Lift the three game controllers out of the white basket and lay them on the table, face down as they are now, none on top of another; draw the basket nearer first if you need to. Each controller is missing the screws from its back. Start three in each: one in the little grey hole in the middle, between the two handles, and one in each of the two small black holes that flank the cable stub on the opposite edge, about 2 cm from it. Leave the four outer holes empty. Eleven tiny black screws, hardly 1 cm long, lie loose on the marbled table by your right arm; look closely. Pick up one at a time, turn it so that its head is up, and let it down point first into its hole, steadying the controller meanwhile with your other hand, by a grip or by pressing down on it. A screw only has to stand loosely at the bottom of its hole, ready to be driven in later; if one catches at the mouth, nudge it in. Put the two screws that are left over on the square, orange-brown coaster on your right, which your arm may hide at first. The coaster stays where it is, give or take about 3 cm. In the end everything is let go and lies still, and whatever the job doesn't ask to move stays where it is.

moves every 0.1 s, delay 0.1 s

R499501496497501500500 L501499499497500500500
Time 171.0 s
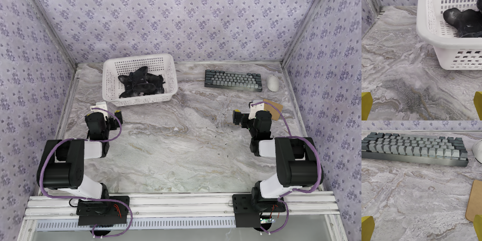C561 R568725387499543590600499501093 L406725383482543588598505517093

R497502492493501500500 L501498498494499500500
R495501485489502500500 L504491499491499500500
R492496482488502500500 L506480503491498499500
R487491479485502500500 L509470509490498499500
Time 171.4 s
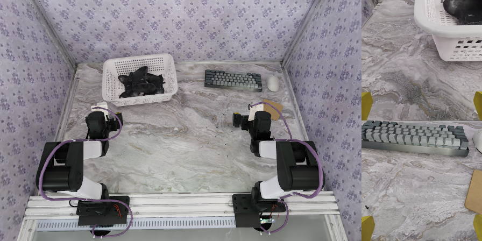C561 R567727383500550587600498501093 L407726382483550585599506516093

R486491476482503500500 L510470510488496499500
R484489471479503499500 L513473514485495498500
R483490466477504499500 L516476515483495498500
R482489464476504499500 L518483519481494497500
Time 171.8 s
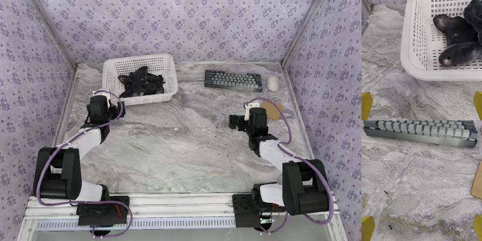C561 R561722378500561579600497503093 L412713389485555582599505515093

R482488462475504499500 L519494521479494497500
R481485461475505499500 L520507521477494497500
R480482460475505499500 L520511521476494497500
R478479461476505499500 L520511521478494498500
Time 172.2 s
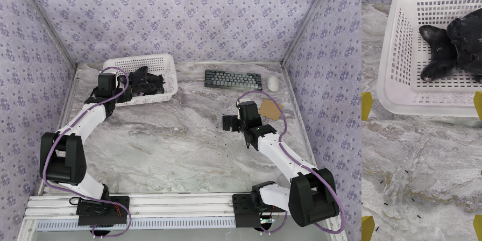C561 R552716370499576565600497505093 L420706401487567573599503515093

R477479462477505498500 L520510520479495498500
R478484467479505498500 L519509517480495498500
R479487470481504498500 L517509516481495498500
R484488477485504498500 L517509514482496498500
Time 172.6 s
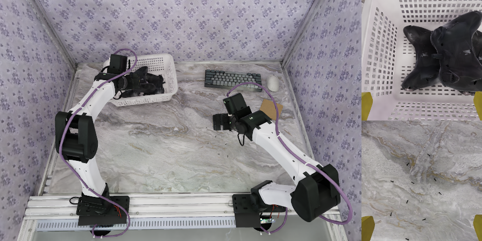C561 R540707363497586551600499507093 L428706413488578561598501517093

R485487484489504499500 L517511512483497498500
R490490489493504499500 L517511511486498498500
R493493492496503500500 L516512510488499498500
R498496493497503499500 L515511508490499499500
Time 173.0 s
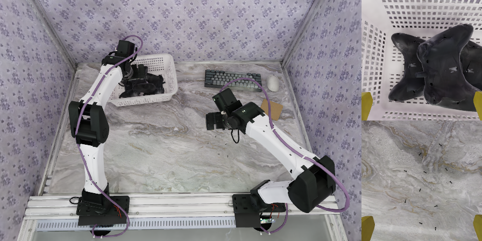C561 R534704360497590544600500507093 L432706423489584554598501519093

R501497495498502499500 L513510508493499499500
R501496496 L511509505495499499500
R502497497 L509509503496499499500
R502497497 L506508500496499499500
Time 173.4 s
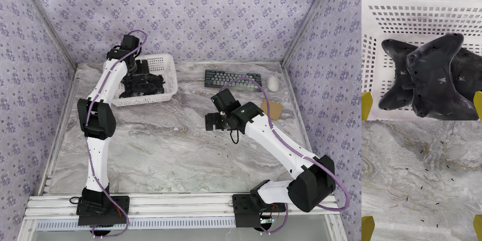C561 R533704359497590543600500507093 L436706428489585552598500520093

R502497497 L505508498496499499500
R501497498 L504508496496500499500
R501498499 L504508496496500499500
L504508496497500500500
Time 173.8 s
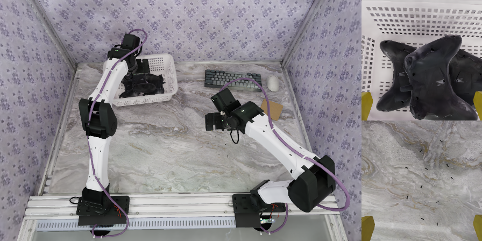C561 R533703358498591542600500506093 L436706429490585552598500520093

L503508496497500500500
L503507497497500500500
L502506497
L501504498
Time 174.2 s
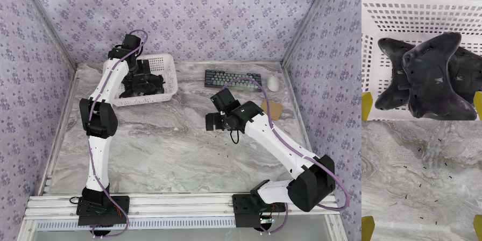C561 R534703358499591542600499505093 L437708428490586550598500520093

hold
L500498500
L500497501
L500497501
L500498501
L500498501
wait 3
R498502500497495500500 L500498505505495499500
R497505501494491500500 L500498510509490498500
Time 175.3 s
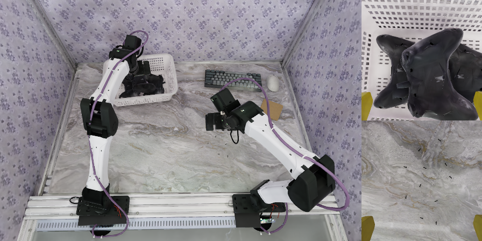C561 R534703358499591542600499505093 L437709428490587549598500520093

R497510501489483499495 L500504511512482497500
R499515499484477498495 L498505510516476498500
R504521499478471494491 L498507506515476500500
R506525499474465492491 L498504503514478501500
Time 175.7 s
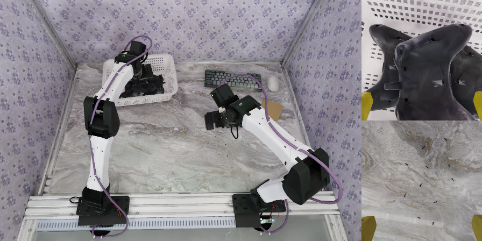C561 R533705361497594534598497517089 L439718428485586548594498533093

R506530501470460489491 L497497505512483501500
R506533500467456488491 L495496506509488502500
R506536504469456485491 L492498507507491503500
R509537507471457482491 L491505506504494504500
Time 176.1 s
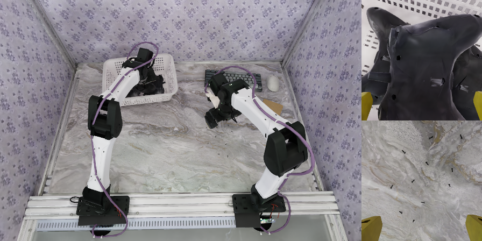C561 R534715367503600509586492550077 L441722427479584549589496545093

R510537507476462481491 L491511507503495504500
R510537508479465480491 L492516508501496504500
R510534503482472483491 L492520508501497504500
R506531500484476485491 L491518509501497504500
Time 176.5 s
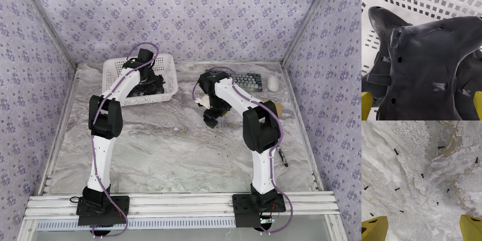C561 R534728375521598494563492577065 L440725427477584549588497547093

R507524495486483489491 L491510509502497504500
R507519493488488491491 L491505509503497504500
R508512490490493494491 L491502509503497503500
R508508488490495495491 L490500508503497503500
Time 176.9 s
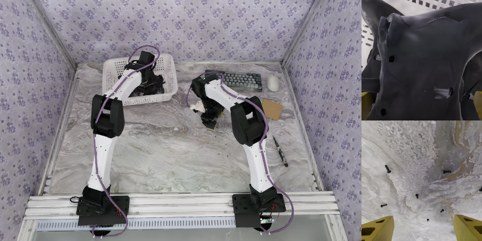C561 R533736378531595491549492587054 L440729428477585547588498547093

R508504487491497496491 L490500507504497503495
R507503487492497497491 L490500506503497504495
R507503485492498497491 L491501506503497504491
R507503485492498497491 L490501506503497503491
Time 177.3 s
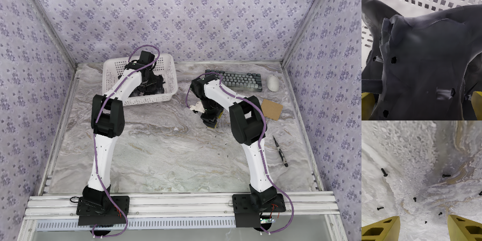C561 R533737378532594491548492587042 L440729428476585547588498547087

R507503485492498497491 L492501505503497503491
R507503486492498497491 L495501504502498502491
R506503488493498497491 L496503502501499501491
R504503491495499498491 L497503500500499501491
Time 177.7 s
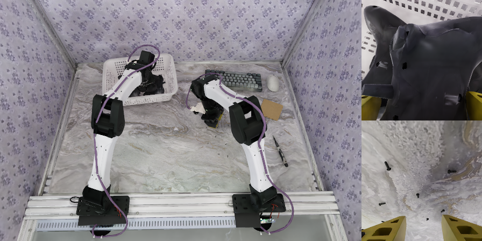C561 R534737377534593488547495588031 L439728430474583549587499549076

R503502494497500499491 L498503499500499501495
R501502496498500500491 L498503498499500501495
R501501498499500500493 L498503498499500500495
L498503498499500500506
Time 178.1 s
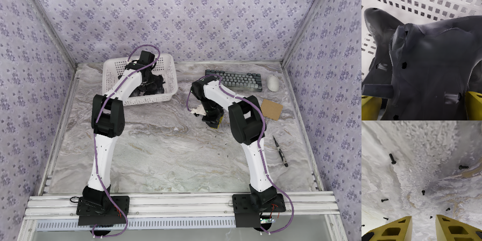C561 R535738375535592485546497589020 L439728430473582550587498549076

L498503498
L499503497
L499503496
L499503496
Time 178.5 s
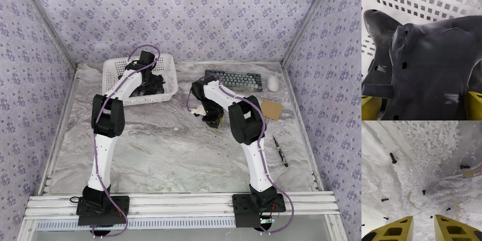C561 R535738375536592485546497589018 L439728431473582551587498549076

L499503496
L499502496
L499502496
L499502496
L499502496
L499502497
L500501497
L500499497
L500497497
L500492497500500499500
L500486498501500499500
L500476498503500499500
L500467498505500498500
L500455496507501497500
L501444496509501497500
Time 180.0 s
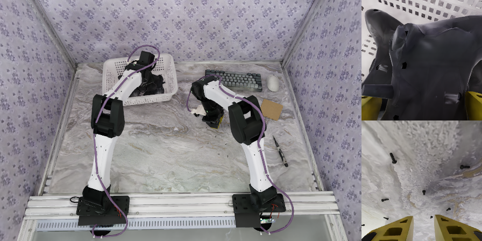C561 R535738375536592485546497589018 L439728430473582550587498549075

L503433496512501496500
L506424499515501496500
L507421499517502495500
L509422499517502495500
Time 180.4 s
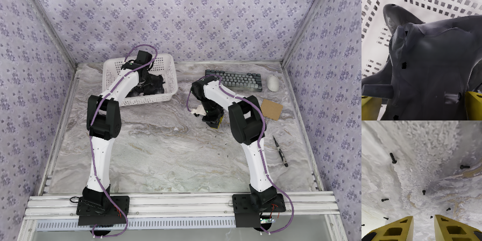C561 R535738375536592485546497589018 L437723424473584548587500549075

L509432500516502496500
L510441503515502496500
L510451505514502497500
L510455507513502497500
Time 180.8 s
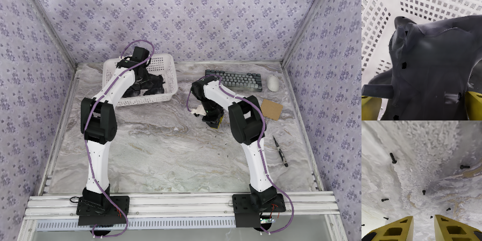C561 R535738375536592485546497589018 L436714422474582551587497549075

L511455510513502497500
L511453511514501496500
L511453511514501496500
L511452512515501496500
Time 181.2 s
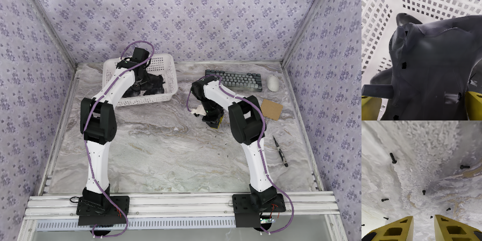C561 R535738375536592485546497589018 L436715421474583550587498549075

L510454512514501496500
L510460512513501497500
L509473511510501498500
L505489508506501499500
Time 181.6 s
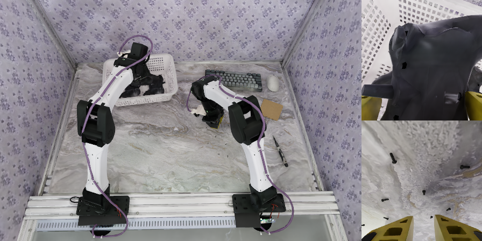C561 R535738375536592485546497589018 L438705422476578558587491548075

L501502505
L498506503
L498507501
L497507500
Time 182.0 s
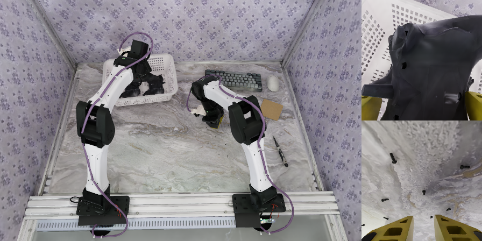C561 R535738375536592485546497589018 L439702424478576561587487547075

L497508500
L497508499
L497508499
L497508499
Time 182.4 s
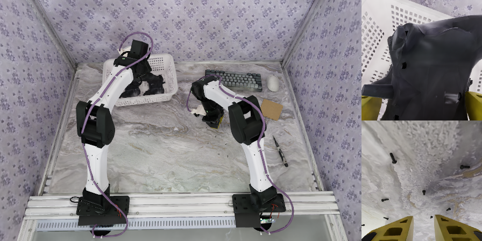C561 R535738375536592485546497589018 L439701424478575562587487547075

L498507499
L499505499
L499504500
L499504500
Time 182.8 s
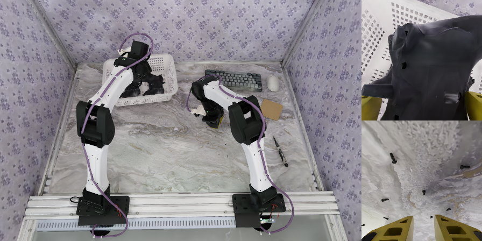C561 R535738375536592485546497589018 L439702424478576561588488547075

L499503500
L500503500
L500503500
L500503500
L499503500
L499503500
L500503500
L501503500
L500503500
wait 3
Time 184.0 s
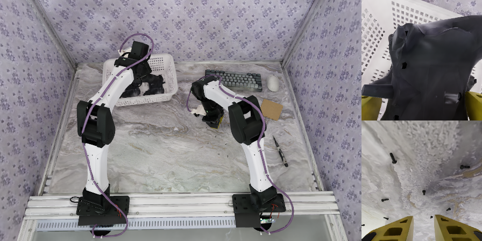C561 R535738375536592485546497589018 L439703424477576561588489547075

hold
R499503501 L502500495
R499506501499500499500 L504500491
R499510501498499499500 L507500481500501499500
R499513502497499499500 L511493473502502498500
R498513503497498499500 L519483461504504497500
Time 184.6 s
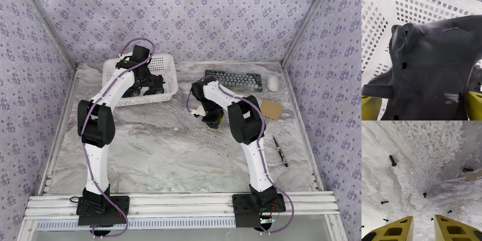C561 R535739374536592483545498589018 L438710420476579556588494547075

R497512505498498500500 L525469456507505495500
R496508506 L529464450509506494500
R496506507500498501500 L530469444509506493500
R496504507 L529479439507507493500
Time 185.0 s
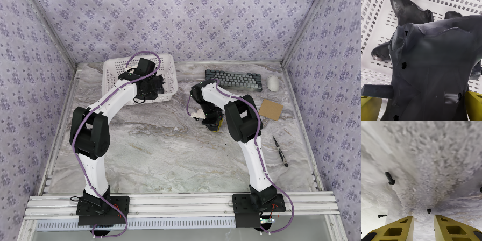C561 R536744373538590480545501589018 L445711404480581556592495540075

R496505507500498500500 L529485438505507493500
R496504507 L528489440505506493500
R496504507 L528492440505506493500
R497504505 L527497440504506493500
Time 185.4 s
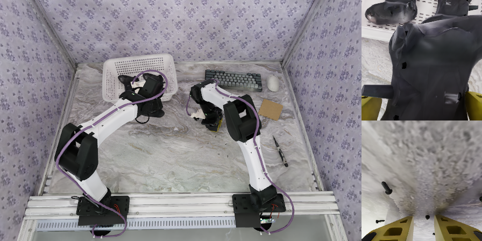C561 R535745374538590480545501590018 L455711382488581557595493529075

R497504505 L526501440503505493500
R497504505 L524507442503505493500
R497504505 L523511442502504493500
R497504505 L522515443502504493500
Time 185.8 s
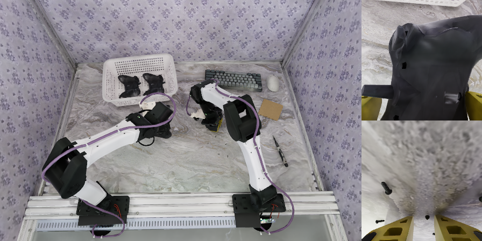C561 R535745374538590480545501590018 L464717362496582557598492518075

R497504505 L523516444502503493500
R497504505 L521515447502502493500
R497504504 L520515450502501493500
R497504504 L517513456502499493500
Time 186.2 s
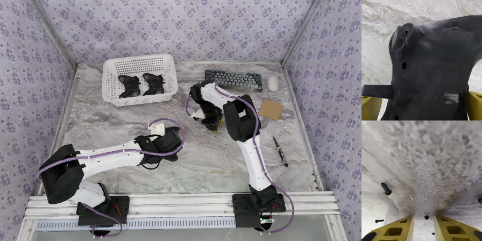C561 R535745374539590479544502590018 L472726342503583555599491507075

R497504504 L514513460502498494500
R497503504 L510514469501496496500
R497503503 L506517475501496499500
R498503503 L501519482500495502500
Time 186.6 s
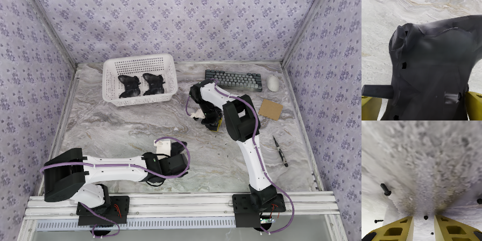C561 R535745374539590479543502590018 L479731329509583555599487503075

R498503503 L498519486500495504500
R498503503 L496517492500495505500
R499503502 L495515496501496506500
R498503502 L495510499501497506500
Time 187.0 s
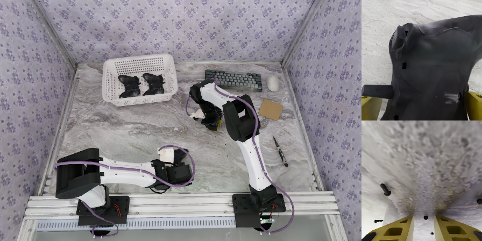C561 R535745374539590479543502590018 L480738324505584554600492504075

R499503502 L496507500501498505500
R499503502 L498503501501498504500
R499503502 L499501500501498503500
R499503502 L497501499500498503500
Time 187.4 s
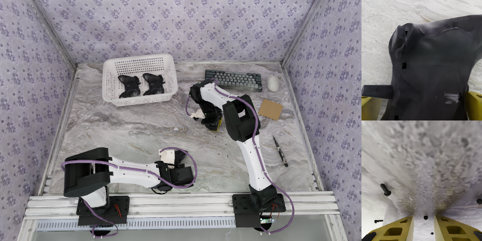C561 R535745374539590479543502590018 L480741324501584554600495505075

R499503502 L495502498500498503500
R499503502 L495502498499498503500
R498503502 L495502498499498503500
R499503502 L494502498499499504500
R499503502 L494502497499499504500
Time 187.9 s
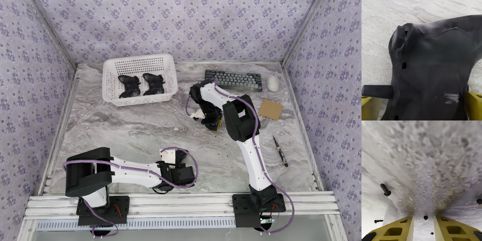C561 R535745374539590479543502590018 L481741325501583555600495506075

R498503502 L494502497499499503500
R499503502 L494502497499499503500
R499503502 L494501497499499503500
R499503502 L494501497499500503500
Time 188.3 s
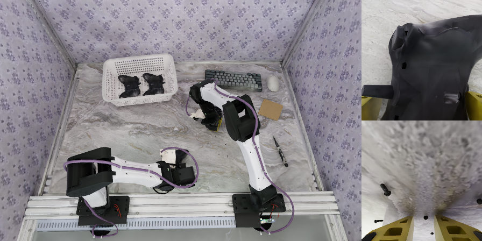C561 R535745374539590479543502590018 L481741325501583555600494507075

R498503502 L494501497499500503500
R499503502 L494501498499501503500
R499503502 L495501498499501503500
R498503502 L495501498499501503500
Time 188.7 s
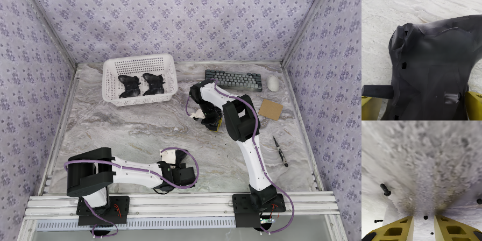C561 R535745374539590479543502590018 L481741325500583555600495508075

R499503502 L495501498499501503500
R499503502 L496502499
R498503502 L497502499
R499503502 L497502499
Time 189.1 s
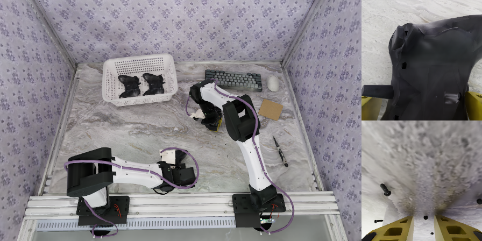C561 R535745374540590479543502590018 L480741325499583555600496507075

R499503502 L497502499
R498503502 L497501499
R499503502 L498501499
R499503502 L498501499
R498503502 L498501499
R499503502 L498501499
R499503502 L498501499
R498503502 L498501499
R498503502 L498501499
R499503502500501501495 L499501500
R499503502500501501495
R498503501500501501492 L500500500500500500500
R498503500500501502493
R497502499499501502495 L501500500500499499518
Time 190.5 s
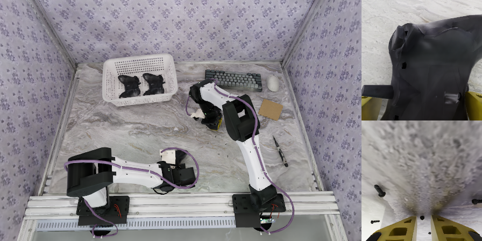C561 R536745375541589480542500591010 L480741324499583555600497507075

R497503498499502502495 L501500500500499499518
R498503498499502502495 L503500501501499498511
R498503498 L508499503502499496500
R498502498 L510498504502499495500
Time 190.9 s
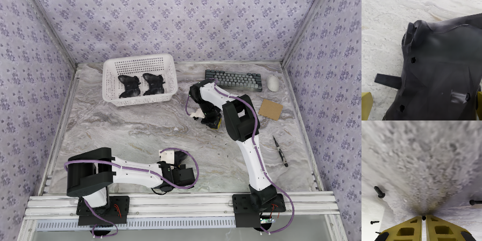C561 R535745375540589481542500591002 L478741324495584554600502506092

R498503498 L510498504502499494500
R498502498499502502506 L510498504502499494500
R498503498 L510497503502499494500
R498500498 L509498503502499495500
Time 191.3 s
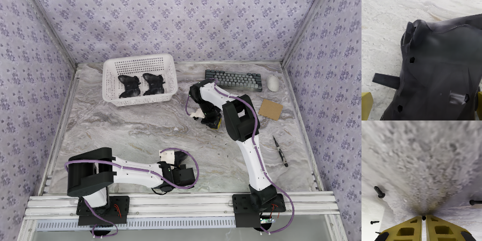C561 R535745375540589481542500591002 L478741324496584554600501506092

R498497498500502502500 L506498503502499496500
R498489498502502503500 L504496502502500497500
R498480498504502505500 L502495501502500497500
R498471498506502506500 L501491500502500496500
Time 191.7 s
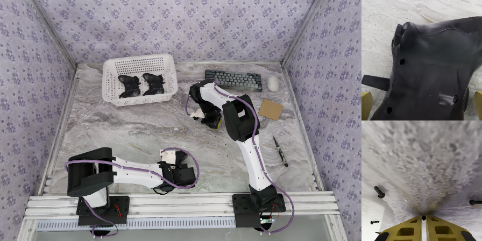C561 R535745375540589481542500591002 L480741324499584555600497506092

R498461498509502507500 L501486500502500495500
R499458498508501506500 L503477499503500491500
R502456494506501504500 L504469499503501488500
R505463492503501502500 L503463498504501486500
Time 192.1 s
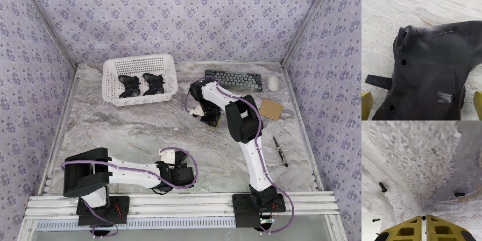C561 R533742378535593488543496590002 L480739324502583555600493506092

R506469489 L503459498504502484500
R507473488 L501459498505507487500
R507474488 L499460499506512490500
R507474488 L497466500508520496500
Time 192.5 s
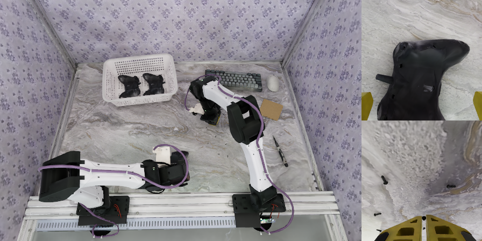C561 R533740378533594490543495590002 L481727324517580558597477503092

R507474488 L496470500510527500500
R507475488 L496477501514535505495
R507478489 L497480501517541507495
R506486490 L498486500521547509491
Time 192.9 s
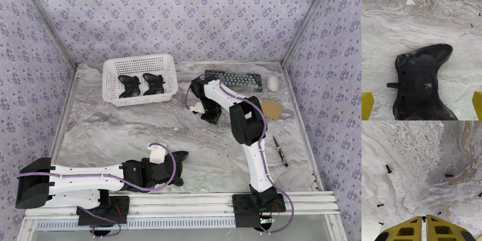C561 R533736378532594492543493590002 L477720324531574560595479477089

R504495492497500498500 L500488498524552510491
R503500495 L501490495526554507491
R502501497 L503490493526555504491
R501502499 L506488490526554499491
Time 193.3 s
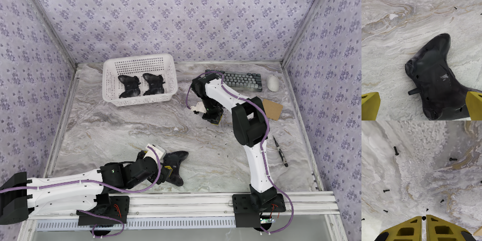C561 R534733376533594490543495590002 L471721324548568555577497437076

L509485488526553496491
L510483487526551492491
L510481487526549489491
R500501502 L509482489525545488491
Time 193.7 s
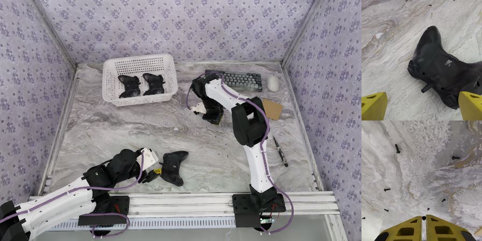C561 R535733375534594489543495590002 L467722325566560545548513413063

R500501502 L508483490524542487491
L508490492519536489491
L507497493513532491491
L507501493507526493491
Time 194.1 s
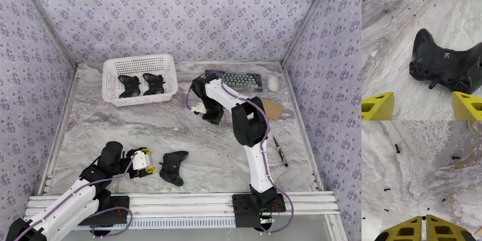C561 R535733375534594489543495590002 L464725326579553532524523406049

L506503495503521493491
L509498497502516493491
L510494500500513494491
L512488503502510493493
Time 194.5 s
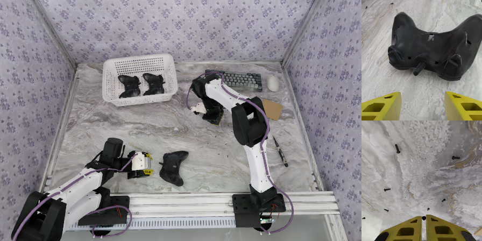C561 R535733375534594489543495590002 L463734324581557517510514402036

L512483506503508493500
L511481505504507492500
L510481505505506492500
L510480504505506492500
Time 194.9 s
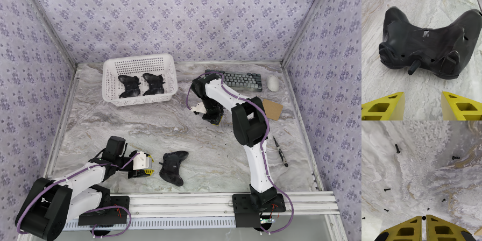C561 R535733375534594489543495590002 L463735324581558512507511401031

L509481504505505492500
L509481504504505492500
L509481504504505492500
L508483504504504493500
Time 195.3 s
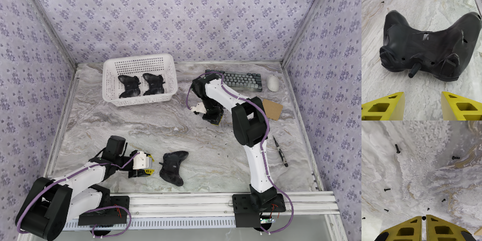C561 R535733375534594489543495590002 L464734324582556511505512401031

L505489501503503495500
L503494499501502497500
L501497499
hold
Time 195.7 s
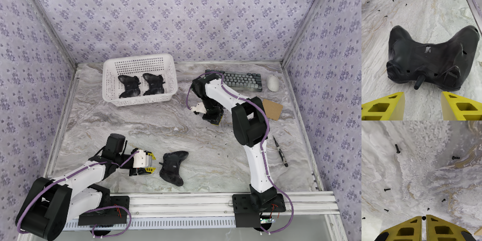C561 R535733375533594489543495590002 L466731325585552510503515401031

hold
hold
hold
hold
hold
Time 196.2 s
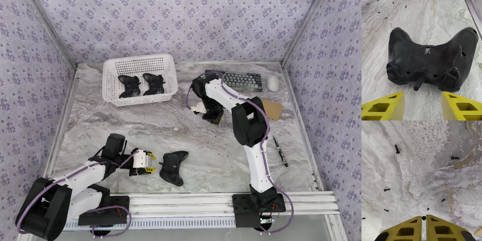C561 R534733375533594489543495590002 L466730325585551510502515401031

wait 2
L502502502499500501500
L504503503498501501500
L509505507495502502500
L513508509492504503500
L515510508491505504500
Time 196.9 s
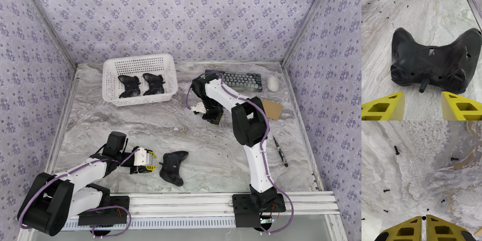C561 R534733375533594489543495590002 L467730327585552508502513401031

L514511505491505504500
L509513499492504504500
L505515494492503504500
L501514491493502504500
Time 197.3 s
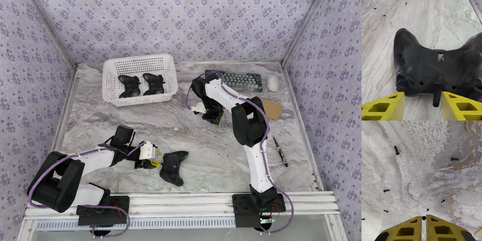C561 R534733375533594489543495590002 L471732331584555501498506400031

L500512491494501503500
L500510492495501503500
L500509492495501503500
L500509492495501503495
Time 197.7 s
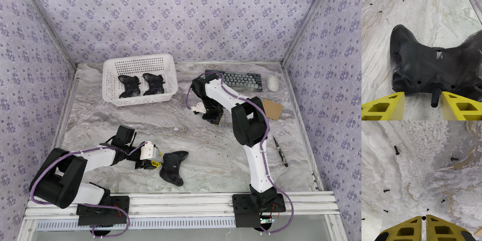C561 R534733375533594489543495590002 L471733330583555499497503400031

L500508492496501502495
L500508492496501502491
L500507494496501502491
L499506495497500502491
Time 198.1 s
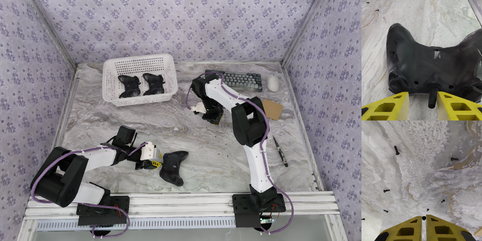C561 R534733375533594489543495590002 L471734329583556498496502400022

L499504497498500502491
L499502498499500501492
L498502498499499501494
L498502499499499501495
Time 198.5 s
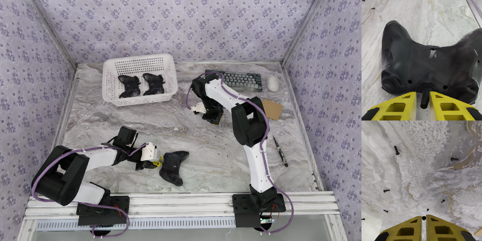C561 R534733375533594489543495590002 L471735329583556497495501400009

L498502499499499501495
L498502499499499501495
L498502499499499501495
L498502499499499501506
L498503498
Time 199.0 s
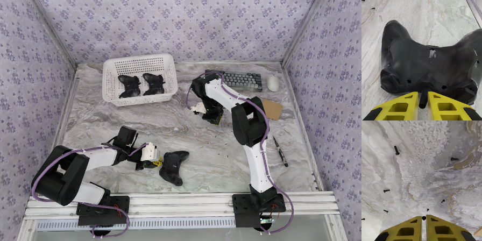C561 R534733375533594489543495590002 L471735329583556497495501400007

L498503498
L498503497
L498504497
L497504497
L497504497
L498504497
L498504497
L498503497
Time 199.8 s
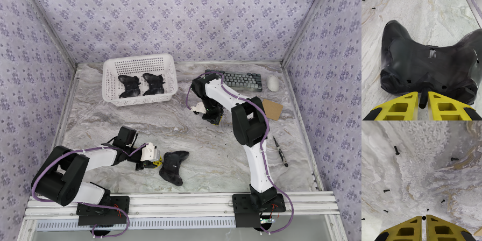C561 R534733375533594489543495590002 L471735329583556497496501400007

L498503498
L498503498
L498503498
L498503498
L498503498
L498503498
L498503498
L499503498
L499503498
L499502498
L499502498
R495499499502500503500 L499502498
R490498498504500506500 L499502498
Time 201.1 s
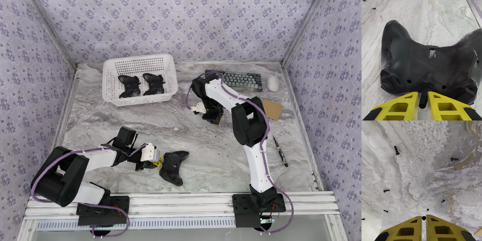C561 R534733375533594489543495590002 L471735328583556497496501400007

R483496495507499511500 L499502498
R478493490509498516500 L499502498
R469483485514496523500 L499502498
R462475485518495529500 L499502498
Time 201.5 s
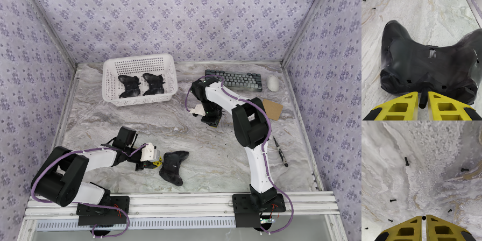C561 R532735373527596492543495590002 L471735328583556497496501400007

R457471481521493535500 L499502498
R453471479522491539500 L499502498
R452471476522490542500 L499502498
R451469477522489544500 L499502498
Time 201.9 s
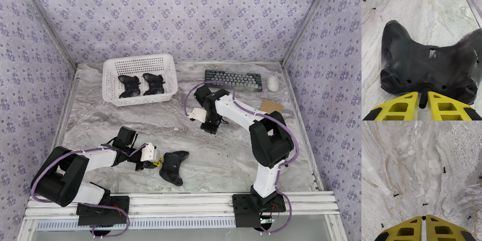C561 R523729363498600508540493591002 L471735328583556497496501400007

R452467477522488545500 L499502498
R451465477523488545500 L499502498
R452464475523488545500 L499502498
R453463475522489545500 L499502498
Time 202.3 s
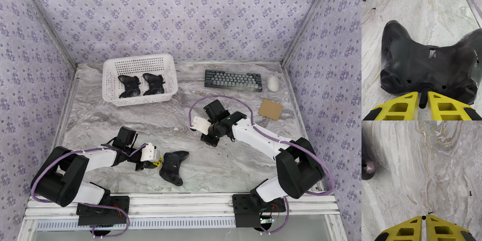C561 R515725352462590522534492594002 L471735328583556497496501400007

R457462477520491545500 L499502498
R460460478520491544500 L499502498
R463459478519492542500 L499502498
R465458478518493540500 L499502498
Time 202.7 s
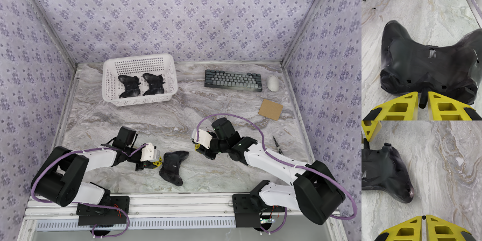C561 R507723341433568528529490595002 L471735328583556497496501400007

R468461479515493536500 L499502498
R472465479513494533500 L499502498
R475473480509495527500 L499502498
R478481481506496521500 L499502498
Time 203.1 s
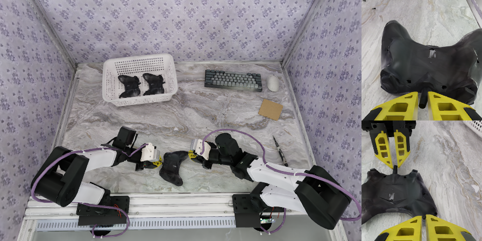C561 R500722332417548528526489596002 L471735328583556497496501400007

R481493485502497514500 L499502498
R485501488500498508500 L499502498
R488504493499499505500 L499502498
R489504496499500503500 L499502498
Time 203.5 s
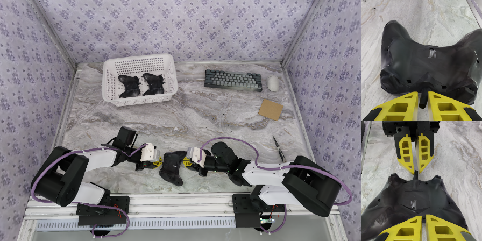C561 R495726326413545521520493598002 L471735328583556497496501400007

R491501500500500503500 L499502498
R491497502500500503500 L499502498
R490490505502501505500 L499502498
R488485506503501507500 L499502498
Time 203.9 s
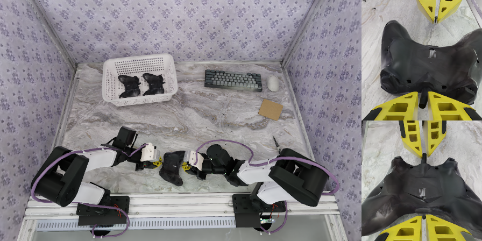C561 R494733324416552517519498598002 L471735328583556497496501400007

R489483506504501508500 L499502498
R490482506504501508500 L499502498
R490479506505501509500 L499502498
R490478506505501509500 L499502498
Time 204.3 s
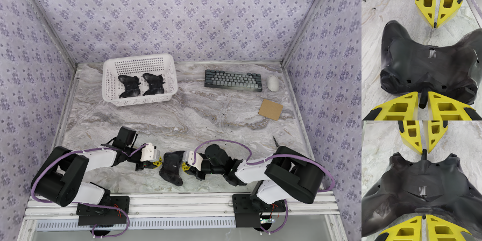C561 R494735324417553517519499598002 L471735328583556497496501400007

R491478506505500509500 L499502498
R491479505505500509500 L499502498
R491480505504500508500 L499502498
R493483504504500507500 L499502498
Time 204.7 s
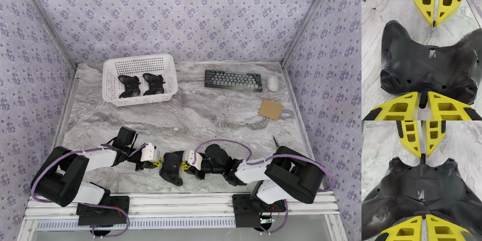C561 R493733325416551518520498598002 L471735328583556497496501400007

R495486502503500505500 L499502498
R497490501502500504500 L499502498
R499494500 L499502498
L499502498
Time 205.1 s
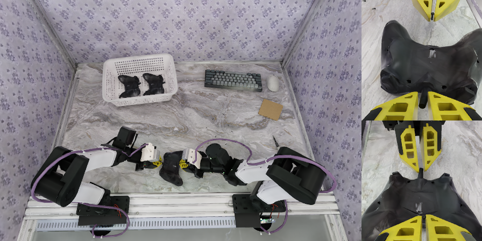C561 R491729326413546519520496598002 L471735328583556497496501400007

R501502499 L499502498
R501502499 L499502498
R501502499 L499502498
R501503499 L499502498
R501503499 L499502498
R501503499 L499502498
R501503499 L499502498
R501503499 L499502498
R501502499 L499502498
R500504500 L499502498
R499505500499500498500 L499502498
R495507501499499497500 L499502498
R491510501498498496500 L499502498
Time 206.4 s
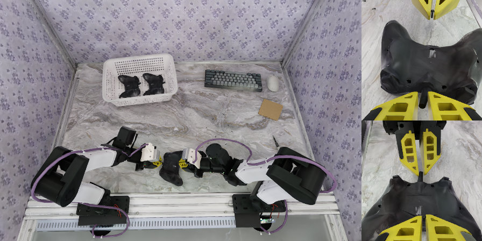C561 R491729326413545519520496598002 L471735328583556497496501400007

R488512503497498496500 L499502498
R486510504498498496500 L499502498
R489510503498498496500 L499502498
R491508502498498497500 L499502498
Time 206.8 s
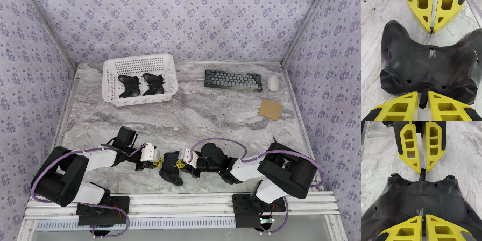C561 R488732326414549517518498598002 L471735328583556497496501400007

R496510500498499497500 L499502498
R499511499498499496500 L499502498
R500510498498499497500 L499502498
R501509499498499497500 L499502498
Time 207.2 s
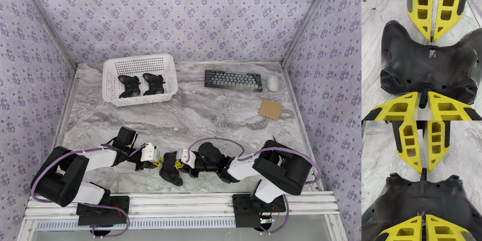C561 R487734326415550515517499598002 L471735328583556497496501400007

R501509499498499497500 L499502498
R501508499499500497500 L499502498
R501507499499500497500 L499502498
R501507499 L499502498
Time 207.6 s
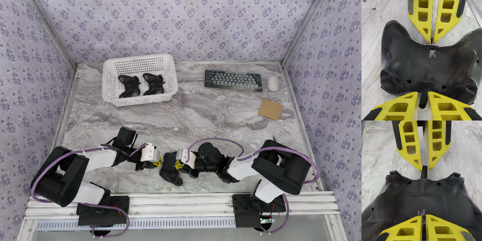C561 R487734326415551515517499599002 L471735328583556497496501400007

R501507500 L499502498
R501507500 L499502498
R501506500 L499502498
R501505500 L499502498
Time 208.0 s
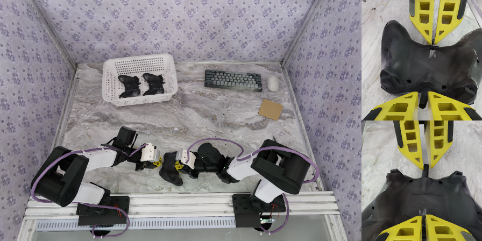C561 R487735325416552515517499599002 L471735328583556497496501400007

R500503501 L499502498
R500502500 L499502498
L499502498
L499502498
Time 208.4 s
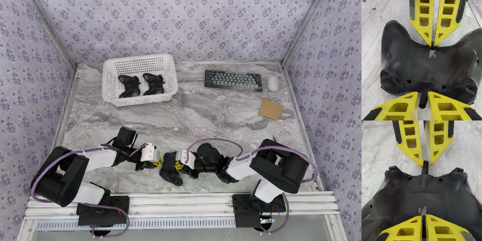C561 R487736325417553515517500598002 L471735328583556497496501400007

L499502498
L499502498
L499502498
L499502498
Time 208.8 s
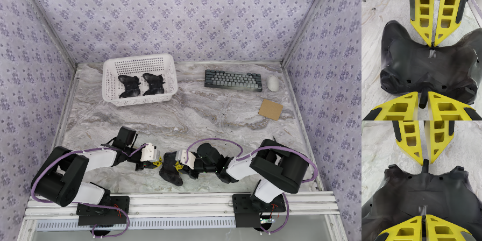C561 R487737325417554515517500598002 L471735328583556497496501400007

L499502498
R500499500500499501514 L499502498
R500499501500499501506 L499502498
L499502498
L499502498
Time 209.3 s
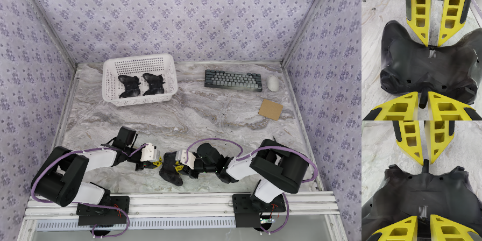C561 R487736325417554515517500598009 L471735328583556497496501400007

L499502498
R499499498 L499502498
L499502498
L499502498
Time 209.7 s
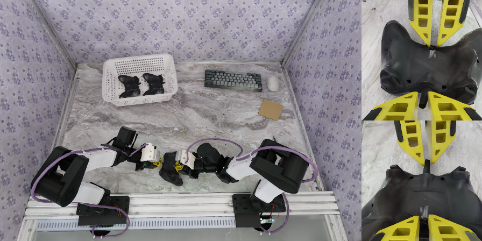C561 R487736325417554514517500599007 L471735328583556497496501400007

L499502498
R499497501 L499502498
R499496501501500501500 L499502498
R500491502502501503500 L499502498
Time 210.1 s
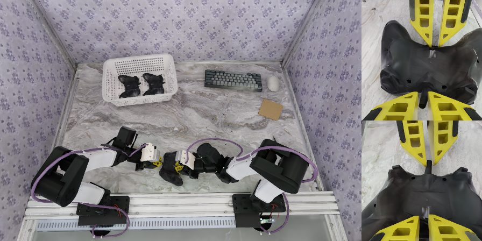C561 R487736325416553513516501599007 L471735328583556497496501400007

R502487501503501504500 L499502498
R507481501504501505500 L499502498
R511476500505502505500 L499502498
R522480498502502501506 L499502498
R531490494499502494506 L499502498
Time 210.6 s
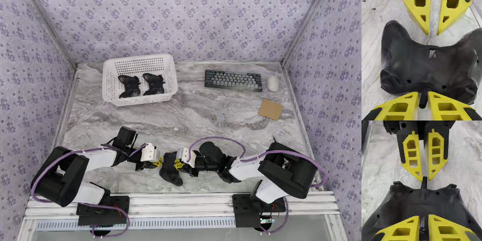C561 R487728326413546516517497599008 L471735328583556497496501400007

R541502496495503487505 L499502498
R547511495492504481500 L499502498
R550519499489504475500 L499502498
R548519501487504472500 L499502498
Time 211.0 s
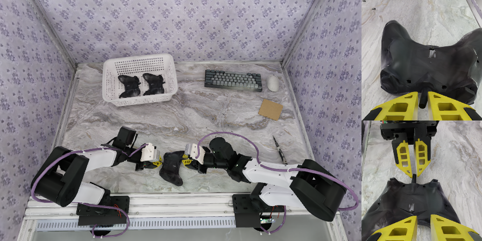C561 R496722328416550521521495598011 L471735328583556497496501400007

R548517507487506469500 L499502498
R551519509487507466500 L499502498
R556520512487509462500 L499502498
R561523516486511459500 L499502498
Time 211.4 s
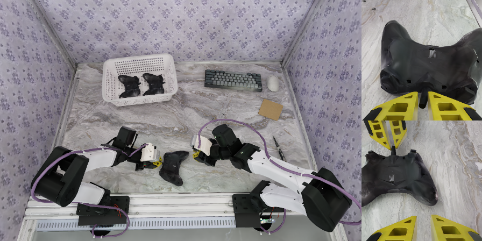C561 R507722335432570522528497596011 L471735328583556497496501400007

R565525517484512456500 L499502498
R568523517482512455500 L499502498
R568521516480512455500 L499502498
R569518516479512455500 L499502498
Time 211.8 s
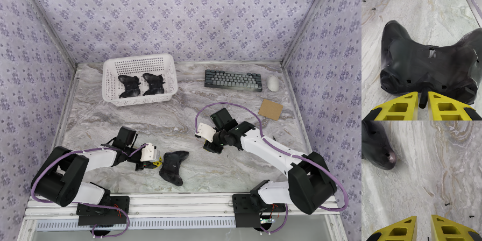C561 R520725347464591519539496592011 L471735328583556497496501400007

R568517515478512456500 L499502498
R567514514477511457500 L499502498
R564513513478510461500 L499502498
R561512511478509465500 L499502498
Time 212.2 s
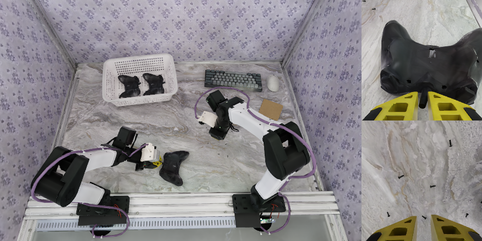C561 R533730361500600507549494587011 L471735328583556497496501400007

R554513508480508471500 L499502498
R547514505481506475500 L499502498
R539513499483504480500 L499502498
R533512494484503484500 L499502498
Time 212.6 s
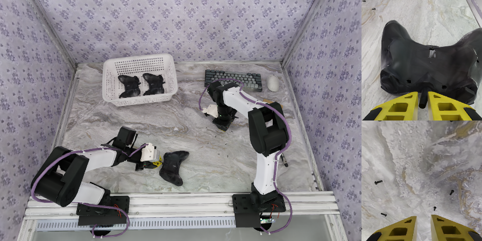C561 R544737371520598494556494582011 L471735328583556497496501400007

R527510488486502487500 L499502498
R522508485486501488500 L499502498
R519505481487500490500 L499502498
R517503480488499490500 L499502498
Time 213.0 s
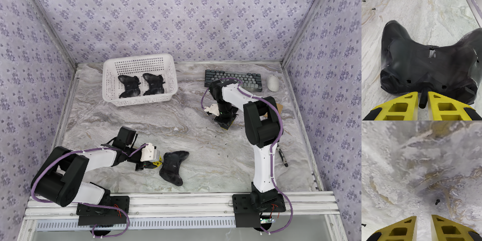C561 R547741375525596488558495581011 L471735328583556497496501400007

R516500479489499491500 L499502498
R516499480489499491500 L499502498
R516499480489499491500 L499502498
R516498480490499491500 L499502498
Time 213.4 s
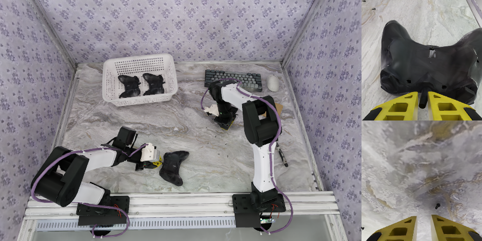C561 R547742375526596487558495581011 L471735328583556497496501400007

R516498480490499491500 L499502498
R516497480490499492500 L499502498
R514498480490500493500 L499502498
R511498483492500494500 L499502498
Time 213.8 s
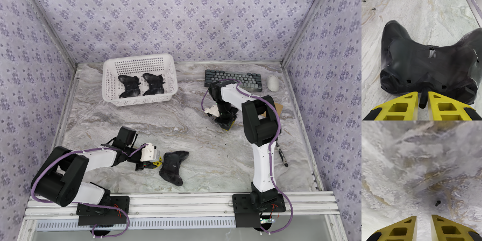C561 R549742373529595485558495582011 L471735328583556497496501400007

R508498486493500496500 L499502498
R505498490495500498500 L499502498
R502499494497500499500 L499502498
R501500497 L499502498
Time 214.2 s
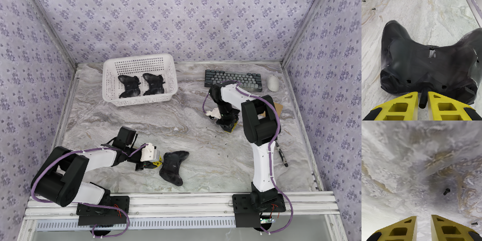C561 R551742370533592480557498582011 L471735328583556497496501400007

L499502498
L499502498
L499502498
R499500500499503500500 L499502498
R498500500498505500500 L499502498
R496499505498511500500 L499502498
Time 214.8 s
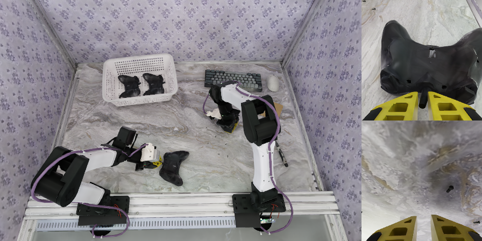C561 R552742369534592478557499582011 L471735328583556497496501400007

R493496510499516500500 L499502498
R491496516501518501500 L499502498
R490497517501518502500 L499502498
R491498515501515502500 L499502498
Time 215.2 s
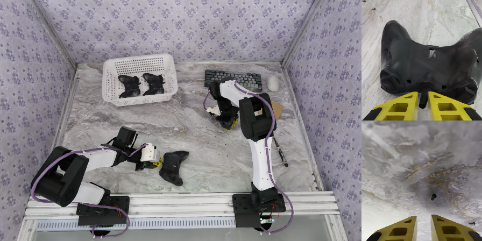C561 R551742374533591474565498576011 L471735328583556497496501400007

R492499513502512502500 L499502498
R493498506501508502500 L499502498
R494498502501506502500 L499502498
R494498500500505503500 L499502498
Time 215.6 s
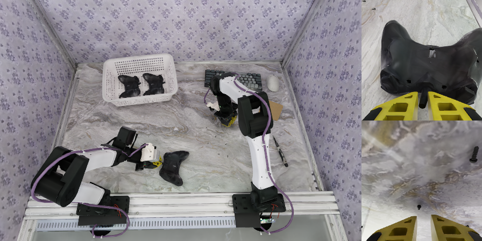C561 R550742378531591473571497570011 L471735328583556497496501400007

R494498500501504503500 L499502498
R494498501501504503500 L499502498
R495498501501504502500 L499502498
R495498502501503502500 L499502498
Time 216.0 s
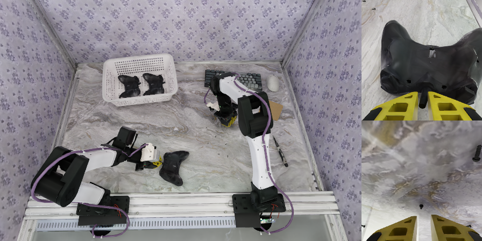C561 R549742377529591472572498569011 L471735328583556497496501400007

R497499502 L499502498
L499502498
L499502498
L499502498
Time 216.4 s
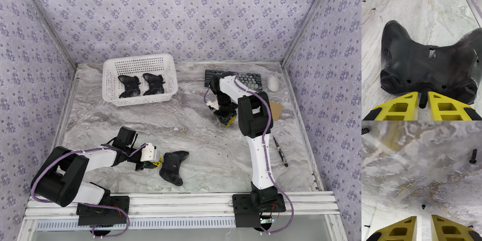C561 R548742378527592472574499567011 L471735328583556497496501400007

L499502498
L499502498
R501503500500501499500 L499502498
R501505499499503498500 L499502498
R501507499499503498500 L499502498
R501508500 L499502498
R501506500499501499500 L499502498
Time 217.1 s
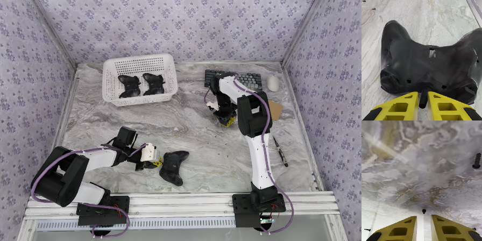C561 R549743378528591470575499566011 L471735328583556497496502400007

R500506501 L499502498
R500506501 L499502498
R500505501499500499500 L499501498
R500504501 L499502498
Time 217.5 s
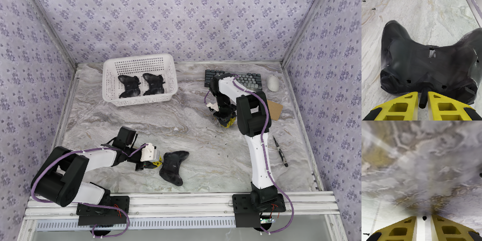C561 R549745377528591469576499565011 L471735328583556497496502400007

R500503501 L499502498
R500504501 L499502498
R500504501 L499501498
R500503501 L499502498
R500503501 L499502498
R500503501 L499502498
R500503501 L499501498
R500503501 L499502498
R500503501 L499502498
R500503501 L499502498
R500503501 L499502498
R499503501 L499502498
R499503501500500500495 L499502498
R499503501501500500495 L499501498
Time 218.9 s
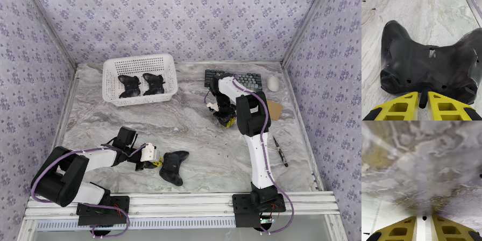C561 R549745377528590468576499565011 L471735328583556497496502400007

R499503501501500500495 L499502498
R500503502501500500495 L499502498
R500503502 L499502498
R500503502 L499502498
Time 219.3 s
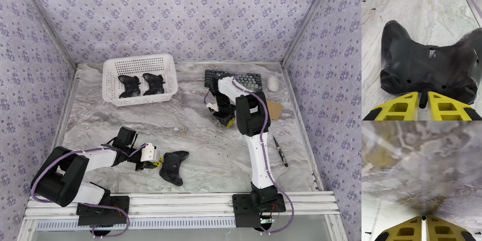C561 R548745377528590467576500565002 L471735328583556497496502400007

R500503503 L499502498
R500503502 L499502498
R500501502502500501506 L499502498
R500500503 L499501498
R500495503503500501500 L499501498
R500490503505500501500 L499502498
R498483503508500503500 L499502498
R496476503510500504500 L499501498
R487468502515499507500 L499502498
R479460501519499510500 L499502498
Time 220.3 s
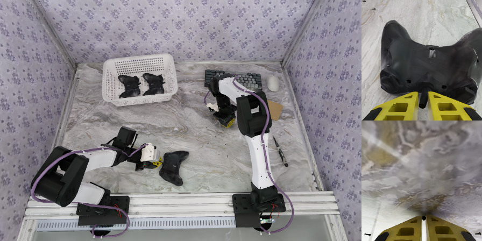C561 R548745377527591470576499565002 L471735328583556497496502400007

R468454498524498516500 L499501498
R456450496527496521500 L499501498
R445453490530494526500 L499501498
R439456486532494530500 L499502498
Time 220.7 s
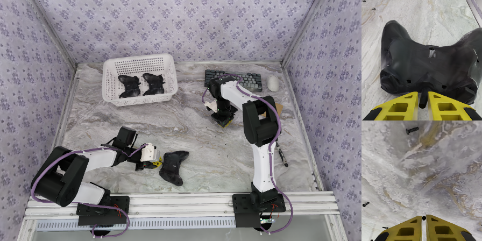C561 R542738374517598488575495566002 L471735328583556497496502400007

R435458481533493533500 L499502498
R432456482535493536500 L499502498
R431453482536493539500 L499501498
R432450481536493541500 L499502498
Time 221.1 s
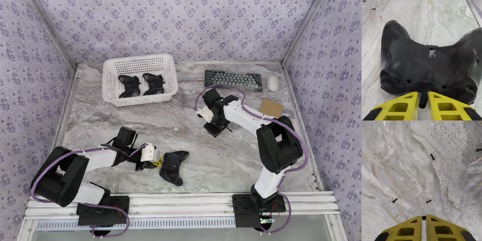C561 R526732362492599514570496571002 L471735328583556497496502400007

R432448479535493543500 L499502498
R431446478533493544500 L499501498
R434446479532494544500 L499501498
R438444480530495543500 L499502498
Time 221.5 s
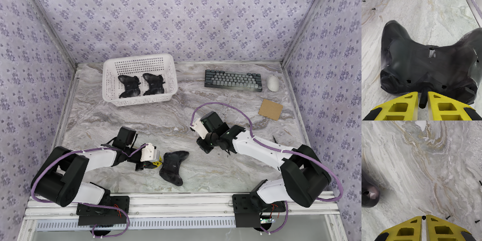C561 R511727349460585535564498577002 L471735328583556497496502400007

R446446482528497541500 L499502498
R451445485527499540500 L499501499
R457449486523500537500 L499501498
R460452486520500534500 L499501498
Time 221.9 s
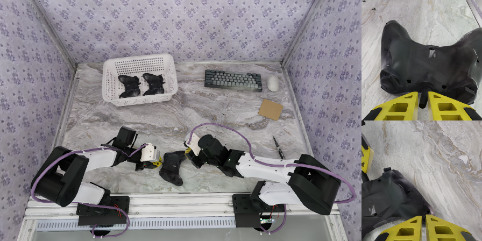C561 R497726337437564544558501582002 L471735328583556497496502400007

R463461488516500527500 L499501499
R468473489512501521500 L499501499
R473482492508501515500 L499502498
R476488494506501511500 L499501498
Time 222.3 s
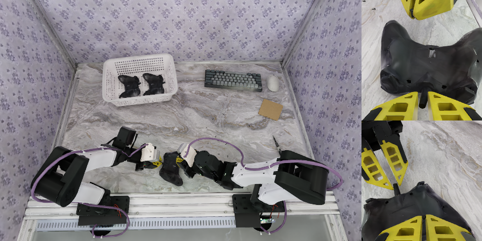C561 R488727330427551546554502584002 L471735328583556497496502400007

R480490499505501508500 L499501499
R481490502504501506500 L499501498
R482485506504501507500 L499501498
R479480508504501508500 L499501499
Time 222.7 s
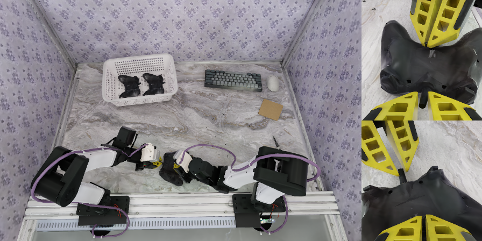C561 R486735327430555546554499584002 L471735328583556497496502400007

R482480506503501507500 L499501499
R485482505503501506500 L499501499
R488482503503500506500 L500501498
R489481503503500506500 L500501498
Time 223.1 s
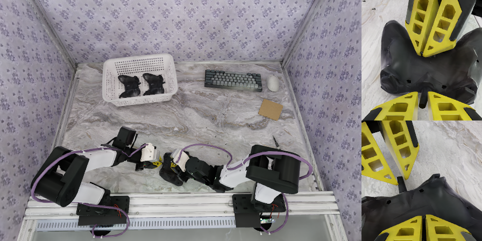C561 R483736329430554547555499584002 L471735328583556497496502400007

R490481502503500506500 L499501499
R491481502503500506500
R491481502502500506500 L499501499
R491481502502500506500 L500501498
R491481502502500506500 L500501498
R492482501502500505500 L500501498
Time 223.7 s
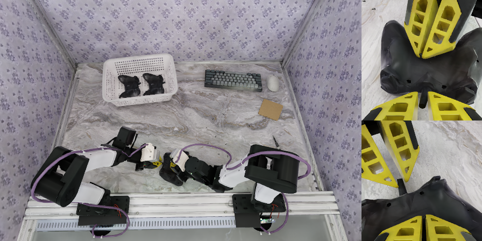C561 R482736329430553547555499583002 L471735328583556497496502400007

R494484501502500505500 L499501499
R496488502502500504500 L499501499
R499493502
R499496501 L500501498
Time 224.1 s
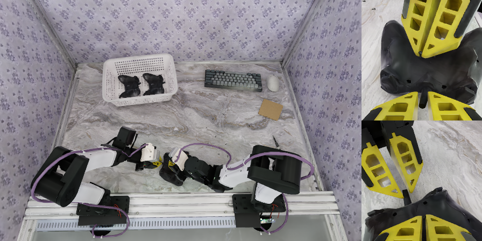C561 R481732329428550547555500584002 L471735328583556497496502400007

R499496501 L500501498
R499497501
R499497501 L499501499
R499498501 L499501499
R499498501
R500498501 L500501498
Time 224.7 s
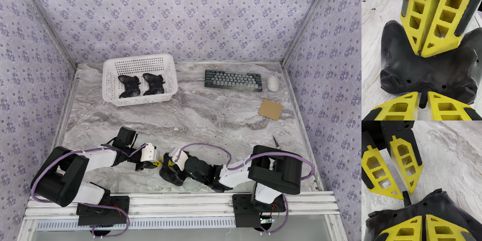C561 R481732329427550548555500583002 L471735328583556497496502400007

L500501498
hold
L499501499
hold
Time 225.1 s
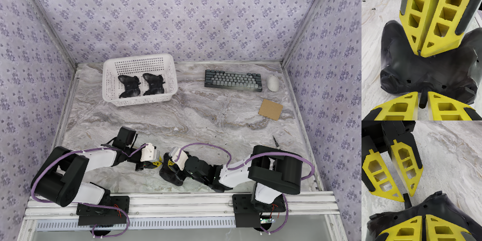C561 R480731329427549548555501583002 L471735328583556497496502400007

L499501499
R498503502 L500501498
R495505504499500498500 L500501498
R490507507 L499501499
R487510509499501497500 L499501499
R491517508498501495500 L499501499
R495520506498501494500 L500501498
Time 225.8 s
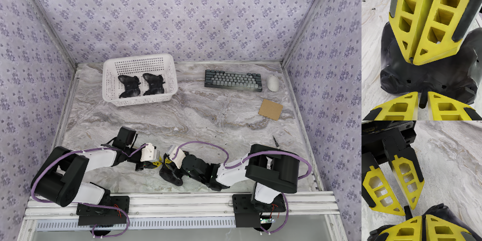C561 R477730331426547548555501583002 L471735328583556497496502400007

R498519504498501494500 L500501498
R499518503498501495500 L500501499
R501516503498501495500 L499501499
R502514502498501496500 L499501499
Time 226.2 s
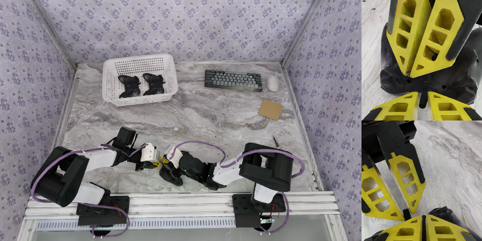C561 R476732331427549548556501583002 L471735328583556497496501400007

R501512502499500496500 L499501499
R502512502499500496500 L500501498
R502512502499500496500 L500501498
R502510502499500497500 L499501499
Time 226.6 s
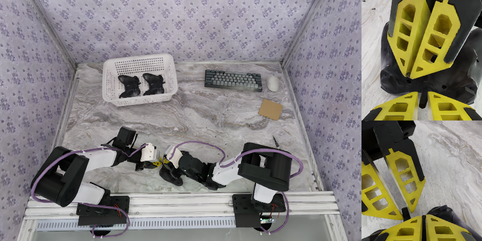C561 R476733332428550548556500583002 L471735328583556497496501400007

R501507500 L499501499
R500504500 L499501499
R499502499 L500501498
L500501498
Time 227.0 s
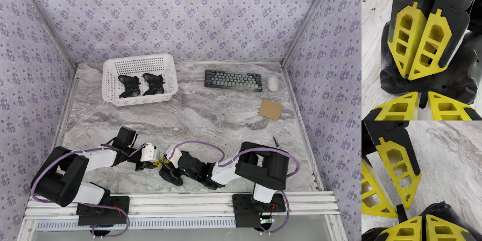C561 R476735332429551549556500583002 L471735328583556497496501400007

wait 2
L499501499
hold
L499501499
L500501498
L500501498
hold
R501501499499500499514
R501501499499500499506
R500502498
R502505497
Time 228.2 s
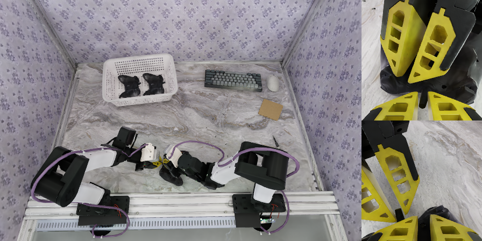C561 R476734333429550549557499582009 L471735328583556497496501400007

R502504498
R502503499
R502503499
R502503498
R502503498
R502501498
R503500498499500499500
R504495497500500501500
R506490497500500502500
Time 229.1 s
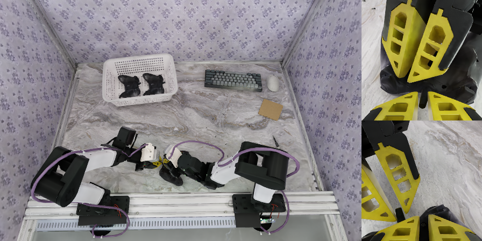C561 R476734333429551549557499582007 L471735328583556497496501400007

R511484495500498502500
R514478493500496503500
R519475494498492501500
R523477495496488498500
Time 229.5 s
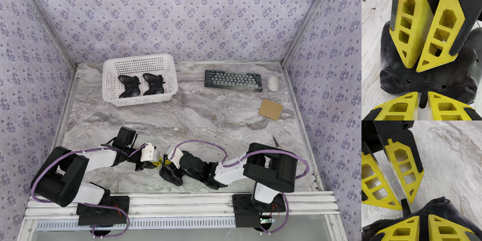C561 R478732330428553545554501584007 L471735328583556497496501400007

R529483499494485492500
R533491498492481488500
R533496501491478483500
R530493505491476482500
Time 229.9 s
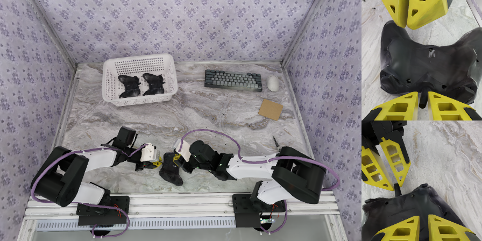C561 R488728333429563532545504589007 L471735328583556497496501400007

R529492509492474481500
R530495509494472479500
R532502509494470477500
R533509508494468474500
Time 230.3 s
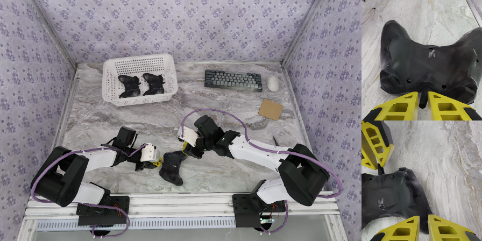C561 R496724341438577515528504596007 L471735328583556497496501400007

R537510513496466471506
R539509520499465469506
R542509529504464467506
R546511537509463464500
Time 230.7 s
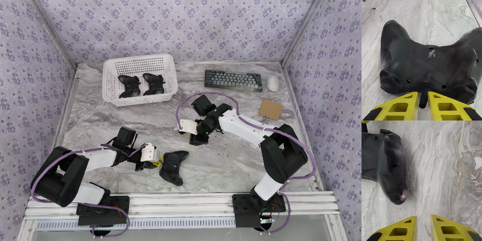C561 R503725351459591498501503600011 L471735328583556497496501400007

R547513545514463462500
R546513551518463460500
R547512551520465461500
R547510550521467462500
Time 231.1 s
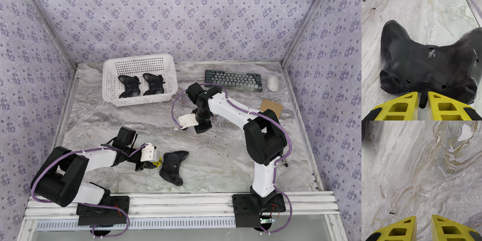C561 R511729367490599503468494594012 L471735328583556497496501400007

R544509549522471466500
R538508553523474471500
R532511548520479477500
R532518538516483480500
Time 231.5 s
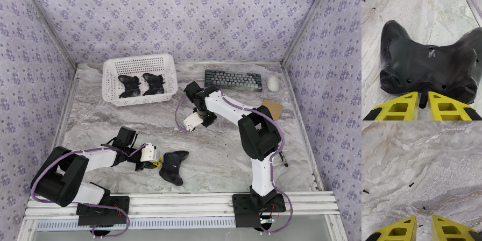C561 R520731379514596523441490580012 L471735328583556497496501400007

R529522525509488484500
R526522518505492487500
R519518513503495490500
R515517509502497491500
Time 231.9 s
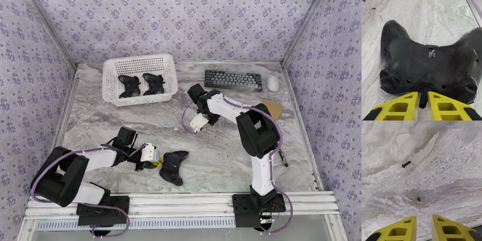C561 R527737385522593531431492572012 L471735328583556497496501400007

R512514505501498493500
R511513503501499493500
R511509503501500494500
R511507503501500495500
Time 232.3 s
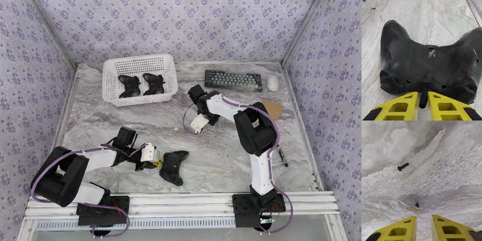C561 R528740386523592531429494570012 L471735328583556497496501400007

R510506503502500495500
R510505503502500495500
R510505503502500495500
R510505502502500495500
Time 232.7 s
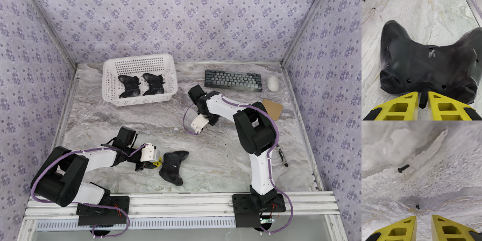C561 R528741387524592531429495570012 L471735328583556497496501400007

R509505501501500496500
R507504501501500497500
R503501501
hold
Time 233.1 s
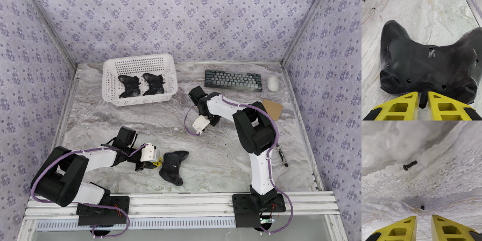C561 R530742387527591532429496570012 L471735328583556497496501400007

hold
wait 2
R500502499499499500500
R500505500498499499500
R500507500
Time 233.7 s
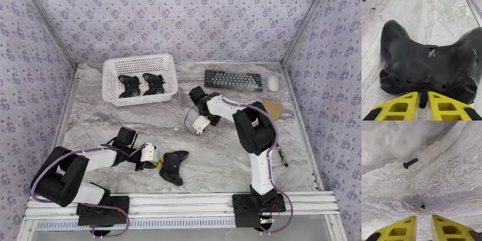C561 R531742387528590533428497570012 L471735328583556497496501400007

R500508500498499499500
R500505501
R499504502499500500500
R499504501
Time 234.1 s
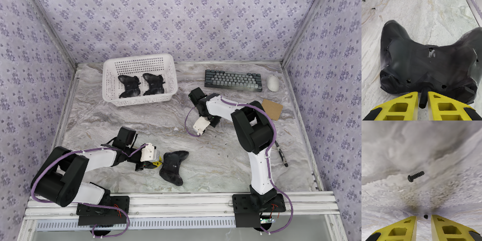C561 R531744387529591531428499569012 L471735328583556497496501400007

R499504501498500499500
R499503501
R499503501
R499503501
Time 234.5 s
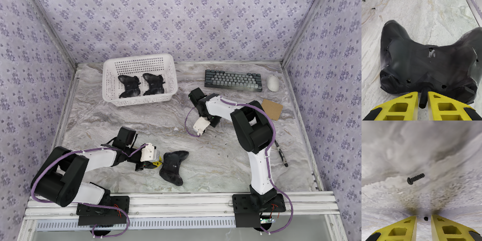C561 R531745387529590531428500569012 L471735328583556497496501400007

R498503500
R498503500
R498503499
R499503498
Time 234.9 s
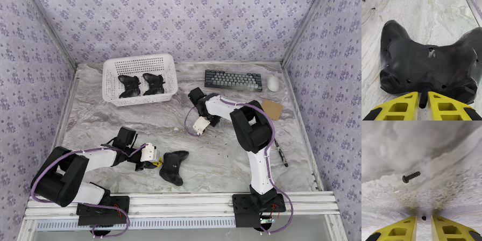C561 R531745388530590531428500569012 L471735328583556497496501400007

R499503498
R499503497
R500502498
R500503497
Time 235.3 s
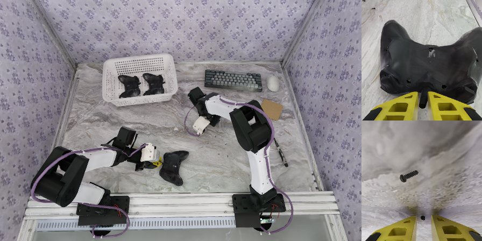C561 R531745388530590531428501569012 L471735328583556497496501400007

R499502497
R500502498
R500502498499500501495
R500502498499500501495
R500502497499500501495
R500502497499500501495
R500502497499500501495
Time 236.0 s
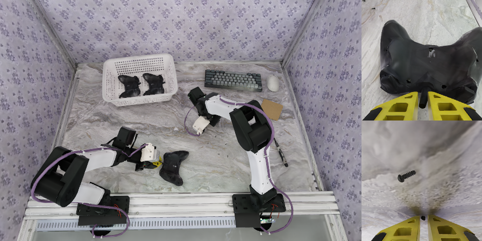C561 R531745388530590531428500569004 L471735328583556497496501400007

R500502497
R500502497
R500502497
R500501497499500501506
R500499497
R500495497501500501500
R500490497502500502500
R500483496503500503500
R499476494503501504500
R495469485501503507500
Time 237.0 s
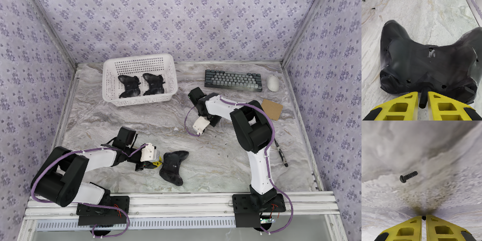C561 R531745387529591531428500569002 L471735328583556497496501400007

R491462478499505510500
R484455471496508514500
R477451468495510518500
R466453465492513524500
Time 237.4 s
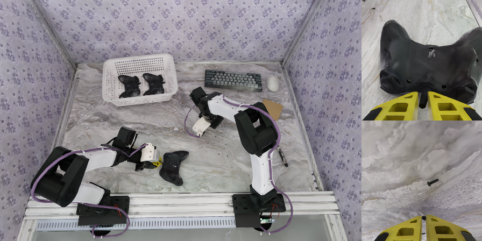C561 R529741380522595521431500572002 L471735328583556497496501400007

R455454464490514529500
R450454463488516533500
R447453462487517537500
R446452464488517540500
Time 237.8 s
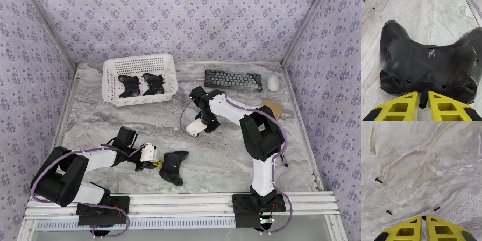C561 R519736368499600503441497580002 L471735328583556497496501400007

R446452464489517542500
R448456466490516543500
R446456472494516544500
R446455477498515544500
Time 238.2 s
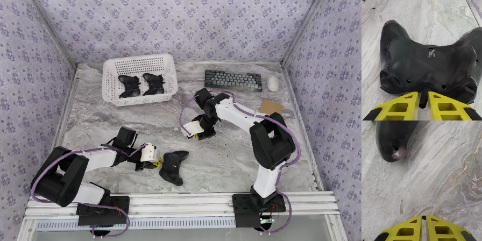C561 R508730354464592488457495590002 L471735328583556497496501400007

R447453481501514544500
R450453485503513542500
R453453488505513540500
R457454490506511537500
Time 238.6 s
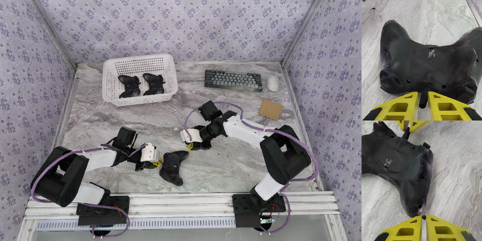C561 R498727342435575487473493596002 L471735328583556497496501400007

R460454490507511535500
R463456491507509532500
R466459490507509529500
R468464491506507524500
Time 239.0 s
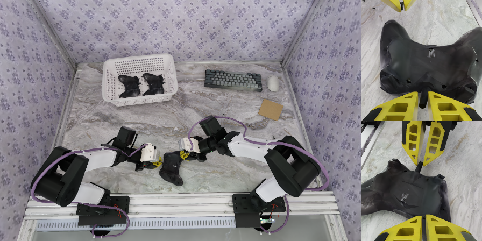C561 R492727332420559491484494599002 L471735328583556497496501400007

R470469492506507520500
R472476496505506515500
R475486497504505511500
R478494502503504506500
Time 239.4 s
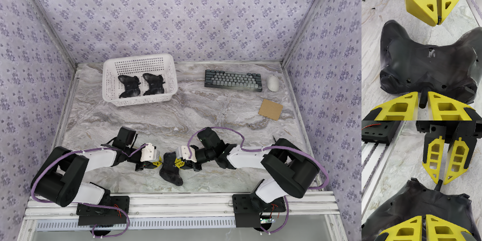C561 R486728324415551489485497599002 L471735328583556497496501400007

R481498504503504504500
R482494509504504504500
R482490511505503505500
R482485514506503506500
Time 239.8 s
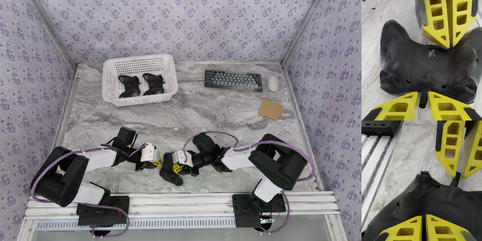C561 R485735321417554485485504599002 L471735328583556497496501400007

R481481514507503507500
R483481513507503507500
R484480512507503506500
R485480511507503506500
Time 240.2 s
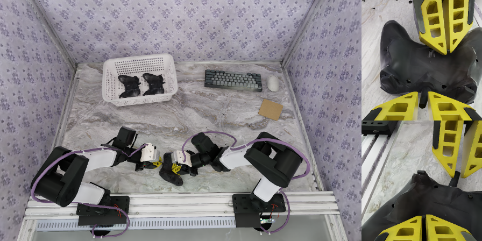C561 R484736321417554485485504599002 L471735328583556497496501400007

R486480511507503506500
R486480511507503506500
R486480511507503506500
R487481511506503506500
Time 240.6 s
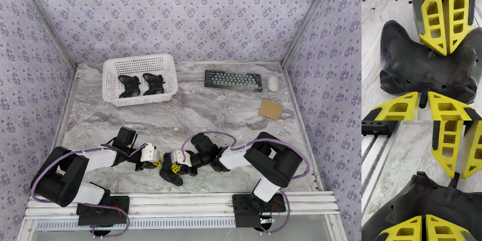C561 R483736321417554486485504599002 L471735328583556497496501400007

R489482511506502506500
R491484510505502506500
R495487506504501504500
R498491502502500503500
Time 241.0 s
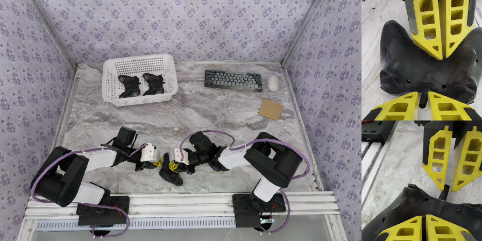C561 R480733324415552489487500599002 L471735328583556497496501400007

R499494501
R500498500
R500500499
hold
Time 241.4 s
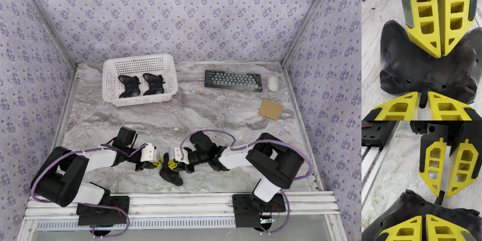C561 R480732324414550491488498599002 L471735328583556497496501400007

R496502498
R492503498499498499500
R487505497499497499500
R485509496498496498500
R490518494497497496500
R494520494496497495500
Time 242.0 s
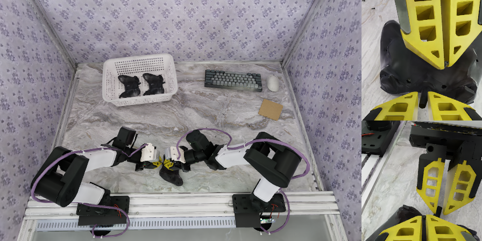C561 R475730324413548489485496599002 L471735328583556497496501400007

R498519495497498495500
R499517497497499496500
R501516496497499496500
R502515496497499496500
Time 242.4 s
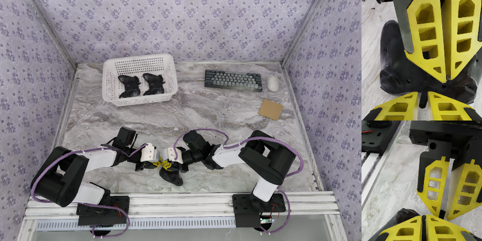C561 R474732324414550488484497599002 L471735328583556497496501400007

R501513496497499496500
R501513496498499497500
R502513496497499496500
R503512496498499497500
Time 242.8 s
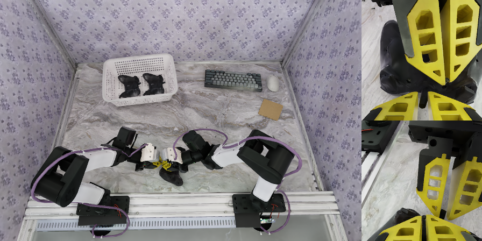C561 R474733324415550487484498599002 L471735328583556497496501400007

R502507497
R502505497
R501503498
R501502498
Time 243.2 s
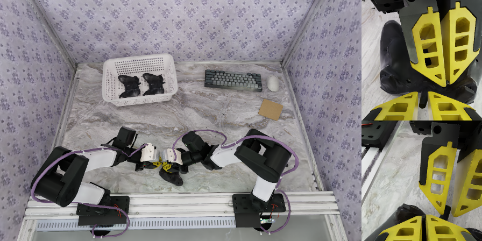C561 R474735323415552486484499599002 L471735328583556497496501400007

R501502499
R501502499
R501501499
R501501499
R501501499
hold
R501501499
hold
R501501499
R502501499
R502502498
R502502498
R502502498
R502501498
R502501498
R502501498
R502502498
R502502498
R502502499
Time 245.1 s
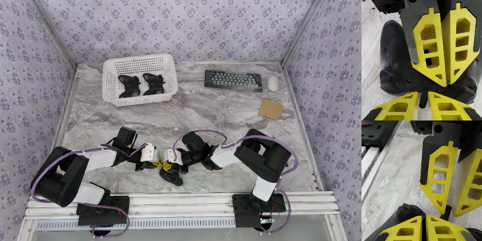C561 R474735323415551486484499599002 L471735328583556497496501400007

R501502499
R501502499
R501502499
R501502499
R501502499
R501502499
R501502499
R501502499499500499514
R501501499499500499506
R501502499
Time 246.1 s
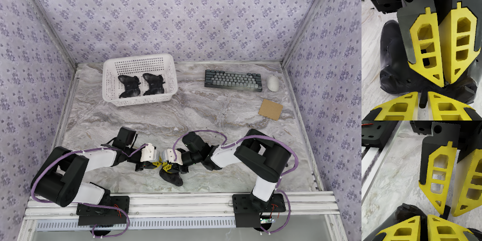C561 R474734323415551486483499599008 L471735328583556497496501400007

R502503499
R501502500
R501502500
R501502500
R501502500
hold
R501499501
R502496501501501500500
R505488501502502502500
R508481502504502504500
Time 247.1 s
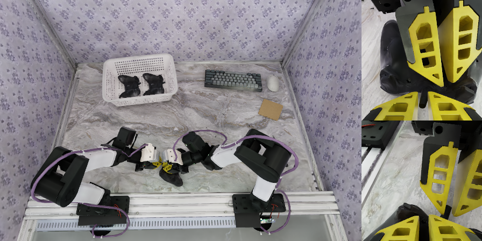C561 R474735323415551486483500599008 L471735328583556497495501400007

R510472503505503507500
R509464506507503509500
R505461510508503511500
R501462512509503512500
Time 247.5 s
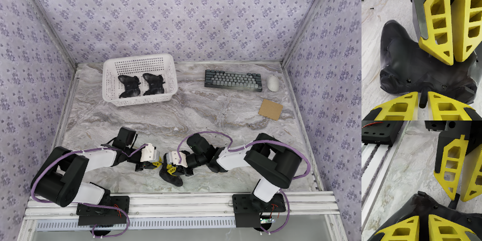C561 R479732320416552486484500599007 L471735328583556496495500400007

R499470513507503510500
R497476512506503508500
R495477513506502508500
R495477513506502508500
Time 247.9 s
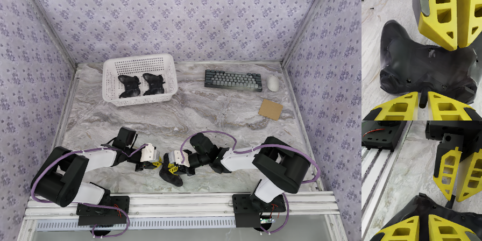C561 R480729320414550488484498599007 L471735328583556496495500400007

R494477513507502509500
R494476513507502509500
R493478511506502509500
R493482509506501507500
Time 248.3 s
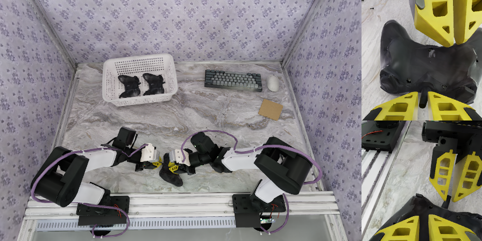C561 R480727321413549489486496599007 L471735328583556496495500400007

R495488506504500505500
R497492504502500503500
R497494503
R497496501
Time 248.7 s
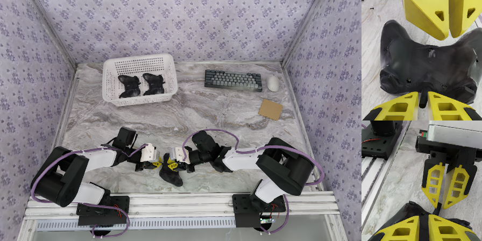C561 R480725323411545492487492599007 L471735328583556496495500400007

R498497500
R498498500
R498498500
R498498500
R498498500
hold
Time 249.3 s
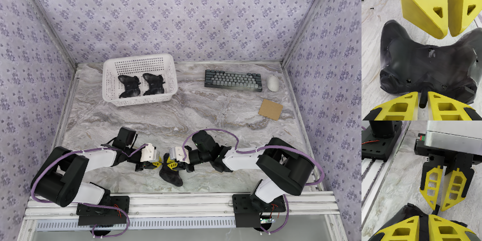C561 R479724323411544492487492599007 L471735328583556496496500400007

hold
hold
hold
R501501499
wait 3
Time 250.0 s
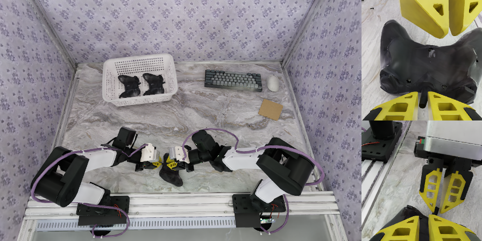C561 R479723323411544492487491599007 L471735328583556496496500400007

hold
R506503503499504497500 L500501501500500501518
R510504506498507494500 L500501501500500501518
R518505512497514489500 L502496503501501498511
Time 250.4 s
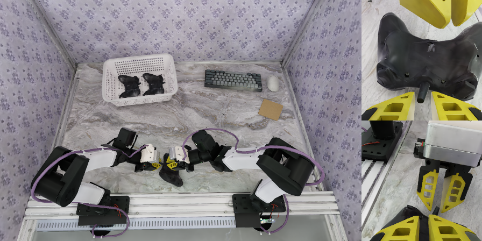C561 R479723323411544492486492599007 L469738326580560495497496400018

R525508518496521485500 L509484512506502493500
R533511523495529481500 L511482515508502491500
R540514526493535478500 L511482515508502491500
R546516529491542475500 L509480514509501491500
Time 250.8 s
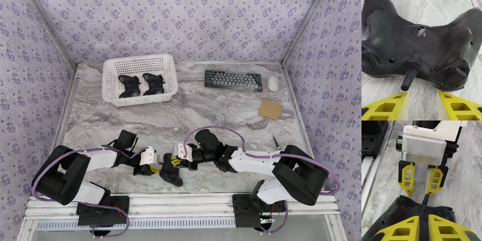C561 R485721327415552505501492600007 L468740324578562493498493400023

R550516529489546474500 L507480513510500491500
R550516528487549475500 L500479511511498492500
R550517525486550476500 L495478509512496493500
R550519522484550478505 L490477513512492494500
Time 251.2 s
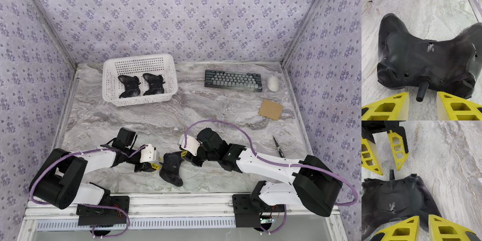C561 R495721335434569530538496593007 L470735328582558499498501400023

R550519521483550480505 L487479515512490495500
R549522519479551482506 L485478529510482498510
R548527518476551483500 L483478540509475500510
R550529520475553484500 L480480554505466504514
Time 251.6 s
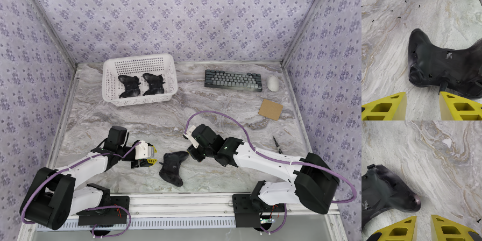C561 R504722341459583539572502569012 L466727333584553515509513401030

R552528521475554486500 L478480565502459506510
R550528521475553489500 L477478577499451506517
R547527520474551493500 L477474584499446506512
R544527518476546496500 L477476583496444505517
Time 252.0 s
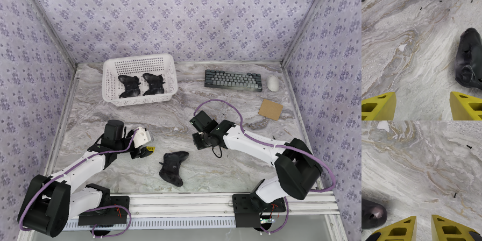C561 R514727351484594531596508526012 L461722349570558541542514410050

R540527516477541498500 L477479578494443505512
R535527511480533499500 L476479573493443504517
R531528509481527498500 L475482567491443504511
R527528503484520497500 L474487561490445504515
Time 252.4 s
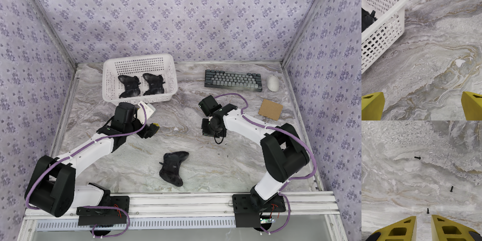C561 R524732362492598519598511486012 L460715372542565564578511438072

R523527500486515496500 L473490557490446504510
R518524494488510495500 L474495553491449503511
R514522492489507494500 L476497549492451502506
R511519490490505494500 L477502544493454502505
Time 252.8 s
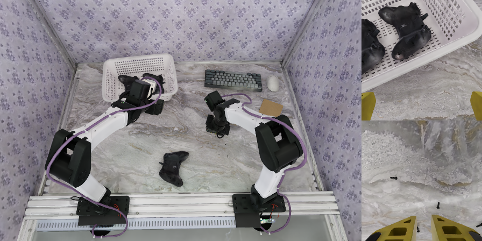C561 R529737365493599512596511473012 L457710393511572568597506478088

R511518489491504494500 L479506541494457502500
R512516488491504494500 L480511537495461502500
R512514489492504494500 L480514535495464502500
R511513489492504494500 L480518533496468502500
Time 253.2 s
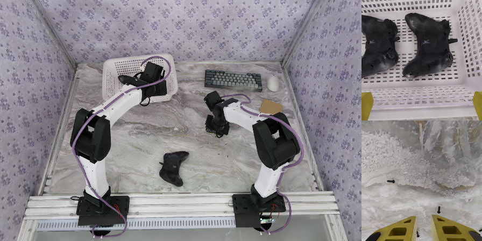C561 R529739365493599510596510472012 L457710409490577563599502514091

R511512489493504494500 L480519533497471503500
R511512488493504494500 L478520531498475504500
R512513488493504494500 L476519530499478504500
R511511489493503495500 L477517524499483505500
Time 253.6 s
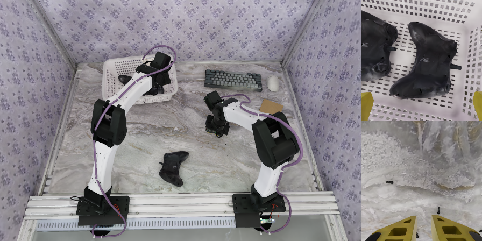C561 R529740365494599509595509471012 L458715421480579558594498535091

R509508492495502496500 L479515521500486505500
R506504495498501497500 L481512516501489506500
R504501497 L482510513501491506500
R503501499 L482508508501492507500
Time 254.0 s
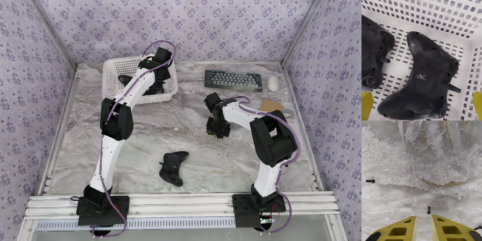C561 R531742363497600504595505468012 L457718429477579556590496543091

R502501499 L481506505501493507500
R501501498 L481506502500494507500
R501501498 L481506502500494507500
R501501498 L481506502500494507500
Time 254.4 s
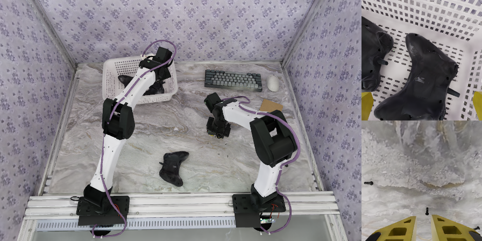C561 R531742363498600504595504468012 L457719430476579556590496544091

R500501498 L482505502501494507500
L484505502501495506500
L488503502501496505500
L493503501500498503500
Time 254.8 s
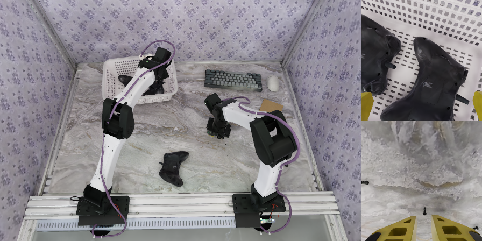C561 R532743363498600504595503468012 L454719430471578555588499548091

L497503500
hold
hold
L501498500
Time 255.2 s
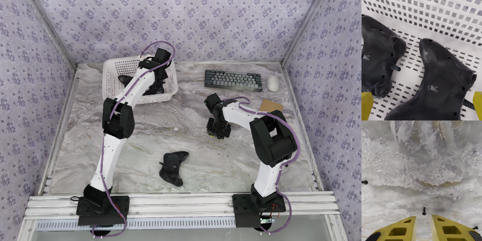C561 R532743362498600504595503468012 L452721430468578555587501549092

L501498500
L501498500
L501498500
L501498500
L501498500
L501498500
L501498500
R498499500500499500500 L501498501500504498500
R496499498500497500500 L501497503500507497500
R492498494500494500500 L495498500497513496500
R488499490500490500500 L491492499495519494500
R484498486501486500500 L483482497494525492500
R483497486501484500500 L479472498495529490500
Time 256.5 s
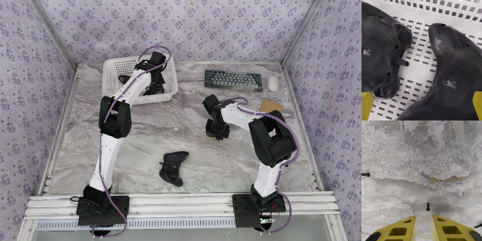C561 R530743360499600503596502473012 L447727427473584548591506541092

R483495488502484501500 L475472495494530491500
R484495490502485501500 L474476492492530492500
R488496492502488501500 L479482493493527494500
R490497495502490501500 L484487490492524496500
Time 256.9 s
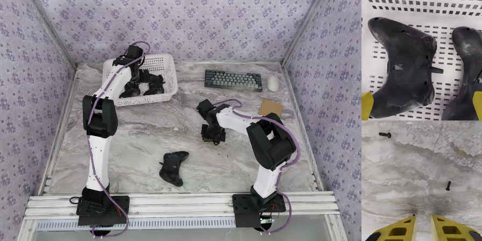C561 R525743356499600502599502486012 L433723427488589544598503522092

R494497499502493501500 L492486493496519496500
R495496501502495501500 L498482499500514496500
R496496502502497501500 L505484500502510496500
R496496502502497501500 L508483501502508496500
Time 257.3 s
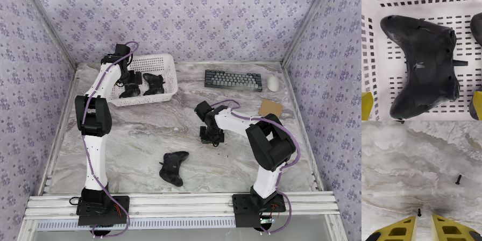C561 R524743354499600502600502491012 L426723425493592539599503510092

R497496502502497501500 L510485501503507496500
R497496502502497501500 L509485501503506496500
R497497502 L509487500502505497500
R498498501 L508487500502504497500
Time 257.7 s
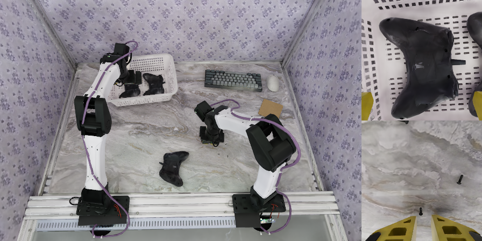C561 R524743354498600503600502493012 L427722425495592539600503507092

L507487500503503497500
L506488501503502498500
L504489501503502498500
L502493501
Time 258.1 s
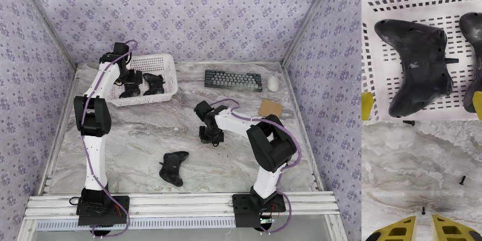C561 R523742355497600504600503494012 L428720425498592540600500504092

L501498501
L500503500
L500504500
L500504501
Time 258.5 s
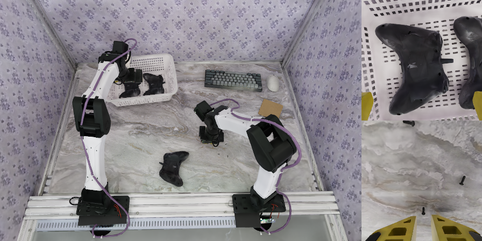C561 R523742355497600504600503494012 L429719425499591541600499503092

L500501502
L500500502
L500500502
hold
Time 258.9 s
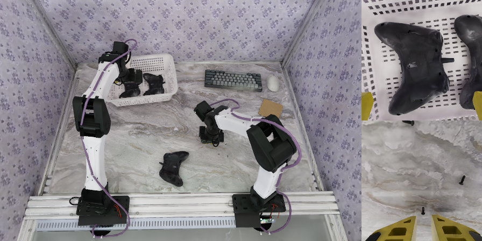C561 R523742355498600504600503494012 L429719425499591541600499503092

hold
hold
hold
R499502500499501500500 L501501506503499500500
R499505500498502499500 L501502512506499500500
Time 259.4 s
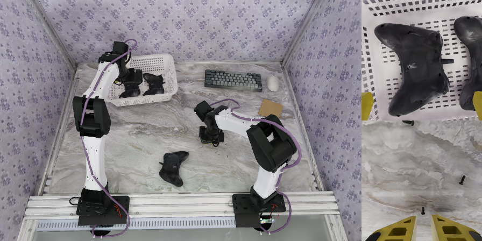C561 R523742355498600504600503494012 L429719425499591541600499503092

R499507500498502499500 L502509516508500500500
R499509500497502498500 L503513518510500499500
R499510500497502498500 L503519512508500499500
R499512500496502498500 L502521507505500500500
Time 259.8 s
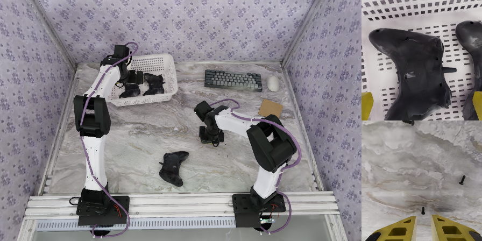C561 R523742355498600504600503494012 L429725428500589545600499503092

R499513500496502498500 L502517506503500500500
R499513500496502498500 L501514506501500500500
R498510501497502498500 L501515506
R498509501497502498500 L501522503497499501500
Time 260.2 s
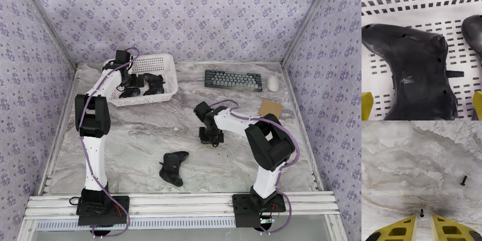C561 R523744354499600502600502494012 L429729428500588547600498503092

R498508502498502499500 L500528503496499501500
R498508502498502499500 L499534503495499501500
R498507502498502499500 L499537505495499501500
R498506503 L500536506495500501500
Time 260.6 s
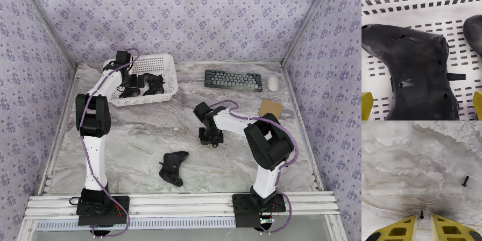C561 R523745354499600501600501494012 L429732429500589546600499503092

R498503503 L500529507496500501500
R499503502 L500522507
R499503501 L501518505
R500503500 L501517504
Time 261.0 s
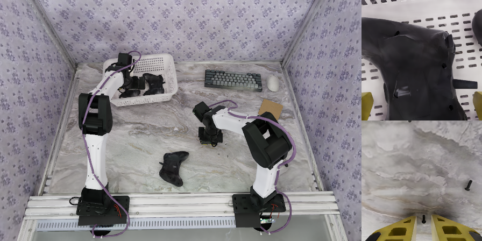C561 R523745354500600501600500493012 L429736430500590544600499503092

R500503500 L501518503498500501495
R500503499 L500518503497499501495
R500503499 L500519502497499501491
R501503498 L500517501497499500491
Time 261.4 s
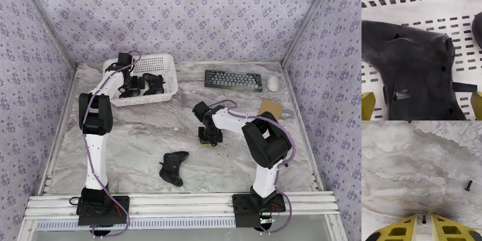C561 R523745355500600501600500493012 L429737431500590544600499503086

R501503498 L499511498498500500491
R501503498 L499503500499500500491
R501503498 L500499500500500500491
R501503498 L500499500500500500491
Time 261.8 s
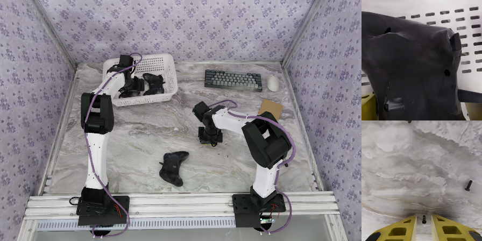C561 R523745355500600501600500493012 L429741430500591542600499503076

R501503498 L500499500500500500495
R501503498 L500499500500500500495
R501502498 L500497500500500500495
R501503499 L500495500501500500506
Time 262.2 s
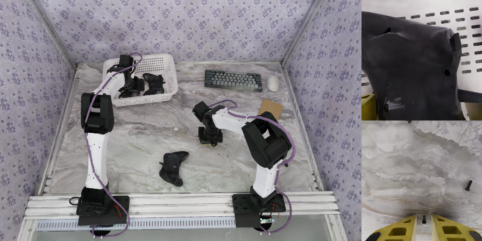C561 R523745355500600501600500493012 L429741431500591542600499503076

R501503498 L500489500
R501503498 L500483500503500500500
R501503498 L500473500505500500500
R501503498 L499463500506500499500
R501502498 L499450500509500499500
R501502499 L499438499511500499500
R501503499 L501426496513500499500
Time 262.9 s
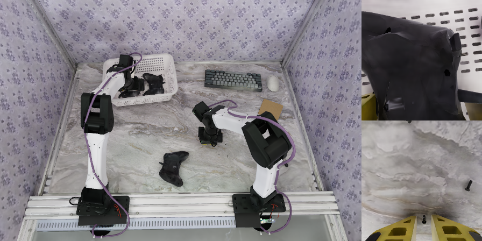C561 R523745355500600501600500493012 L429739430500590543600499503076

R501503499 L501421495514500498500
R501503498 L500423490513500498500
R501502498 L499428487512500499500
R501503498 L500437485510500499500
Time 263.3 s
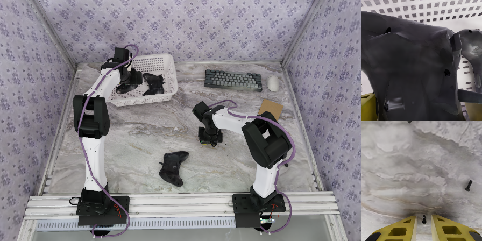C561 R523745355500600501600500493012 L429723429501585552600497503076

R501503498 L500444485509500499500
R501503498 L500453487508500499500
R501503498 L500460489507500499500
R501503498 L500468491506500499500
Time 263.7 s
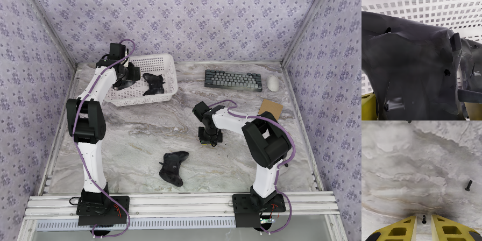C561 R523745355500600501600500493012 L429712427501583556600497503076

R501502499 L500472493506500499500
R501502498 L500474494505500500500
R501503498 L501473495506500499500
R501503499 L501471496506500499500
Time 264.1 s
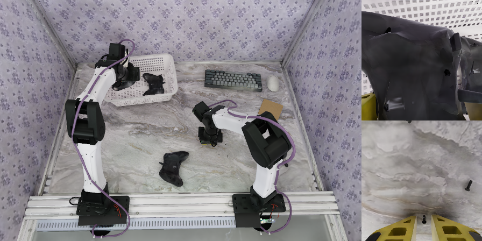C561 R523745355500600501600500493012 L429712426501583556600497503076

R501503498 L501471496506500499500
R501503498 L501472497506500499500
R501502499 L501478498505500500500
R501503498 L501489499
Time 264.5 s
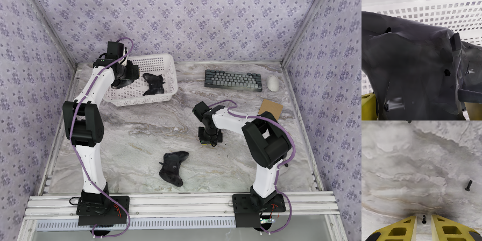C561 R523745355500600501600500493012 L429706425502581559600496502076

R501503498
R501503498 L501506501
R501503498 L501505502
R501503498 L501503502
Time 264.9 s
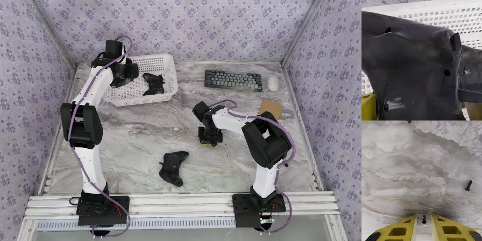C561 R523745355500600501600500493012 L429704424502580560600496502076

R501503498 L500503503
R501503498 L499503503
R501503498 L499503502
R501503499 L499503502
R501502499 L499503502
R501502498 L499503502
R501503498499500500495 L504502499500504500500
R501503499499500499495 L509502495500507500500
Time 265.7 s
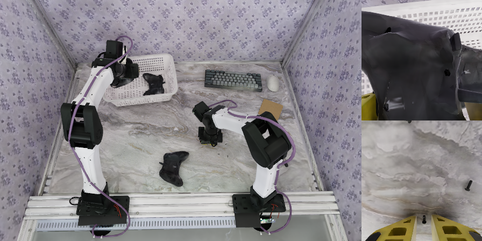C561 R523745355500600501600500493012 L429704424502580561600496502076

R501503498499500500495 L518501486499517500500
R501502498499500500495 L526498479498526499500
R501503498499500500495 L534491468498537499500
R501503497 L540481459498545498500
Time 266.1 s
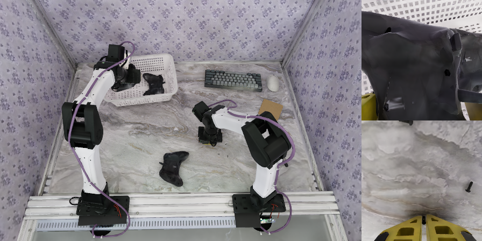C561 R523745355500600501600500493002 L432710421507583556600498490076

R502502497 L544479447497554499500
R502502497 L546483438495560499500
R501500497500500500506 L545492432492564501500
R501498497 L543498428490566501500
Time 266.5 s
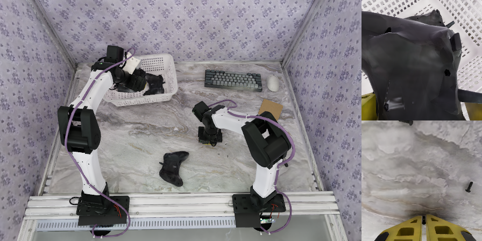C561 R523745355500600501600500493002 L442706411528584546585500447076

R501491498502500502500 L541498429491566502500
R501484498504500503500 L541495433493567501500
R503475499507502505500 L541502437494567501500
R504466501509505507500 L541511437492567501500
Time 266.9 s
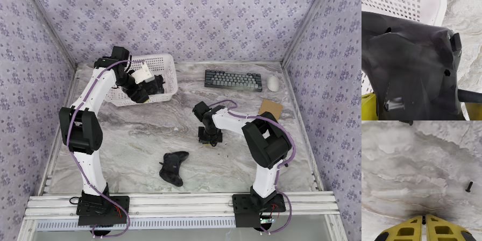C561 R523745355499600502600501493002 L453705397541588522539504408076

R508462507510513507500 L540517441493565502500
R511463512509520508500 L539518445495562501500
R522473516506530506500 L535520447495555500500
R528481517503536505500 L530523447494549501500
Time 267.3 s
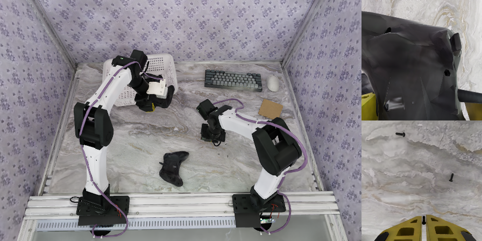C561 R525739356495600508598507481002 L466710387540592499478509403076

R531484517502538505500 L525528453494539501500
R531484518502539505500 L521535460494531501500
R528486517502535505500 L514542464492522501500
R525488516501531504500 L510545470492515501500
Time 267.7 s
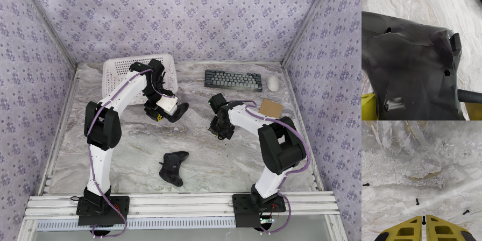C561 R535738362496599510584509446002 L477717377536593487443511419076

R517493513500523503500 L506543473490510501500
R512498511499516501500 L504540474489507502500
R505502509498509500500 L502537475488505502500
R501503508497505500500 L499534473486504503500
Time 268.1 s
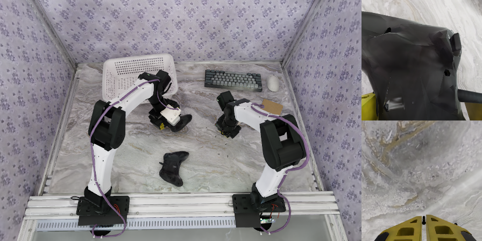C561 R541741364498600507569506428002 L479729373532593483435509425076

R500501508498503500500 L497530475485503503500
R499500508499502500500 L496526476485502503500
R500497507 L496521477486502503500
R500495508500502501500 L496517477486502502500
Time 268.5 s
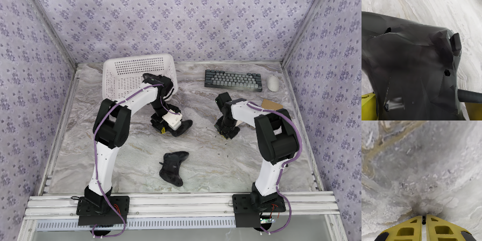C561 R542745364500600502568501426002 L480738372530593479433505426076

R500497507 L495514477486502502500
R500499506499501500500 L495511477487501502500
R500500504 L496508478487501502500
R500502504 L496506479488501501500
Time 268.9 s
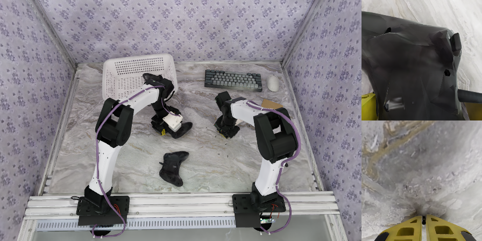C561 R541745365500600501567501426002 L480741372529593477433502426076

R501502503499501500500 L496505478488501501500
R500503503 L496504478488501501500
R500503503499501500514 L496504478488501501500
R501503502499501500514 L496504478488501501500
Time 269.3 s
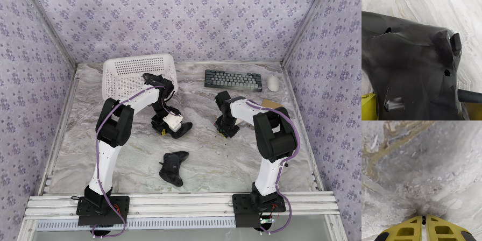C561 R541745365500600500567500426004 L480741372529593477433502426076

R501503502499501500510 L496504479488501501500
R501503501 L495503480489501502500
R501503501 L495502482490500502500
R501503501 L494501485492500503500
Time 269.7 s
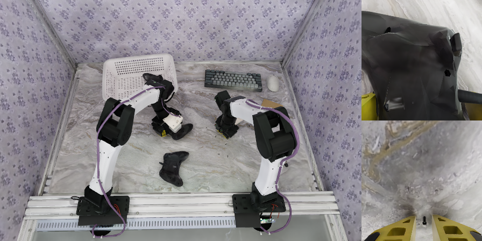C561 R541745366500600500567499426014 L480742370530591473432500426076

R501503501 L494500489494500503500
R501503501 L495500491495500503500
R501503501 L496500493497500502500
R501503501 L497500496
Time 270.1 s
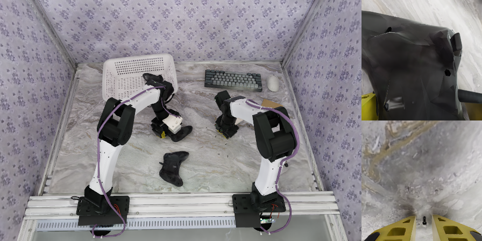C561 R541745366500600500567499426014 L480742368529590468432496427076

R501503501 L497501497
R501503501 L498501498
R501503501 L498501498
R501503501 L498501498
R501503501 L498501499
R501503501 L498501499
R501503501 L498501499
R501503501 L498501499
R501503501 L498501499
R501503501
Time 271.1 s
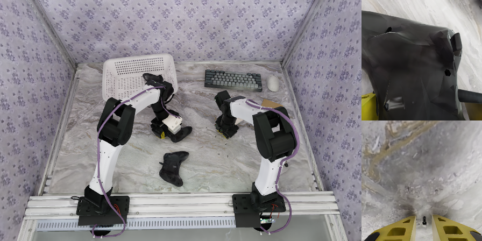C561 R541745366500600500567499426014 L479742367528590468432495427075

R501503501
R501503501
R501503501
R501503501
R501503501
R501503501
R501503501
R501503501
R501503501
R501501501501501501500
R501498501
R501492501503501501500
R501486502505501502500
R501476502508500503500
R500466501511499505500
R499459500511489506500
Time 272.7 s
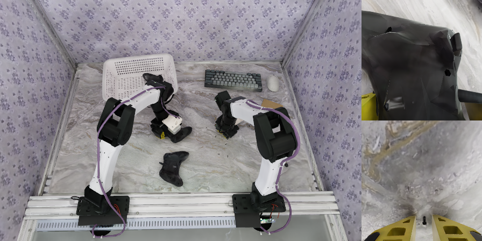C561 R541745365500600501567501426014 L479742367528590467432495427075

R498455498509479508500
R500462493502463507500
R503469486496451506500
R503473486491440504500
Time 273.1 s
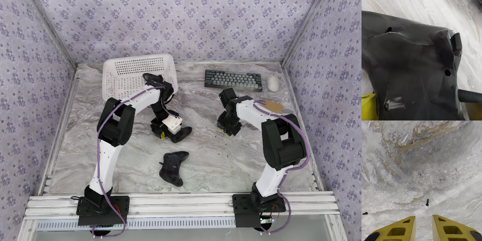C561 R542738366494600506579509440014 L479742367528590467432495427075

R502475488489433503500
R503482490487430500500
R505486488486429498500
R507486491488429495500
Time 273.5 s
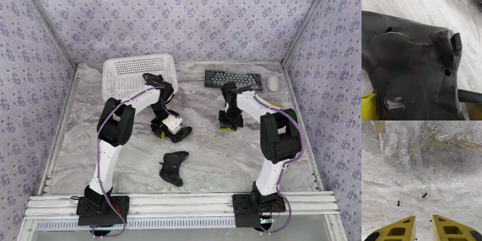C561 R542735367493599493600506493014 L479742367528590467432495427075

R508485495490428493500
R508485497493428490500
R507486498494428489500
R507486500495430487500
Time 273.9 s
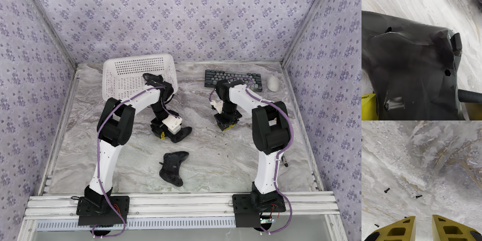C561 R543735368507599485584502555014 L479742367528590467432495427075

R507487504497431486500
R505487508501431485500
R502489512504432486500
R500489512507433487500
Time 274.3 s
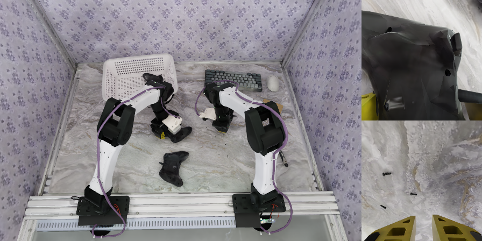C561 R542737369526596494533497594014 L479742367528590467432495427075

R497483516511434489500
R495478516514437492500
R494479515514441493500
R498486508510452494500
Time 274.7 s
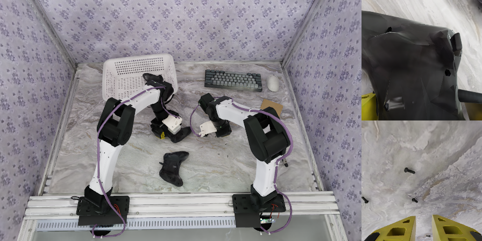C561 R542740368532593516472493596014 L479742367528590467432495427075

R501492504506461494500
R502494503503473495500
R501495502501482495500
R499491505502489497500
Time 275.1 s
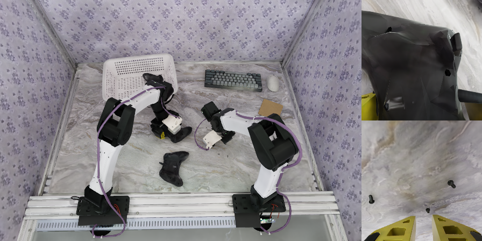C561 R543743366529592526441496581014 L479742367528590467432495427075

R499492504502493497500
R500492502501495497500
R501492501501496498500
R501492500501496498500
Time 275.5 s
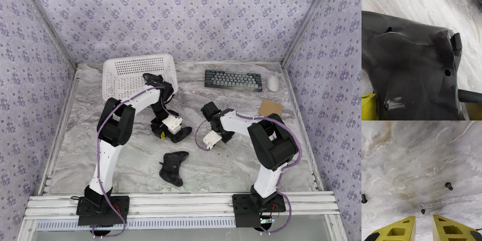C561 R543744367529591528437496578014 L479742367528590467432495427075

R501491501501496498500
R501491500501497498500
R501491500501497498500
R501491500501497498500
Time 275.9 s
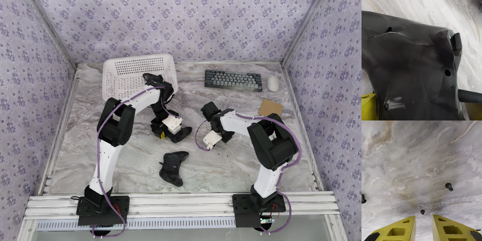C561 R543744368529591529436496577014 L479742367528590467432495427075

R501492499
R501492499
R500493499
R501494499
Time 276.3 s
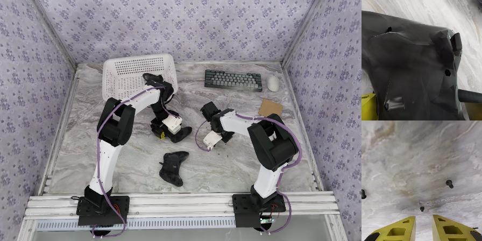C561 R543743368530591530435496576014 L479742367528590467432495427075

R501497498
R501499498
hold
hold
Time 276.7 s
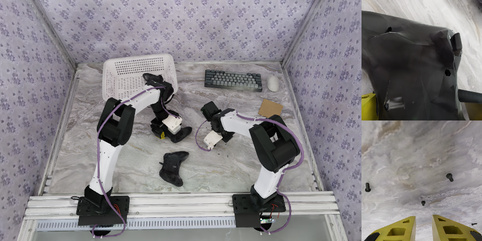C561 R543742367530591530434497575014 L479742367528590467432495427075

hold
hold
R498502499500500500500 L499501500500500501518
R495504498499499500500 L499501500500500501518
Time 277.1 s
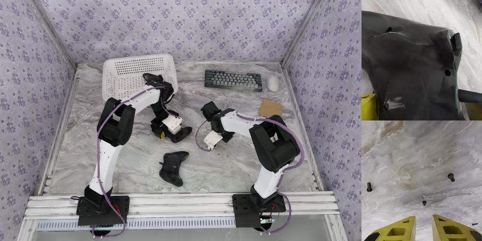C561 R543742367530591530434497575014 L479742366528590467432495427079

R495507498498499499500 L501499503501499500511
R496509498 L504497507
R498510498497500499500 L504497507
R499512499496500498500 L504497507
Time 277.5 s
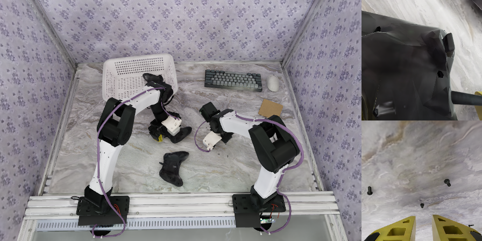C561 R542742367529591531433497574014 L478743365527590465432492427092

R500514499496500498500 L504495507503499498500
R500515499496500498500 L504493507503499498500
R499512500497500499500 L504488508504500497500
R499511500497500499500 L503483509506499497500
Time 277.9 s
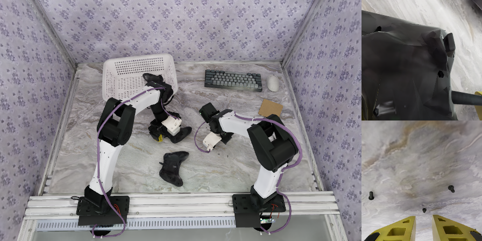C561 R542743366530591529433498574014 L478743365527590465432492427092

R499510501 L503473509508499496500
R499510501 L503464510510499494500
R499510501 L503452510513499492500
R499510501 L503444509514498491500
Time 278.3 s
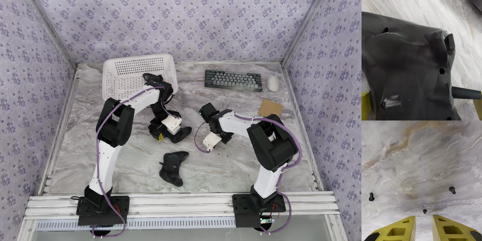C561 R542743366530591529433499574014 L479740366528591469432495427092

R498507502 L504445506512492488500
R497502503 L506449505509486486500
R498503501 L507457504505477482500
R499503500 L510460509503470478500
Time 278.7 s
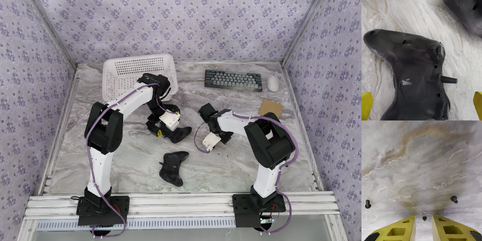C561 R542745367532591527433501574014 L478726365535591478437505422092

R499503500 L510465512501463473495
R499502500 L512467516502459469495
R499502500 L510469516503457467491
R499502499 L509468518505458467491
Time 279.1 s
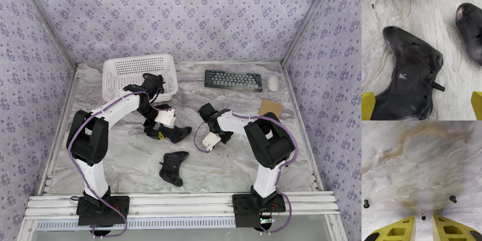C561 R542745367532591527433501574014 L476723362553585490470508405087

R499502499 L510465518507460466491
R499502499 L510462518510462465491
R499502499 L508462517512463466491
R499502500 L505460519515464467491
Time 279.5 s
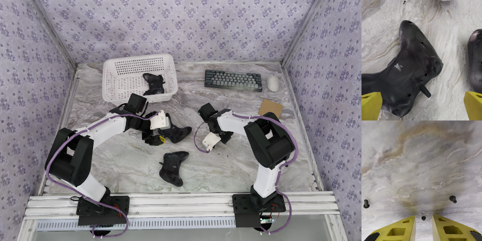C561 R542745367532591527433501574014 L474724358567573513514505401073

R499502500 L503460519517464469491
R499502499 L500462519519464472491
R499502499 L502468514519469476491
R499502499 L502472513518472479491
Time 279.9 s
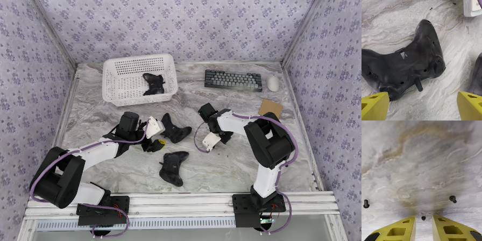C561 R542745367532591528433501574014 L471727354569561539548502412060

R499502499 L503480512515479484491
R499502499 L505485511513484487491
R499502499 L506486514511489490491
R499502499 L507491514508493493491
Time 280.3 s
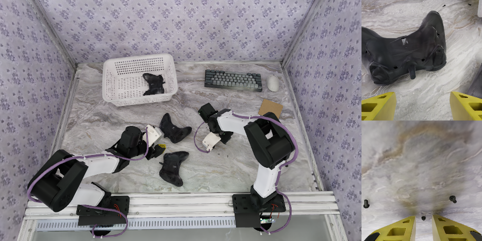C561 R542745367532591528433501574014 L470732351564558551562500422046

R499502499 L507485516509495493491
R499502499 L508481516510497493491
R499502499 L509476516511498492493
R499502499 L509474515512499492500
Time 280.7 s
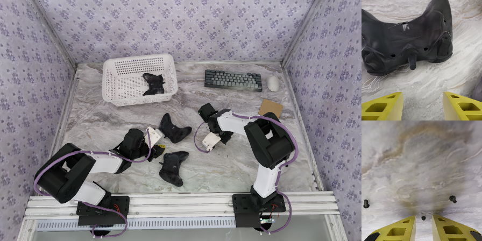C561 R542745367532591528433501574014 L470737351561561551566497425033

R499502499 L510472515513499492500
R499502499 L510472515513499492500
R499502499 L509472515513499492500
R499502499 L509473515512499493500
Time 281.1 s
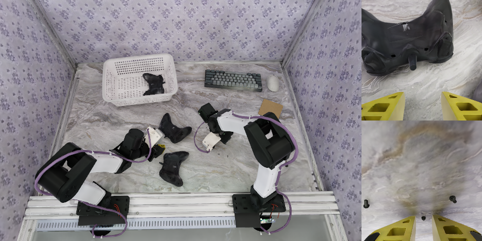C561 R542745367532591528433501574014 L470737351561560552566497425031

R499502499 L508474513511500493500
L507477511510500494500
R500502499 L507479510509500494500
R499502499 L506482508508500495500
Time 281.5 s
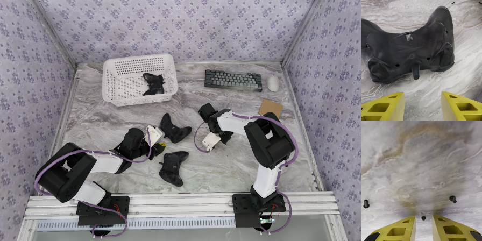C561 R542745367532591528433501574014 L471734353562557555567499425031

R499502499 L504486506506500496500
R499502499 L502491503503500498500
R500502499 L501495501
R499502499
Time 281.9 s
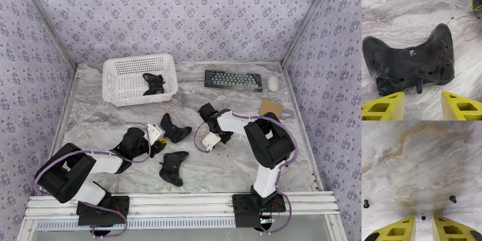C561 R542745367532591528433501574014 L472730355564551558567501425031

R499502499
R499502499 L500503500
R500502499 L499503500
R500502499 L499503500
R499502499 L500502500
R499502499 L500502500
R499502499 L500502500
R499502499 L500502500
R500502499 L500502500
R499502499500500500495 L502504504499500501495
R499502499500500501495 L505506508498500501495
R500502499500500500494 L508509513497500502495
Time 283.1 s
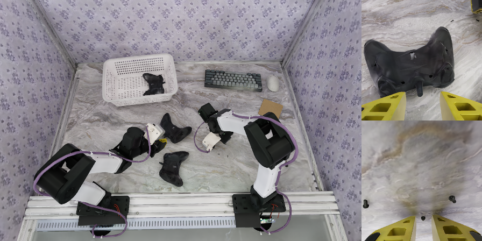C561 R542745367532591528433501574012 L473730356564551558567501425028

R501502498499501500495 L509510515497500502500
R501502497499501500495 L505512510497500502500
R501502497 L501514503496500503500
R500502497 L497515498496500503500
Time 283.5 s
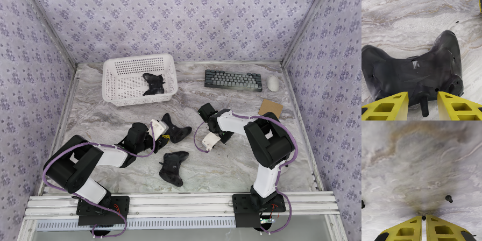C561 R542745367532591528433500574002 L475732360563553557567501425025

R501502497 L497513498496500503500
R501500497 L497511498497500502500
R500498497500500501500 L498509498
R500493497501500502500 L498507499498500501495
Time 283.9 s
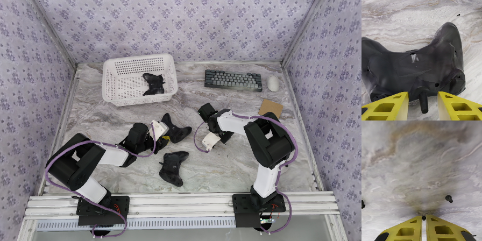C561 R542745367532591528433500574002 L475734360562555556567500425025

R500488497503500503500 L498506499499500501495
R500479498506500504500 L498506499499500501491
R500471498508500506500 L498506499499500501491
R500464501511500506500 L498504499499500501492
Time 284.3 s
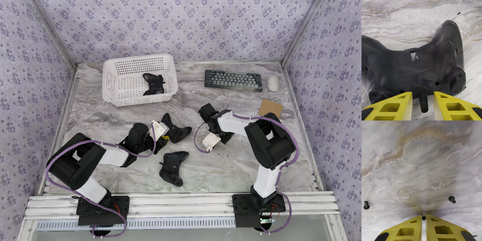C561 R542744366530591528433499574002 L475735359562556555567500425015

R500460505513500506500 L499502500500500500494
R501465505511501504500 L499501500500500500495
R502471504509501503500 L499501499500500500495
R502478503507501502500 L500501499500500500495
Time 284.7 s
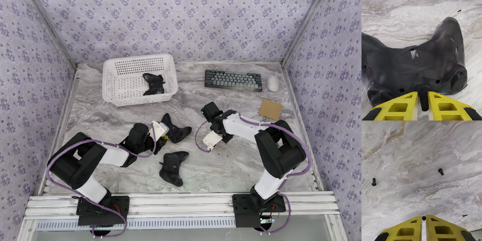C561 R541738366525591534433490573002 L475736359562556555567500425007

R502481502506501501500 L500501499500500500495
R503482502506501501500 L499502499500500500506
R503482502506501501500 L498502499
R504482502506501500500 L498503498
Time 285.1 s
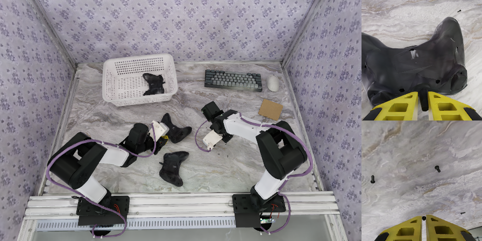C561 R541737366524591535433489573002 L475736359562556555567500425007

R503482502506501500500 L498503497
R503484502505501500500 L498503497
R503490501503501499500 L498503497
R504496500 L498503497
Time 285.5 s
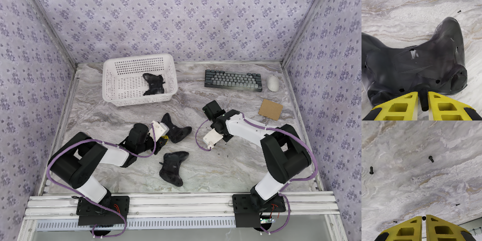C561 R541733367522590538433485573002 L475736359562556555567500425007

R504499500 L498503497
R502499501 L498503497
L498503498
L499503498
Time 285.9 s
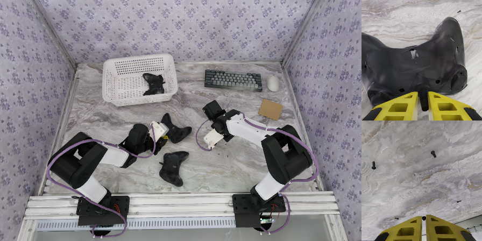C561 R542733367524589539433486573002 L475736359562555555567500425007

L499503498
L499503498
L499503498
L499503498
L499503498
L499503499
L499503499
L499503499
L499503498
L500503497498504502500
L501503495497508502500
L500503495497513502500
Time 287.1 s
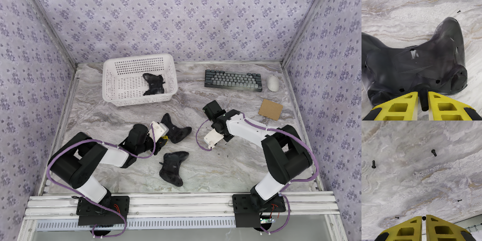C561 R542733367524589539434486573002 L475736359562555555566500425007

L500504494496518502500
L500503496496521502500
L499503497496521502500
L499503498496521501500
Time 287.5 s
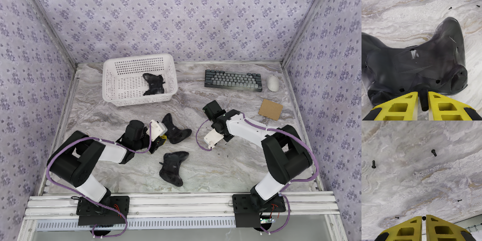C561 R542733367524589539434486573002 L474736360569556547556500417007

L498504498496521501500
L499503498495521501500
L498503497495521501500
L498503497495521501500
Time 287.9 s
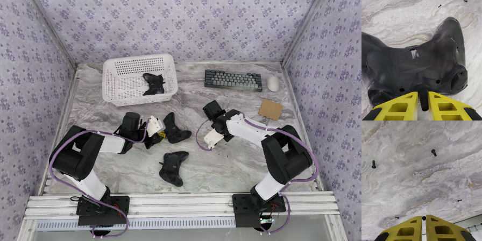C561 R542733367524589539434486573002 L473736362575557534541500409007

L498503496495521500500
L498503496495521500500
L497503495495520500500
L497503495494520500500
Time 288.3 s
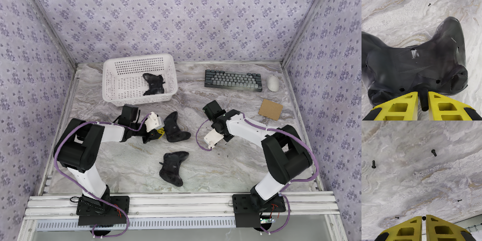C561 R542733367524589539434486573002 L472736365580557520525500403007

L496503494494520500500
L496503495494519500500
L496503494494519500500
L496503498495517501500
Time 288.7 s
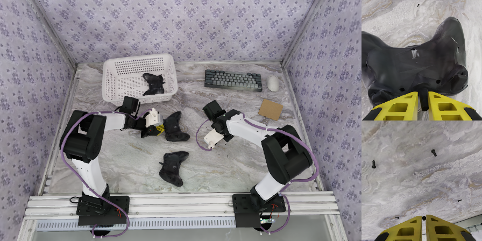C561 R542733367524589539434486573002 L472736368582557505507500400007

L497503502496516501500
L497503504498512501500
L497503506499508500500
L496503501499504500500
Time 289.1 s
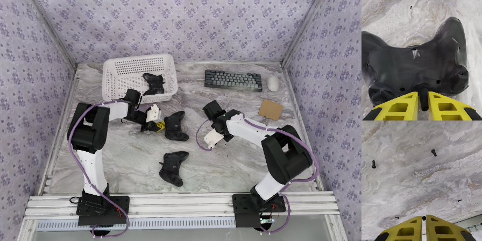C561 R542733367524589539434486573002 L473736372582557494492501400007

L496503500498502501500
L496502499
L496503499
L496503499
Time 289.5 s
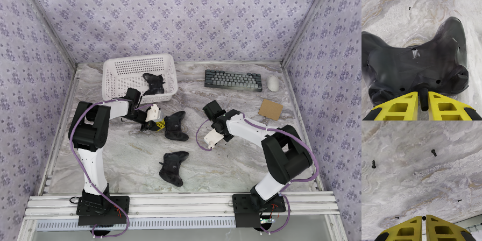C561 R542733367524589539434486573002 L473736372583556493490502400007

L496503499
L496503499
L496503499
L497502499
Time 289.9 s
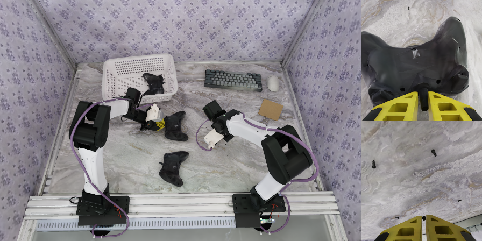C561 R542733367524589539434486573002 L473736372582556492489502401007

L497502499
L498502499
L498502499
L498502499
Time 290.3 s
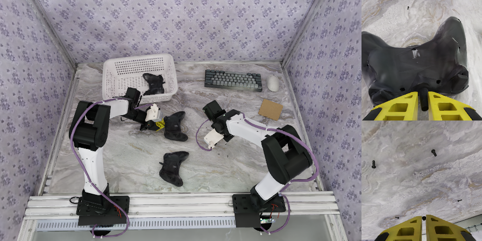C561 R542733367524589539434486573002 L472736372582556491489501401007

L499502499
L499502499
L499502499
L499502499
L499501499
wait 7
R497499497497501502500
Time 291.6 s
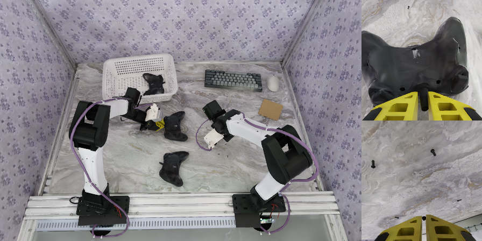C561 R542733367524589539434486573002 L472736372582556491489501401007

R494499493493502504500
R487497490487504509500
R482499486482506513500
R475499486477508520500
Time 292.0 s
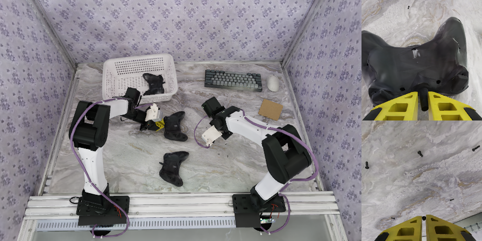C561 R538730368519591536435484574002 L472736372582556491489500401007

R469498485474510525500
R463494492474512531500
R457491497474513537500
R456490497474514540500
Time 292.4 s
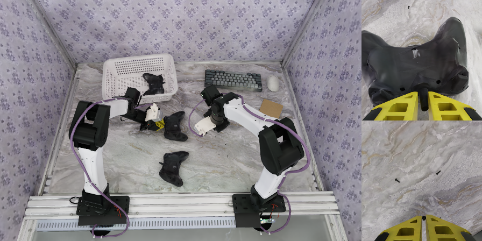C561 R527726370496598519445482582002 L472736372582556491489500401007

R458489495473514541500
R457488498477513543500
R455485505481513545500
R455483511486512545500
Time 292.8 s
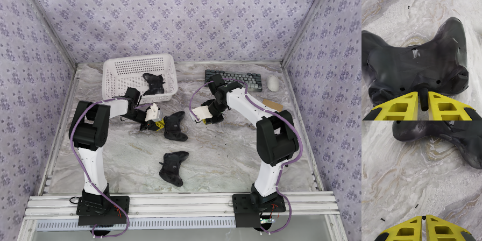C561 R516723372461592502464482592002 L472736372582556491489500401007

R455481518491512546500
R459486516493511542500
R463491512494510539500
R468497507493508532500
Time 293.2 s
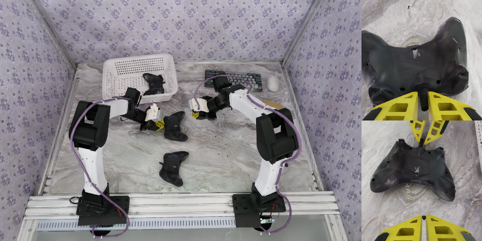C561 R504719376429571503484480597002 L472736372582556491489500401007

R472501505493506527500
R476509500492504520500
R480517495490502514500
R482522491490499509500
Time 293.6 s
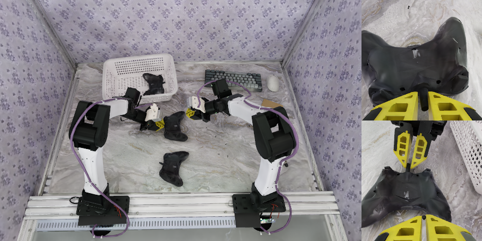C561 R498721378416555506497485599002 L472736372582556491489500401007

R485523491490498506500
R489521491492498504500
R492519492493497503500
R494514493495497503500
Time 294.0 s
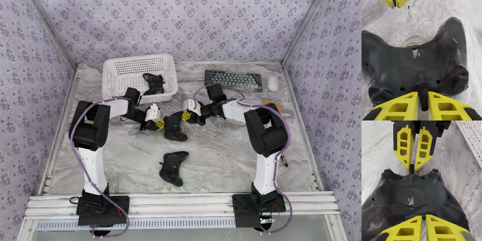C561 R494728377415553501497493600002 L472736372582556491489500401007

R495511494496497503500
R495505496498498504500
R495501497499498504500
R496500497499498504500
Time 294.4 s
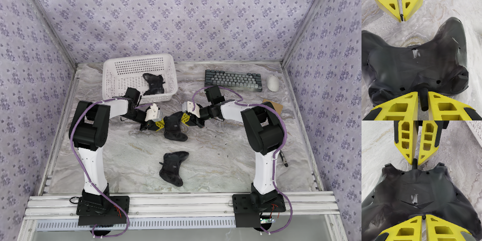C561 R493731376416554499496496600002 L472736372582556491489500401007

R497500497499498504500
R497500497499498504500
R497500497499498504500
R497501497499498503500
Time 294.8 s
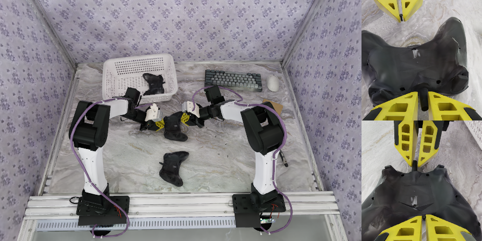C561 R493731376415553499496495600002 L472736372582556491489500401007

R499502497
R500502497
R500501498
R501502498
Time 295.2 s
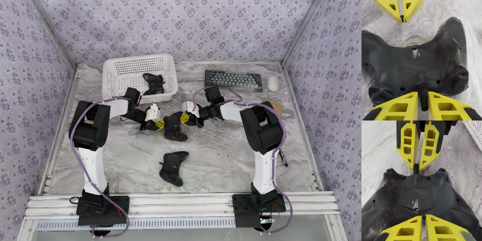C561 R492730376414550498495496600002 L472736372582556491489500401007

R501502498
R501503498
R501503498
R501502498
R501502499
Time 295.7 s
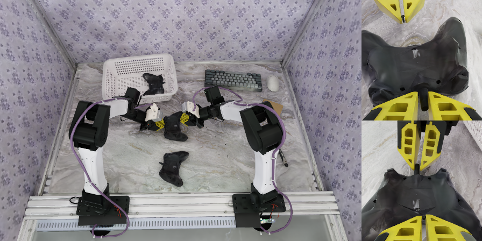C561 R492731376414550497495496600002 L472736372582556491489500401007

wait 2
R496502500
R492503500500498500500
R487506499500497500500
R484506501500496500500
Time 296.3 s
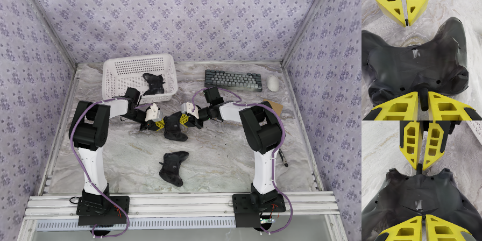C561 R491732375414551496493497600002 L472736372582556491489500401007

R486501504
R489497507502498501500
R494496506
R496497506501500500500
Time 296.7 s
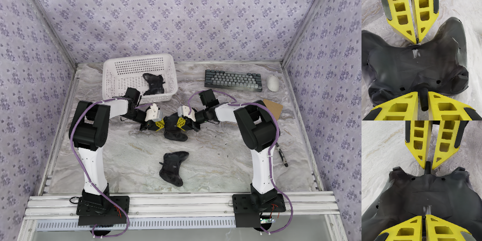C561 R488736373415552492490500600002 L472736372582556491489500401007

R496498505
R497499505
R497498505
R497497506
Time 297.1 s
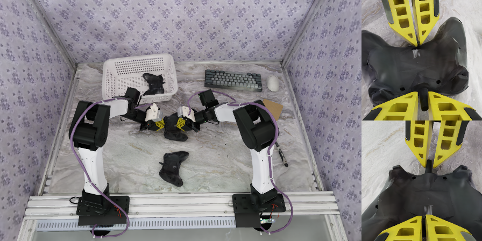C561 R488737372415552491490501599002 L472736372582556491489500401007

R497496506
R497496506
R497496506
R497496506
R498496506
R498496506
R499497504
R499498502
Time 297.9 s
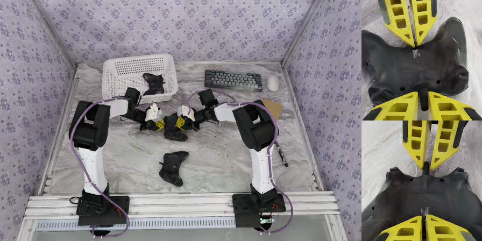C561 R487736373415551492490500599002 L472736372582556491489500401007

R500500501
hold
R500500501500500500506
R500500501500500500506
R500500500500500500505
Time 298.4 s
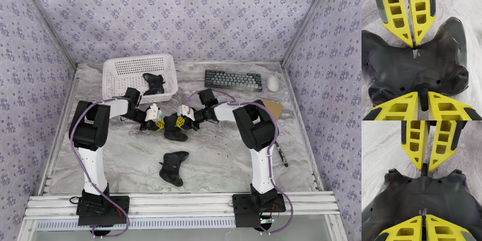C561 R487736374415551492490499599003 L472736372582556491489500401007

hold
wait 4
R501499500500500500505
R501497500500500500505
R502493501501500500505
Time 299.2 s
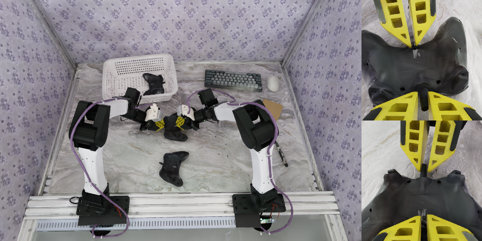C561 R487736374414551492490499599005 L472736372582556491489500401007

R503488501502501501500
R508481502504504500505
R512474504505506500500
R519468504506513497505
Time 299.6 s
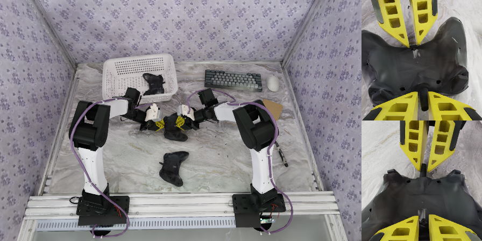C561 R487735374415552493491499600009 L472736372582556491489500401007

R524464506506519495500
R533470507504528490500
R539476508501535486500
R543486505497542483500
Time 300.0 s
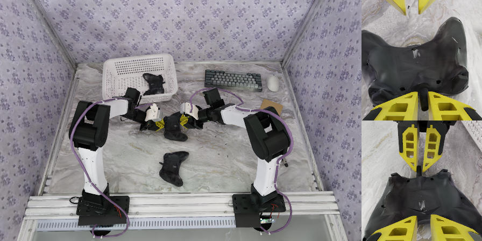C561 R493727373418557508507496600011 L472736372582556491489500401007

R545493502494547480500
R546501495489550479500
R546508488485551479500
R548513483481553480500
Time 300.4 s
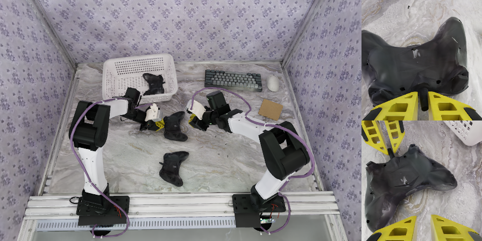C561 R503724373439571534546496589011 L472736372582556491489500401007

R551516479478554481500
R550515477476555483500
R547508479476555486500
R541503486478555490500
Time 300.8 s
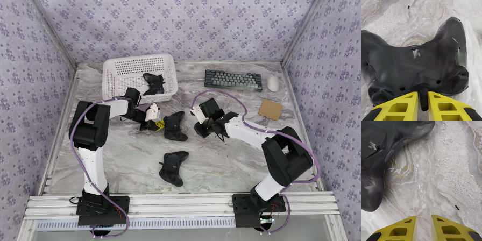C561 R513730367471588537581503558011 L472736372582556491489500401007

R539507487477555492500
R538515486476552495500
R537517486477549497500
R536516490480543499500
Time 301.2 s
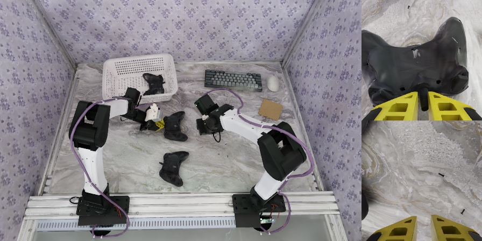C561 R519732365489596525599508512011 L472736372582556491489500401007

R532516493482537500500
R527516492485528500500
R523516491487521500500
R518513491490513499500
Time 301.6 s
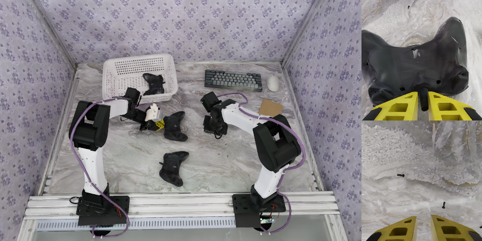C561 R527738365495599513597508476011 L472736372582556491489500401007

R515512491492508497500
R512509490493504497500
R510507491494503496500
R510504492495502497500
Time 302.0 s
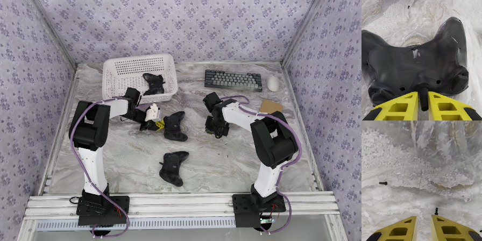C561 R529741365496600508595507469011 L472736372582556491489500401007

R510503492495502497500
R509501493496502497500
R509500493496502497500
R509500493496502497500
R510500493496502497500
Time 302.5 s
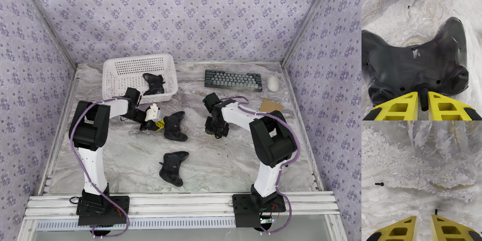C561 R529742364496600507595506468011 L472736372582556491489500401007

R508500494497501497500
R506499496498501498500
R504499498
R502499500
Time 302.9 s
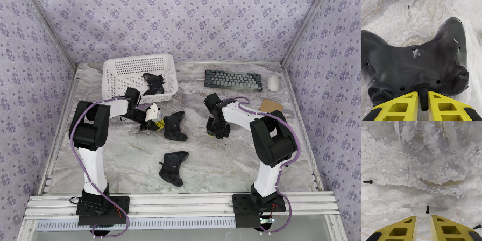C561 R531742362498600504594504467011 L472736372582556491489500401007

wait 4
R501502501
R502505501499500499500
R502507501
R501509501498500498500
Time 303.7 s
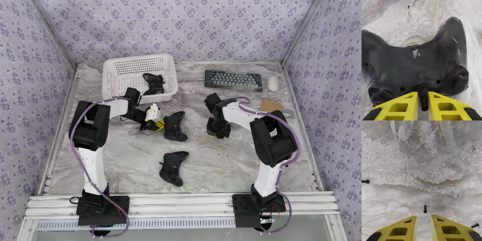C561 R531742362498600503594503466011 L472736372582556491489500401007

R501508501
R500507502499500499500
R501506501
R500506502499500499500
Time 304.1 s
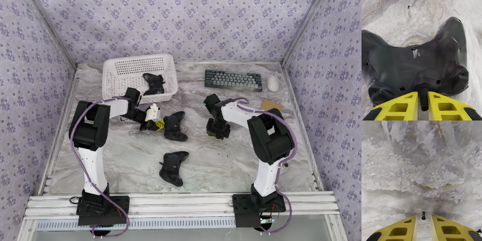C561 R532745362499600501594501466011 L472736372582556491489500401007

R500504502
R500503502
R501503501
R501503500
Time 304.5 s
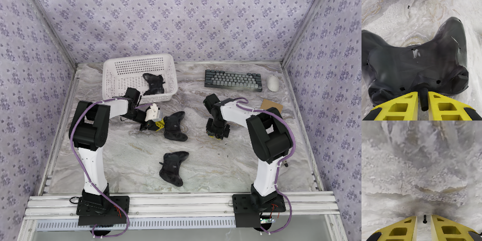C561 R531745363499600500594501466011 L472736372582556491489500401007

R501503500
R501503500
R501503500
R501502500
R501503500
R501502500
R501502500
R501502500
R501502500
R501502500500500499495
R501502500500500499495
R500502501500500500495
R500502500500500500495
R500502499
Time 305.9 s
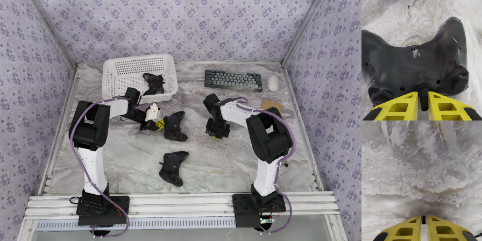C561 R532745363500600500594500466003 L472736372582556491489500401007

R500502499
R500502499
R500502499
R500500499500500500506
R500498499501500501500
R500492499503500501500
R500487499504501502500
R500481499506510503500
R500474499507518505500
R500472500507529505500
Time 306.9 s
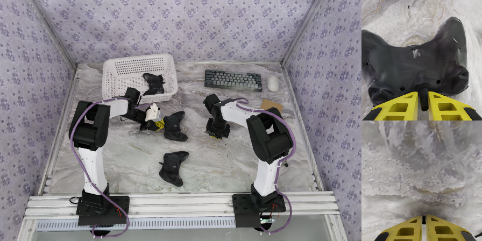C561 R532745362500600501593501462002 L472736372582556491489500401007

R498471502508536506500
R498480501505536505500
R499488500502533504500
R499494500501524502500
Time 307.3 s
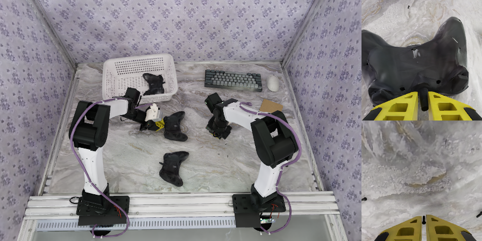C561 R532742363498600505577504436002 L472736372582556491489500401007

R499499499499516501500
R499502499499509500500
R499504500498505500500
R498501501499502500500
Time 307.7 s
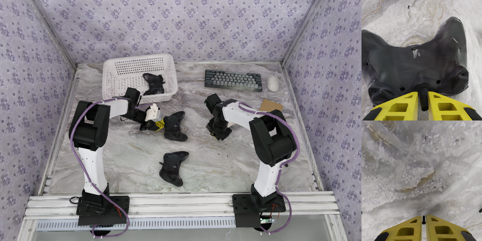C561 R532744362499600502565502424002 L472736372582556491489500401007

R497499502
R497497503500501501500
R497499503
R497500503500500500500
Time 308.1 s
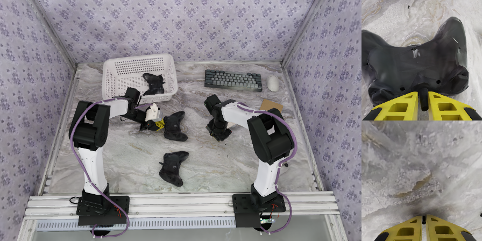C561 R532745362500600500564500423002 L472736372582556491489500401007

R497502503
R497502503500500500500
R497503502
R497503502
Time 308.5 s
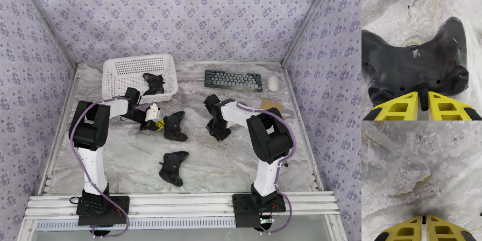C561 R532745362501600499564499423002 L472736372582556491489500401007

R498503502
R498503502
R498503502
R497503502
R497503502
R498503502
R498503502
R498503502
R498503502
R498503502
R497503502
R497503502
R498503502500500501514
R498503502500500501514
R497503502501500501510
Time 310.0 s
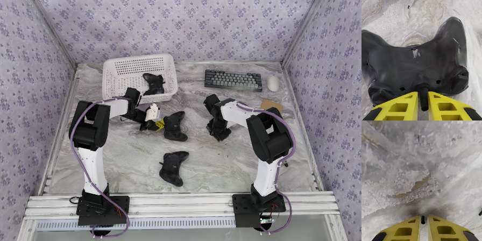C561 R533745361502600498564498423009 L472736372582556491489500401007

R496503504
R496503504
R496503504
R496501504
R496499504503500502500
R496492504505500503500
R495486504506500504500
R495477504509499505500
R495467504512498507500
R495460500511488508500
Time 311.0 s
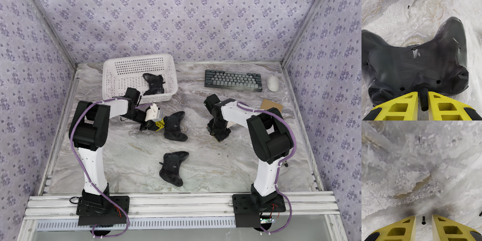C561 R533745362501600500564500423014 L472736372582556491489500401007

R494456497508478510500
R496464492502462509500
R499471485495450507500
R500475484490439505500
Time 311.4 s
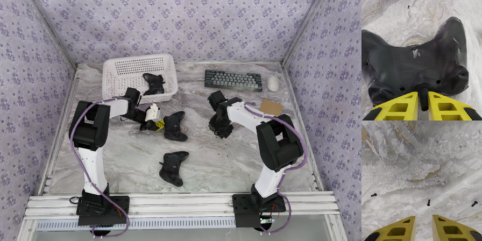C561 R533737363495600506577508437014 L472736372582556491489500401007

R499476487488433505500
R499483488487429502500
R501488485485428500500
R501488488486428498500
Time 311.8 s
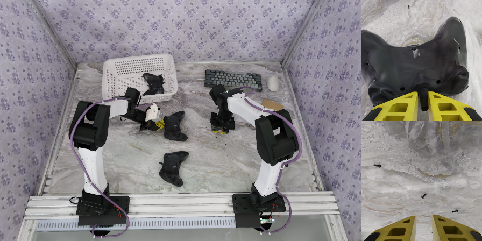C561 R534734363495600493599504490014 L472736372582556491489500401007

R502487493489428496500
R502487496492428493500
R501488497494428491500
R501489498495429490500
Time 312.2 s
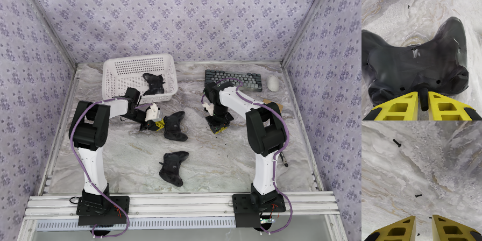C561 R534735365509598485585500552014 L472736372582556491489500401007

R503489500496430488500
R501490503499431488500
R497491507502431488500
R495494508505432489500
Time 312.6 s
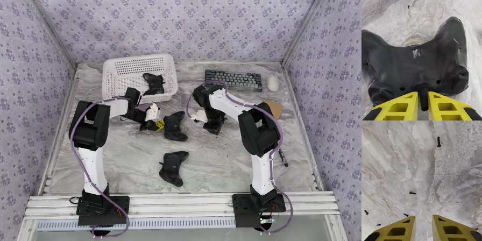C561 R533735366527596495535495593014 L472736372582556491489500401007

R492491510508433491500
R490486511510437494500
R488482512512441497500
R492488506508452497500
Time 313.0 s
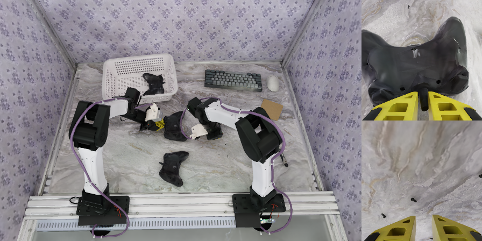C561 R533740365534593515474494596014 L472736372582556491489500401007

R496494500504461497500
R496498500502473497500
R496499498500481497500
R494495501501488499500
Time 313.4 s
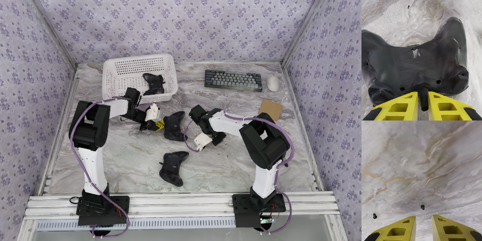C561 R534743363531591526444496582014 L472736372582556491489500401007

R494495501500491500500
R496495499500494500500
R497495498500495500500
R497495497500496500500
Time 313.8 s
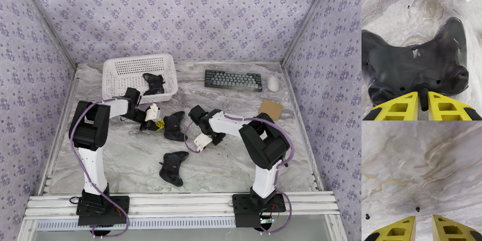C561 R533743364530591528439496579014 L472736372582556491489500401007

R497495497500496500500
R497495496500496500500
R498495496500496500500
R498495497500496500500
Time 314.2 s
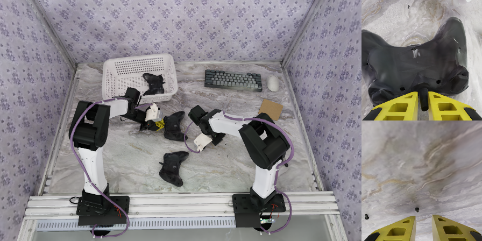C561 R533743364530591528438496579014 L472736372582556491489500401007

R498494499
R498493500
R498493501
R499494501
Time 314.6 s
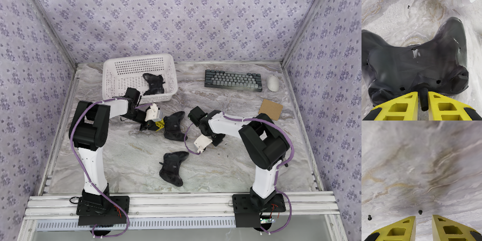C561 R533743363530591528436497577014 L472736372582556491489500401007

R500496500
hold
hold
hold
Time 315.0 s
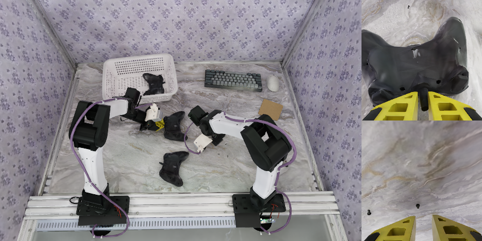C561 R533742364529591530436496576014 L472736372582556491489500401007

hold
R501502498499500499500
R502505496498500498500
R502507496497500498500
R502508496497500498500
R503510496496500497500
R503512496496500497500
R503513496495500497500
R503514496495500496500
R503514496495500496500
R502513496496500497500
R502511497496500497500
R502510497496500497500
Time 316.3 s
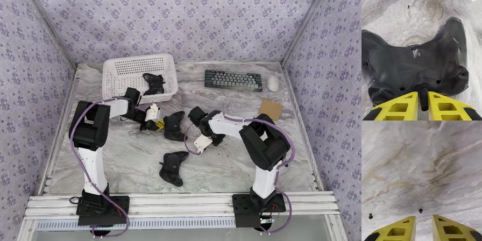C561 R533743363530591529436497576014 L472736372582556491490500401007

R502510497496500497500
R502510497496500497500
R501508498497500498500
R500503499
R500502500
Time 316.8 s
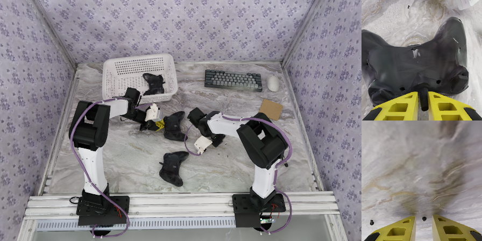C561 R533745363532591527435500576014 L472736372582556491490500401007

R500502500
R500502499
R500502500
R500502500
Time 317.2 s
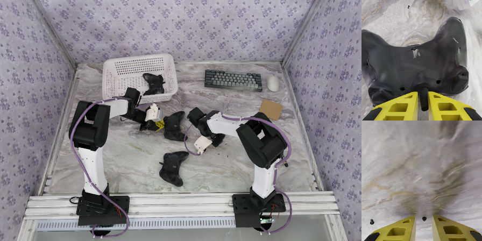C561 R533745363532591526435501576014 L472736372582556491490500401007

R500502500
R499502500
R499502499
R499502500
hold
R500502500500500500495
R500502500500500500495
R500502500500500500494
R501502498500500500495
R502502498499500500495
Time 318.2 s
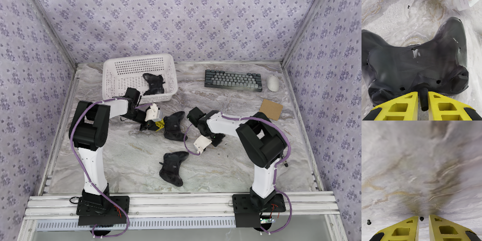C561 R533745363532591527435500576006 L472736372582556491490500401007

R502502497
R501502497
R500502497
R501502497
R501500497
R500498497500500501500
R500494497501500502500
R501489497503500503500
R500482497503501504500
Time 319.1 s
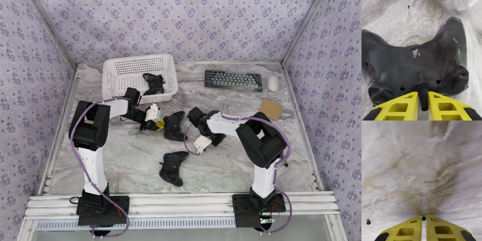C561 R533745363532591527435500576002 L472736372582556491490500401007

R499475496504501506500
R492467496502504510500
R488460496500507514500
R478456499497512519500
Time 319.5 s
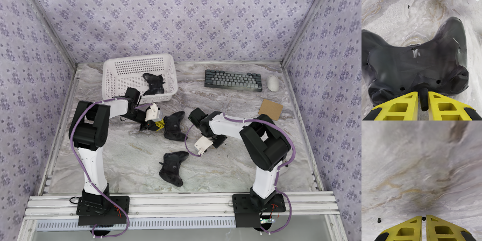C561 R533743360529593525435499576002 L472736372582556491490500401007

R468454504495516524500
R457454512493520531500
R452457515491523536500
R451462513487526538500
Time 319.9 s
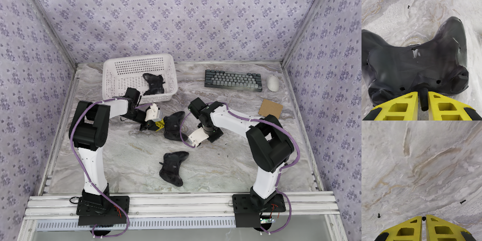C561 R524734362510598515446493584002 L472736372582556491490500401007

R451468510484527539500
R450469515486526542500
R447465523492526545500
R446460531498526547500
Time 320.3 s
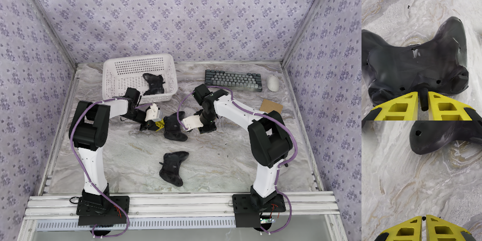C561 R512730364478597501471493595002 L472736372582556491490500401007

R444456537504525547500
R450456533506523546500
R454451533509522544500
R458444532513521543500
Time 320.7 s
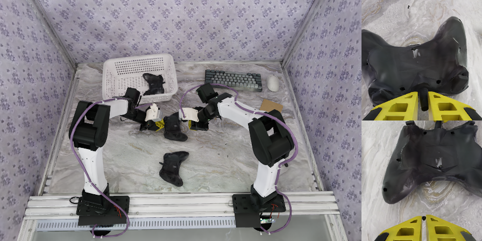C561 R501730368446584504498494600002 L472736372582556491490500401007

R461438533516521541500
R463441529516518538500
R464444526515516535500
R464451522513512529500
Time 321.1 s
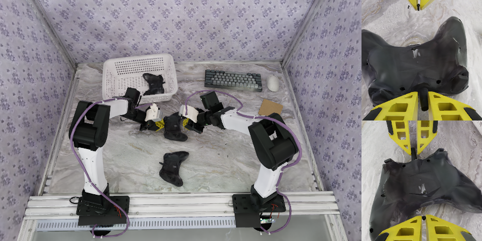C561 R494729372428567519521495598002 L472736372582556491490500401007

R466457519511510525500
R469469518509508519500
R474485515505507514500
R478494514503505509500
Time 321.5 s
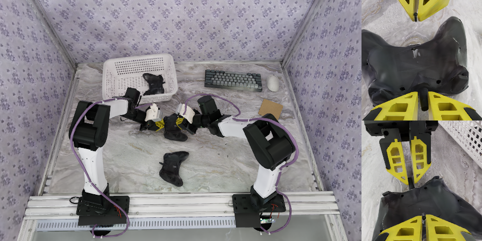C561 R487728372420555526529497596002 L472736372582556491490500401007

R481494514503504507500
R483489516505504506500
R484484518506503506500
R485484517506503505500
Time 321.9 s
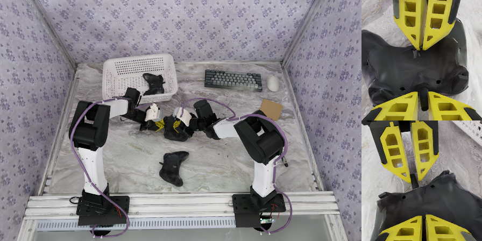C561 R484734372420555524530501595002 L472736372582556491490500401007

R487485516505502504500
R489484514505502504500
R490483512505502504500
R491483511505502504500
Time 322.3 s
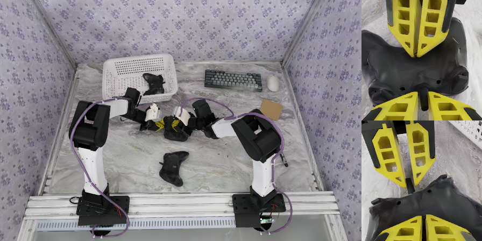C561 R483735373420554525530501595002 L472736372582556491490500401007

R491483511505502504500
R491483511505502504500
R491483511505502504500
R492483510505502504500
R495484510504502503500
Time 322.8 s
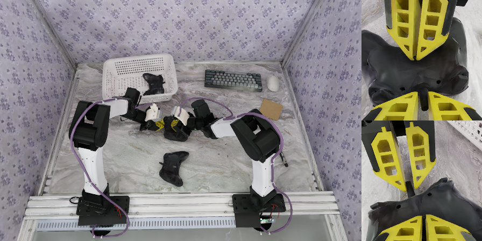C561 R481734374420554525531501595002 L472736372582556491490500401007

R497487508504501503500
R499490505503501502500
R500493503
R500495502
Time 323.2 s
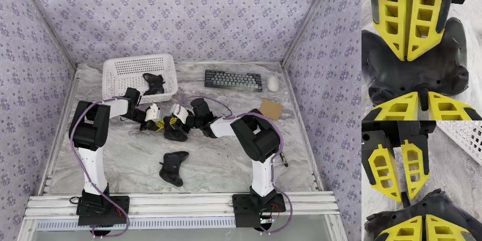C561 R480732375419551528532499595002 L472736372582556491490500401007

R501496501
R501496500
R501496500
R500496500
R500496500
R500496500
R500496500
R500496500
R500497500
hold
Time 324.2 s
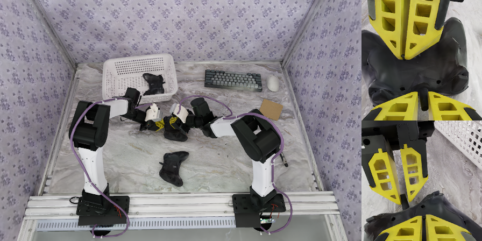C561 R480731376419551528532498595002 L472736372582556491490500401007

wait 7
R497503501
R493505502499499500500
R489508504499498500500
R485511504
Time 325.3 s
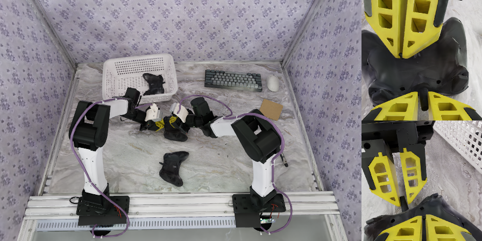C561 R479730377418550529532497595002 L472736372582556491490500401007

R487519501497497498500
R490527498495497497500
R494527497495498497500
R496526496495498497500
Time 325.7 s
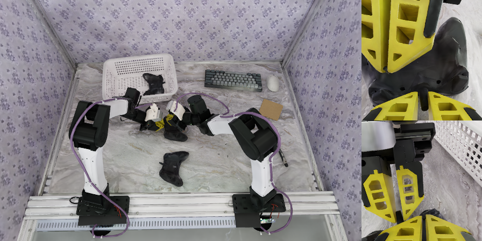C561 R476729378417548529531496595002 L472736372582556491490500401007

R497523495496498497500
R497521496496499497500
R497519496496499497500
R498519496496499497500
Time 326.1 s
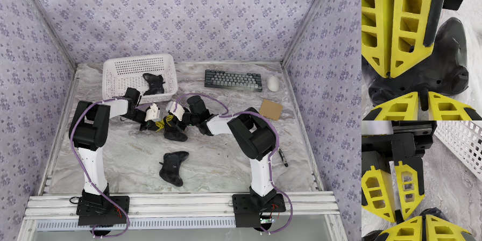C561 R476730378418549528531497595002 L472736372582556491490500401007

R498520497496499497500
R499520497496499497500
R499518496496499498500
R500512496498499498500
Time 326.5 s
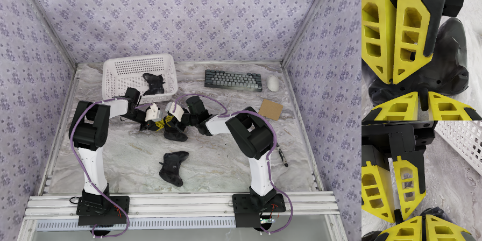C561 R475733378418551527530498595002 L472736372582556491490500401007

R500505498
R500502499
hold
hold
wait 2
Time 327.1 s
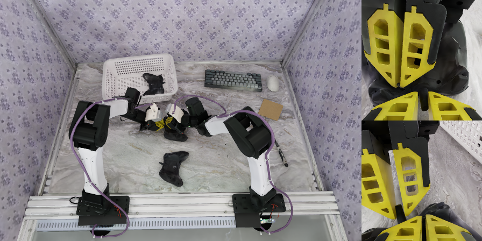C561 R475735377419552526530499595002 L472736372582556491490500401007

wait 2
R500499500500500500506
R500499500500500500506
R500500500500500500505
hold
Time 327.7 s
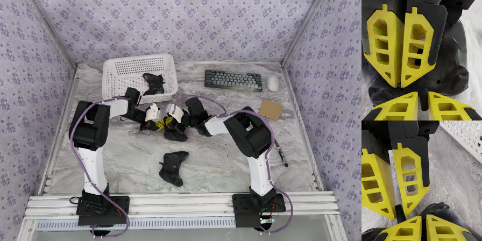C561 R475735378419552526530499595003 L472736372582556491490500401007

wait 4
R501498499
R501497499
R503492499501500501500
R505487498502500502500
R511481496502502501500
R516475493502503500500
R528472487500508495505
R537471485498512491505
R549479480494518483505
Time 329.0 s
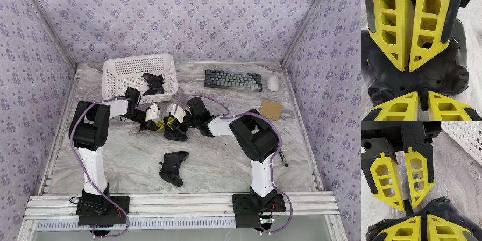C561 R478730375420554528532499595004 L472736372582556491490500401007

R558489476489522478500
R566501467483527473500
R573510461478531469500
R572516455474533468505
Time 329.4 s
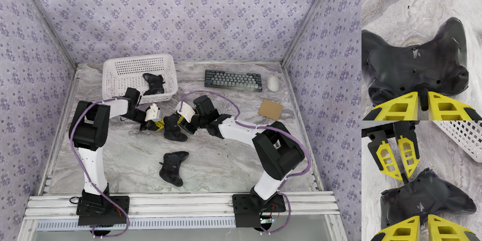C561 R492722370437569537548497587006 L472736372582556491490500401007

R570517453472535469505
R566513456471535472505
R561506459472535475500
R560504462472536478500
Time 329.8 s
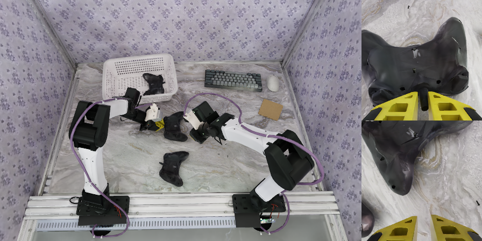C561 R509728358471591528570501571011 L472736372582556491490500401007

R560505463471536479500
R558510463469534482500
R556514465467533484500
R553515465468530488500
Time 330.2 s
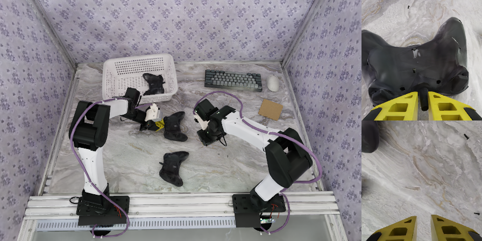C561 R522729350492599509589503546011 L472736372582556491490500401007

R548513466470528492500
R541512469473523494500
R536514471476519495500
R530516471478514495500
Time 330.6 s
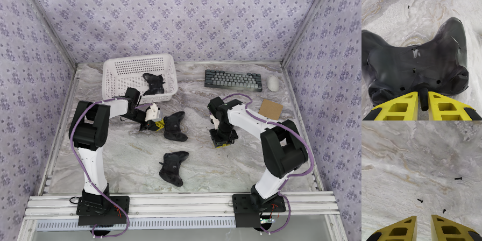C561 R536734346498599486598505521011 L472736372582556491490500401007

R525515472481511495500
R519514472483507495500
R516513472484505495500
R512509474485504496500
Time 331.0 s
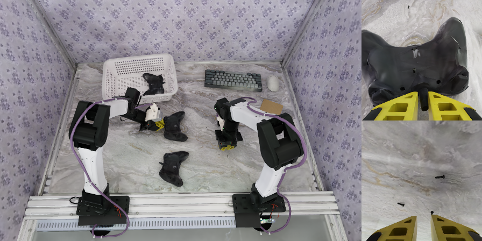C561 R541739345499597475599504512011 L472736372582556491490500401007

R511507475487503496500
R510503477489503496500
R509500478490503497500
R509499478490503497500
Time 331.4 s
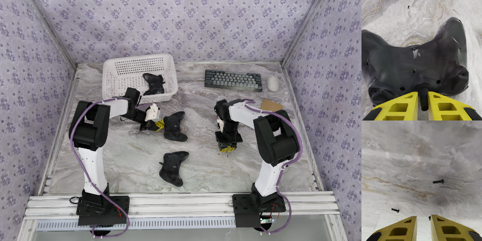C561 R541742344500596471599503511011 L472736372582556491490500401007

R509499478490503497500
R509499478491503497500
R509499479491503497500
R509499480491502497500
R507498485493502497500
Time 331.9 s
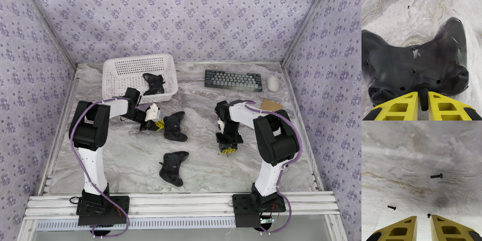C561 R542742342501595467599503510011 L472736372582556491490500401007

R504498491496501498500
R502499494
R501500498
hold
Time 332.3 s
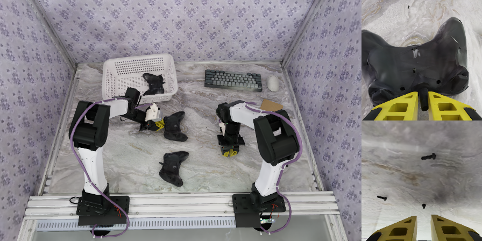C561 R544741338502593463600501509011 L472736372582556491490500401007

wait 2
R499503502500500500500
R499506502498501499500
R499508502
R499508504498501499500
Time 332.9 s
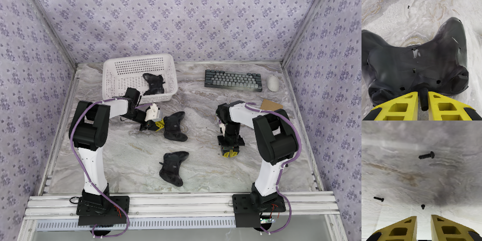C561 R544742338503592461600501509011 L472736372582556491490500401007

R498506506499500500500
R497505507499500500500
R497504508
R497503509
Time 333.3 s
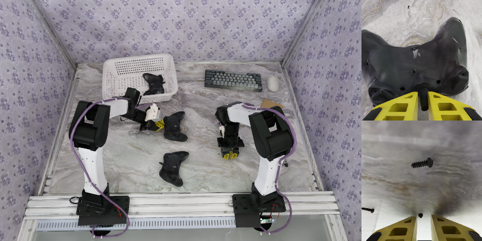C561 R545745336505590456600499508011 L472736372582556491490500401007

R497503510
R497503510
R497503509
R497503509
R497503509
R497503509
R497503509
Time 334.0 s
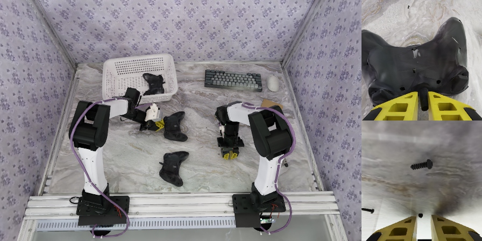C561 R545745336505589455600499508011 L472736372582556491490500401007

R497503509503500501500
R497503509503500501500
R497503508503500501500
R498503507503500501500
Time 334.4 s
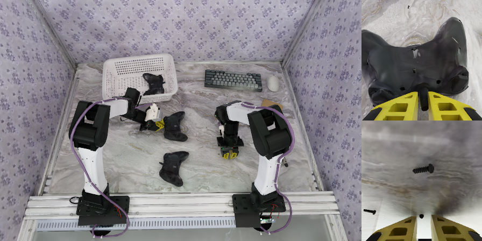C561 R544745337505589455600499508011 L472736372582556491490500401007

R498503506503500501500
R498503506503500501500
R498503505
R499503505
R498502505
R498502505
R499502505
R499502504
R499502504
R499502504
R499502504
R499502504
R499502504
R499502504
R499502504
R499502504
R499502504
R499499504503499501500
R499496504505499501500
R499490504508499502500
R499483504511499503500
R500480502511499503500
R504479491505500501500
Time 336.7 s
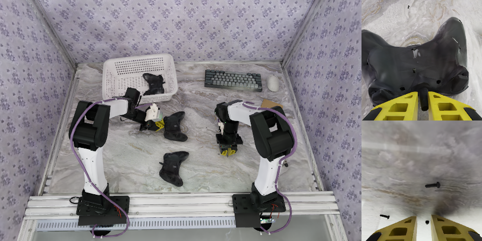C561 R542744342500594465600502508012 L472736372582556491490500401007

R507487481496499498500
R509496475490499496500
R509497474489499496500
R509497474489499496500
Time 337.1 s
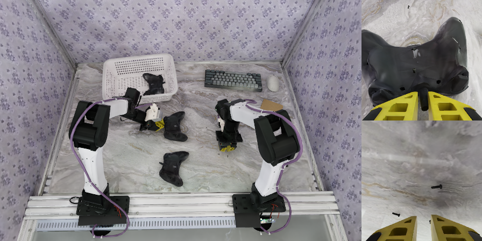C561 R541742345498596472600505508012 L472736372582556491490500401007

R509495474490499496500
R509494474490499496500
R509494474490499496500
R509494474490499496500
R509494475490499496500
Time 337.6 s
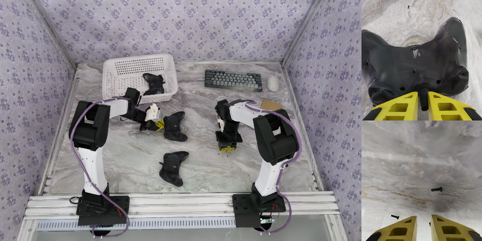C561 R541743344498596471600504508012 L472736372582556491490500401007

R508493477491499496500
R507492481492499497500
R506493485494499497500
R505494490496500498500
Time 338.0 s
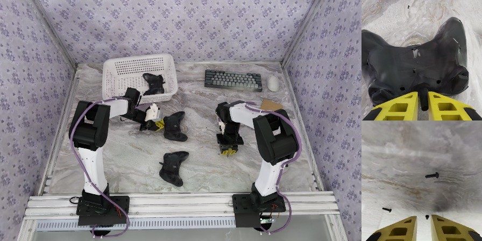C561 R543743341500594466600503508012 L472736372582556491490500401007

R503495494
R502496498
R501497501
R500498502
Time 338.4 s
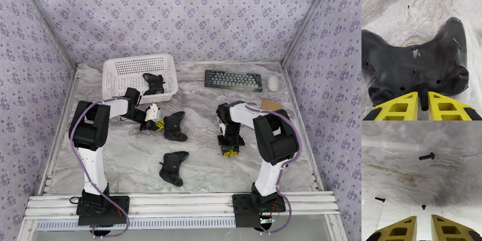C561 R544742338502592462600501508012 L472736372582556491490500401007

R500499502
R499500502
R499500502
hold
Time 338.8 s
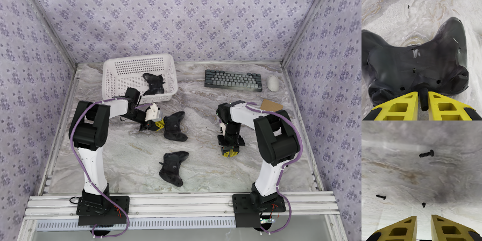C561 R544741338501593462600502508012 L472736372582556491490500401007

hold
R500501502
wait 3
R499503502499499500500
R499506503498498500500
R499508503497499500500
R499510503496499499500
R499511503496499499500
R499511504496498499500
R499510504497499500500
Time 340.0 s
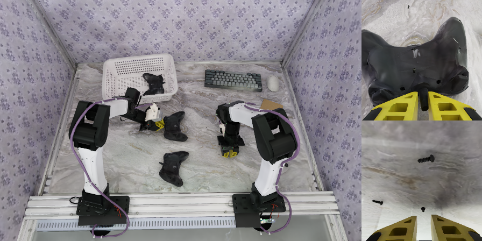C561 R544743338502592460600501508012 L472736372582556491490500401007

R499509504497499500500
R499508503
R498507504
R498506504
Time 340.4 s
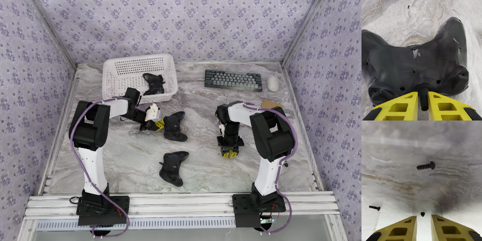C561 R544744338503591458600500508012 L472736372582556491490500401007

R498506504
R498506504
R499505504
R499503503
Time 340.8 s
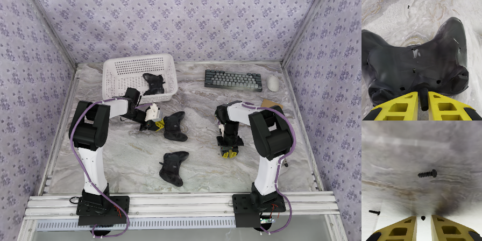C561 R544745338504590457600500509012 L472736372582556491490500401007

R499503503
R499503503
R499503503
R499503503
R499503503
R499503503
R499503503
R499503503
R499503503
R499503503501500500495
R499503503501500500495
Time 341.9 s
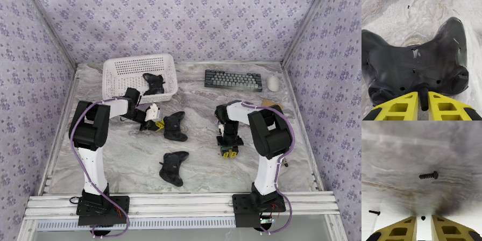C561 R544745338504590456600500509011 L472736372582556491490500401007

R499503502501500500495
R499503502501500500495
R500503501
R500503501
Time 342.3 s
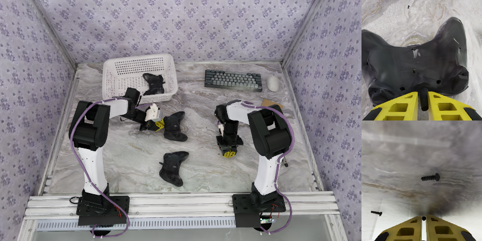C561 R544745338504590456600500509002 L472736372582556491490500401007

R500503501
R500503501
R500501501502500501506
R500500501
R500495501505500502500
R499491502507500502500
R498484503511499503500
R497476504514498504500
R494468505517494504500
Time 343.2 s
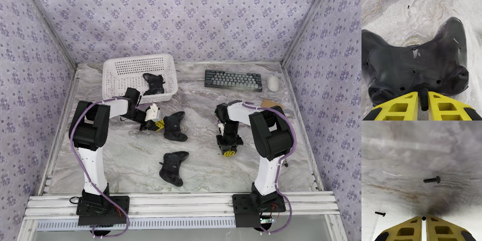C561 R543744340502592462600502509002 L472736372582556491490500401007

R491464505518491504500
R482466509521483504500
R477468513524477505500
R467471520527468507500
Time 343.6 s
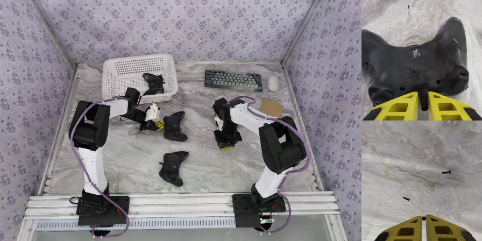C561 R538736345499598482598504521002 L472736372582556491490500401007

R459471526530463510500
R455472529532457513500
R452471531533454515500
R452470526532452519500
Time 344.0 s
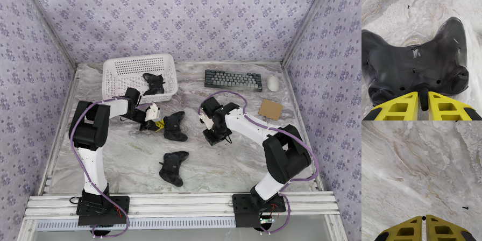C561 R525730352491599508582503557002 L472736372582556491490500401007

R451471521529450523500
R451472515525449526500
R450471511521448529500
R453472507517450531500
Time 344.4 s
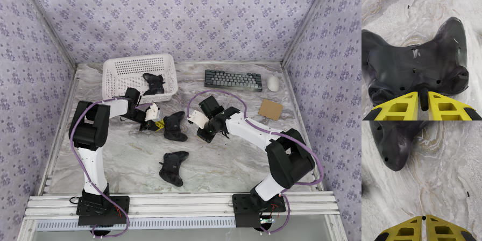C561 R512727359466592520548498588002 L472736372582556491490500401007

R456476504512451532500
R457480504509453532500
R456475508508454534500
R458472510505459533500
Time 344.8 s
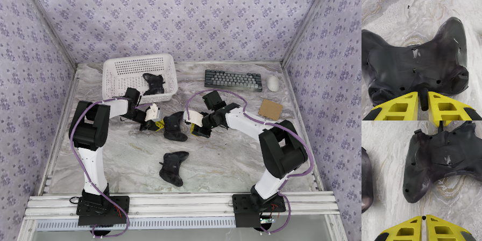C561 R502727362439579505507499600002 L472736372582556491490500401007

R461473507502464530500
R467481502497470524500
R472487498494474520500
R476493497493480515500
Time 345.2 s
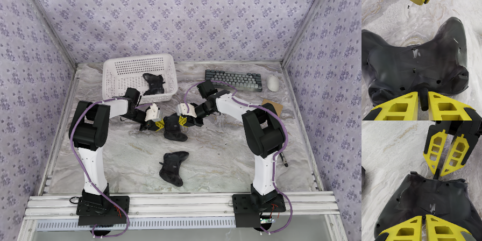C561 R490725371424563485475493597002 L472736372582556491490500401007

R479496496493485512500
R483498491492489508500
R485499490492492506500
R488498486491494505500
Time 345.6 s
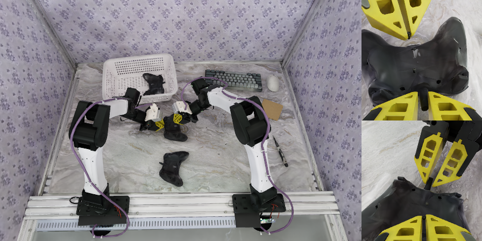C561 R484730375422558475464492593002 L472736372582556491490500401007

R489497484491495504500
R492494484491496504500
R493491487492497504500
R494488488493498504500
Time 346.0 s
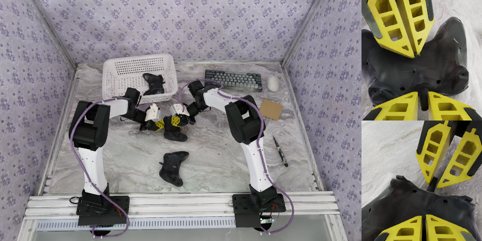C561 R482735374424557470461495592002 L472736372582556491490500401007

R495486488493498505500
R495485488494498505500
R495485489494498505500
R496485489494498505500
R495485489494498505500
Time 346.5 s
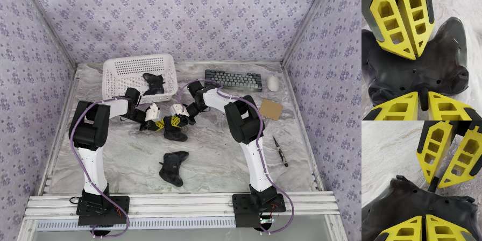C561 R482735373423557470460496592002 L472736372582556491490500401007

R496486490494498504500
R497488492496499503500
R498491496
R500494498
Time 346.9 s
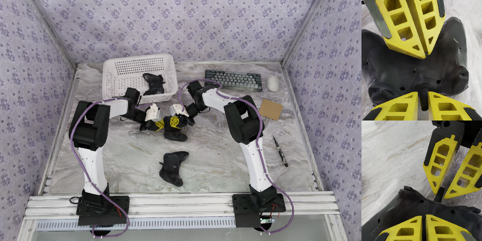C561 R481733371422553466459499591002 L472736372582556491490500401007

R501496500
R501496500
R501497501
R501497501
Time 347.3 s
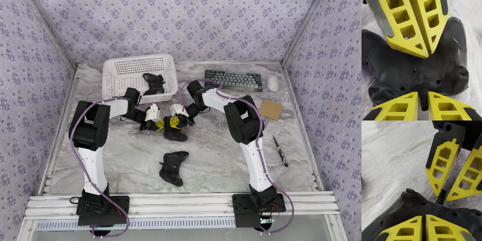C561 R481732370422552465459500591002 L472736372582556491490500401007

R501497501
R501497501
R501497501
R501497501
R501498501
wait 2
R501502500
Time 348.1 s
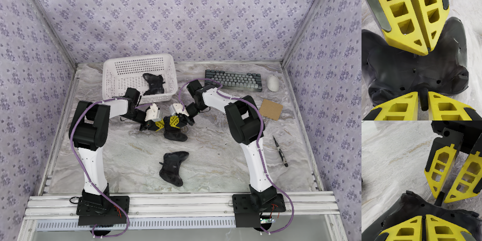C561 R481731371422552466459499591002 L472736372582556491490500401007

R500502499
R500502499
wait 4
R496502500501499500500
R493503498501498500500
R488505497501497500500
R483507495501496500500
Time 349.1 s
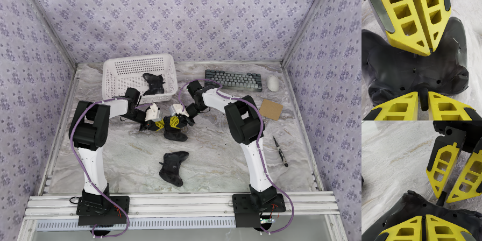C561 R480731370422552465458499591002 L472736372582556491490500401007

R484509497501496500500
R487511500500497500500
R491514504
R495518504
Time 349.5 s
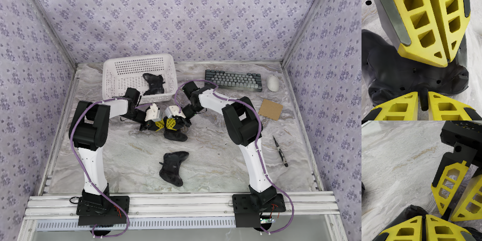C561 R477730368423552463455497589002 L472736372582556491490500401007

R496519503498499498500
R496519503498499498500
R496518503
R496517502498499498500
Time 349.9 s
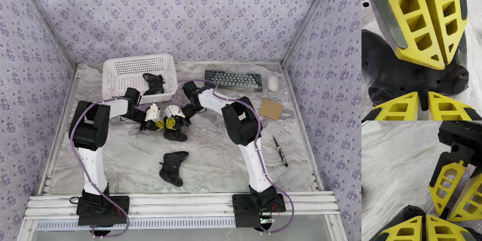C561 R477731368423552463455497589002 L472736372582556491490500401007

R497517501498499498500
R497517501497499498500
R498516499497499498500
R499511498
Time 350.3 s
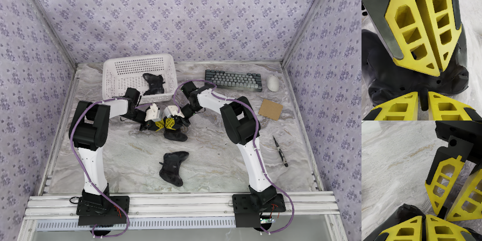C561 R476733369423552462455498589002 L472736372582556491490500401007

R500504498
hold
hold
hold
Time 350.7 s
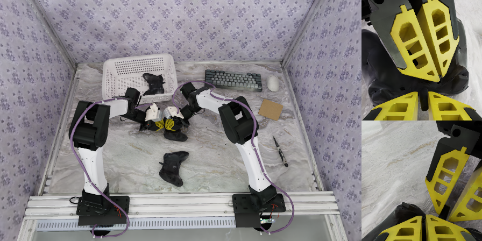C561 R476735369424552461455500589002 L472736372582556491490500401007

hold
R501501499
R501502498
R501502499
R501502499
R501502498
R501502499
R501502499
R501502499
R501502499
R501502499
R501502499
R501502499
R501502499
R501501499
R501501499
R501502499
hold
R501501499499500500514
R501501499499500499506
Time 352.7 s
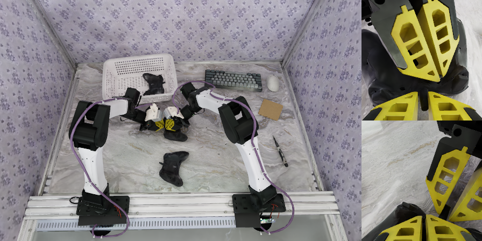C561 R476735368424552461454500589004 L472736372582556491490500401007

hold
hold
hold
hold
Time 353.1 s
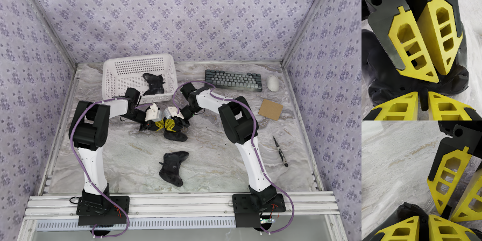C561 R476735368424552461454500589007 L472736372582556491490499401007

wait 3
R501499501501501500500
R501496501
R504489502503502501500
R507481504504502502500
R510472506506503502500
R512464506507504503500
R512461507507504504500
R509458510508504505500
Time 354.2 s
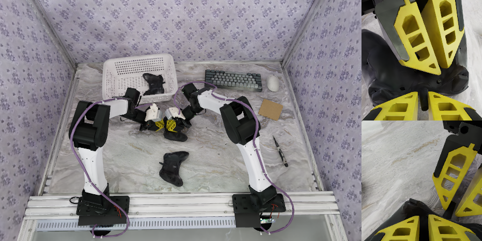C561 R478734367424553462455500589007 L472736372582556491490499401007

R503460510508502507500
R499463507507501507500
R498466506506501507500
R498467506506501507500
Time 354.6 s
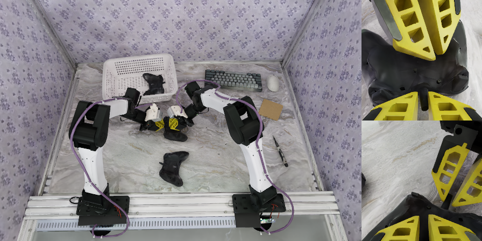C561 R480732368424555464457499590007 L472736372582556491490499401007

R498466507506501507500
R498466506506501508500
R498468506506501507500
R498475504504501506500
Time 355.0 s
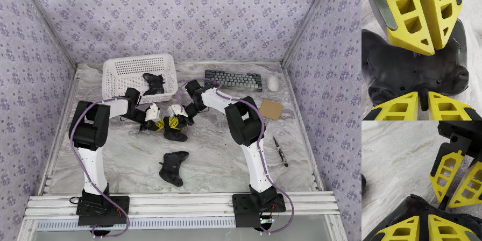C561 R480729369424555466457496590007 L472736372582556491490499401007

R496486503502500505500
R497496501500500503500
R497500501
R498501502
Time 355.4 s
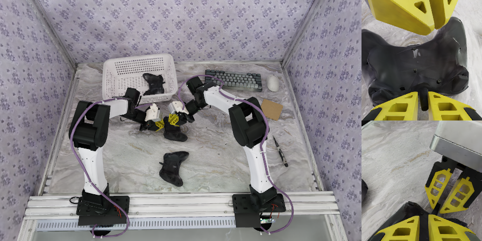C561 R480723370421552468458492590007 L472736372582556491490499401007

R499502501
R499503501
R500503501
R500503500
R500503500
R500503500
R500503500
R500503500
R497502509502505501500
R494500517505510502500
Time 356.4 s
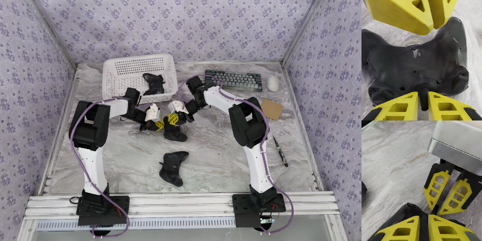C561 R480723370421552468458492591007 L472736372582556491490499401007

R494498522506520502500
R495491527507528502500
R498485525507532500505
R499482525506534500505
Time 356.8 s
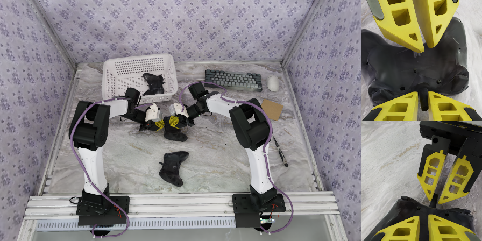C561 R480729371417552480475496597007 L472736372582556491490499401007

R500489518503529498506
R500498509501523497500
R498502507501516497500
R498503506501511498500
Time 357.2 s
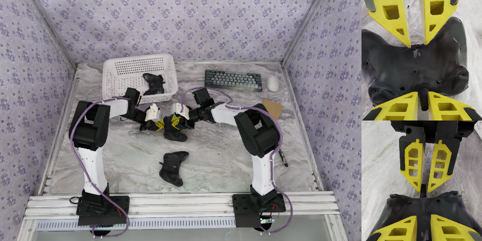C561 R482731372417556499499500600012 L472736372582556491490499401007

R497498510504507499500
R497497510505504499500
R497497508505503499500
R497497507505502499500
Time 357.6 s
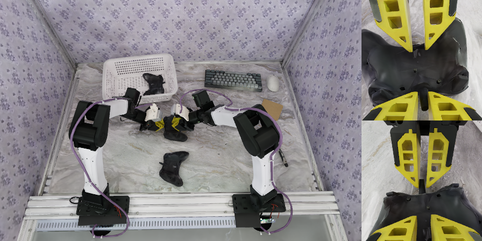C561 R482732372418557502505503600012 L472736372582556491490499401007

R497497507505502499500
R497497507505502499500
R497497507505502499500
R497497507505502499500
R497497506505502499500
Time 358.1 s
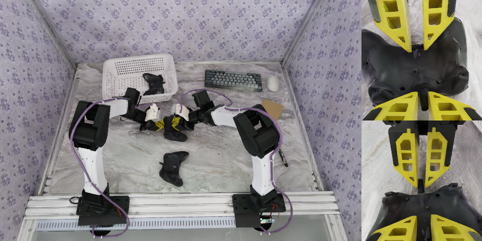C561 R482732373418557503505503600012 L472736372582556491490499401007

R497497504504501500500
R498497503
R500497502
R500498501
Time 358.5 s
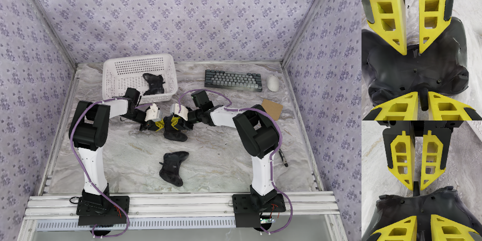C561 R482732374418558506506499600012 L472736372582556491490499401007

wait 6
R498499500
R495499500
R492499501501498500500
R489499502
R487500503501497501500
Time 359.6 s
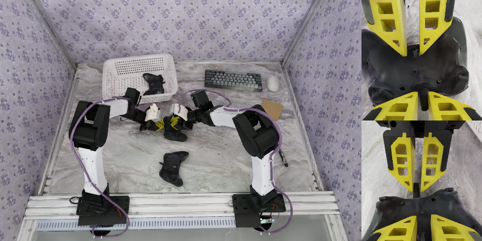C561 R481732374418557506506499600012 L472736372582556491490499401007

R486502504
R491507503
R494513501
R497515500497499498500
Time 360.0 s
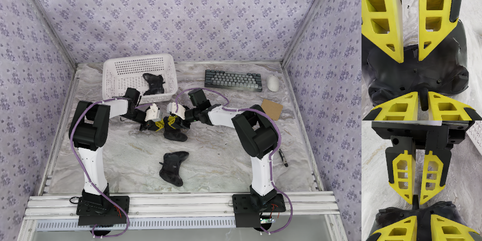C561 R478730374417556506504496600012 L472736372582556491490499401007

R498516499497499498500
R498516499497499498500
R498516498497499498500
R498515498497499498500
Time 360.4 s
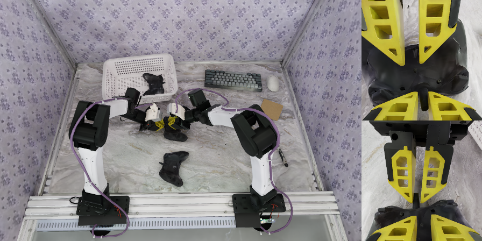C561 R478731374418556505504497600012 L472736372582556491490499401007

R498514499497499498500
R498514499497499498500
R498514499497499498500
R498513499497499498500
R498510499
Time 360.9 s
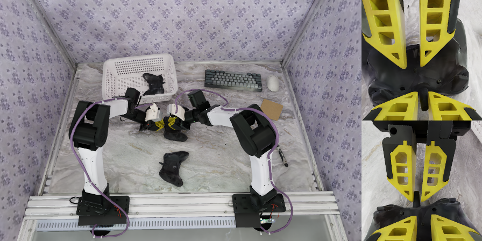C561 R478733374418557504504499600012 L472736372582556491490499401007

R499504499
hold
hold
hold
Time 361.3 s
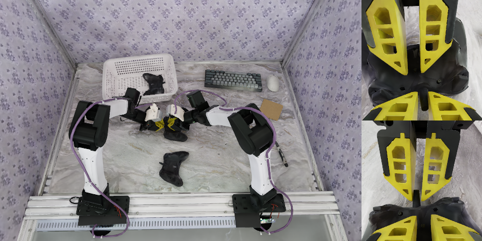C561 R478734374418558503504499600012 L472736372582556491490499401007

hold
hold
hold
hold
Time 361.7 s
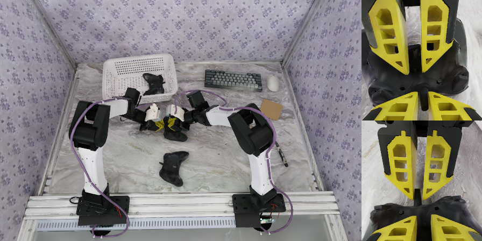C561 R478735374419558503504500600012 L472736372582556491490499401007

hold
R500500500501500500495
R500500500501500500495
R500500500501500500495
R500500500501500500495
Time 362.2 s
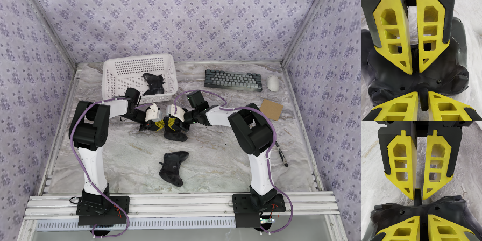C561 R478735374419558503504500600005 L472736372582556491490499401007

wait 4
R500497501501500501506
R500495501
R500488501503500502500
R500481502504501503500
R499474506506504505500
R498466510508508507500
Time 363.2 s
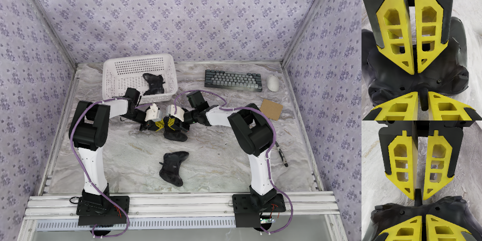C561 R478735374419558503504500600003 L472736372582556491490499401007

R499466513508513509500
R500468515506518509500
R501475513504519509500
R503479512502520508500
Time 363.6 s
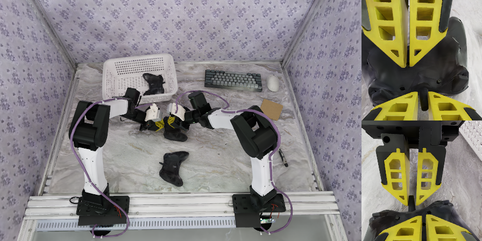C561 R478731375417554513513496599003 L472736372582556491490499401007

R503483509501518507500
R503485506500515506500
R502487505500511505500
R502490505500508504500
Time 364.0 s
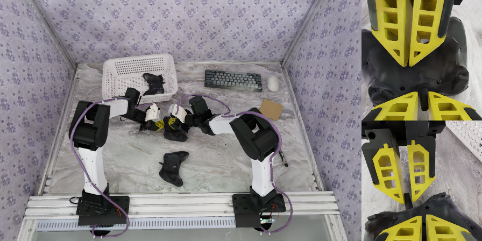C561 R479733375419554523526499597003 L472736372582556491490499401007

R501489506501506504500
R501490505501505503500
R501491504501504503500
R502492503501504502500
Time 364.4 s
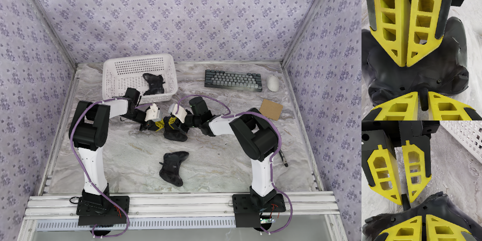C561 R479733376419553525529499596003 L472736372582556491490499401007

R501492503501503502500
R502492502501503502500
R501492502501503502500
R501492502501503502500
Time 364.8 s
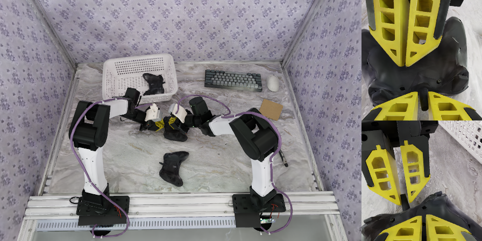C561 R479733376419553526530500595003 L472736372582556491490499401007

R500490503502502502500
R500490502502501502500
R499491502
R500495501
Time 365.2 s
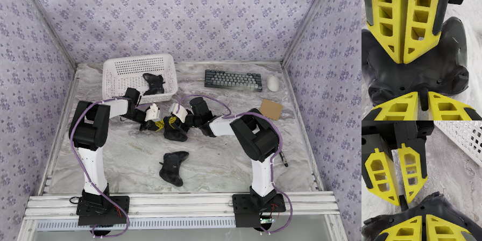C561 R479731376419552528532499595003 L472736372582556491490499401007

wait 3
R497503501
R493505501
R488508503499498500500
R484510504
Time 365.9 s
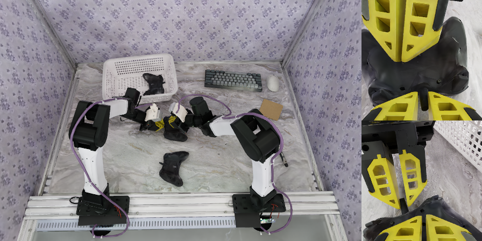C561 R479730376419551528532499595003 L472736372582556491490499401007

R485513507499498499500
R487517506498498499500
R492519505497499498500
R494518504497499498500
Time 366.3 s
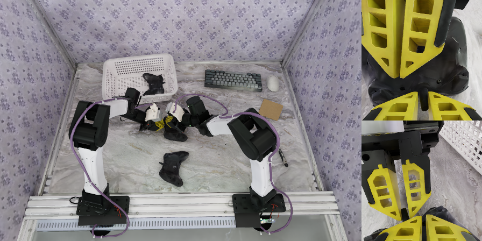C561 R475731377418550527530499595003 L472736372582556491490499401007

R495515503
R495514503
R496513502
R495513502
R496513502
R496513503
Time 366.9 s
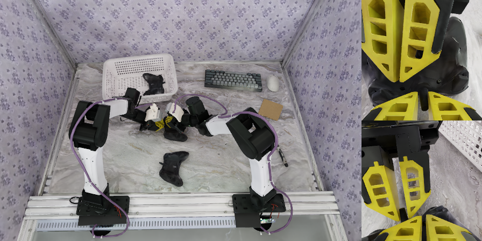C561 R475732377418551526530499595003 L472736372582556491490499401007

R497512501
R498507500
R499502499
hold
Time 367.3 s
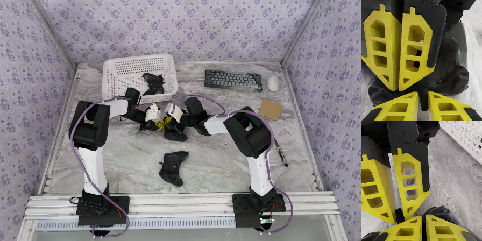C561 R474735378418552525530500595003 L472736372582556491490499401007

R500502499
R500502499
R500502499
R501502499
R501502499
R501502499
R501502499
R501502499
R501503499
R501503499
R501503499
R501503499
R501503499
R501503499
R501503499
R501503499
R501503499
R501503499
R501503499
R501503499
R501503499
R501502499
R501503499
R501502499
R501503499
R502503499
R502504499
R503504499
R502504498
R502504498
R502504498
R503504499
R502504499
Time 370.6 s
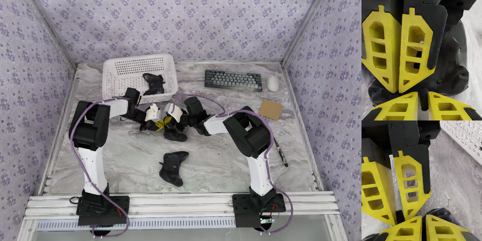C561 R474735378418551525529500596003 L472736372582556491490499401007

R502504498
R502504498
R502504499
R502504498
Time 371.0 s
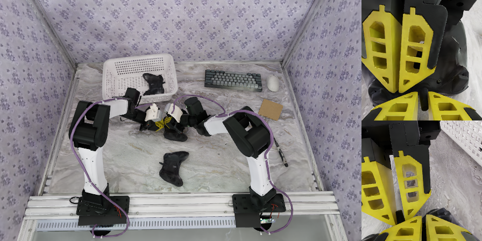C561 R474735378418551525529500596003 L472736372582556491490499401007

R502504498
R502504498
R502504498
R502504498
R502504498
R502502499
R502501499
R502499499
R501498499
R501498499
R501498499
R501498499
R501498499
R501498499
R501498499
R501498499
R501498499
R501498499
R501497500
R501498500
R501498499
R500497499
R500497499
R501497500
R501497500
R501497500
R500497500500500500514
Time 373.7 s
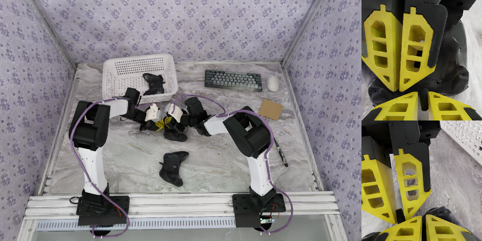C561 R474735378418551525529500596003 L472736372582556491490499401007

R500497500500501500506
R500498500
hold
R500498501
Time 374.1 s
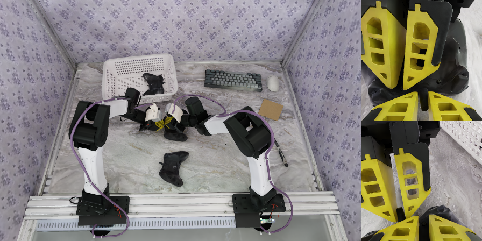C561 R474735377418551525529500596008 L472736372582556491490499401007

R500498501
R500498501
R500498501
R500498501
R500495501
R500493500502500501500
R503486500503501502500
R505478499504501503500
R507468499505501504500
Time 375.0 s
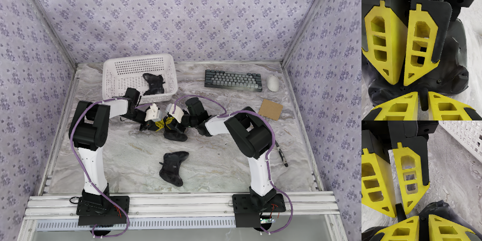C561 R476735377419553526531500595008 L472736372582556491490499401007

R507459499507500506500
R504455503508500508500
R500454506509499509500
R495457510510499509500
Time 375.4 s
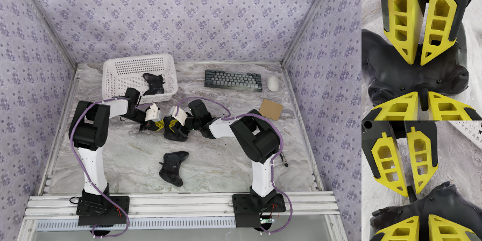C561 R480734373422556526532501595008 L472736372582556491490499401007

R493458512510499510500
R492459513511498510500
R492459514511498510500
R492459514511499510500
R492459514511499510500
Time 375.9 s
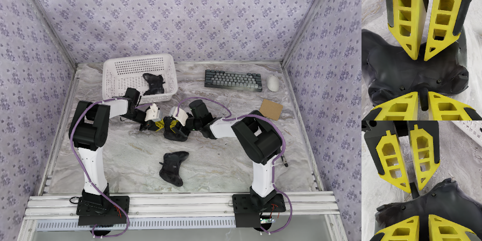C561 R481734372422557526533502595008 L472736372582556491490499401007

R491461513511498510500
R491468511509498509500
R491477509507498507500
R492483507506498505500
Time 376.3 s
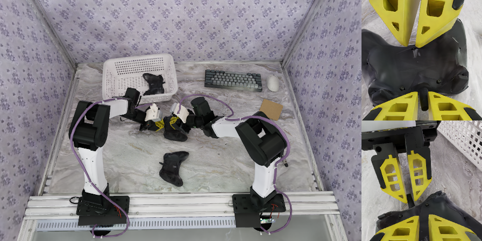C561 R481728374419552528532499595008 L472736372582556491490499401007

R493487506505499504500
R495491504503499503500
R498496502
hold
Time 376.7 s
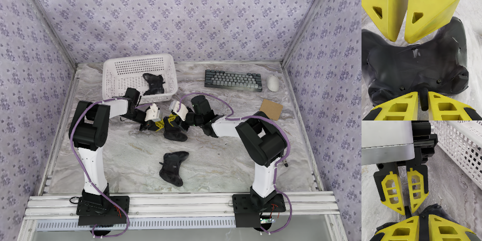C561 R479724375417547529531496595008 L472736372582556491490499401007

hold
R501502500
R501502500
R501502500
R501502500
R501502500
R500502500
R500502499
R501503499
R501503499
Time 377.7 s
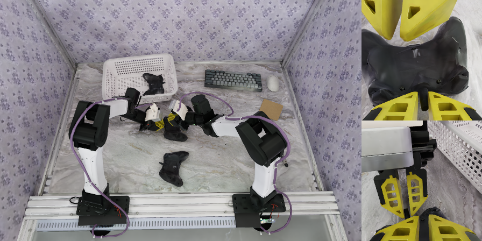C561 R478723376416546529531496595008 L472736372582556491490499401007

R501503499
R506504499498505496500 L500500500501500500518
R511505499496510494500 L500500500501500500518
R520506496494518490500 L503495501501501497511
R528506493491525487500 L508481507504501492500
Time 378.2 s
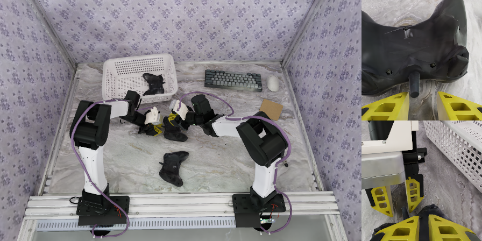C561 R480723377419548533535496594008 L469742370577562490491495401023

R537511486487532482500 L510477509505501491500
R543518480483538479500 L510478509505501491500
R550523474478544477500 L508476508505501491500
R556526470475548476500 L505476507505500492500
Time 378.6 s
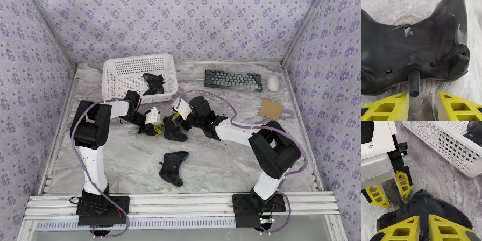C561 R486719374435560548558497582008 L469741370578562490491495401024

R556525468473551477500 L501473506506499493500
R552517470474552479500 L497470505507498494500
R547510472475553484500 L492464508507494496500
R546509471474554487500 L488462509505491497500
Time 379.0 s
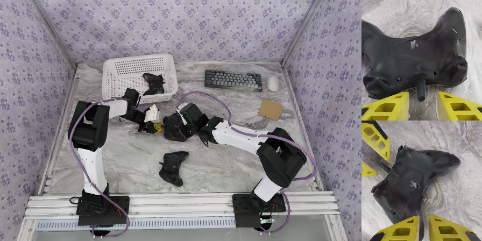C561 R496722365468581550586502551008 L470736372580560493491500400024

R545516472472555490505 L486458517503484500511
R543523472471555491505 L485456525502478503511
R538527472469555497506 L484457534500469508517
R533525472469555502500 L483459542498463511512
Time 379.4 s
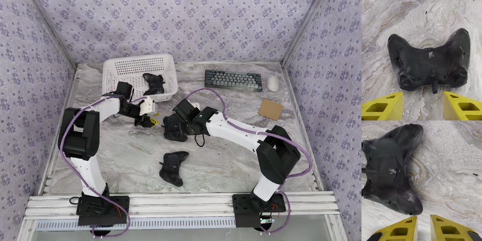C561 R502721361490592538599510504011 L466724376579561506505503400037

R531524473468556508500 L482464552497455513521
R530523472468556512500 L483465560498450514515
R528524473469555517500 L485471560496447514521
R527524473472554521500 L487475557496445513514
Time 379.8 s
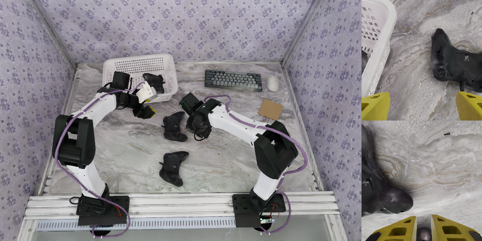C561 R509724358490598517585518450012 L461715388562572529543499410063

R529521472477552524500 L486484553493445512518
R525512479484550528500 L484500547488446511512
R524509481490546527500 L484515542484448510512
R525512481492542525500 L484521537484451509507
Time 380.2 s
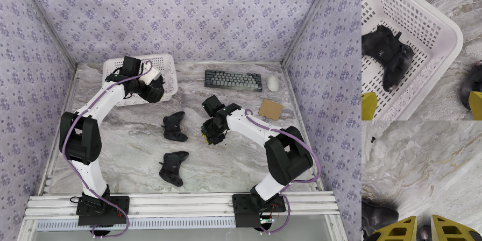C561 R520730352472596506542518411012 L461707404536580548579501439085

R524518478492535519500 L487521535487456507506
R522521478492529515500 L489520534490461506500
R518522479491521510500 L491521532493468504500
R517523480490516506500 L492522529494473504500
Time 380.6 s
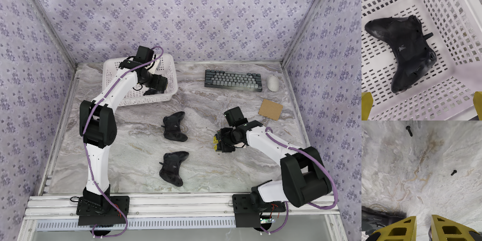C561 R529734347457589514505518402012 L460712417515588545596498473092

R512522483490510502500 L494521524497480503500
R508521484490506500500 L496518523499485503500
R505519485490503499500 L497515518501489502500
R505520485490503498500 L498511517502492502500
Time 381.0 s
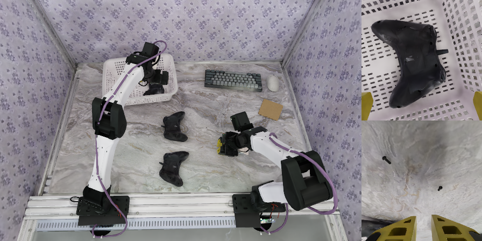C561 R532737345455588515494514401012 L459717424507590543599497489092

R505519484490502498500 L496509511502494503500
R504516485491502498500 L496506510503495503500
R505515485492502498500 L495505507502496503500
R505515484492501498500 L496505507503496503500
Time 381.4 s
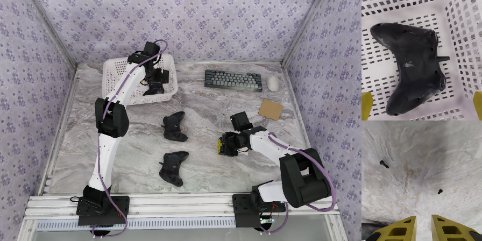C561 R532738345455588514493512401012 L460719426506590543600497492092

R505515484492501498500 L496505507503496503500
R504513486492501498500 L496505508503497503500
R503508490495501499500 L497505507502497503500
R502504494497501499500 L499505507502498502500
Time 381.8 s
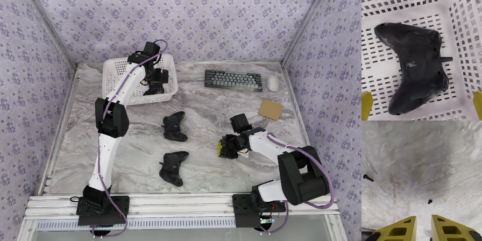C561 R533741343456589510493508401012 L459719426504590544600498495092

R501502496 L501502506
R501500498 L502497504
L503493504503501499500
L503493503
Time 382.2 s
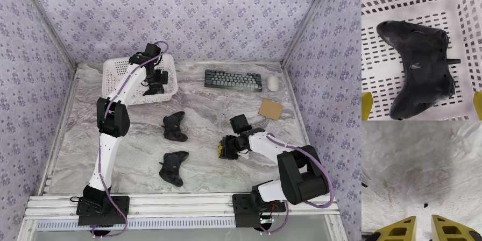C561 R533741342457590509492507401012 L458722427501590543600501496092

L503494502
L502495501
L502495500
L501496500
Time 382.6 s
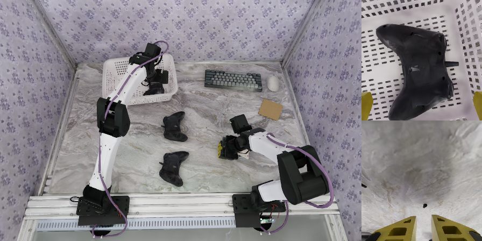C561 R533741342457590509492506401012 L458721428501590544600500496092

L501496500
L501496500
L501496500
L501496500
L501497499
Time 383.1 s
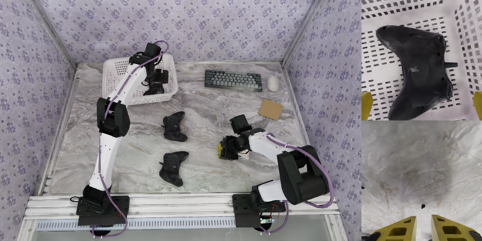C561 R533741341457590508492505400012 L458721428502589545600500496092

hold
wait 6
R499501501500500500500 L502500504503500499500
R499502501499500500500 L504500510506500498500
R499505502497501499500 L506505514509500497500
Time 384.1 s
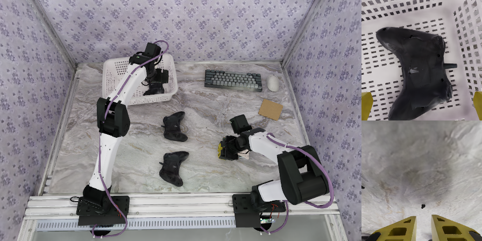C561 R533741341457590508492505400012 L458721428502589545600500496092

R499507502495502499500 L508507518511501496500
R499509502494502499500 L506512513508501496500
R499508503495502499500 L504514509506501497500
R498506505496501499500 L502514506503500499500
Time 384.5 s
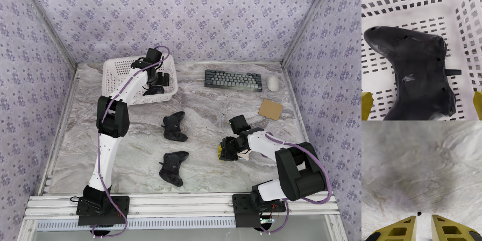C561 R534744341458591505491502400012 L459728430503588548600499495092

R498505506497501499500 L501513505502500499500
R498504506 L502511507502500499500
R498503505 L501518505500500500500
R498503504 L500523504
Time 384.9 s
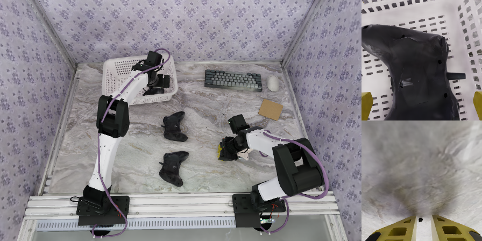C561 R534745341459591503491499400012 L460731431504587550600499495092

R499503505 L500529505497500501500
R499503505 L499533505496499501500
R499503504 L499537506496499501500
R499503503 L498533504496499501500
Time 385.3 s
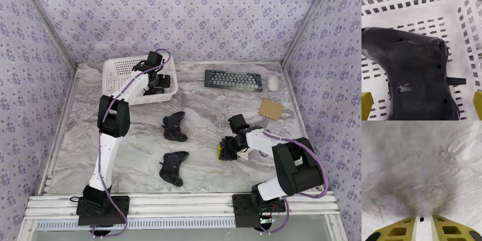C561 R533745341459591503491499400012 L460733432504587550600499495092

R500503502 L498527504497499501500
R501503501 L498520505
R501503500 L498518505
R501503499 L498518503498499500495
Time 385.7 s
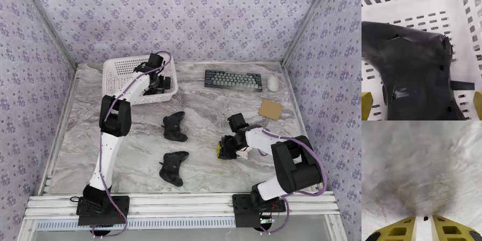C561 R533745342458591503490498400012 L460736432503587549600499495092

R501503499 L497520502498499501495
R501502500 L497521502497499501491
R501502500 L497521502497499501491
R501502500 L497518501498499500491
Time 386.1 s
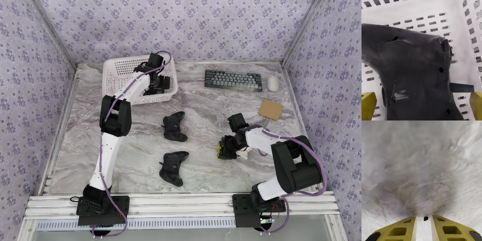C561 R533745342458591503490498401012 L460737433503587549600499495083

R501502500 L497511499498499500491
R501502500 L498503500500499500491
R501502499 L499502500500500500491
R501502499 L499502500500500500495
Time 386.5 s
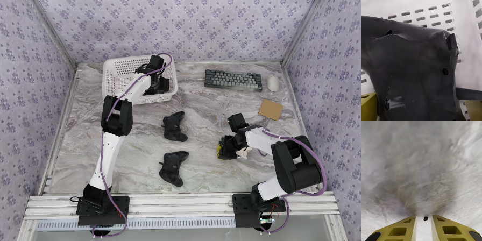C561 R533745342458591503490498401012 L460740433503588547600500495076

R501502499 L499502500500500500495
R501502500 L500502500500500500495
R501502500 L500502500500500500506
R502502499
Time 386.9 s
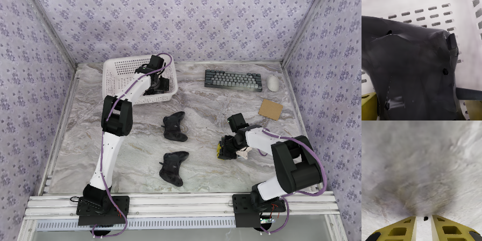C561 R533745342458591503490498401012 L460740433503588547600500495076

R501502499
R501502499
R501502499 L499502498
R501502499 L499502497
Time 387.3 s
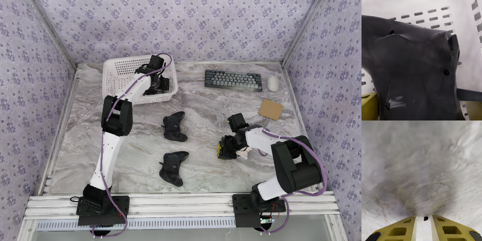C561 R533745342458591503490498401012 L461740433503588548600499495075

R501502499 L499502497
R501502499 L499500497
R502502500 L499498497
R502502500 L499492498500500500500
R501502499 L499486498501500499500
R501502499 L499476498503500499500
R501502499 L499466498504500498500
R501502499 L499453497506500498500
R501502499 L500441498508500497500
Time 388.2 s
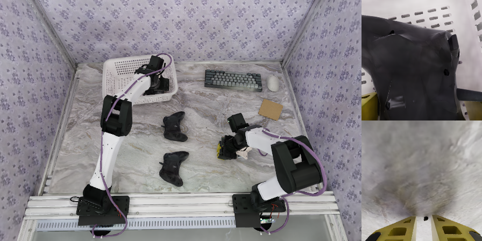C561 R533745342458591503490498401012 L460740433503587548600499495075

R501502499 L500427497510500496500
R501502499 L502415498513500495500
R501502499 L502407496514501495500
R501502499 L502405494514501495500
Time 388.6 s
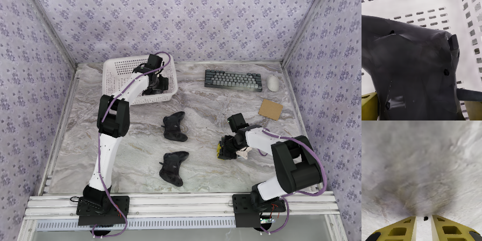C561 R533745342458591503490498401012 L460733430505587550600498494075

R501502499 L502414493513501496500
R501502499 L501425491511501496500
R501502499 L501439491509501497500
R501502500 L502447492508501497500
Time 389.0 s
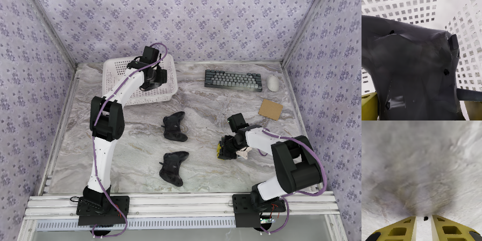C561 R533745342458591503490498401012 L460718429507582556600496494075

R501502500 L503453494507501498500
R501502499 L503456496507501498500
R501502499 L504456497508501497500
R501502500 L505455498508501497500
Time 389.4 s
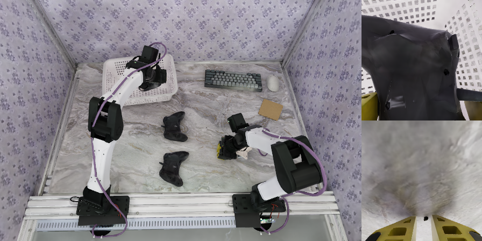C561 R533745342458591503490498401012 L459717428507583556600496494075

R502502499 L505455499508501497500
R502502500 L505453500509501497500
R501502499 L505455500509501497500
R501502499 L504461502508500497500
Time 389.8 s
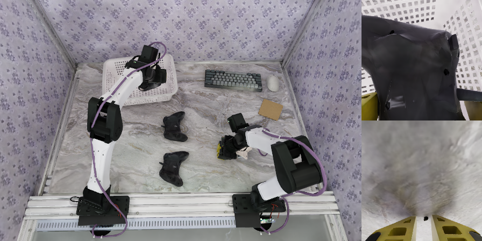C561 R533745342458591503490498401012 L459713427507582557600495494075

R501502499 L503475502505500498500
R501502499 L501492503
R501502499 L499505501
R501502499 L499509500
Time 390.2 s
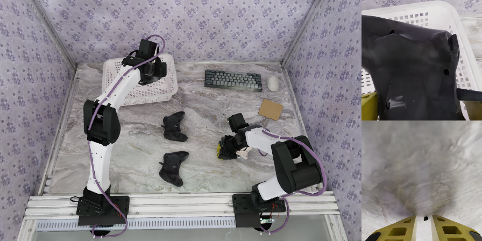C561 R533745342458591503490498401012 L461703427510577563600493493075

R501502499 L499508501
R501502499 L499507501
R501502499 L499507501
R501502500 L499507501
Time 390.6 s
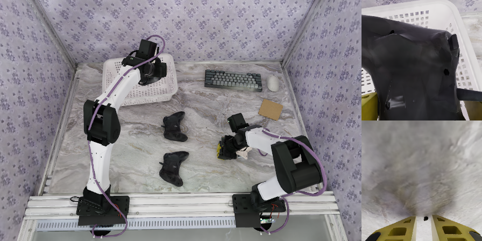C561 R533745342458591503490498401012 L460703427510578562600494493075

R501502499 L500506501
R501502500 L499506501
R501502500 L499506501
R501502499 L500506501
R501502499499500499495 L500504499500503500500
R501502500499500499495 L500503496500505500500
R502502499499500499495 L499503487499513500500
R502502497499500500495 L498500479499521501500
R502502496499500500495 L495490468501531500500
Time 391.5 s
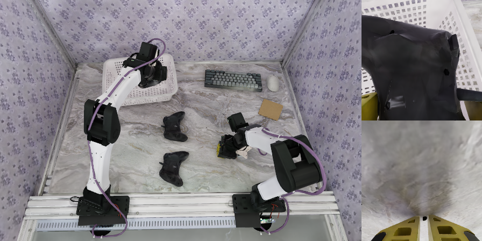C561 R533745343459591504490499401004 L461709424512581557599495487075

R502503494 L491473464505538499500
R501503494 L485467454505546498500
R501503494 L483470445504553499500
R501501494499499500506 L481482434501558501500
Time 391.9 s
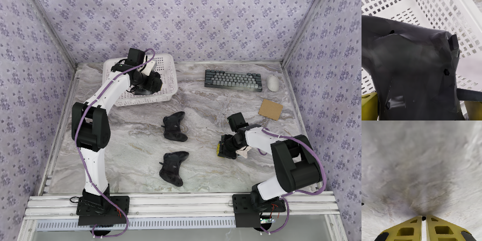C561 R533745343459591504490500401002 L456709412529584546589494456075

R501499495 L479495424497561503500
R501493495503500501500 L479501421495562504500
R501488495506500502500 L478502420495563504500
R501479496510500503500 L480500425498561502500
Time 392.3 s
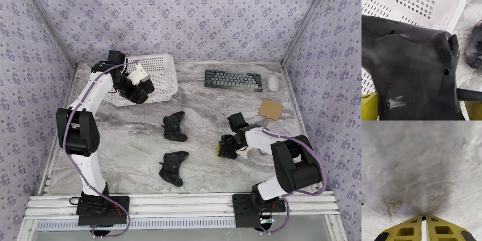C561 R533745343458591504490500401002 L447709397543587525555498416075

R499471502514500504500 L482497431501558500500
R497467506517499505500 L485499441503551499500
R498469505516500505500 L486503447503545499500
R498475503512500504500 L489510450501536499500
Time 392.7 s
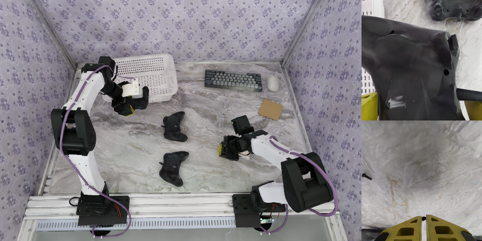C561 R534738342456588515489511401002 L440711384544590506506503400075

R498480503510500504500 L490515452498529498500
R498486504507499503500 L492521460498520498500
R498489503505500502500 L493526468499514498500
R497490504504499502500 L494529474499509498500
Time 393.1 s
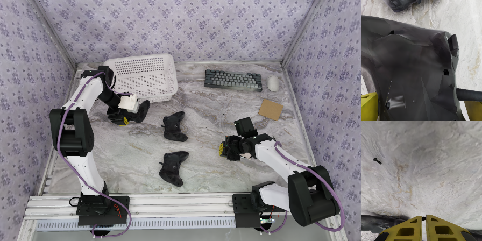C561 R534735341454586520489517402002 L437719375544590495479505402075

R497489504504499502500 L495529478499506499500
R498489505505500502500 L495527479498504498500
R497489505505499502500 L496527478495503498500
R497490505505499502500 L496525478492502498500
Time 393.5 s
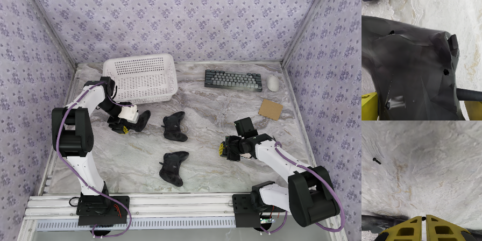C561 R534735341454586521489518402002 L436730371543590492473505404075

R498493504503499502500 L497525478490502498500
R498495503 L498526477487501498500
R498496503 L498526476485500498500
R498496502 L498521476486500498500
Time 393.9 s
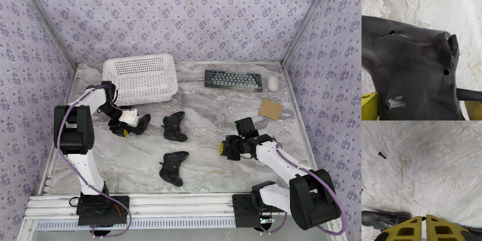C561 R534734342453586522489520403002 L435736370543590490471503404075

R498496502 L499517478487500498500
R498496502 L499512479488500498500
R498497502 L499509479489500498500
R499498502 L499506480490500498500
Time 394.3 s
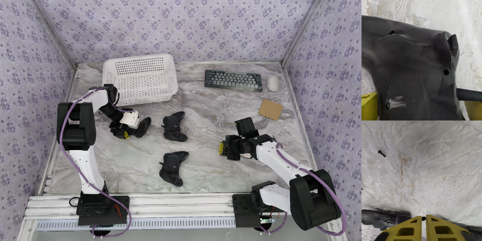C561 R533733342453585522489520403002 L435741369543589486471499404075

R499498503 L499505480490500498500
R500498502 L499504480490500498500
L499504480490500498500
L499504480490500498500
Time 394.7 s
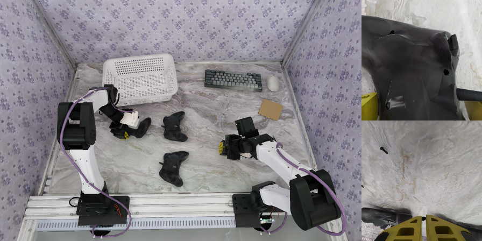C561 R533733342452585523490520403002 L435741369543589486471499404075

L499504480490500498500
L499504481490499499500
L499504481491500499500
L500503482491500500500
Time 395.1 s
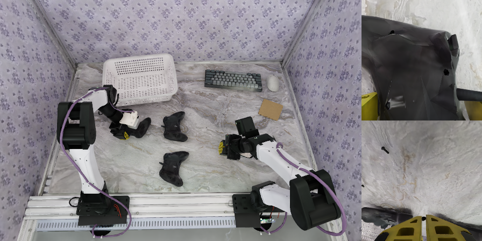C561 R533732342452585523490520403002 L435741369545588485471499404075

L500503482492500501500
L500503484492500501500
L499503487494500501500
L499503489495500502500
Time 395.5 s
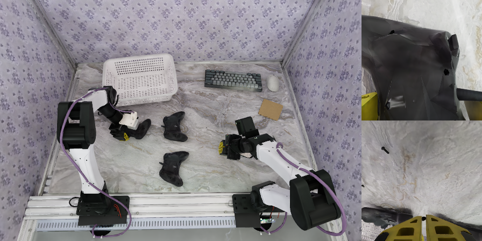C561 R533732342452585523490520403002 L435741367546587482471495404075

L499503492497500502500
L499503494
L498503495
L498503495
L498503495
L498503495
L498503495
L498503495
L498503495
L498503495
L498503495
L499503497
L499504499500500500500
L500504500
L500505500
L500505500500500500518
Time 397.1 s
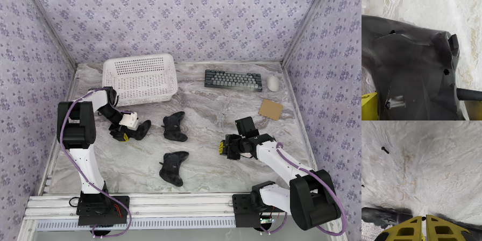C561 R533732342452585523490520403002 L435741366546587481471494404075

L500505500500500500518
L500502503501500500511
L500498508504500500500
L500498508504500500500
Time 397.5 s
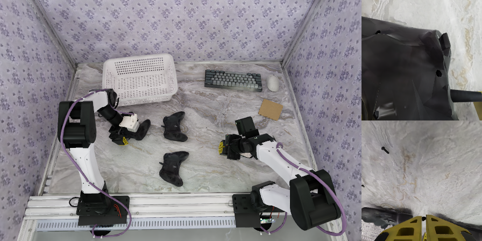C561 R533732342452585523490520403002 L435743364546586477471490405092

L500498508504500500500
L500497509504500500500
L500495509505499500500
L499490510506499500500
L499486510508499500500
L499478511511499500500
L499469512514499500500
L499457515519499500500
L500447520523498499500
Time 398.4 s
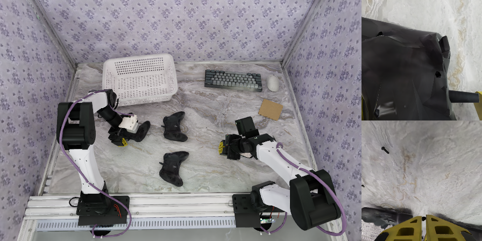C561 R533732342452585523490520403002 L435741362545587478471491405092

L502444521523491497500
L503445520522485495500
L503451519518475491500
L504453522518467488500
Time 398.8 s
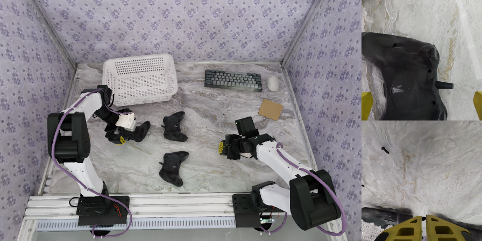C561 R533732342452585523490520403002 L434730361545589490477501403092

L505457527518458483495
L505459531519453480495
L504461533520448476491
L502461535522445474491
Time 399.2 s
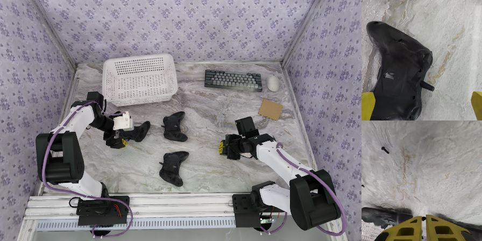C561 R533732342452585523490520403002 L433725356550586510517501401087

L500461532524444473491
L498459532527444474491
L494460531529445477491
L489461530530446480491
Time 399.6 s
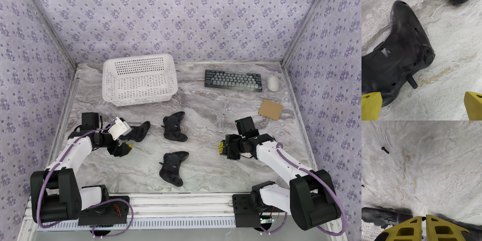C561 R533732342452585523490520403002 L433729350548578540567497426073

L489463528531450485491
L488463526531453488491
L492462527529461491491
L495462529528467492491
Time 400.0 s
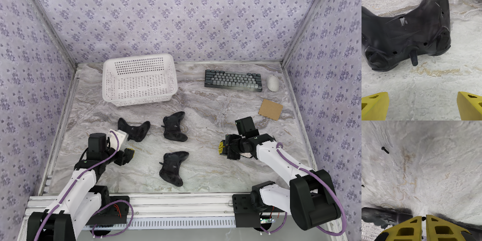C561 R533732342452585523490520403002 L432734344529572562592497460060

L500463530524476493491
L505465530521482493491
L507463533519488493491
L509465534517492493491
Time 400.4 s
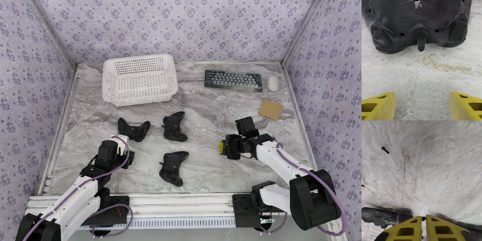C561 R533732342452585523490520403002 L431739343514573567597501477046

L510462536517494493491
L513457539519496492491
L515450542523497491493
L515447543524498490500
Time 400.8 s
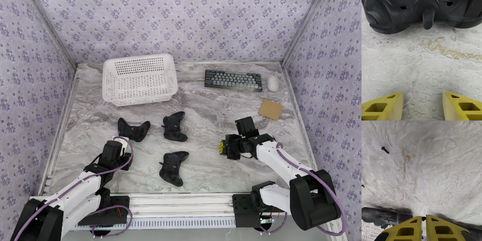C561 R533732342452585523490520403002 L429744341509579561598503482033

L515447542525498490500
L516447542525499490500
L516447542525499490500
L516447542525499490500
L514452538523499491500
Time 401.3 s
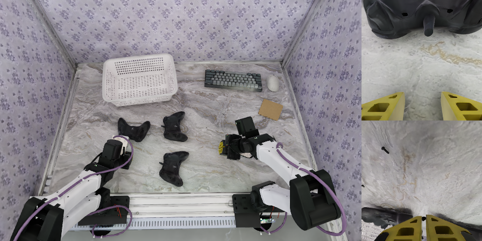C561 R533732342452585523490520403002 L430742343509578562598503482031

L512460531520499492500
L509470523516499494500
L507478517512500496500
L505483513509500497500
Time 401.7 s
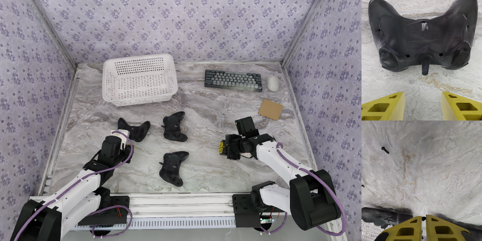C561 R533732342452585523490520403002 L432735348511570571599501484031

L504487510507500497500
L503490508505500498500
L502494505503500499500
L501497502
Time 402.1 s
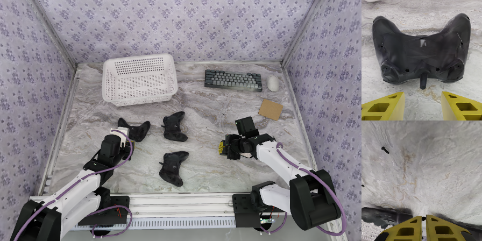C561 R533732342452585523490520403002 L433731351513565575599499484031

hold
L500502499
L500502499
L500502499
L500502499
L499502499
L499502499
L499502499
L499502499
L500503501498500501500
L500503503
L502503508495500502500
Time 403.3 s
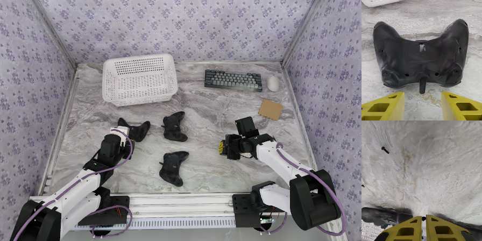C561 R533732342452585523490520403002 L433731352513564576599499484031

L502504512494499502500
L502505513493499502500
L501507510493499502500
L499508504495499502500
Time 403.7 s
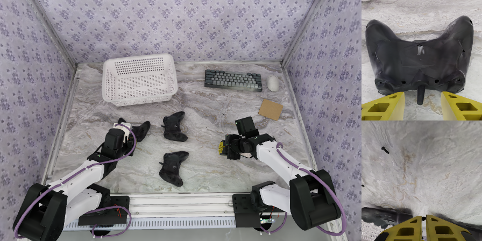C561 R533732342452585523490520403002 L434733355511570571599501484031

L498509500495500502500
L497510497496499501500
L497509497496499501500
L497506497
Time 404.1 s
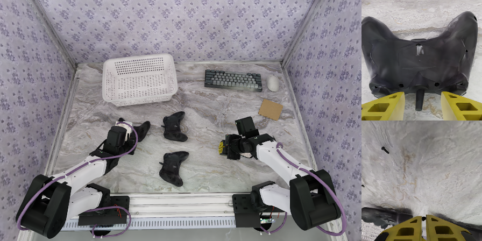C561 R533732342452585523490520403002 L435735356510573568599502484031

L497504498
L497503498499500500495
L497503498499500500495
L497503498499500500491
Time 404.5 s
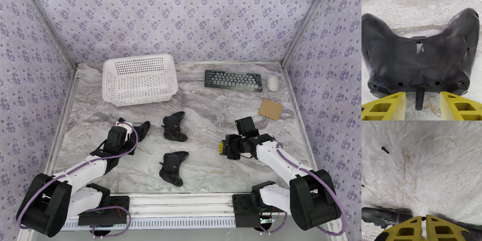C561 R533732342452585523490520403002 L435735356510573568599502484028

L498503498499500500491
L499503498499500500491
L500503498499501500491
L500503498499500500492
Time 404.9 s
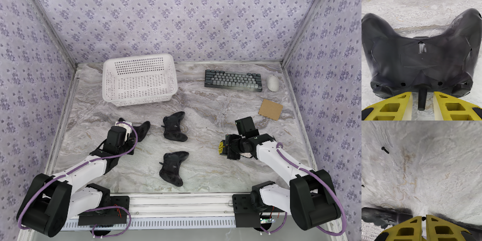C561 R533732342452585523490520403002 L434735356509573568599502485015

L500503498499501500494
L500503498499501500495
L500503498499501500495
L500502498499500500495
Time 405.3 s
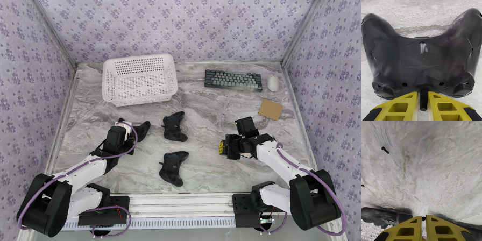C561 R533732342452585523490520403002 L434735356509573568599502485006

L500502498499500501495
L500502498499500501495
L500503497499500501506
L500504497
L500504496
L499505496
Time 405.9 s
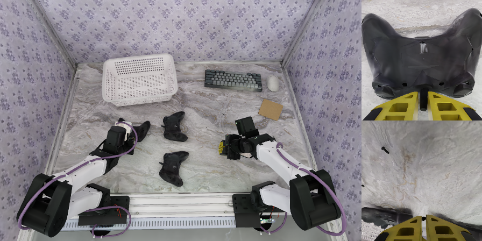C561 R533732342452585523490520403002 L434735356509573568599502485006

L499505496
L499505496
L499505496
L500505495
L500505495
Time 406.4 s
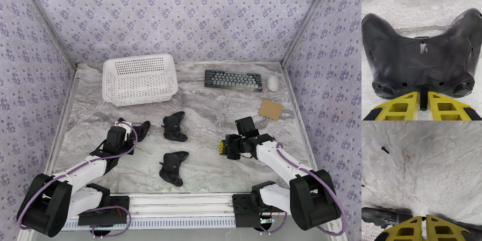C561 R533732342452585523490520403002 L434735356509573568599502485006

L499505496
L498505496
L498504496497500501500
L498505496497500501500
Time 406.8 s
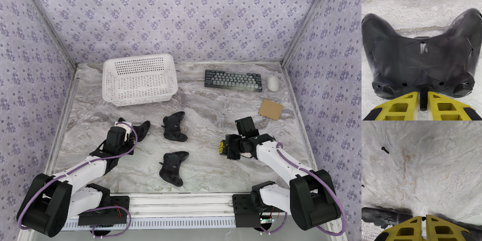C561 R533732342452585523490520403002 L434735356509572568599502485006

L499504496497500501500
L499504496
L499504496
L499504496
L499504496
L499503497
L499503497
L499503497
L499503497
L499503497
L499503497
L499503497
L499503497
L499503497
L499503498
L500503496498503500500
L502503495498507500500
L503503492498512500500
L504502489498517500500
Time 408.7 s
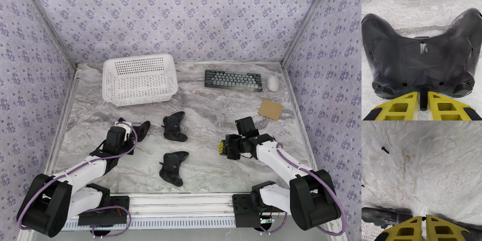C561 R533732342452585523490520403002 L434735356510573568599502483006

L504502487499520499500
L504502486500522499500
L504502487501522498500
L505501488501522498500
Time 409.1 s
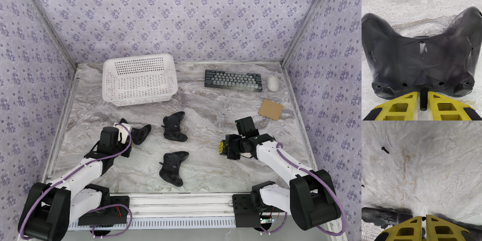C561 R533732342452585523490520403002 L433735353519574565595502470006

L505501488502522498500
L505501488503522498500
L505501488503522498500
L505500489503522498500
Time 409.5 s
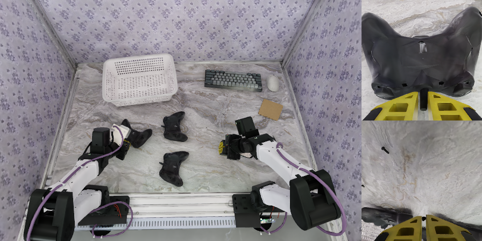C561 R533732342452585523490520403002 L432735351530573561589501454006

L506500489504522497500
L506499490504522497500
L506497492505522497500
L505497492505522497500
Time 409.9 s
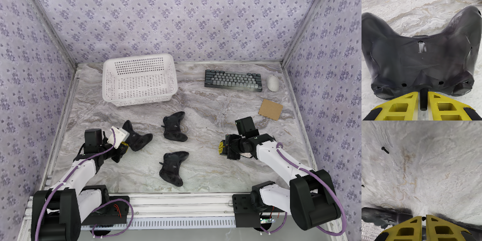C561 R533732342452585523490520403002 L431735349541572557580501440006

L505497492505521496500
L505497492505521496500
L505497492505521496500
L505497492505520496500
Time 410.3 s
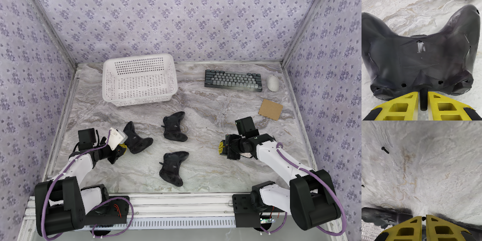C561 R533732342452585523490520403002 L430735347552570550569500428006

L505498492505520496500
L504498492505520496500
L504498493505519495500
L503497493505519495500
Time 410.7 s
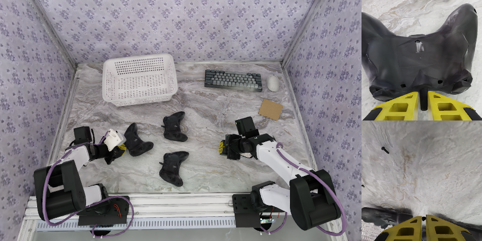C561 R533732342452585523490520403002 L431736345562567541556498417006

L503499492505518495500
L503499492505518496500
L502498493506518496500
L501498495506517496500
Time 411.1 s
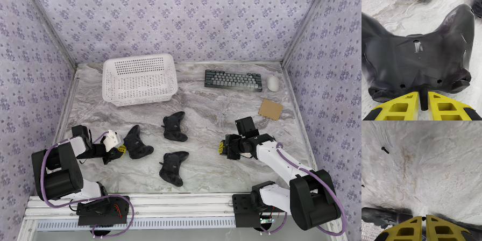C561 R533732342452585523490520403002 L431736343573562529541495409006

L499498499507516496500
L498499503507514497500
L496499507508511498500
L495500509508507500500
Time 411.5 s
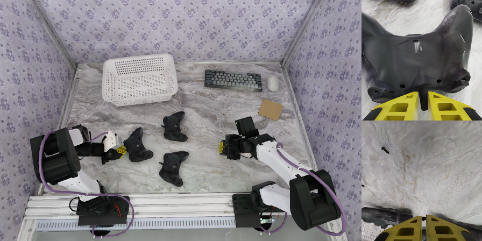C561 R533732342452585523490520403002 L432736341580558518527492404006

L495500510508504501500
L495499510508502502500
L494499511508501502500
L494499511508501502500
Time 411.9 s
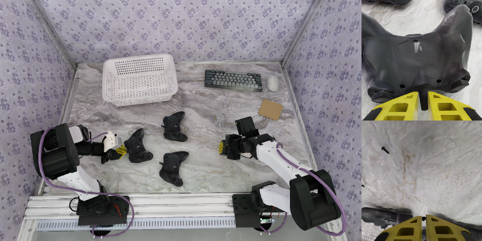C561 R533732342452585523490520403002 L432736341581557514523492403006

L494499512508501502500
L494499512508500502500
L494499512508500502500
L494499512508500502500
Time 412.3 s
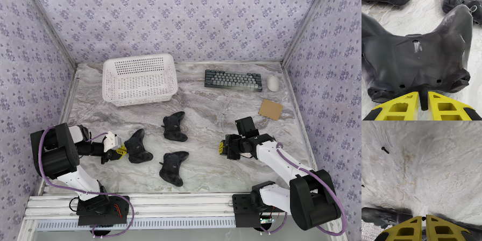C561 R533732342452585523490520403002 L432736341581557514522492403006

L495499512507500502500
L496500511506500502500
L498500509505500501500
L499500506504499500500
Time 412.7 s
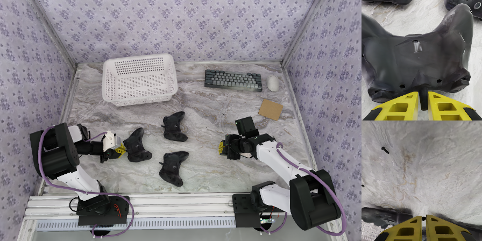C561 R533732342452585523490520403002 L431736342581557515522496402006

L499500505503499500500
L499500504
L500500502
hold
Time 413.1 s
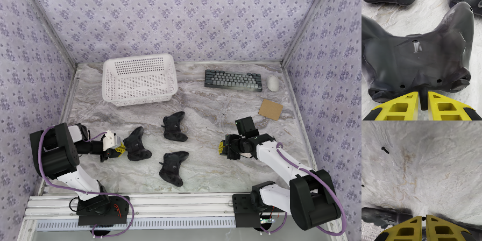C561 R533732342452585523490520403002 L431736343580557517522499402006

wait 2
L501500498
L501500498
L501500498
L501500498
L501500498
L501500498
L501500498499500500514
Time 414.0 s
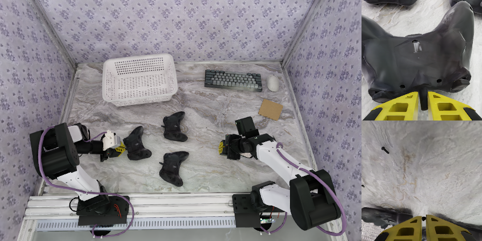C561 R533732342452585523490520403002 L430736344580557518522500402006

L501500498
L501500498499500500496
L501499497499500499491
L501499497
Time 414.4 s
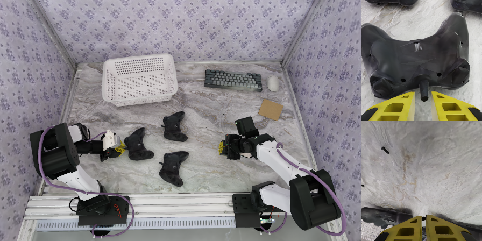C561 R533732342452585523490520403002 L430736344580557518522500403010

L501500497
L501499497
L501499497
L501500497
L502499497499501500505
L502499498499501500505
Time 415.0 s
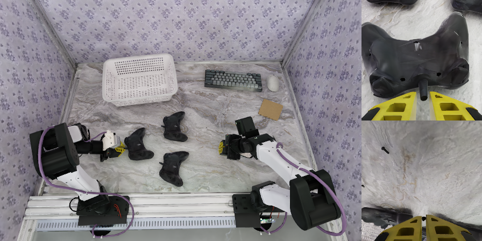C561 R533732342452585523490520403002 L430736344580557519523500403010

L501499498
L501499498
hold
hold
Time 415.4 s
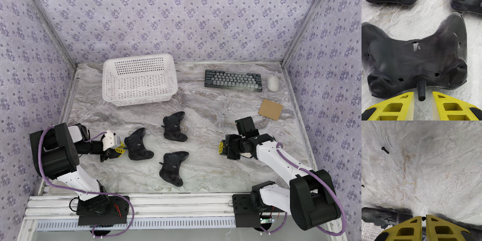C561 R533732342452585523490520403002 L430736344580557518523499403014

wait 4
L501500502
L502500503500501500500
L502500504500502500500
L503501505
L502501505
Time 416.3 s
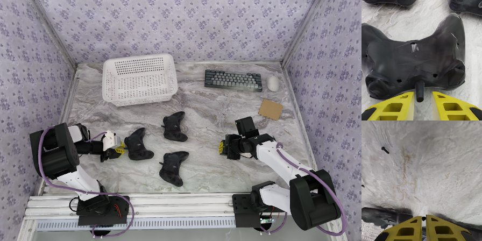C561 R533732342452585523490520403002 L431736343580557517522499402014

L502501504
L501502504500501500495
L501502504500501500495
L500502504500501500495
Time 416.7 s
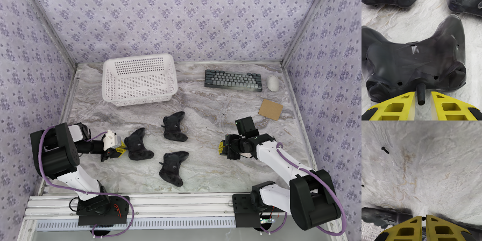C561 R533732342452585523490520403002 L431736344580557517521499402010

L500502503499501500495
L500502502500500500495
L500502501500500500495
L500502501500500500495
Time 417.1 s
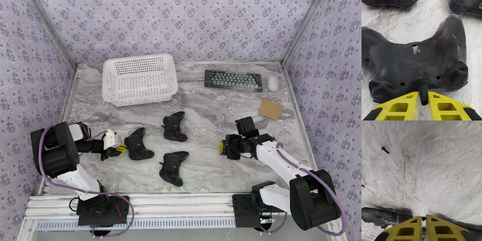C561 R533732342452585523490520403002 L431736344581557516520499402006

L500502501500500500506
hold
hold
hold
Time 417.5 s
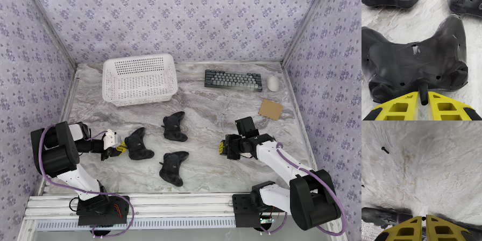C561 R533733342452585523490520403002 L431736344581556516520499402006

hold
R497500499499497497500
R494499498498494495500
R490497498497486491500
R485494498497479488500
R482492499498469483500
R481492497498463479500
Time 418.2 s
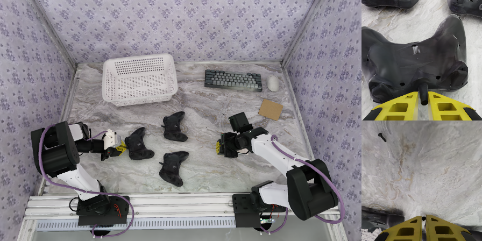C561 R529732342456589513504516401002 L432736345581556516520499402006

R478492501502454475500
R477492503504448473500
R475492508510444472500
R475493512514443473500
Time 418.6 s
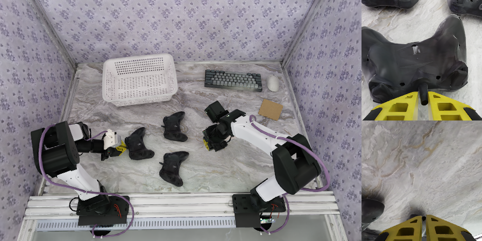C561 R517728345473596500550514414002 L432736345581556516520499402006

R475493512519441475500
R474492513521441476500
R469491514525440480500
R463490518528440484500
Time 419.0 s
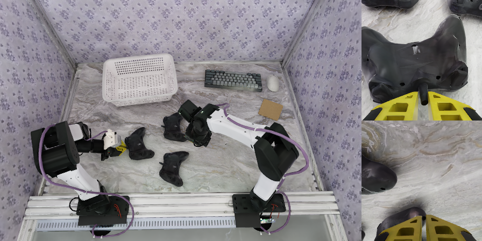C561 R505726348490599509590512459002 L432736345581556516520499402006

R458488519531441491500
R450486522533441497500
R447482524535442502500
R449481522536443505500
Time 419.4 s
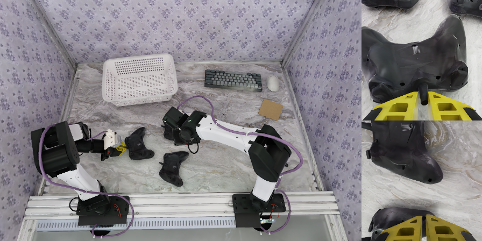C561 R493724350487595527598508519002 L432736345581556516520499402006

R452480515534443509500
R450472511533443515500
R448467506530442520500
R448467502527442523500
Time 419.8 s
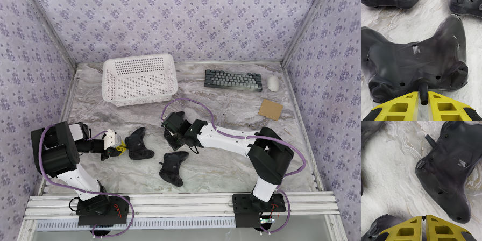C561 R483725352465587535573502568002 L432736345581556516520499402006

R453471500523444525500
R458473498520445526500
R460477496516447526500
R462485493512449525500
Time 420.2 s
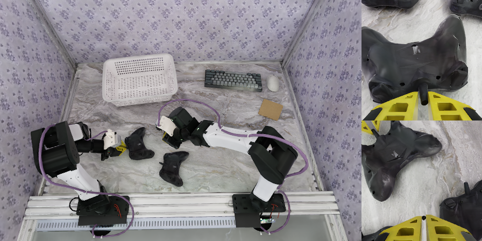C561 R474721352435573522532500595002 L432736345581556516520499402006

R462492494508453523500
R460486499508457524500
R459482503507464523500
R463485502505469520500
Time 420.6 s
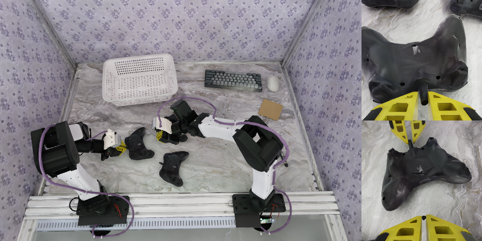C561 R465724353422562494493500600002 L432736345581556516520499402006

R468495500503476515500
R473503499500481511500
R479509496499486507500
R482511495498490505500
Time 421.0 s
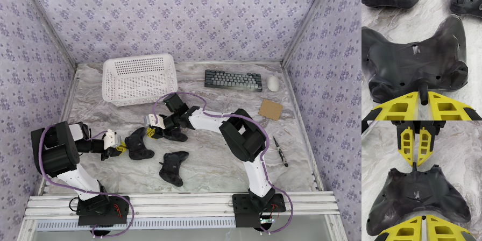C561 R456725356418553479473496596002 L432736345581556516520499402006

R486510493498492503500
R487509494498493503500
R489506494499494503500
R490504493499494503500
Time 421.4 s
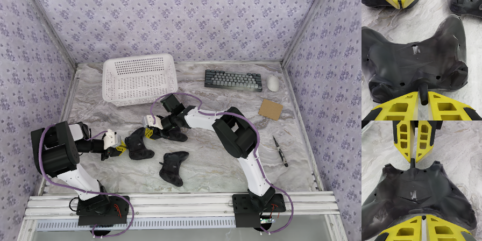C561 R454730356419553476470498596002 L432736345581556516520499402006

R491501492499495503500
R491498492500495504500
R492497492500495504500
R492497493500495504500
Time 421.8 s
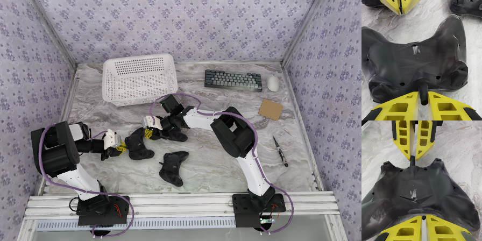C561 R454731356419553475470499595002 L432736345581556516520499402006

R493497493500495504500
R492497493500495504500
R493498494500496503500
R495498497500497503500
R497498499
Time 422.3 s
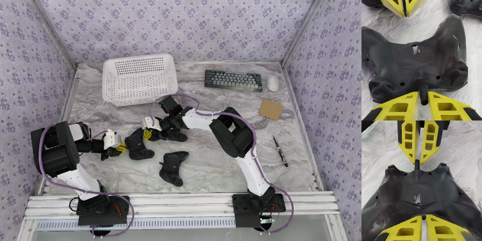C561 R452731354419551472467499594002 L432736345581556516520499402006

R499498501
R499498503
R499498503
R499499503
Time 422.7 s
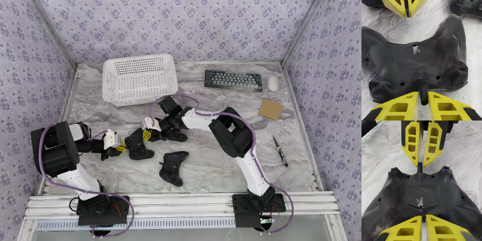C561 R452731354419550470465499594002 L432736345581556516520499402006

R500500502
hold
hold
hold
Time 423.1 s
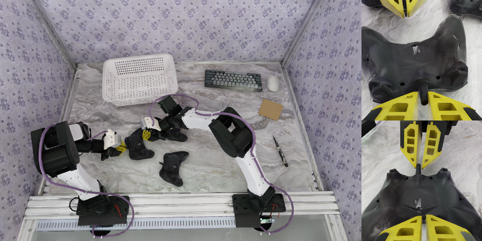C561 R451730354418550471465498594002 L432736345581556516520499402006

hold
R497503499
R493505497500499499500
R488507496500498499500
R484507494500497500500
R487507492
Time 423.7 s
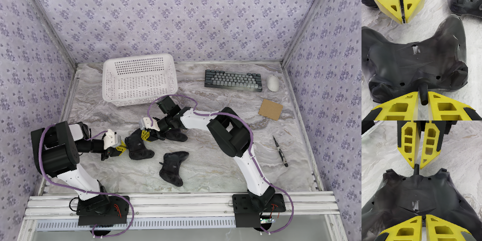C561 R449732354418550470464498593002 L432736345581556516520499402006

R491508493499498499500
R496507496
R498506497499500498500
R500506497
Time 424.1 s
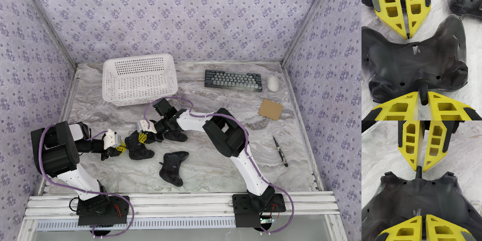C561 R447734353419550468462498593002 L432736345581556516520499402006

R501506496499500498500
R501506496
R501505497
R501505497
R500504496
R500504496
R500504497
R501504497
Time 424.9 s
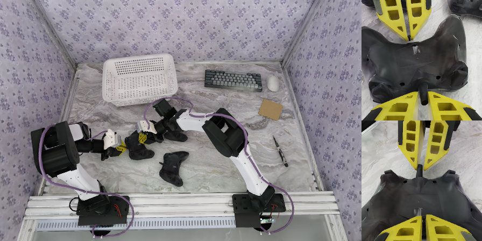C561 R447735352420550468462499593002 L432736345581556516520499402006

R501504498
R501503499
R502503499
R502503500
R502503500
R502503500
R502503499
R502502499
R502502499
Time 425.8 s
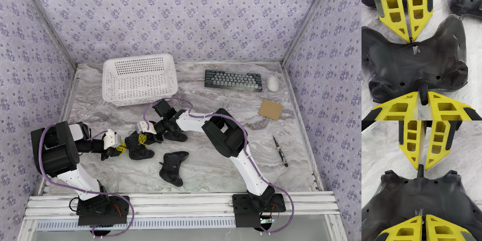C561 R447735352420550468462499592002 L432736345581556516520499402006

R502502499
R502502499
R502502498
R502502498
R501501498
hold
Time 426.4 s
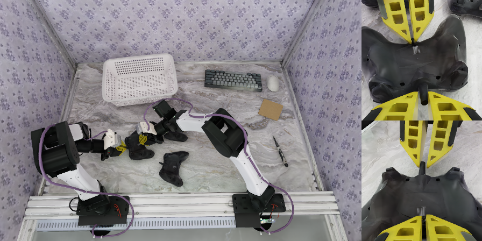C561 R447736351420551468462500593002 L432736345581556516520499402006

hold
hold
R499498500
R499498500
R499498500
R499498500
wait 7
R499498501
R499497501
R499497501
R499497501
R499497501
R499497501
R499497501
R499497501
R499497501
R499497501
R499497501
R499497502
R498497502
R499497501
hold
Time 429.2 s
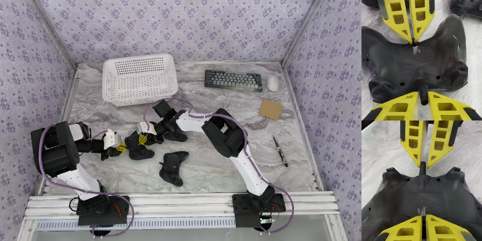C561 R447736351420551467462500592002 L432736345581556516520499402006

hold
hold
R500500500500500500514
R500500500500500500506
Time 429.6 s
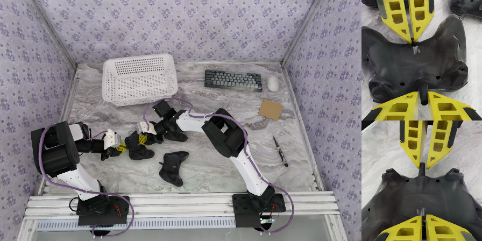C561 R447736352420551468462500592004 L432736345581556516520499402006

hold
hold
hold
hold
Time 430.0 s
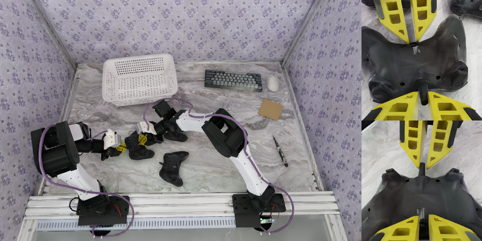C561 R447736352420551467462500592008 L432736345581556516520499402006

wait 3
R500498500
R500496500
R501491501501500501500
R502486502502500502500
R507479504503502503500
R512473506504503503500
R524470508505507500506
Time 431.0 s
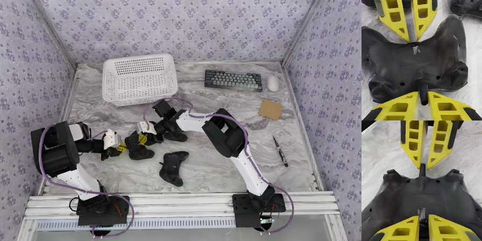C561 R447734351420551468462499593008 L432736345581556516520499402006

R534472512506510497506
R549481518505517491505
R559487520504522486500
R570496519502528479500
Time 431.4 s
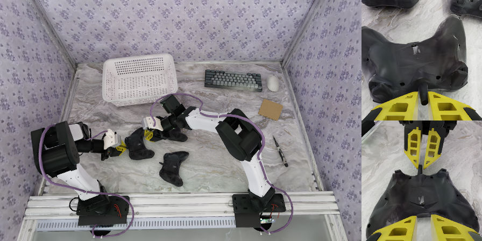C561 R457725354419554479471495596012 L432736345581556516520499402006

R578502517501532474500
R584506514498537469500
R588510512496540467500
R590513509492541466500
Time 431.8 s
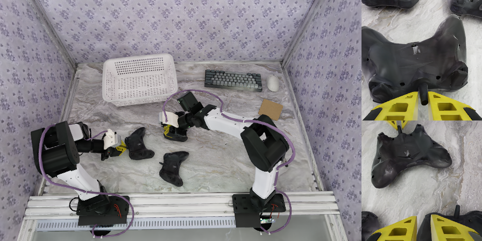C561 R478721359430572503500495600012 L432736345581556516520499402006

R592516507490542466500
R593519505486542466500
R593519502484542467500
R590517502482542470500
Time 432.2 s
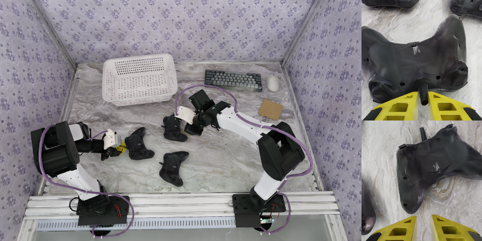C561 R502724363460590518537498593012 L432736345581556516520499402006

R586511504482541472500
R582510505480540475500
R581517502476540476500
R580521499471539478500
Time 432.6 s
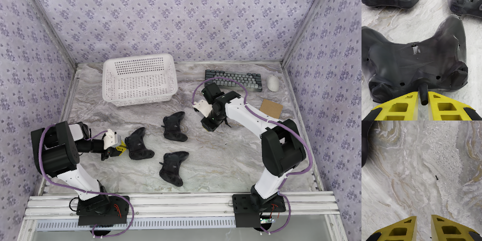C561 R525725367488598514571499570012 L432736345581556516520499402006

R578519497470538480500
R574515498471534484500
R571513496472531487500
R566513496474526490500
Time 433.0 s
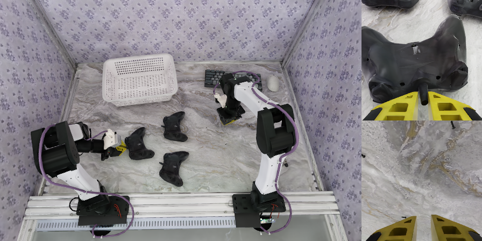C561 R547730374502600491593501537012 L432736345581556516520499402006

R561514496476523493500
R551516494480517494500
R543517493482512496500
R532517490484507496500
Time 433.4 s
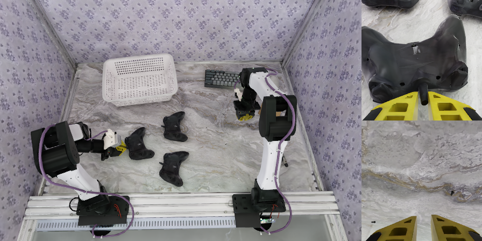C561 R565734379502597476599501513012 L432736345581556516520499402006

R525518489486505497500
R519517486487502497500
R515516486487501498500
R511513486488500498500
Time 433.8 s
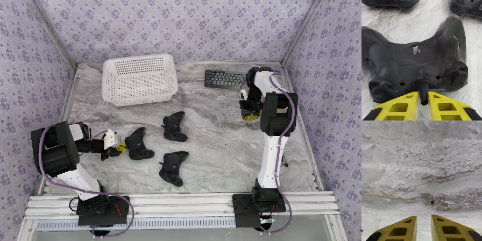C561 R570738381501596471600501507012 L432736345581556516520499402006

R509511486489500498500
R508508484490499498500
R508506484490499498500
R508506485490499498500
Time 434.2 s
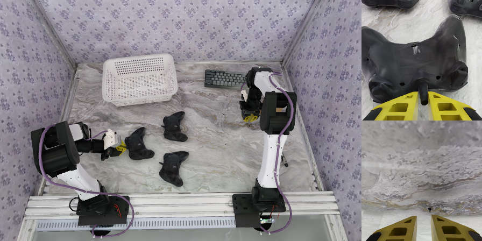C561 R571740381501595469600501506012 L432736345581556516520499402006

R508506484490499498500
R508506484491499498500
R507505485492499498500
R505502489494499499500
R502502492496499499500
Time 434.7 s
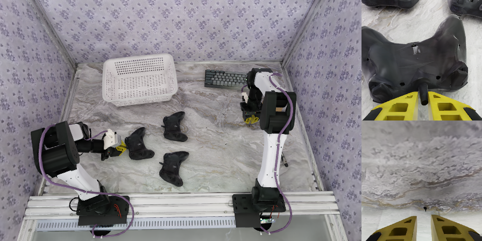C561 R573741379502593464600500506012 L432736345581556516520499402006

R500502495
R500501497
R499501498
R499501498
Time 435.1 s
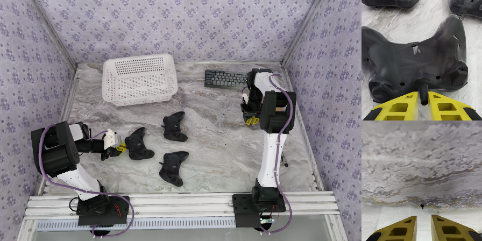C561 R573741378503592462600499506012 L432736345581556516520499402006

hold
hold
hold
hold
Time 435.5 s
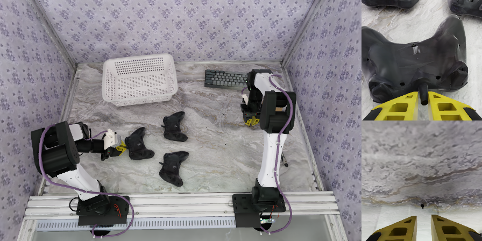C561 R573742377503592461600499507012 L432736345581556516520499402006

hold
R499502502500498501500
R499505502499496502500
R499507502499496502500
R499508503498497502500
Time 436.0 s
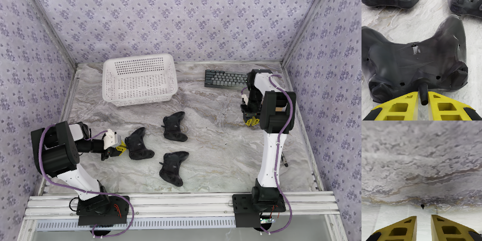C561 R573742377503592460600500508012 L432736345581556516520499402006

R499508503
R499506504
R499504506
R499504506501500501500
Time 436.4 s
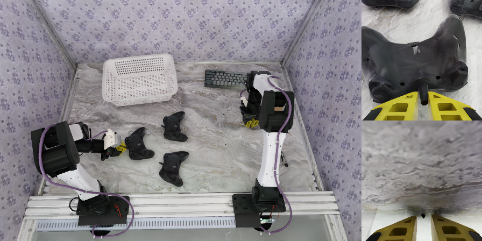C561 R573745376503591458599501510012 L432736345581556516520499402006

R499504506
R499503506
R499503506
R499503506
R499503506
R499503506
R499503506
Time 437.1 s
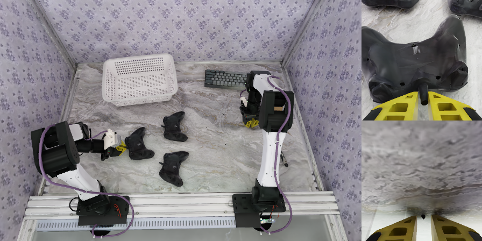C561 R573745376503590457599502511012 L432736345581556516521499402006

R499503506
R499503506
R500503505
R500503505
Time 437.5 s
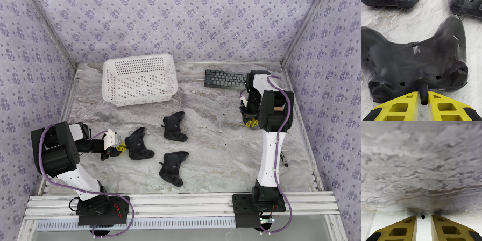C561 R573745376503590457599502511012 L432736345581556516521499402006

R499503504
R499503504
R499503504
R500503504
R500502504
R499502503
R499502503
R499502503
R500502503
R500502503
R500502503
R499502503
R499502503
R499502503
R500502503
R500495503503500500500
R500489503504500500500
R499483503506500500500
R500477503508500500500
R500480503507500499500
R500483498503500499500
R500485491498500498500
R500488489497500498500
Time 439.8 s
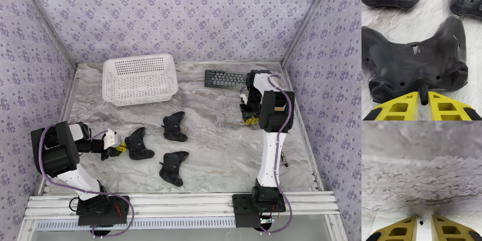C561 R573745380503593464599501511012 L432736345581556516521499402006

R501487490497500498500
R502487489497501498500
R502487489497500498500
R502487489497500498500
R502487489497500498500
R502487489497500498500
R502488490497501498500
R501488490497500498500
R501488490497500498500
R501488491497500499500
R500489493
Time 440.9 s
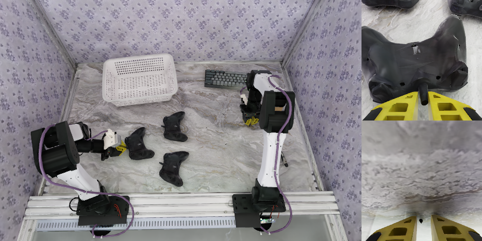C561 R574744379504593463599500511012 L432736345581556516521498402006

R500493494
R500496496
R500499499
hold
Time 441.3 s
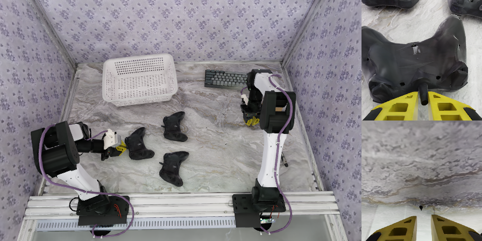C561 R574742377504592461599500511012 L432736345581556516521498402006

hold
R500500502
R500500502
R500500502
R500500502
R500500502
R500500502
R500500502
R499502503
R498505503500498500500
R497507503
R498509502
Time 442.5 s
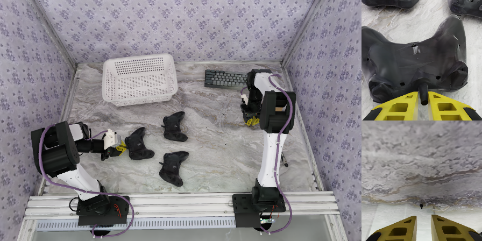C561 R573742377504592461599500511012 L432736345581556516521498402006

R499511502498499500500
R500513502
R500514501
R500517498496499501500
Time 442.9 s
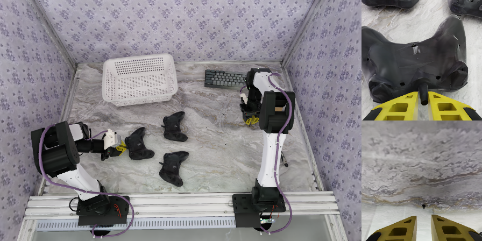C561 R573741378505592462599500512012 L432736345581556516521498402006

R500517498495499501500
R500517498495499501500
R500517497495499501500
R500516495495499501500
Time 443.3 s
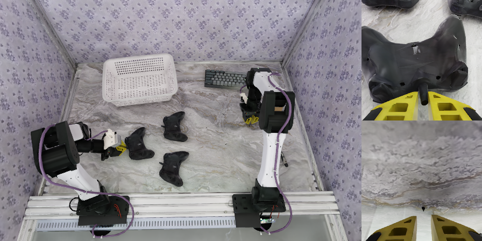C561 R573741379505593463599500512012 L432736345581556516521498402006

R500516494495499501500
R500514495496499501500
R500509497
R500504498
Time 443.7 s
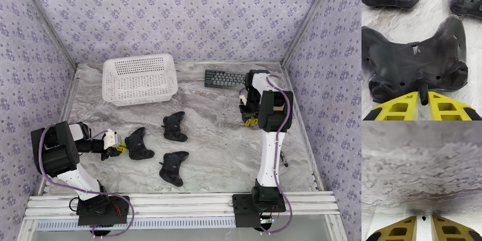C561 R573745378505591459599500512012 L432736345581556516521498402006

R500502499
R500502499
R501503499
R500502499
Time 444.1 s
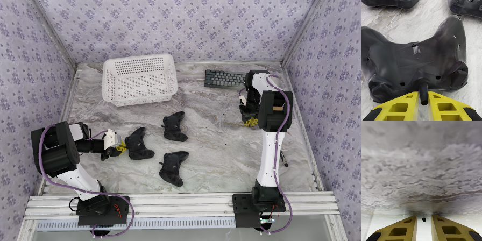C561 R573745378505591459599501512012 L432736345581556516521498402006

R500502499
R500502499
R500502499
R500502499
R500502499
R500502499
R500502499500500499495
R500502499500500499495
R500502499500501500495
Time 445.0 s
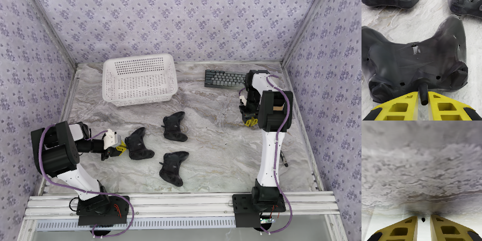C561 R573745378505591459599500513008 L432736345581556516521498402006

R500502500500501500495
R500502501
R499502501
R500502502
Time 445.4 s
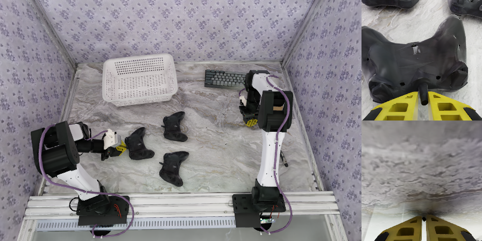C561 R573745377505591458599500513002 L432736345581556516521498402006

R500502501
R500501501501501500506
R500499502
R499495502503501500500
R499490502504500500500
R498483503506500500500
R497476505509500500500
R489469507513499500500
R481461510517498500500
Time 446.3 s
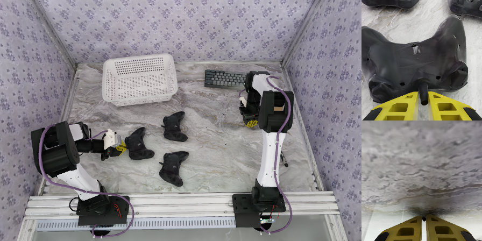C561 R573745376505591459599500513002 L432736345581556516521498402006

R467457513522494501500
R458457514526492502500
R446462511528489505500
R438466511529487507500
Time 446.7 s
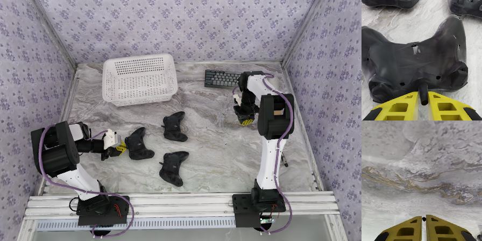C561 R564737375508596473597498523002 L432736345581556516521498402006

R430468511531484510500
R424469511533481512500
R421467510533479515500
R419465510534478518500
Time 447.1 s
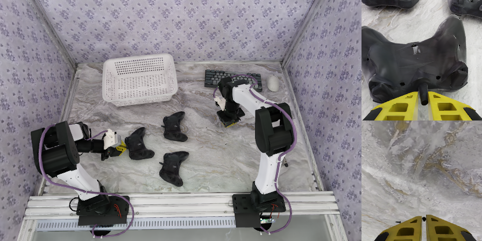C561 R543733371506600496590497544002 L432736345581556516521498402006

R418463510533477521500
R417461509532475523500
R414459508531474526500
R412456507531473528500
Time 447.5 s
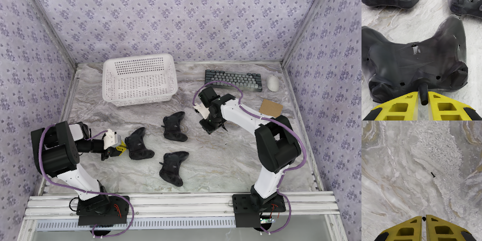C561 R520730366489598517576497565002 L432736345581556516521498402006

R410454505530472531500
R408451504529471533500
R407449502527470535500
R406447500526469537500
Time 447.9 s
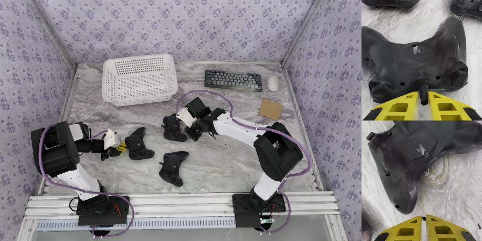C561 R498729362463589527556498583002 L432736345581556516521498402006

R408450497523470537500
R410455493520470537500
R416465491515472533500
R422469489512474530500
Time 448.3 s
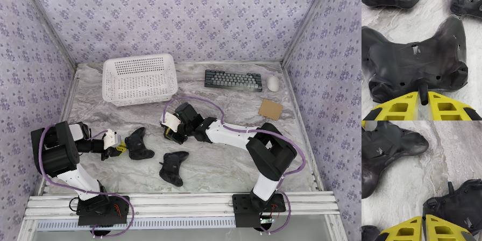C561 R475725357434571524532498595002 L432736345581556516521498402006

R428469491510478527500
R429465494510481525500
R434461499510485523500
R439462502509488521500
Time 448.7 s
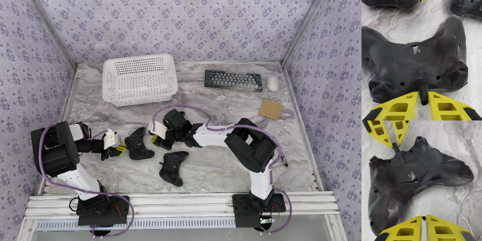C561 R459731352422562510513501599002 L432736345581556516521498402006

R448468503507491517500
R454474503506492514500
R461478503505494512500
R466480503504495511500
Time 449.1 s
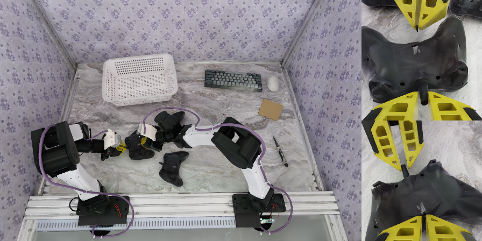C561 R449733350419558504506501600002 L432736345581556516521498402006

R470479505504496511500
R473479505504496510500
R475479503503496509500
R477480501503496508500
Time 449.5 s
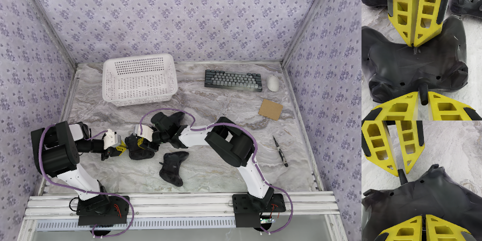C561 R445736351418557503505501600002 L432736345581556516521498402006

R480480501503497508500
R483480501503497508500
R484480501503497508500
R484480501502497507500
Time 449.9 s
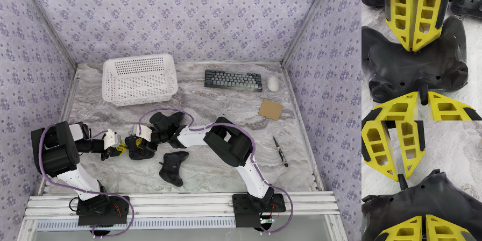C561 R444736351417556503504501600002 L432736345581556516521498402006

R484480501502497507500
R484480501502497507500
R486480502502498507500
R490481502502499506500
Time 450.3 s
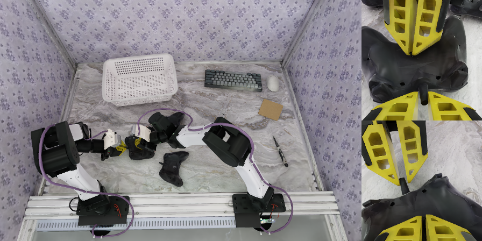C561 R442735350417555502502501600002 L432736345581556516521498402006

R493484504502500505500
R495488503502500504500
R497491503501500503500
R498493502
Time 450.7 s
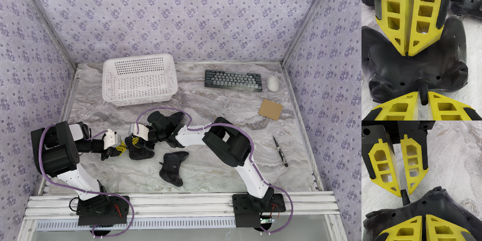C561 R440732351415552501501499600002 L432736345581556516521498402006

R499495501
R500497502
R501497501
R501497501
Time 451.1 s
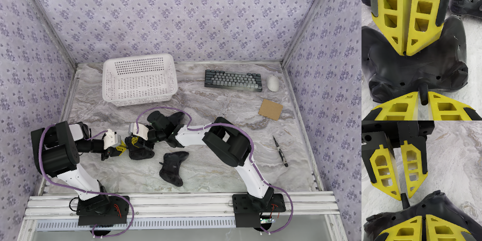C561 R439732351414551501501499600002 L432736345581556516521498402006

R501498501
R501498501
R501498501
R501498501
R500498500
R500498500
R500498500
R500498500
R496499500
R493501500
R488503501501499501500
R484508500
R486515498
R491525497498499497500
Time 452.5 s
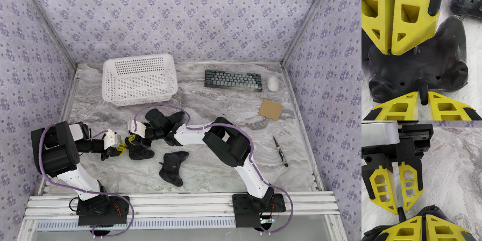C561 R436727352412547502501497600002 L432736345581556516521498402006

R497530497497499495500
R499528498497500495500
R499524498498500496500
R500522498498500496500
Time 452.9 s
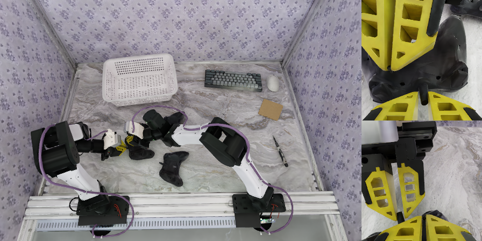C561 R434729352412548501500497600002 L432736345581556516521498402006

R500522498498500496500
R500522498498500496500
R500522498498500496500
R500521498498500496500
R500519497498500496500
R500511498
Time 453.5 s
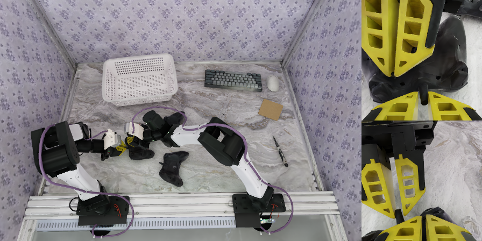C561 R434733352413549501500498600002 L432736345581556516521498402006

R500504499
hold
R501502501
R502502500
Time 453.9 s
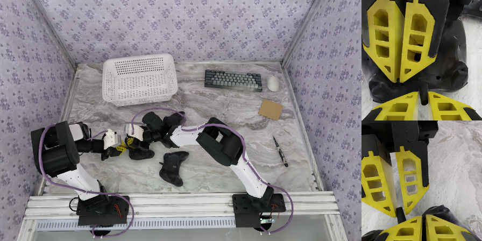C561 R434734351413550500499499600002 L432736345581556516521498402006

R502502500
R502502500
R501502500
hold
hold
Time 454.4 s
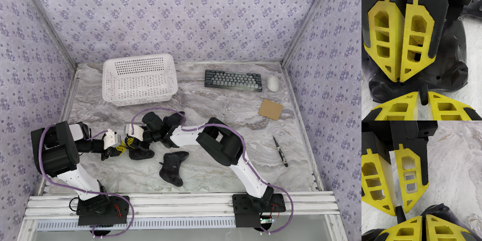C561 R434735351414551500500499600002 L432736345581556516521498402006

hold
hold
R500500500500500500514
R500500500500500500506
hold
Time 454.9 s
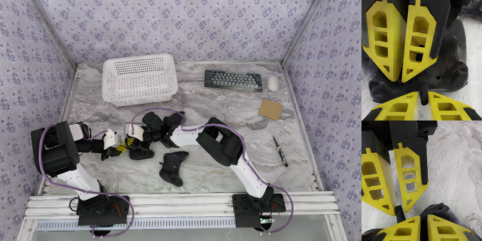C561 R434734351414551500500499600008 L432736345581556516521498402006

hold
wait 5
R501499500
R502498500
R503493500501500501500
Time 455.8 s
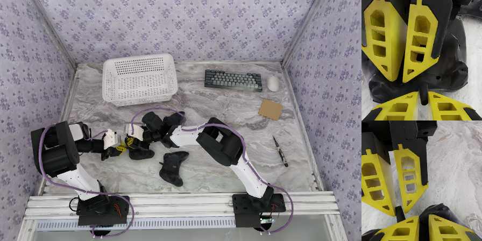C561 R434735351414551500500499600008 L432736345581556516521499402006

R505488500
R510482501502502502500
R516476502502504502500
R527470504502509499500
R532464508503514498500
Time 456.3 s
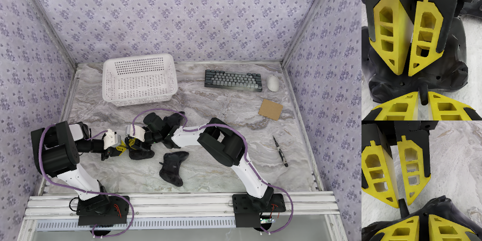C561 R437735350415553502501499600008 L432736345581556516521499402006

R541463510502522494500
R549468511500528490500
R560480509496535484500
R568490508493540480500
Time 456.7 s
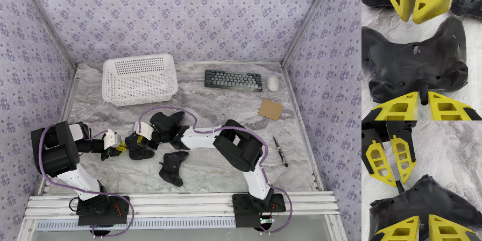C561 R449727352421559518520497598008 L432736345581556516521499402006

R571497502489544478500
R572500497486546477500
R573502494483548478500
R572500493482549480500
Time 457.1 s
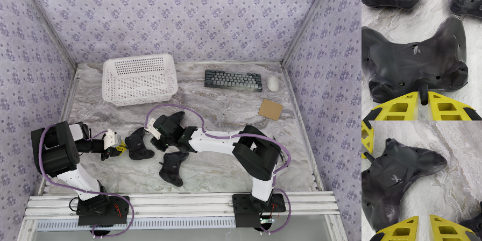C561 R466726352447577536555499583008 L432736345581556516520499402006

R568492495482550484500
R564485496481551487500
R562484496480553491506
R561486496479554494506
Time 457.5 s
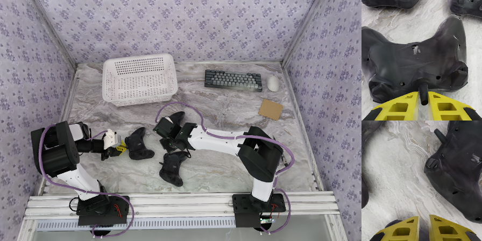C561 R482727349478591536586500551008 L432736345581556516520499402006

R562493499476555497506
R559498497473555501500
R554502496471554507500
R550504495470553512500
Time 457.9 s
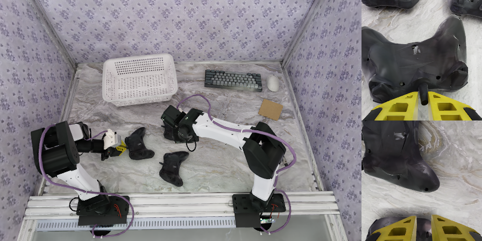C561 R497726352494597522600506500013 L432736345581556516520499402006

R551506494471551516500
R554508491472550518500
R555507489476546520500
R550503493482542522500
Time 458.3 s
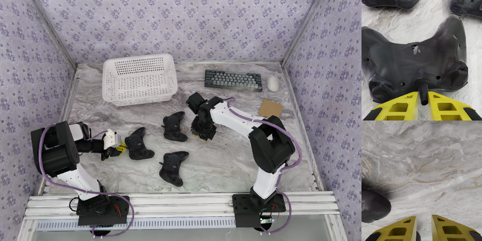C561 R515731355488599500584510447013 L432736345581556516520499402006

R545503495487537521500
R542505496491532519500
R535507495492525515500
R530508493493519512500
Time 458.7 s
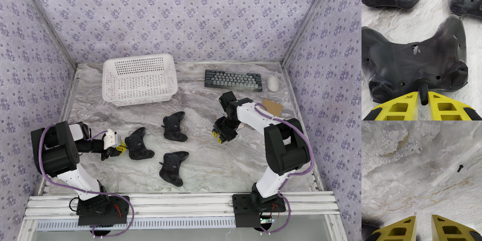C561 R533735355471595494554511416013 L432736345581556516520499402006

R521507494494513509500
R516509492494509507500
R509509491494505505500
R505512490493503504500
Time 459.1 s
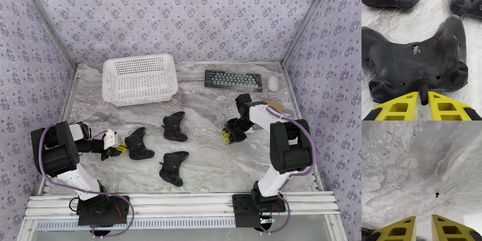C561 R542738356464593495539510409013 L432736345581556516520499402006

R502511489493501503500
R501509489493500503500
R501505489495500503500
R500503490496500503500
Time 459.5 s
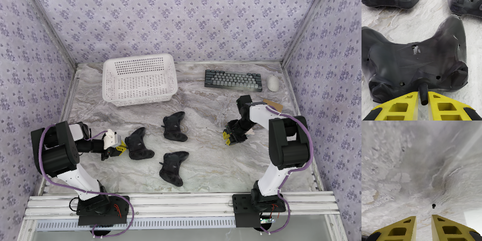C561 R542741356463593492537507408013 L432736345581556516520499402006

R500501491497500503500
R500501491497500503500
R500501490496500502500
R501501490496500502500
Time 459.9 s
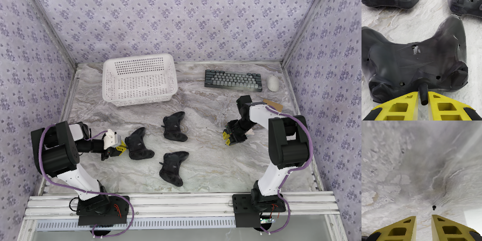C561 R542741356463592492537507407013 L432736345581556516520499402006

R501501490496500502500
R501501491496499501500
R500500492497499501500
R500500493
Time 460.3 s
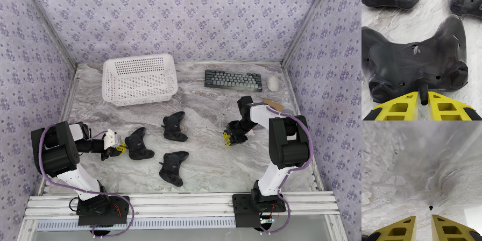C561 R543742355461592491537506407013 L432736345581556516520499402006

R500500495
R501500497
hold
hold
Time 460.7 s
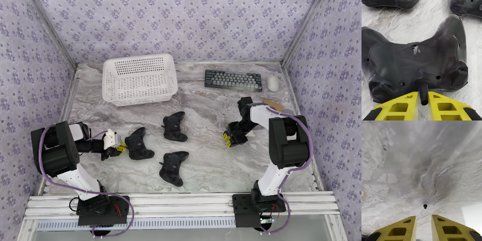C561 R542742354461591489538505408013 L432736345581556516520499402006

hold
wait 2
R500503501499500500500
R499505501499499500500
R499507501498498500500
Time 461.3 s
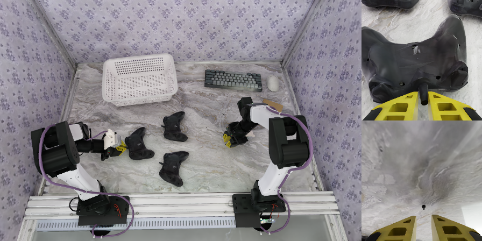C561 R543742353461591488538503407013 L432736345581556516520499402006

R499506503
R499504504499499500500
R499503506
R499502507500500500500
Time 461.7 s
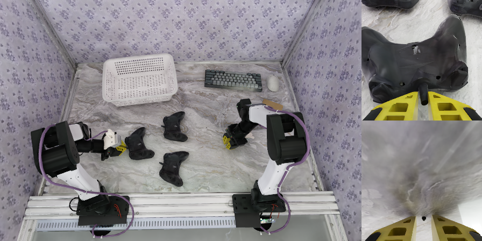C561 R543745352461591484539500408013 L432736345581556516520499402006

R499503507
R499503507
R499503507
R500503507
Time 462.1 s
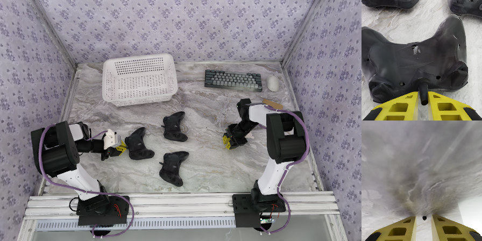C561 R543745352460590482538499408013 L432736345581556516520499402006

R500503506
R500503506
R500503506502499498500
R501503507502499498500
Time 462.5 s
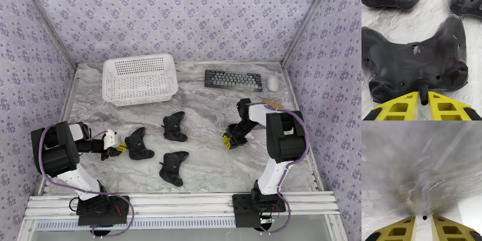C561 R542745352460590482538498408013 L432736345581556516520499402006

R501503507503500498500
R502503507503500498500
R502503507503500499500
R502503507503500499500
R501503507503500498500
R500503506503499498500
R501503506503499498495
R502503507503500499495
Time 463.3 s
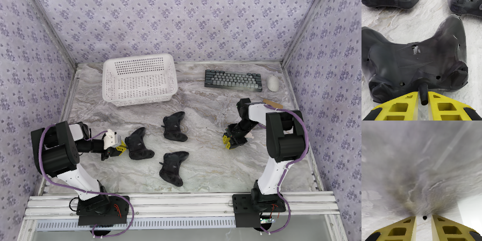C561 R542745352460590481538497408012 L432736345581556516520499402006

R502503506503500498495
R502503504503500498495
R502503504502500498495
R503503502
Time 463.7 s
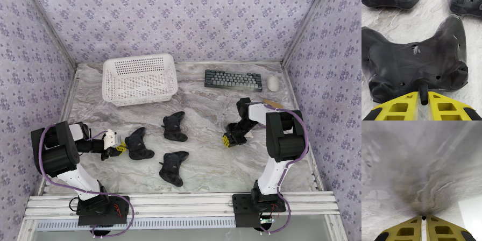C561 R542745353459590483538499408002 L432736345581556516520500402006

R503503502
R503503502
R503501502502500498506
R503499502503500498500
R503495502505500498500
R503490502507500498500
R501482501510499498500
R500475501512498498500
R492468498512493497500
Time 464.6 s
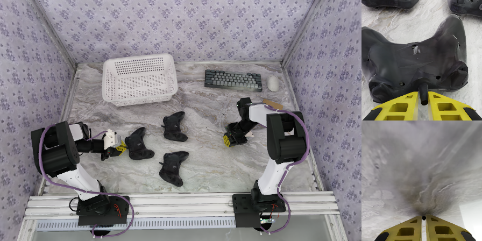C561 R543744354462591487539503408002 L432736345581556516520500402006

R485465495512488496500
R477466492511479492500
R474466492511472489500
R466467496513462487500
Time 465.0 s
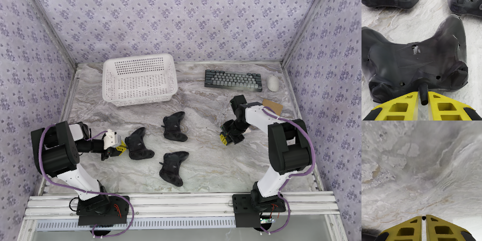C561 R537738354469595493553511416002 L432736345581556516520500402006

R462468500515455485500
R458471500518448484500
R457477500518443483500
R456482499521441486500
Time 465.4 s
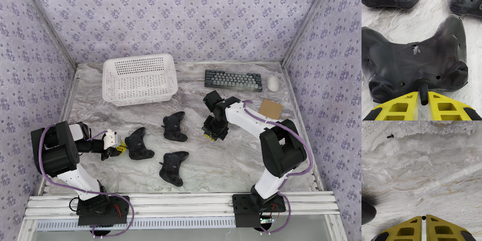C561 R520730355484599500587515453002 L432736345581556516520500402006

R454481502524440489500
R450478504527439496500
R442475510530439502500
R439474512531439507500
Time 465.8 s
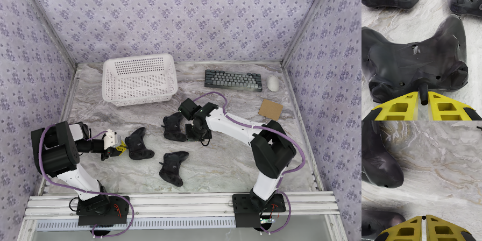C561 R505728352490599513598508515002 L432736345581556516520500402006

R437472512532439511500
R439473506529439515500
R441475499526439518500
R444476491521439521500
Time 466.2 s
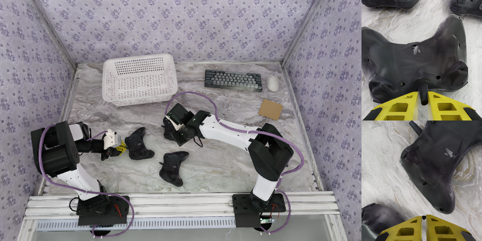C561 R489726354471592526572503569002 L432736345581556516520500402006

R444476486518439524500
R447478483513440526500
R451483481509441526500
R455485483505443527500
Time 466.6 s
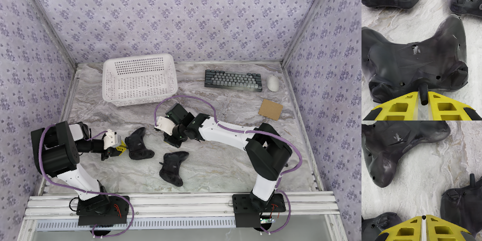C561 R475725351446583513524501597002 L432736345581556516520500402006

R456478487503445529500
R456470488500450530500
R461470484496453527500
R467475481493459522500
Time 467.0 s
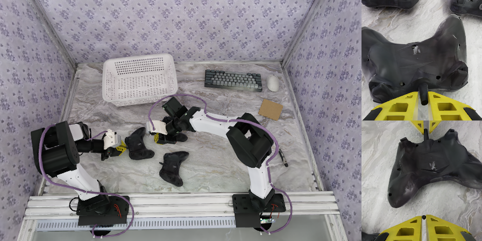C561 R463727350432571483477501597002 L432736345581556516520500402006

R471479481491463518500
R475482484491470515500
R475484486491475513500
R478488484491481510500
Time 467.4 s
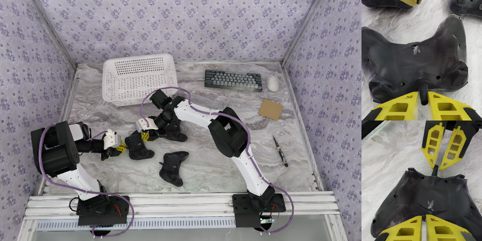C561 R451727351432561460447497585002 L432736345581556516520500402006

R480492484492486508500
R485496481491489506500
R486497481492491505500
R490496482492493504500
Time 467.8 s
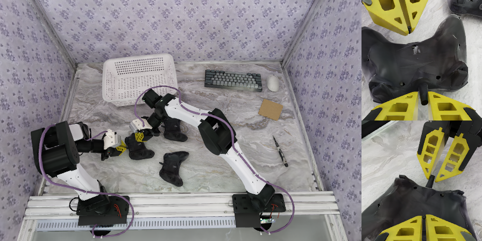C561 R444731351435558451437496578002 L432736345581556516520500402006

R494495484492495504500
R496491486492496504500
R496488487492496504500
R496486488493496505500
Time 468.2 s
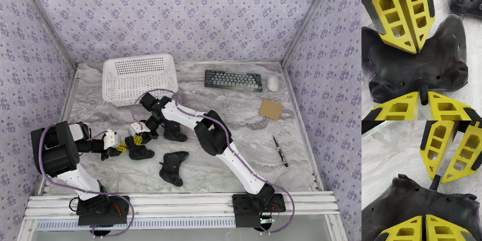C561 R443735349437558449435498576002 L432736345581556516520500402006

R497483488493497505500
R497482488493497505500
R498482489493497505500
R498482489493497505500
R498482489494497505500
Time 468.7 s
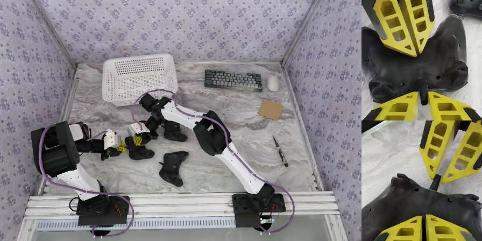C561 R443736349437558448435498576002 L432736345581556516520500402006

R498483490494497504500
R498485492496498503500
R498488495497499503500
R500494497
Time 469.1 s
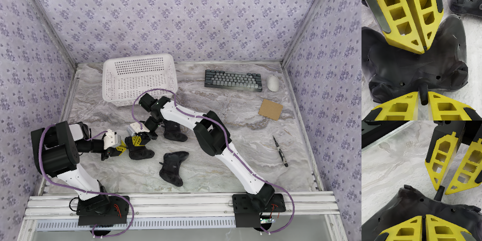C561 R442733347437553444433500575002 L432736345581556516520500402006

R500496499
R501498501
R501498501
R501499501
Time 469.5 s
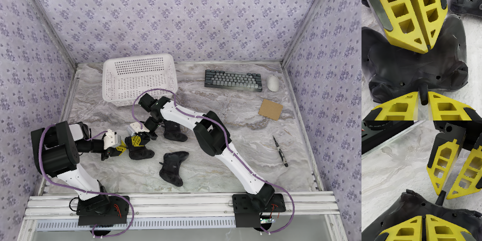C561 R442732346436552443433500574002 L432736345581556516520500402006

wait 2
R501498501
R501498501
R500497502
R500496502
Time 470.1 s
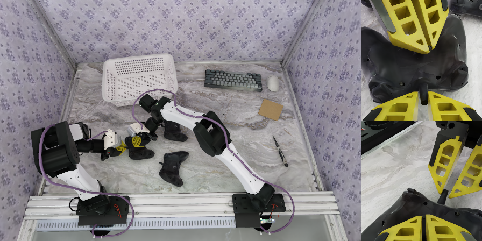C561 R442733346437552442433501574002 L432736345581556516520500402006

R499495502
R499495502
R499495502
R499497502
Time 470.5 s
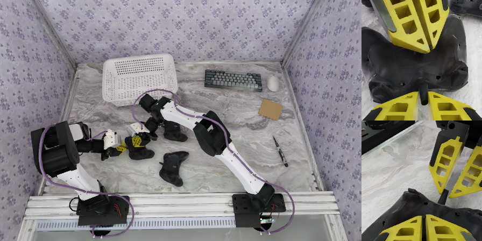C561 R442732346437552442433501574002 L432736345581556516520500402006

R499499501
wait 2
R497502499501499500500
R494503496
R490505493502497501500
R485506491502496501500
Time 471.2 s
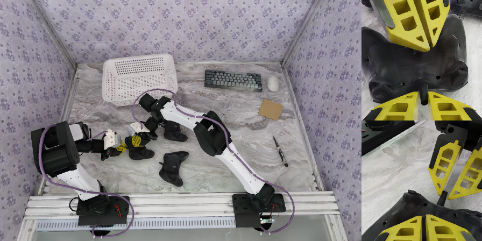C561 R442732346437552442433500574002 L432736345581556516520500402006

R486508492502497501500
R489515494
R496525495498499497500
R498527498497499496500
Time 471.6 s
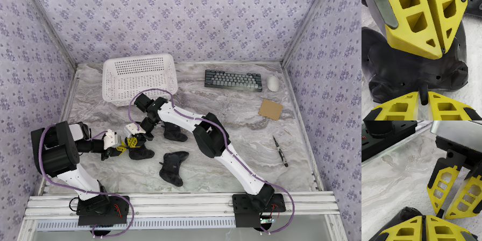C561 R438728343436551442431495572002 L432736345581556516520500402006

R499528498497499496500
R499527498497499496500
R500527497497499496500
R500526497497499496500
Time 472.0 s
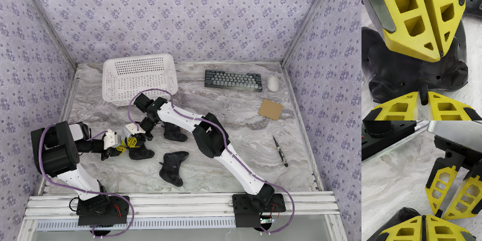C561 R438728344436551442431495572002 L432736345581556516520500402006

R500526497497499496500
R500526497497499496500
R500524497497500496500
R501516497498500497500
R500507498
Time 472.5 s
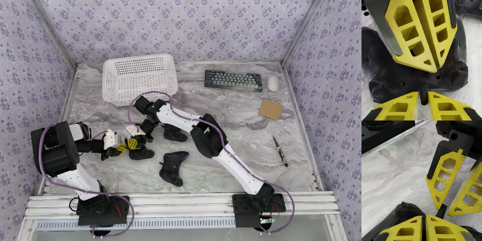C561 R438734343438552441430498572002 L432736345581556516520500402006

R500502499
hold
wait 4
R500502499
R501502498
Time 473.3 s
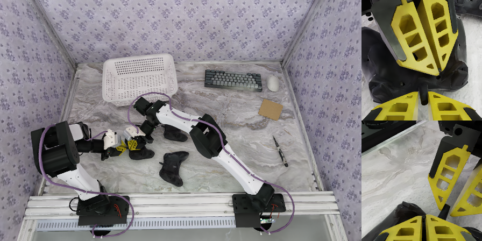C561 R438735343438552441430499572002 L432736345581556516520500402006

hold
hold
hold
hold
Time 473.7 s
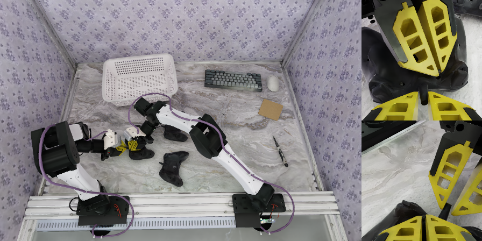C561 R438735343438551441430499572002 L432736345581556516520500402006

hold
hold
hold
R500499499500499499514
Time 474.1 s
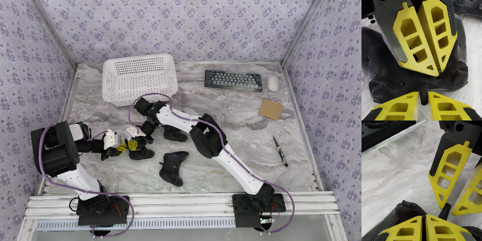C561 R438735343438551441431499572002 L432736345581556516520500402006

R500499499500499499506
hold
hold
hold
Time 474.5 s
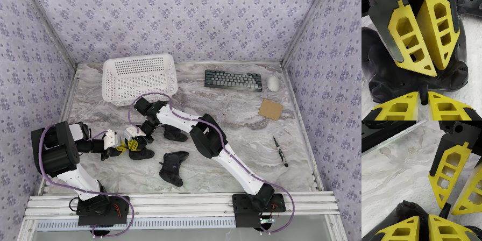C561 R438735343438552441431499572007 L432736345581556516520500402006

hold
hold
R500502501
R501502502
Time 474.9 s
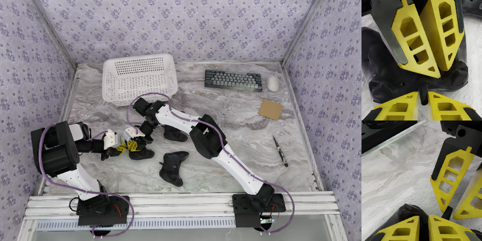C561 R438734342439553441430499572007 L432736345581556516520500402006

R501499503
R502497503500501501500
R504489505500501502500
R506481507501502503500
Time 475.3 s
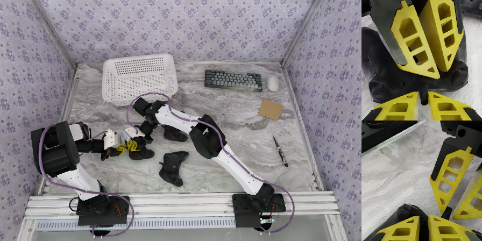C561 R437735342439553441430499571007 L432736345581556516520500402006

R509473509502503503500
R511464509502503504500
R510461510503503505500
R508458511504503506500
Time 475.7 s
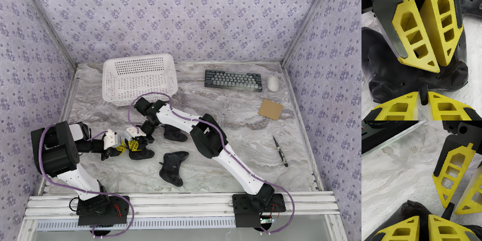C561 R439734343439553441430500572007 L432736345581556516520500402006

R506461510504503506500
R504466508504502506500
R503470507503502505500
R502473506503502505500
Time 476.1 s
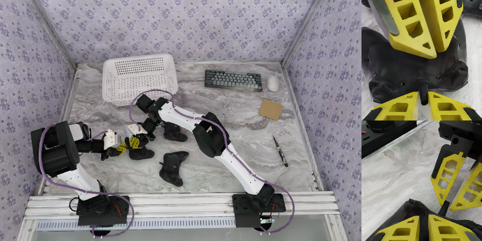C561 R440731344438553442431499573007 L432736345581556516520500402006

R502473506503502505500
R502473506503502505500
R500472508504501506500
R498476507504501505500
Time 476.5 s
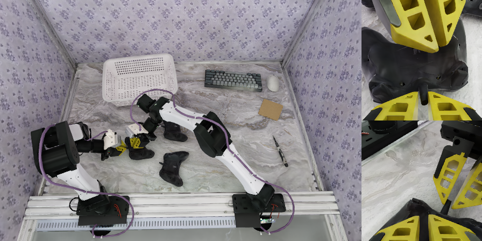C561 R441728344437553443432498573007 L432736345581556516520500402006

R498487503502500503500
R498495501
R498499500
R498499500
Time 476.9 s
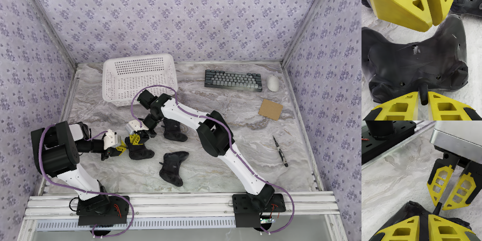C561 R442724345435552444432495574007 L432736345581556516520500402006

R497499500
R498500500
R499503499
R500505498
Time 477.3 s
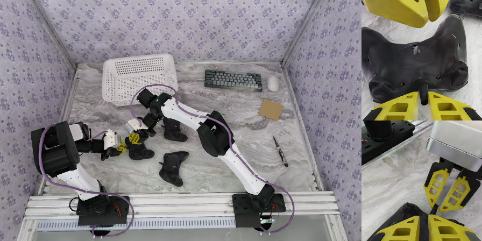C561 R441722346435552445433493573007 L432736345581556516520500402006

R500505498
R500505498
R500505499
R503505502501501499500
R506505505502502499500 L500501500
R514506510505506497500 L500502500499500500500
R522505515507509495500 L500503500
R534498523511515491500 L500503499499500500518
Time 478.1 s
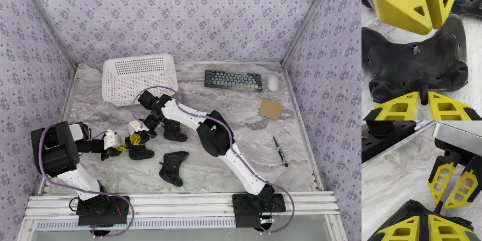C561 R443726345435553445433496574007 L432736345581556516520500402006

R540489531515520489500 L500503499499500500518
R554488533516526483500 L502499499498499498511
R563492533516529478500 L504492499498498495500
R569498534515533474505 L506490499498498494500
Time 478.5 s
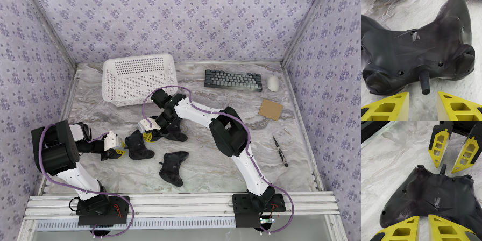C561 R457725351435565461445496584007 L430740345578561516517503402023

R572501536514535471505 L506489498497498494500
R576505534512536469506 L504487498499497494500
R581506531510537467500 L503485498500496495500
R583510527506537467500 L498481497505495498500
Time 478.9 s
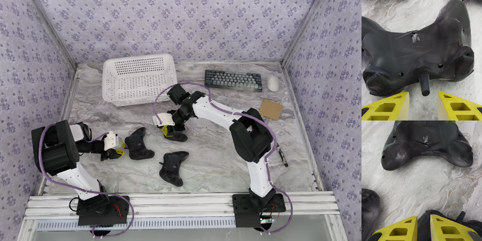C561 R477724359445583488471495596011 L430739345579560516518503402023

R584513524504536467500 L495477496508493500500
R580518522502534469500 L488471495513489503500
R577521520501531471500 L484468495515487504500
R570522518500527475500 L481467494517485506500
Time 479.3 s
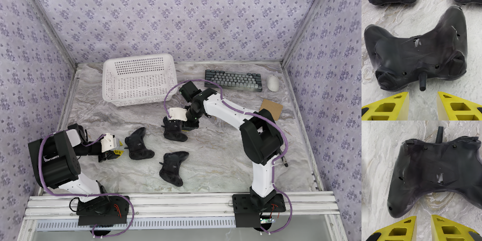C561 R497727368468595505500495600012 L428733343575560527524514404023

R565524516499524478500 L480467494518484507500
R557529511497519481500 L483472493515485506500
R550534506495516482500 L486476493512487505500
R541537501493511484500 L491483495508490502500
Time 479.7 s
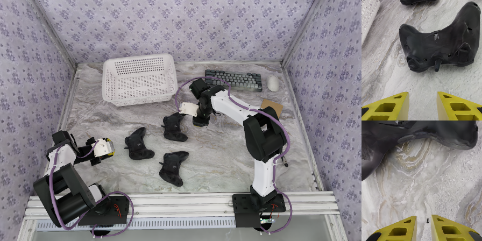C561 R511731375482598511520493598012 L421724342561560551535538414023

R535535498493509486500 L494488495505492500500
R528529496494506488500 L498492497502495498500
R524525495495505489500 L500494498501496497500
R520522494495504490500 L501495499501497497500
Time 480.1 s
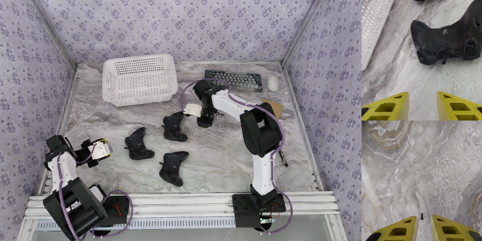C561 R517738377489599507525496597012 L418721340555560558538544419023

R519520494496504491500 L501495499501498497500
R518516494497504491500 L501495500501498497500
R517513495498504492500 L501495500501498497500
R517512495498504492500 L501496500501498498500
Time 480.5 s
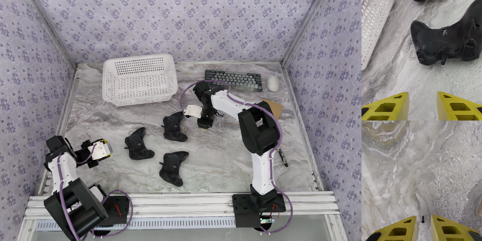C561 R518740376490599505525498597012 L418721340555559559539544419023

R517512495498504492500 L500497500
R517512495498504492500
R515511495498503493500
R510508497498502494500
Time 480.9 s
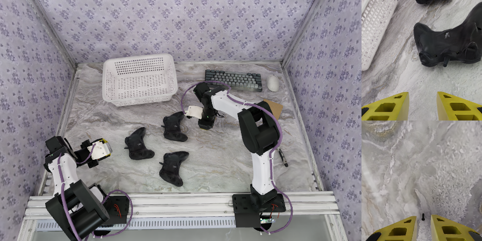C561 R520742376494600504527498596012 L418720340555558560541544420023

R506504498499501497500
R503501499
R501498499
R500498498
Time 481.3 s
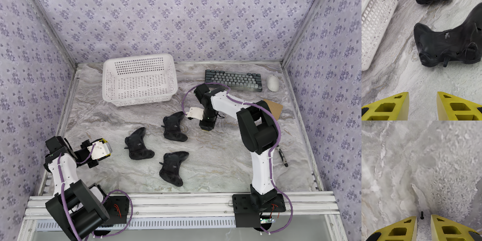C561 R522743376498600504528497596012 L418720340555558560541544420023

R500498498
R499498499
hold
hold
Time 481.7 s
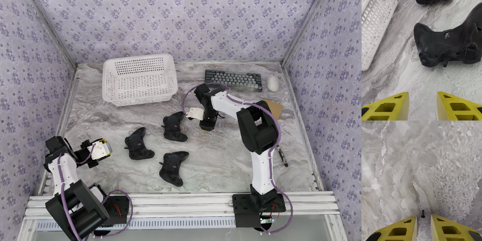C561 R522743375498600503528498596012 L418720340555558560541544420023

R499498500
R499499500
R499499501
R499500501
R499502501500500500500
R499504501
R499505500499500500500
R499507501
R499508501498500499500
R499509501
R499509501
R499505502
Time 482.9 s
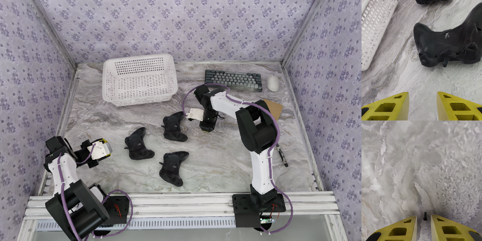C561 R523745375499600501528499596012 L418720340555558560541544420023

R498503502
R498503503
R498503503
R498503503
R498503503
R498503503
R498503502
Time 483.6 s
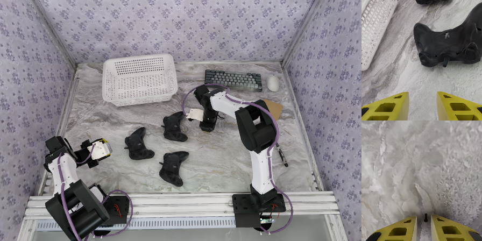C561 R523745374499600501528500596012 L418720340555558560541544420023

R498503502
R498503502
R498503502
R498503502
R499503502
R499503501
R499503501
R499503501
R499503501
R499503501
R499503501
R499503501500500500495
R499503501500500500495
R499503501500500500495
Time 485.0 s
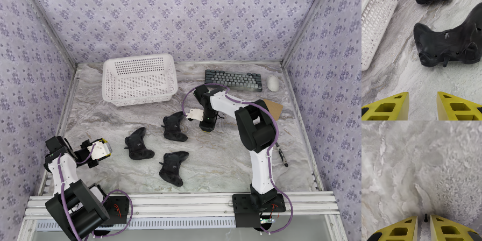C561 R523745374500600500528500596009 L418720340555558560541544420023

R500503501500500500495
R500503501500500500495
R500503500
R500503500
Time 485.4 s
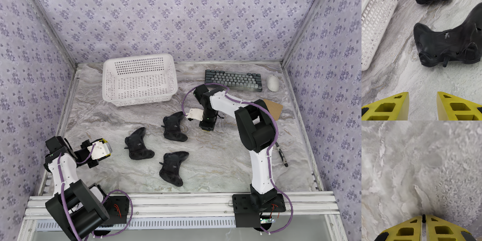C561 R522745375499600500528500596002 L418720340555558560541544420023

R500503500
R500501500501500500506
R500499501
R500494501502500501500
R500490501503500502500
R502482502505500502500
R504475502507500503500
R512467505508500504500
R520460509510500504500
R532457514509500504500
R540458515508498503500
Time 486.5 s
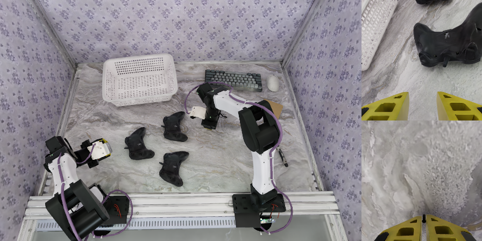C561 R526742377497600504531497595002 L418720340555558560541544420023

R551465516506497501500
R558469516504495500500
R563471517502494500500
R565471519502493499500
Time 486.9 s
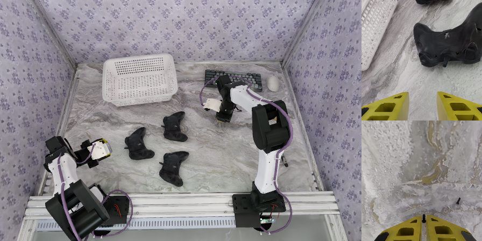C561 R543738384497600508535493593002 L418720340555558560541544420023

R564475520501493499500
R563484516498492499500
R562493513496492498500
R562496511495492499500
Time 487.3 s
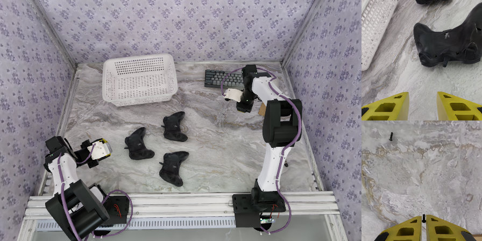C561 R566734395499599512536489593002 L418720340555558560541544420023

R558495511496492499500
R556494512496492499500
R549494509496493499500
R543494506496493499500
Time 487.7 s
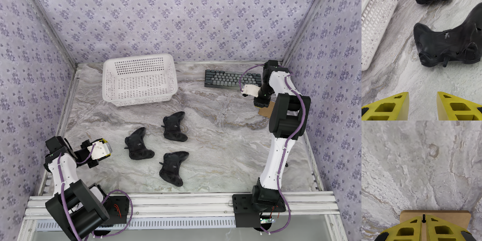C561 R587737403501599510535490593002 L418720340555558560541544420023

R532493500496493500500
R525492497496494500500
R516491495496494500500
R510490494496495500500
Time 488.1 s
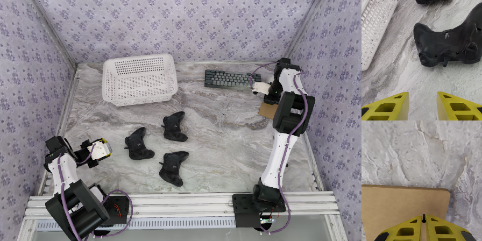C561 R598739408502600510533490594002 L418720340555558560541544420023

R504489491497496500500
R501488490497496500500
R500488490497497500500
R500487490497497500500
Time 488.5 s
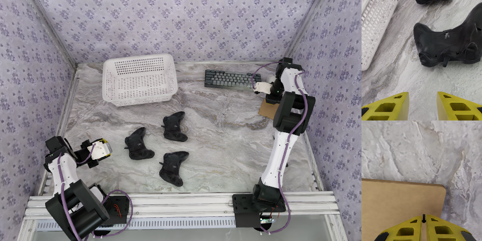C561 R600739408502600509532491594002 L418720340555558560541544420023

R501487490497497500500
R501487491498497500500
R501488493
R501489495
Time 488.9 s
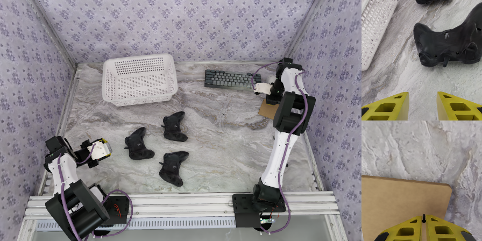C561 R600739407501600506530494595002 L418720340555558560541544420023

R501489498
R501489500
R501489501
R501489502
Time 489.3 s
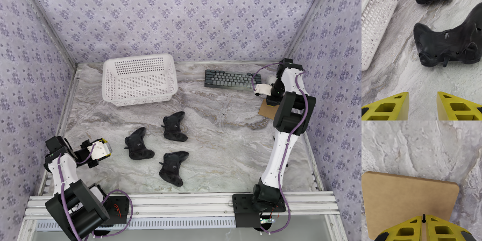C561 R600739405501600504529496596002 L418720340555558560541544420023

R501491502
R500495501
hold
R500503500
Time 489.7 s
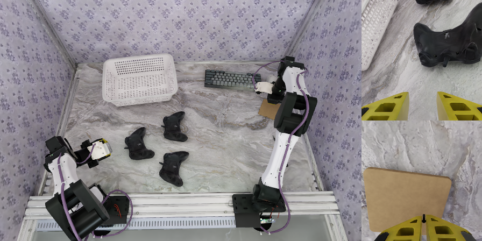C561 R600736406502600507529493596002 L418720340555558560541544420023

R500503500
R500503500
R500503500
R500503500
R500503500
R500503500
R500503500
R500503500
R503507499499501501500
R505510498498501501500
R508516497497500501500
R509521497496500501500
R507524497495499502500
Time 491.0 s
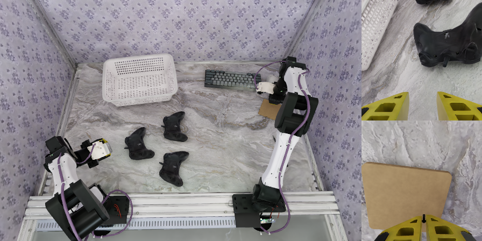C561 R602736405502600507530493595002 L418720340555558560541544420023

R504526497495499502500
R501524497495499502500
R499520498496498502500
R498519498496498502500
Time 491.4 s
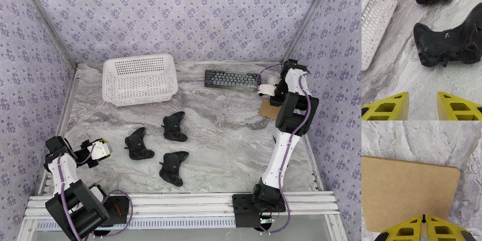C561 R604739404501600504531496595002 L418720340555558560541544420023

R498520497496498502500
R498519497496499502500
R498518498496499502500
R498518498496499502500
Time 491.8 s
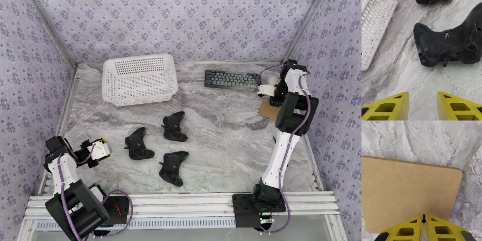C561 R604740404501600504530496595002 L418720340555558560541544420023

R498518498496499502500
R498516498497499501500
R498515498497499501500
R499512499
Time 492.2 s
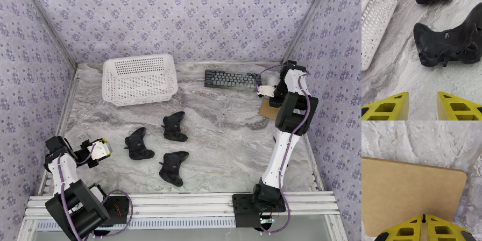C561 R604741404500600502530498595002 L418720340555558560541544420023

R499509500
R499504501
hold
hold
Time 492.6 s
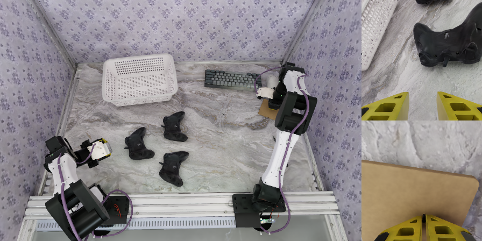C561 R603744403500600500530500595002 L418720340555558560541544420023

hold
hold
R500499501501500500514
R500499501501500500508
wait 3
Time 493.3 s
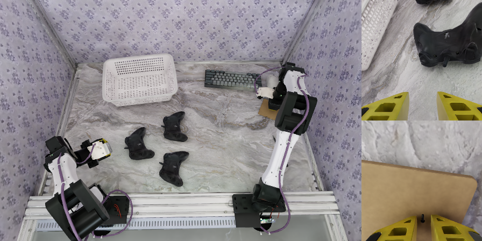C561 R604744403500600500530500595012 L418720340555558560541544420023

hold
R499497500
R499495500
R499489500502500500500
R500484500503500499500
R495477499504501499500
R489470499506501499500
R479464497506503499500
R470458498508505499500
R456462498507509499500
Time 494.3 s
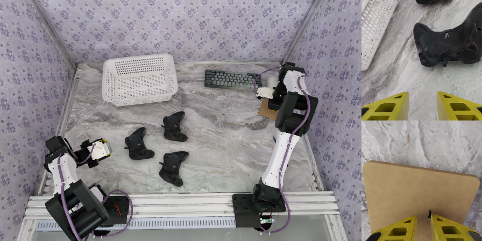C561 R601741402500600502530498595012 L418720340555558560541544420023

R447468496506512500500
R439477494505516501500
R435484492504518502500
R434488491504521502504
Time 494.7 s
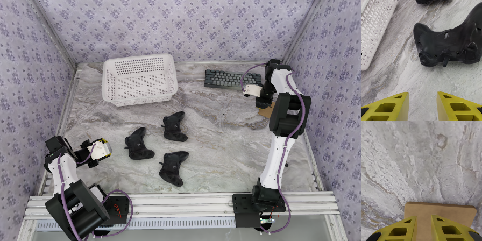C561 R583736400500600504535497594012 L418720340555558560541544420023

R434490492505522503500
R438493493505522503500
R442494495505521503500
R450497497505520502500
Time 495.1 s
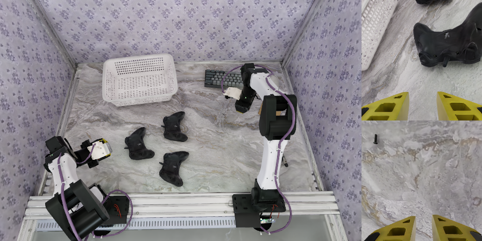C561 R561738395500600502547498588014 L418720340555558560541544420023

R457499498504518502500
R469501498503515502500
R478503499502512501500
R487506498500510501500
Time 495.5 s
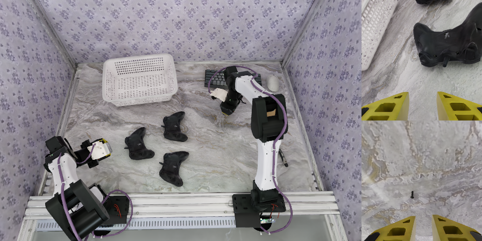C561 R547739394499600504556497583014 L418720340555558560541544420023

R492509498499508500500
R496511497498506500500
R498512497498504500500
R498508498499504500500
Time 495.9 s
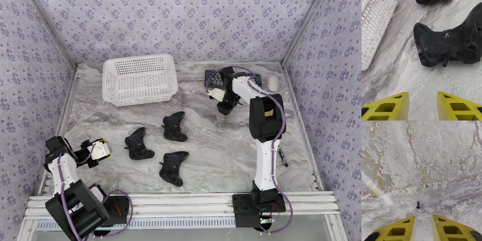C561 R545741394499600504560497580014 L418720340555558560541544420023

R498506498499503500500
R499505497499503500500
R499505497499503500500
R499505497499503500500
R499505497499503500500
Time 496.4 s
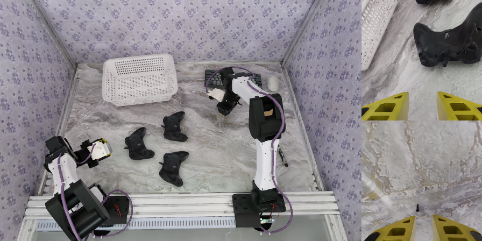C561 R545741395499600505560497580014 L418720340555558560541544420023

R499505497
R499503497
R499502498
hold
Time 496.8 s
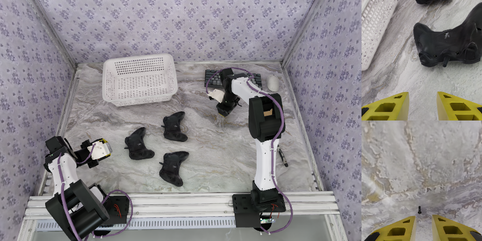C561 R545743394499600504562498578014 L418720340555558560541544420023

hold
hold
R499502499
R498504499499500500500
R498505499498501500500
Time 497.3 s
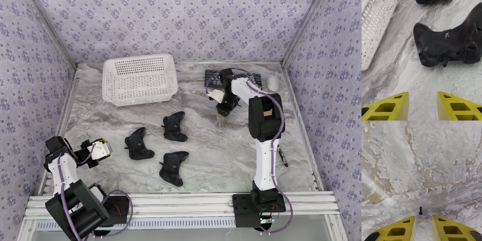C561 R544743394499600503562498578014 L418720340555558560541544420023

R498506500
R498505501498500500500
R498503502
R498502502
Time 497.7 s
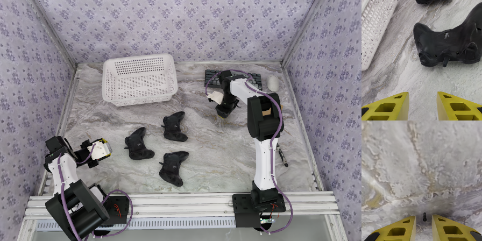C561 R544745393499600501563499578014 L418720340555558560541544420023

R499503502
R499504502
R498504502
R498503502
R498503502
R499503502
R499504502
R499503502
R498503502
R499503501
R499503501
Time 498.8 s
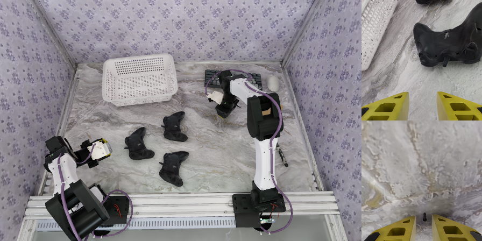C561 R544745393500600501563500578014 L418720340555558560541544420023

R499503501
R499503501
R499503501
R499503501499500500495
R499503501499500500495
R499503501500500500494
R500503500500500500495
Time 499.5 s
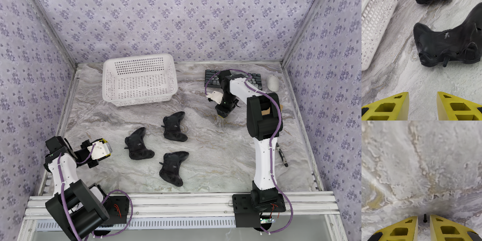C561 R544745393500600500563500578009 L418720340555558560541544420023

R500503500500500500495
R501503499
R501503499
R501503499
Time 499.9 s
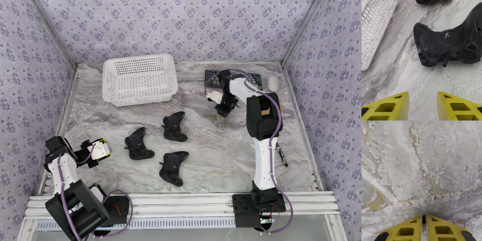C561 R544745393499600500563500578002 L418720340555558560541544420023

R501503499
R501502499500500500506
R501500499
R501495500502500500500
R501490500
R503482500504500501500
R506475500506500501500
R514468501508500501500
R522460502509500501500
R536455503509500501500
R548451506509500501500
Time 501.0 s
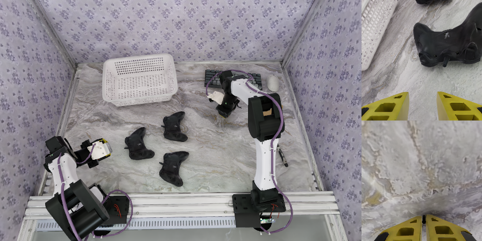C561 R546744393499600502563499577002 L418720340555558560541544420023

R560455506508499500500
R566462503506497499500
R570468500504496498500
R571469499503495498500
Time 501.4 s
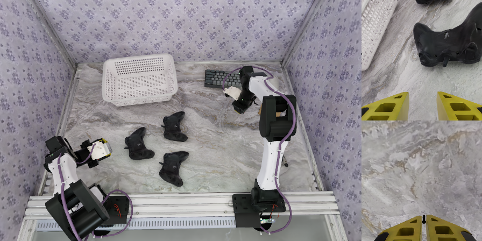C561 R565740396499600506567496574002 L418720340555558560541544420023

R568471500502494498500
R565474502502494498500
R555483501500494498500
R547493497497494499500
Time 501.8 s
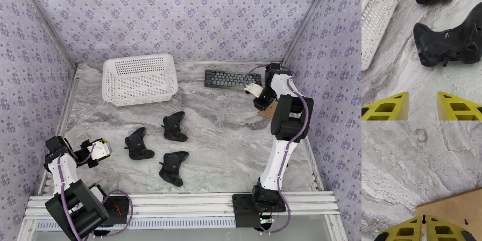C561 R588737398501600510567492574002 L418720340555558560541544420023

R535498495496494500500
R528497496497494500500
R518496496497495500500
R511495497497496500500
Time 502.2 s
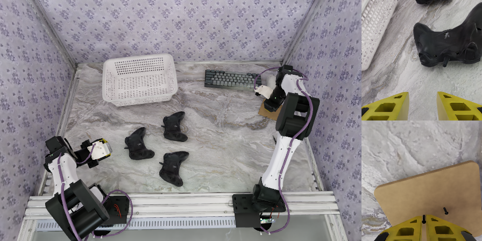C561 R599742399501600506565494575002 L418720340555558560541544420023

R506495497497497501500
R504495495497498501500
R504494494497498501500
R503496492497498501500
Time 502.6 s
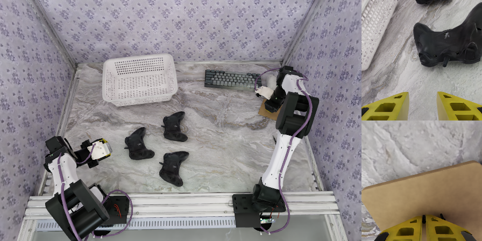C561 R601744399501600504564496577002 L418720340555558560541544420023

R503497492497498501500
R503498491496498501500
R503498491496499501500
R503498491496499501500
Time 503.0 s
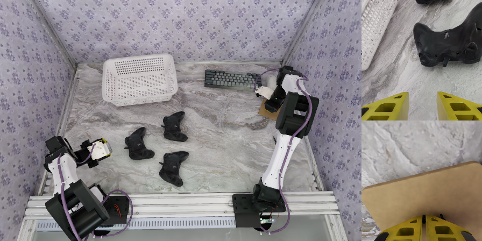C561 R601744399501600504564497577002 L418720340555558560541544420023

R503498491496499501500
R503498491497499501500
R503498491497499501500
R503498491497499501500
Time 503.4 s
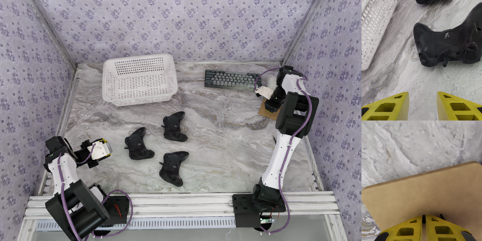C561 R601744399500600504564497577002 L418720340555558560541544420023

R503499491497499501500
R502499491497500500500
R501499493
R500499495
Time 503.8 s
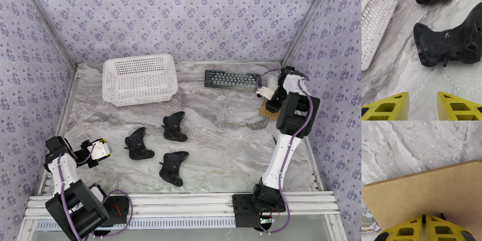C561 R601744398500600503563498578002 L418720340555558560541544420023

R499499496
R499499496
R499499497
R499499498
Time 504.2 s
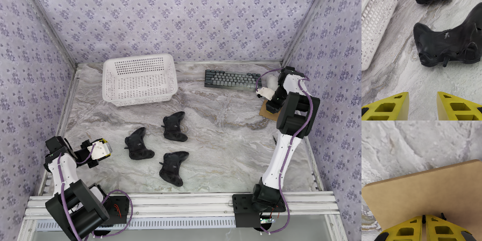C561 R601744398499600502563499578002 L418720340555558560541544420023

R499499498
hold
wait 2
R499499500500500500514
R499499500500500500508
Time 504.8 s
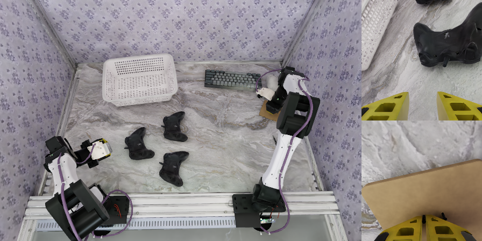C561 R602744397500600501563499578004 L418720340555558560541544420023

hold
R498499501
hold
hold
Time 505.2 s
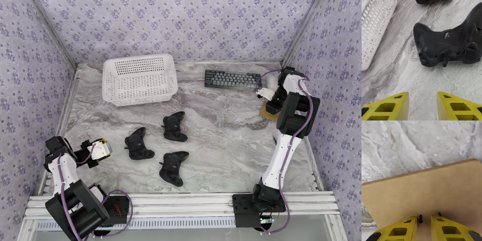C561 R602744397500600500563499578012 L418720340555558560541544420023

R499496501
R499493501502500500500
R500486501503500500500
R500479501505500499500
R499466500506500499500
R498454500507500499500
R500441504508500498506
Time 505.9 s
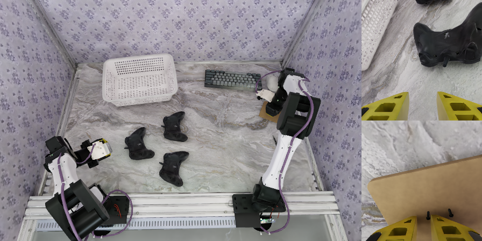C561 R601743394500600497563502578012 L418720340555558560541544420023

R500433506509500498506
R502434512510500498510
R504436516511500497507
R505445519512500497507
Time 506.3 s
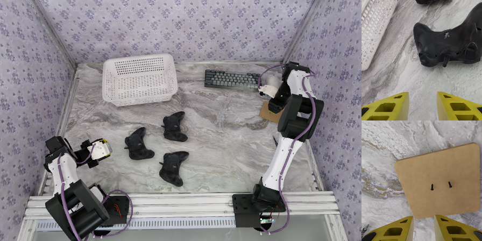C561 R600731392500600498563502578019 L418720340555558560541544420023

R505453520513500497500
R504463517512500497500
R504469516511500497500
R504471515511500497500
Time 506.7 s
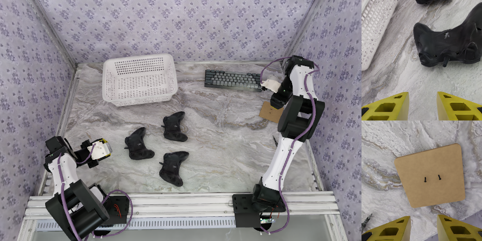C561 R601725394500600500563500578023 L418720340555558560541544420023

R504471517511500497500
R504471517512500497500
R504471517512500497500
R504476515510500497500
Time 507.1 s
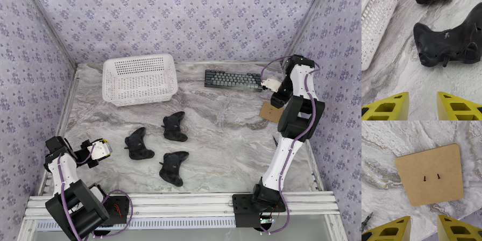C561 R601723394501600501563499578023 L418720340555558560541544420023

R503482513508500498500
R502492509505500499500
R500500504
R500502503
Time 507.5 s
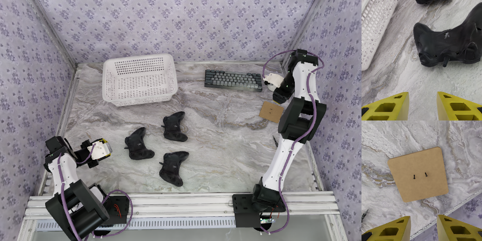C561 R602717397503600508563492577023 L418720340555558560541544420023

R500502503
R500502501
R499502500
R499502500
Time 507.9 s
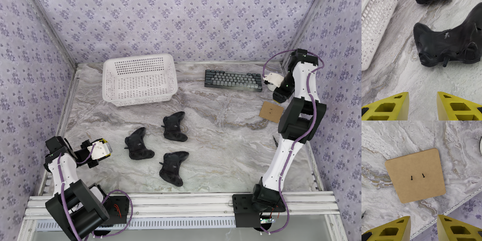C561 R602717398503600509563491577023 L418720340555558560541544420023

R498503499
R499503499
R499503498
R499502498
R499502499
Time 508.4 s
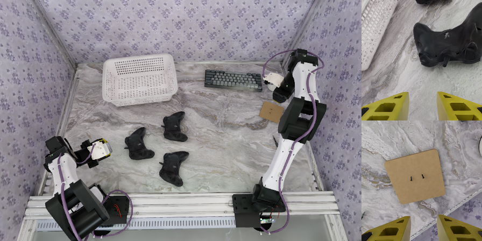C561 R602717398503600510563491577023 L418720340555558560541544420023

hold
hold
hold
hold
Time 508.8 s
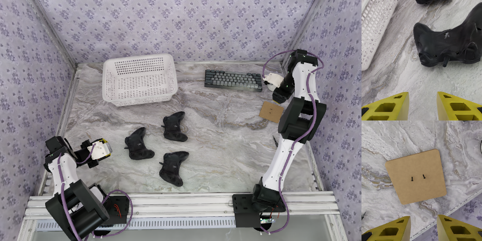C561 R602718398503600509563491577023 L418720340555558560541544420023

hold
hold
hold
hold
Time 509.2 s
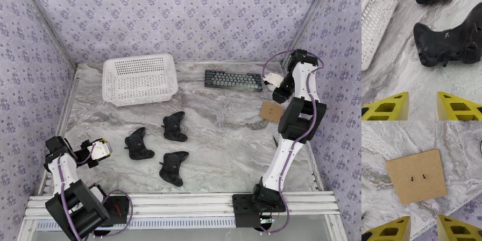C561 R602718398503600509563491577023 L418720340555558560541544420023

hold
hold
hold
hold
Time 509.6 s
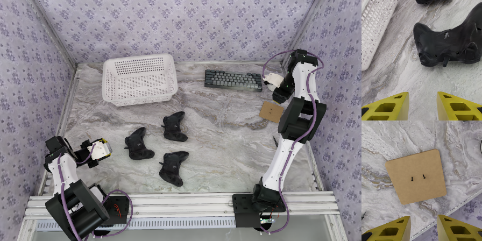C561 R602718398503600509563491577023 L418720340555558560541544420023

done
